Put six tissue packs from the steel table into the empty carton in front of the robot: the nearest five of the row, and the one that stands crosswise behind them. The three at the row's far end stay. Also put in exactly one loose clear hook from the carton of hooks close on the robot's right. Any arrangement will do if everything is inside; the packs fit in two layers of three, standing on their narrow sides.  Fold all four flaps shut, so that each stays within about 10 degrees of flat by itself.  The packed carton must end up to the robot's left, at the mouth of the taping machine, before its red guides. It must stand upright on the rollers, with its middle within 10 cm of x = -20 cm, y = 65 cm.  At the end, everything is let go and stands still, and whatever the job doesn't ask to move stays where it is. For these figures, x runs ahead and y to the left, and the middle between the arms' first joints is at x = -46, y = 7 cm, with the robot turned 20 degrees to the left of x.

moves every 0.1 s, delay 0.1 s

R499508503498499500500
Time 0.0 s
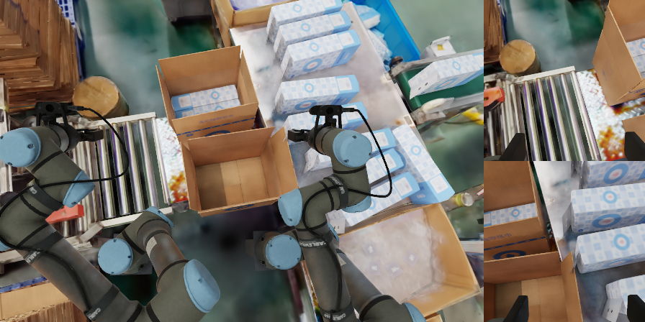C574 R568717336497587548600501506087 L395721332498588547600502501087

R498531512491497499500
R498564522482493499500
R502594527475491501500
R507611523472490505500
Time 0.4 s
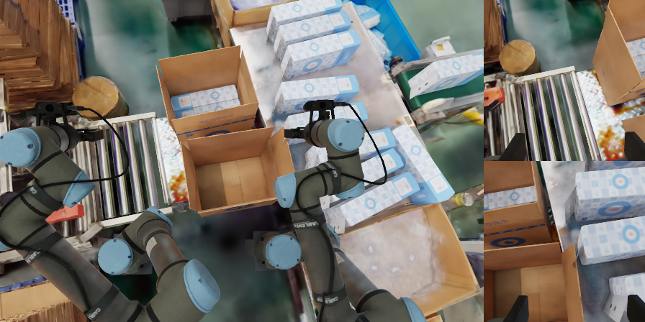C574 R568736342494595531599503512087 L395721332498588547600502501087

R513615514472491509500
R515607505475492512500
R514587498481495513500
R509557496488497510500
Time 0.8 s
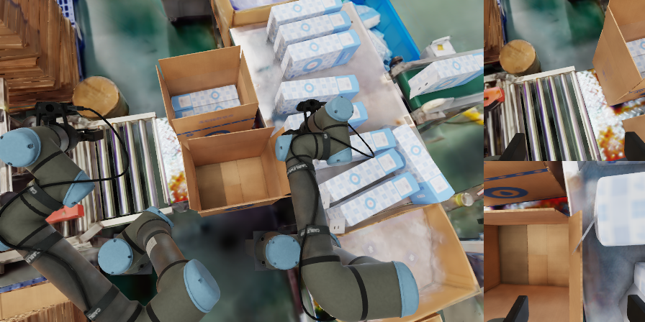C574 R572771346480598502596519518087 L395721332498588547600502501087

R504525497495499505500
R501506499
hold
hold
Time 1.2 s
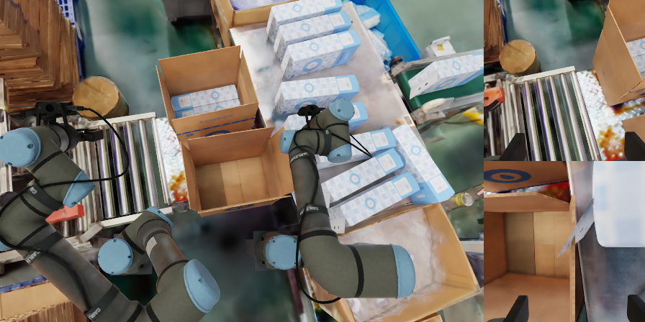C574 R574781345474596495595527518087 L396721332498588547600502501087

hold
L502501501
L507505504499500498500
L515512508498500496500
L525518511496499494500
L534524513495499493500
L543529515494499492500
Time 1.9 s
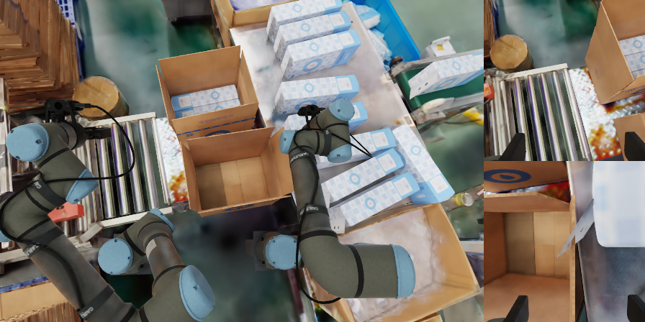C574 R574781345474596495595527518087 L404726335503590543600496502087

L552535514493499492500
L561539512491499492500
L568543507489498492500
L574546502488498493500
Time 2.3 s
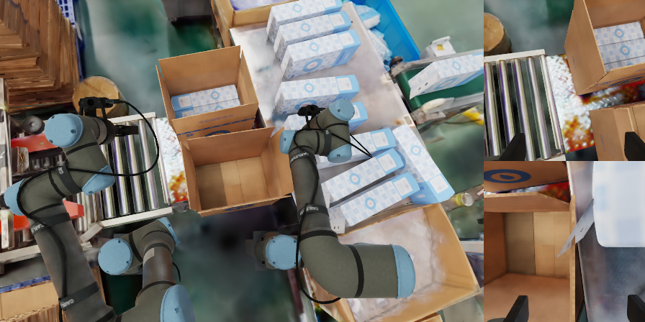C574 R574781345474596495595527518087 L425740339512594533599486504087

L579549494488498495500
L582550486488498497500
L583551478488497499500
L581551469488497501500
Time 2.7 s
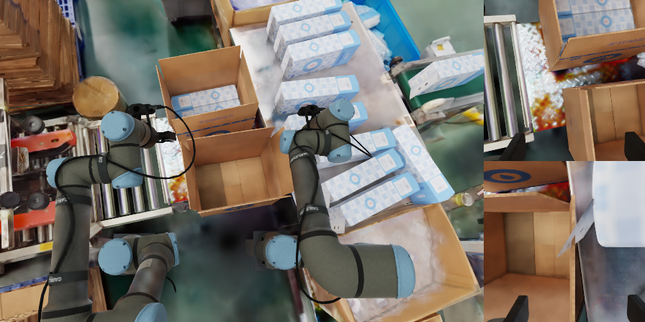C574 R574781345474596495595527518087 L454758334515597519598483510087

L578550462489497502500
L572549455490498503500
L565546451491498505500
L556543447493498506500
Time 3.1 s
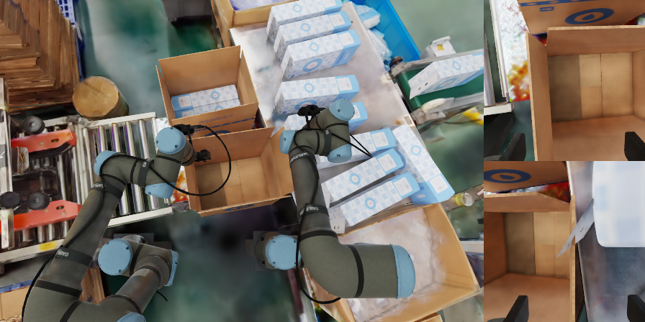C574 R574781345474596495595527518087 L480776317511599506598489515087

L548539448494498506500
L539535450496498506500
L531529456497498505500
L523523462498499505500
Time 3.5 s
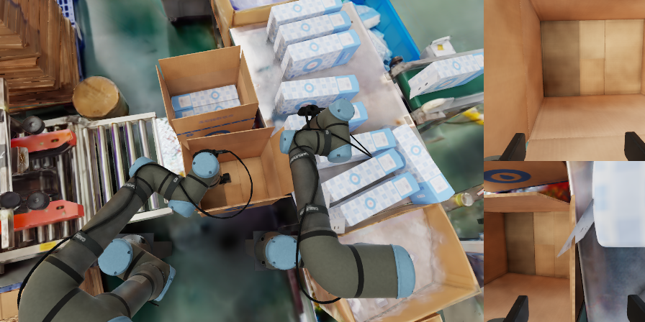C574 R574781345474596495595527518087 L495789299502600501598497518087

L516517471499499503500
L509511482
L504505492
L501501499
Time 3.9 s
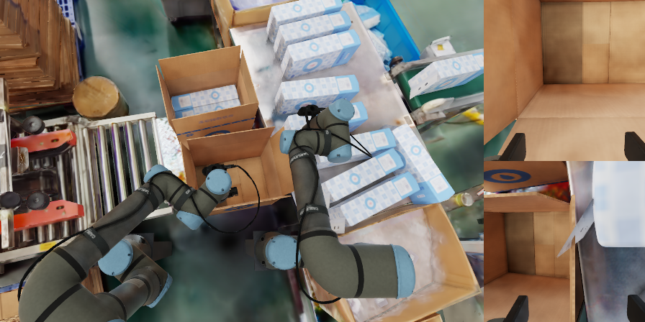C574 R574781345474596495595527518087 L498793291500600500598500519087

hold
hold
hold
R499503500500500500485 L501499499500500501482
R498506499500500500485 L501498497500500501482
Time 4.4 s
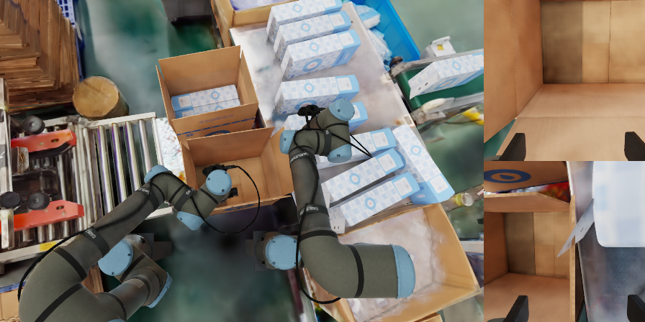C574 R574781345474596495595527518087 L498793291500600500598500519087

R497509499500500500470 L501497495500500500465
R496509499499500499484 L501496495500500500480
R496509499499500499470 L501496494500500500466
R496508499500500500484 L501496494500500500481
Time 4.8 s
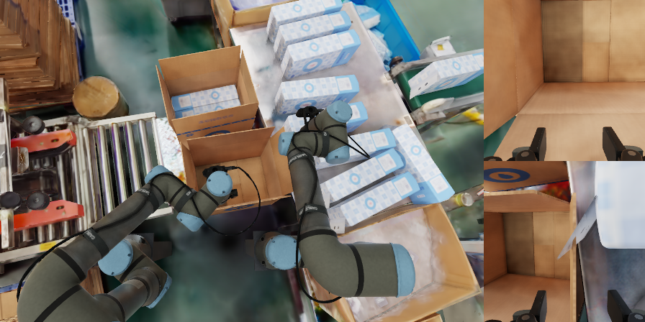C574 R573784344474597495595526518057 L499792289499600500598501519052

R496510499500500500471 L501496495500500500465
R496510499500500500485 L501496494500500500480
R496512499500500500485 L501496494500500500465
R496513499 L501496495500500499480
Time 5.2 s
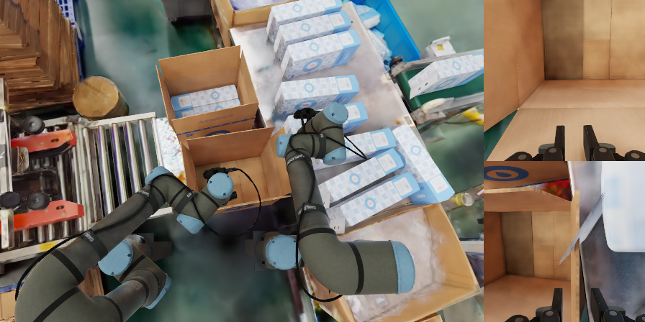C574 R572787344474597495595526518028 L499791287499600500598501519018

R495515499 L500497496500500500483
R495514499 L500499498
R497509499
R499504500
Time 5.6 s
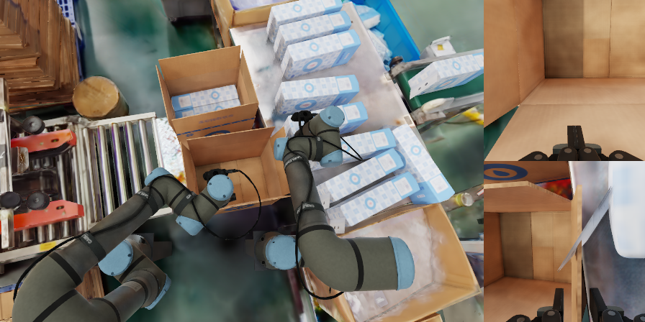C574 R570792344474596496595526518027 L499790286499600500598501519000

R500501500499500500474
R500501500499500500474
R499500500500500500475
R499500500500500500489
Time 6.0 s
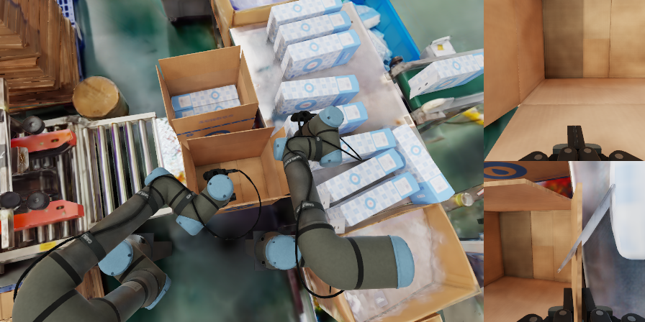C574 R570792344474596495595526518004 L499790286499600500598501519000

hold
hold
hold
hold
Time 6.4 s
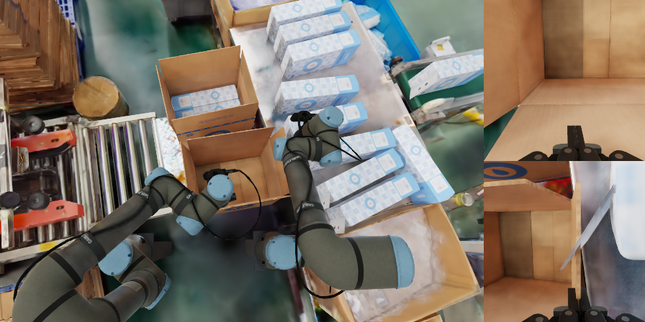C574 R570792344474596495595526518004 L499790286499600500598501519000

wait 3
L501501494
L502501489
L503502484
L503502484
L503504483
L503504484
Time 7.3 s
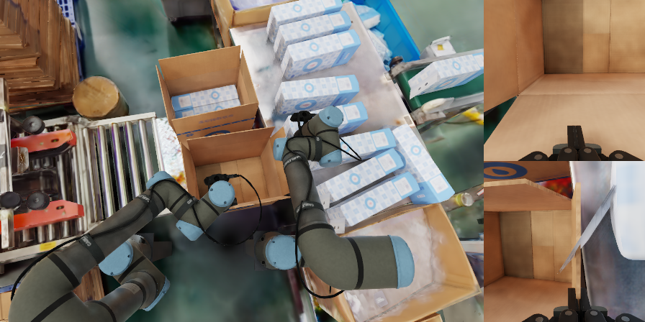C574 R570792344474596495595526518004 L500791281499600500598501519000

L503505484
L503505485
L503507485
L502507485
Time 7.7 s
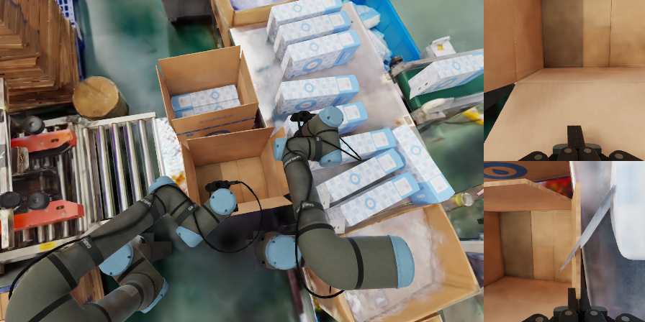C574 R570792344474596495595526518004 L501793275499600500598501519000

L502508485
L502509486
L503510487
L502511487
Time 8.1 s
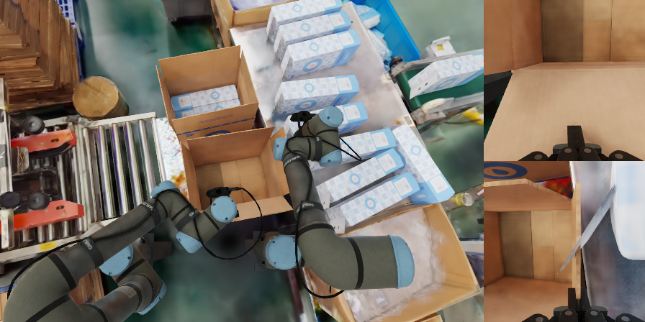C574 R570792344474596495595526518004 L502796270499600501598501519000

L502511487
L502512487
L502512488
L501513488
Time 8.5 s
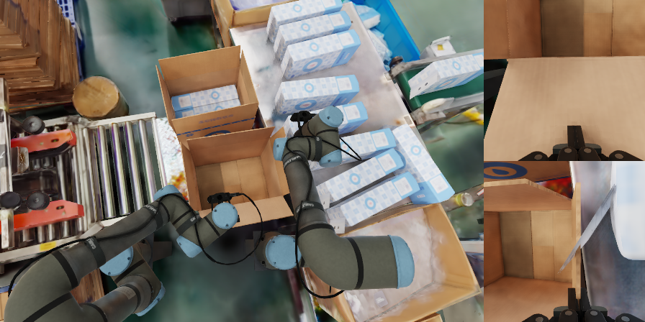C574 R570792344474596495595526518004 L503799266499600501598501519000

L501513489
L501514489
L501514491
L501515491
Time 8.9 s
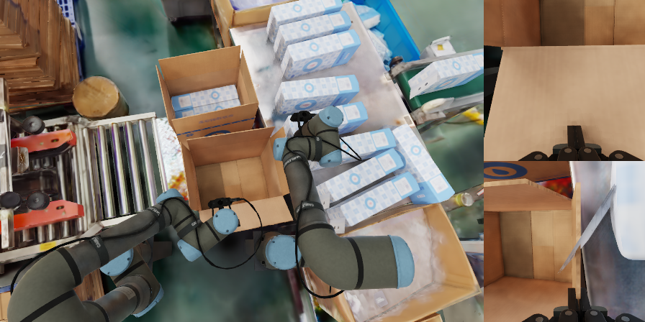C574 R570792344474596495595526518004 L504804262499600500598501519000

L501515492
L501515492
L500515493
L500516493
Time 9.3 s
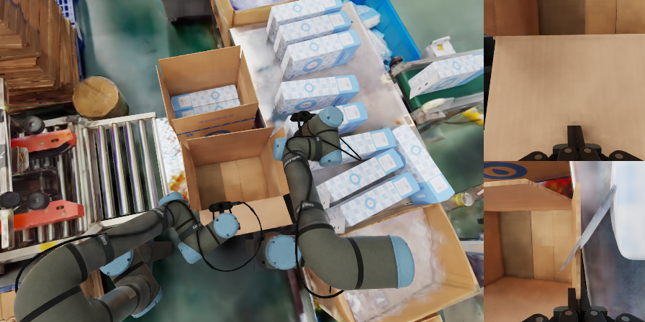C574 R570792344474596495595526518004 L504809260499600500598501519000

R500500500500500500514 L500505495
R500500500500500500512 L499493498
R500500500500500500523 L499484500
R500500500500500500512 L499484501
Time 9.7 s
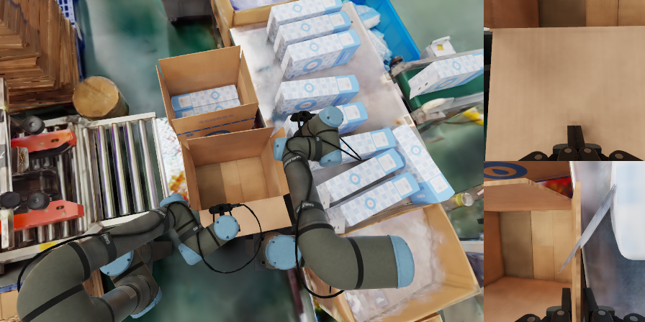C574 R570792344474596495595526518017 L504808259499600500598501519000

R502494501500500500510 L500484501
R503488501 L500484501
R505483502 L500483501
R505483502 L499484501
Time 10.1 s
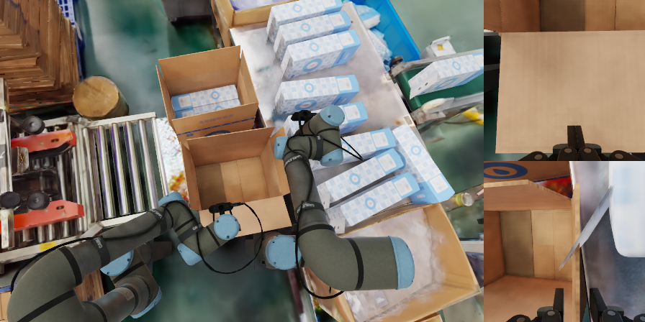C574 R571789344474596494595527518027 L504803259499600500598501519000

R505483502501500500517 L499483501
R505483502501500500517 L499484501
R505483502501500500534 L499484502
R505483502500500500523 L499484502
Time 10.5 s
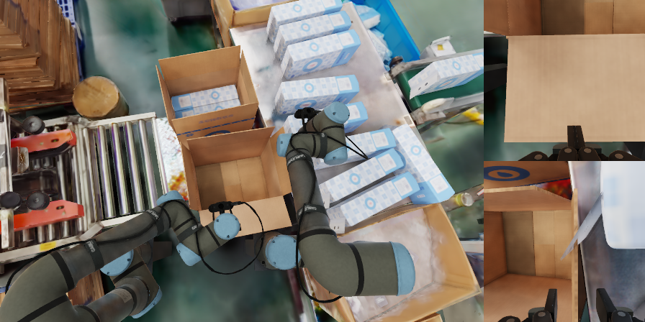C574 R572783344474596495595527518044 L504797259499600500598501519000

R504483502500500500540 L499484502
R504483501500500500533 L500483501
R503488501501500500526 L500490501
R502494501501500500517 L500495500
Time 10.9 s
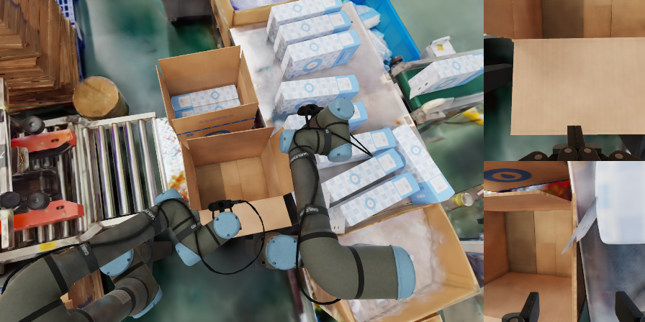C574 R574778344474596494595527518082 L504791260499600500598501519000

R501498501501500500505
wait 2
L498499503
L495497512
L489494526
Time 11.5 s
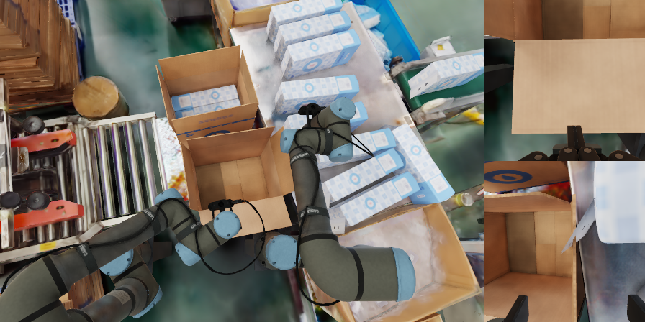C574 R574778344474596495595527518088 L504791261499600500598501519000

L483489540
L475486552
L466482560
L456481565
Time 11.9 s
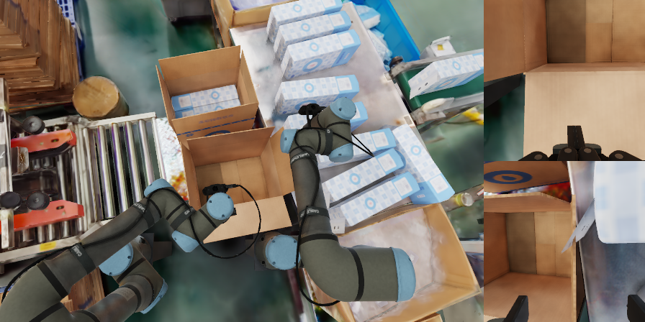C574 R574778344474596495595527518088 L496787278499600500598501519000

L447478566
L438477564
L429475560
L422475553
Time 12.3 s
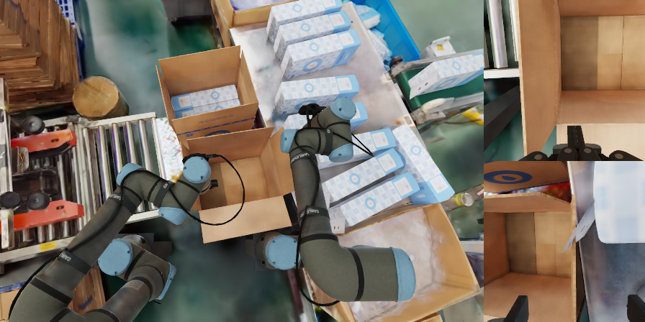C574 R574778344474596495595527518088 L476778302499600500598501519000

L417475545
L415476535
L416477525
L419478516
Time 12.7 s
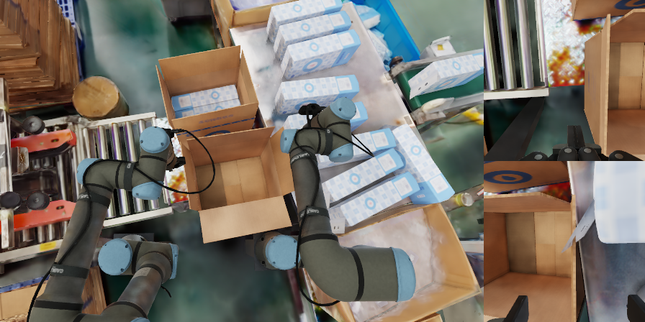C574 R574778344474596495595527518088 L450771316499600500598501519000

L425479508
L433481501
L443484497
L454487495
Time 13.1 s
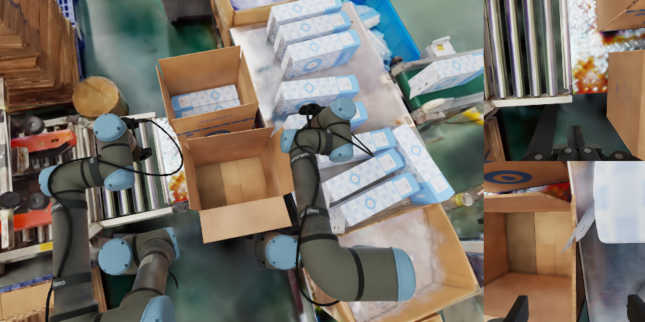C574 R574778344474596495595527518088 L421763320499600500598501519000

L466490495
L479493495
L491497498
L497499499
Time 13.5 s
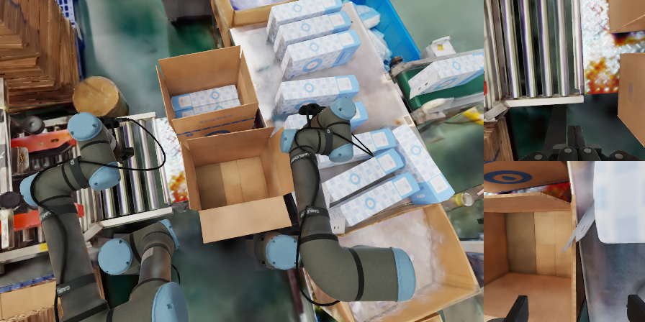C574 R574778344474596495595527518088 L412760319499600500598501519000

hold
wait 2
R507500500500502499500
R526500499499509497500
R554500496499519495500
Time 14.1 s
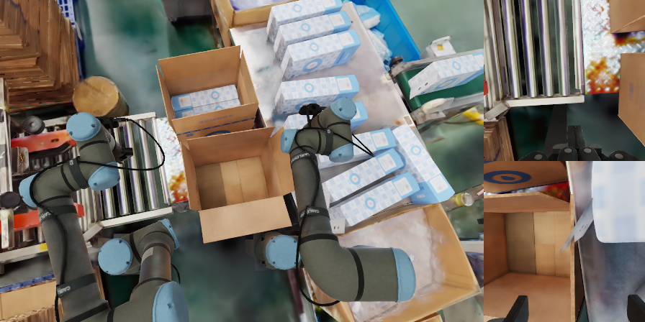C574 R577778344475597496596525515088 L412760319499600500598501519000

R582499489498530494500
R602499478497537493500
R615497465497543492500
R619497450496545491500
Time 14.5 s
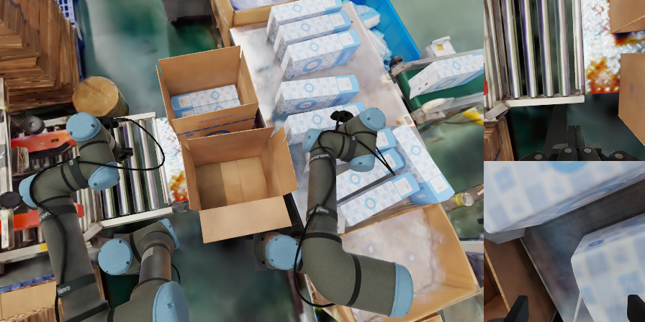C574 R611777336483599502595517473088 L412760319499600500598501519000

R617496436496547491500
R608496426495545492500
R592496421496542493500
R574496426496536494500
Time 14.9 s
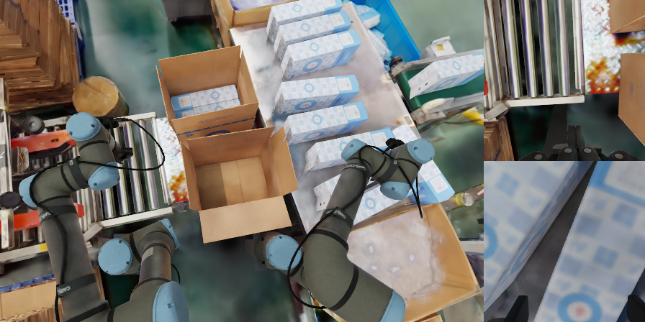C574 R650775309495600503566505425088 L412760319499600500598501519000

R553497438497528495500
R532497460498517497500
R513499481499508499500
R503500496
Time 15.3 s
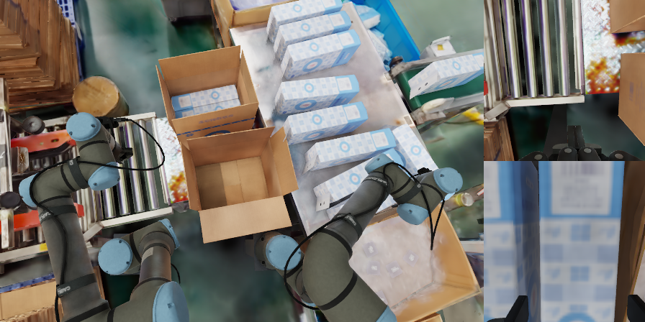C574 R663774291500600500544500410088 L412760319499600500598501519000

hold
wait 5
R500505500
R500510500
R499515499
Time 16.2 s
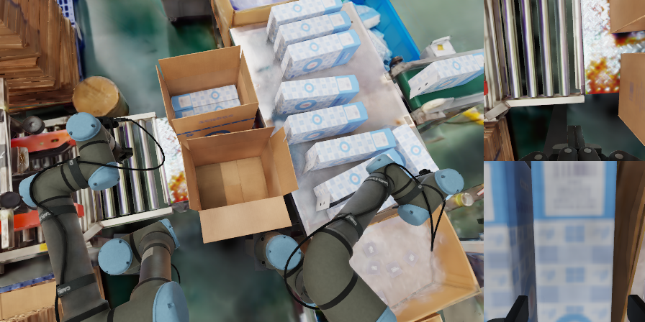C574 R663775291500600500543500410088 L412760319499600500598501519000

R499515499
R499515499
R499514500
R499515500
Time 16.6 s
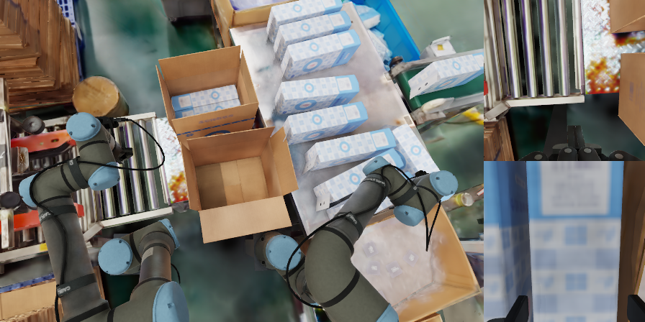C574 R663781291500600500543500410088 L412760319499600500598501519000

R499514500
R499515500
R499514499
R500515499
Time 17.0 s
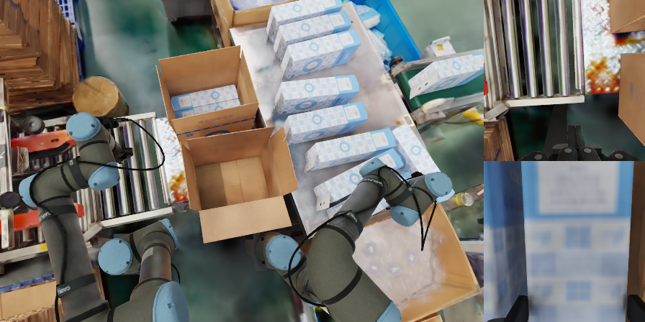C574 R663786291500600500543500410088 L412760319499600500598501519000

R500514499
R500510500
R499509500
R500509500
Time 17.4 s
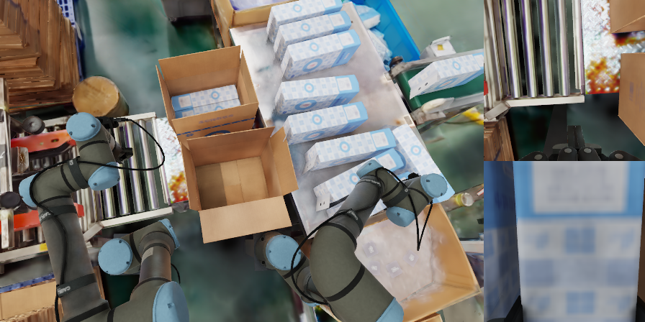C574 R663789291500600500543500410088 L412760319499600500598501519000

R500510499
R500506499500499500460
R499502499500499500460
R499501499500500500460
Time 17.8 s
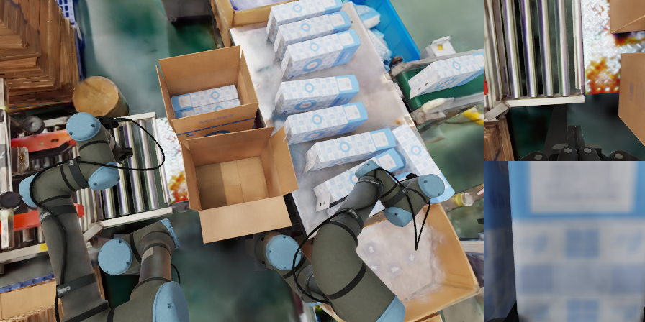C574 R663792291500600500544500410073 L412760319499600500598501519000

R500500499500500500460
R499501499500500500460
R499501499500500500460
R499501499500500500460
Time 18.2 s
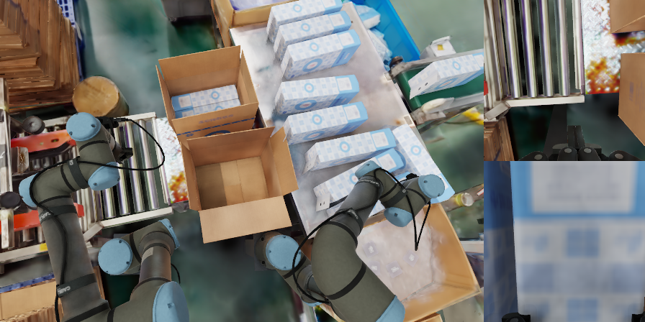C574 R663792291500600501544500410071 L412760319499600500598501519000

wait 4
R499496499
R499491499
R499487499
R501485501
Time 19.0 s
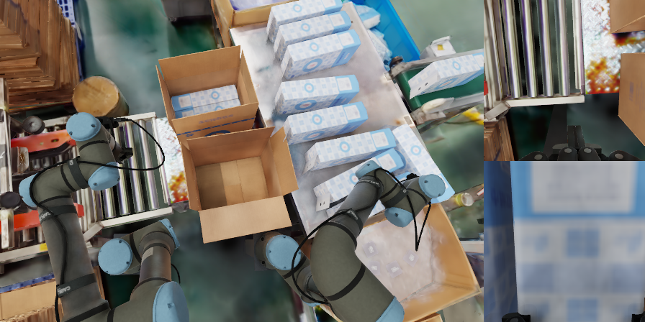C574 R663790291500600500544500410071 L412760319499600500598501519000

R501485501
R501484501
R500489500
R500495500
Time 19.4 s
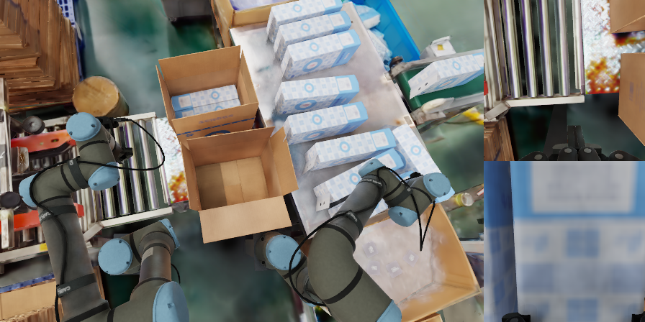C574 R663785291500600500544500410071 L412760319499600500598501519000

hold
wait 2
R501489501
R504463504
R505431505
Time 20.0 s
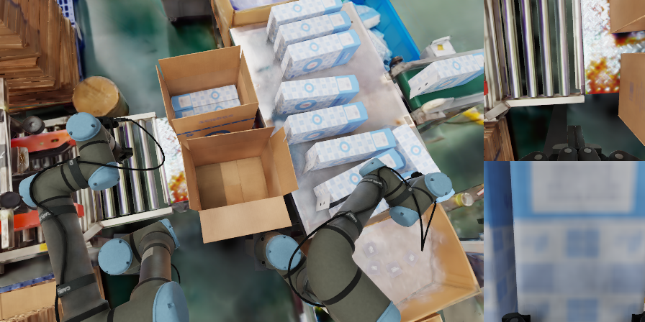C574 R663781292500600500544500410071 L412760319499600500598501519000

R503410502
R497412497
R495435496
R497469497
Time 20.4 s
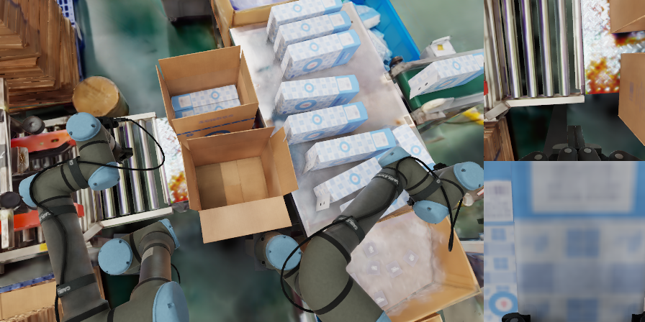C574 R663751291500600500544500410071 L412760319499600500598501519000

R499491499
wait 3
R499499502
R495499509
R488499518500501500490
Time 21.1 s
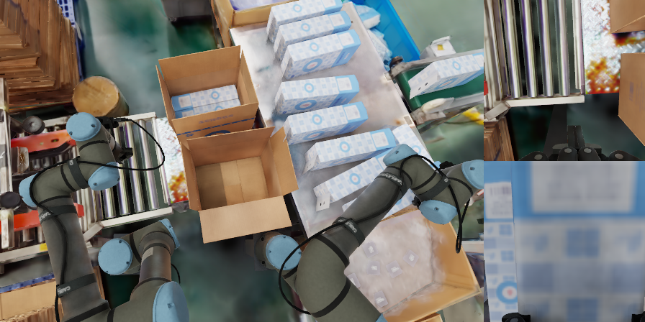C574 R663749292500600500544500410071 L412760319499600500598501519000

R480499528500502499490
R472499536
R464499543500502498490
R456498547500503499490
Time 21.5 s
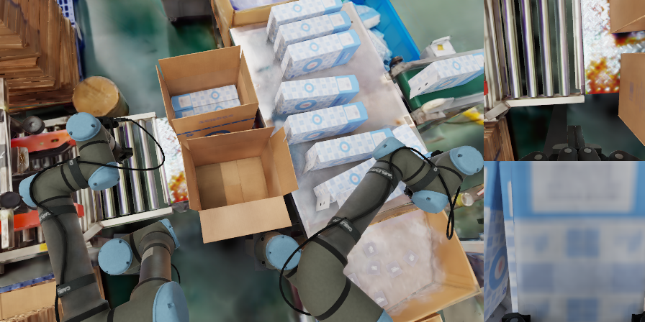C574 R654748304501600500542500409071 L412760319499600500598501519000

R448498550501504498490
R441499551501504499490
R433499551502503498490
R426499548502503499490
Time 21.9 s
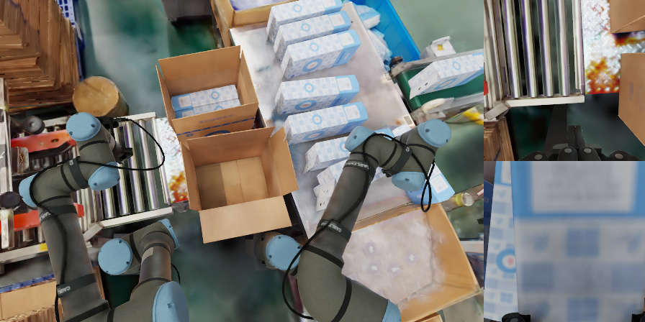C574 R634748324503600501538500407071 L412760319499600500598501519000

R420499544503504499490
R415499539503505499490
R411499533503505499490
R409499526503504500490
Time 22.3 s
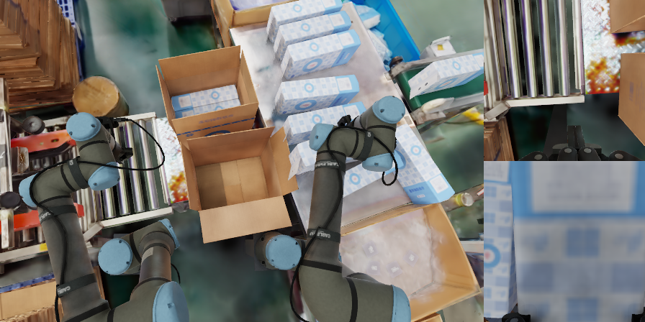C574 R604747340505600504532503405071 L412760319499600500598501519000

R408500518503504501490
R408500510503504502490
R410500503503504502490
R414500497503504502490
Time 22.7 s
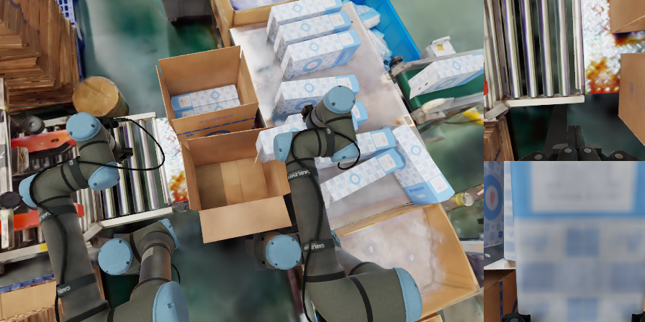C574 R571747346503600508528507404071 L412760319499600500598501519000

R419500492503504502490
R425500487503504503490
R432500484502503503490
R440501481502503503490
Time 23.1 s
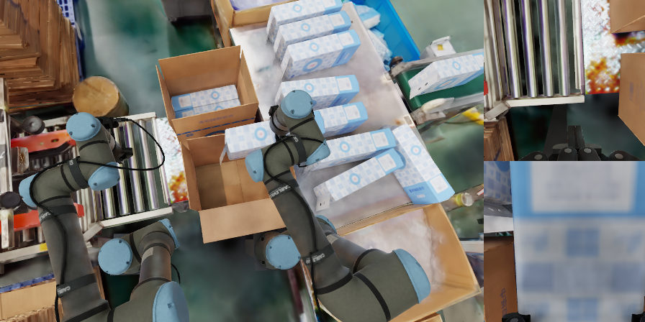C574 R543747343501599512523511403071 L412760319499600500598501519000

R447501481501503503490
R456501482501502503490
R466500485
R475500488501501501490
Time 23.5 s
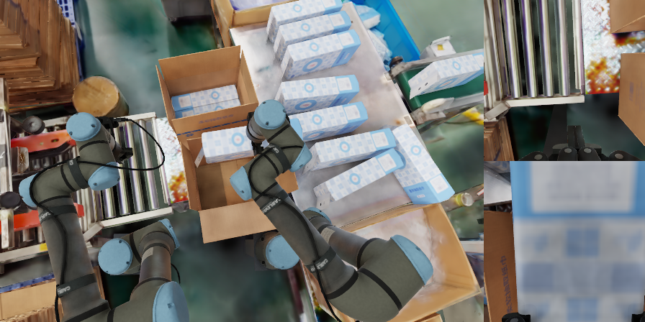C574 R527747337498599513520513403071 L412760319499600500598501519000

R485500492
R494501496
hold
hold
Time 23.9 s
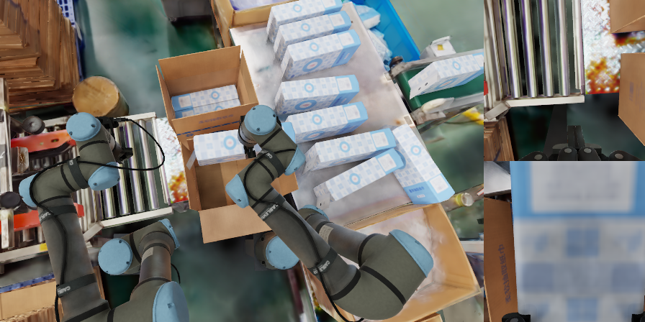C574 R522747335498599513519514403071 L412760319499600500598501519000

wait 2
R498505502
R494518505
R488537510
R483557512501500500490
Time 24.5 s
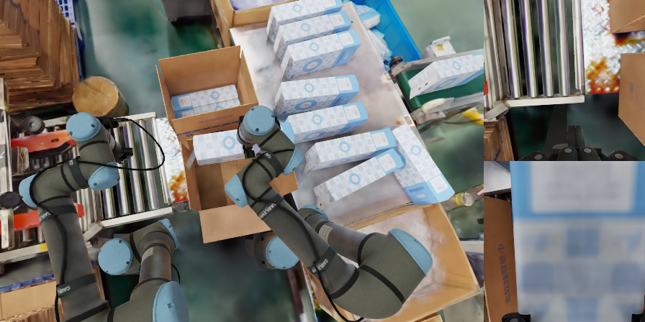C574 R520753337498599514519514403071 L412760319499600500598501519000

R482571511
R485580506502500501490
R491584502
R496583496502500501490
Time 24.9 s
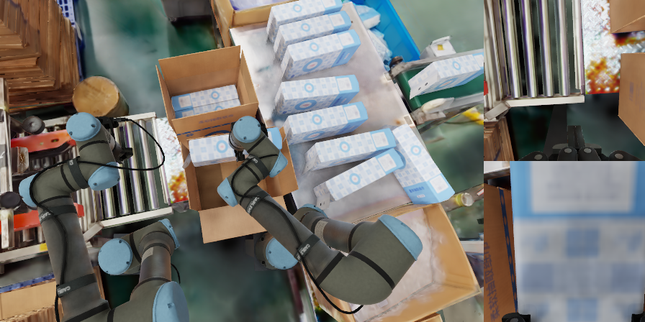C574 R515780340496599516519516403071 L412760319499600500598501519000

R502578491
R507568487502500500490
R510555486
R510541487
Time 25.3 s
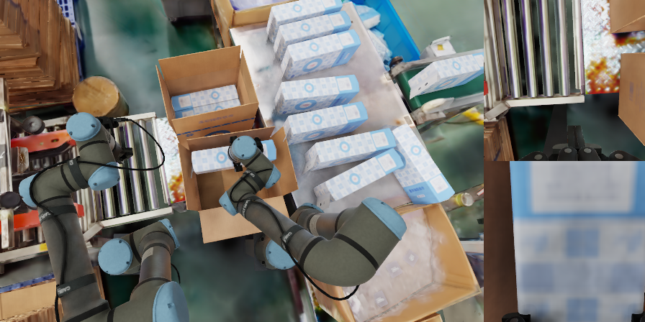C574 R517806336496598518519518404071 L412760319499600500598501519000

R506525491
R503511496
R500502499
hold
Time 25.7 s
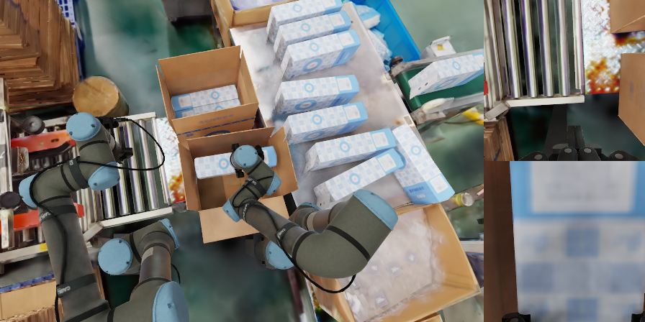C574 R518812334496598518519518404071 L412760319499600500598501519000

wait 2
R500506501
R500512502
R500516502
R499516502
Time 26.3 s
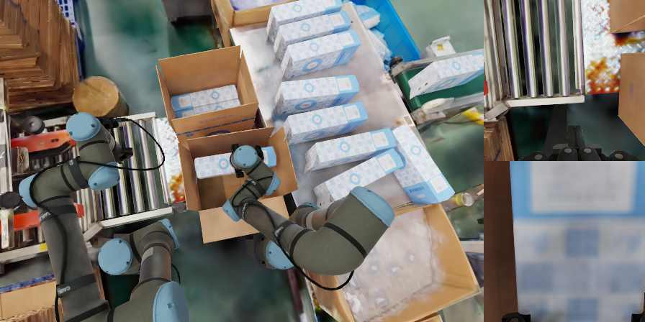C574 R518815334496598518519518404071 L412760319499600500598501519000

R499516502
R500516502
R500516501
R500516501
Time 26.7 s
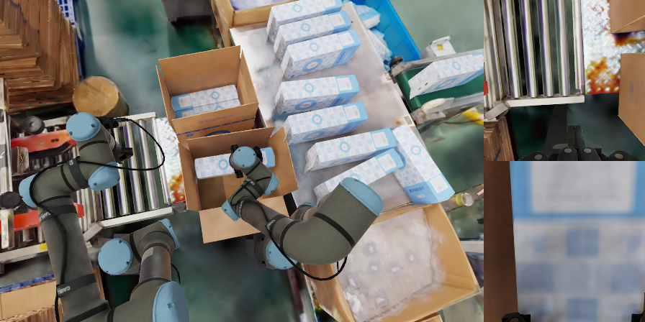C574 R518820335496598518519518404071 L412760319499600500598501519000

R499517502
R500516502
R500516502
R500516502
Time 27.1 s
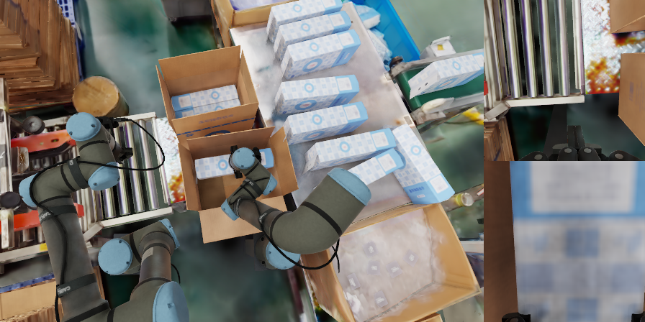C574 R517826336496598518519518404071 L412760319499600500598501519000

R499517502
R499516502
R500516501
R500516501
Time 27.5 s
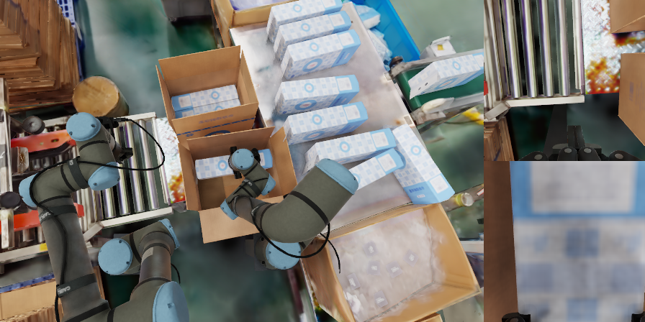C574 R517832337496598518519518404071 L412760319499600500598501519000

R500516501
R500516502
R500516502
R499516502
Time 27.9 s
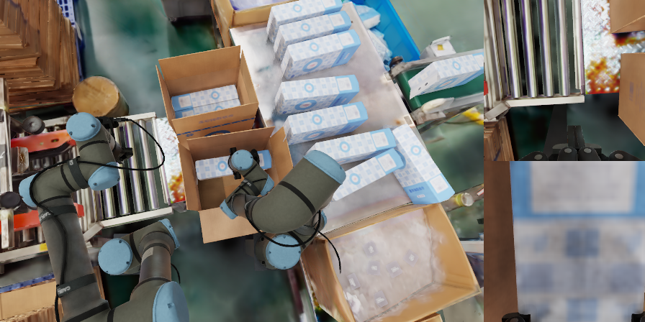C574 R517838337497598518519518403071 L412760319499600500598501519000

R499516502
R499516503
R499516503
R499516503
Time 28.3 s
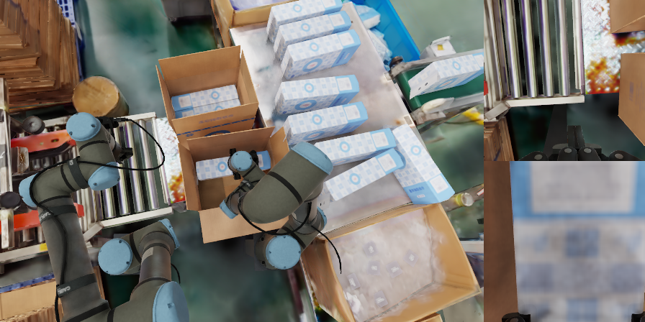C574 R517842338497598518519518403071 L412760319499600500598501519000

R499516502
R499516502
R499515502
R499516502
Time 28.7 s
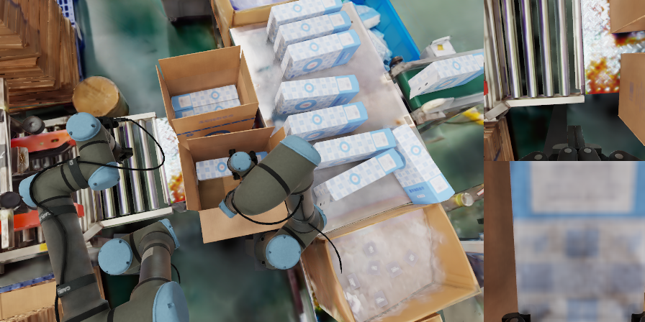C574 R517849339497598518519518403071 L412760319499600500598501519000

R499516502
R499516502
R499516502
R499516503
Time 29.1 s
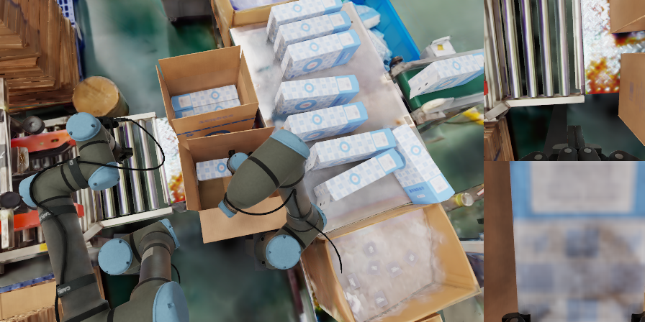C574 R516854340497598518519518403071 L412760319499600500598501519000

R499516503
R500516502
R500516501
R500516501
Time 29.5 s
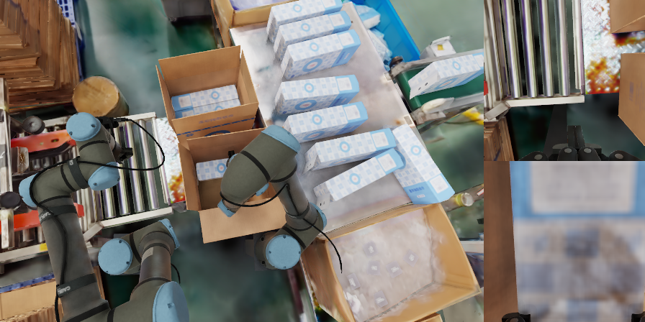C574 R516860340497598518519518403071 L412760319499600500598501519000

R499514501
R500512500
R500510500
R500509500
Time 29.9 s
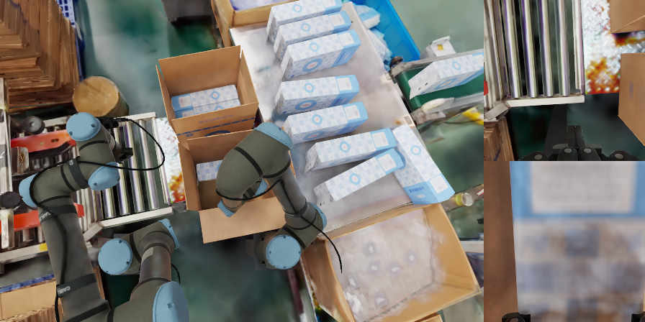C574 R516864341497598518519518403071 L412760319499600500598501519000

R500506500501500500517
R500503500501500500517
R500500499501500500517
R500501499500500500513
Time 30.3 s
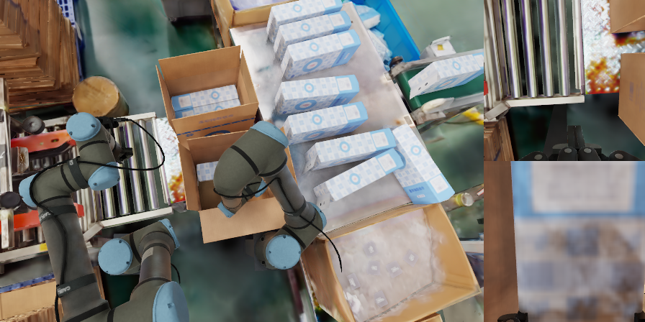C574 R516866341497598519519519404087 L412760319499600500598501519000

hold
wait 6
R500494499
R501489498
R501485497
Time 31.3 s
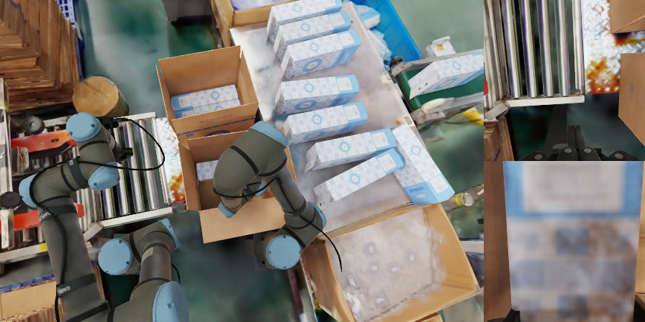C574 R516864340497598519519519404087 L412760319499600500598501519000

R501485497
R500485497
R500484498
R500485498
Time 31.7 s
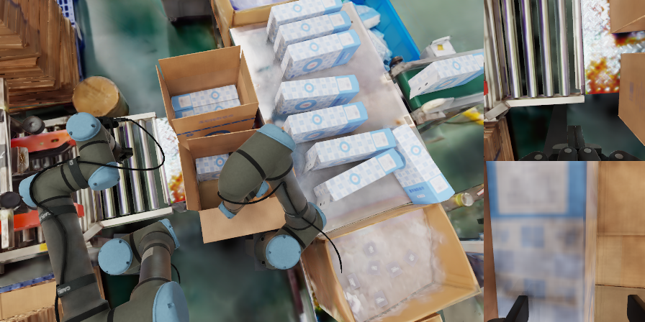C574 R516859339497598519519519404087 L412760319499600500598501519000

R501484498
R501490498
R500495499
hold
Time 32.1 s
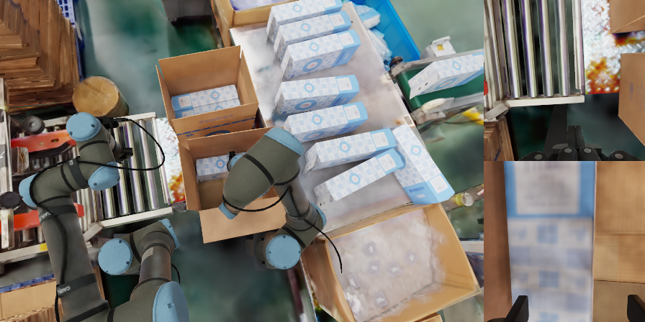C574 R516855339496598519519519404087 L412760319499600500598501519000

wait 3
R500499501
R498495501
R496488502499500500500
R493481502
R491474502498500500500
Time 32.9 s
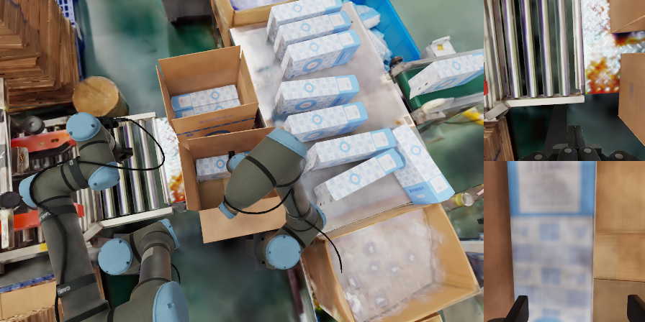C574 R515852339497598518519518403087 L412760319499600500598501519000

R491469501497500500500
R491462501497500500500
R493457499497500500500
R494452496497500499500
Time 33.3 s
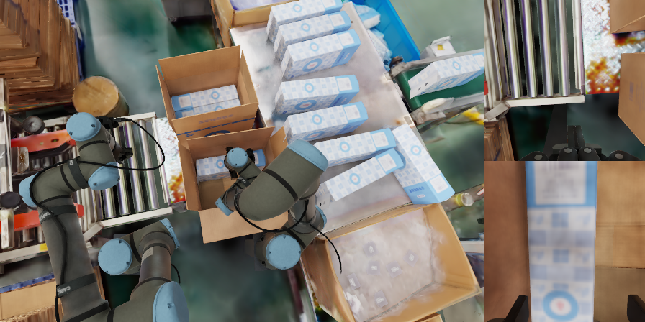C574 R513842339497599515519515403087 L412760319499600500598501519000

R496448493497500499500
R499444490497500500500
R503442487497500500500
R507441483496500500500
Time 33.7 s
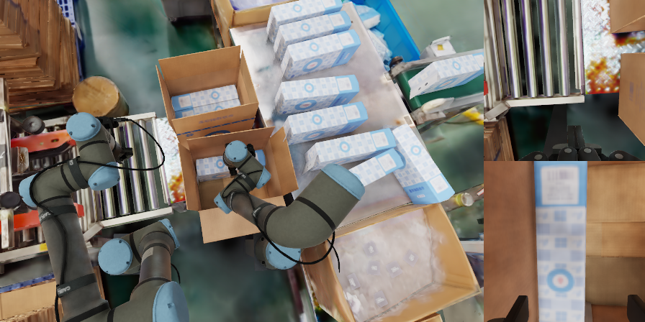C574 R512820335498599510519510402087 L412760319499600500598501519000

R512441479496500499500
R515442476497500500500
R518445474497500500500
R521449473497500500500
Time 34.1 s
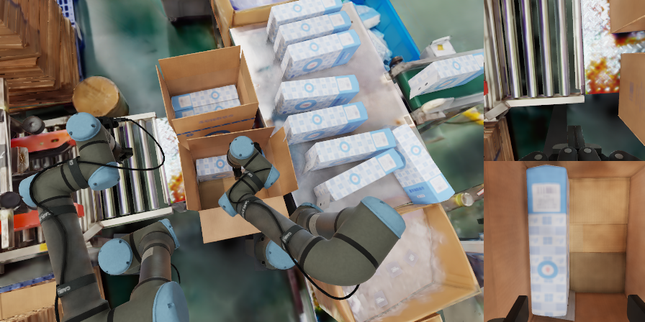C574 R517800327499600506519506402087 L412760319499600500598501519000

R523454472497500499500
R524459472497500499500
R522464473
R521470476498500500500
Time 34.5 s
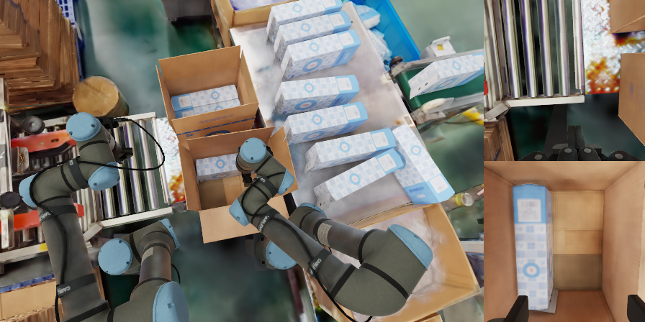C574 R526784316500600502519502402087 L412760319499600500598501519000

R518476480
R514483485
R508489491499500500500
R503495496
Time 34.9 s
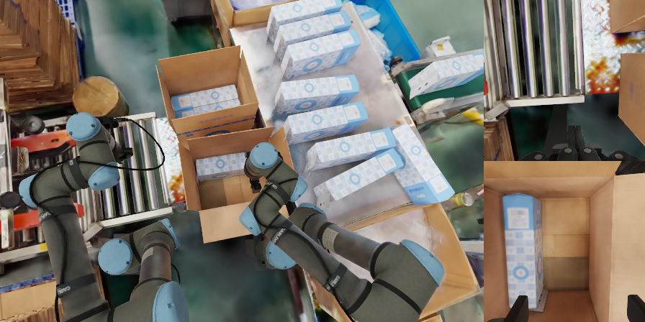C574 R531778310500600501519501402087 L412760319499600500598501519000

R500498499
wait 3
R501499501
R504499504
R509498509500499500500
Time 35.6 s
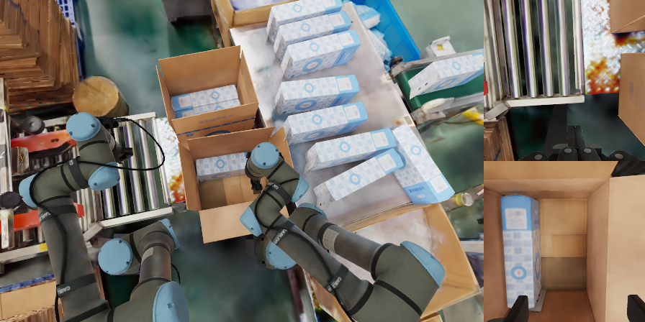C574 R531777310500600500519500402087 L412760319499600500598501519000

R515497515
R520495520500497500500
R526495523
R532495526500496500500
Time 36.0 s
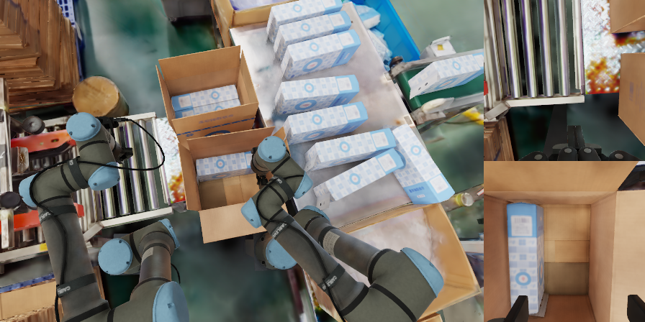C574 R538776316500600500522500402087 L412760319499600500598501519000

R539495528500497500500
R545494529500496500500
R551494528500496499500
R557495527500496499500
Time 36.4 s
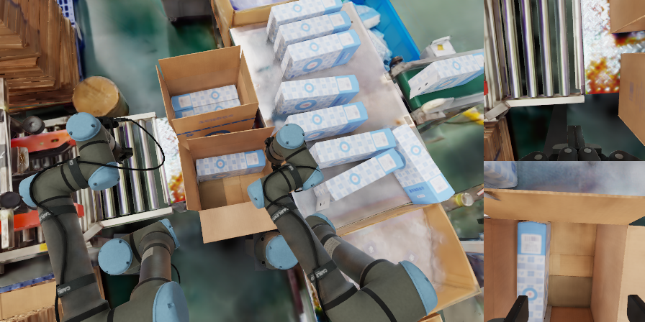C574 R554774326500600500526500404087 L412760319499600500598501519000

R564496525500496500500
R569497522500496500500
R574497517500495500500
R577498512500495500500
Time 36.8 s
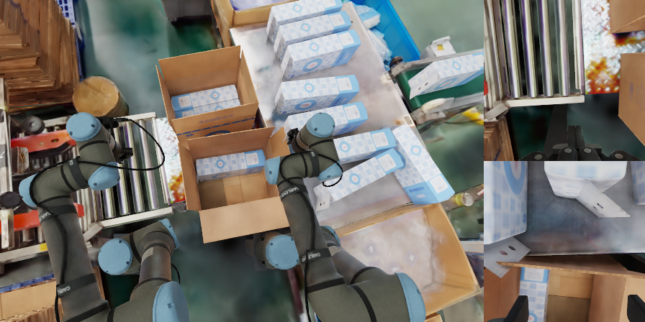C574 R579772333501600500532499405087 L412760319499600500598501519000

R580499506500495500500
R580501501500495500500
R580501495500495500500
R579502489500496500500
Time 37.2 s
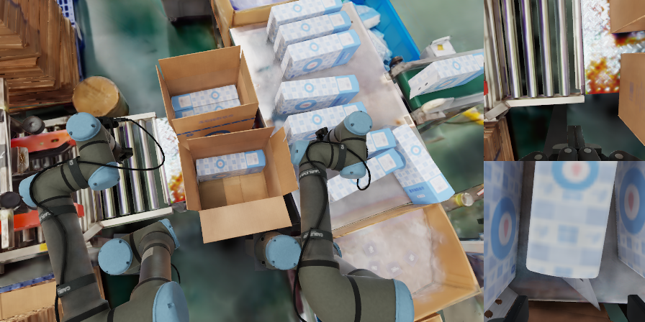C574 R608772333501600499538499407087 L412760319499600500598501519000

R575502484500496501500
R570503480500497501500
R563503478500497501500
R556503477500497500500
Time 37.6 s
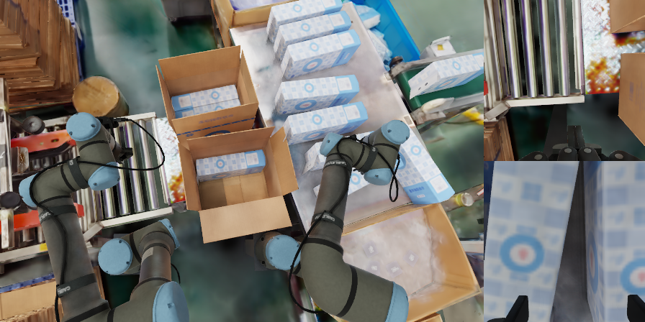C574 R634773325500600499542500409087 L412760319499600500598501519000

R547503478
R538503481501498500500
R528503485
R517502491
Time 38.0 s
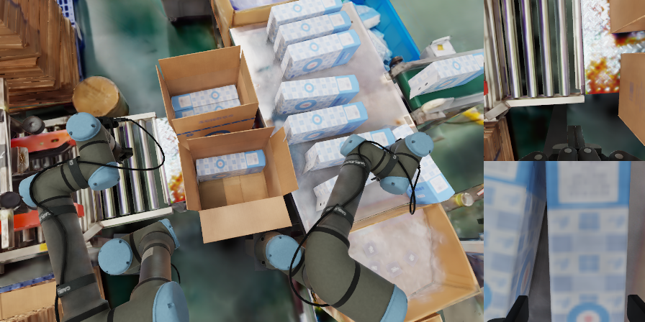C574 R648774317500600500544500410087 L412760319499600500598501519000

R508500496
R502500499
hold
hold
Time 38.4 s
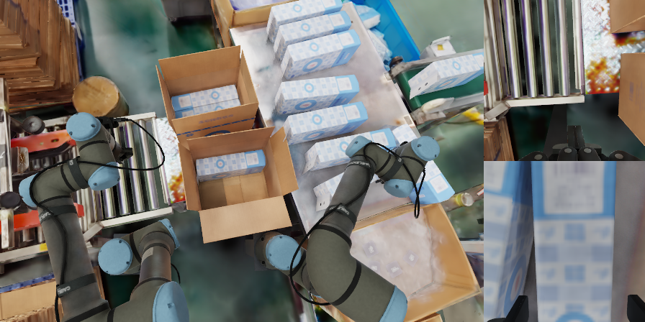C574 R650774316500600500544500410087 L412760319499600500598501519000

hold
R500507500
R500512500500499500500
R500517500
R499517500
R499517500
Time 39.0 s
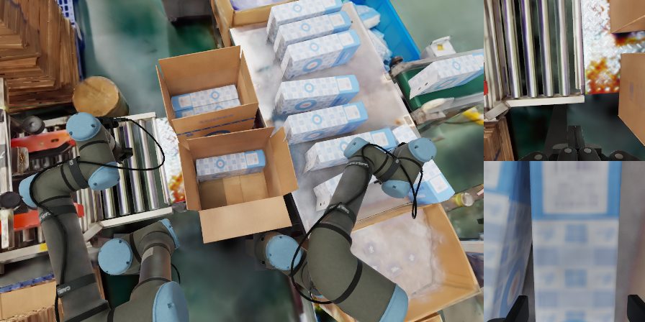C574 R650779316500600500545500411087 L412760319499600500598501519000

R499517500
R500517500
R500517500
R500516500
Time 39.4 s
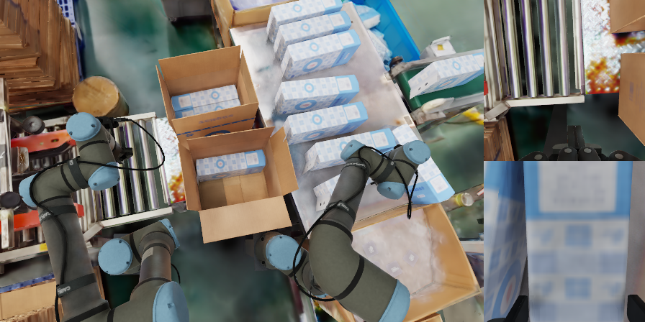C574 R650784316500600500545500411087 L412760319499600500598501519000

R500515499
R500511499
R500510499
R500510500
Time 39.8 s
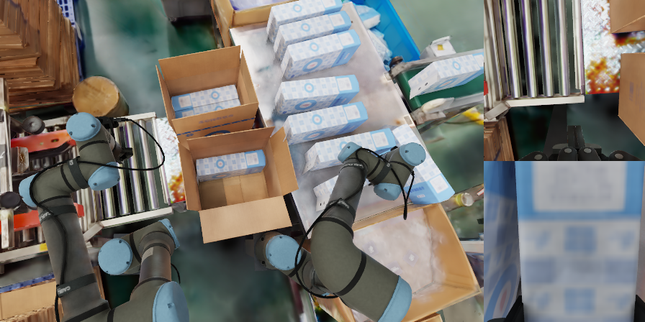C574 R650789316500600500545500411087 L412760319499600500598501519000

R500511500
R500508500
R500504500499500500460
R500501500499500500460
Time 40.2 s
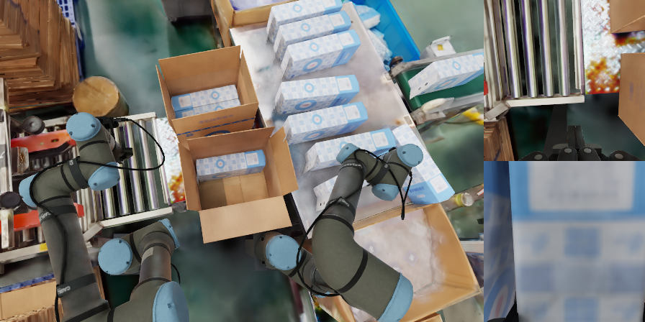C574 R650792316500600500545500411087 L412760319499600500598501519000

R500500500500500500460
R500500500500500500460
R500501499500500500460
R499501499500500500460
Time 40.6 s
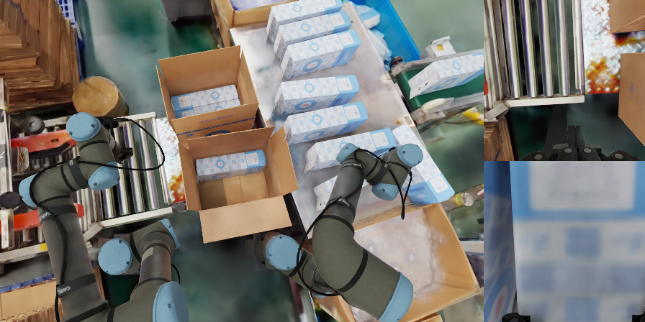C574 R650792316500600500545500411071 L412760319499600500598501519000

R499501499500500500460
hold
hold
hold
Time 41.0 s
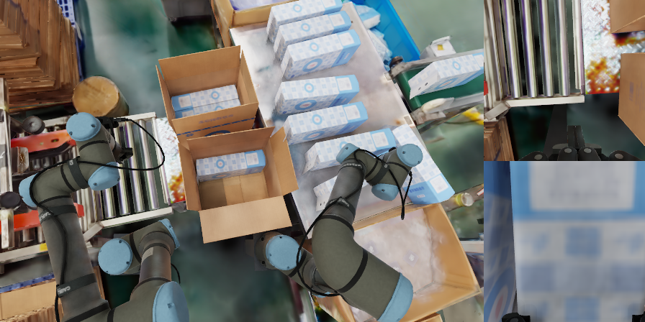C574 R650792316500600500545500411071 L412760319499600500598501519000

hold
R499496499
R499491499
R500486500
R501484501
R501485501
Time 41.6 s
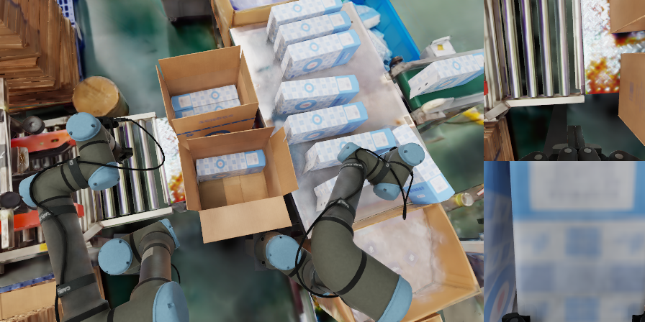C574 R650788316500600500545500411071 L412760319499600500598501519000

R500485501
R500490501
R500494501
hold
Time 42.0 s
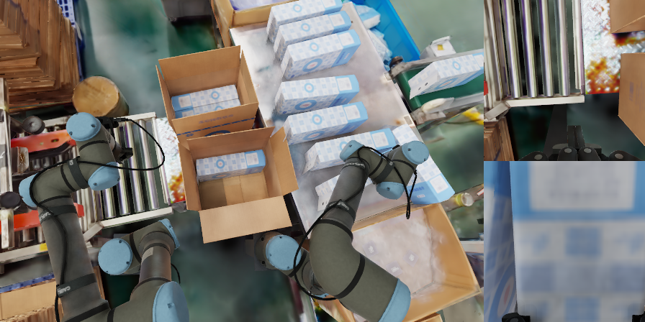C574 R650785316500600500545500411071 L412760319499600500598501519000

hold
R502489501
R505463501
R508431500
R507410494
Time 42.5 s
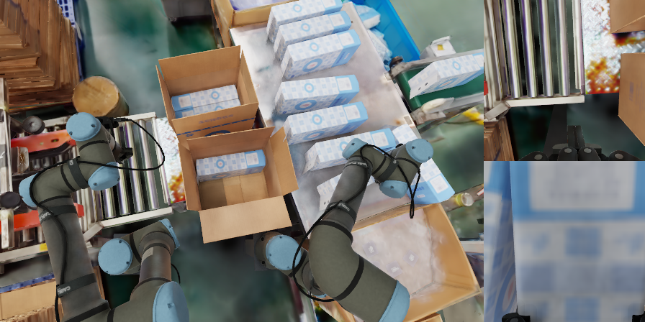C574 R651774316500600500545500411069 L412760319499600500598501519000

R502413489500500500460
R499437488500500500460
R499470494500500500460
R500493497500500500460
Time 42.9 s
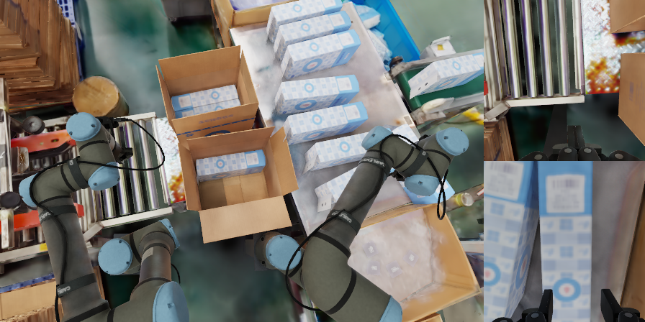C574 R651749313500600500545500411036 L412760319499600500598501519000

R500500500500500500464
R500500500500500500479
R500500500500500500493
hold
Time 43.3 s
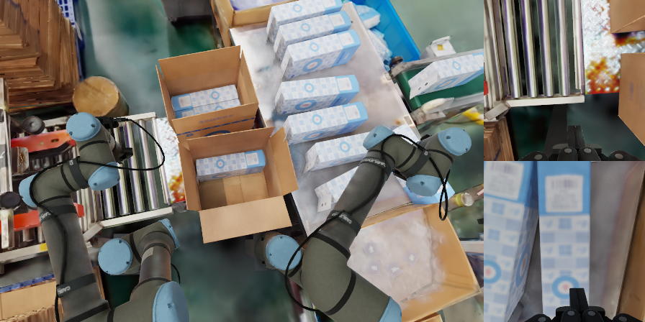C574 R651749313500600500545500411000 L412760319499600500598501519000

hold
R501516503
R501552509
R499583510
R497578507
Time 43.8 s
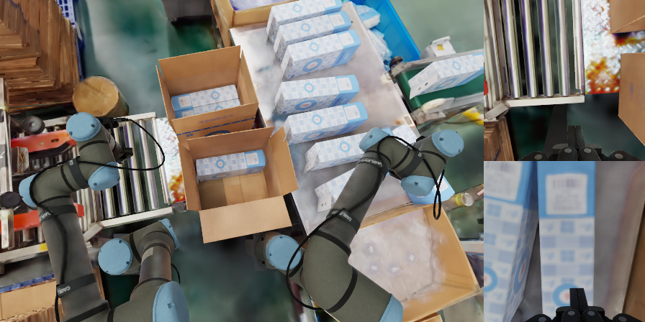C574 R652764315500600500545500411000 L412760319499600500598501519000

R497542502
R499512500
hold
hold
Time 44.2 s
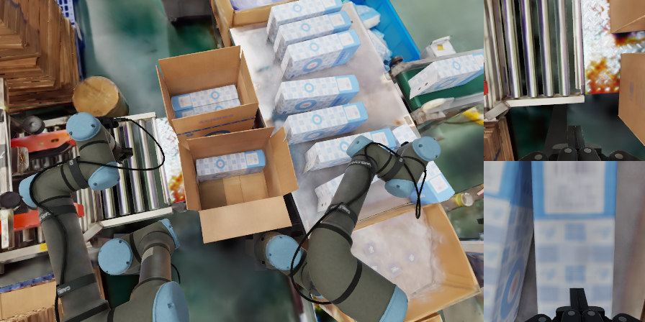C574 R651775316500600500545500411000 L412760319499600500598501519000

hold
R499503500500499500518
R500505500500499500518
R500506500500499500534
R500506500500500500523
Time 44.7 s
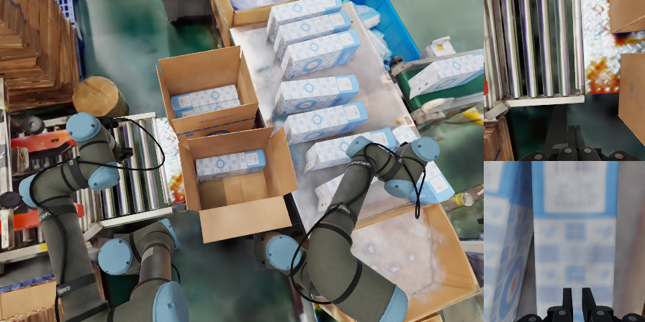C574 R651776316500600500546500411018 L412760319499600500598501519000

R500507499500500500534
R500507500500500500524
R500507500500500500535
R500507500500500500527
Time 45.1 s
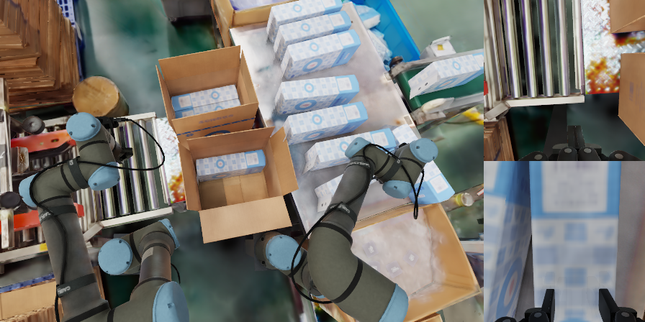C574 R651778316500600500546500411053 L412760319499600500598501519000

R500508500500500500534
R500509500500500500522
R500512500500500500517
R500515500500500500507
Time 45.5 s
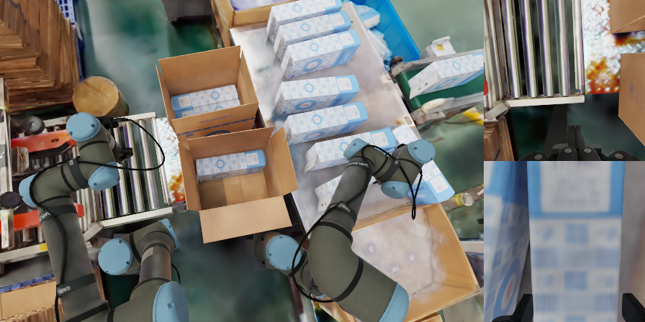C574 R651781316500600500546500411087 L412760319499600500598501519000

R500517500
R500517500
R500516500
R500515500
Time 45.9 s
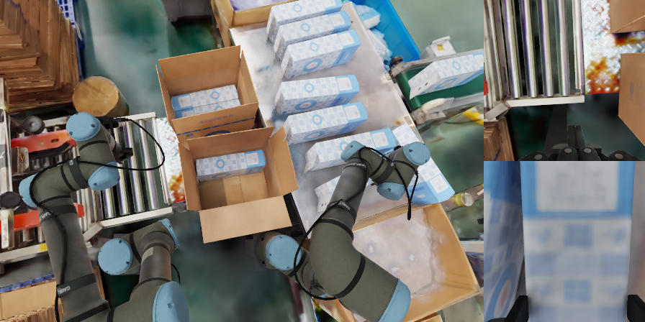C574 R651786316500600500546500411087 L412760319499600500598501519000

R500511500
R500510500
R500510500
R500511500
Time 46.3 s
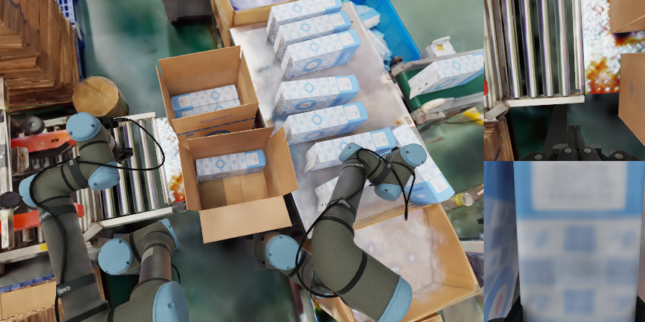C574 R651790316500600500546500411087 L412760319499600500598501519000

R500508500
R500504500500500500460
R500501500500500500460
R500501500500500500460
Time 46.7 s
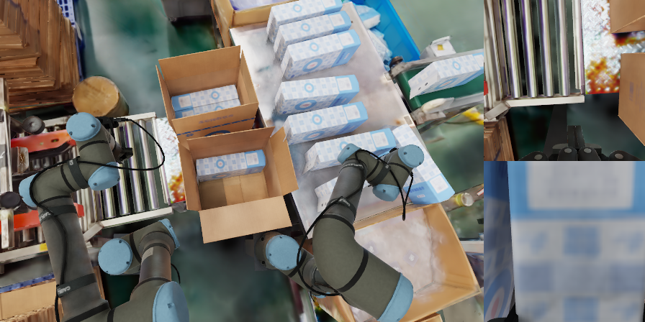C574 R651792316500600501546500411073 L412760319499600500598501519000

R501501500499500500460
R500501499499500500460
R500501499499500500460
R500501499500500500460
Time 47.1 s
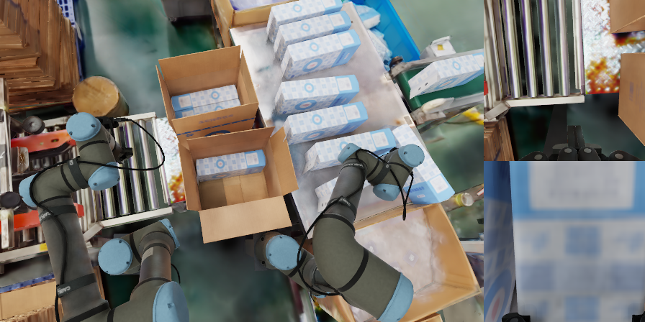C574 R651792316500600500546500411071 L412760319499600500598501519000

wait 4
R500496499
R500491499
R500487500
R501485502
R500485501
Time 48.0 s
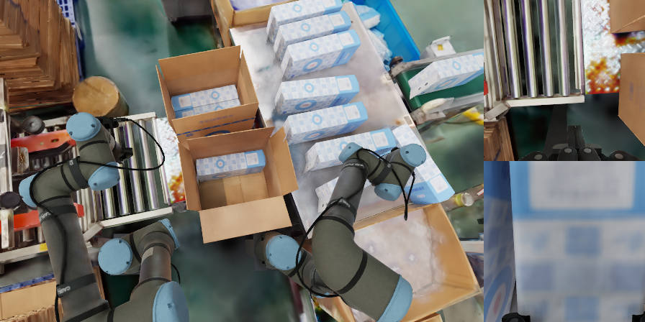C574 R651789315500600500546500411071 L412760319499600500598501519000

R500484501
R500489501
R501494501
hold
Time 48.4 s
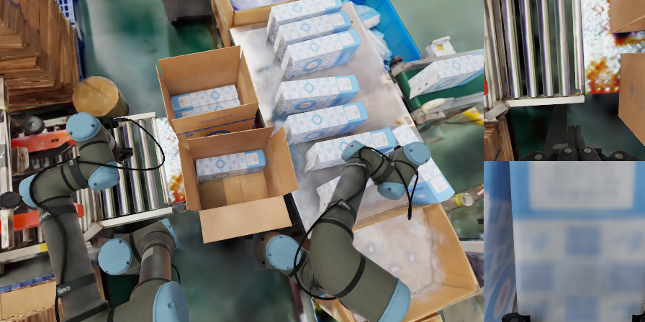C574 R651785315500600500546500411071 L412760319499600500598501519000

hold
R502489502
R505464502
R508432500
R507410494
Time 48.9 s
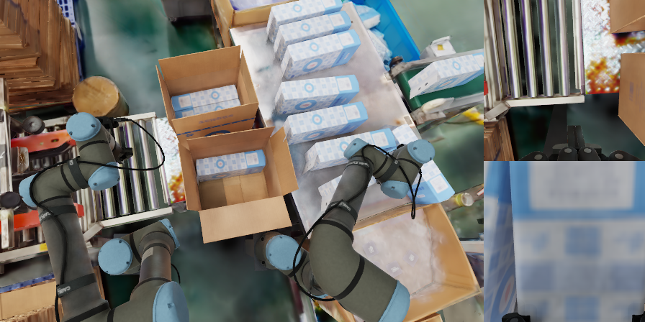C574 R652774316500600500546500411071 L412760319499600500598501519000

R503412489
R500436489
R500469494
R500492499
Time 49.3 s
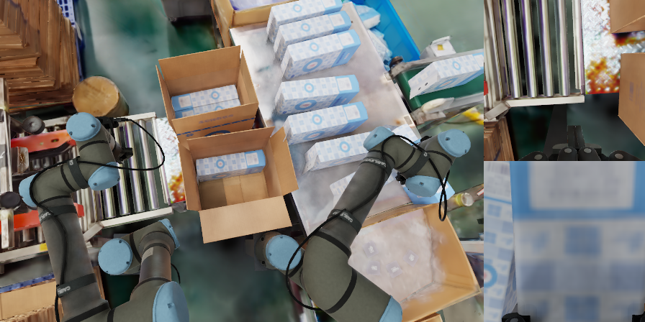C574 R653749312500600500546500411071 L412760319499600500598501519000

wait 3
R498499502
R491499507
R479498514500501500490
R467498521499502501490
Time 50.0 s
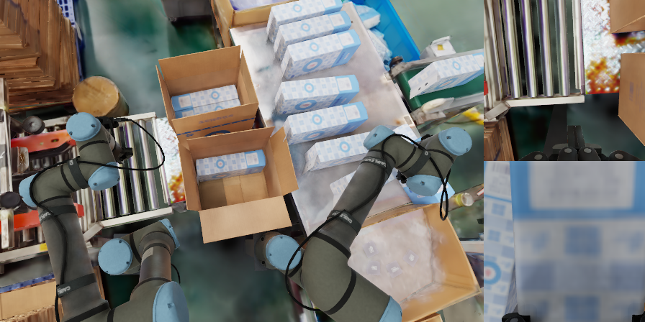C574 R650749315500600500546500411071 L412760319499600500598501519000

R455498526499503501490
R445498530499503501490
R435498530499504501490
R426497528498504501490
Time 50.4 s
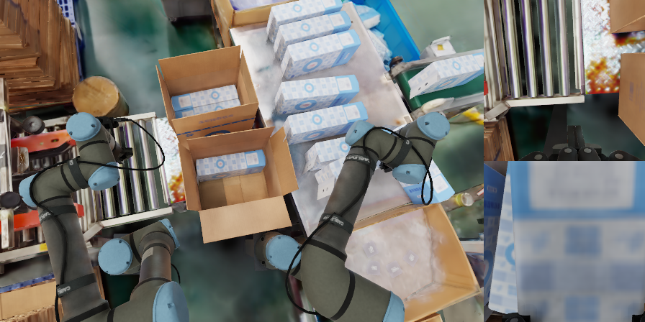C574 R632748326499600499542500409071 L412760319499600500598501519000

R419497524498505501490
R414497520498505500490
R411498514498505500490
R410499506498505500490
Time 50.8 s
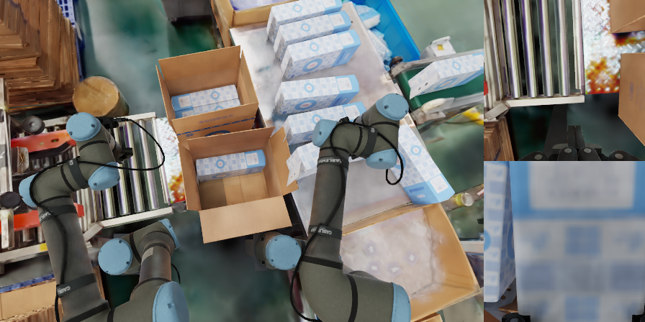C574 R602747335498600497536498407071 L412760319499600500598501519000

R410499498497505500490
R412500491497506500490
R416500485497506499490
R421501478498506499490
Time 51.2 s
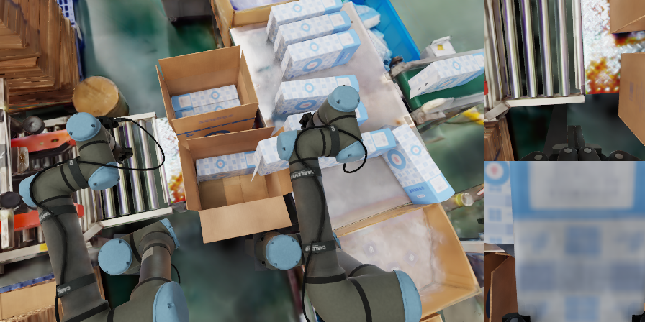C574 R570747334498600494530494405071 L412760319499600500598501519000

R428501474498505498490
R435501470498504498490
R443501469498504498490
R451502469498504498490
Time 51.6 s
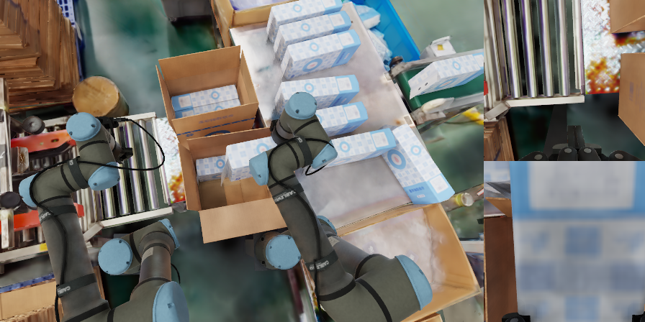C574 R545747325500600491524492403071 L412760319499600500598501519000

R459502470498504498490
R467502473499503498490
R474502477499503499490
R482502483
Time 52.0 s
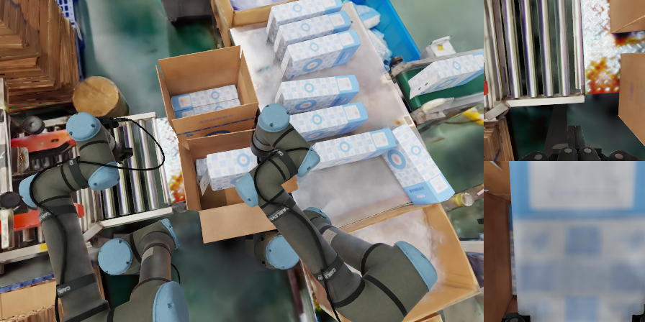C574 R531747316502599490520490403071 L412760319499600500598501519000

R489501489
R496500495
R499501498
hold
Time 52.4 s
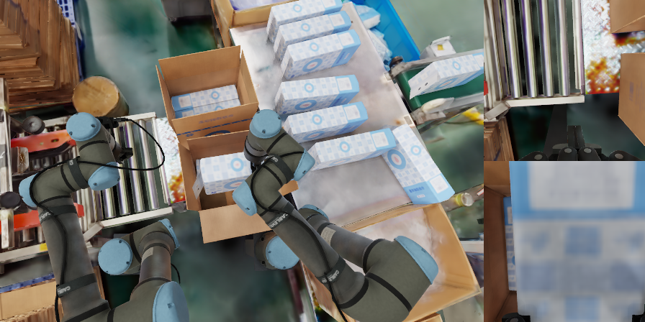C574 R528748313502599489519489402071 L412760319499600500598501519000

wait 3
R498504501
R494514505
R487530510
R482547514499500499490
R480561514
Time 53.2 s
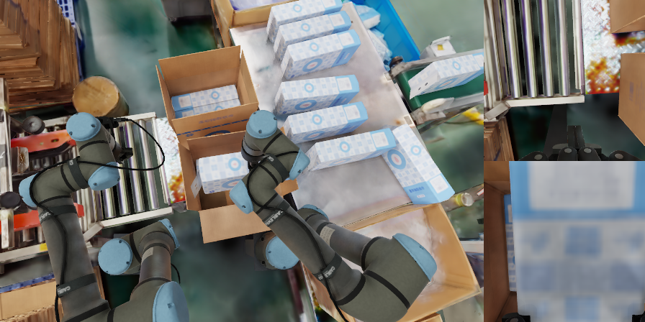C574 R525757316502599489519489402071 L412760319499600500598501519000

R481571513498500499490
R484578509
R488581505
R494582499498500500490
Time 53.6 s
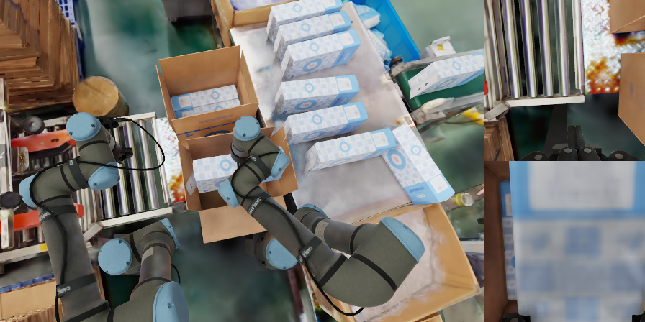C574 R519784320502599488519487403071 L412760319499600500598501519000

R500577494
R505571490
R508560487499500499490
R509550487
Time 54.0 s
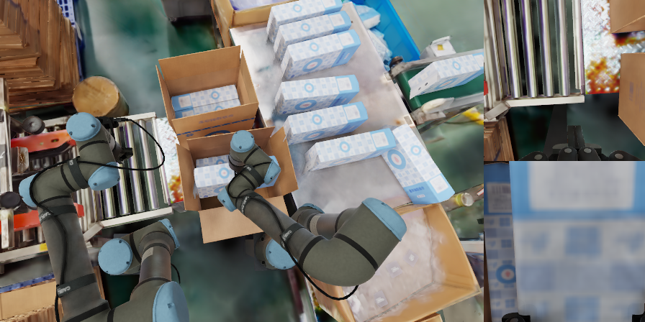C574 R519810317502599486519486403071 L412760319499600500598501519000

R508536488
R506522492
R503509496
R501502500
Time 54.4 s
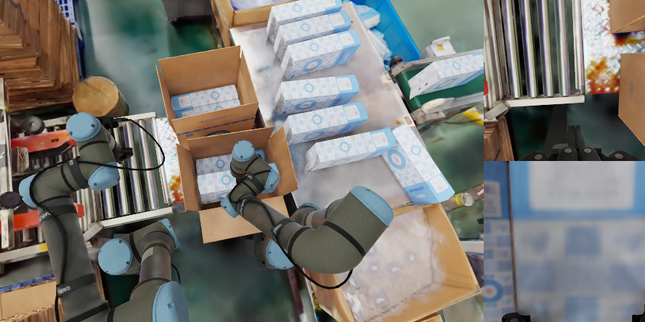C574 R521820314503599485519485403071 L412760319499600500598501519000

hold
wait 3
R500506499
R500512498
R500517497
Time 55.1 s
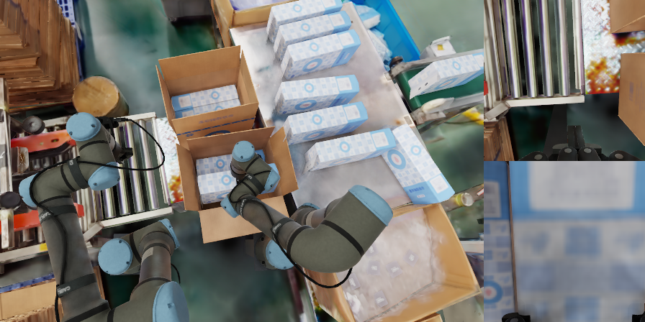C574 R522822314503599485519485403071 L412760319499600500598501519000

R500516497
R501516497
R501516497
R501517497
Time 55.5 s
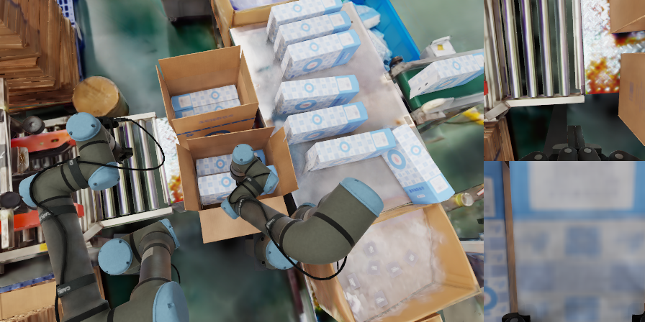C574 R522827313503599485519485403071 L412760319499600500598501519000

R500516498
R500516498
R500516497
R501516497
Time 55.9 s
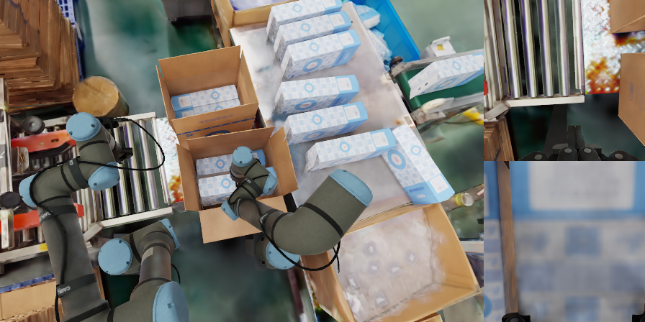C574 R521833313503599485519485403071 L412760319499600500598501519000

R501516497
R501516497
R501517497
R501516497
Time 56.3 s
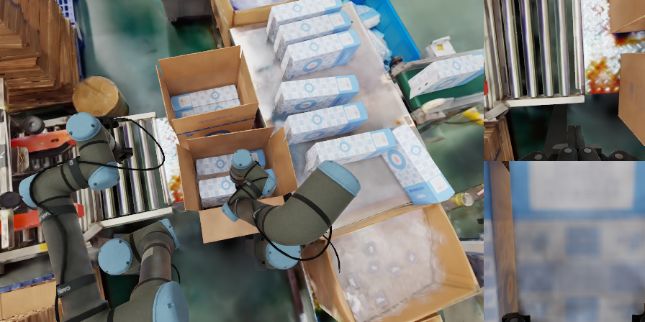C574 R522839312503599485519485403071 L412760319499600500598501519000

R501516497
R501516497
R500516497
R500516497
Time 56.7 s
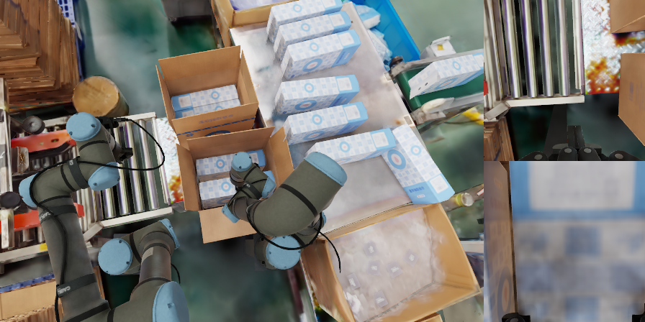C574 R522845311503599485519485403071 L412760319499600500598501519000

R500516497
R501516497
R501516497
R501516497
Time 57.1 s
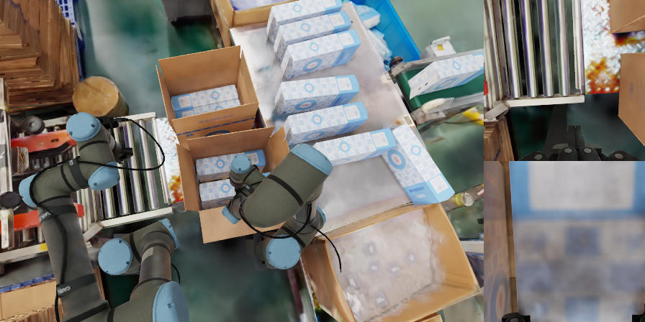C574 R522850310503599485519485403071 L412760319499600500598501519000

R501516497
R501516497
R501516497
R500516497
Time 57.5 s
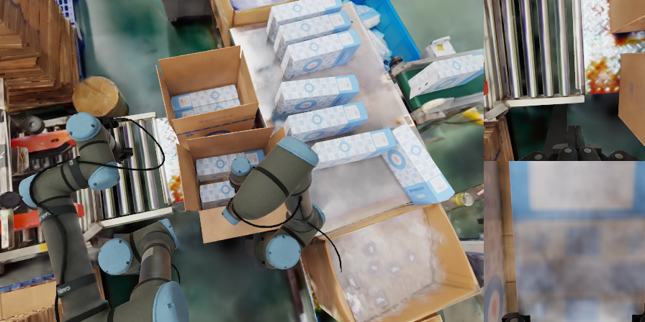C574 R522855310503599485519485403071 L412760319499600500598501519000

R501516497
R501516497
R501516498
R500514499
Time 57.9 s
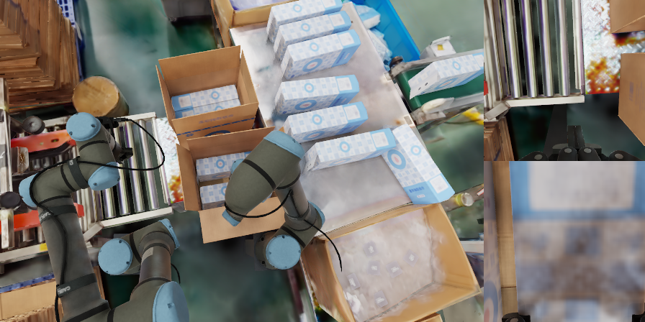C574 R522862309503599485519485403071 L412760319499600500598501519000

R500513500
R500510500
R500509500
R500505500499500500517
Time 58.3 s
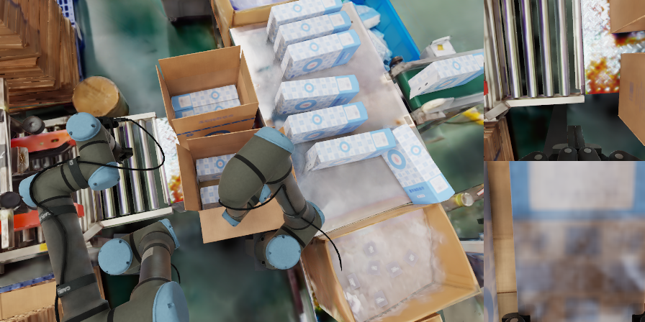C574 R522865309503599485519485403071 L412760319499600500598501519000

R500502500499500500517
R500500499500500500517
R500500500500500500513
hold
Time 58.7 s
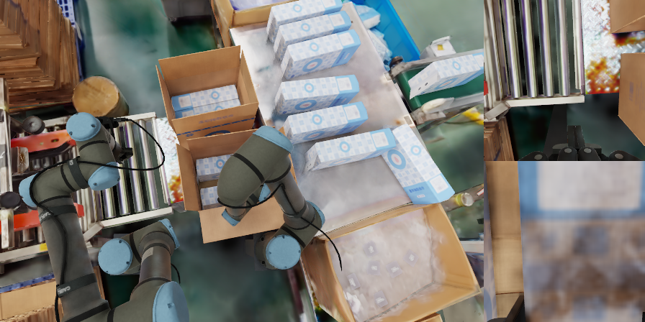C574 R522866309503599485519485403087 L412760319499600500598501519000

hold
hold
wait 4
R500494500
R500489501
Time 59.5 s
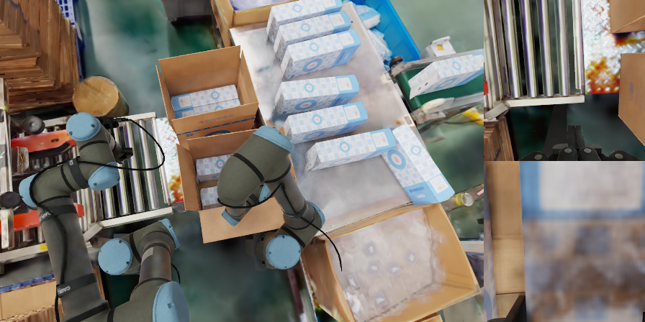C574 R522866309503599484519484403087 L412760319499600500598501519000

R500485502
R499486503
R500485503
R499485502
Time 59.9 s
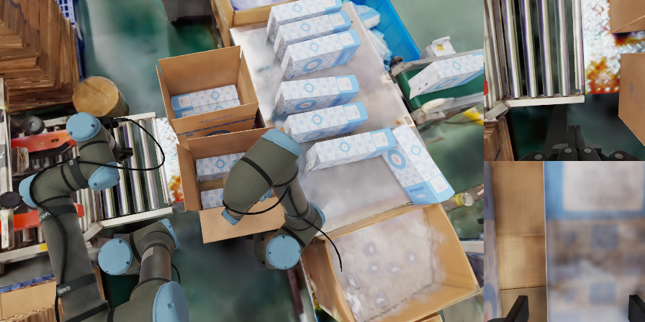C574 R522861310503599484519484403087 L412760319499600500598501519000

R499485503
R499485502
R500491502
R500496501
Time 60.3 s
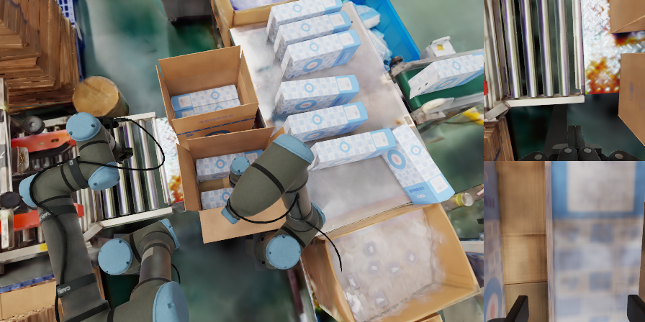C574 R521856310503599484519484403087 L412760319499600500598501519000

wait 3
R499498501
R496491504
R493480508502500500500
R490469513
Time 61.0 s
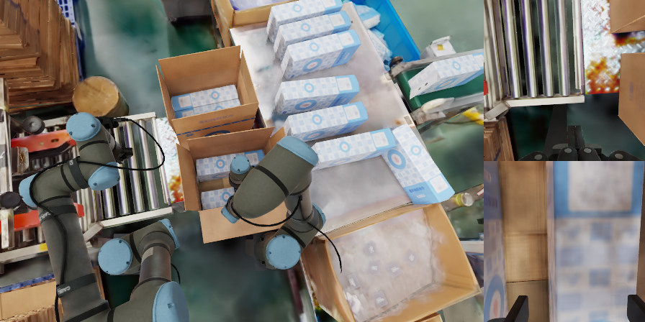C574 R521853312503599485519484403087 L412760319499600500598501519000

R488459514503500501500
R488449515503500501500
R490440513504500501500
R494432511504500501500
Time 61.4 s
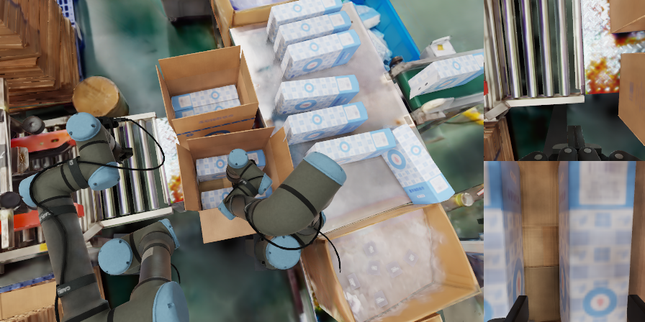C574 R517836317503599489519488403087 L412760319499600500598501519000

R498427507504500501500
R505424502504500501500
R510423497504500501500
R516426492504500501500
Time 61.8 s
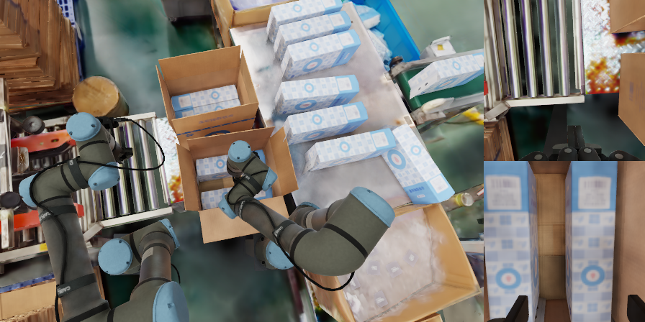C574 R518809318502600493519493402087 L412760319499600500598501519000

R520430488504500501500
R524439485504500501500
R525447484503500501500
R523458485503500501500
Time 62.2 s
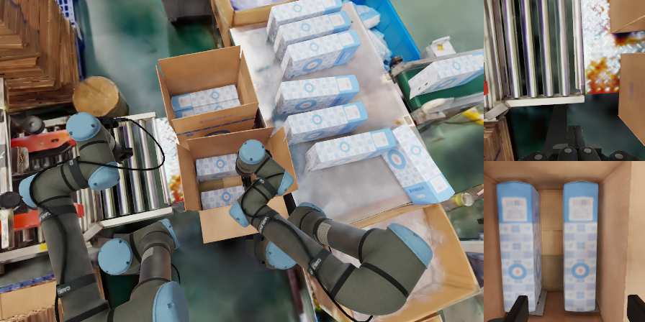C574 R525788313501600498519498402087 L412760319499600500598501519000

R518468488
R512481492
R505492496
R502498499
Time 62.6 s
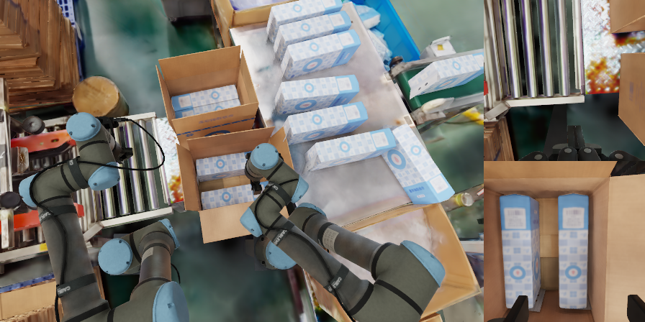C574 R531778309500600500519500402087 L412760319499600500598501519000

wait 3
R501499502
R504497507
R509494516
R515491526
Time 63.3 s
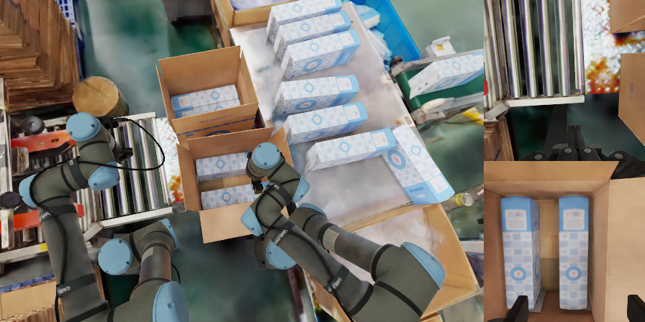C574 R533777311500600500519500402087 L412760319499600500598501519000

R522490534
R531489541
R540489546
R550489550500499500500
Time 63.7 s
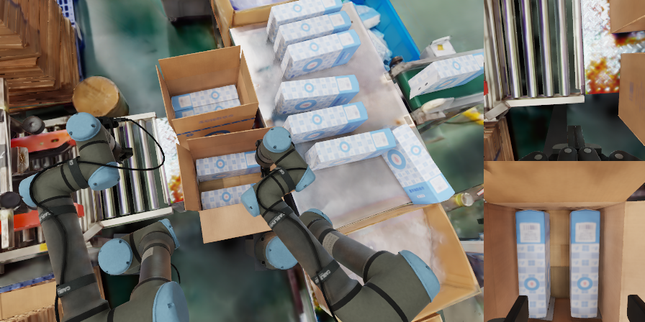C574 R544773325500600500519500402087 L412760319499600500598501519000

R560491551
R571493551
R581495548500499500500
R590498542
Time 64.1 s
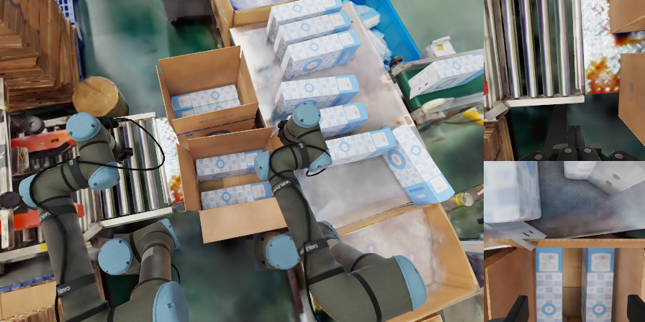C574 R569770342500600500520500402087 L412760319499600500598501519000

R597501534
R601504526500499500500
R602506517
R599508508
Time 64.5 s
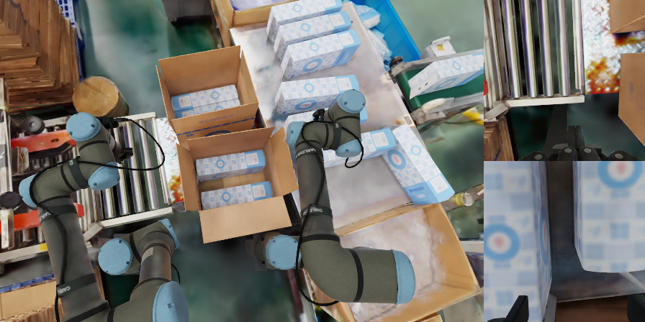C574 R605771351501600500522500402087 L412760319499600500598501519000

R593509500500499501500
R582509494
R568508491
R551506491
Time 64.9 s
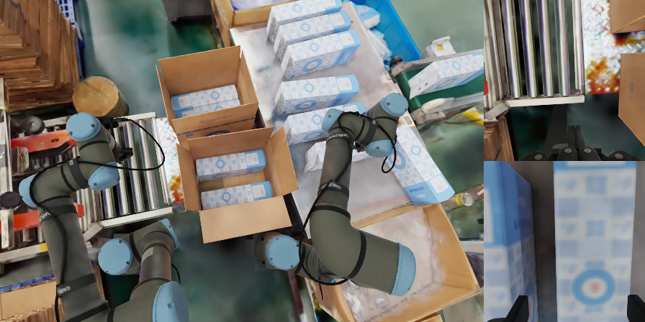C574 R636774349500600500523500403087 L412760319499600500598501519000

R532504494
R514502497
R503501500
hold
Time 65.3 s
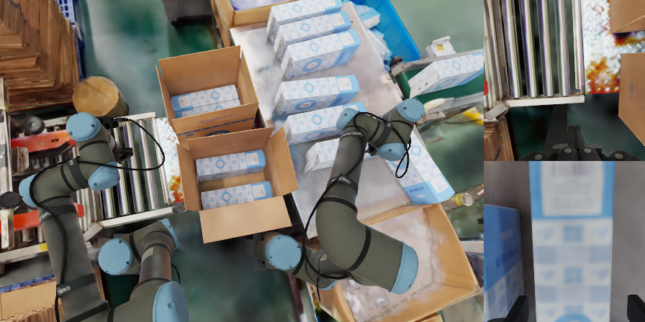C574 R644774347500600500523500403087 L412760319499600500598501519000

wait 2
R500506500
R499512500
R499517500
R498518500500499500500
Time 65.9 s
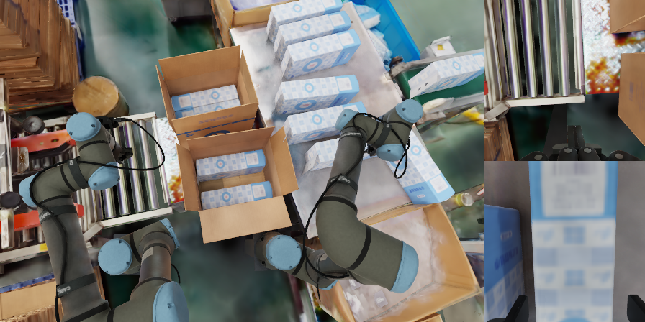C574 R644778347500600500523500403087 L412760319499600500598501519000

R499517499
R499517499
R499517499
R499518499
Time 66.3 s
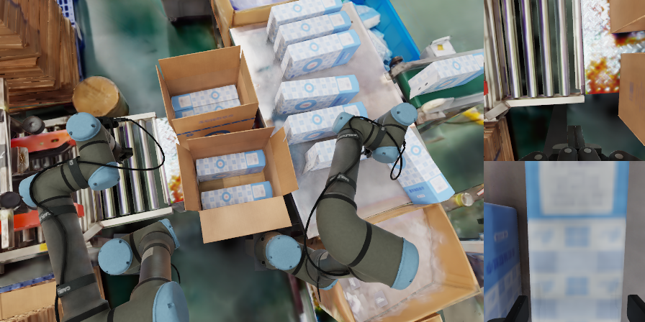C574 R644783347500600500524500403087 L412760319499600500598501519000

R499517499
R500515499
R500511499
R500511499
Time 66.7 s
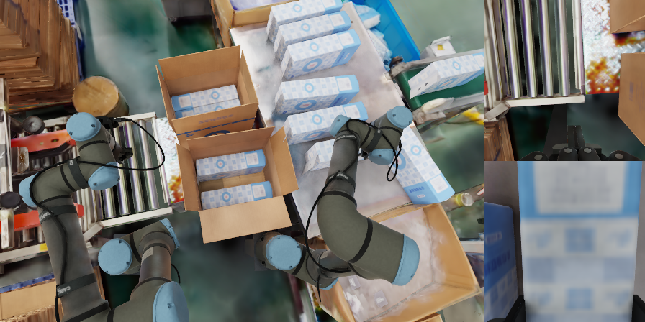C574 R644788347500600500524500403087 L412760319499600500598501519000

R500511499
R500512499
R499507499
R499504499500500500460
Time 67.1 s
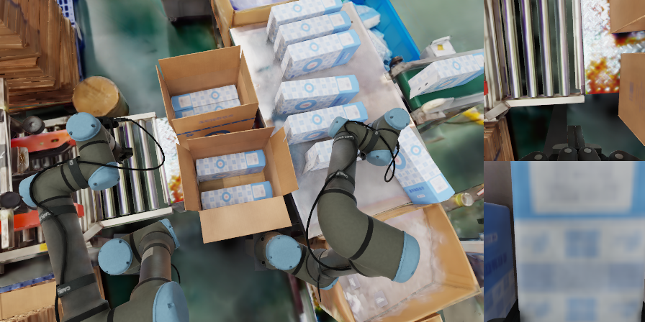C574 R644792347500600500524500403087 L412760319499600500598501519000

R500501499500500500460
R500501499500500500460
R500500499499500500460
R500501499499500500460
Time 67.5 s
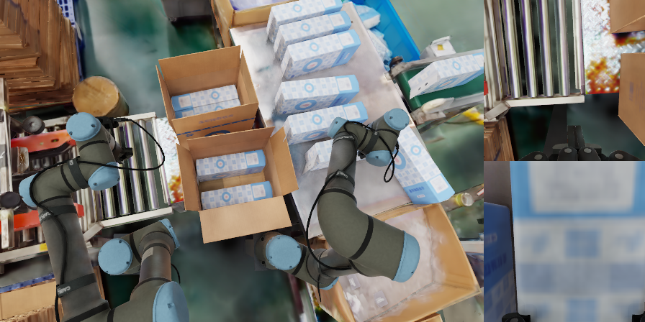C574 R644792347500600501524501403071 L412760319499600500598501519000

R500501499499500500460
R500502498500500500460
R500501498
R500501499
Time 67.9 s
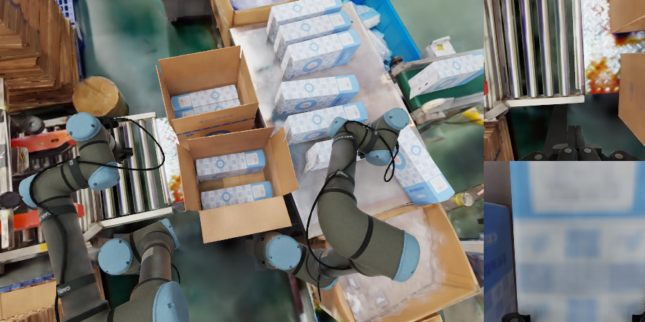C574 R644792347500600501524501403071 L412760319499600500598501519000

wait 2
R499496499
R499491499
R499487499
R501484501
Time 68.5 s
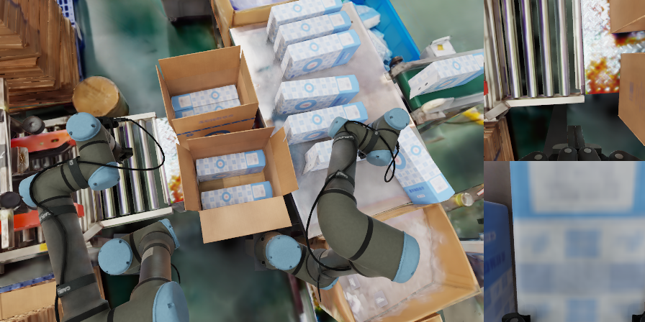C574 R643790347500600500524500403071 L412760319499600500598501519000

R500484501
R500484500
R500489500
R500494500
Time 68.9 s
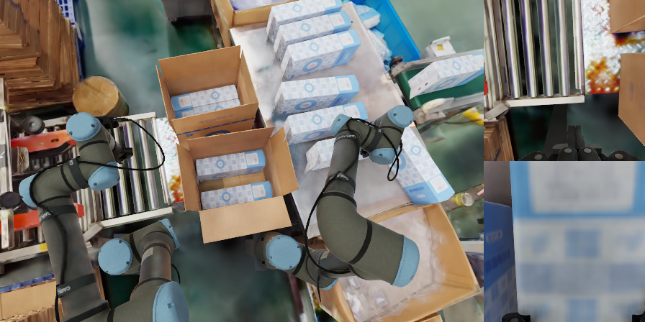C574 R643785347500600500524500403071 L412760319499600500598501519000

R501498501
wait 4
R500493500
R500487500
R500483500
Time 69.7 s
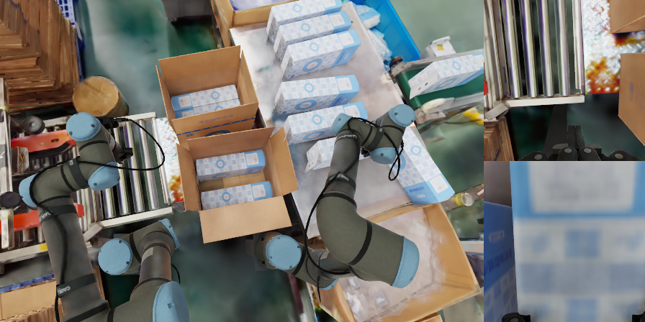C574 R643784347500600500524500403071 L412760319499600500598501519000

R500483500
R500483500
R500483500
R500483500
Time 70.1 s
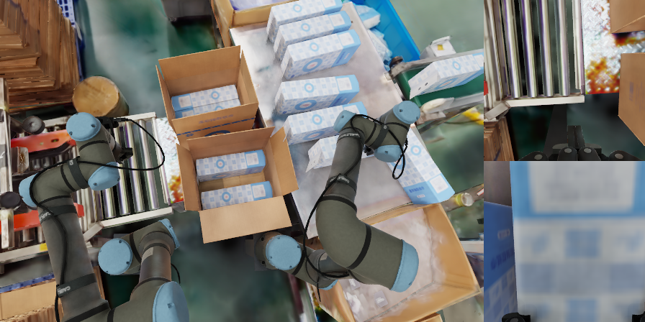C574 R643777347500600500524500403071 L412760319499600500598501519000

R500483500
R500483500
R500483500
R500483500
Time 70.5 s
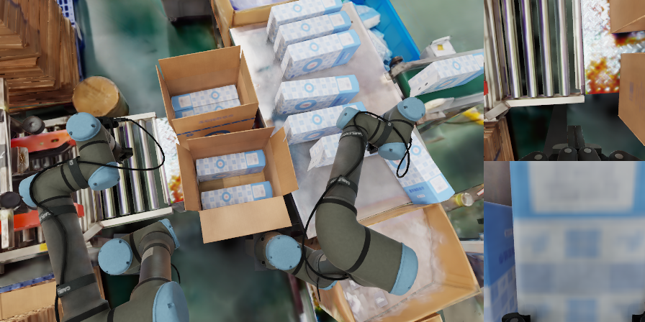C574 R643771347500600500524500403071 L412760319499600500598501519000

R500482501
R500483500
R500483500
R500483500
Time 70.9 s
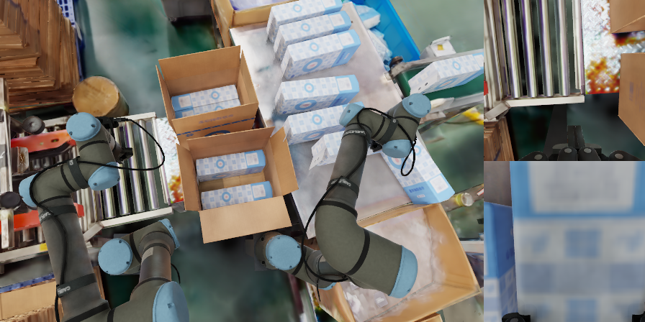C574 R643765347500600500524500403071 L412760319499600500598501519000

R500483501
R500483500
R500483500
R500482500
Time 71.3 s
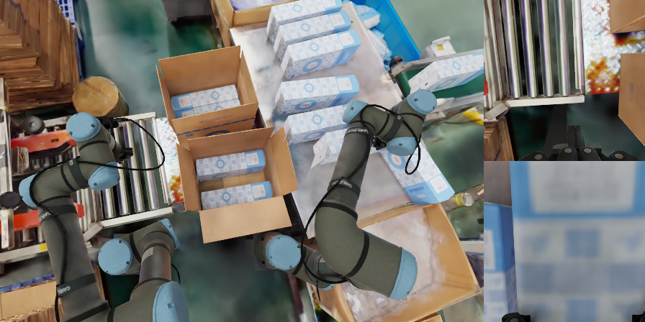C574 R643760347500600500524500403071 L412760319499600500598501519000

R500483500
R500483500
R500483500
R500483500
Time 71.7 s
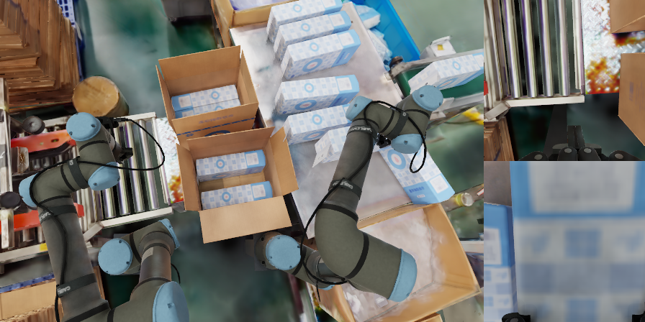C574 R643753347500600500524500403071 L412760319499600500598501519000

R500483500
R500489500
R500494500
hold
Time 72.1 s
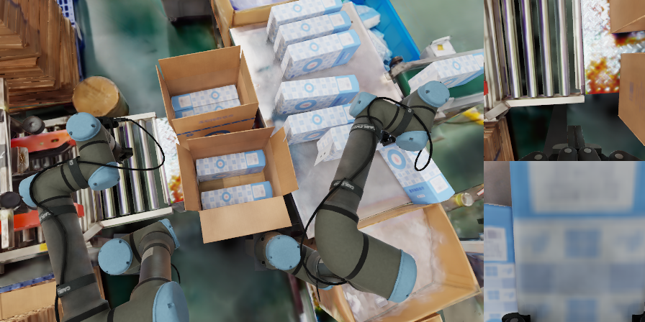C574 R643749347500600500524500403071 L412760319499600500598501519000

hold
R495499501
R481498505
R460496510
R438495514
R420494513499501500490
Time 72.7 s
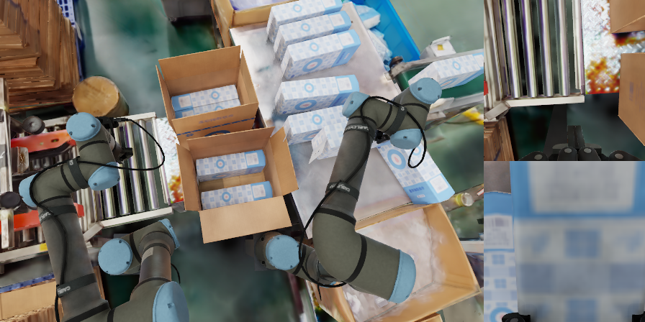C574 R632748351500600500524500403071 L412760319499600500598501519000

R405494509
R396494502
R390495493500501500490
R389497483
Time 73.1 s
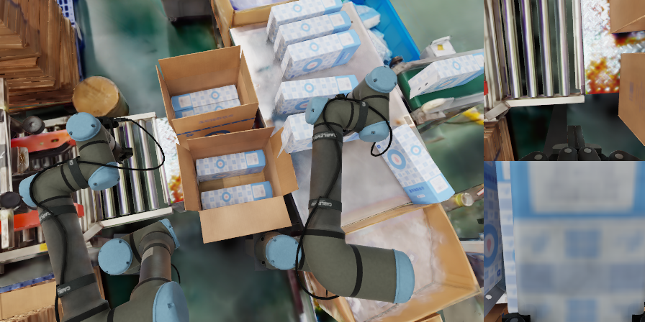C574 R601746354500600500523500403071 L412760319499600500598501519000

R391498473500502500490
R398500464
R406502456
R417505452500501500490
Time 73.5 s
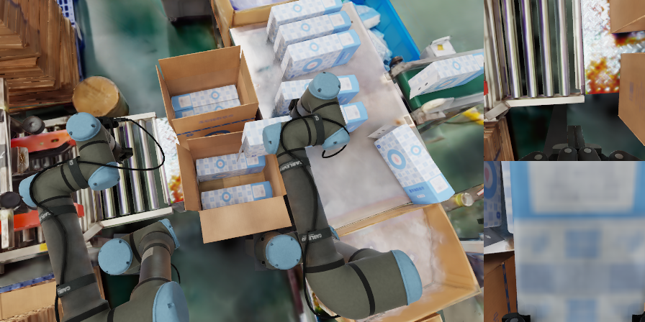C574 R557745343500600500521500402071 L412760319499600500598501519000

R429506451
R442507452500502500490
R454507456
R465507463
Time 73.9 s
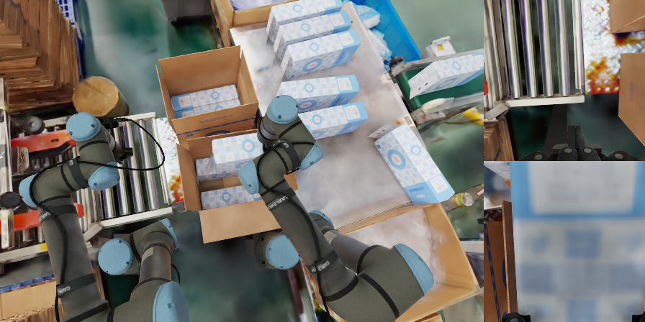C574 R534747327500600500519500402071 L412760319499600500598501519000

R476505472
R487504482
R495502492
R499502498
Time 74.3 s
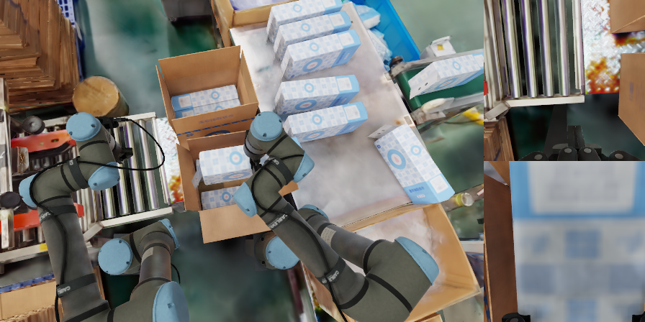C574 R527748320500600500519500402071 L412760319499600500598501519000

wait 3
R498504501
R494514505
R487529511
R482545516
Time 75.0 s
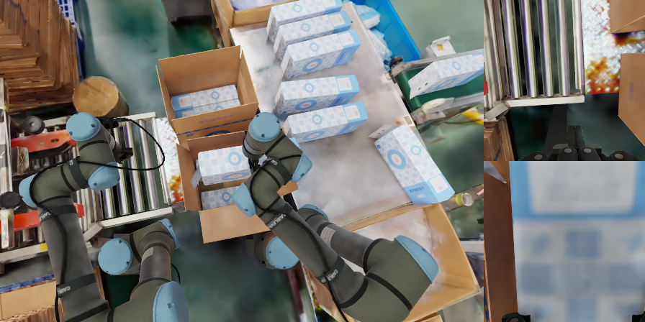C574 R526751321500600500519500402071 L412760319499600500598501519000

R480558517
R481567516
R483574513
R487577509
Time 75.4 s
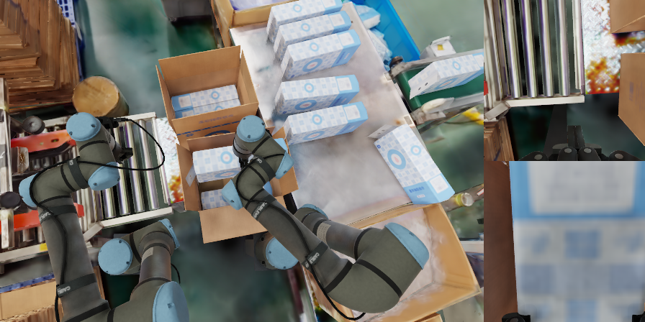C574 R518776328500600500519500402071 L412760319499600500598501519000

R493577503
R498574499
R502567495
R505559492
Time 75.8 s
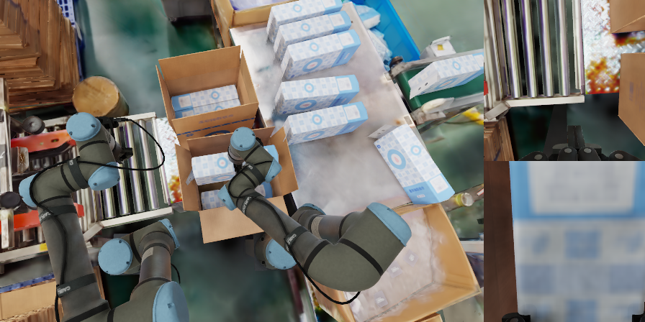C574 R517803328500600500519500402071 L412760319499600500598501519000

R507547491
R507535492
R505521494
R502509497
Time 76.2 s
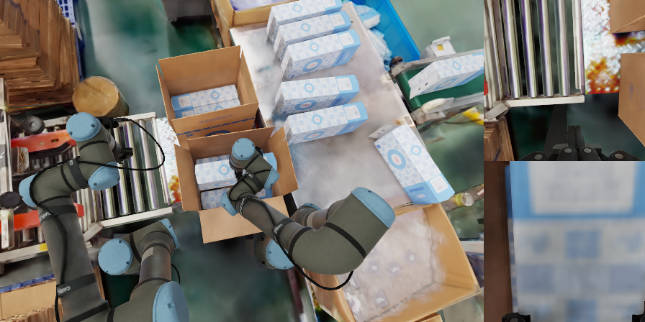C574 R519817325500600500519500402071 L412760319499600500598501519000

R500502499
hold
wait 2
R499506500
R499512500
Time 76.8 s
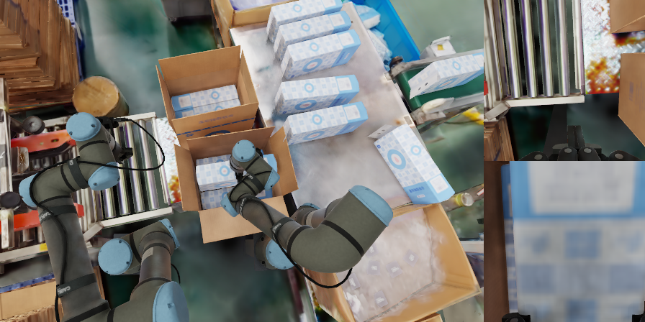C574 R519817325500600500519500402071 L412760319499600500598501519000

R499516499
R500516499
R500516499
R500517499
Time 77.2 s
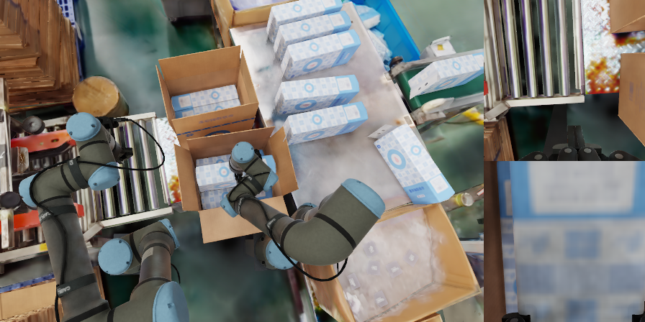C574 R519823325500600500519500402071 L412760319499600500598501519000

R500517499
R499517499
R500516499
R500516499
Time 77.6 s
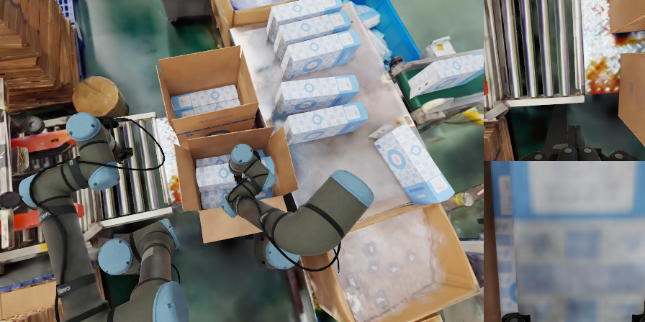C574 R518829325500600500519500402071 L412760319499600500598501519000

R501516500
R501517500
R501517499
R501516499
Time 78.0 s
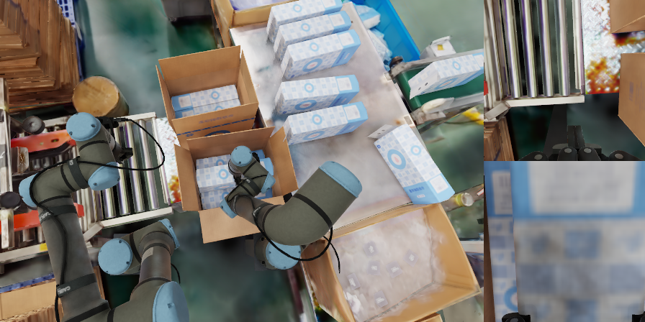C574 R519835325500600500519500402071 L412760319499600500598501519000

R500516499
R500516500
R501517499
R501516499
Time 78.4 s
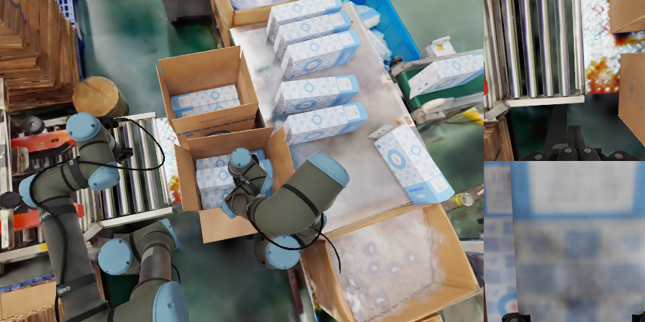C574 R518841325500600500519500402071 L412760319499600500598501519000

R501516499
R501516500
R501517500
R501517499
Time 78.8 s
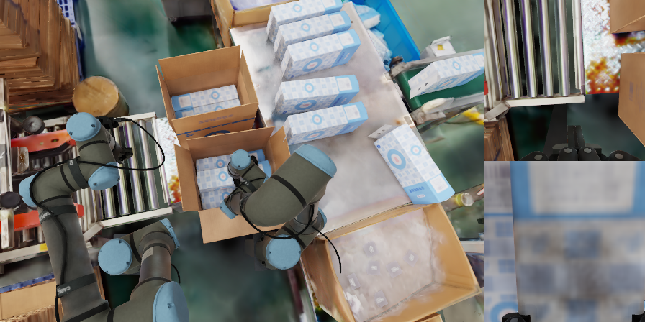C574 R518846325500600500519500402071 L412760319499600500598501519000

R501516499
R501516499
R501516500
R500516500
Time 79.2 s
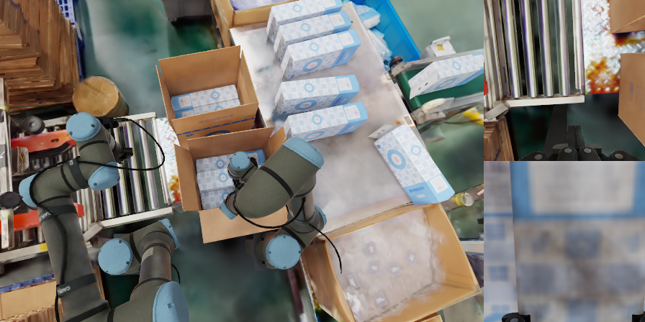C574 R519852325500600500519500402071 L412760319499600500598501519000

R500516500
R500516500
R500516500
R500516500
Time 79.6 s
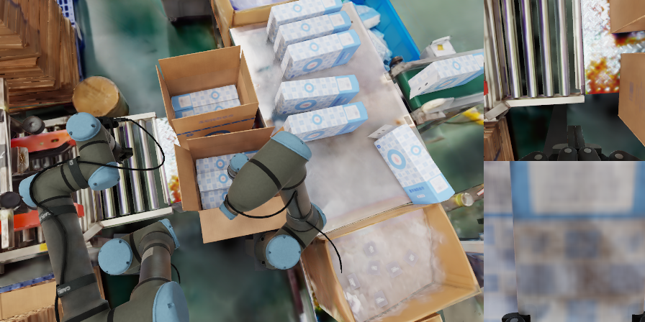C574 R519857325500600500519500402071 L412760319499600500598501519000

R500516500
R500516499
R496512499
R494509498
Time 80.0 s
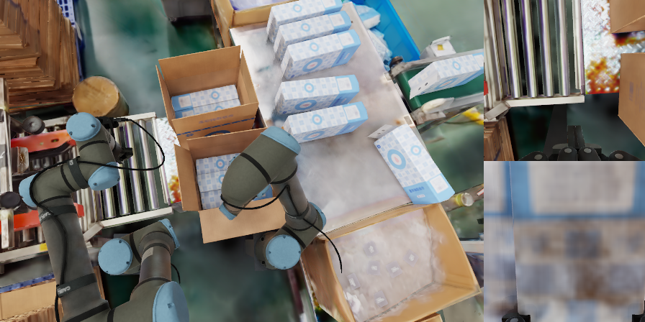C574 R518864325500600500519500402071 L412760319499600500598501519000

R491505498
R490503497
R489501498
R489500498
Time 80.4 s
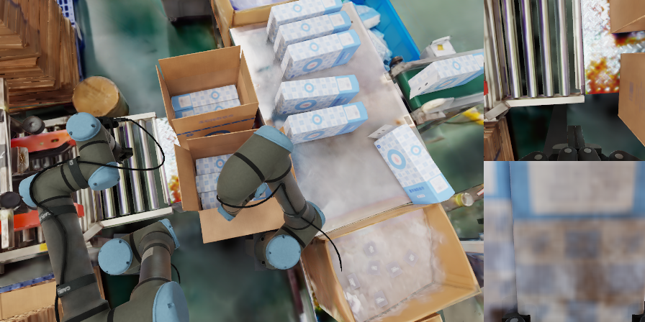C574 R515865324500600500519500402071 L412760319499600500598501519000

R490501498
R489501497
R489501497
R488500497
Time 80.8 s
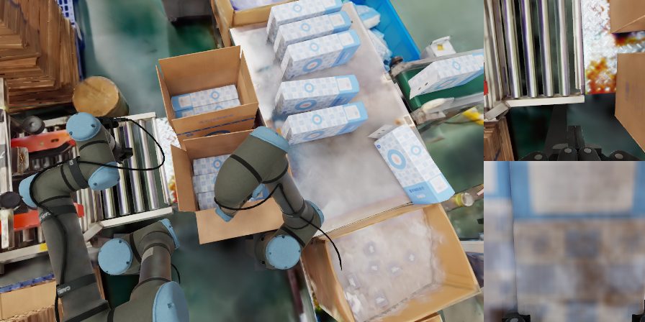C574 R512865324500600500519500402070 L412760319499600500598501519000

R496500499
R503500500
R509502502
R510503502
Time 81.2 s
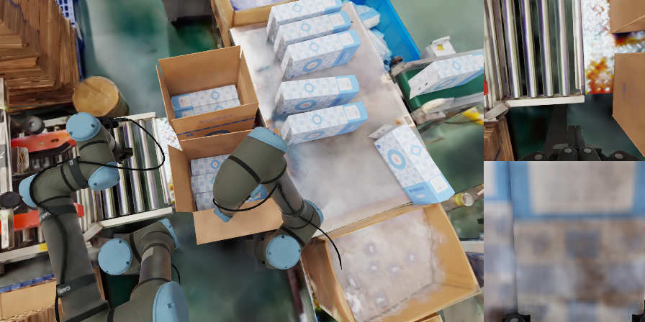C574 R511865324500600500519500402070 L412760319499600500598501519000

R507506501
R504507500
R501506499500500500514
R500502500500500500513
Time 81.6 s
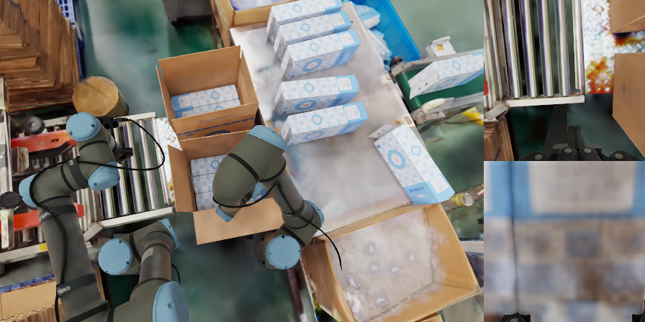C574 R513867324500600500519500402070 L412760319499600500598501519000

R500500500500500500513
R500500500500500500508
hold
hold
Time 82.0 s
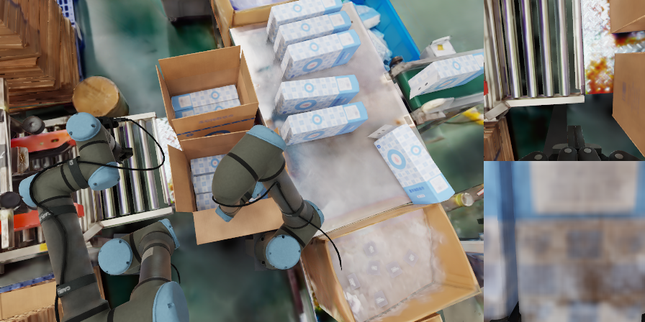C574 R512867324500600500519500402083 L412760319499600500598501519000

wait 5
R501495500
R501489500
R500485500
R500485500
R500485500
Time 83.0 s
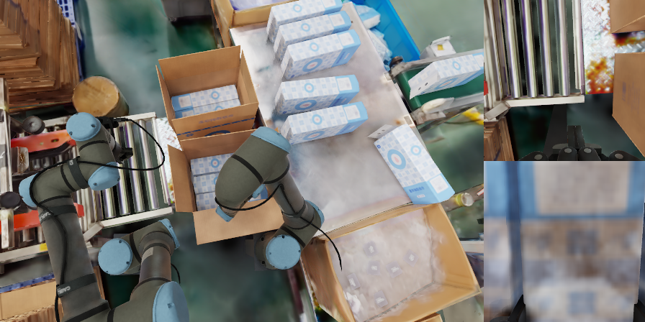C574 R512863324500600500519500402083 L412760319499600500598501519000

R500484500
R500484500500500500504
R500485500
R500491500
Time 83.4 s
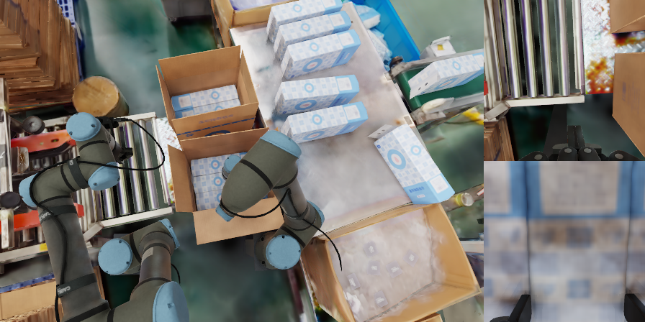C574 R513858324500600500519500402087 L412760319499600500598501519000

R500496500
hold
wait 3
R499498501
R498493504
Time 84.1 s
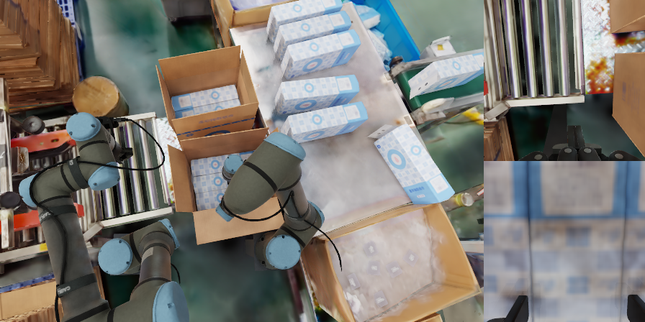C574 R513857324500600500519500402088 L412760319499600500598501519000

R497484509
R496475514
R496465517
R496457519
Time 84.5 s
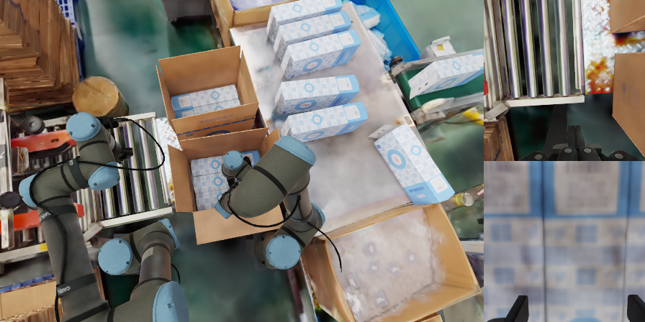C574 R512849328500600500519500402088 L412760319499600500598501519000

R499448519
R502441518
R507435516
R511431513
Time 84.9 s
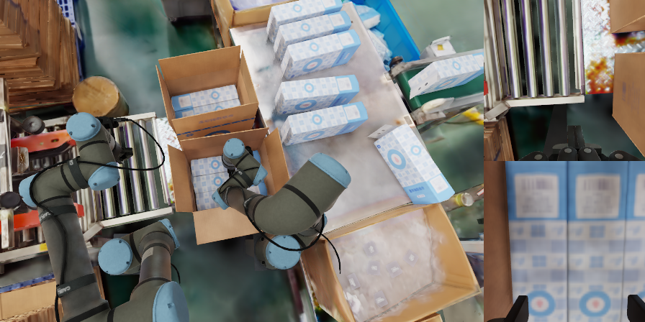C574 R513829334500600500519500402088 L412760319499600500598501519000

R516428508
R521427503
R524428498
R526432493
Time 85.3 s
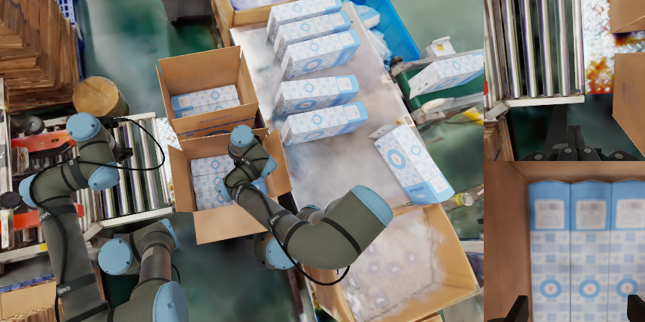C574 R520803335500600500519500402088 L412760319499600500598501519000

R526438489
R526447488
R523457488
R518468490
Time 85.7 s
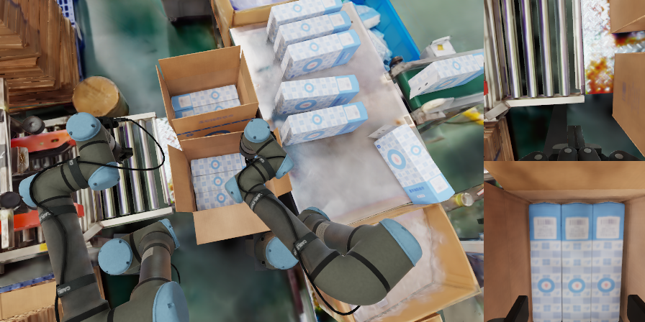C574 R529782331500600500519500402088 L412760319499600500598501519000

R511480493
R505491497
R501498500
hold
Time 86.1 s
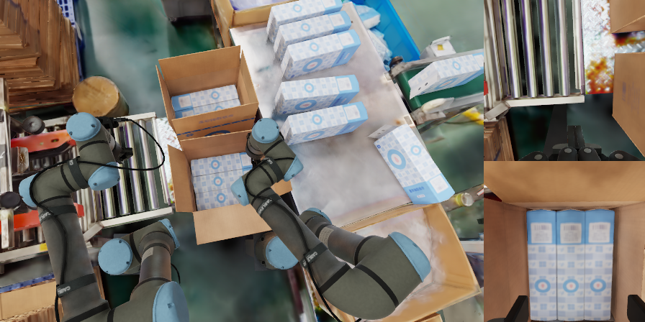C574 R532778329500600500519500402088 L412760319499600500598501519000

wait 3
R502500501
R509500504500502500500
R519501508500505500500
R531502512500508500500
R542503514500510500500
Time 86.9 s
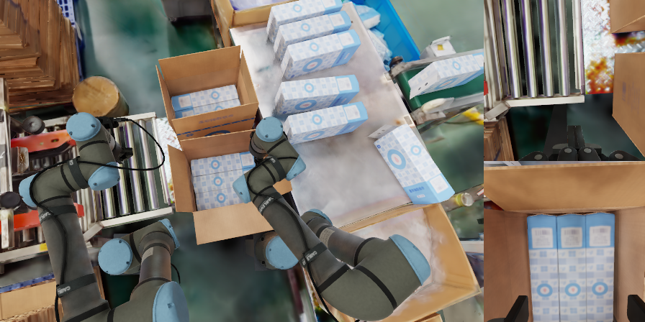C574 R536778330500600500515500401088 L412760319499600500598501519000

R553504515500513500500
R563505514500515500500
R573506511500516500500
R581506505500517500500
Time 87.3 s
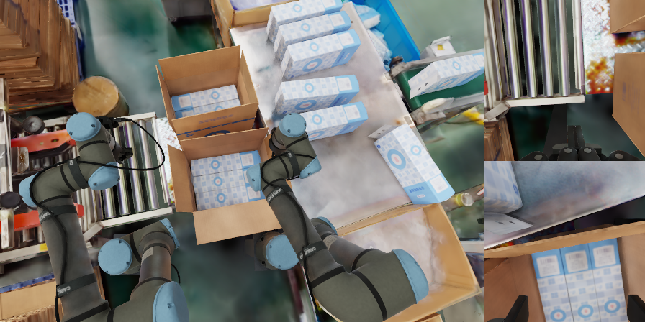C574 R560780335500600500496500400088 L412760319499600500598501519000

R587506498500519500500
R592506490500521500500
R596507482500521500500
R598508472500522500500
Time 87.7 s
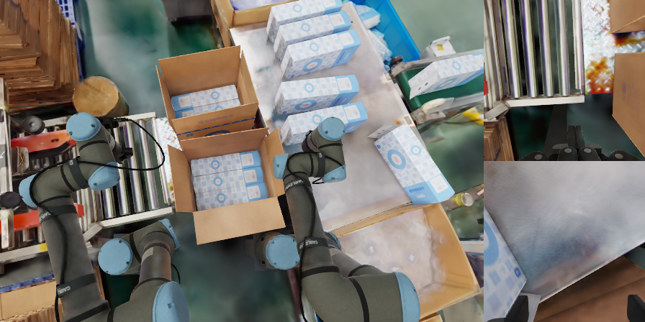C574 R592782331500600500472500404088 L412760319499600500598501519000

R598508461500522500500
R594508450500523500500
R590508441500522500500
R583509433500522500500
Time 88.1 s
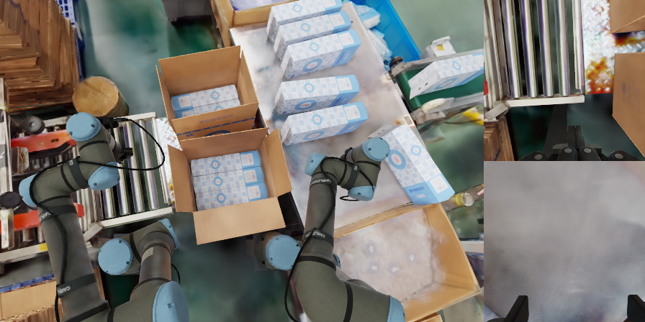C574 R626785313500600500446500416088 L412760319499600500598501519000

R575509426500522500500
R566508421500521500500
R556508419500520500500
R547507419500519500500
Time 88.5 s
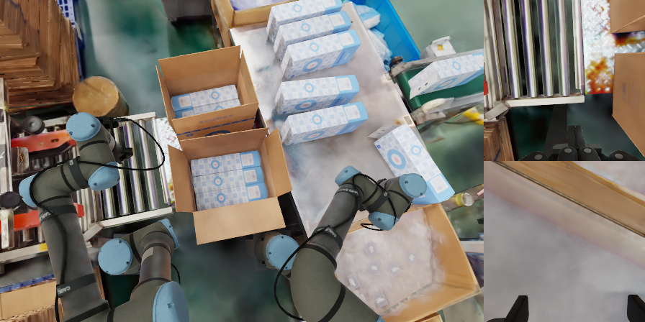C574 R650788284500600500425500433088 L412760319499600500598501519000

R537507422500518500500
R529506426500516500500
R521506433500514500500
R515505441500512500500
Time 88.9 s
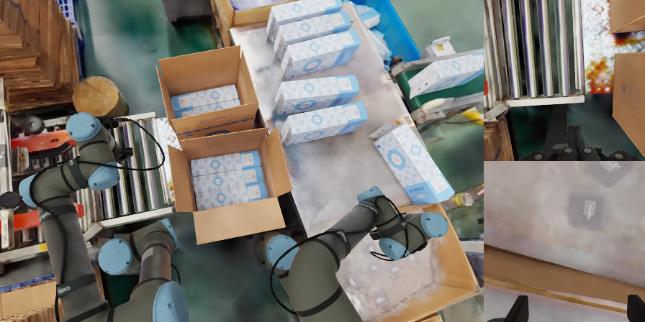C574 R661790256500600500413500451087 L412760319499600500598501519000

R510504452500509500500
R506503465500507500500
R503502479500504500500
R501501491
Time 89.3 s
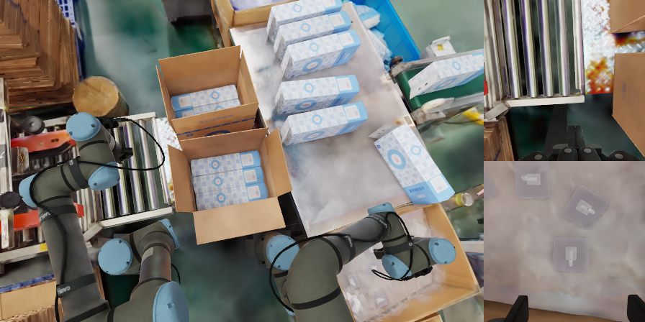C574 R663792242500600500409500459087 L412760319499600500598501519000

hold
hold
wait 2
R500505501500500500493
R500511501500501500493
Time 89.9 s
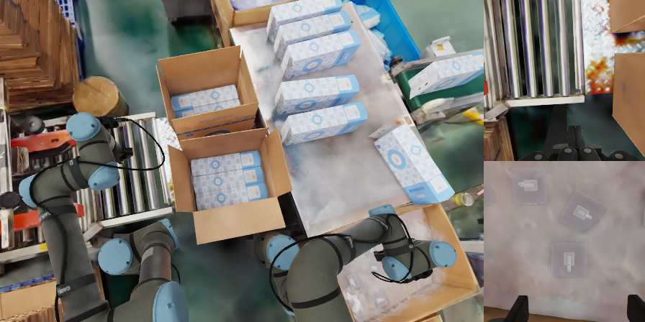C574 R663792241500600500409500460087 L412760319499600500598501519000

R500516501500501500485
R500516500500501500491
R500516501500500500484
R500516501500501500492
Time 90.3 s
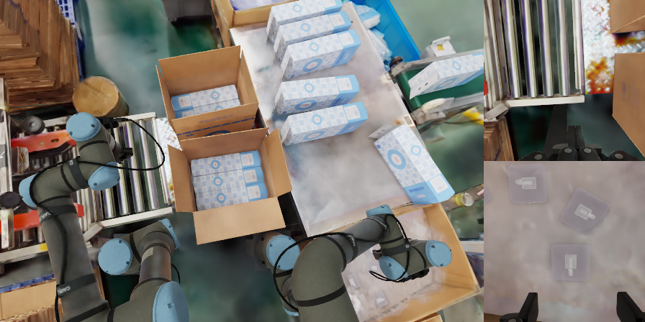C574 R663797242500600500408500460072 L412760319499600500598501519000

R500516501500501500485
R500516500500501500492
R500516500500500500484
R500516500500501500492
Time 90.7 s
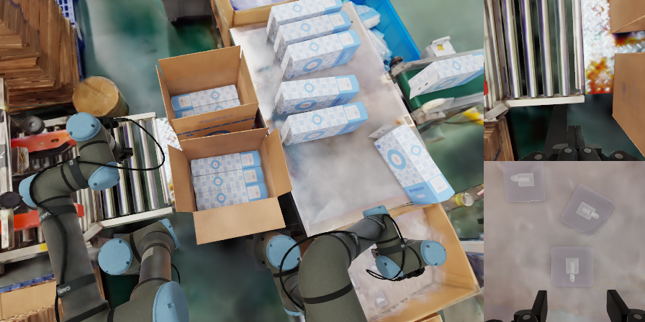C574 R664803242500600500408500461057 L412760319499600500598501519000

R500516501500501500484
R500516501500501501492
R500516501500500501488
R500515500500500500495
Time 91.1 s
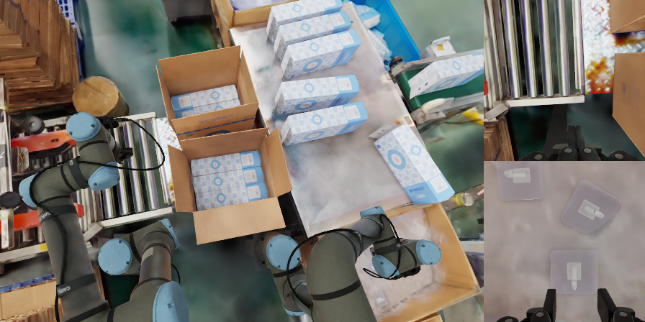C574 R664809242500600500408500462041 L412760319499600500598501519000

R499516500500500500495
R499516500
R499511500
R499509500
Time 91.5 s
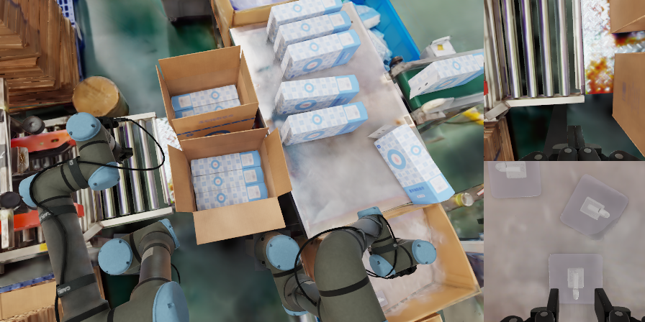C574 R664814242500600500408500462036 L412760319499600500598501519000

R499508500
R499510500
R499509500
R499506500500501500464
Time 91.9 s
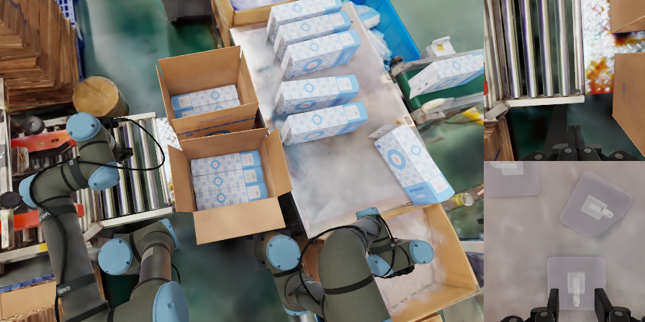C574 R664817242500600500408500462036 L412760319499600500598501519000

R499503500500501500464
R500501500500500500466
R500500500500500500480
R500500500500500500492
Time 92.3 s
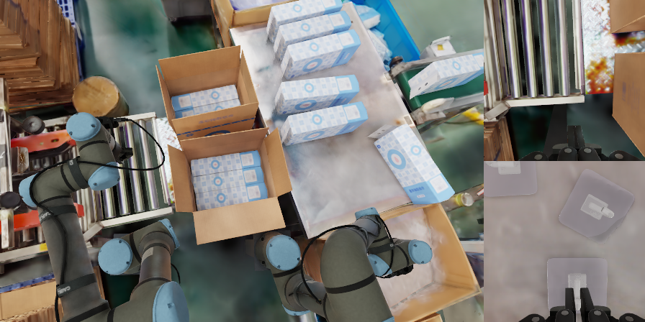C574 R664817242500600500408500462009 L412760319499600500598501519000

R500500500500500500492
R500500500500500500492
hold
hold
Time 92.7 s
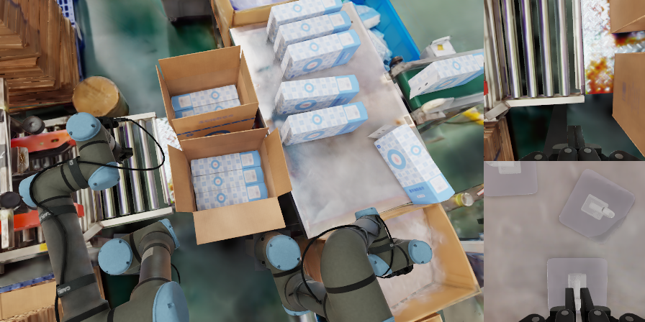C574 R664817242500600500407500462009 L412760319499600500598501519000

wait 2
R500494500
R500488500
R500483500
R500483500
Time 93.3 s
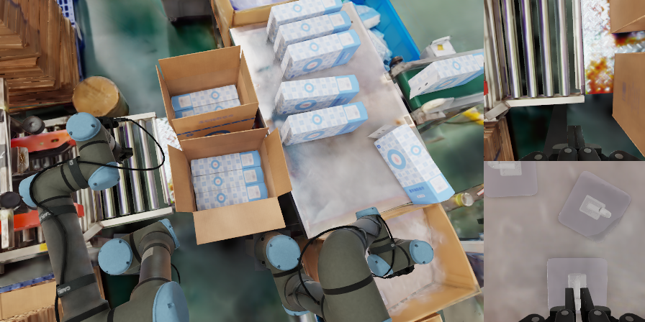C574 R664814242500600500407500462009 L412760319499600500598501519000

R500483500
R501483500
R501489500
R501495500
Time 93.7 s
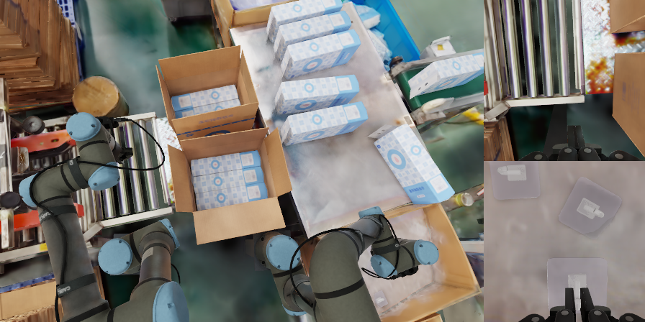C574 R664809242500600500407500462008 L412760319499600500598501519000

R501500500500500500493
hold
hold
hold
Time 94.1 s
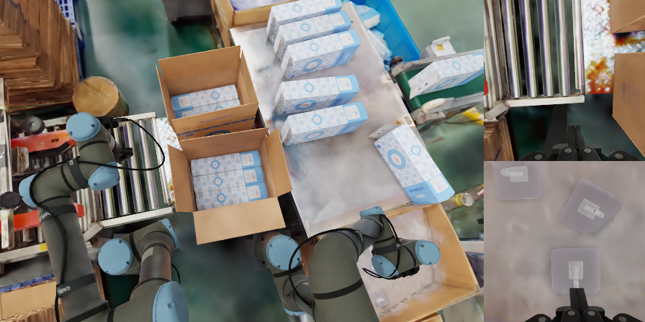C574 R664809242500600500407500462000 L412760319499600500598501519000

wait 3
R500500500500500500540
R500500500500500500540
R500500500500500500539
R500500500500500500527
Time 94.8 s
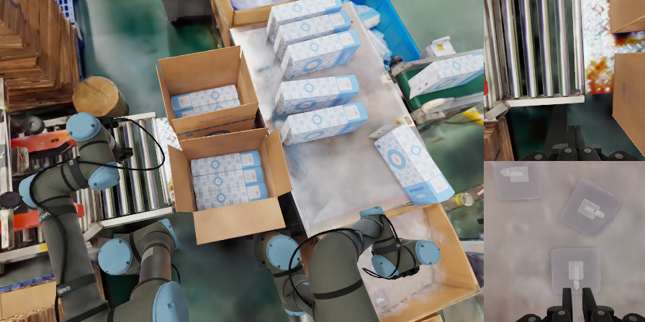C574 R664809242500600500407500462019 L412760319499600500598501519000

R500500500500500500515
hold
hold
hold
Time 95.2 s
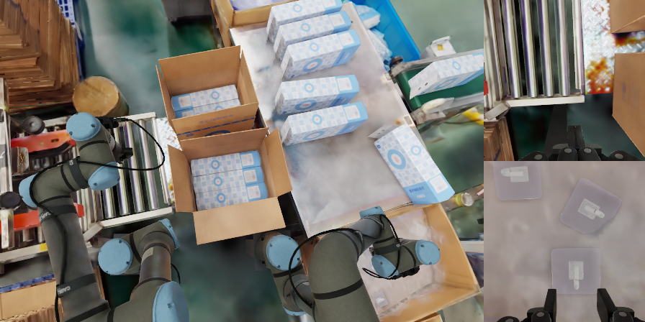C574 R664809242500600500407500462040 L412760319499600500598501519000

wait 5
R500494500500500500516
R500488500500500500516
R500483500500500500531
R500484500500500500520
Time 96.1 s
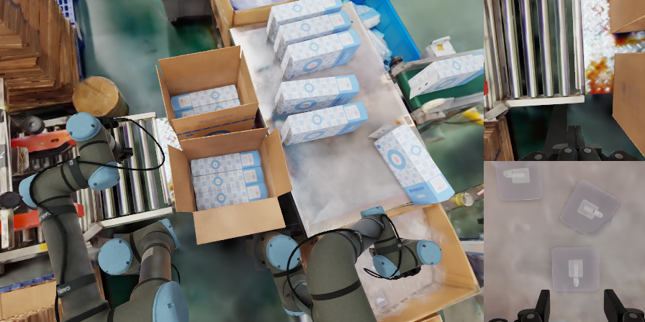C574 R664806242500600500407500462054 L412760319499600500598501519000

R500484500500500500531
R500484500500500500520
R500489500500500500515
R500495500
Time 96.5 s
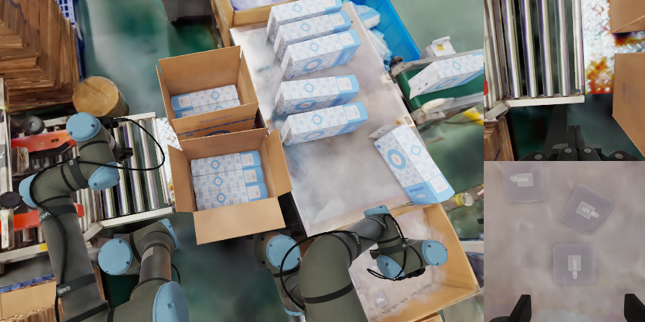C574 R664800242500600500407500462088 L412760319499600500598501519000

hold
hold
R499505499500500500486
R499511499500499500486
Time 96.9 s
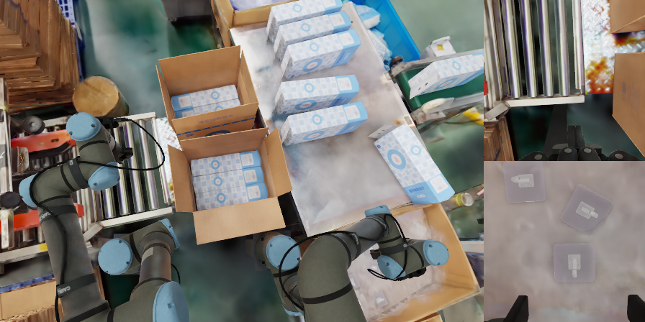C574 R664800242500600500407500462087 L412760319499600500598501519000

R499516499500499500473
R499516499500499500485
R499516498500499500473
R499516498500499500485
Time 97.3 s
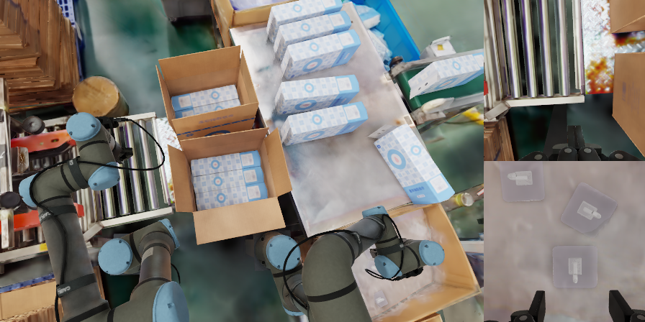C574 R664805242500600500408500461060 L412760319499600500598501519000

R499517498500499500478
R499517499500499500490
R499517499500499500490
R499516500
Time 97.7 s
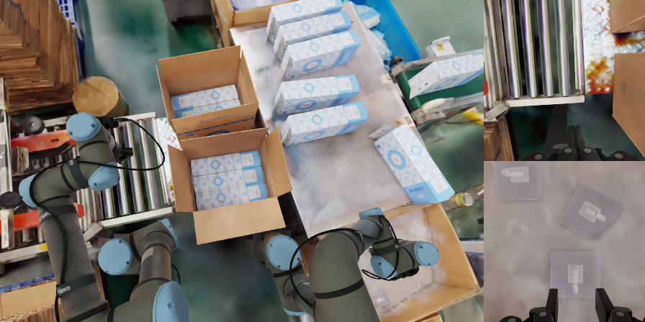C574 R664811241500600500408500460037 L412760319499600500598501519000

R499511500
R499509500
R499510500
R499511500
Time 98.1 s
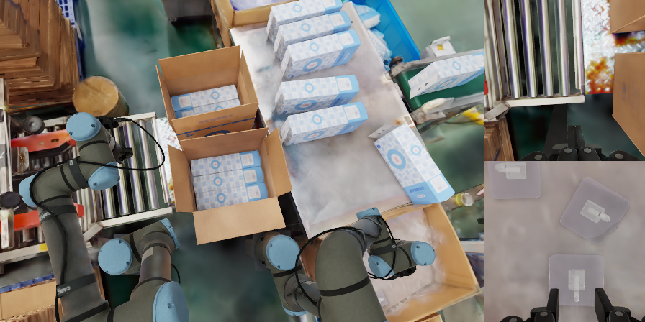C574 R664815241500600500408501460036 L412760319499600500598501519000

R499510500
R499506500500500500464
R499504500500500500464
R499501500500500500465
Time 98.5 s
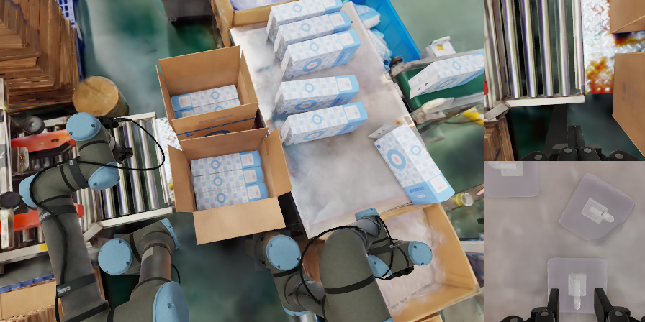C574 R664817241501600500408501460020 L412760319499600500598501519000

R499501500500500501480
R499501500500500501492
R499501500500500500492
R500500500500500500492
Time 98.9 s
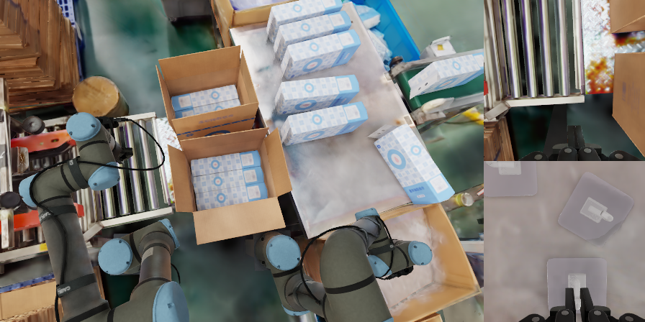C574 R664817241500600501408500460009 L412760319499600500598501519000

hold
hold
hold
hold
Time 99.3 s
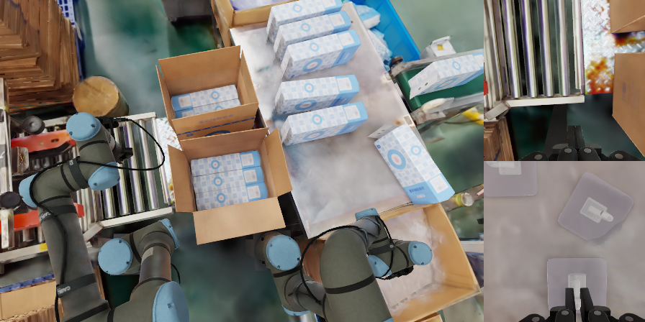C574 R664817241500600500408500460009 L412760319499600500598501519000

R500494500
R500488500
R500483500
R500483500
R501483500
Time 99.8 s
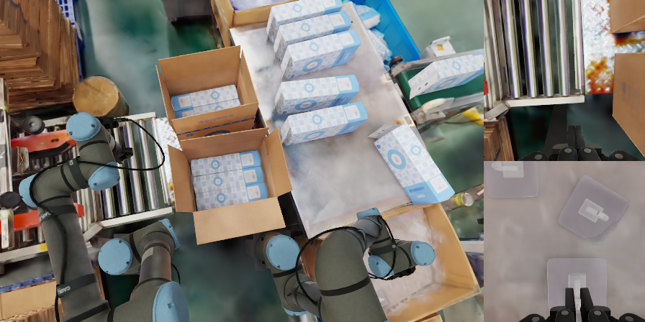C574 R663813241500600500408500460009 L412760319499600500598501519000

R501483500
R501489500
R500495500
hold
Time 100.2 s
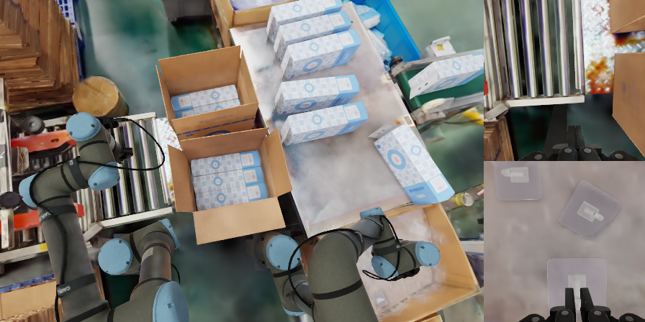C574 R664809241500600500408500460009 L412760319499600500598501519000

hold
R499491505500499500492
R496469519500496500492
R490441534500493500492
R481423541500490500492
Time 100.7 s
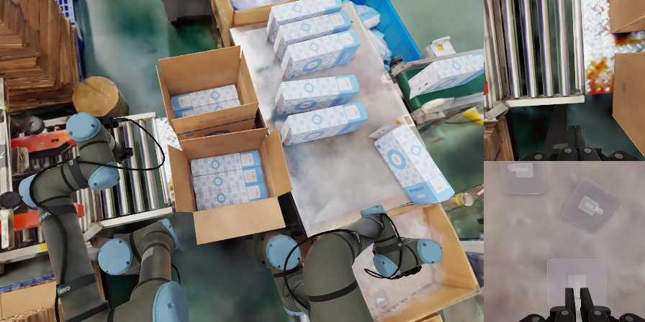C574 R662799247499600500410500456009 L412760319499600500598501519000

R475425535500491500492
R478446523500493500492
R488474510
R497493503
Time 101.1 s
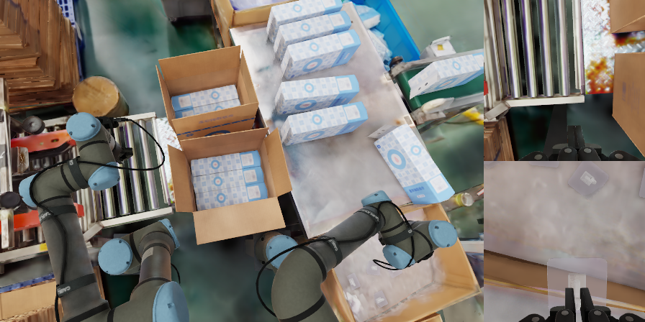C574 R655778257499600500415500448009 L412760319499600500598501519000

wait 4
R499500503
R497500509500498500492
R493500519500496500492
R488500530500494500492
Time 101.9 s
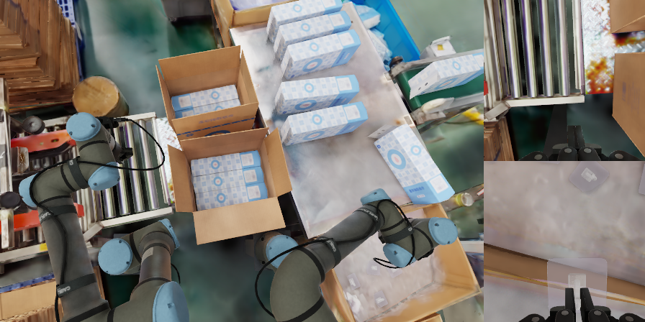C574 R655778260499600500416500446009 L412760319499600500598501519000

R482500539500492500492
R476500547500490500492
R470500553500488500492
R462500557500487500492
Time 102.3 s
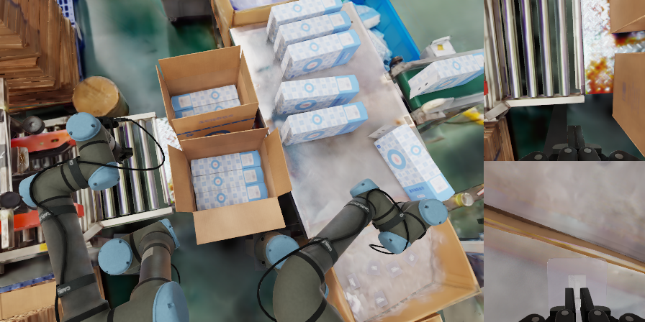C574 R648778276499600500423500437009 L412760319499600500598501519000

R455500559500486500492
R447500560500485500492
R440500559499484500492
R432500556499482499492
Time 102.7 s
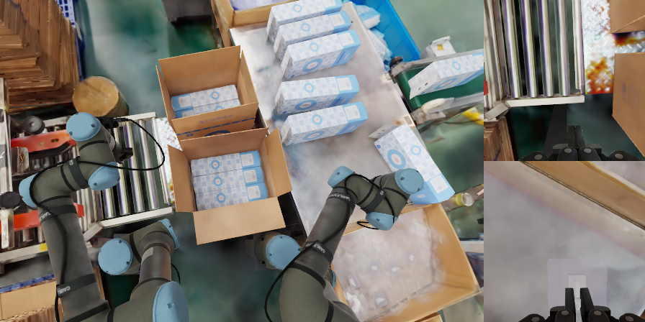C574 R630777299499600500436500423009 L412760319499600500598501519000

R426500551500482499492
R421500545500481500492
R417500538500481500492
R414501530500481500492
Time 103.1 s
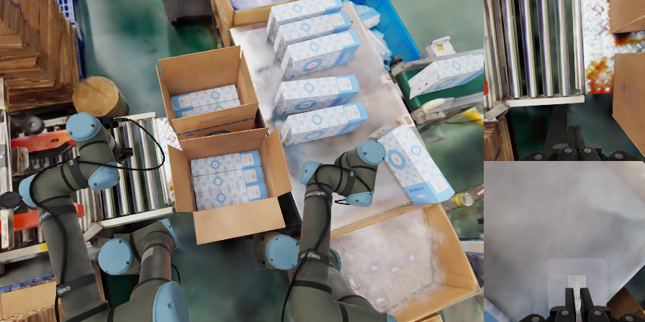C574 R603777318500600500456500410009 L412760319499600500598501519000

R412501521500481500492
R413501512500482500492
R414501504500482500492
R418501497500482500492
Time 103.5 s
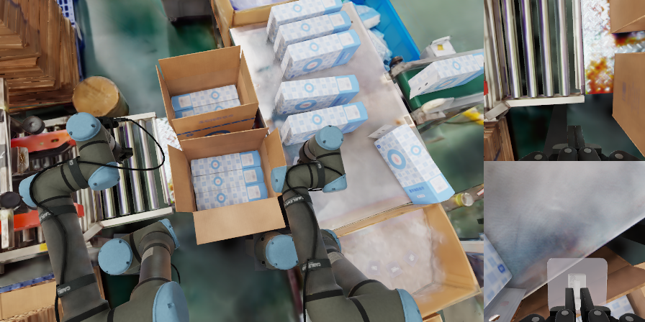C574 R572777325500600500478500402009 L412760319499600500598501519000

R422501491500482500492
R428502485500483500492
R435502480500485500492
R443502478500486499492
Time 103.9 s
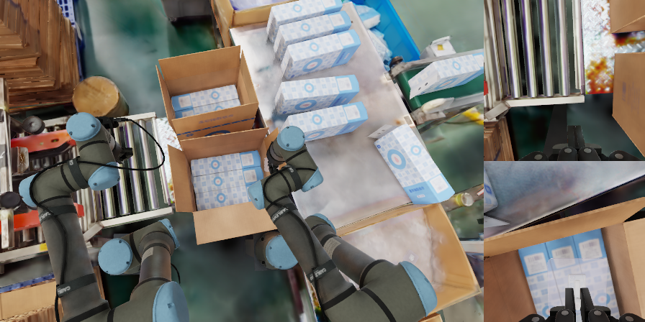C574 R544778322499600500499500400009 L412760319499600500598501519000

R450501477500488499492
R457502478500489500492
R465502479500491500492
R473502482500492500492
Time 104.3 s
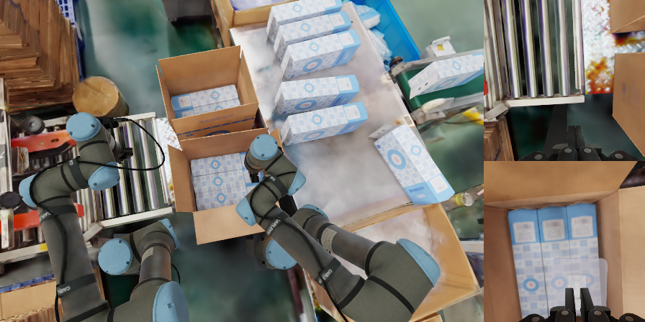C574 R527778315500600500514500401009 L412760319499600500598501519000

R480501486500494500492
R489501492500496500492
R496501496
hold
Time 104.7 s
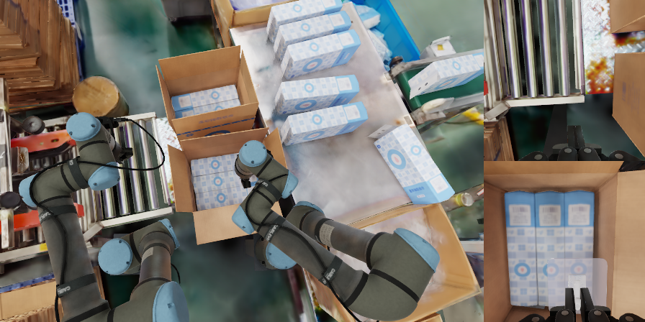C574 R522778311500600500520500402009 L412760319499600500598501519000

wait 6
R498502501
R494509504
R487519508
R482531510
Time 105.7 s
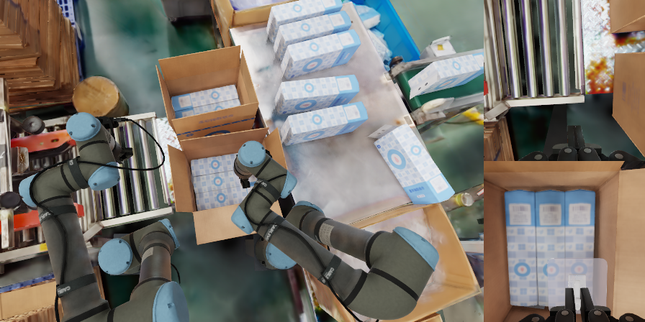C574 R520781312500600500520500402009 L412760319499600500598501519000

R478541512
R476549512
R477556511
R479562508
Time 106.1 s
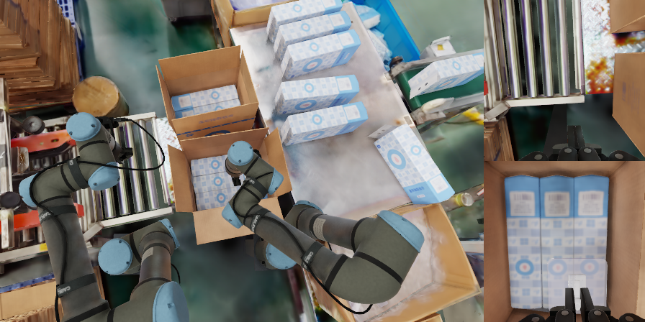C574 R512798317500600500520500402009 L412760319499600500598501519000

R483565505
R487566502
R493565498
R498563495
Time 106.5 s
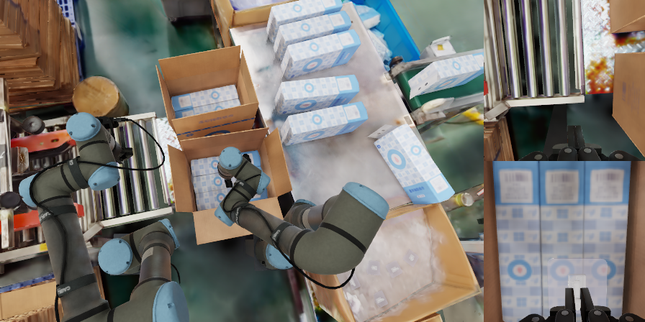C574 R507821318500600500520500402009 L412760319499600500598501519000

R503558492
R506551490
R509544489
R509537489
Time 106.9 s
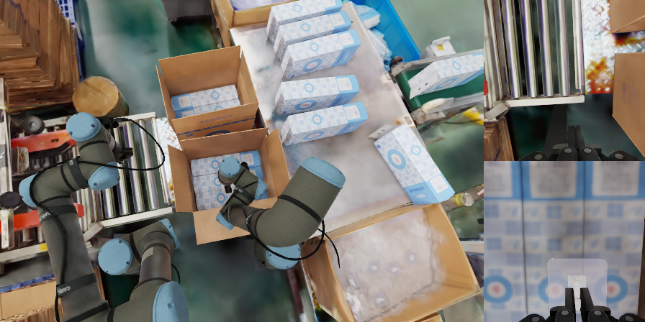C574 R509841315500600500520500402009 L412760319499600500598501519000

R509529490
R507520492
R505512495
R502505498
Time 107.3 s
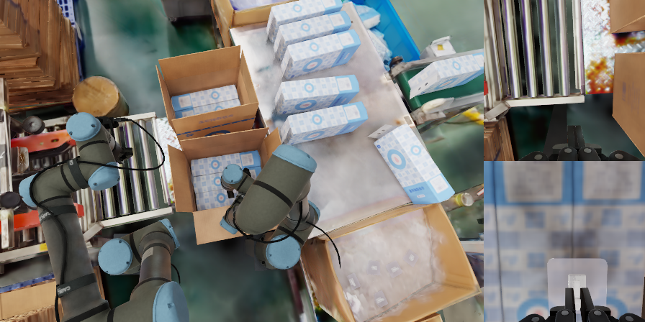C574 R512849312500600500520500402009 L412760319499600500598501519000

hold
hold
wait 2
R500505501
R500509501
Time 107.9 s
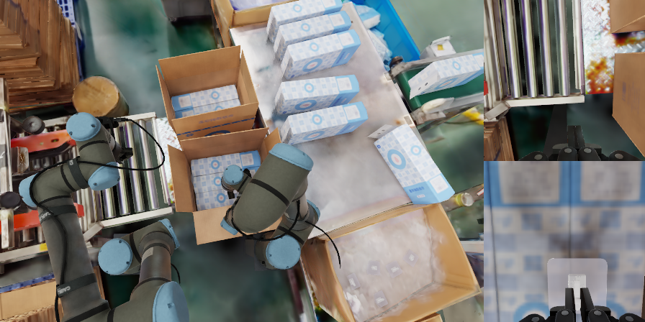C574 R512850312500600500520500402009 L412760319499600500598501519000

R500513500
R499512500
R499510500
R500508501
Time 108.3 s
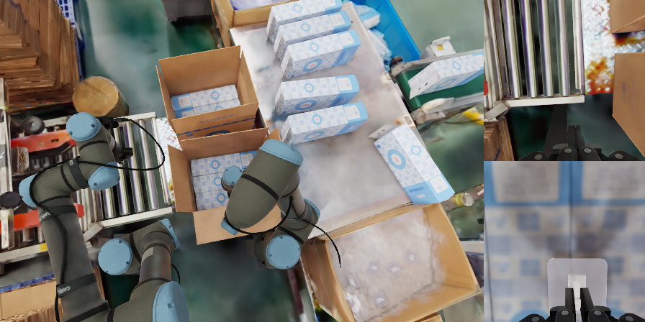C574 R512854312500600500520500402009 L412760319499600500598501519000

R500507500
R500507500
R499505500500501500521
R499502501500501500521
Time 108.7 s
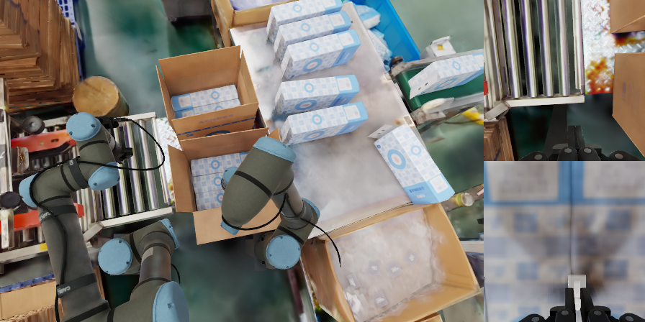C574 R512856311500600500519500402009 L412760319499600500598501519000

R499500501500501500521
R500500500500500500512
hold
hold
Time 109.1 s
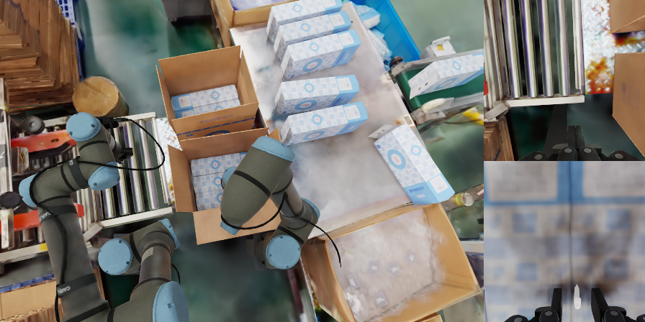C574 R512856312500600500519500402030 L412760319499600500598501519000

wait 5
R500496500500500500515
R500491500500500500515
R500487500500500500529
R500487500500500500517
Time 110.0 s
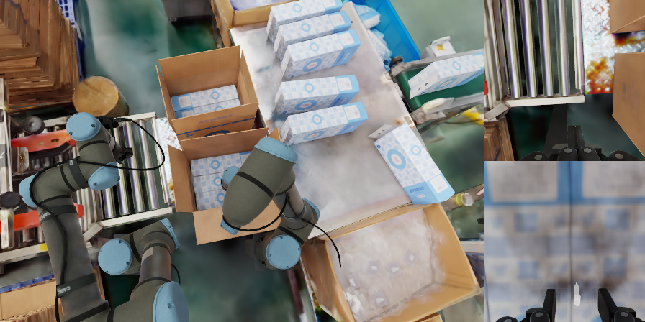C574 R512854312500600500519500402045 L412760319499600500598501519000

R500488500500500500528
R500488500500500500517
R500488501500500500528
R500487501500500500517
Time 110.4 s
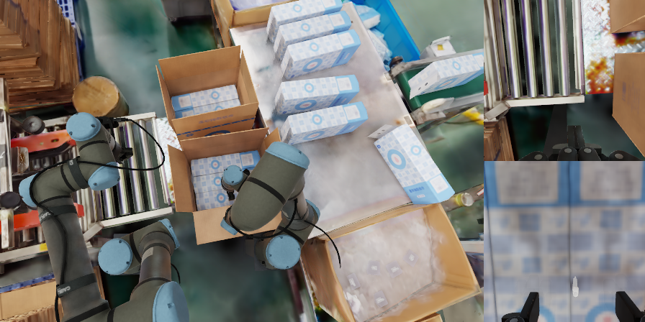C574 R512850312500600500519500402074 L412760319499600500598501519000

R499492501500500500514
R499496500
hold
hold
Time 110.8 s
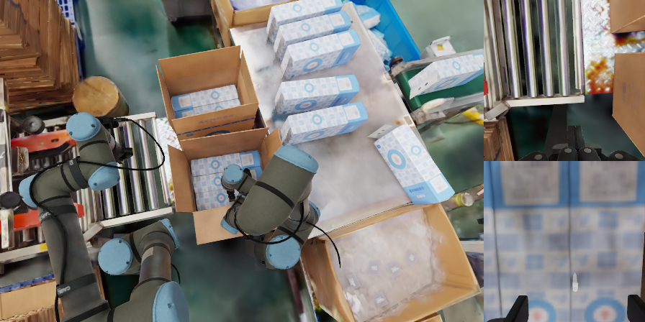C574 R512848312500600500519500402088 L412760319499600500598501519000

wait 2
R499498501
R497493505
R494486509
R491478514
R490470517
R491461520
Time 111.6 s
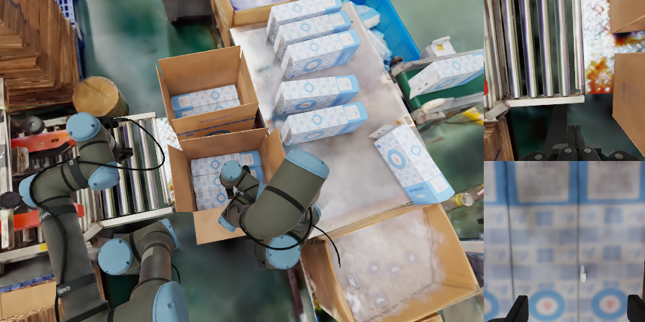C574 R509841316500600500519500402088 L412760319499600500598501519000

R493453520
R496445520
R500439518
R505434516
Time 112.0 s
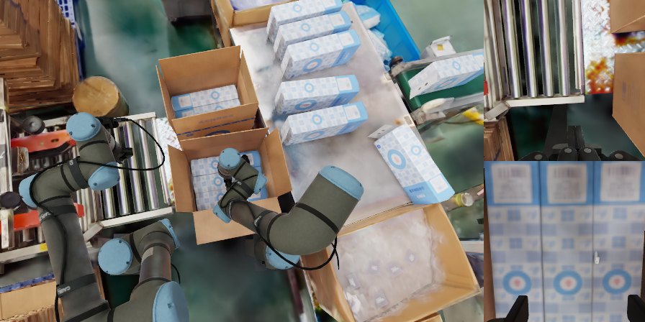C574 R508822323500600500518500402088 L412760319499600500598501519000

R511431511
R515430507
R519432503
R521438499
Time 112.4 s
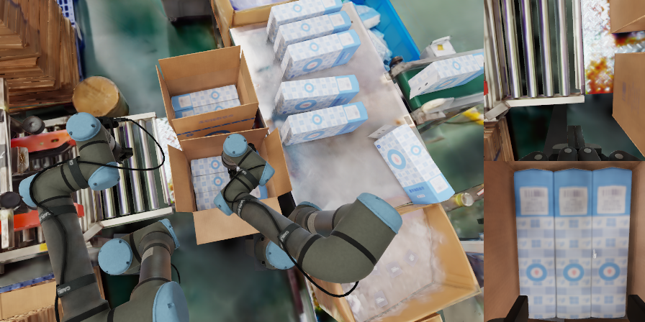C574 R513797326500600500519500402088 L412760319499600500598501519000

R522445496
R520454494
R517465494
R511478496
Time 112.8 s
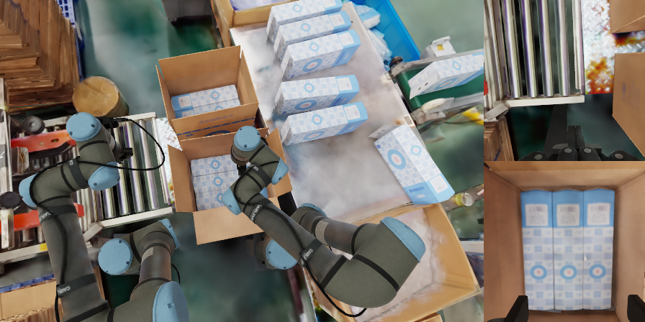C574 R520780324500600500518500402088 L412760319499600500598501519000

R505490498
R501497500
hold
hold
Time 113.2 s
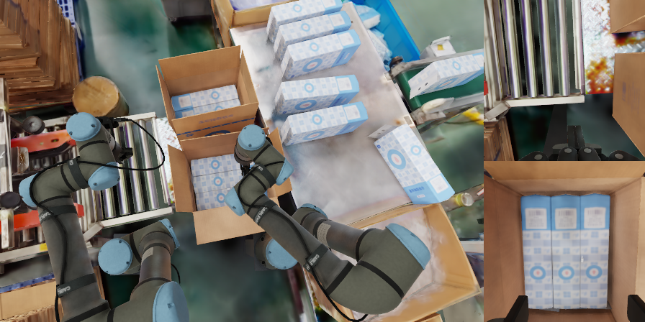C574 R522778323500600500519500402088 L412760319499600500598501519000

hold
R501499502
R505497509500502500500
R511494519500505500500
R519490531500509500500
R528488541500512500500
R538486550500515500500
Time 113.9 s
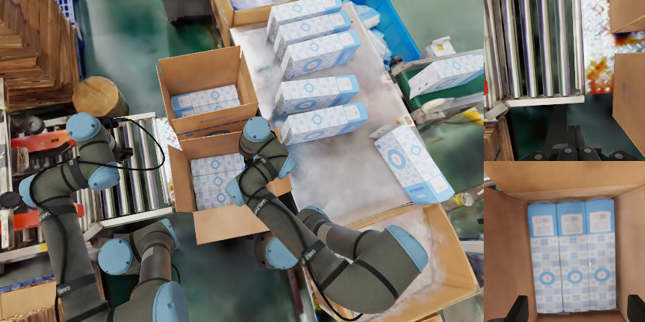C574 R527775331500600500511500401088 L412760319499600500598501519000

R550486556500517500500
R563485560500518500500
R577487562500520500500
R592488561500521500500
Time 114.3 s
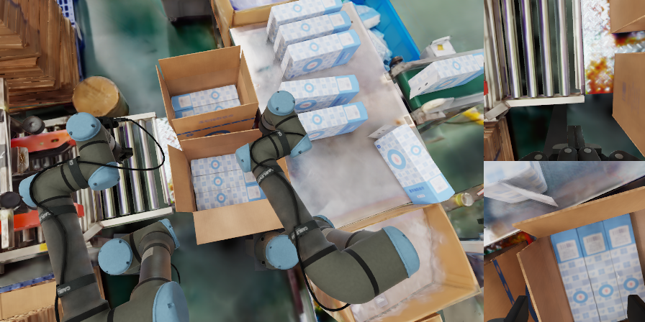C574 R546769351500600500490500401088 L412760319499600500598501519000

R607491557499523500500
R621493548499523500500
R634497537499524500500
R644500524500524500500
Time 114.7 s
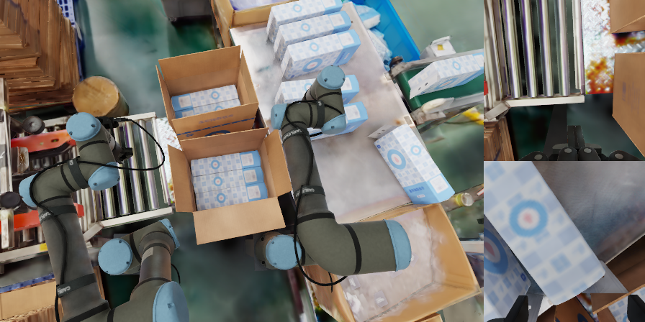C574 R593766370500600500459500409088 L412760319499600500598501519000

R651503509500524500500
R653506492500523500500
R651508476500522500500
R645511462500521500500
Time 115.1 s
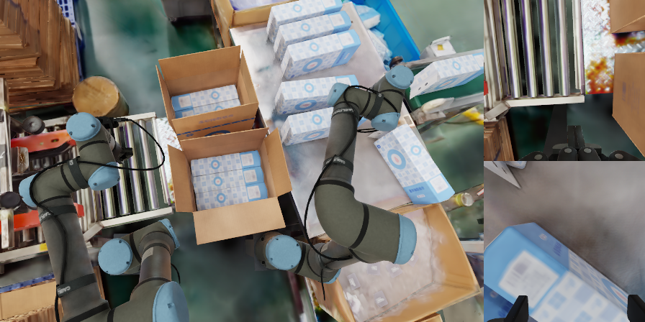C574 R641767369500600500436500423088 L412760319499600500598501519000

R636512451500520500500
R623513443500518500500
R607513440500516500500
R589513441500514500500
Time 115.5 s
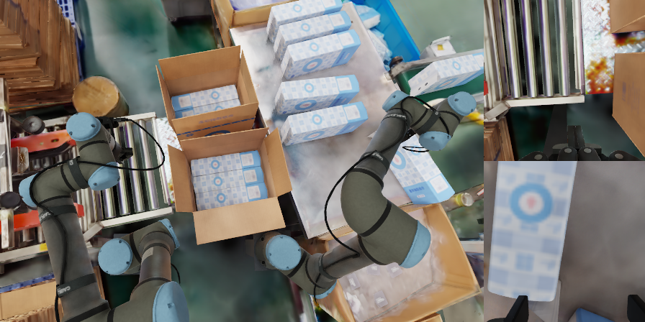C574 R693771346500600501418501443088 L412760319499600500598501519000

R571511448499511500500
R551509459499508501500
R531506474500505501500
R512504488
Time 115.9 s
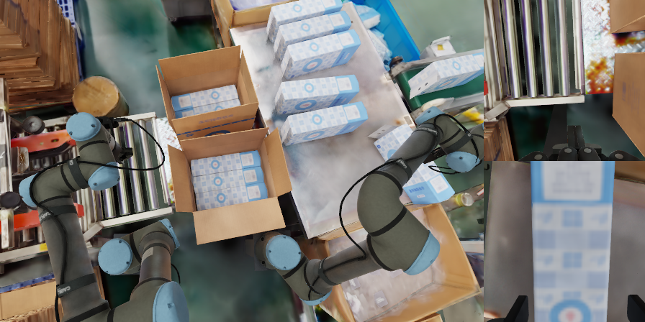C574 R714774330500600500412500453088 L412760319499600500598501519000

R502502498
hold
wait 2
R499507501
R499512501499499500500
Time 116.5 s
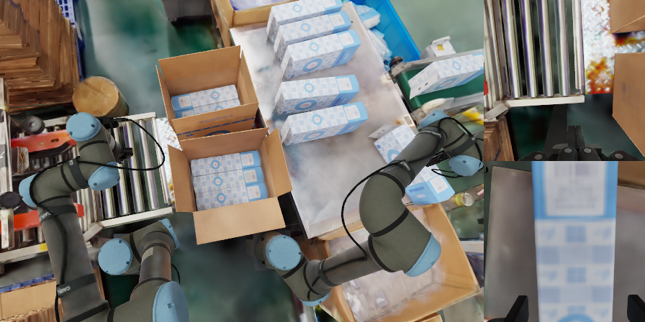C574 R714775329500600501412500453088 L412760319499600500598501519000

R498517500
R499517500
R498518500
R499517500
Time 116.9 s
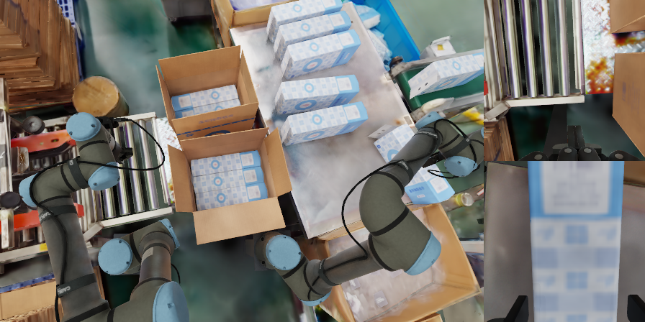C574 R714781329500600500412500452088 L412760319499600500598501519000

R499517500
R500517500
R500517500
R499516500
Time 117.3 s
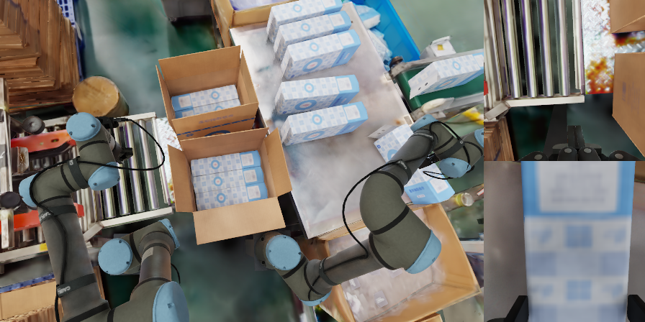C574 R714786330500600500412500452088 L412760319499600500598501519000

R499512500
R499511499
R500510499
R500511499
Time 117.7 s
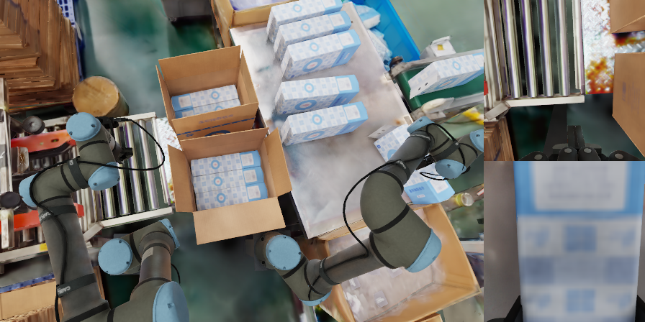C574 R714790330500600500412500452088 L412760319499600500598501519000

R500508500
R500505499500500500460
R500502499500500500460
R500501499500500500460
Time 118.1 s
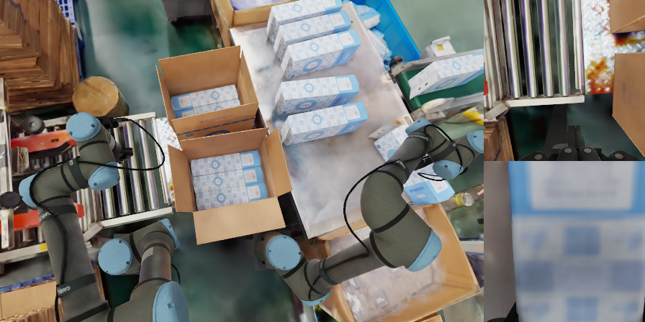C574 R714792330500600500412500452073 L412760319499600500598501519000

R500501499500500500460
R500501499500500500460
R500501499500500500460
R500501499500500500460
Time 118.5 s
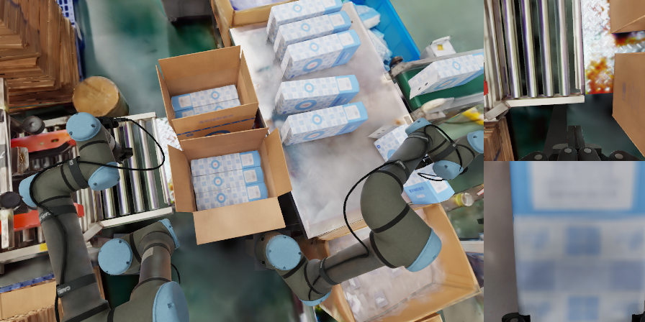C574 R714792330500600500412500452071 L412760319499600500598501519000

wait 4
R499497499
R499492499
R499487499
R501483500
R501483500
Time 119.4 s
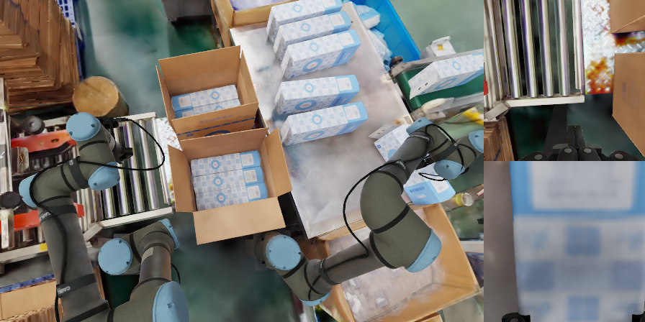C574 R713789329500600500412500452071 L412760319499600500598501519000

R501484500
R501488500
R501493500
R500497500
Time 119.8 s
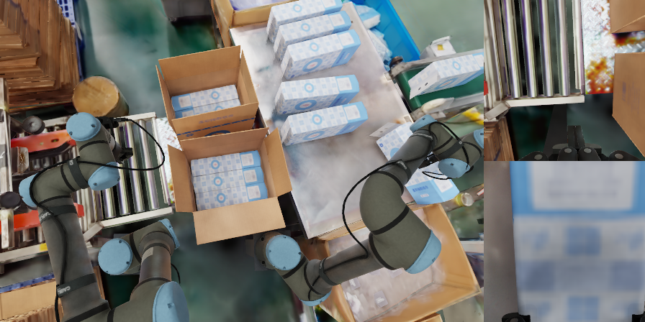C574 R714785330500600500412500452071 L412760319499600500598501519000

R500498500
R500498500
hold
hold
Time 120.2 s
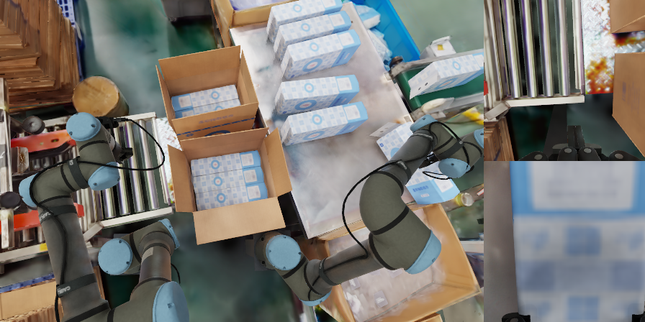C574 R714785329500600500412500452071 L412760319499600500598501519000

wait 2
R500494500
R500488500
R500483500
R501482500
R501482500
R501482500
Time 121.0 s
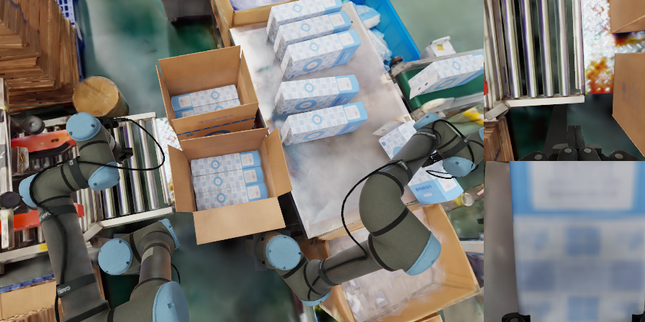C574 R714779329500600500412500452071 L412760319499600500598501519000

R500483500
R500483500
R500483500
R500483500
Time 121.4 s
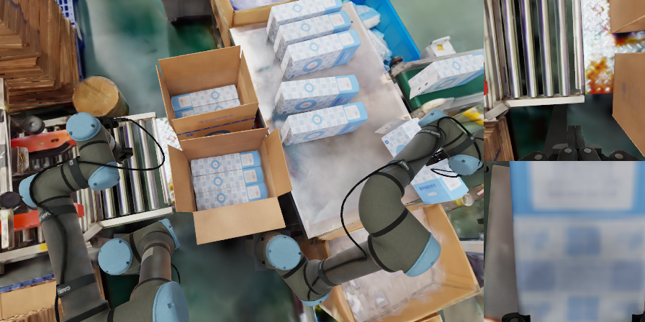C574 R714773329500600500412500452071 L412760319499600500598501519000

R500483500
R501483500
R501482501
R501482500
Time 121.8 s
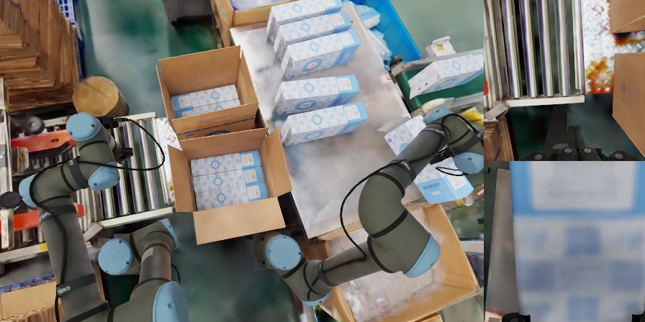C574 R714768329500600500412500452071 L412760319499600500598501519000

R500483500
R500483500
R500483500
R500482500
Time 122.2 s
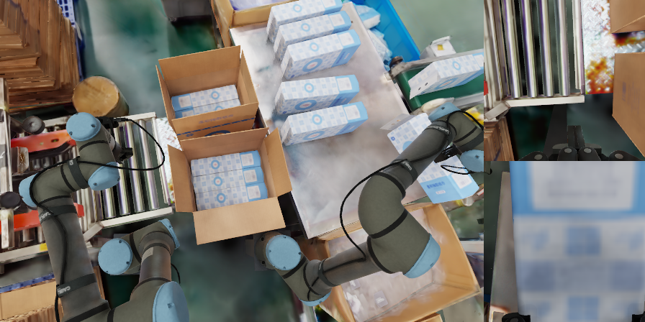C574 R714762329500600500412500452071 L412760319499600500598501519000

R500483500
R500482500
R500483500
R500483500
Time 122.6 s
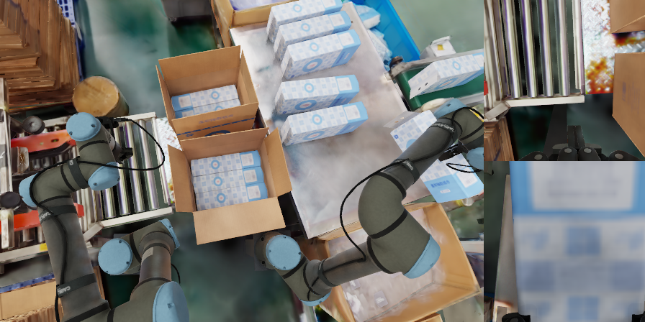C574 R714755329500600500412500452071 L412760319499600500598501519000

R500483500
R500483501
R500489501
R501496501
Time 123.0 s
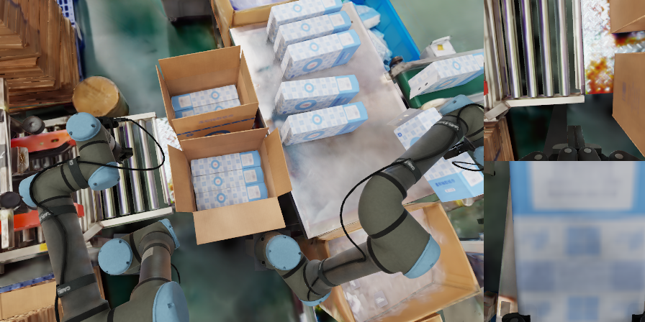C574 R714749329500600500412500452071 L412760319499600500598501519000

hold
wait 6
R496499503
R484497514500497500490
R465493530500494499490
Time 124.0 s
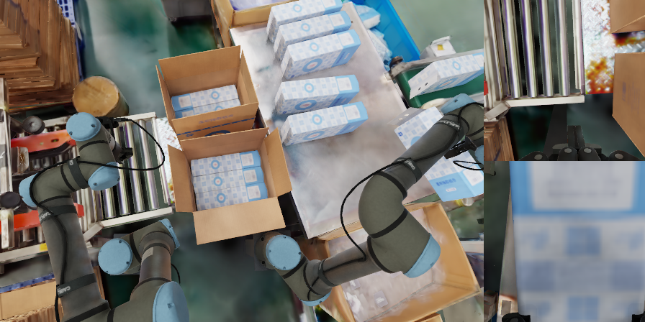C574 R712749331500600500412500452071 L412760319499600500598501519000

R444489545500491499490
R425486555500488499490
R407484560501486499490
R390483561501483498490
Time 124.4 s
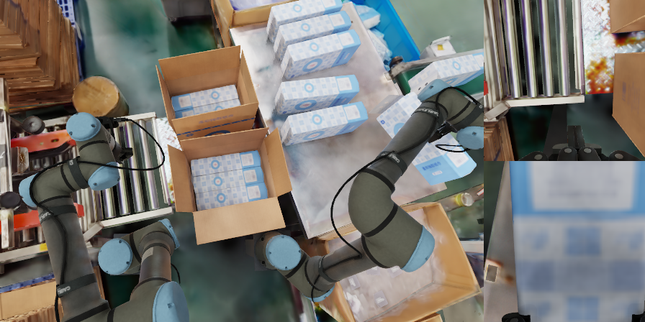C574 R688745350501600500420501440071 L412760319499600500598501519000

R375483557501482498490
R362484549501480498490
R352486537502479498490
R347488522502478498490
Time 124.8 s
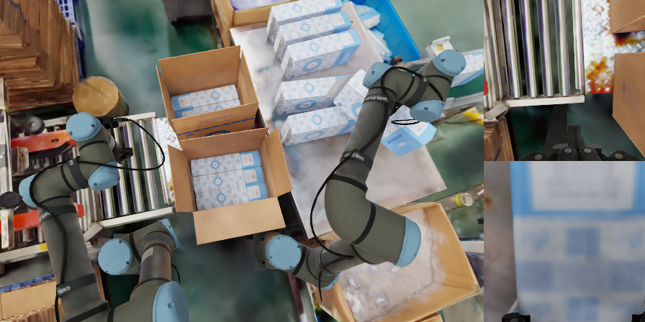C574 R641739371503600502437503422071 L412760319499600500598501519000

R347491506503477498490
R350495491503476499490
R357499476503476499490
R367502463502477499490
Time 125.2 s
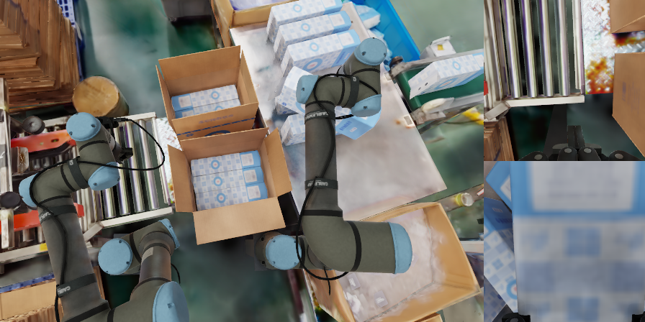C574 R586737372504600506463507407071 L412760319499600500598501519000

R379505452503477499490
R393508445503478500490
R408511442503479501490
R422513441502481501490
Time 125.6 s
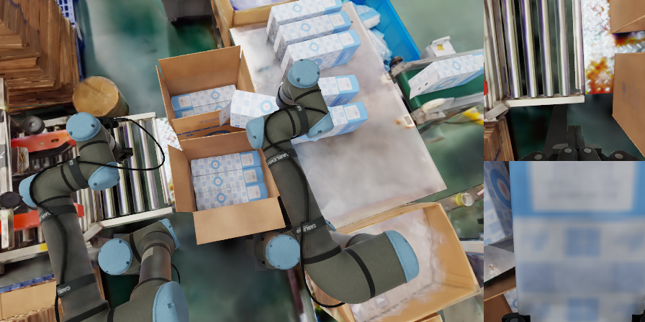C574 R545740355502599510490510401071 L412760319499600500598501519000

R435514443502482501490
R448514448502484501490
R461513454502486501490
R471512462501489500490
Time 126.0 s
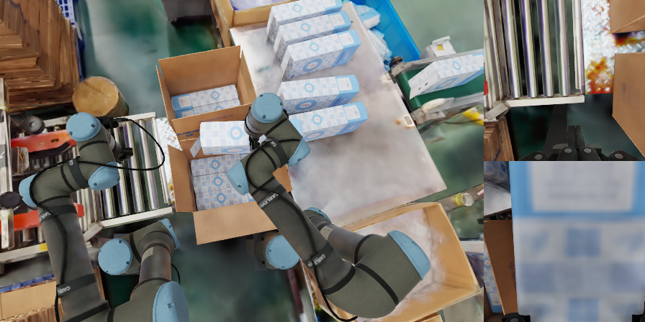C574 R524745337499599513511513401071 L412760319499600500598501519000

R480509472501492500490
R488506484500495500490
R496503493
R499501498
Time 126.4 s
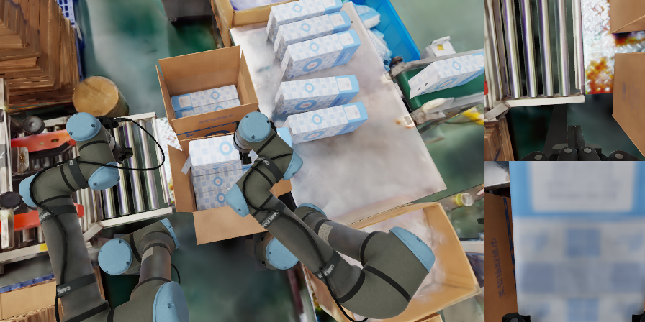C574 R518747330498599513519513403071 L412760319499600500598501519000

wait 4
R498504501
R494513505
R488527510501500500490
R483542514
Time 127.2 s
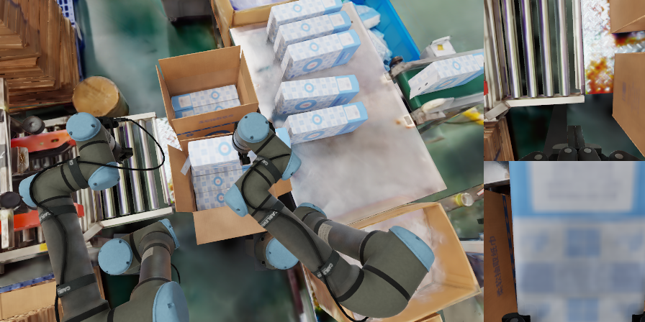C574 R516751331497599513519513403071 L412760319499600500598501519000

R481554516502500500490
R482563516
R485569514502500501490
R488572510
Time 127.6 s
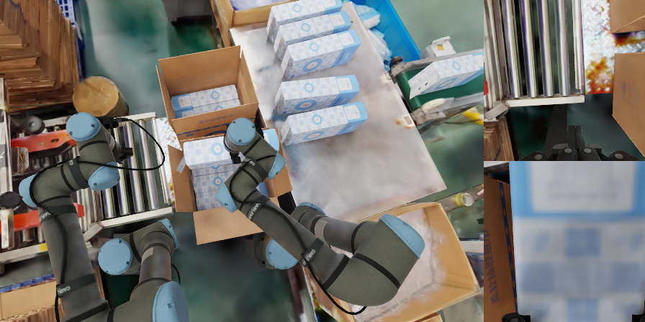C574 R510773337497599515519515403071 L412760319499600500598501519000

R493572506502500501490
R498568502
R503562498502500500490
R505554496
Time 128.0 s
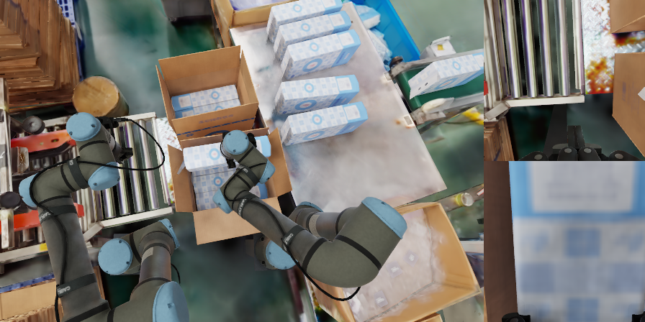C574 R508798338496598517519518403071 L412760319499600500598501519000

R506544494
R506533495501501500490
R505520496
R503509499
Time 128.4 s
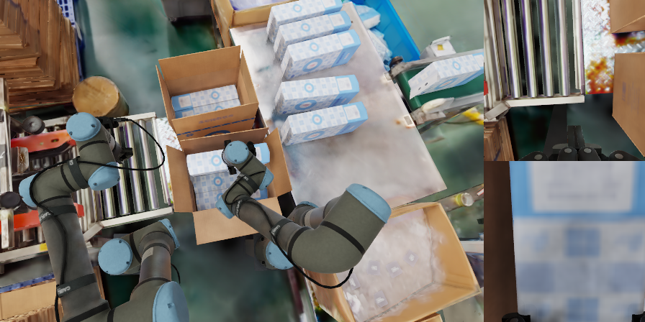C574 R510811336496598519518519404071 L412760319499600500598501519000

hold
hold
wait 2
R499505502
R499511503
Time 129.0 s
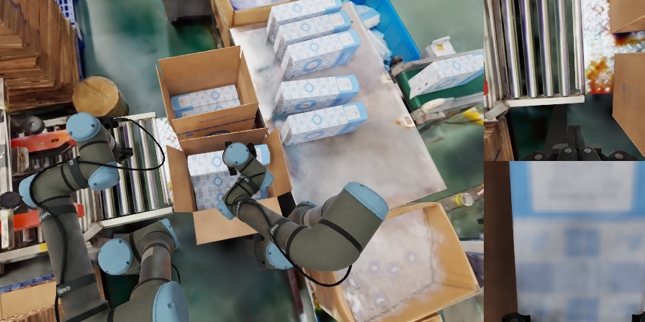C574 R511812336496598519518519404071 L412760319499600500598501519000

R498516504
R499516504
R498516505
R499516504
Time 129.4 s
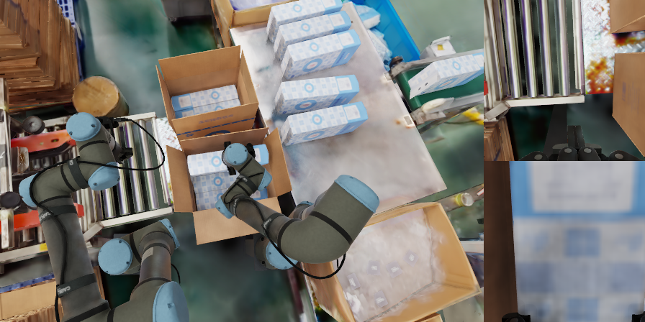C574 R510817338496598519518519404071 L412760319499600500598501519000

R498516504
R499515504
R499516503
R499516502
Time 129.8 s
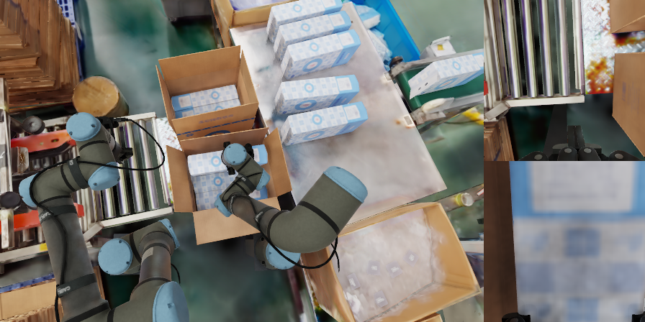C574 R509823339496598519518519404071 L412760319499600500598501519000

R499515500
R500513500
R500510500
R500509500
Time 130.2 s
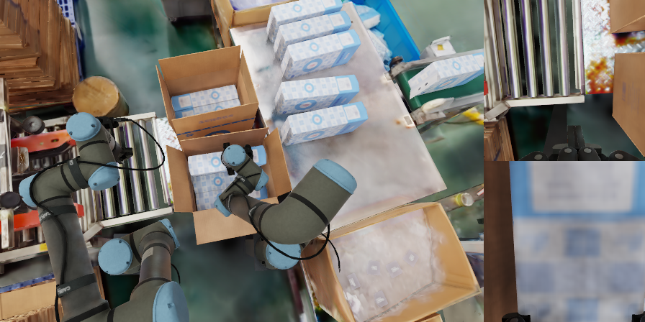C574 R509828340496598519518519404071 L412760319499600500598501519000

R500505500500500500517
R500503499500500500517
R500500499500500500517
R500500499500500500513
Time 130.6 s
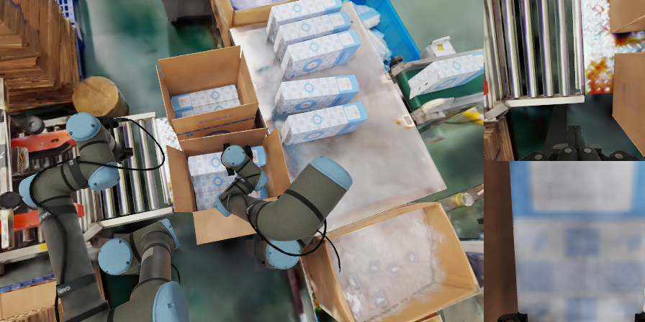C574 R509829340496598519518519404081 L412760319499600500598501519000

hold
hold
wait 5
R501495499
R501490498
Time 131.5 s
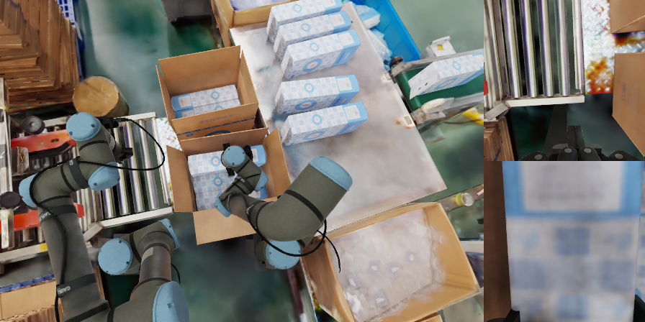C574 R509829339496598519518519404087 L412760319499600500598501519000

R501486498
R500486498
R500485498
R499484498
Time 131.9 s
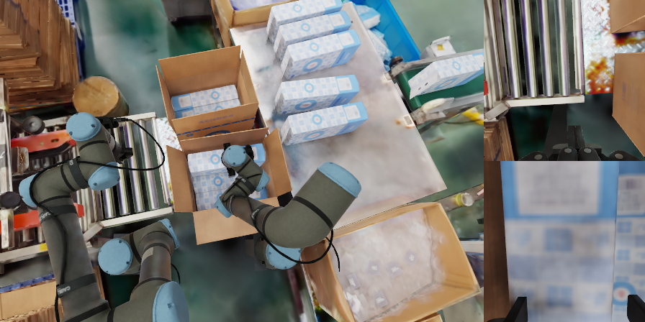C574 R510824338497598519518519404087 L412760319499600500598501519000

R500484498
R500485498
R500490499
R499495500
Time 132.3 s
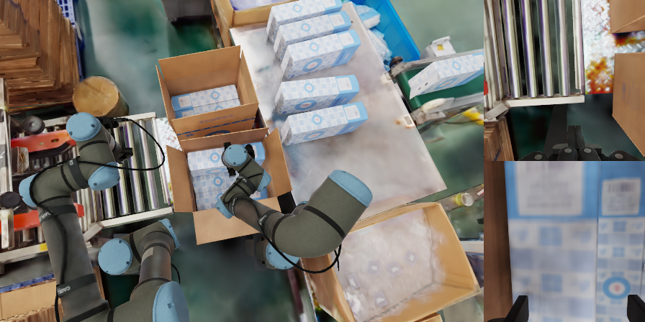C574 R510819337496598519518519404087 L412760319499600500598501519000

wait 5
R500498500
R500491498498500500500
R501480494497499499500
R503468490496499499500
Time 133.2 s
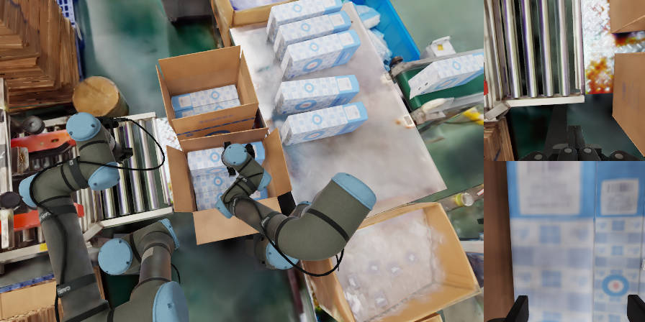C574 R510816337497599517518517403087 L412760319499600500598501519000

R506460486495499499500
R510453481494500499500
R514449477493500499500
R518447473493500498500
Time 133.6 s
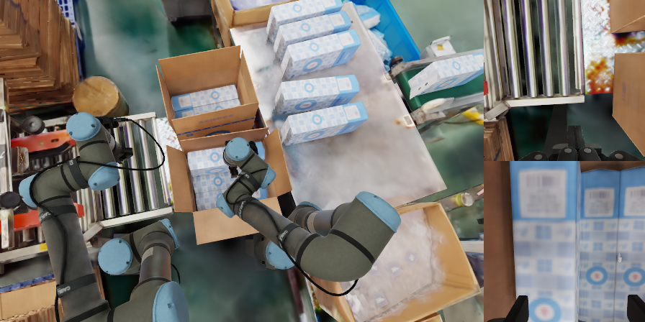C574 R512802331498599511519511403087 L412760319499600500598501519000

R520449472493500499500
R522453471494500499500
R522460473495500499500
R519469477496500499500
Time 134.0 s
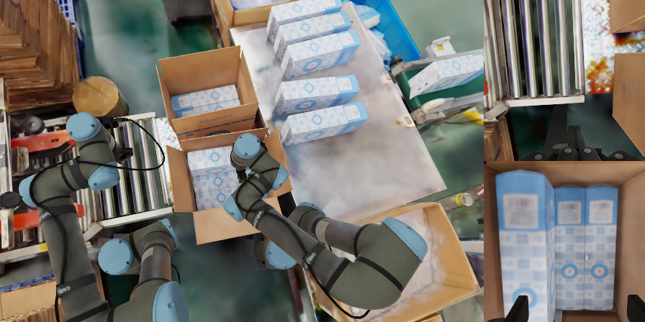C574 R520782320500600502519502402087 L412760319499600500598501519000

R512481485
R505492493
R501498499
hold
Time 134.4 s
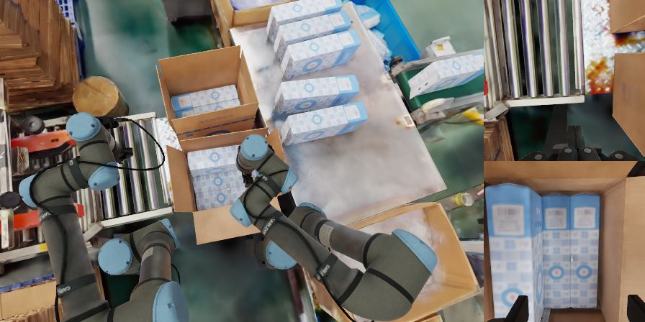C574 R523778316500600500519500402087 L412760319499600500598501519000

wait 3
R500498504
R500492517
R501483536
R504476558
R511472577500501500500
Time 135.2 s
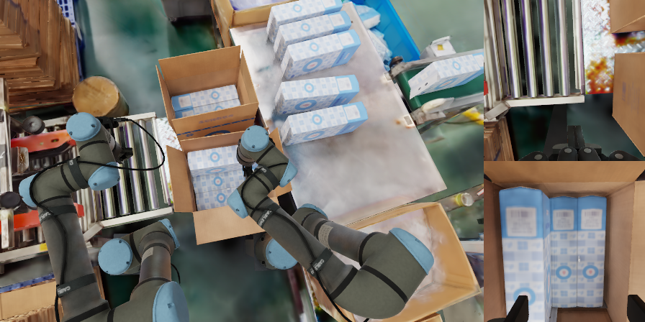C574 R524772327500600500519500402087 L412760319499600500598501519000

R523474594
R539478608
R557486616
R577495618500501499500
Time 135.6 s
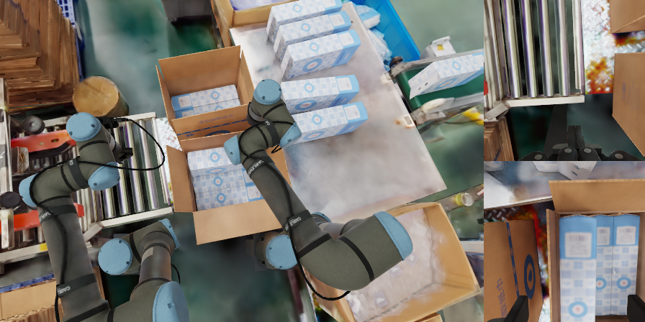C574 R537764364500600500518500402087 L412760319499600500598501519000

R595504612
R610513601
R617519585500501500500
R615524567
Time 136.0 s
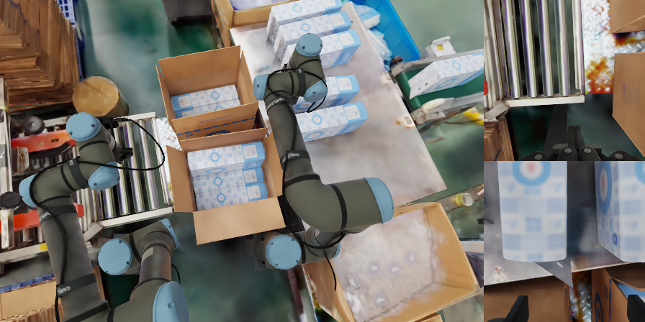C574 R576767401501600500517500401087 L412760319499600500598501519000

R604524548
R583522531
R553514517
R523507507
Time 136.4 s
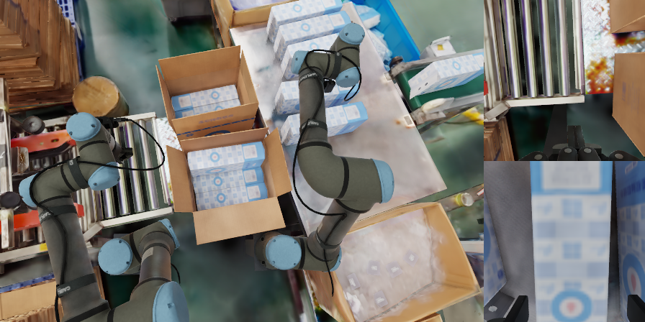C574 R609774413500600500516500401087 L412760319499600500598501519000

R505502502
hold
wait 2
R500507500
R500512500
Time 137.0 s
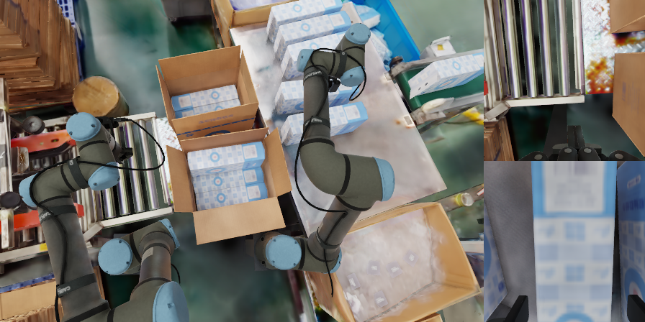C574 R610775414500600500517500401087 L412760319499600500598501519000

R500517500
R500517500
R500518500
R500517500
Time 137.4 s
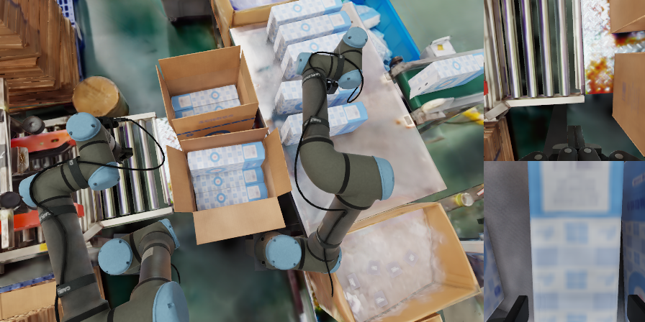C574 R610781414500600500517500401087 L412760319499600500598501519000

R500517500
R500517500
R500517500
R500516499
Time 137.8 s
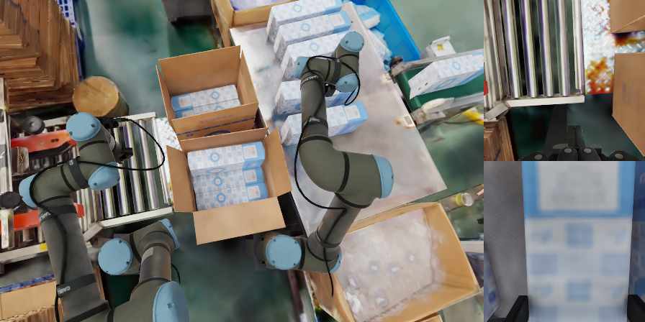C574 R610786414500600500517500401087 L412760319499600500598501519000

R500512499
R500511499
R500510500
R500511500
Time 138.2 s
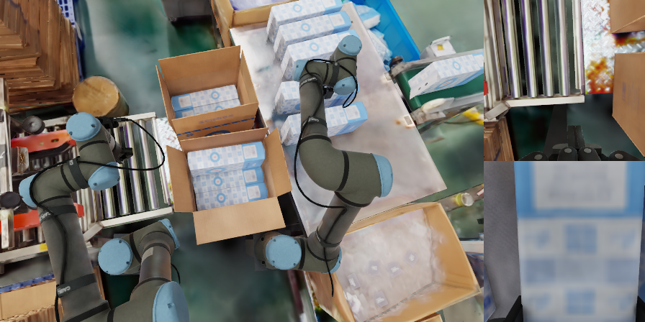C574 R610790414500600500517500401087 L412760319499600500598501519000

R500507500
R500504499500500501460
R500502499500500501460
R501502499500500500460
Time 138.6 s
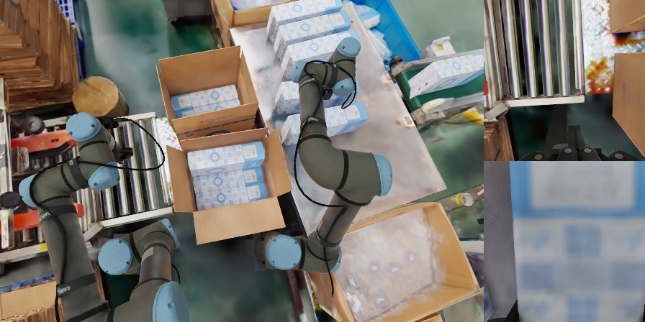C574 R610792414500600501517501401073 L412760319499600500598501519000

R501501500499500500460
R501502499499500500460
R500502499499500500460
R500502499500500500460
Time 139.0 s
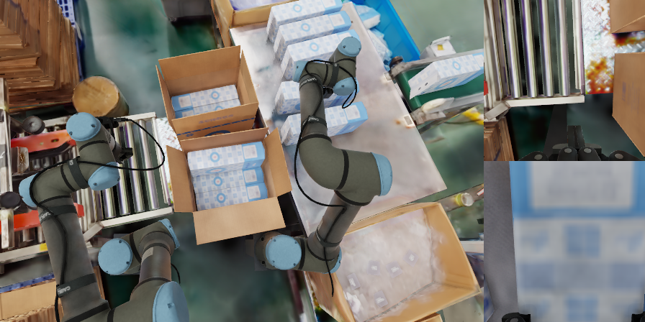C574 R610792414499600500517500401071 L412760319499600500598501519000

R500502499
R500502499
R500502498
R500502498
R500497498
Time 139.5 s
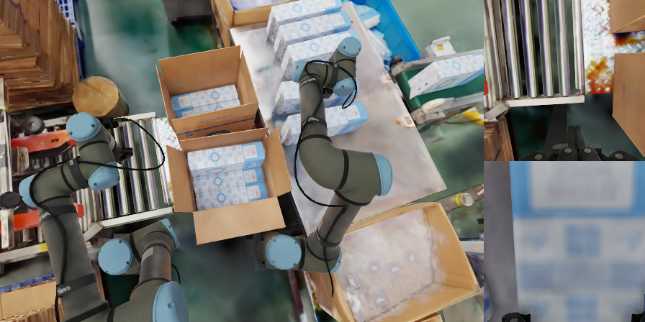C574 R610792414500600501517501401071 L412760319499600500598501519000

R500492499
R500487499
R501484501
R501483500
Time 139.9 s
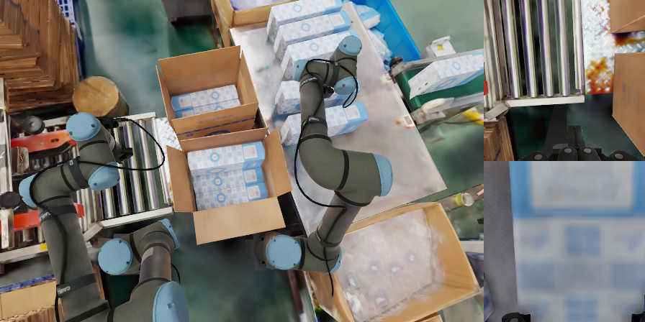C574 R610790414499600500517500401071 L412760319499600500598501519000

R500483500
R500488501
R500493501
R500498501
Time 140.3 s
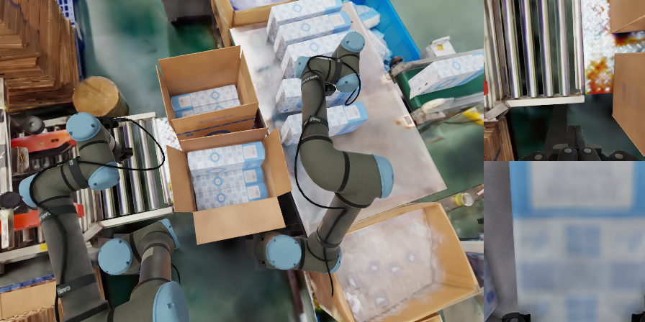C574 R610785414499600500517500401071 L412760319499600500598501519000

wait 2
R500488502
R500462505
R500431506
R500411502
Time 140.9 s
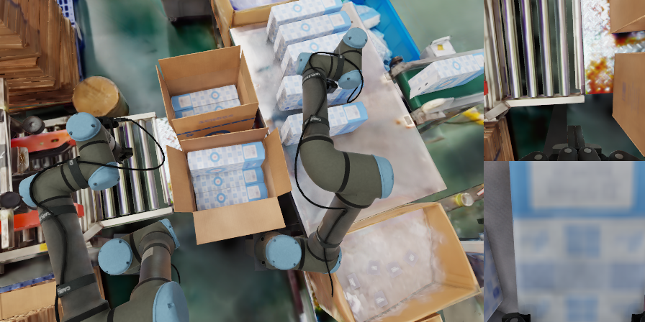C574 R610774415499600500517500401071 L412760319499600500598501519000

R500413496
R500436494
R500469496
R500492499
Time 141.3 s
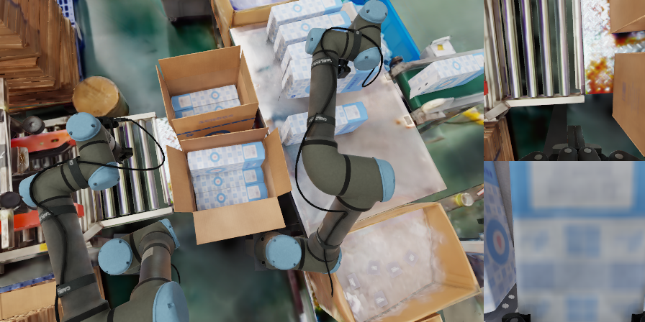C574 R610750414499600500517500401071 L412760319499600500598501519000

hold
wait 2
R492498498
R471492492
R440484481
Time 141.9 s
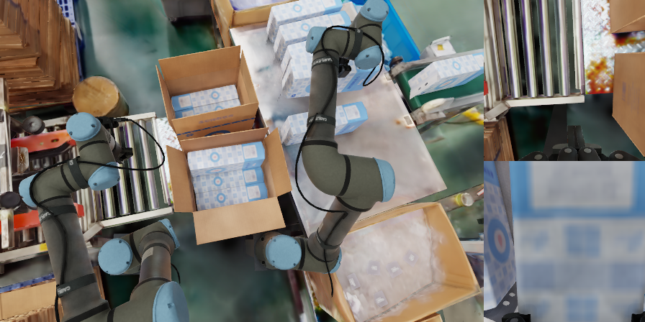C574 R607749413499600500517500401071 L412760319499600500598501519000

R412477466
R393475449500499499490
R384476431
R383480413
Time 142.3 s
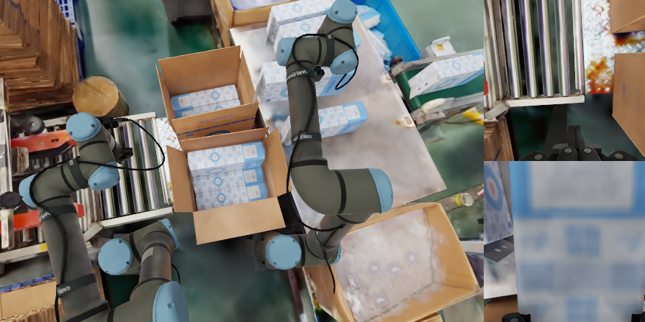C574 R571740398500600500518500402071 L412760319499600500598501519000

R391487398
R406495388
R425505385
R444513388500499500490
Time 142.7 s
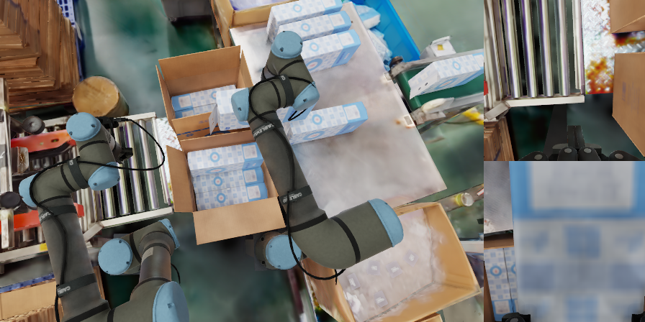C574 R533737360500600500518500402071 L412760319499600500598501519000

R462521397
R477524411
R487525427
R494521447
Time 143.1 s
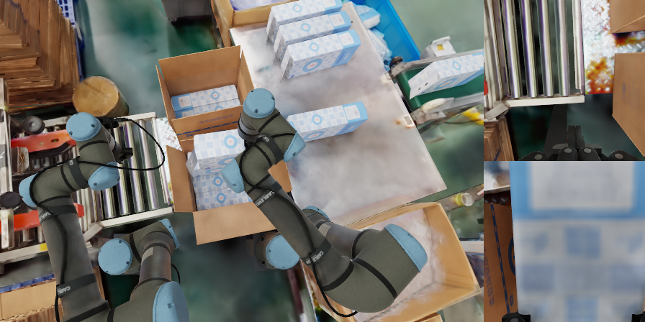C574 R521745327500600500518500402071 L412760319499600500598501519000

R498514468
R500507487
R500502497
hold
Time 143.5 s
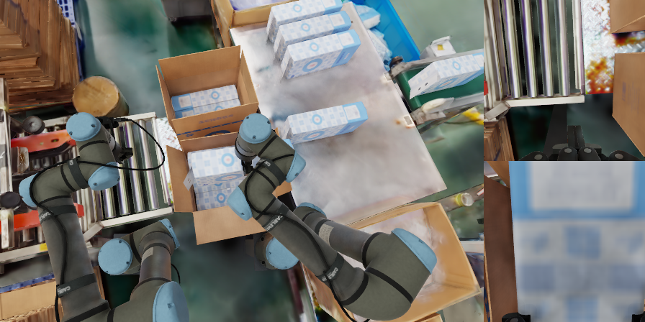C574 R521748319500600500518500402071 L412760319499600500598501519000

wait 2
R498506501
R493518504
R487537508
R483554510
R482568509
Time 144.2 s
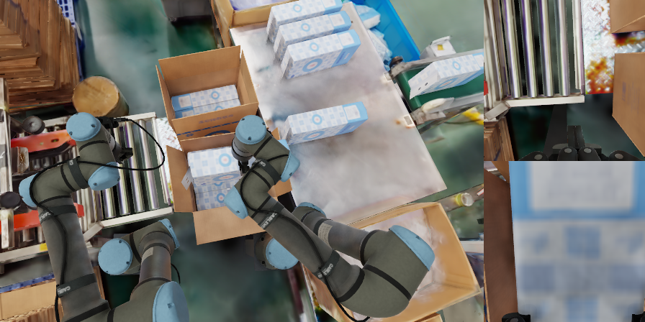C574 R518757321500600500518500402071 L412760319499600500598501519000

R485576506
R489579501
R495576497
R500570493
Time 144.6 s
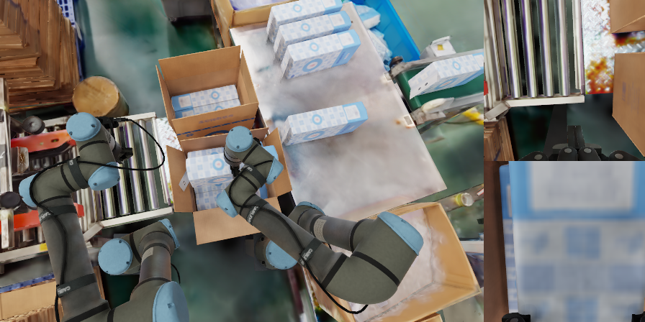C574 R512787322500600500518500402071 L412760319499600500598501519000

R504559492
R505546491
R504528494
R503513497
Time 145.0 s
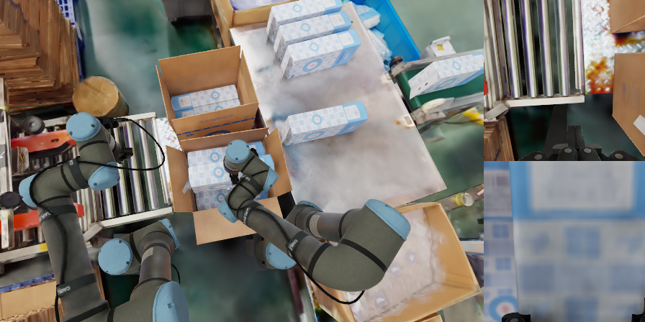C574 R513805320500600500518500402071 L412760319499600500598501519000

R501503499
hold
hold
hold
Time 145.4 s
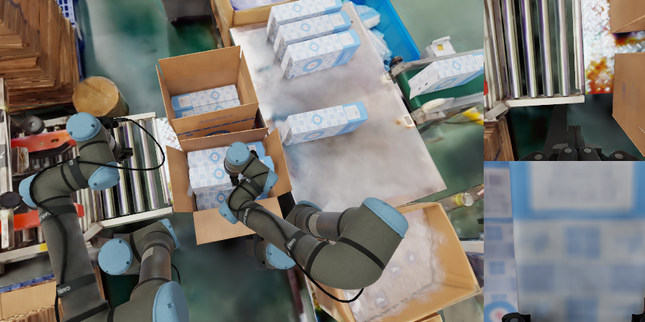C574 R514805319500600500518500402071 L412760319499600500598501519000

hold
R500506502
R499511503
R498515504
R498515504
R499515505
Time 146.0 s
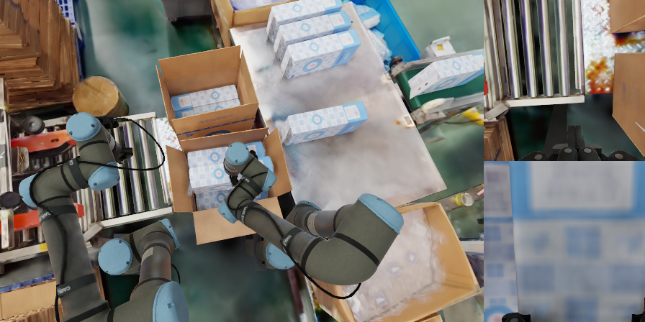C574 R513809320500600500518500402071 L412760319499600500598501519000

R499515505
R499515504
R499516504
R499516504
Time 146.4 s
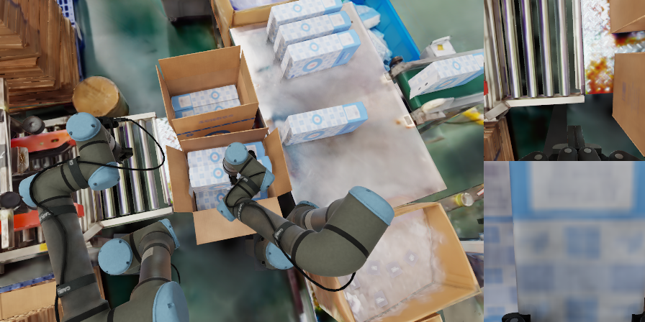C574 R513815322500600500518500402071 L412760319499600500598501519000

R499515504
R498514505
R499513505
R498509506
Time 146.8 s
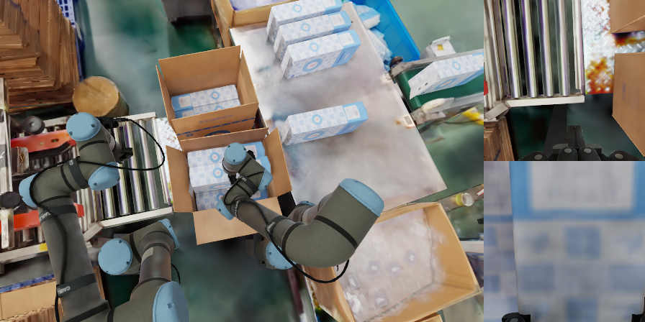C574 R512820324500600500518500402071 L412760319499600500598501519000

R498505507
R498503505
R499503502
R500507498
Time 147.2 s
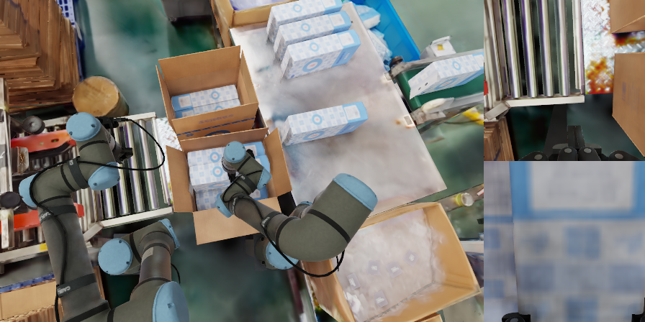C574 R512822326500600500518500402071 L412760319499600500598501519000

R501511495
R501515495
R500515498
R500514500
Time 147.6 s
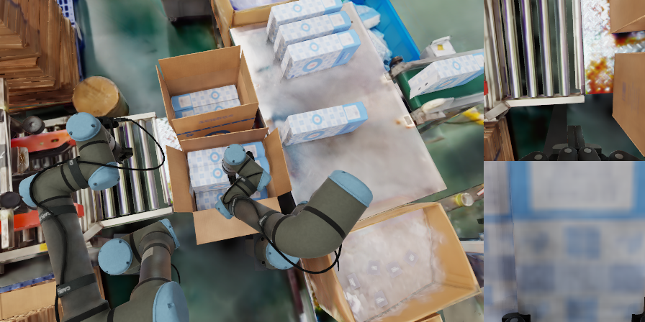C574 R512826324500600500518500402071 L412760319499600500598501519000

R500512500
R500510500
R500509500
R500505500500499500514
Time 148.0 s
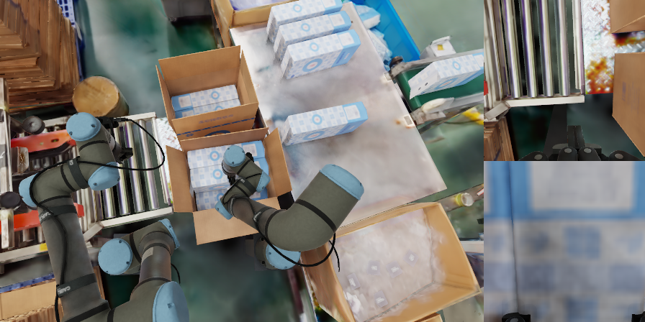C574 R512830324500600500518500402071 L412760319499600500598501519000

R501502499500499500511
R501501499500499500511
R500501500500500500506
hold
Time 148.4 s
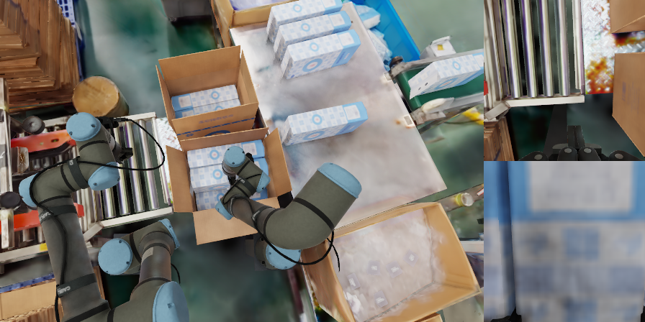C574 R512831324500600500519500402081 L412760319499600500598501519000

hold
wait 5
R500494500
R500489500
R500484500
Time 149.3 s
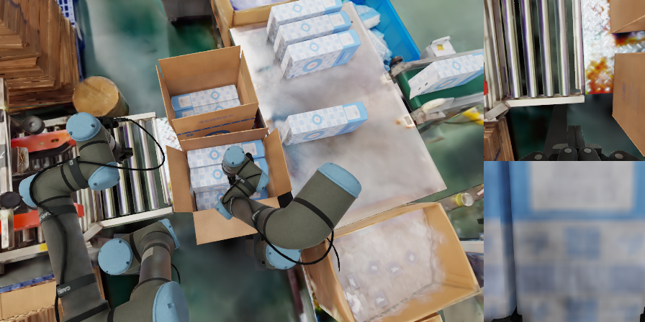C574 R512829324500600500519500402081 L412760319499600500598501519000

R500485500
R500485500
R500485500
R500484500500500500507
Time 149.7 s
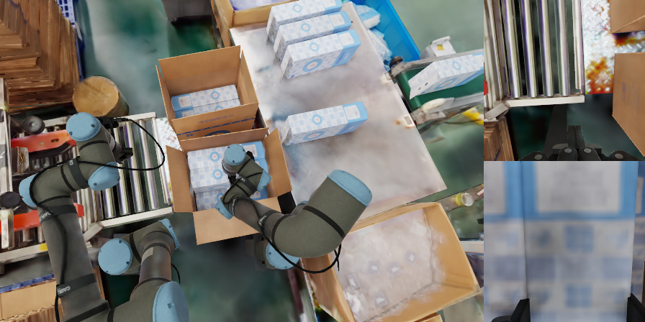C574 R512824324500600500519500402081 L412760319499600500598501519000

R500484500500500500507
R500490500500500501507
R500496500
hold
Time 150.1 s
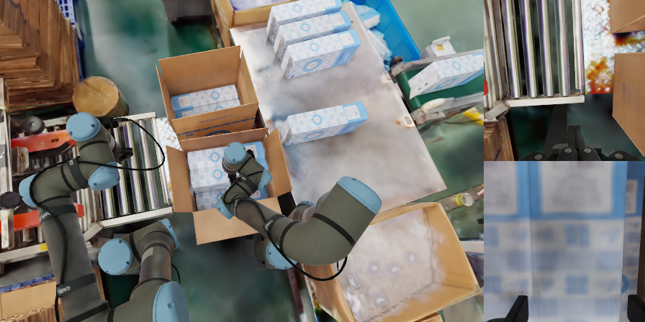C574 R512820324500600500519500402088 L412760319499600500598501519000

hold
hold
R500495500
R500482499
R502463497
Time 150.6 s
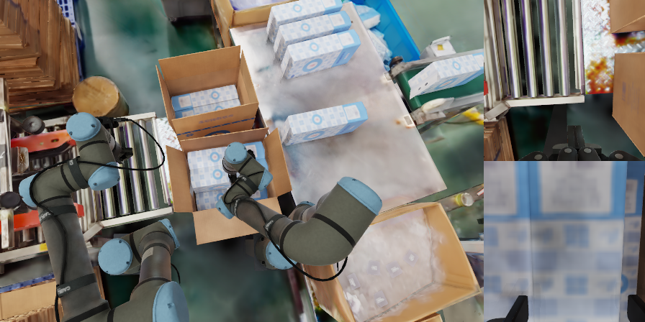C574 R512818324500600500519500402088 L412760319499600500598501519000

R505446493
R510435488
R515430483
R521432480
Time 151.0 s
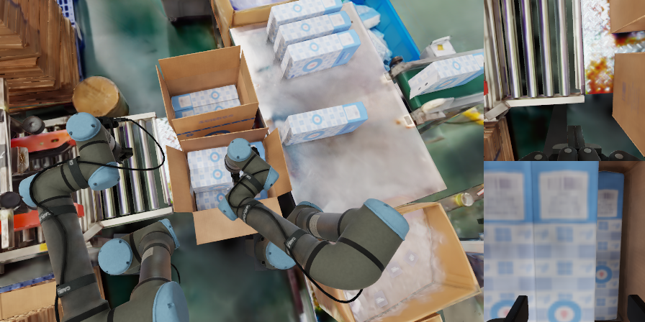C574 R516797320500600500519500402088 L412760319499600500598501519000

R524439478
R522452480
R515469486
R507486494
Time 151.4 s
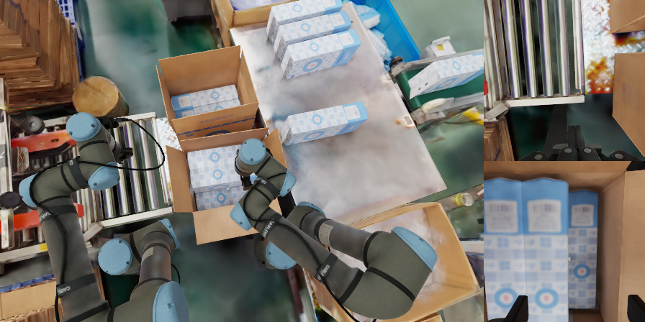C574 R523779313500600500519500402088 L412760319499600500598501519000

R502496499
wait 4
R500499501500501500500
R501498504500504500500
R502497508500509499500
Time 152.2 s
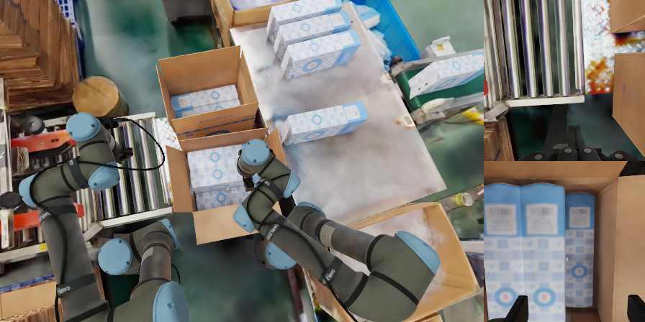C574 R524777313499600500518500402088 L412760319499600500598501519000

R504496513500515499500
R506494517500520499500
R508493522500524500500
R510492526500528500500
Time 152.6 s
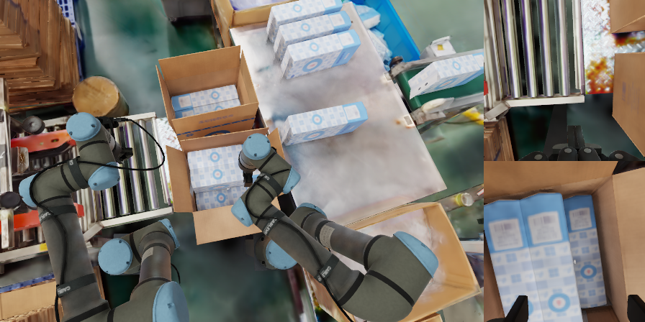C574 R526776317500600500499500400088 L412760319499600500598501519000

R513492530499531500500
R516491533499535500500
R519492536499537500500
R523493539500540500500
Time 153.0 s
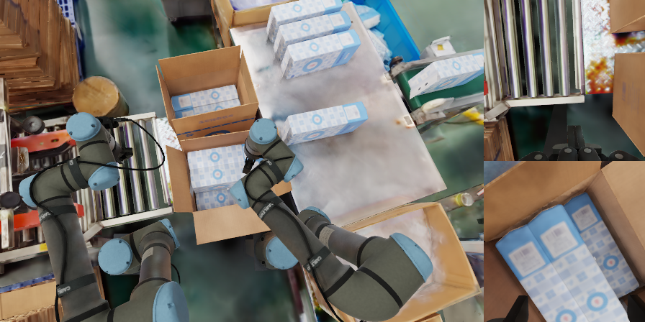C574 R532772329500600499454499411088 L412760319499600500598501519000

R527493541500542500500
R531493543500544500500
R535494543500546500500
R539496544500546499500
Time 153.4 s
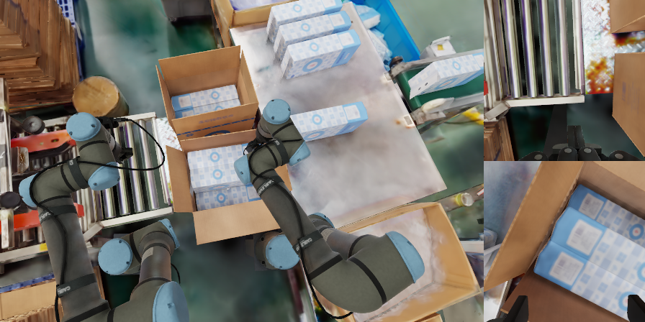C574 R543770344499600499415499448088 L412760319499600500598501519000

R544498543500547499500
R548499542500547500500
R552501540500547500500
R554501538500546500500
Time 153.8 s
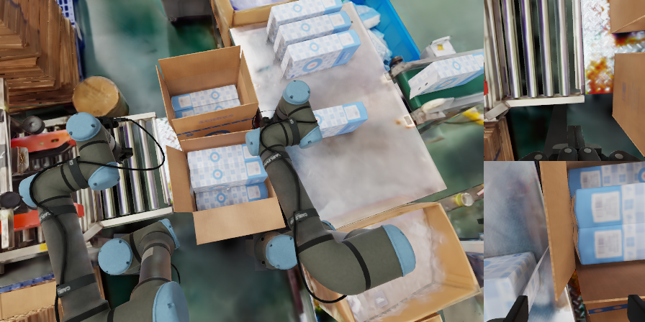C574 R558769357499600499400499497088 L412760319499600500598501519000

R557503535500545499500
R559504531500544500500
R559506527500542500500
R558506524500539500500
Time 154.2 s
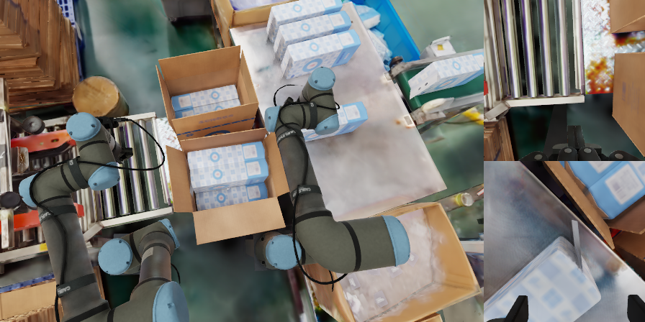C574 R581770370499600499418500557088 L412760319499600500598501519000

R556507520500537499500
R554507517500534499500
R550507513500531500500
R545506510500527500500
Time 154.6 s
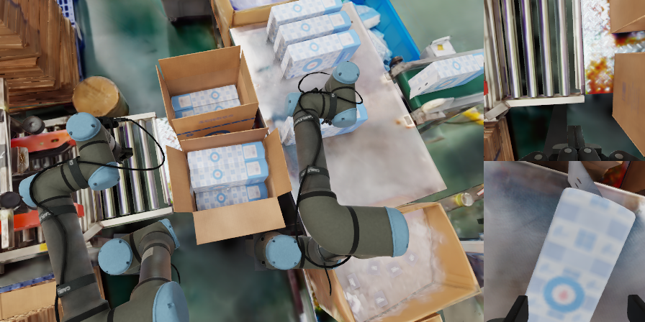C574 R601773376500600500450500587088 L412760319499600500598501519000

R539506507500523500500
R532505505500518499500
R524504503500513499500
R514503502500508500500
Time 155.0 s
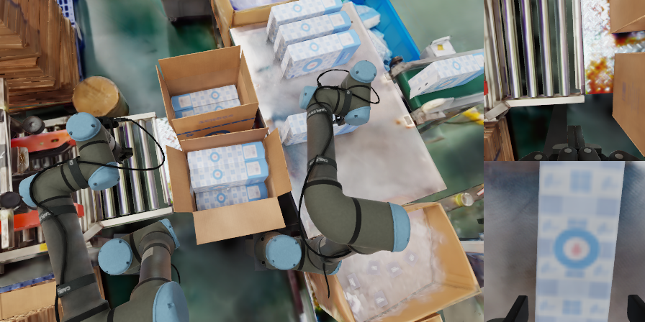C574 R614774377500600500473500596088 L412760319499600500598501519000

R506502501500504500500
hold
hold
hold
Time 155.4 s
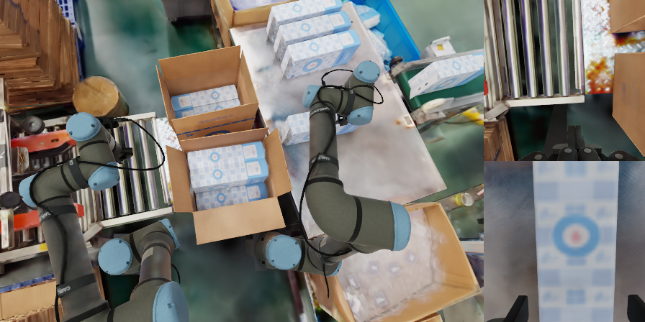C574 R615775377500600500476501597088 L412760319499600500598501519000

hold
R500506501
R500512501
R501517500
R501517500
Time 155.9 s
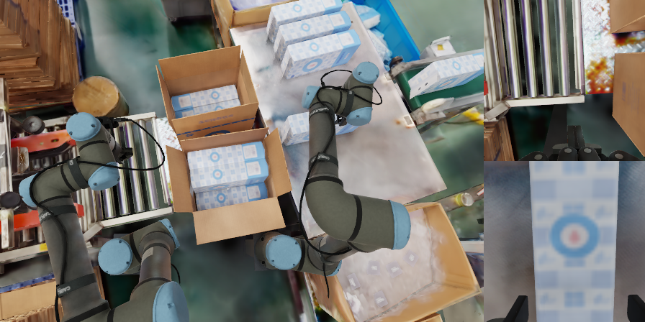C574 R615777378500600500476500597088 L412760319499600500598501519000

R501517500
R501517499
R501518499
R500517499
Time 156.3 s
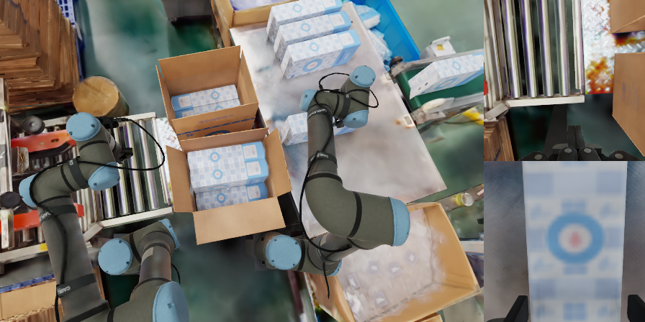C574 R616783378500600500476500597088 L412760319499600500598501519000

R500517499
R500515499
R500512499
R500510499
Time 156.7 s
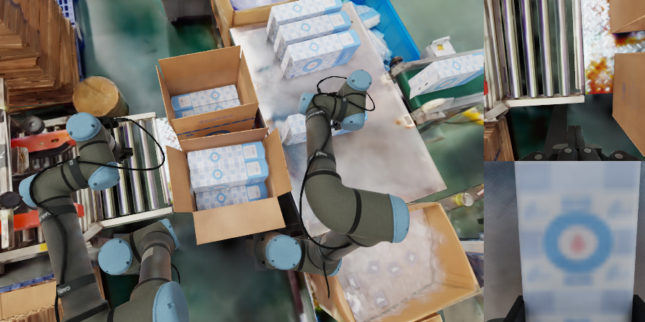C574 R616789378500600500476500597088 L412760319499600500598501519000

R500511499
R500512500
R500508500
R500504499500500500460
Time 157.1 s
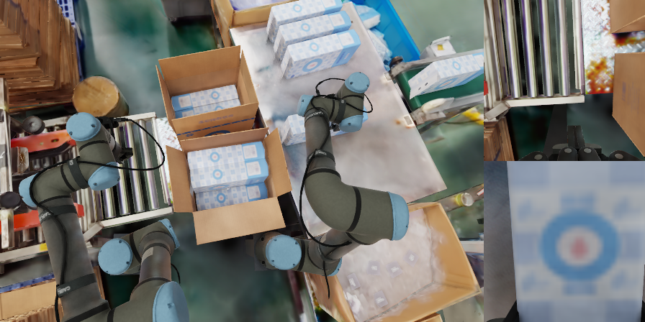C574 R616792378500600500476500597088 L412760319499600500598501519000

R500501499500499500460
R500501499500499500460
R500500499500500500460
R500501499500500500460
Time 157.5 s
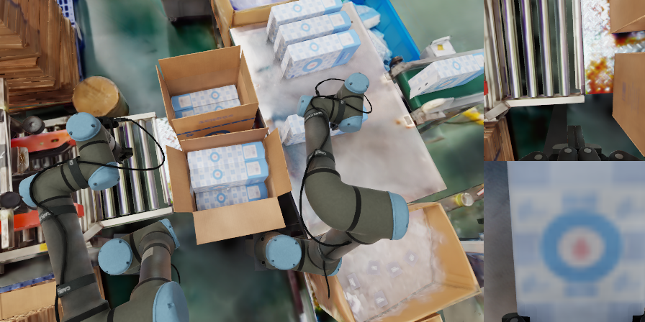C574 R616792378500600500476500597071 L412760319499600500598501519000

R500501499500500500460
R500501499500500500460
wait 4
R500496499
R500491499
R500486499
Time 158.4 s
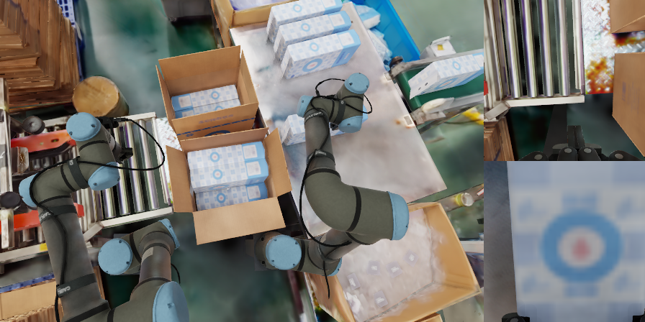C574 R616791378500600500476500597071 L412760319499600500598501519000

R500484500
R500484500
R500485500
R500489501
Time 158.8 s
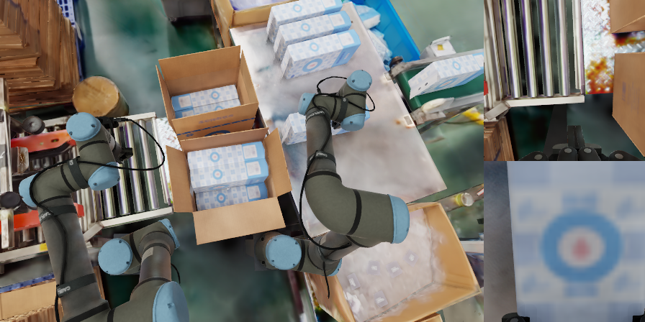C574 R616786378500600500476500597071 L412760319499600500598501519000

R500494500
R500498500
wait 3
R501489502
R501464505
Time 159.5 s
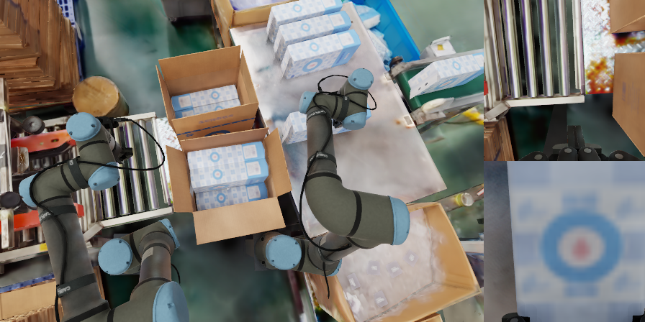C574 R616785378500600500476500597071 L412760319499600500598501519000

R501432506
R500411502
R500413497
R500437495
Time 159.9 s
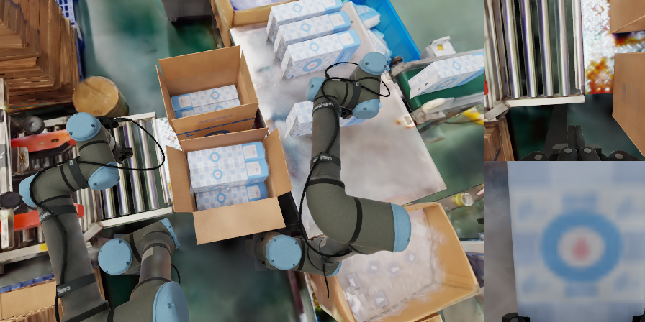C574 R616757379500600500476500597071 L412760319499600500598501519000

R500470497
R500492499
hold
hold
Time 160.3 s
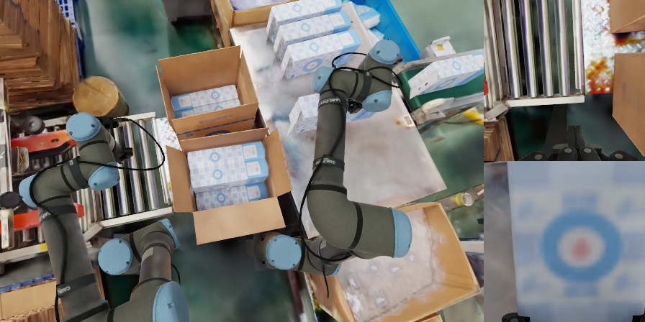C574 R616750378500600500476500597071 L412760319499600500598501519000

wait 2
R498500499500499500490
R491499499500495500490
R481497497499490501490
R469495496499484501490
R460494493499480501490
R451493490500475500490
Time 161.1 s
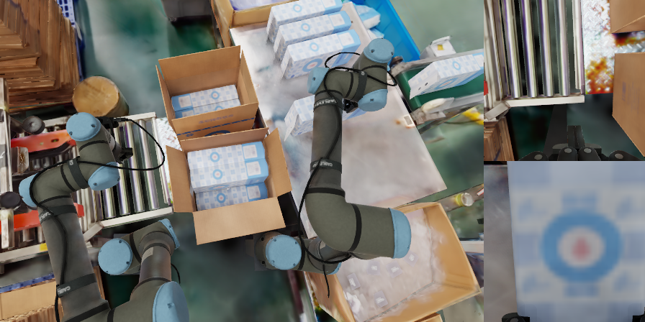C574 R606748377499600499460500592071 L412760319499600500598501519000

R445492487500471501490
R439492483500466501490
R436492478499463501490
R433492473499460501490
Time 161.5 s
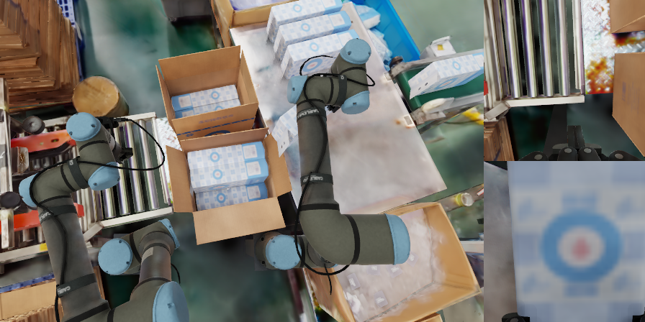C574 R585745372499600499427500568071 L412760319499600500598501519000

R433492468499458501490
R434494464500456501490
R435495459500454501490
R438497455500453501490
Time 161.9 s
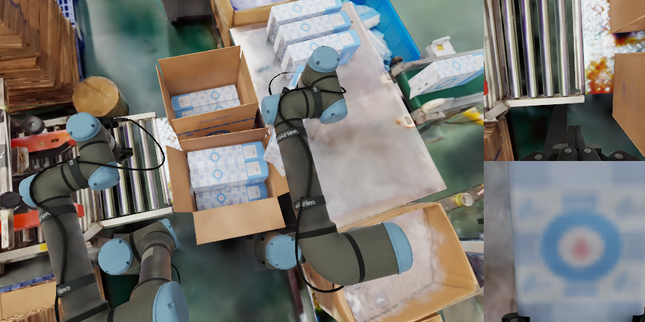C574 R563742362499600498404499527071 L412760319499600500598501519000

R442498452499452501490
R447500449499452501490
R452501448499452501490
R458503447500452501490
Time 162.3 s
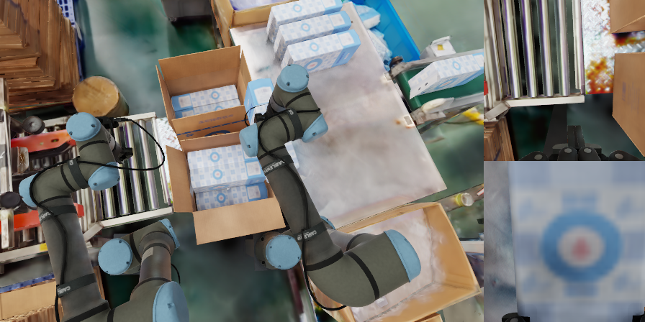C574 R540741343499600496408497461071 L412760319499600500598501519000

R463505447500453501490
R469506449500454501490
R473507451499456501490
R479508454499458501490
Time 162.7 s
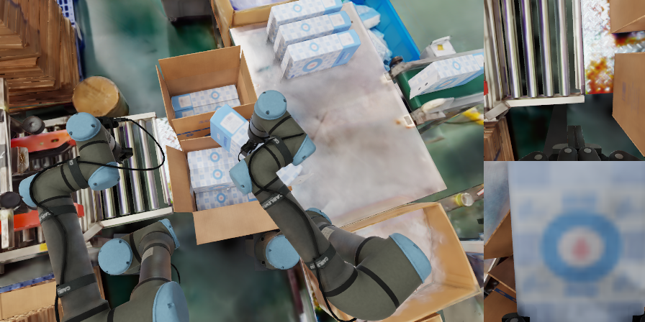C574 R527743325500600496445496416071 L412760319499600500598501519000

R483509456499461501490
R487509460500464501490
R490508465500468501490
R493508470500471501490
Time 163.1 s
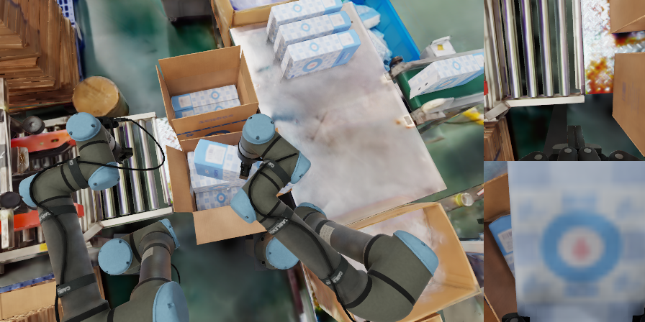C574 R521746311500600496489496401071 L412760319499600500598501519000

R495508475499475501490
R496507480499480500490
R498505486500486500490
R499504491500492500490
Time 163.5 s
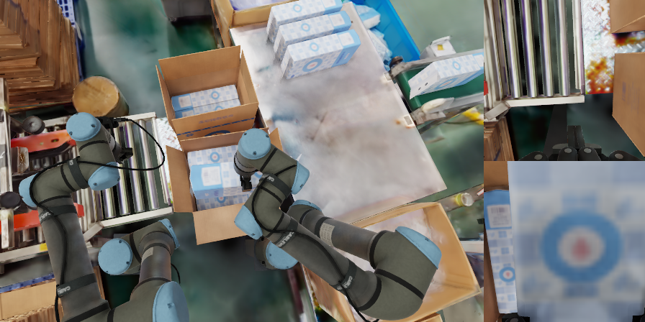C574 R519748303501600495516495401071 L412760319499600500598501519000

R500503496500496500490
hold
hold
hold
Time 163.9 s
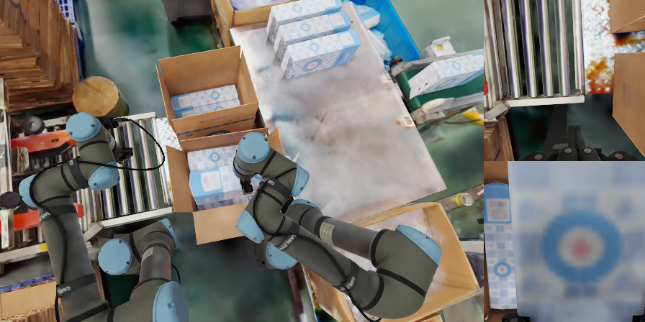C574 R519748302501600495519495402071 L412760319499600500598501519000

hold
R498507502
R492522505
R486544508
R483564509
R484578508499501500490
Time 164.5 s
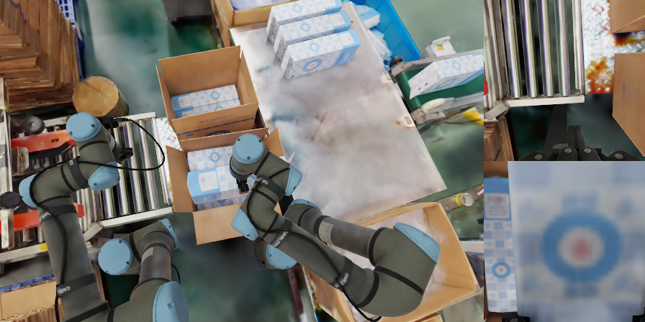C574 R515762305501600495519495402071 L412760319499600500598501519000

R490584504
R497582500498500500490
R504573496
R506557495
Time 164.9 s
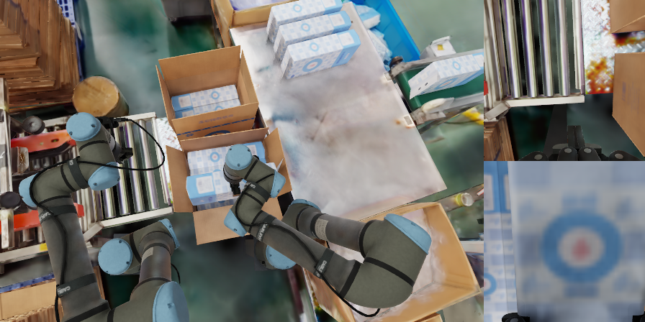C574 R513791306501600493519493402071 L412760319499600500598501519000

R506536495
R503515498
R501504499
hold
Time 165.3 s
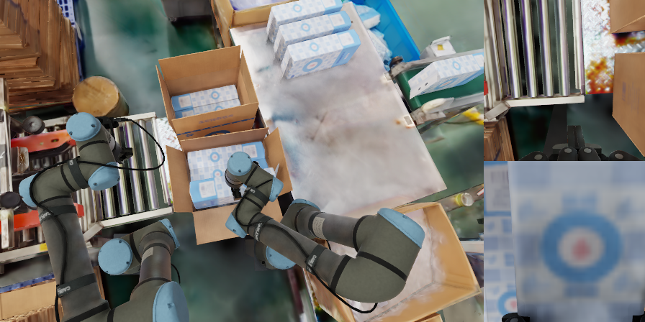C574 R515800304501600493519493402071 L412760319499600500598501519000

hold
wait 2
R500505500
R500511499
R501515498
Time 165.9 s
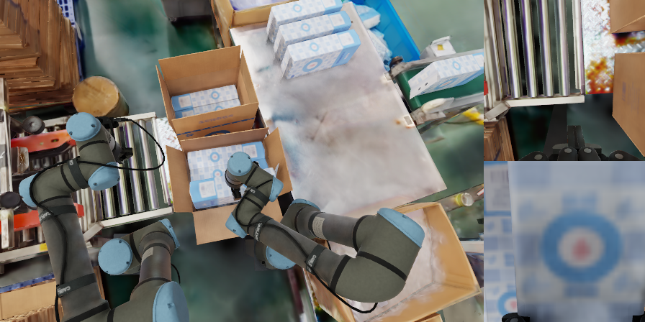C574 R515802304501600493519493402071 L412760319499600500598501519000

R501515498
R501515498
R500515498
R500515498
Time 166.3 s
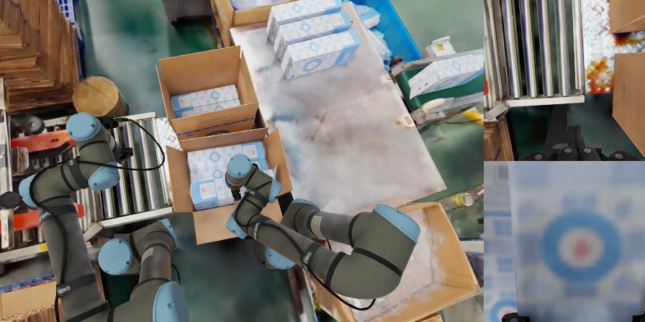C574 R515807304501600493519493402071 L412760319499600500598501519000

R500515499
R501515499
R501515498
R501515498
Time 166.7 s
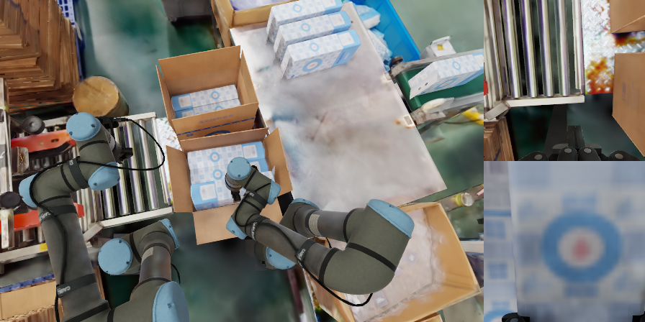C574 R515813303501600493519493402071 L412760319499600500598501519000

R500515498
R500515499
R500515498
R501515498
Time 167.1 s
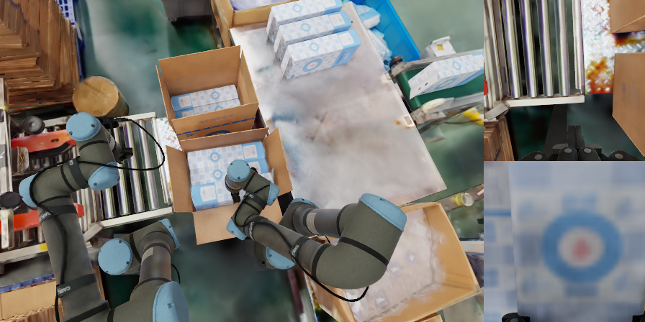C574 R515817303501600493519493402071 L412760319499600500598501519000

R501515498
R501515499
R500515499
R500515499
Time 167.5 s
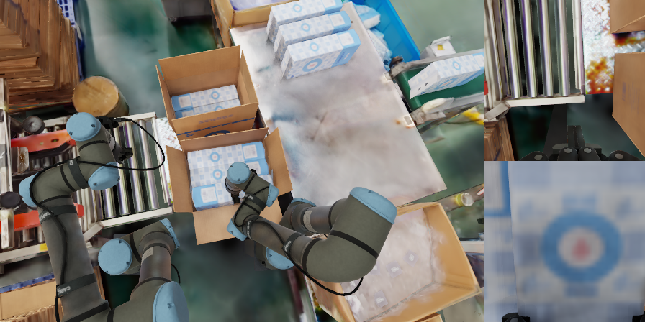C574 R515823302501600493519493402071 L412760319499600500598501519000

R500515499
R501513499
R501511499
R500509500
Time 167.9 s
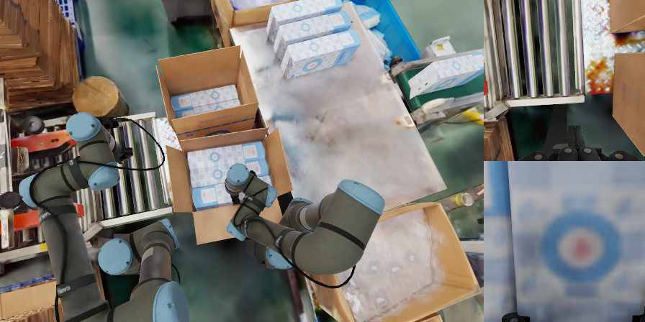C574 R516828302501600493519493402071 L412760319499600500598501519000

R500509500
R500505500500500499514
R501502500500500499513
R500500500500500499513
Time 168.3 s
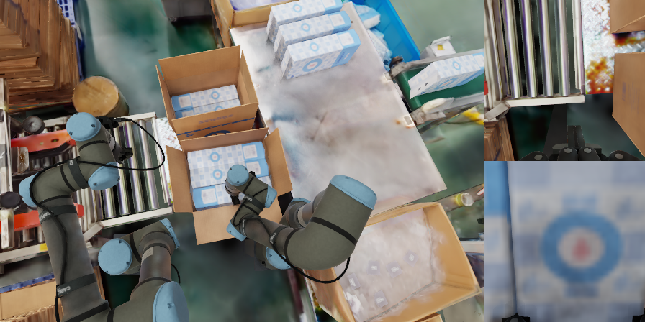C574 R516830302502600493519493402075 L412760319499600500598501519000

R500500500500500500508
hold
hold
hold
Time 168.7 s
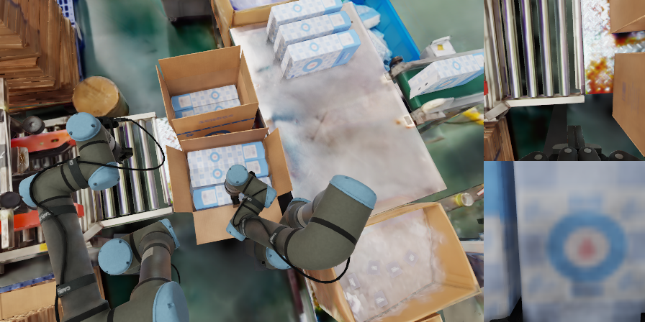C574 R516830302502600493519493402083 L412760319499600500598501519000

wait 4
R500495501
R499489501
R499485501
R499485501
R500485501
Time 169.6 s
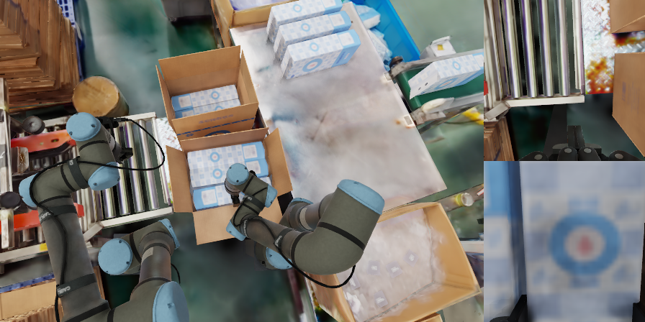C574 R516826302502600493519493402083 L412760319499600500598501519000

R499485501
R500485501
R499485501
R500490501
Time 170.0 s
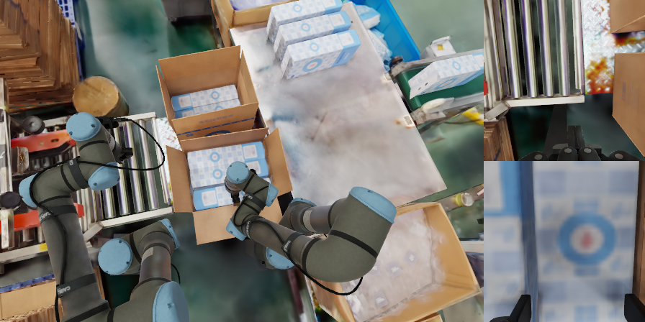C574 R515821302502600493519493402083 L412760319499600500598501519000

R500496500
hold
hold
R502498504
R506492514
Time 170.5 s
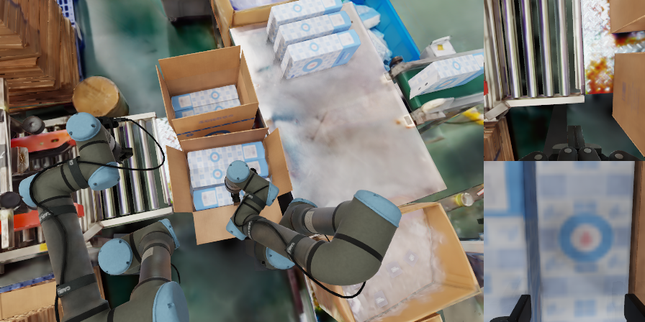C574 R516819303501600493519493402083 L412760319499600500598501519000

R515482529501500501500
R526472543
R539462552502500502500
R552455557502500501500
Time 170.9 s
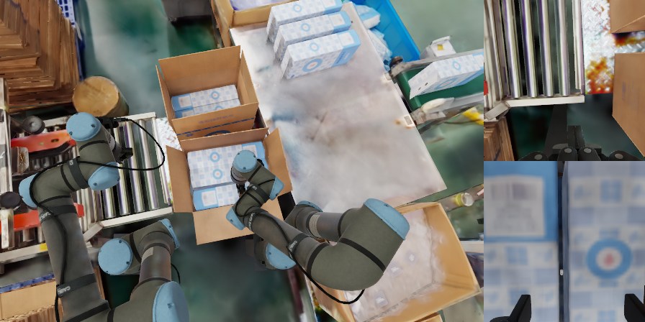C574 R524811316500600494519495402083 L412760319499600500598501519000

R565449555503500501500
R575447548
R580446538503500500500
R579449526
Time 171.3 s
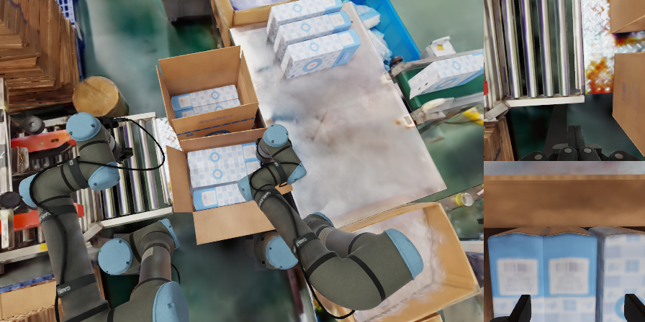C574 R550792333500600497519498402083 L412760319499600500598501519000

R572455516
R558465508501500500500
R537477503
R516490500
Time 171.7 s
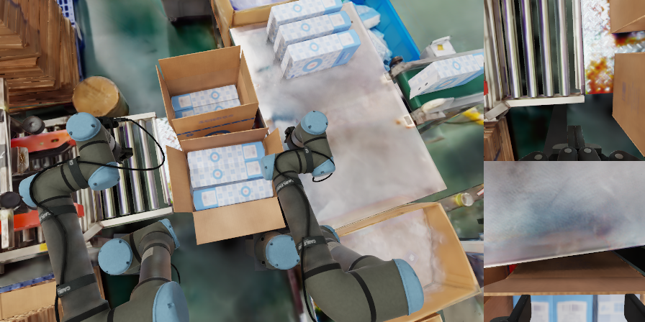C574 R571779336500600499519499402083 L412760319499600500598501519000

R503497500
hold
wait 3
L510510500
L535535495
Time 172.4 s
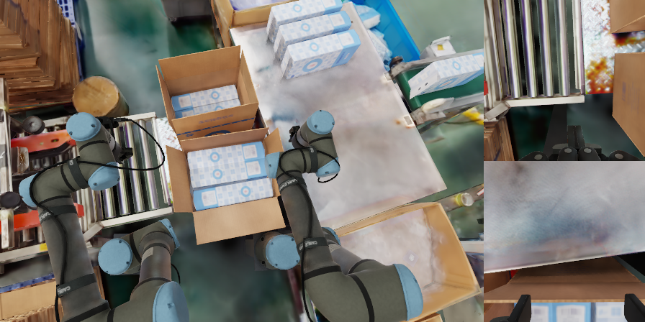C574 R574778336500600500519500402083 L412761319499600500598501519000

L564565485
L581583470
L576579460
L553556464
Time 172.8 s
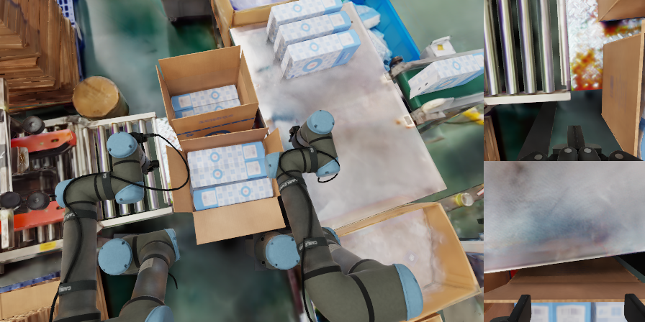C574 R574778336500600500519500402083 L433783311499600500598501519000

L524526481
L506507495
hold
hold
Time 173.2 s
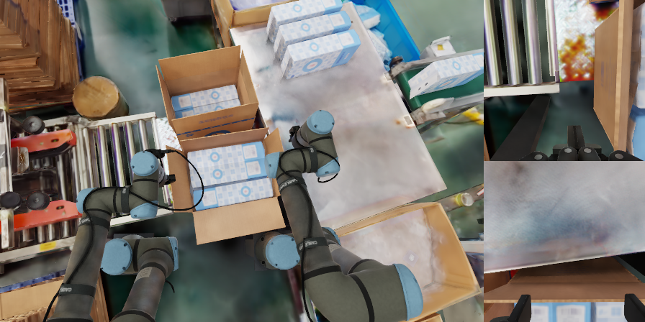C574 R574778336500600500519500402083 L443793304499600500598501519000

hold
R500506500500500500485
R500512500500500500485
R500517499500500500470
R500517499500500500483
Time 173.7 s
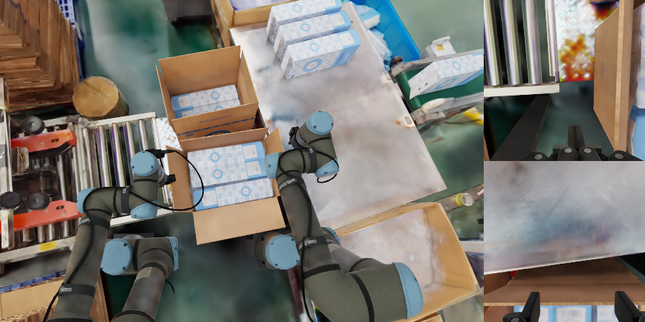C574 R574781336500600500519500402068 L443793304499600500598501519000

R500517499500500500470 L505502501
R499517500500500500484 L511504502
R499517499500500500471 L515504503
R499517499500500500483 L516502504
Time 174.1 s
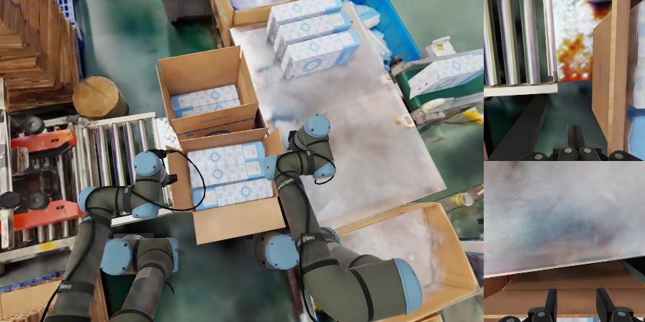C574 R573787336500600500519500402038 L446795304499600500598501519000

R498517498500500500471 L515500505
R497517499500500500485 L516500505
R492514498500500500479 L516500505
R490512497500500500492 L516500504
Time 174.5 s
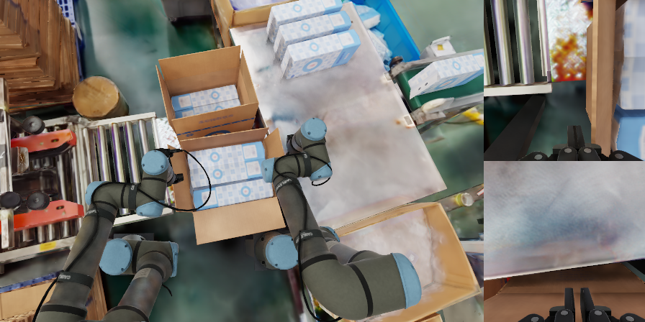C574 R572792336500600500519500402009 L451795305499600500598501519000

R486507496500500500492 L516500504
R486504496 L516499504
R484502496 L516499505
R484502496 L516500505
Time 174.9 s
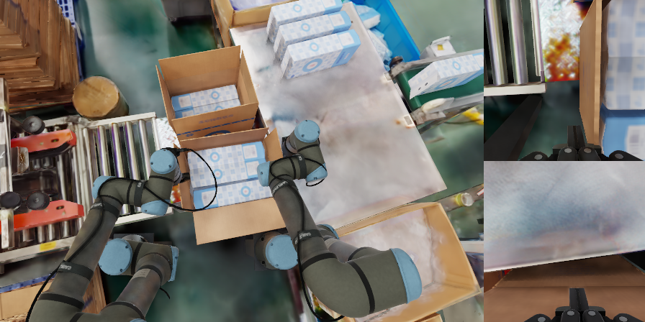C574 R567794335500600500519500402001 L456795306499600500598501519000

R484501496 L516500505
R484501496 L516500504
R484501495 L516499504
R484502495 L516500504
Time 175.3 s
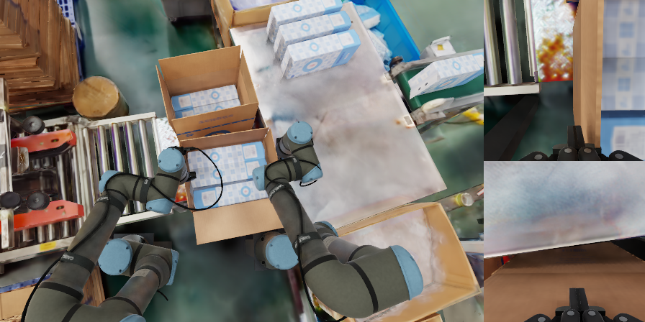C574 R561794334500600500519500402001 L463795307499600500598501519000

R485502496 L516500505
R485502496 L516501505
R485503496 L516502504
R484503496 L516503504
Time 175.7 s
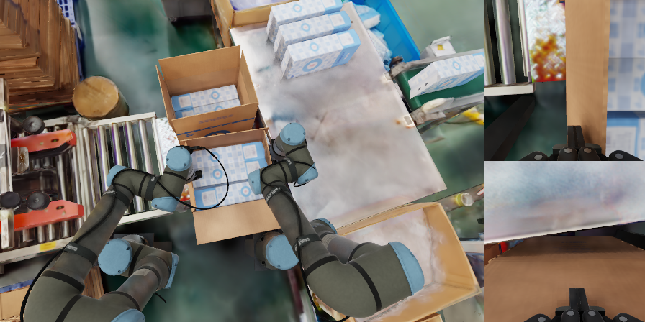C574 R556795333500600500519500402001 L468796308499600500598501519000

R485505496 L515504504
R485506496 L515504505
R486507496 L515505504
R486508496 L515506504
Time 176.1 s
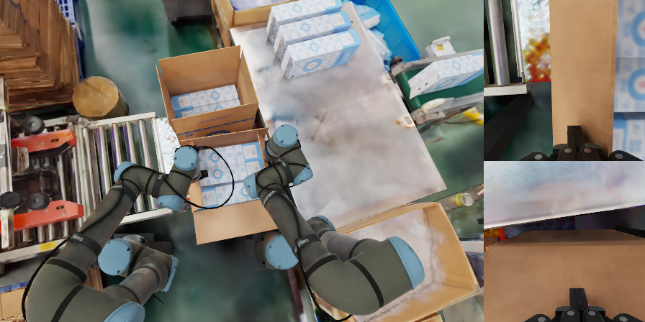C574 R549797332500600500519500402001 L474798310499600500598501519000

R487509496 L514507504
R487509496 L513508504
R487510497 L513509504
R487510497 L513509503
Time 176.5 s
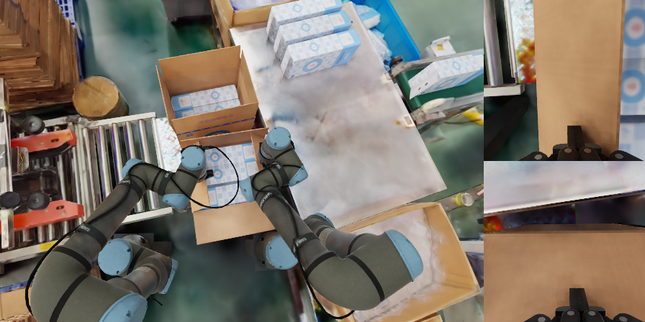C574 R545799331500600500519500402001 L478801310499600500598501519000

R488512497 L513509503
R489512496 L512510503
R490513496 L511511503
R490513497 L510512503
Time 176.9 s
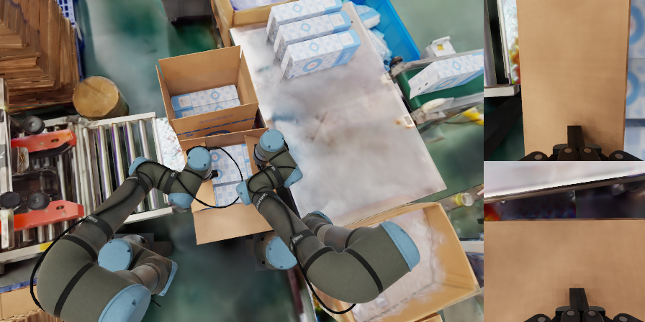C574 R540804330500600500519500402001 L483805311499600500598501519000

R491514498 L510512503
R492514498 L509513503
R493515497 L508513503
R493515497 L508514503
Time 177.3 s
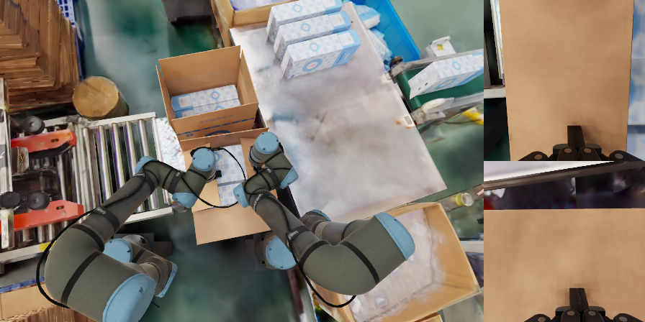C574 R537809329500600500519500402001 L486810312499600500598501519000

R494516497 L507514502
R494515498 L507515501
R495515498 L506514501
R494515498 L506514501
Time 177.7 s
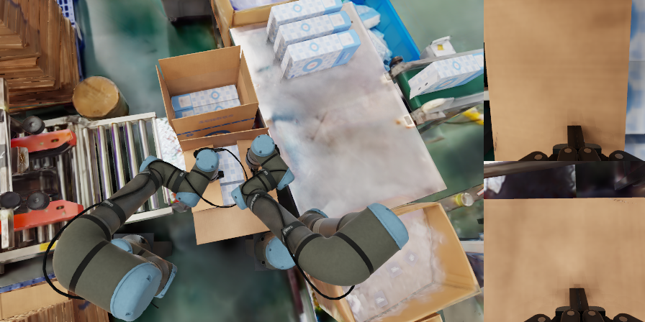C574 R534814329500600500519500402001 L489815313499600500598501519000

R497514498 L504513500
R498513499 L503512500
R500512499 L501511500
R500512499 L501511500
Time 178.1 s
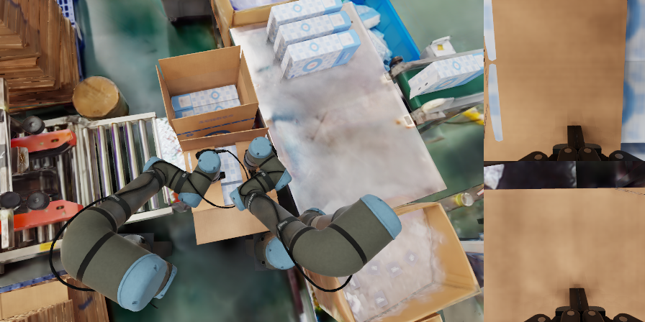C574 R533818329500600500519500402001 L490819313499600500598501519000

R500508499 L500507500
R500503500 L500503500
R500496499 L500495500
R501491499 L500491500
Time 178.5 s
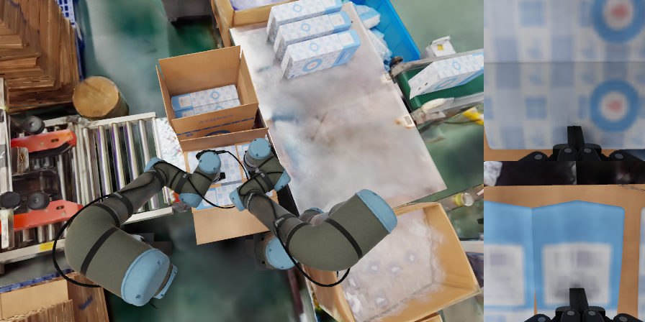C574 R533820329500600500519500402001 L490821313499600500598501519000

R500487500 L500487500
R500487501 L501486501
R500487501 L501486501
R500487500 L501486501
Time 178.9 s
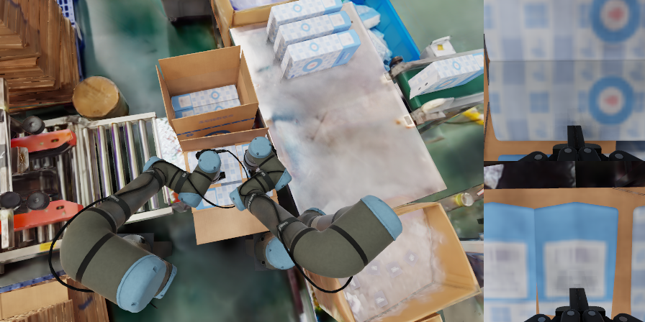C574 R533816328500600500519500402001 L490817313499600500598501519000

R500487500 L500486501
R500487500 L500486501
R500492500 L500490501
R500496500 L500495501
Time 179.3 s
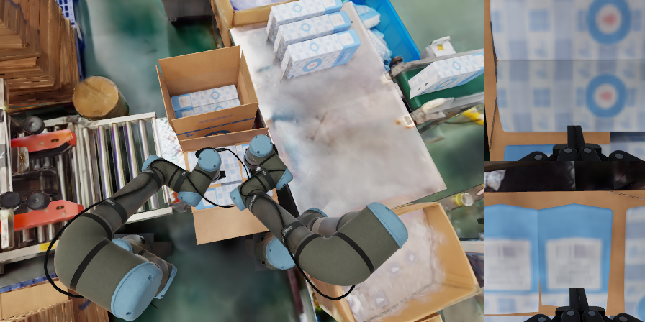C574 R533811328500600500519500402001 L490812313499600500598501519000

hold
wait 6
R497492506500500501499
R489473520499500504499
R481447538498500508499
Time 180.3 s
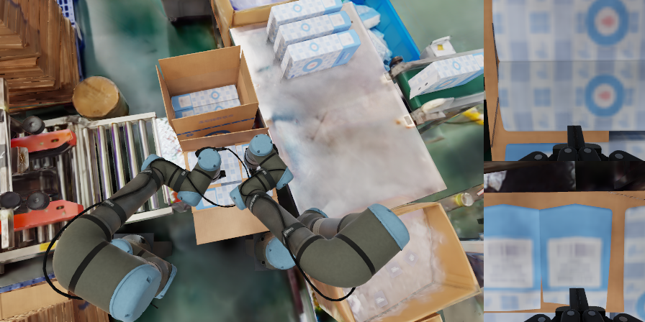C574 R532808331498600500519500402001 L490812313499600500598501519000

R479428548497500510499
R485427545497500510499
R492445531498500507499
R497474514500500504499
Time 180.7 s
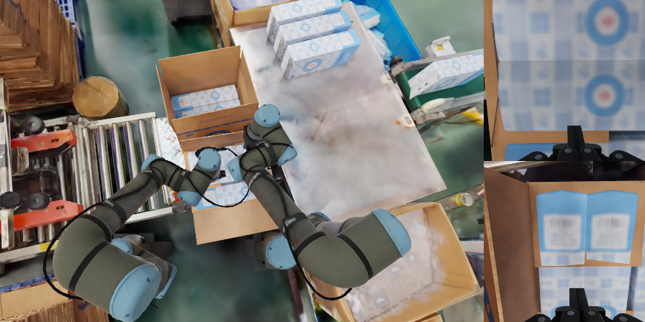C574 R527784347486599497519500402001 L490812313499600500598501519000

R499494504
hold
hold
hold
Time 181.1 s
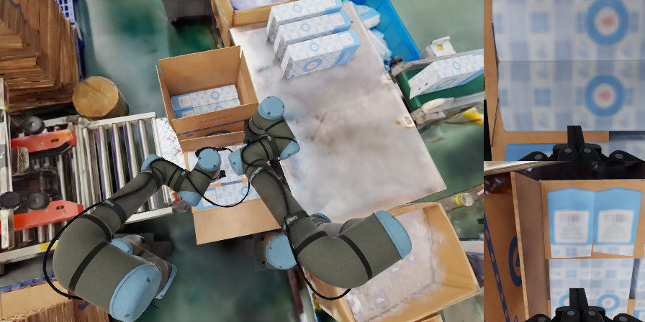C574 R526782347485599498519500402001 L490812313499600500598501519000

R497497511499500503499
R490490537497500508499
R487485563496500513499
R491487561497500512499
R497494533499500507499
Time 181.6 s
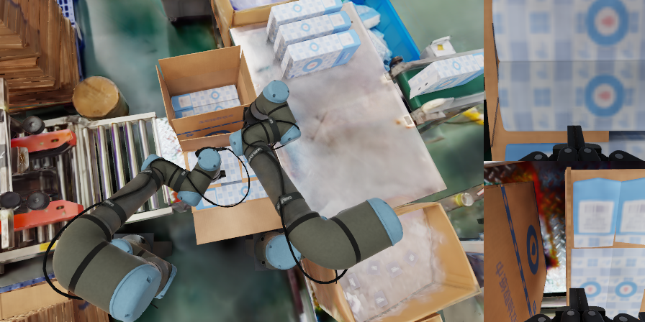C574 R524778365473596494519500402001 L490812313499600500598501519000

R500498508
R500500500
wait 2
L502499496
L508497484501500501500
L515493467502500503500
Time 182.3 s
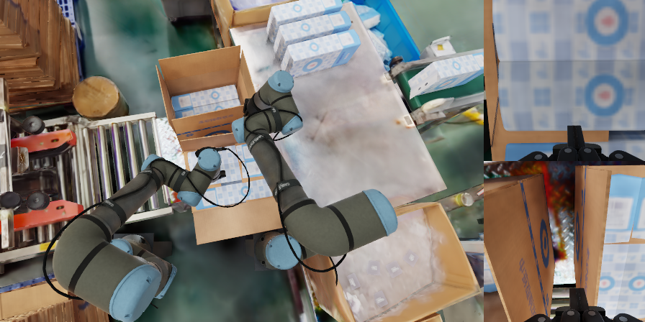C574 R524778367471596495519500402001 L491811311499600501598501519000

L520490449503500505500
L521487436505500506500
L519485426507500507500
L514484419509500506500
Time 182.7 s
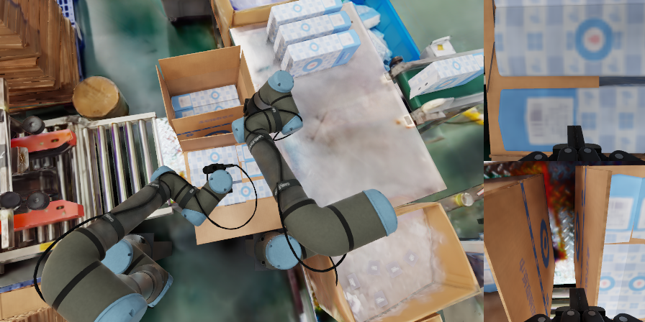C574 R524778367471596495519500402001 L497807290492599507598506519000

L507483417510501505500
L500483419511501502500
L494483424512501501500
L489485431512500499500
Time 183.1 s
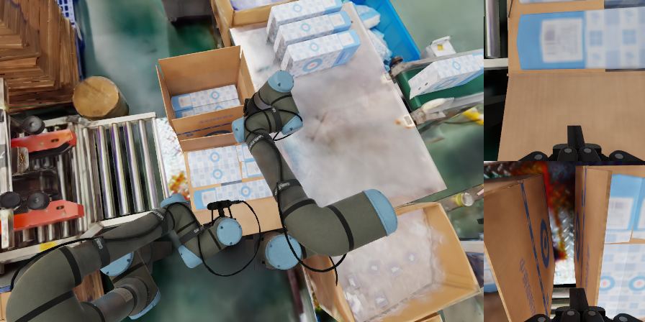C574 R524778367471596495519500402001 L497800261489597520598507519000

L486488441511500498500
L485490453509501497500
L487493466507501498500
L491495479504501499500
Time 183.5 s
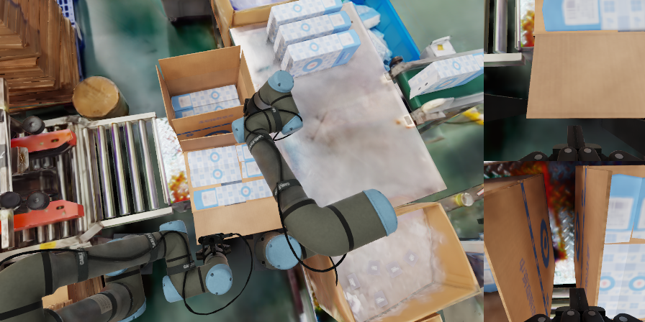C574 R524778367471596495519500402001 L492796243493594532598501519000

L495499490
L498500497
L499501499
hold
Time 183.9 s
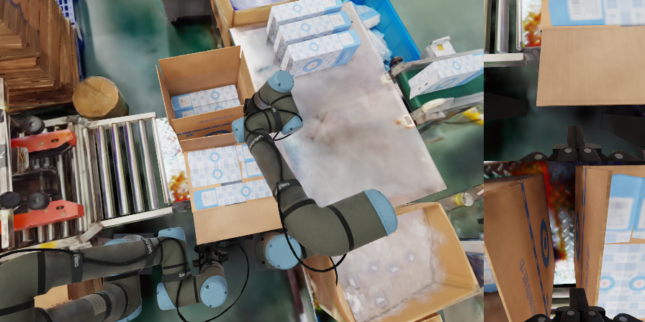C574 R524778367471596495519500402001 L491795241493594534598501519000

hold
R500506500 L499507501
R500512500 L499513502
R500517499 L499517503
R500517499 L499517502
R500517499 L499517502
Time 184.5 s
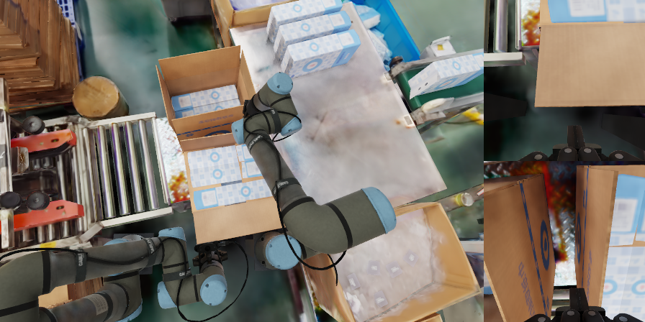C574 R524782367471596495519500402001 L491800241493594534598501519000

R500518499 L499517503
R500518499 L499517503
R500517499 L499516503
R501516497 L499516502
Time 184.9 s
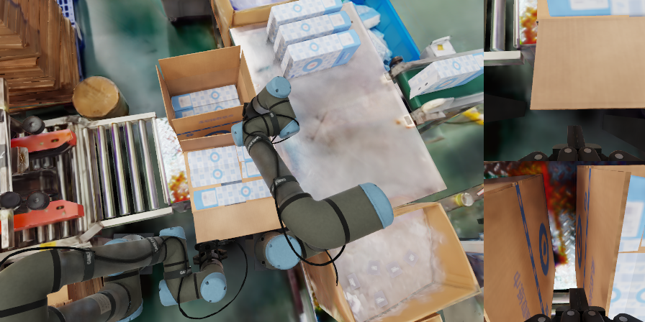C574 R524788367471596495519500402001 L490806242493594534598501519000

R501515495 L499516503
R502512491 L499517503
R503510488 L499517503
R504506484 L499517503
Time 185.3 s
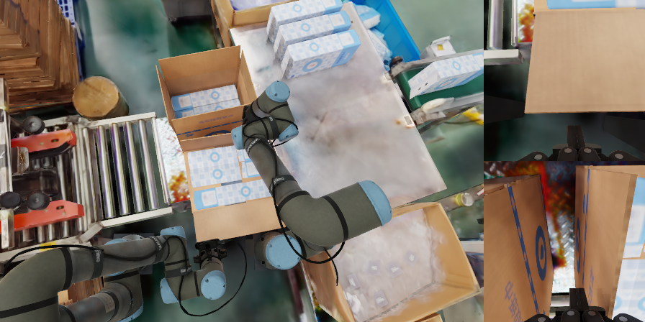C574 R524793365471596495519500402001 L490812243493594534598501519000

R503504484 L499517503
R503502483 L499517503
R503502484 L499516503
R504503484 L499514504
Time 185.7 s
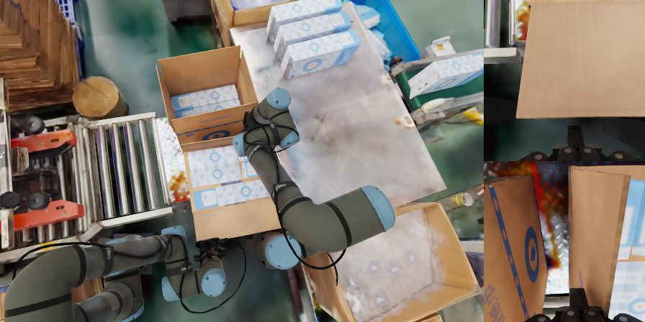C574 R525794359471596495519500402001 L490818244493594534598501519000

R504504485 L498513506
R504505484 L498503508
R503505484 L497495509
R503507485 L497487510
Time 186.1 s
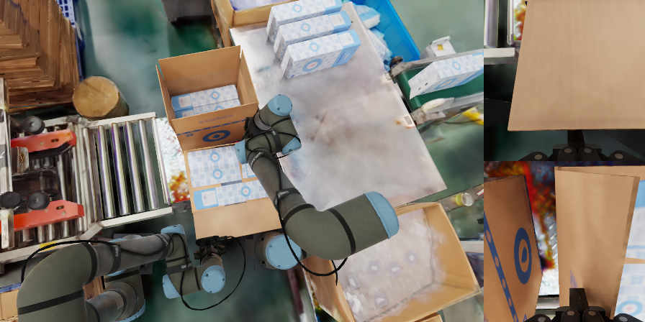C574 R526795354471596495519500402001 L490820246493594533598501519000

R503508486 L498487510
R503509486 L498486510
R503509486 L498487510
R503509486 L498486510
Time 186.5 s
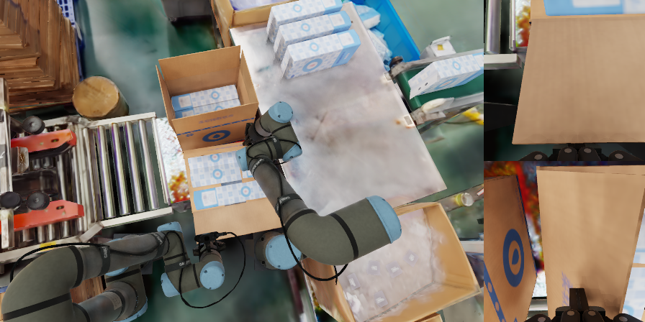C574 R527799349471596495519500402001 L489815250493594534598501519000

R503509486 L499487510
R503510487 L499487510
R503510487 L498487510
R503511488 L498487510
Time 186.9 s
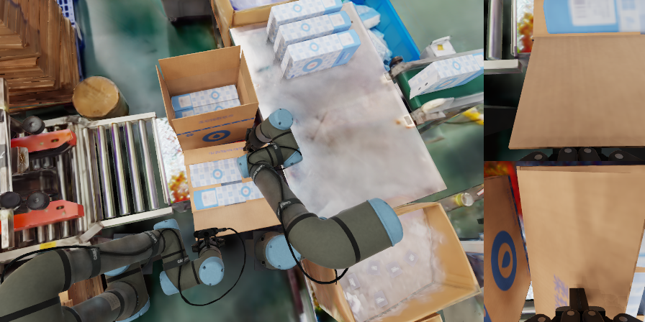C574 R528802345471596495519500402001 L488810253493594534598501519000

R503511488 L498487510
R503513489 L498488510
R503513490 L498487511
R502514491 L498488511
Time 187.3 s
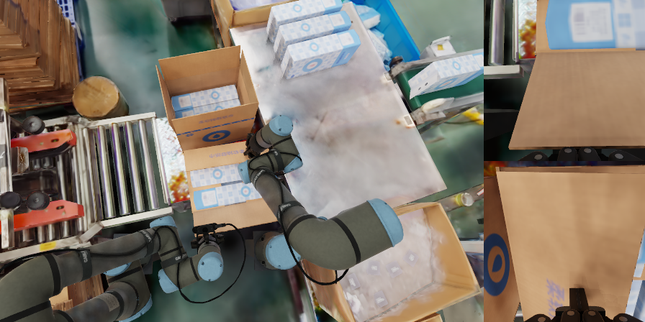C574 R529806341471596495519500402001 L488806257493594534598501519000

R502515491 L498488512
R502516491 L497490512
R502515492 L497490513
R502515492 L497491513
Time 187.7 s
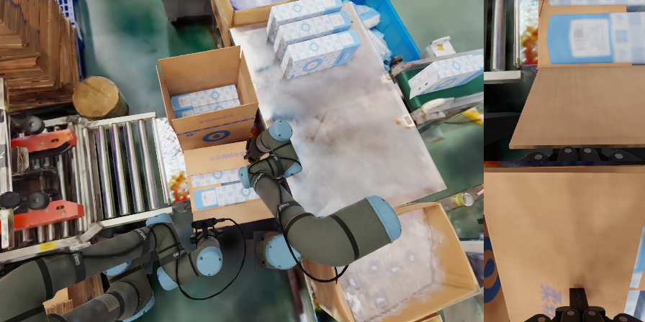C574 R529811338471596495519500402001 L487802261493594534598501519000

R502515493 L498490514
R502514494 L497491514
R501513496 L497492515
R501512497 L497493515
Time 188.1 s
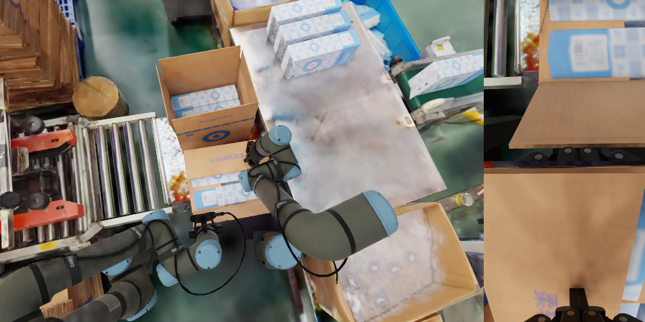C574 R530816336471596495519500402001 L486799266493594534598501519000

R501512497 L497493514
R501508498 L497494514
R500504499 L497495515
R500495499 L497497516
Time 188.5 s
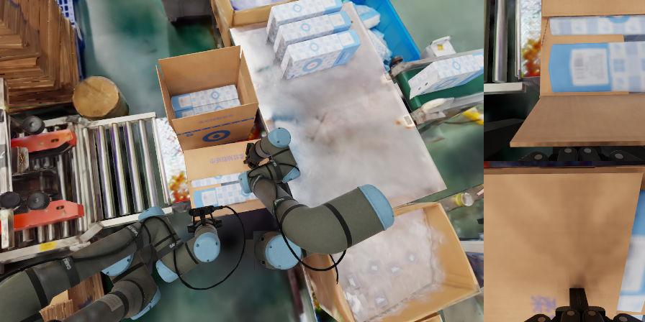C574 R530819336471596495519500402001 L485797272493594533598501519000

R500489499 L497497516
R500484499 L497498516
R500484500 L497498516
R500487500500500500514 L497499516
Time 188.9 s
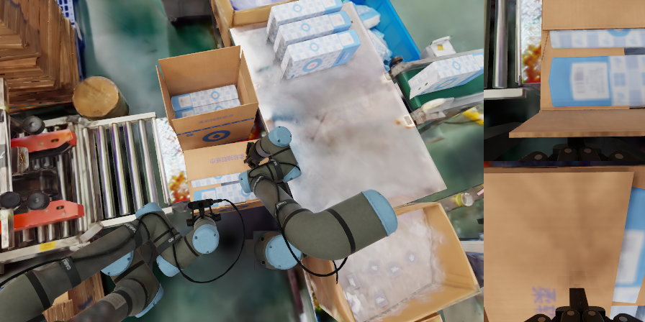C574 R530814336471596495519500402001 L484796277493594533598501519000

R500490500 L497500517
R500494500500500500508 L497502516
R500495500 L496503516
R500495500 L496504515
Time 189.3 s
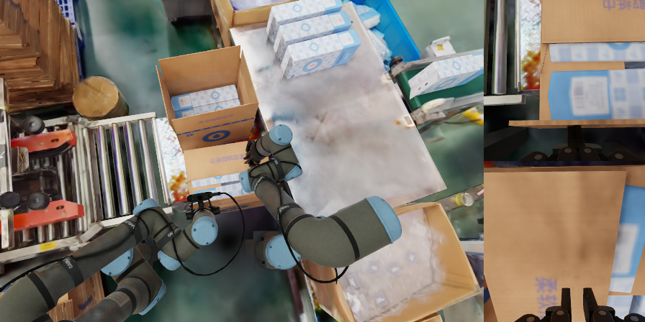C574 R530812336471596495519500402012 L483796282493594534598501519000

R500495500500500500504 L496505515
R500495500500500500509 L497507515
R501495499500500500509 L496508514
R501494499500500500520 L496509514
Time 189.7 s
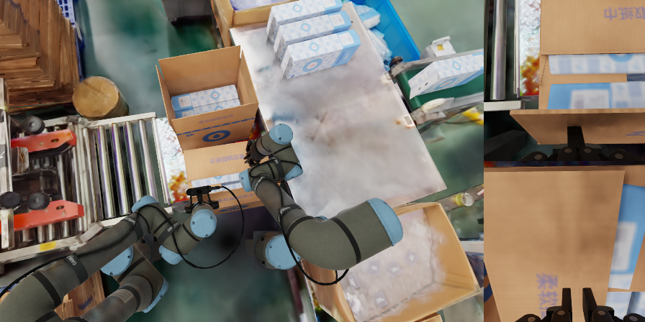C574 R530810336471596494519500402018 L482798289493594534598501519000

R500494500500500500515 L496509513
R500495500500500500515 L497510514
R500495500 L497510513
R500495499 L497510513
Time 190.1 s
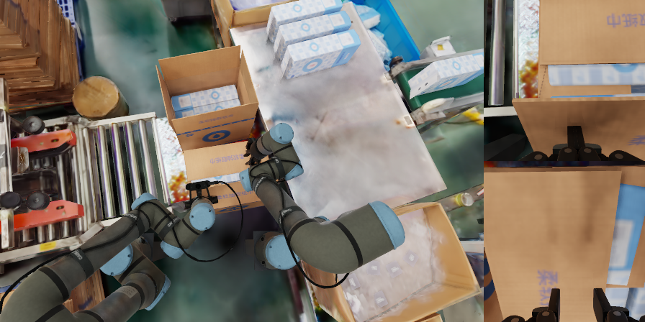C574 R530808336471596495519500402034 L481801294493594534598501519000

R500495500 L496509512
R500495500500500500505 L496510512
R500495500500500500505 L497511512
R500495499500500500509 L498513511
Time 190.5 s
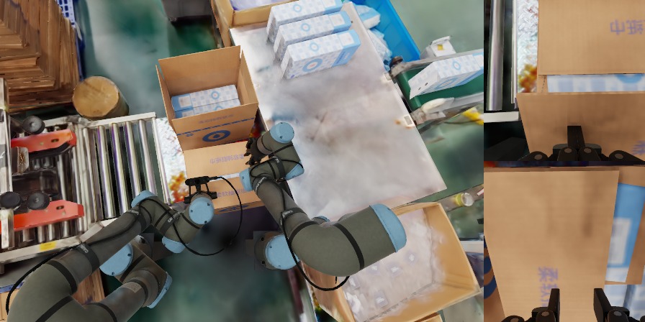C574 R530807336471596495519500402038 L480804298493594534598501519000

R500495499500500500505 L497513510
R500495500500500500515 L497514509
R500495500500500500510 L497514508
R500495500500500500510 L498515508
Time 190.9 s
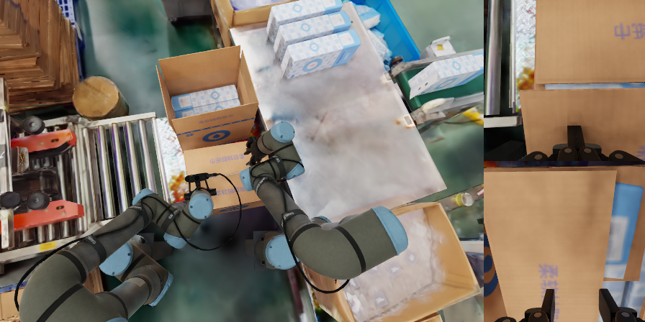C574 R530805336471596495519500402053 L479809302493594534598501519000

R500495499 L498515507
R500495500500500500505 L498515507
R500495499500500500505 L498515506
R500495500500500500510 L498514505
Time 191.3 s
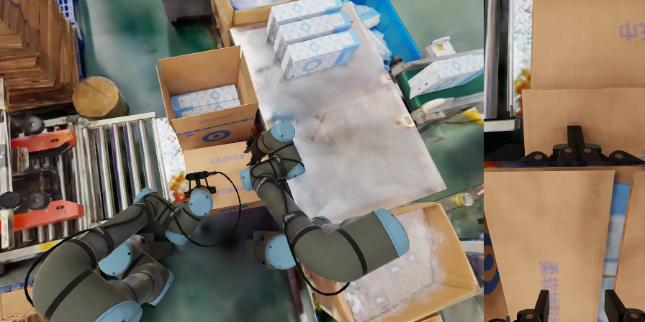C574 R530803336471596495519500402058 L479814304493594534598501519000

R500495499500500500505 L499513503
R500495500500500500510 L499511501
R500495500500500500505 L500511500
R500495500500500500510 L499508500
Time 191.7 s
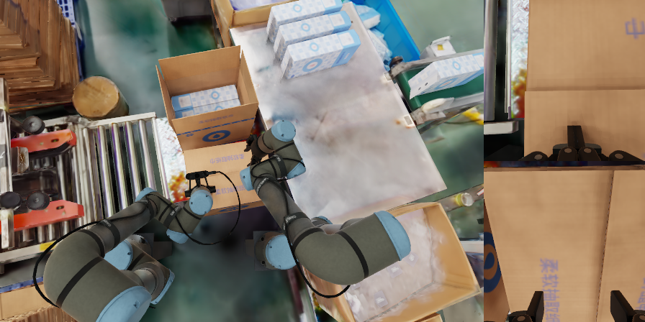C574 R530802336471596495519500402068 L479818305493594534598501519000

R500495499500500500505 L500504500
R500495499500500500520 L499498499
R500496500500500500515 L500494499
R500497500500500500514 L500491500
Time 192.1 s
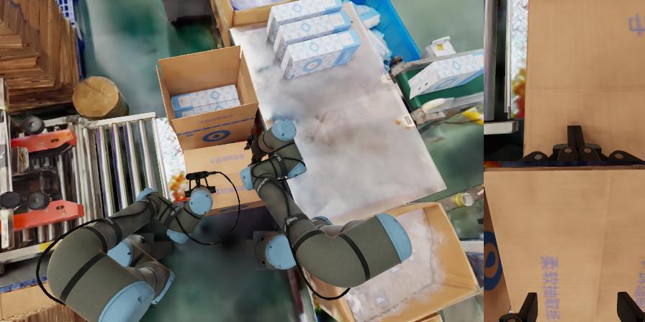C574 R530800336471596495519500402085 L479818305493594533598501519000

R500497500 L501492501
R500497499 L500493500
R500498500 L500494500
R500498499 L500494500
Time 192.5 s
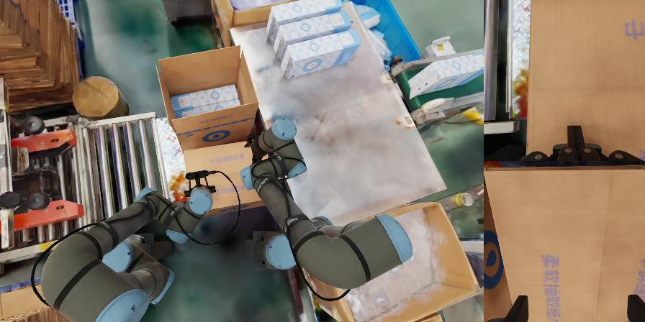C574 R530799336471596495519500402088 L479816305493594533598501519000

L501495501
R500498499 L500495501
L500496500
L500496500
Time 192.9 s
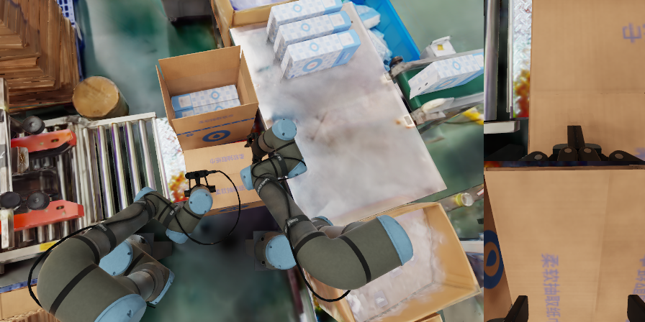C574 R530799336471596495519500402088 L479814305493594533598501519000

R500499500 L501496500
L501496501
R500498500 L500497500
L500497500
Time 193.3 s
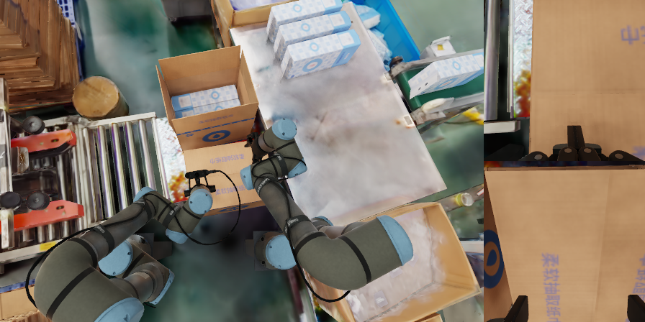C574 R530799336471596495519500402088 L479813305493594533598501519000

L500497500
L500497500
R500499500 L500497501
L500497500
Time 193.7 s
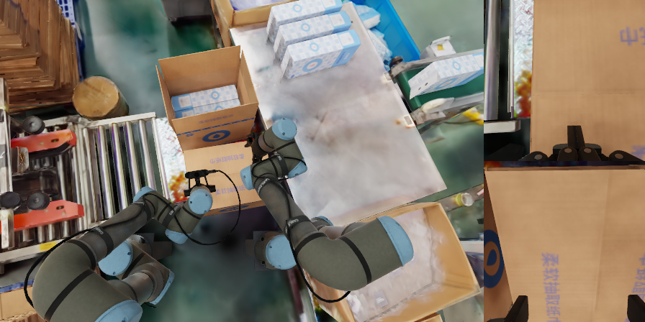C574 R530798336471596495519500402088 L479812305493594533598501519000

L500497500
R500499500 L500497500
L500497501
hold
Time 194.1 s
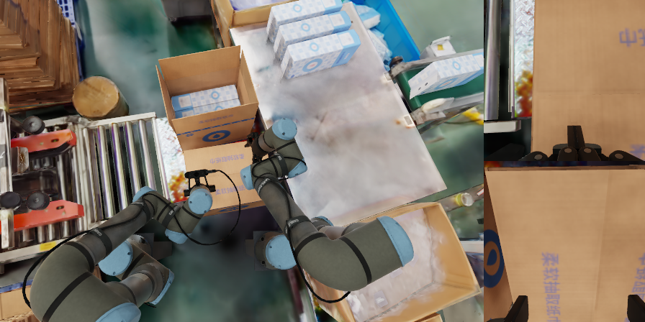C574 R530798336471596495519500402088 L479811305493594533598501519000

hold
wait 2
L498498504
L491494513498500501500
L480487526495500502500
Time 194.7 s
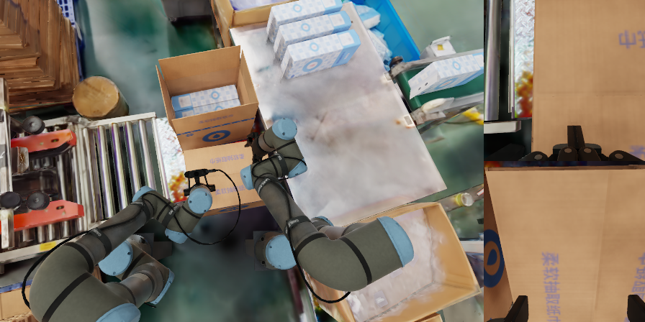C574 R530798336471596495519500402088 L478810307493594533598501519000

L467478537492500503500
L454470544491500503500
L441462545489500502500
L430456542488501501500
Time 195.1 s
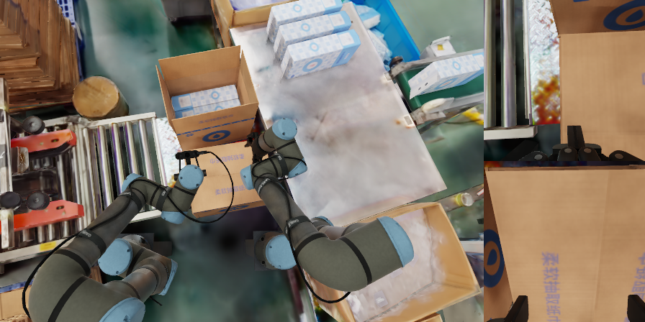C574 R530798336471596495519500402088 L463800322489597522598507518000

L422450534488501499500
L419447523489501497500
L420445512490501495500
L426446501492501494500
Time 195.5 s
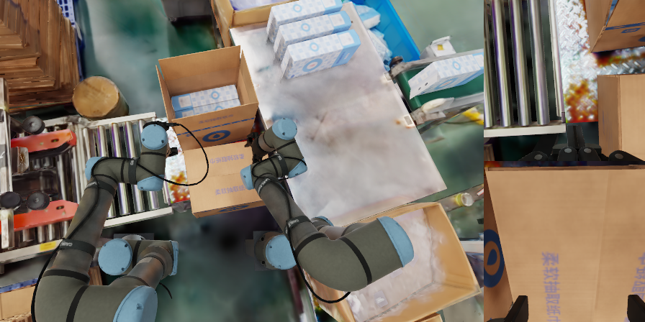C574 R530798336471596495519500402088 L435782333491599508598507516000

L435450493493501494500
L448457488495500494500
L462467489497500495500
L477480492499500497500
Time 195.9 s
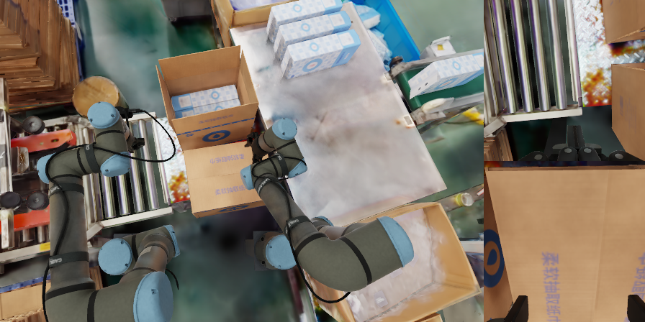C574 R530798336471596495519500402088 L414765330499600500599501515000

L490491496
L498498499
hold
hold
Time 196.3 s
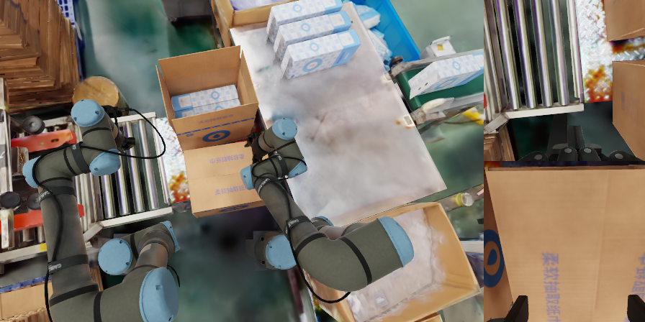C574 R530798336471596495519500402088 L412763329500600500599500515000

hold
R527514491499500497500
R583543466497500492500
R628568433495500488500
R593550446496500492500
R558531456496500495500
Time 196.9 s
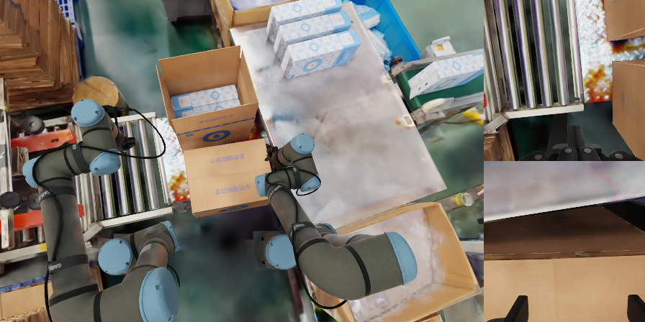C574 R563816317481598490519493402088 L412763329500600500599500515000

R520511483
R516509484
hold
hold
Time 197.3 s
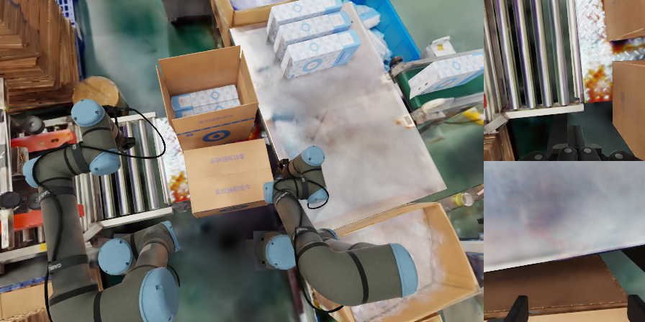C574 R567818313483598488519491402088 L412763329499600500599500515000

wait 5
R500506501
R500512502
R500517502
R500517501
R500516500
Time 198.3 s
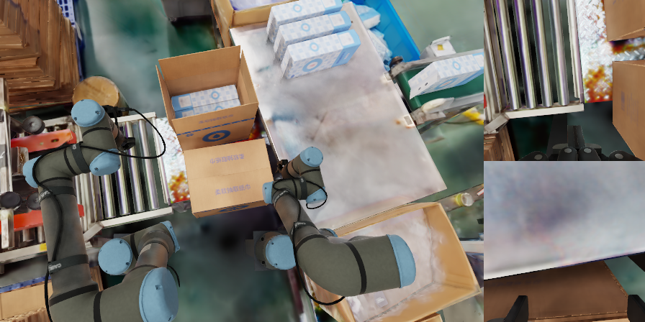C574 R567822313483598488519491402088 L412763329499600500599500515000

R500516500
R500516500
R500516500
R497511500
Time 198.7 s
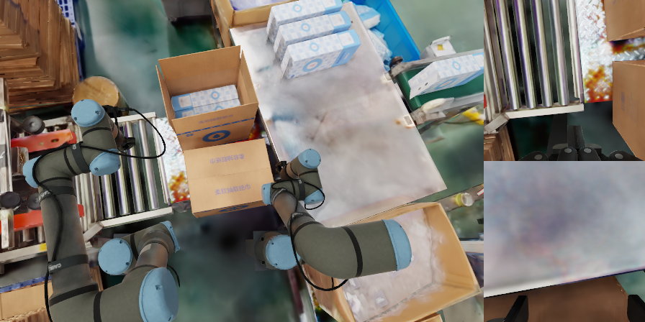C574 R567829313483598488519491402088 L412763329499600500599500515000

R495507499
R492503499
R492502498
R490500498
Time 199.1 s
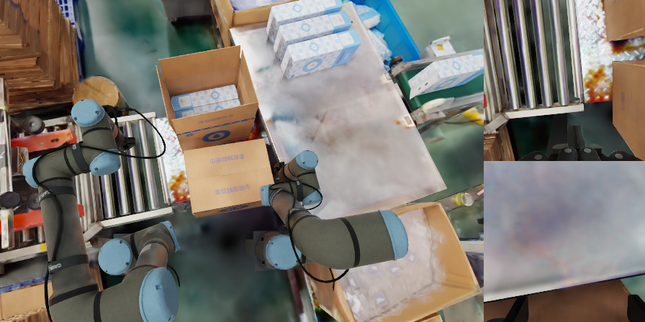C574 R565831313483598488519491402088 L412763329499600500599500515000

R489500497500501501500
R487499498500502501500
R485500497500502502500
R484500497499502502500
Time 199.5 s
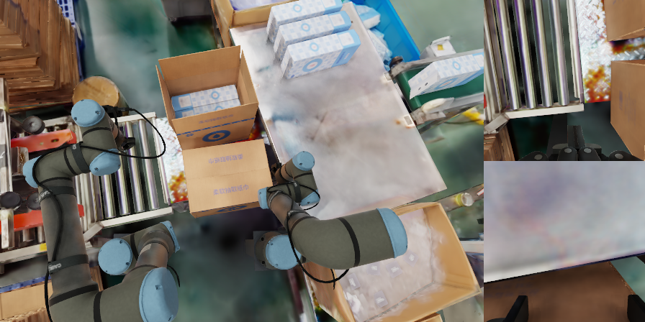C574 R561831311482598488517491402088 L412763329499600500599500515000

R483500497498503502500
R482501496496503502500
R482501496495503503500
R483502496495502503500
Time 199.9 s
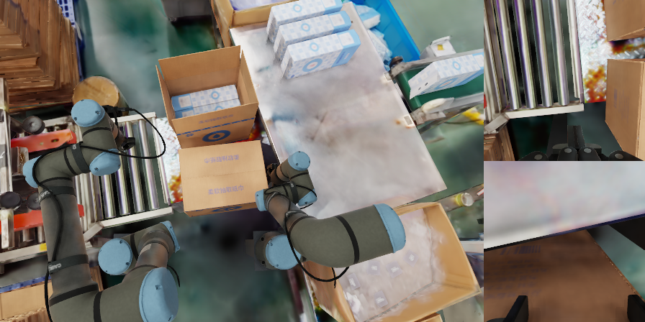C574 R555831310479597484514487402088 L412763329499600500599500515000

R483501497494502503500
R482502497494503503500
R482502496493503504500
R482502496494503504500
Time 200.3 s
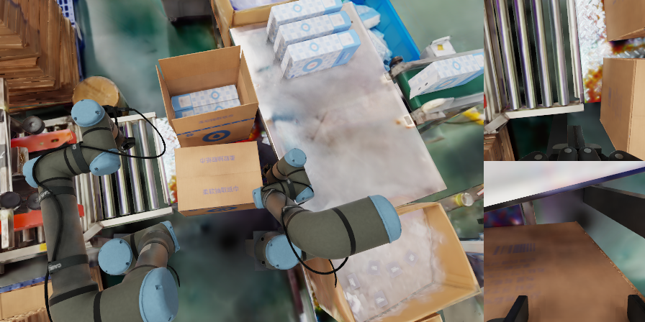C574 R549832309475594478511480403088 L412763329499600500599500515000

R482502498493502504500
R482502498493503504500
R482502498493503504500
R483501497494503504500
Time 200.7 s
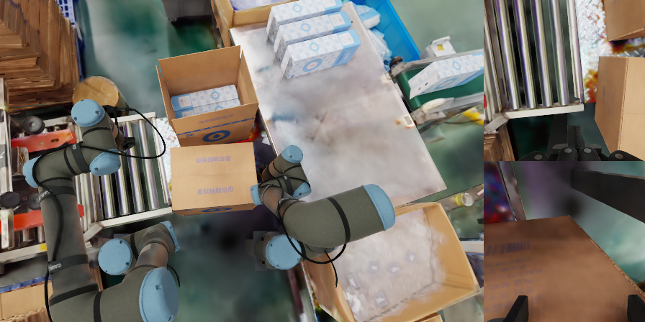C574 R543833307469591471508472404088 L412763329499600500599500515000

R482501498494502504500
R482501498494502504500
R481501498495502503500
R482501498496503503500
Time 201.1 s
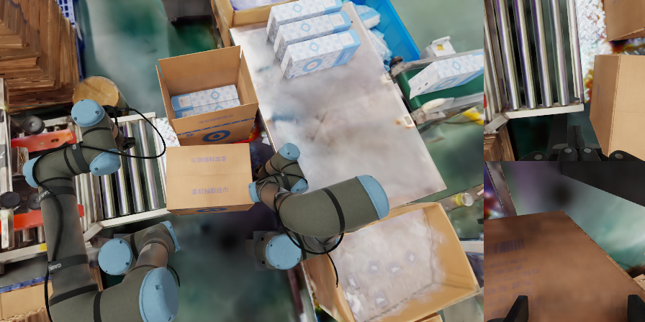C574 R538834307465587466507466406088 L412763329499600500599500515000

R482501499497503503500
R482500499498503503500
R482500499499502502500
R482499498499502502500
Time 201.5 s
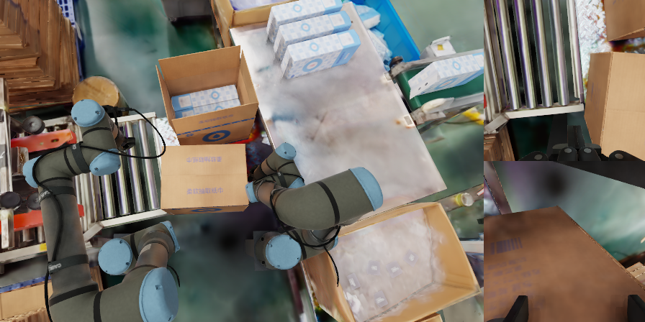C574 R532834306461585464505463407088 L412763329499600500599500515000

R483500497499502501500
R483500496500503501500
R483500496501503501500
R483499496500503501500
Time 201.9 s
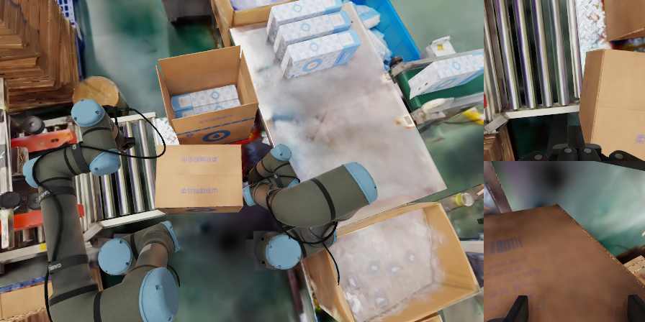C574 R526834305459584465502463407088 L412763329499600500599500515000

R482499497500503501500
R483499496
R483500496500502500500
R484499495500502500500
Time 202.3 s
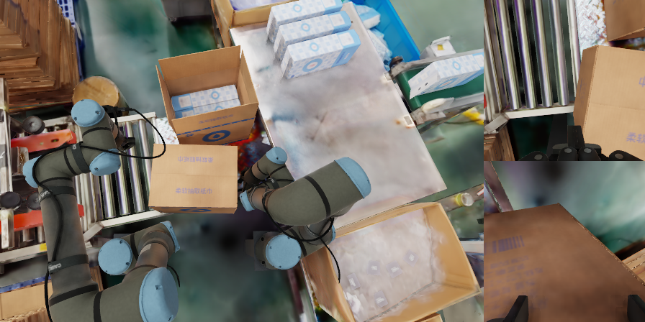C574 R520834303457584467499463407088 L412763329499600500599500515000

R484500496500503500500
R489499497
R490500498
R490499497500501501500
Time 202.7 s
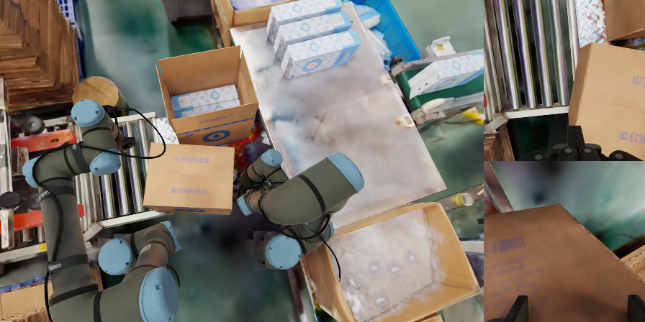C574 R516834302457584467496462407088 L412763329499600500599500515000

R488499497
R492499498500501500500
R497496499
R502493500501501500500
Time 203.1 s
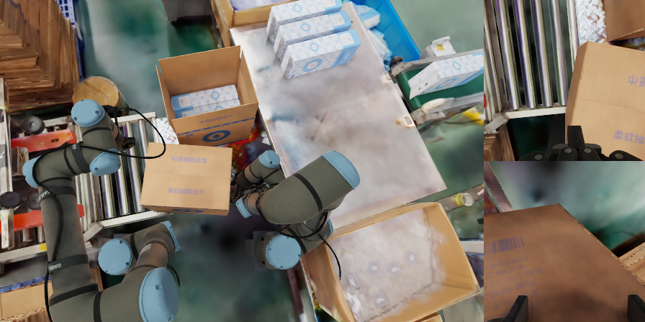C574 R513834301456584468495462408088 L412763329499600500599500515000

R506490500
R509489500
R511488500
R511487500
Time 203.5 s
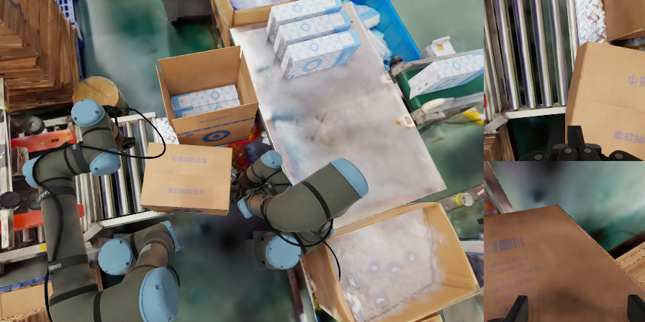C574 R515831301456584469495463407088 L412763329499600500599500515000

R507492500
R503496501
hold
hold
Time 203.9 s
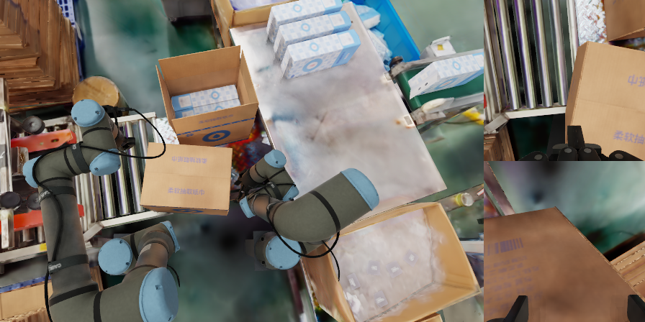C574 R517828301456584469495463407088 L412763329499600500599500515000

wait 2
R500502502
R499506505
R497514509502500501500
R496521514503500501500
R496529516505500501500
R496535518505500501500
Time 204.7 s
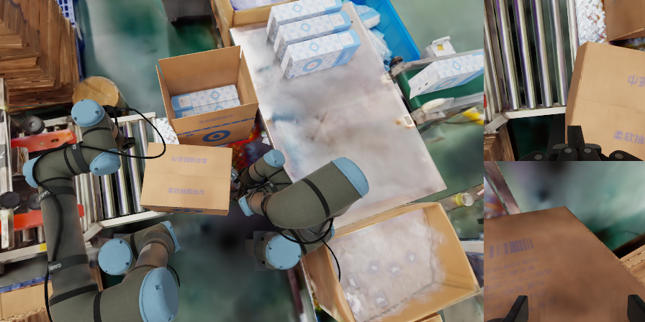C574 R516835305455585472495466406088 L412763329499600500599500515000

R497540518506500502500
R499544517506500502500
R501547514506500502500
R503549510507501501500
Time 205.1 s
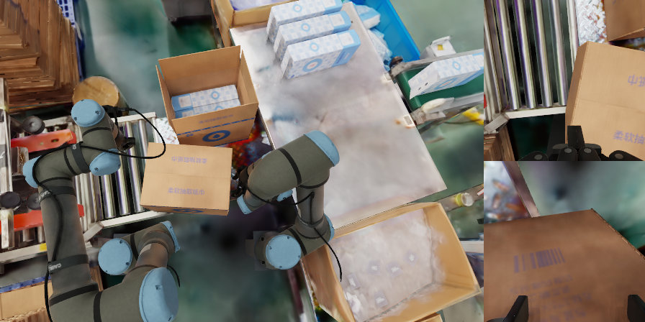C574 R516850312453586479496474404088 L412763329499600500599500515000

R506548507507501501500
R508546502506501501500
R509543499506500501500
R510539496505500501500
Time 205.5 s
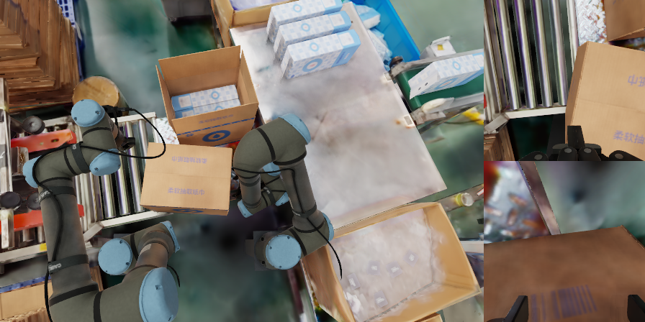C574 R518865313452587486495481402088 L412763329499600500599500515000

R511534495505500501500
R510527494504500501500
R508520494503500501500
R505512496
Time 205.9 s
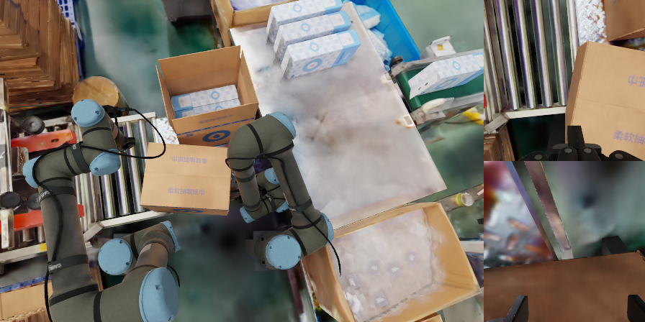C574 R522877311451587491495487401088 L412763329499600500599500515000

R502505498
hold
hold
hold
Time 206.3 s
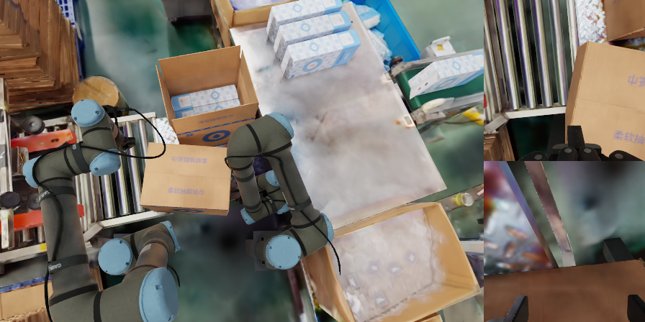C574 R522879311451587492495488401088 L412763329499600500599500515000

hold
R497505499
R493510500
R490513500
R490513501
R490512500
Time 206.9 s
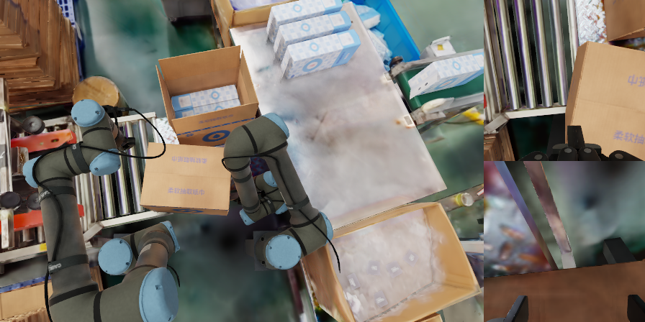C574 R519882311451587491495487401088 L412763329499600500599500515000

R490512501
R491509501
R491507501
R492503501
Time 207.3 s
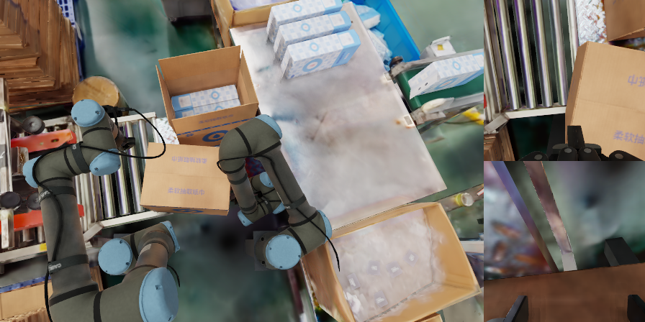C574 R516886311451587491495487401088 L412763329499600500599500515000

R492501501
R493500501
R492500501
R491500502501501500500
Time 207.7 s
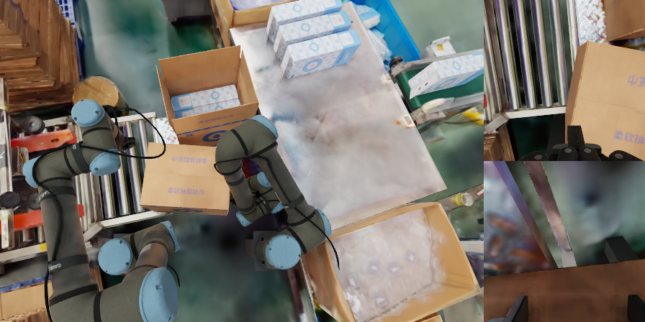C574 R513886311451587491495487401088 L412763329499600500599500515000

R490500502
R487499502
R486499502502501500500
R483499502
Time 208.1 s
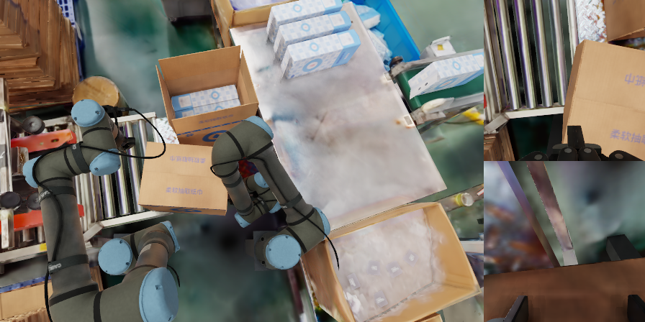C574 R510886311451587492494488401088 L412763329499600500599500515000

R482499502
R482499502502501501500
R482498502503501501500
R482498502504501501500
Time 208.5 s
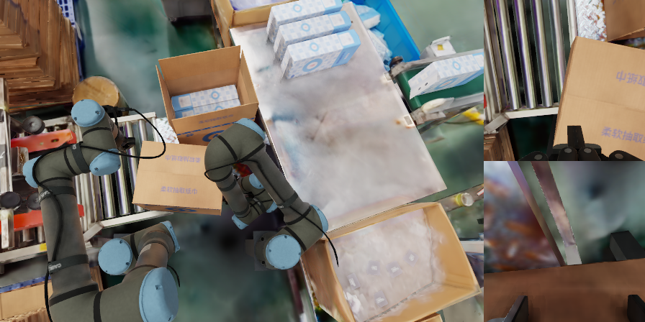C574 R504886312451587496493491401088 L412763329499600500599500515000

R482499502503501500500
R482498502503501500500
R483498502
R483498501503501500500
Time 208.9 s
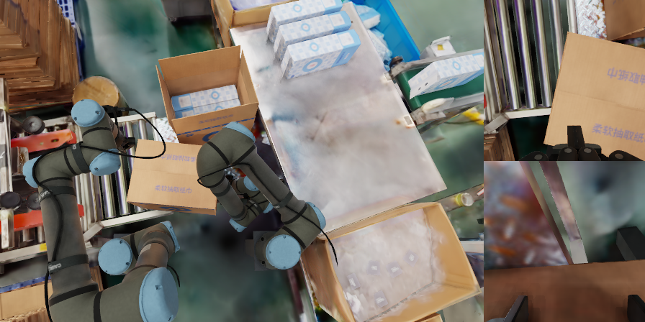C574 R498886312452588499491494401088 L412763329499600500599500515000

R481498501503501501500
R481498501504501501500
R482498501503501500500
R482498501
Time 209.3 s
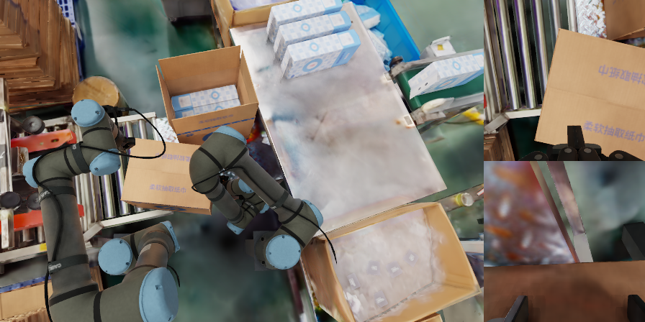C574 R493885312452588503490498401088 L412763329499600500599500515000

R482498501502501500500
R481499501
R481499501502502501500
R481499500
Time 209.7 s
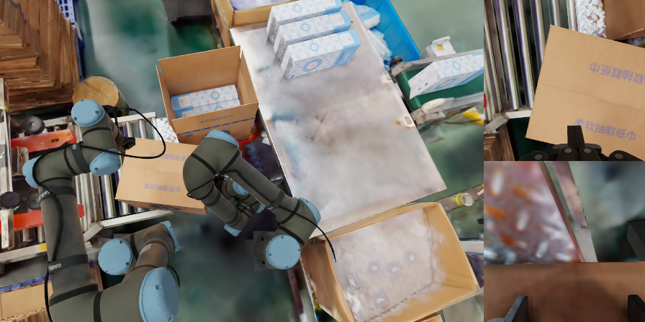C574 R487885312452588505489499401088 L412763329499600500599500515000

R482498501
R483498501
R483498501501501500500
R484496500
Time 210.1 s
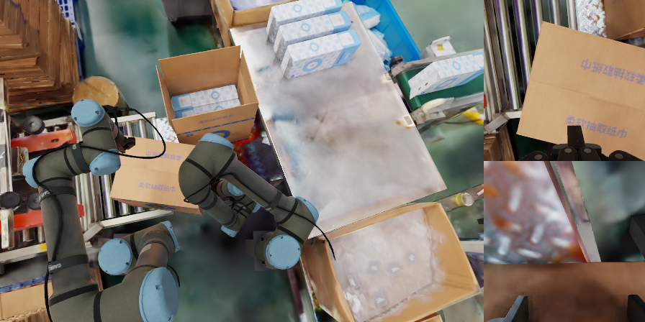C574 R482885313452588506487500401088 L412763329499600500599500515000

R486493501
R488491501500501501500
R489490502
R490490501
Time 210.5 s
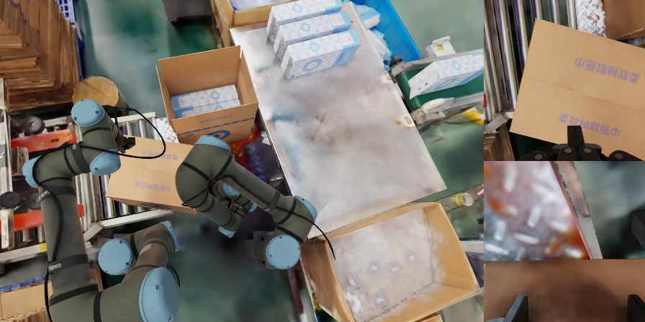C574 R477883313453588507486500401088 L412763329499600500599500515000

R490490502
R489490501
R489490501
R489489501
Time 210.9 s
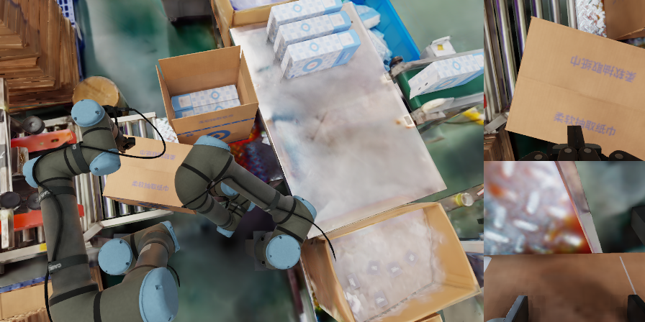C574 R475881313453588507485500401088 L412763329499600500599500515000

R487488502
R488488502
R489489502500501501500
R489489501
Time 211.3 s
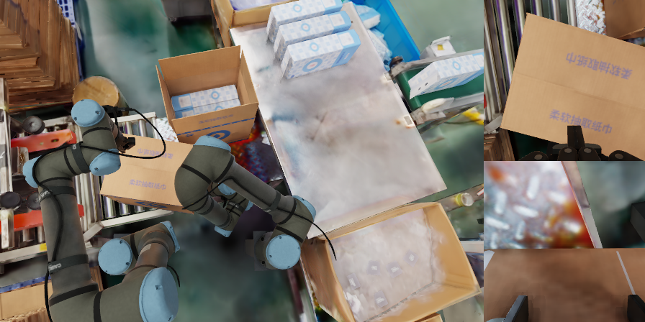C574 R472877313453588507485500401088 L412763329499600500599500515000

R490490501
R488489502
R487488502
R484490503
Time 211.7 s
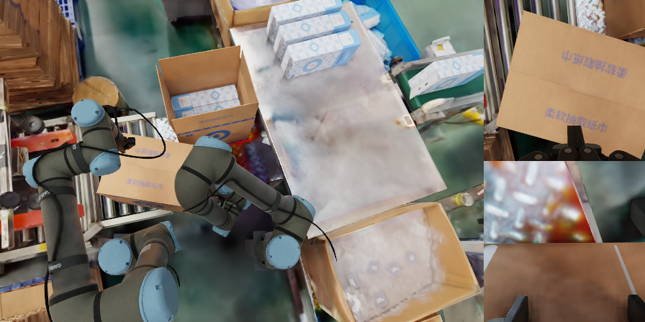C574 R469874314453588507485500401088 L412763329499600500599500515000

R483493503501501501500
R481496503
R481497503
R480497504
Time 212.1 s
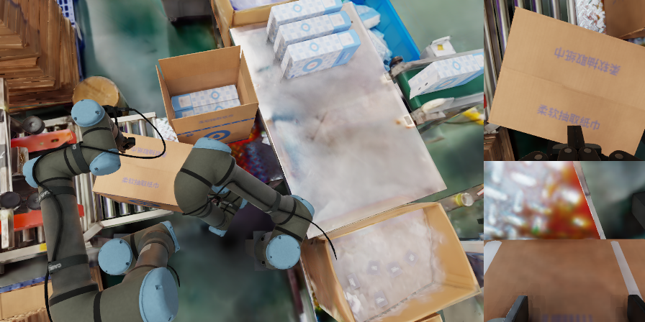C574 R464873314453588508484500401088 L412763329499600500599500515000

R481497504
R481498504
R482498504
R481498505
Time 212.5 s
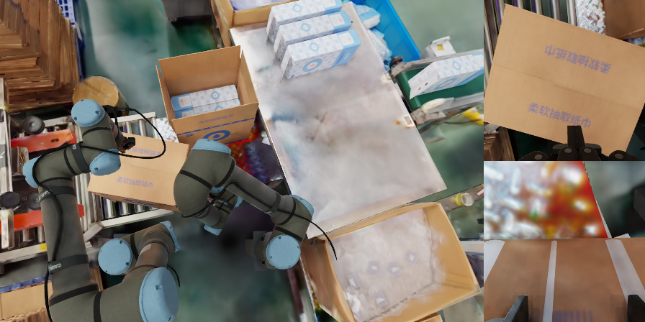C574 R457873316453588508484500401088 L412763329499600500599500515000

R482498505
R481498506
R482498506
R481497506
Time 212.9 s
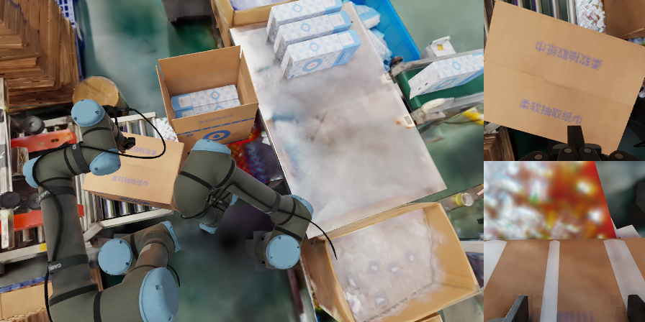C574 R452873318453588508484500401088 L412763329499600500599500515000

R482498506
R481498506
R482498506
R482497506
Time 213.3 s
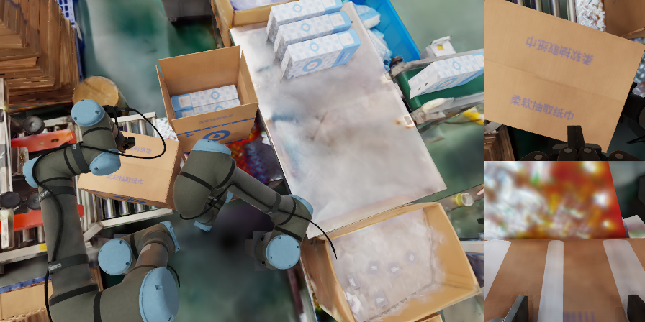C574 R446873320453588508484500401088 L412763329499600500599500515000

R483497507
R483497508500499501500
R483498508
R483498509500498501500
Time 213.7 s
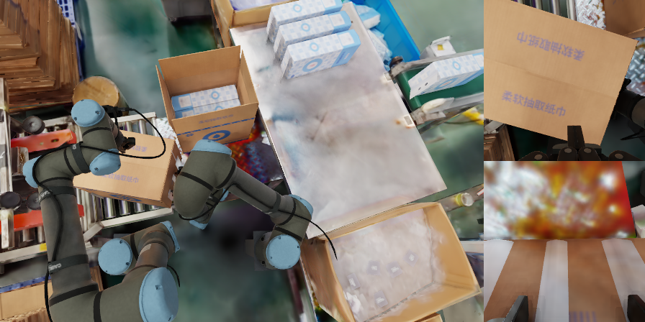C574 R441873322453588507484500401088 L412763329499600500599500515000

R482498509501498501500
R483497509501497500500
R483497509
R484497509500497500500
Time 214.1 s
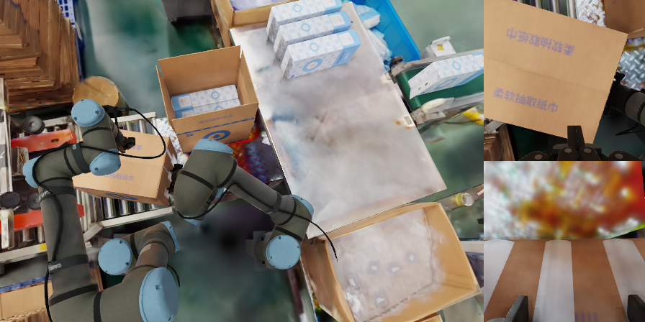C574 R437873325453588507487500401088 L412763329499600500599500515000

R483497509
R484498509500497501500
R483497509
R484498509500498501500
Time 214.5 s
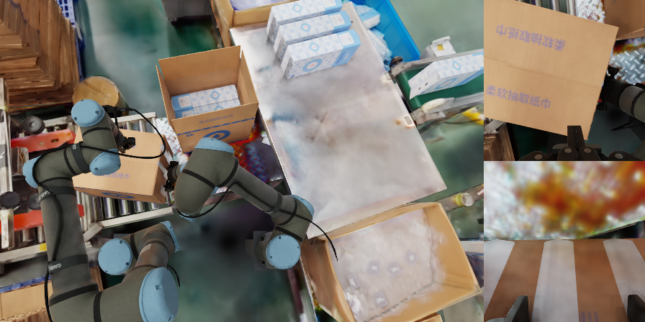C574 R431872329452588505490500401088 L412763329499600500599500515000

R485498508500498501500
R489499506
R490499505
R490499505500499500500
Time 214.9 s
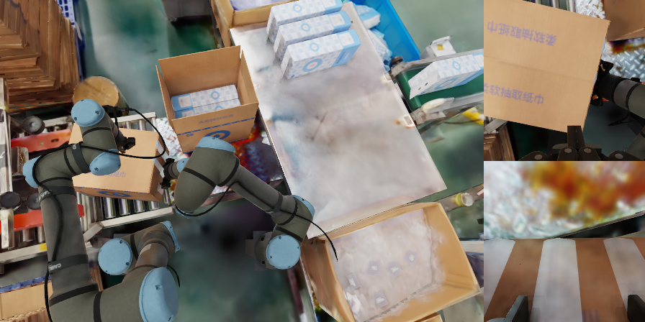C574 R427872331452588504492500400088 L412763329499600500599500515000

R489499506
R498494504
R505490501
R511486500
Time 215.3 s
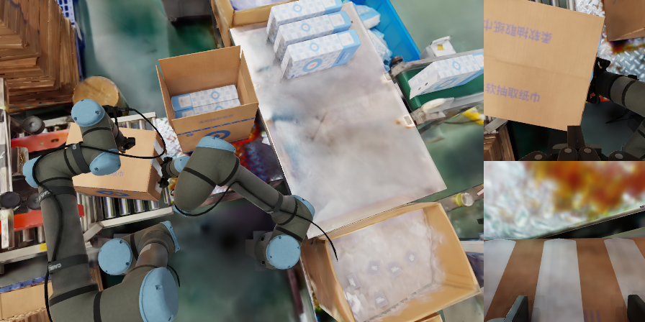C574 R426871332452588503492500400088 L412763329499600500599500515000

R511487500
R511487501
R510488501
R506491501
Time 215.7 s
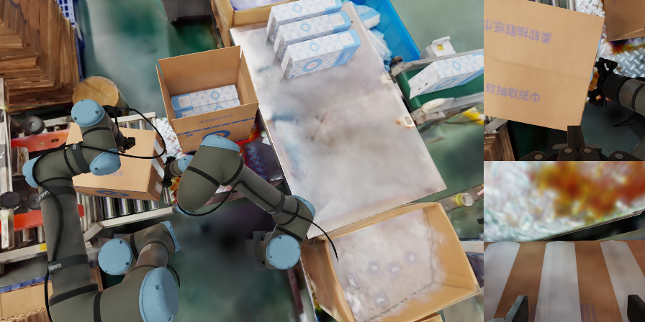C574 R430867332452588503492500400088 L412763329499600500599500515000

R502495501
R499498501
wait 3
R500493501
R502476503498499499500
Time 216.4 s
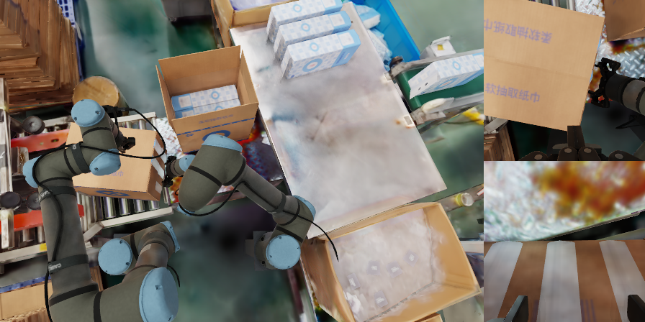C574 R431866332452588504492500400088 L412763329499600500599500515000

R507453504496499498500
R513431504494499497500
R521417501493500497500
R530412497492500497500
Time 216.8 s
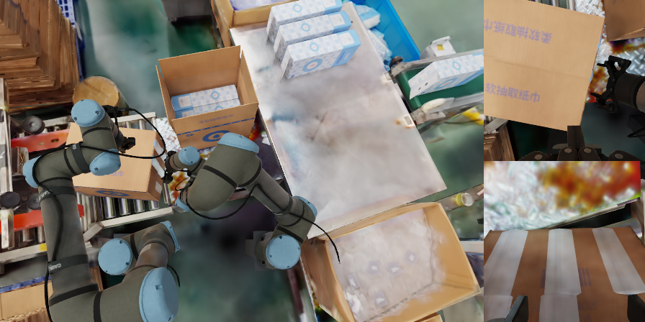C574 R435844333454589497493494400088 L412763329499600500599500515000

R536414492492500498500
R538425488493500498500
R534441488494500499500
R524463491496500499500
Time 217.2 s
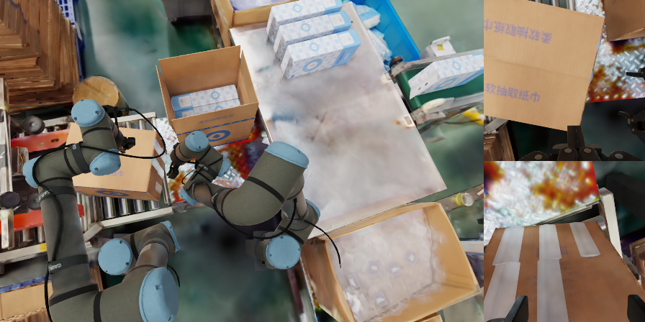C574 R446818330456589490493485401088 L412763329499600500599500515000

R511484495
R503497498
hold
hold
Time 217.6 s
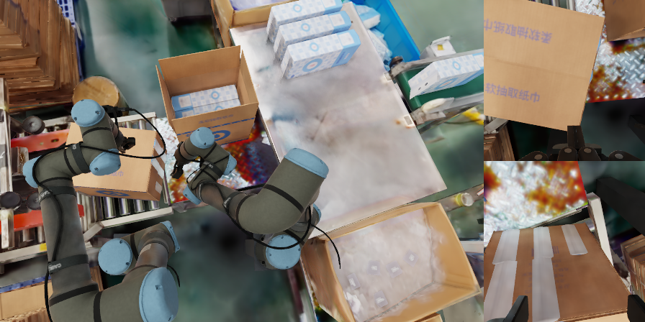C574 R450812328456589487493483402088 L412763329499600500599500515000

hold
L500500500500500500540
L500500500500500500540
L500500500500500500540
L500500500500500500540
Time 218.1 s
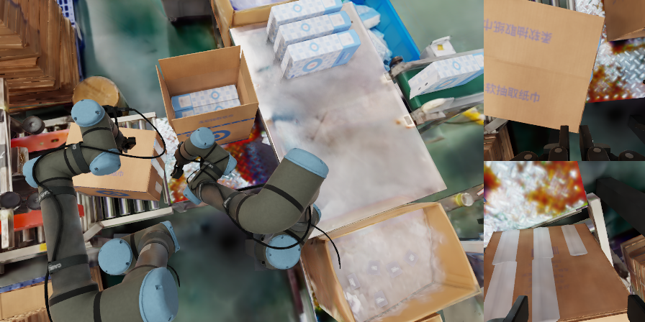C574 R451812328456589487493483402088 L412763329499600500599500515025

L500500500500500500540
L500500500500500500540
L500500500500500500537
L500500500500500500524
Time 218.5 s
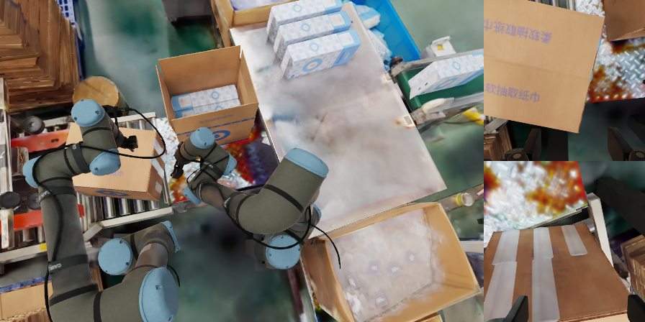C574 R451812328457589487493483402088 L412763329499600500599500515076

L500500500500500500512
hold
hold
hold
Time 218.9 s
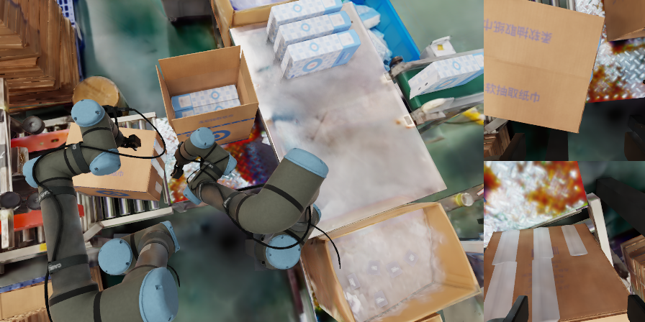C574 R451812328457589487493483402088 L412763329499600500599500515087

hold
hold
hold
hold
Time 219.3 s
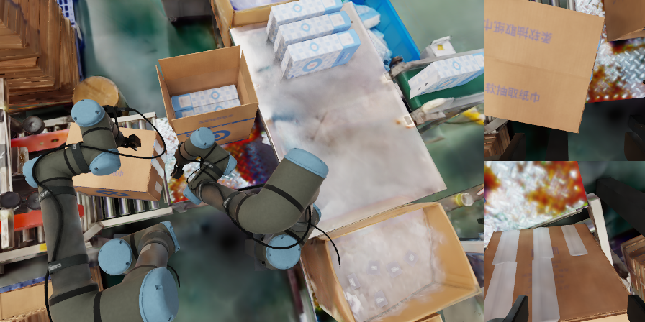C574 R451812328457589487493483402088 L412763329499600500599500515087

hold
hold
hold
hold
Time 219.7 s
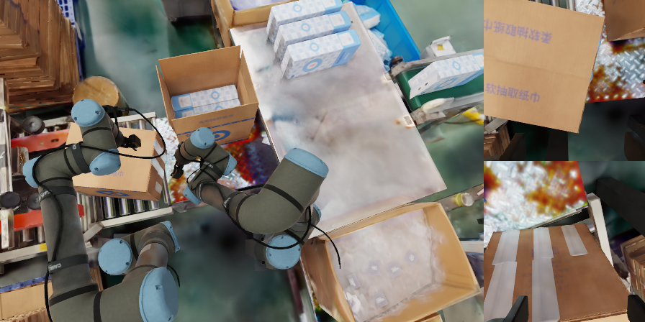C574 R451812328457589487493483402088 L412763329499600500599500515087

hold
hold
hold
hold
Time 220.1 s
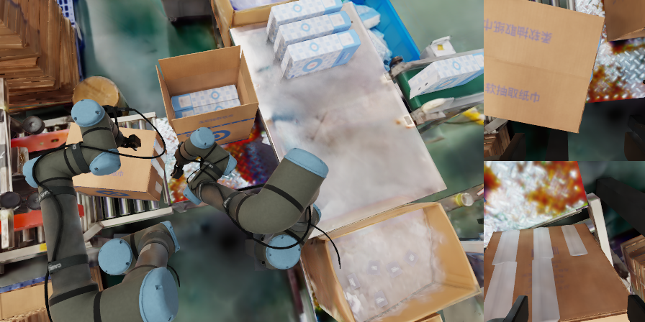C574 R451812328457589487493483402088 L412763329499600500599500515087

done
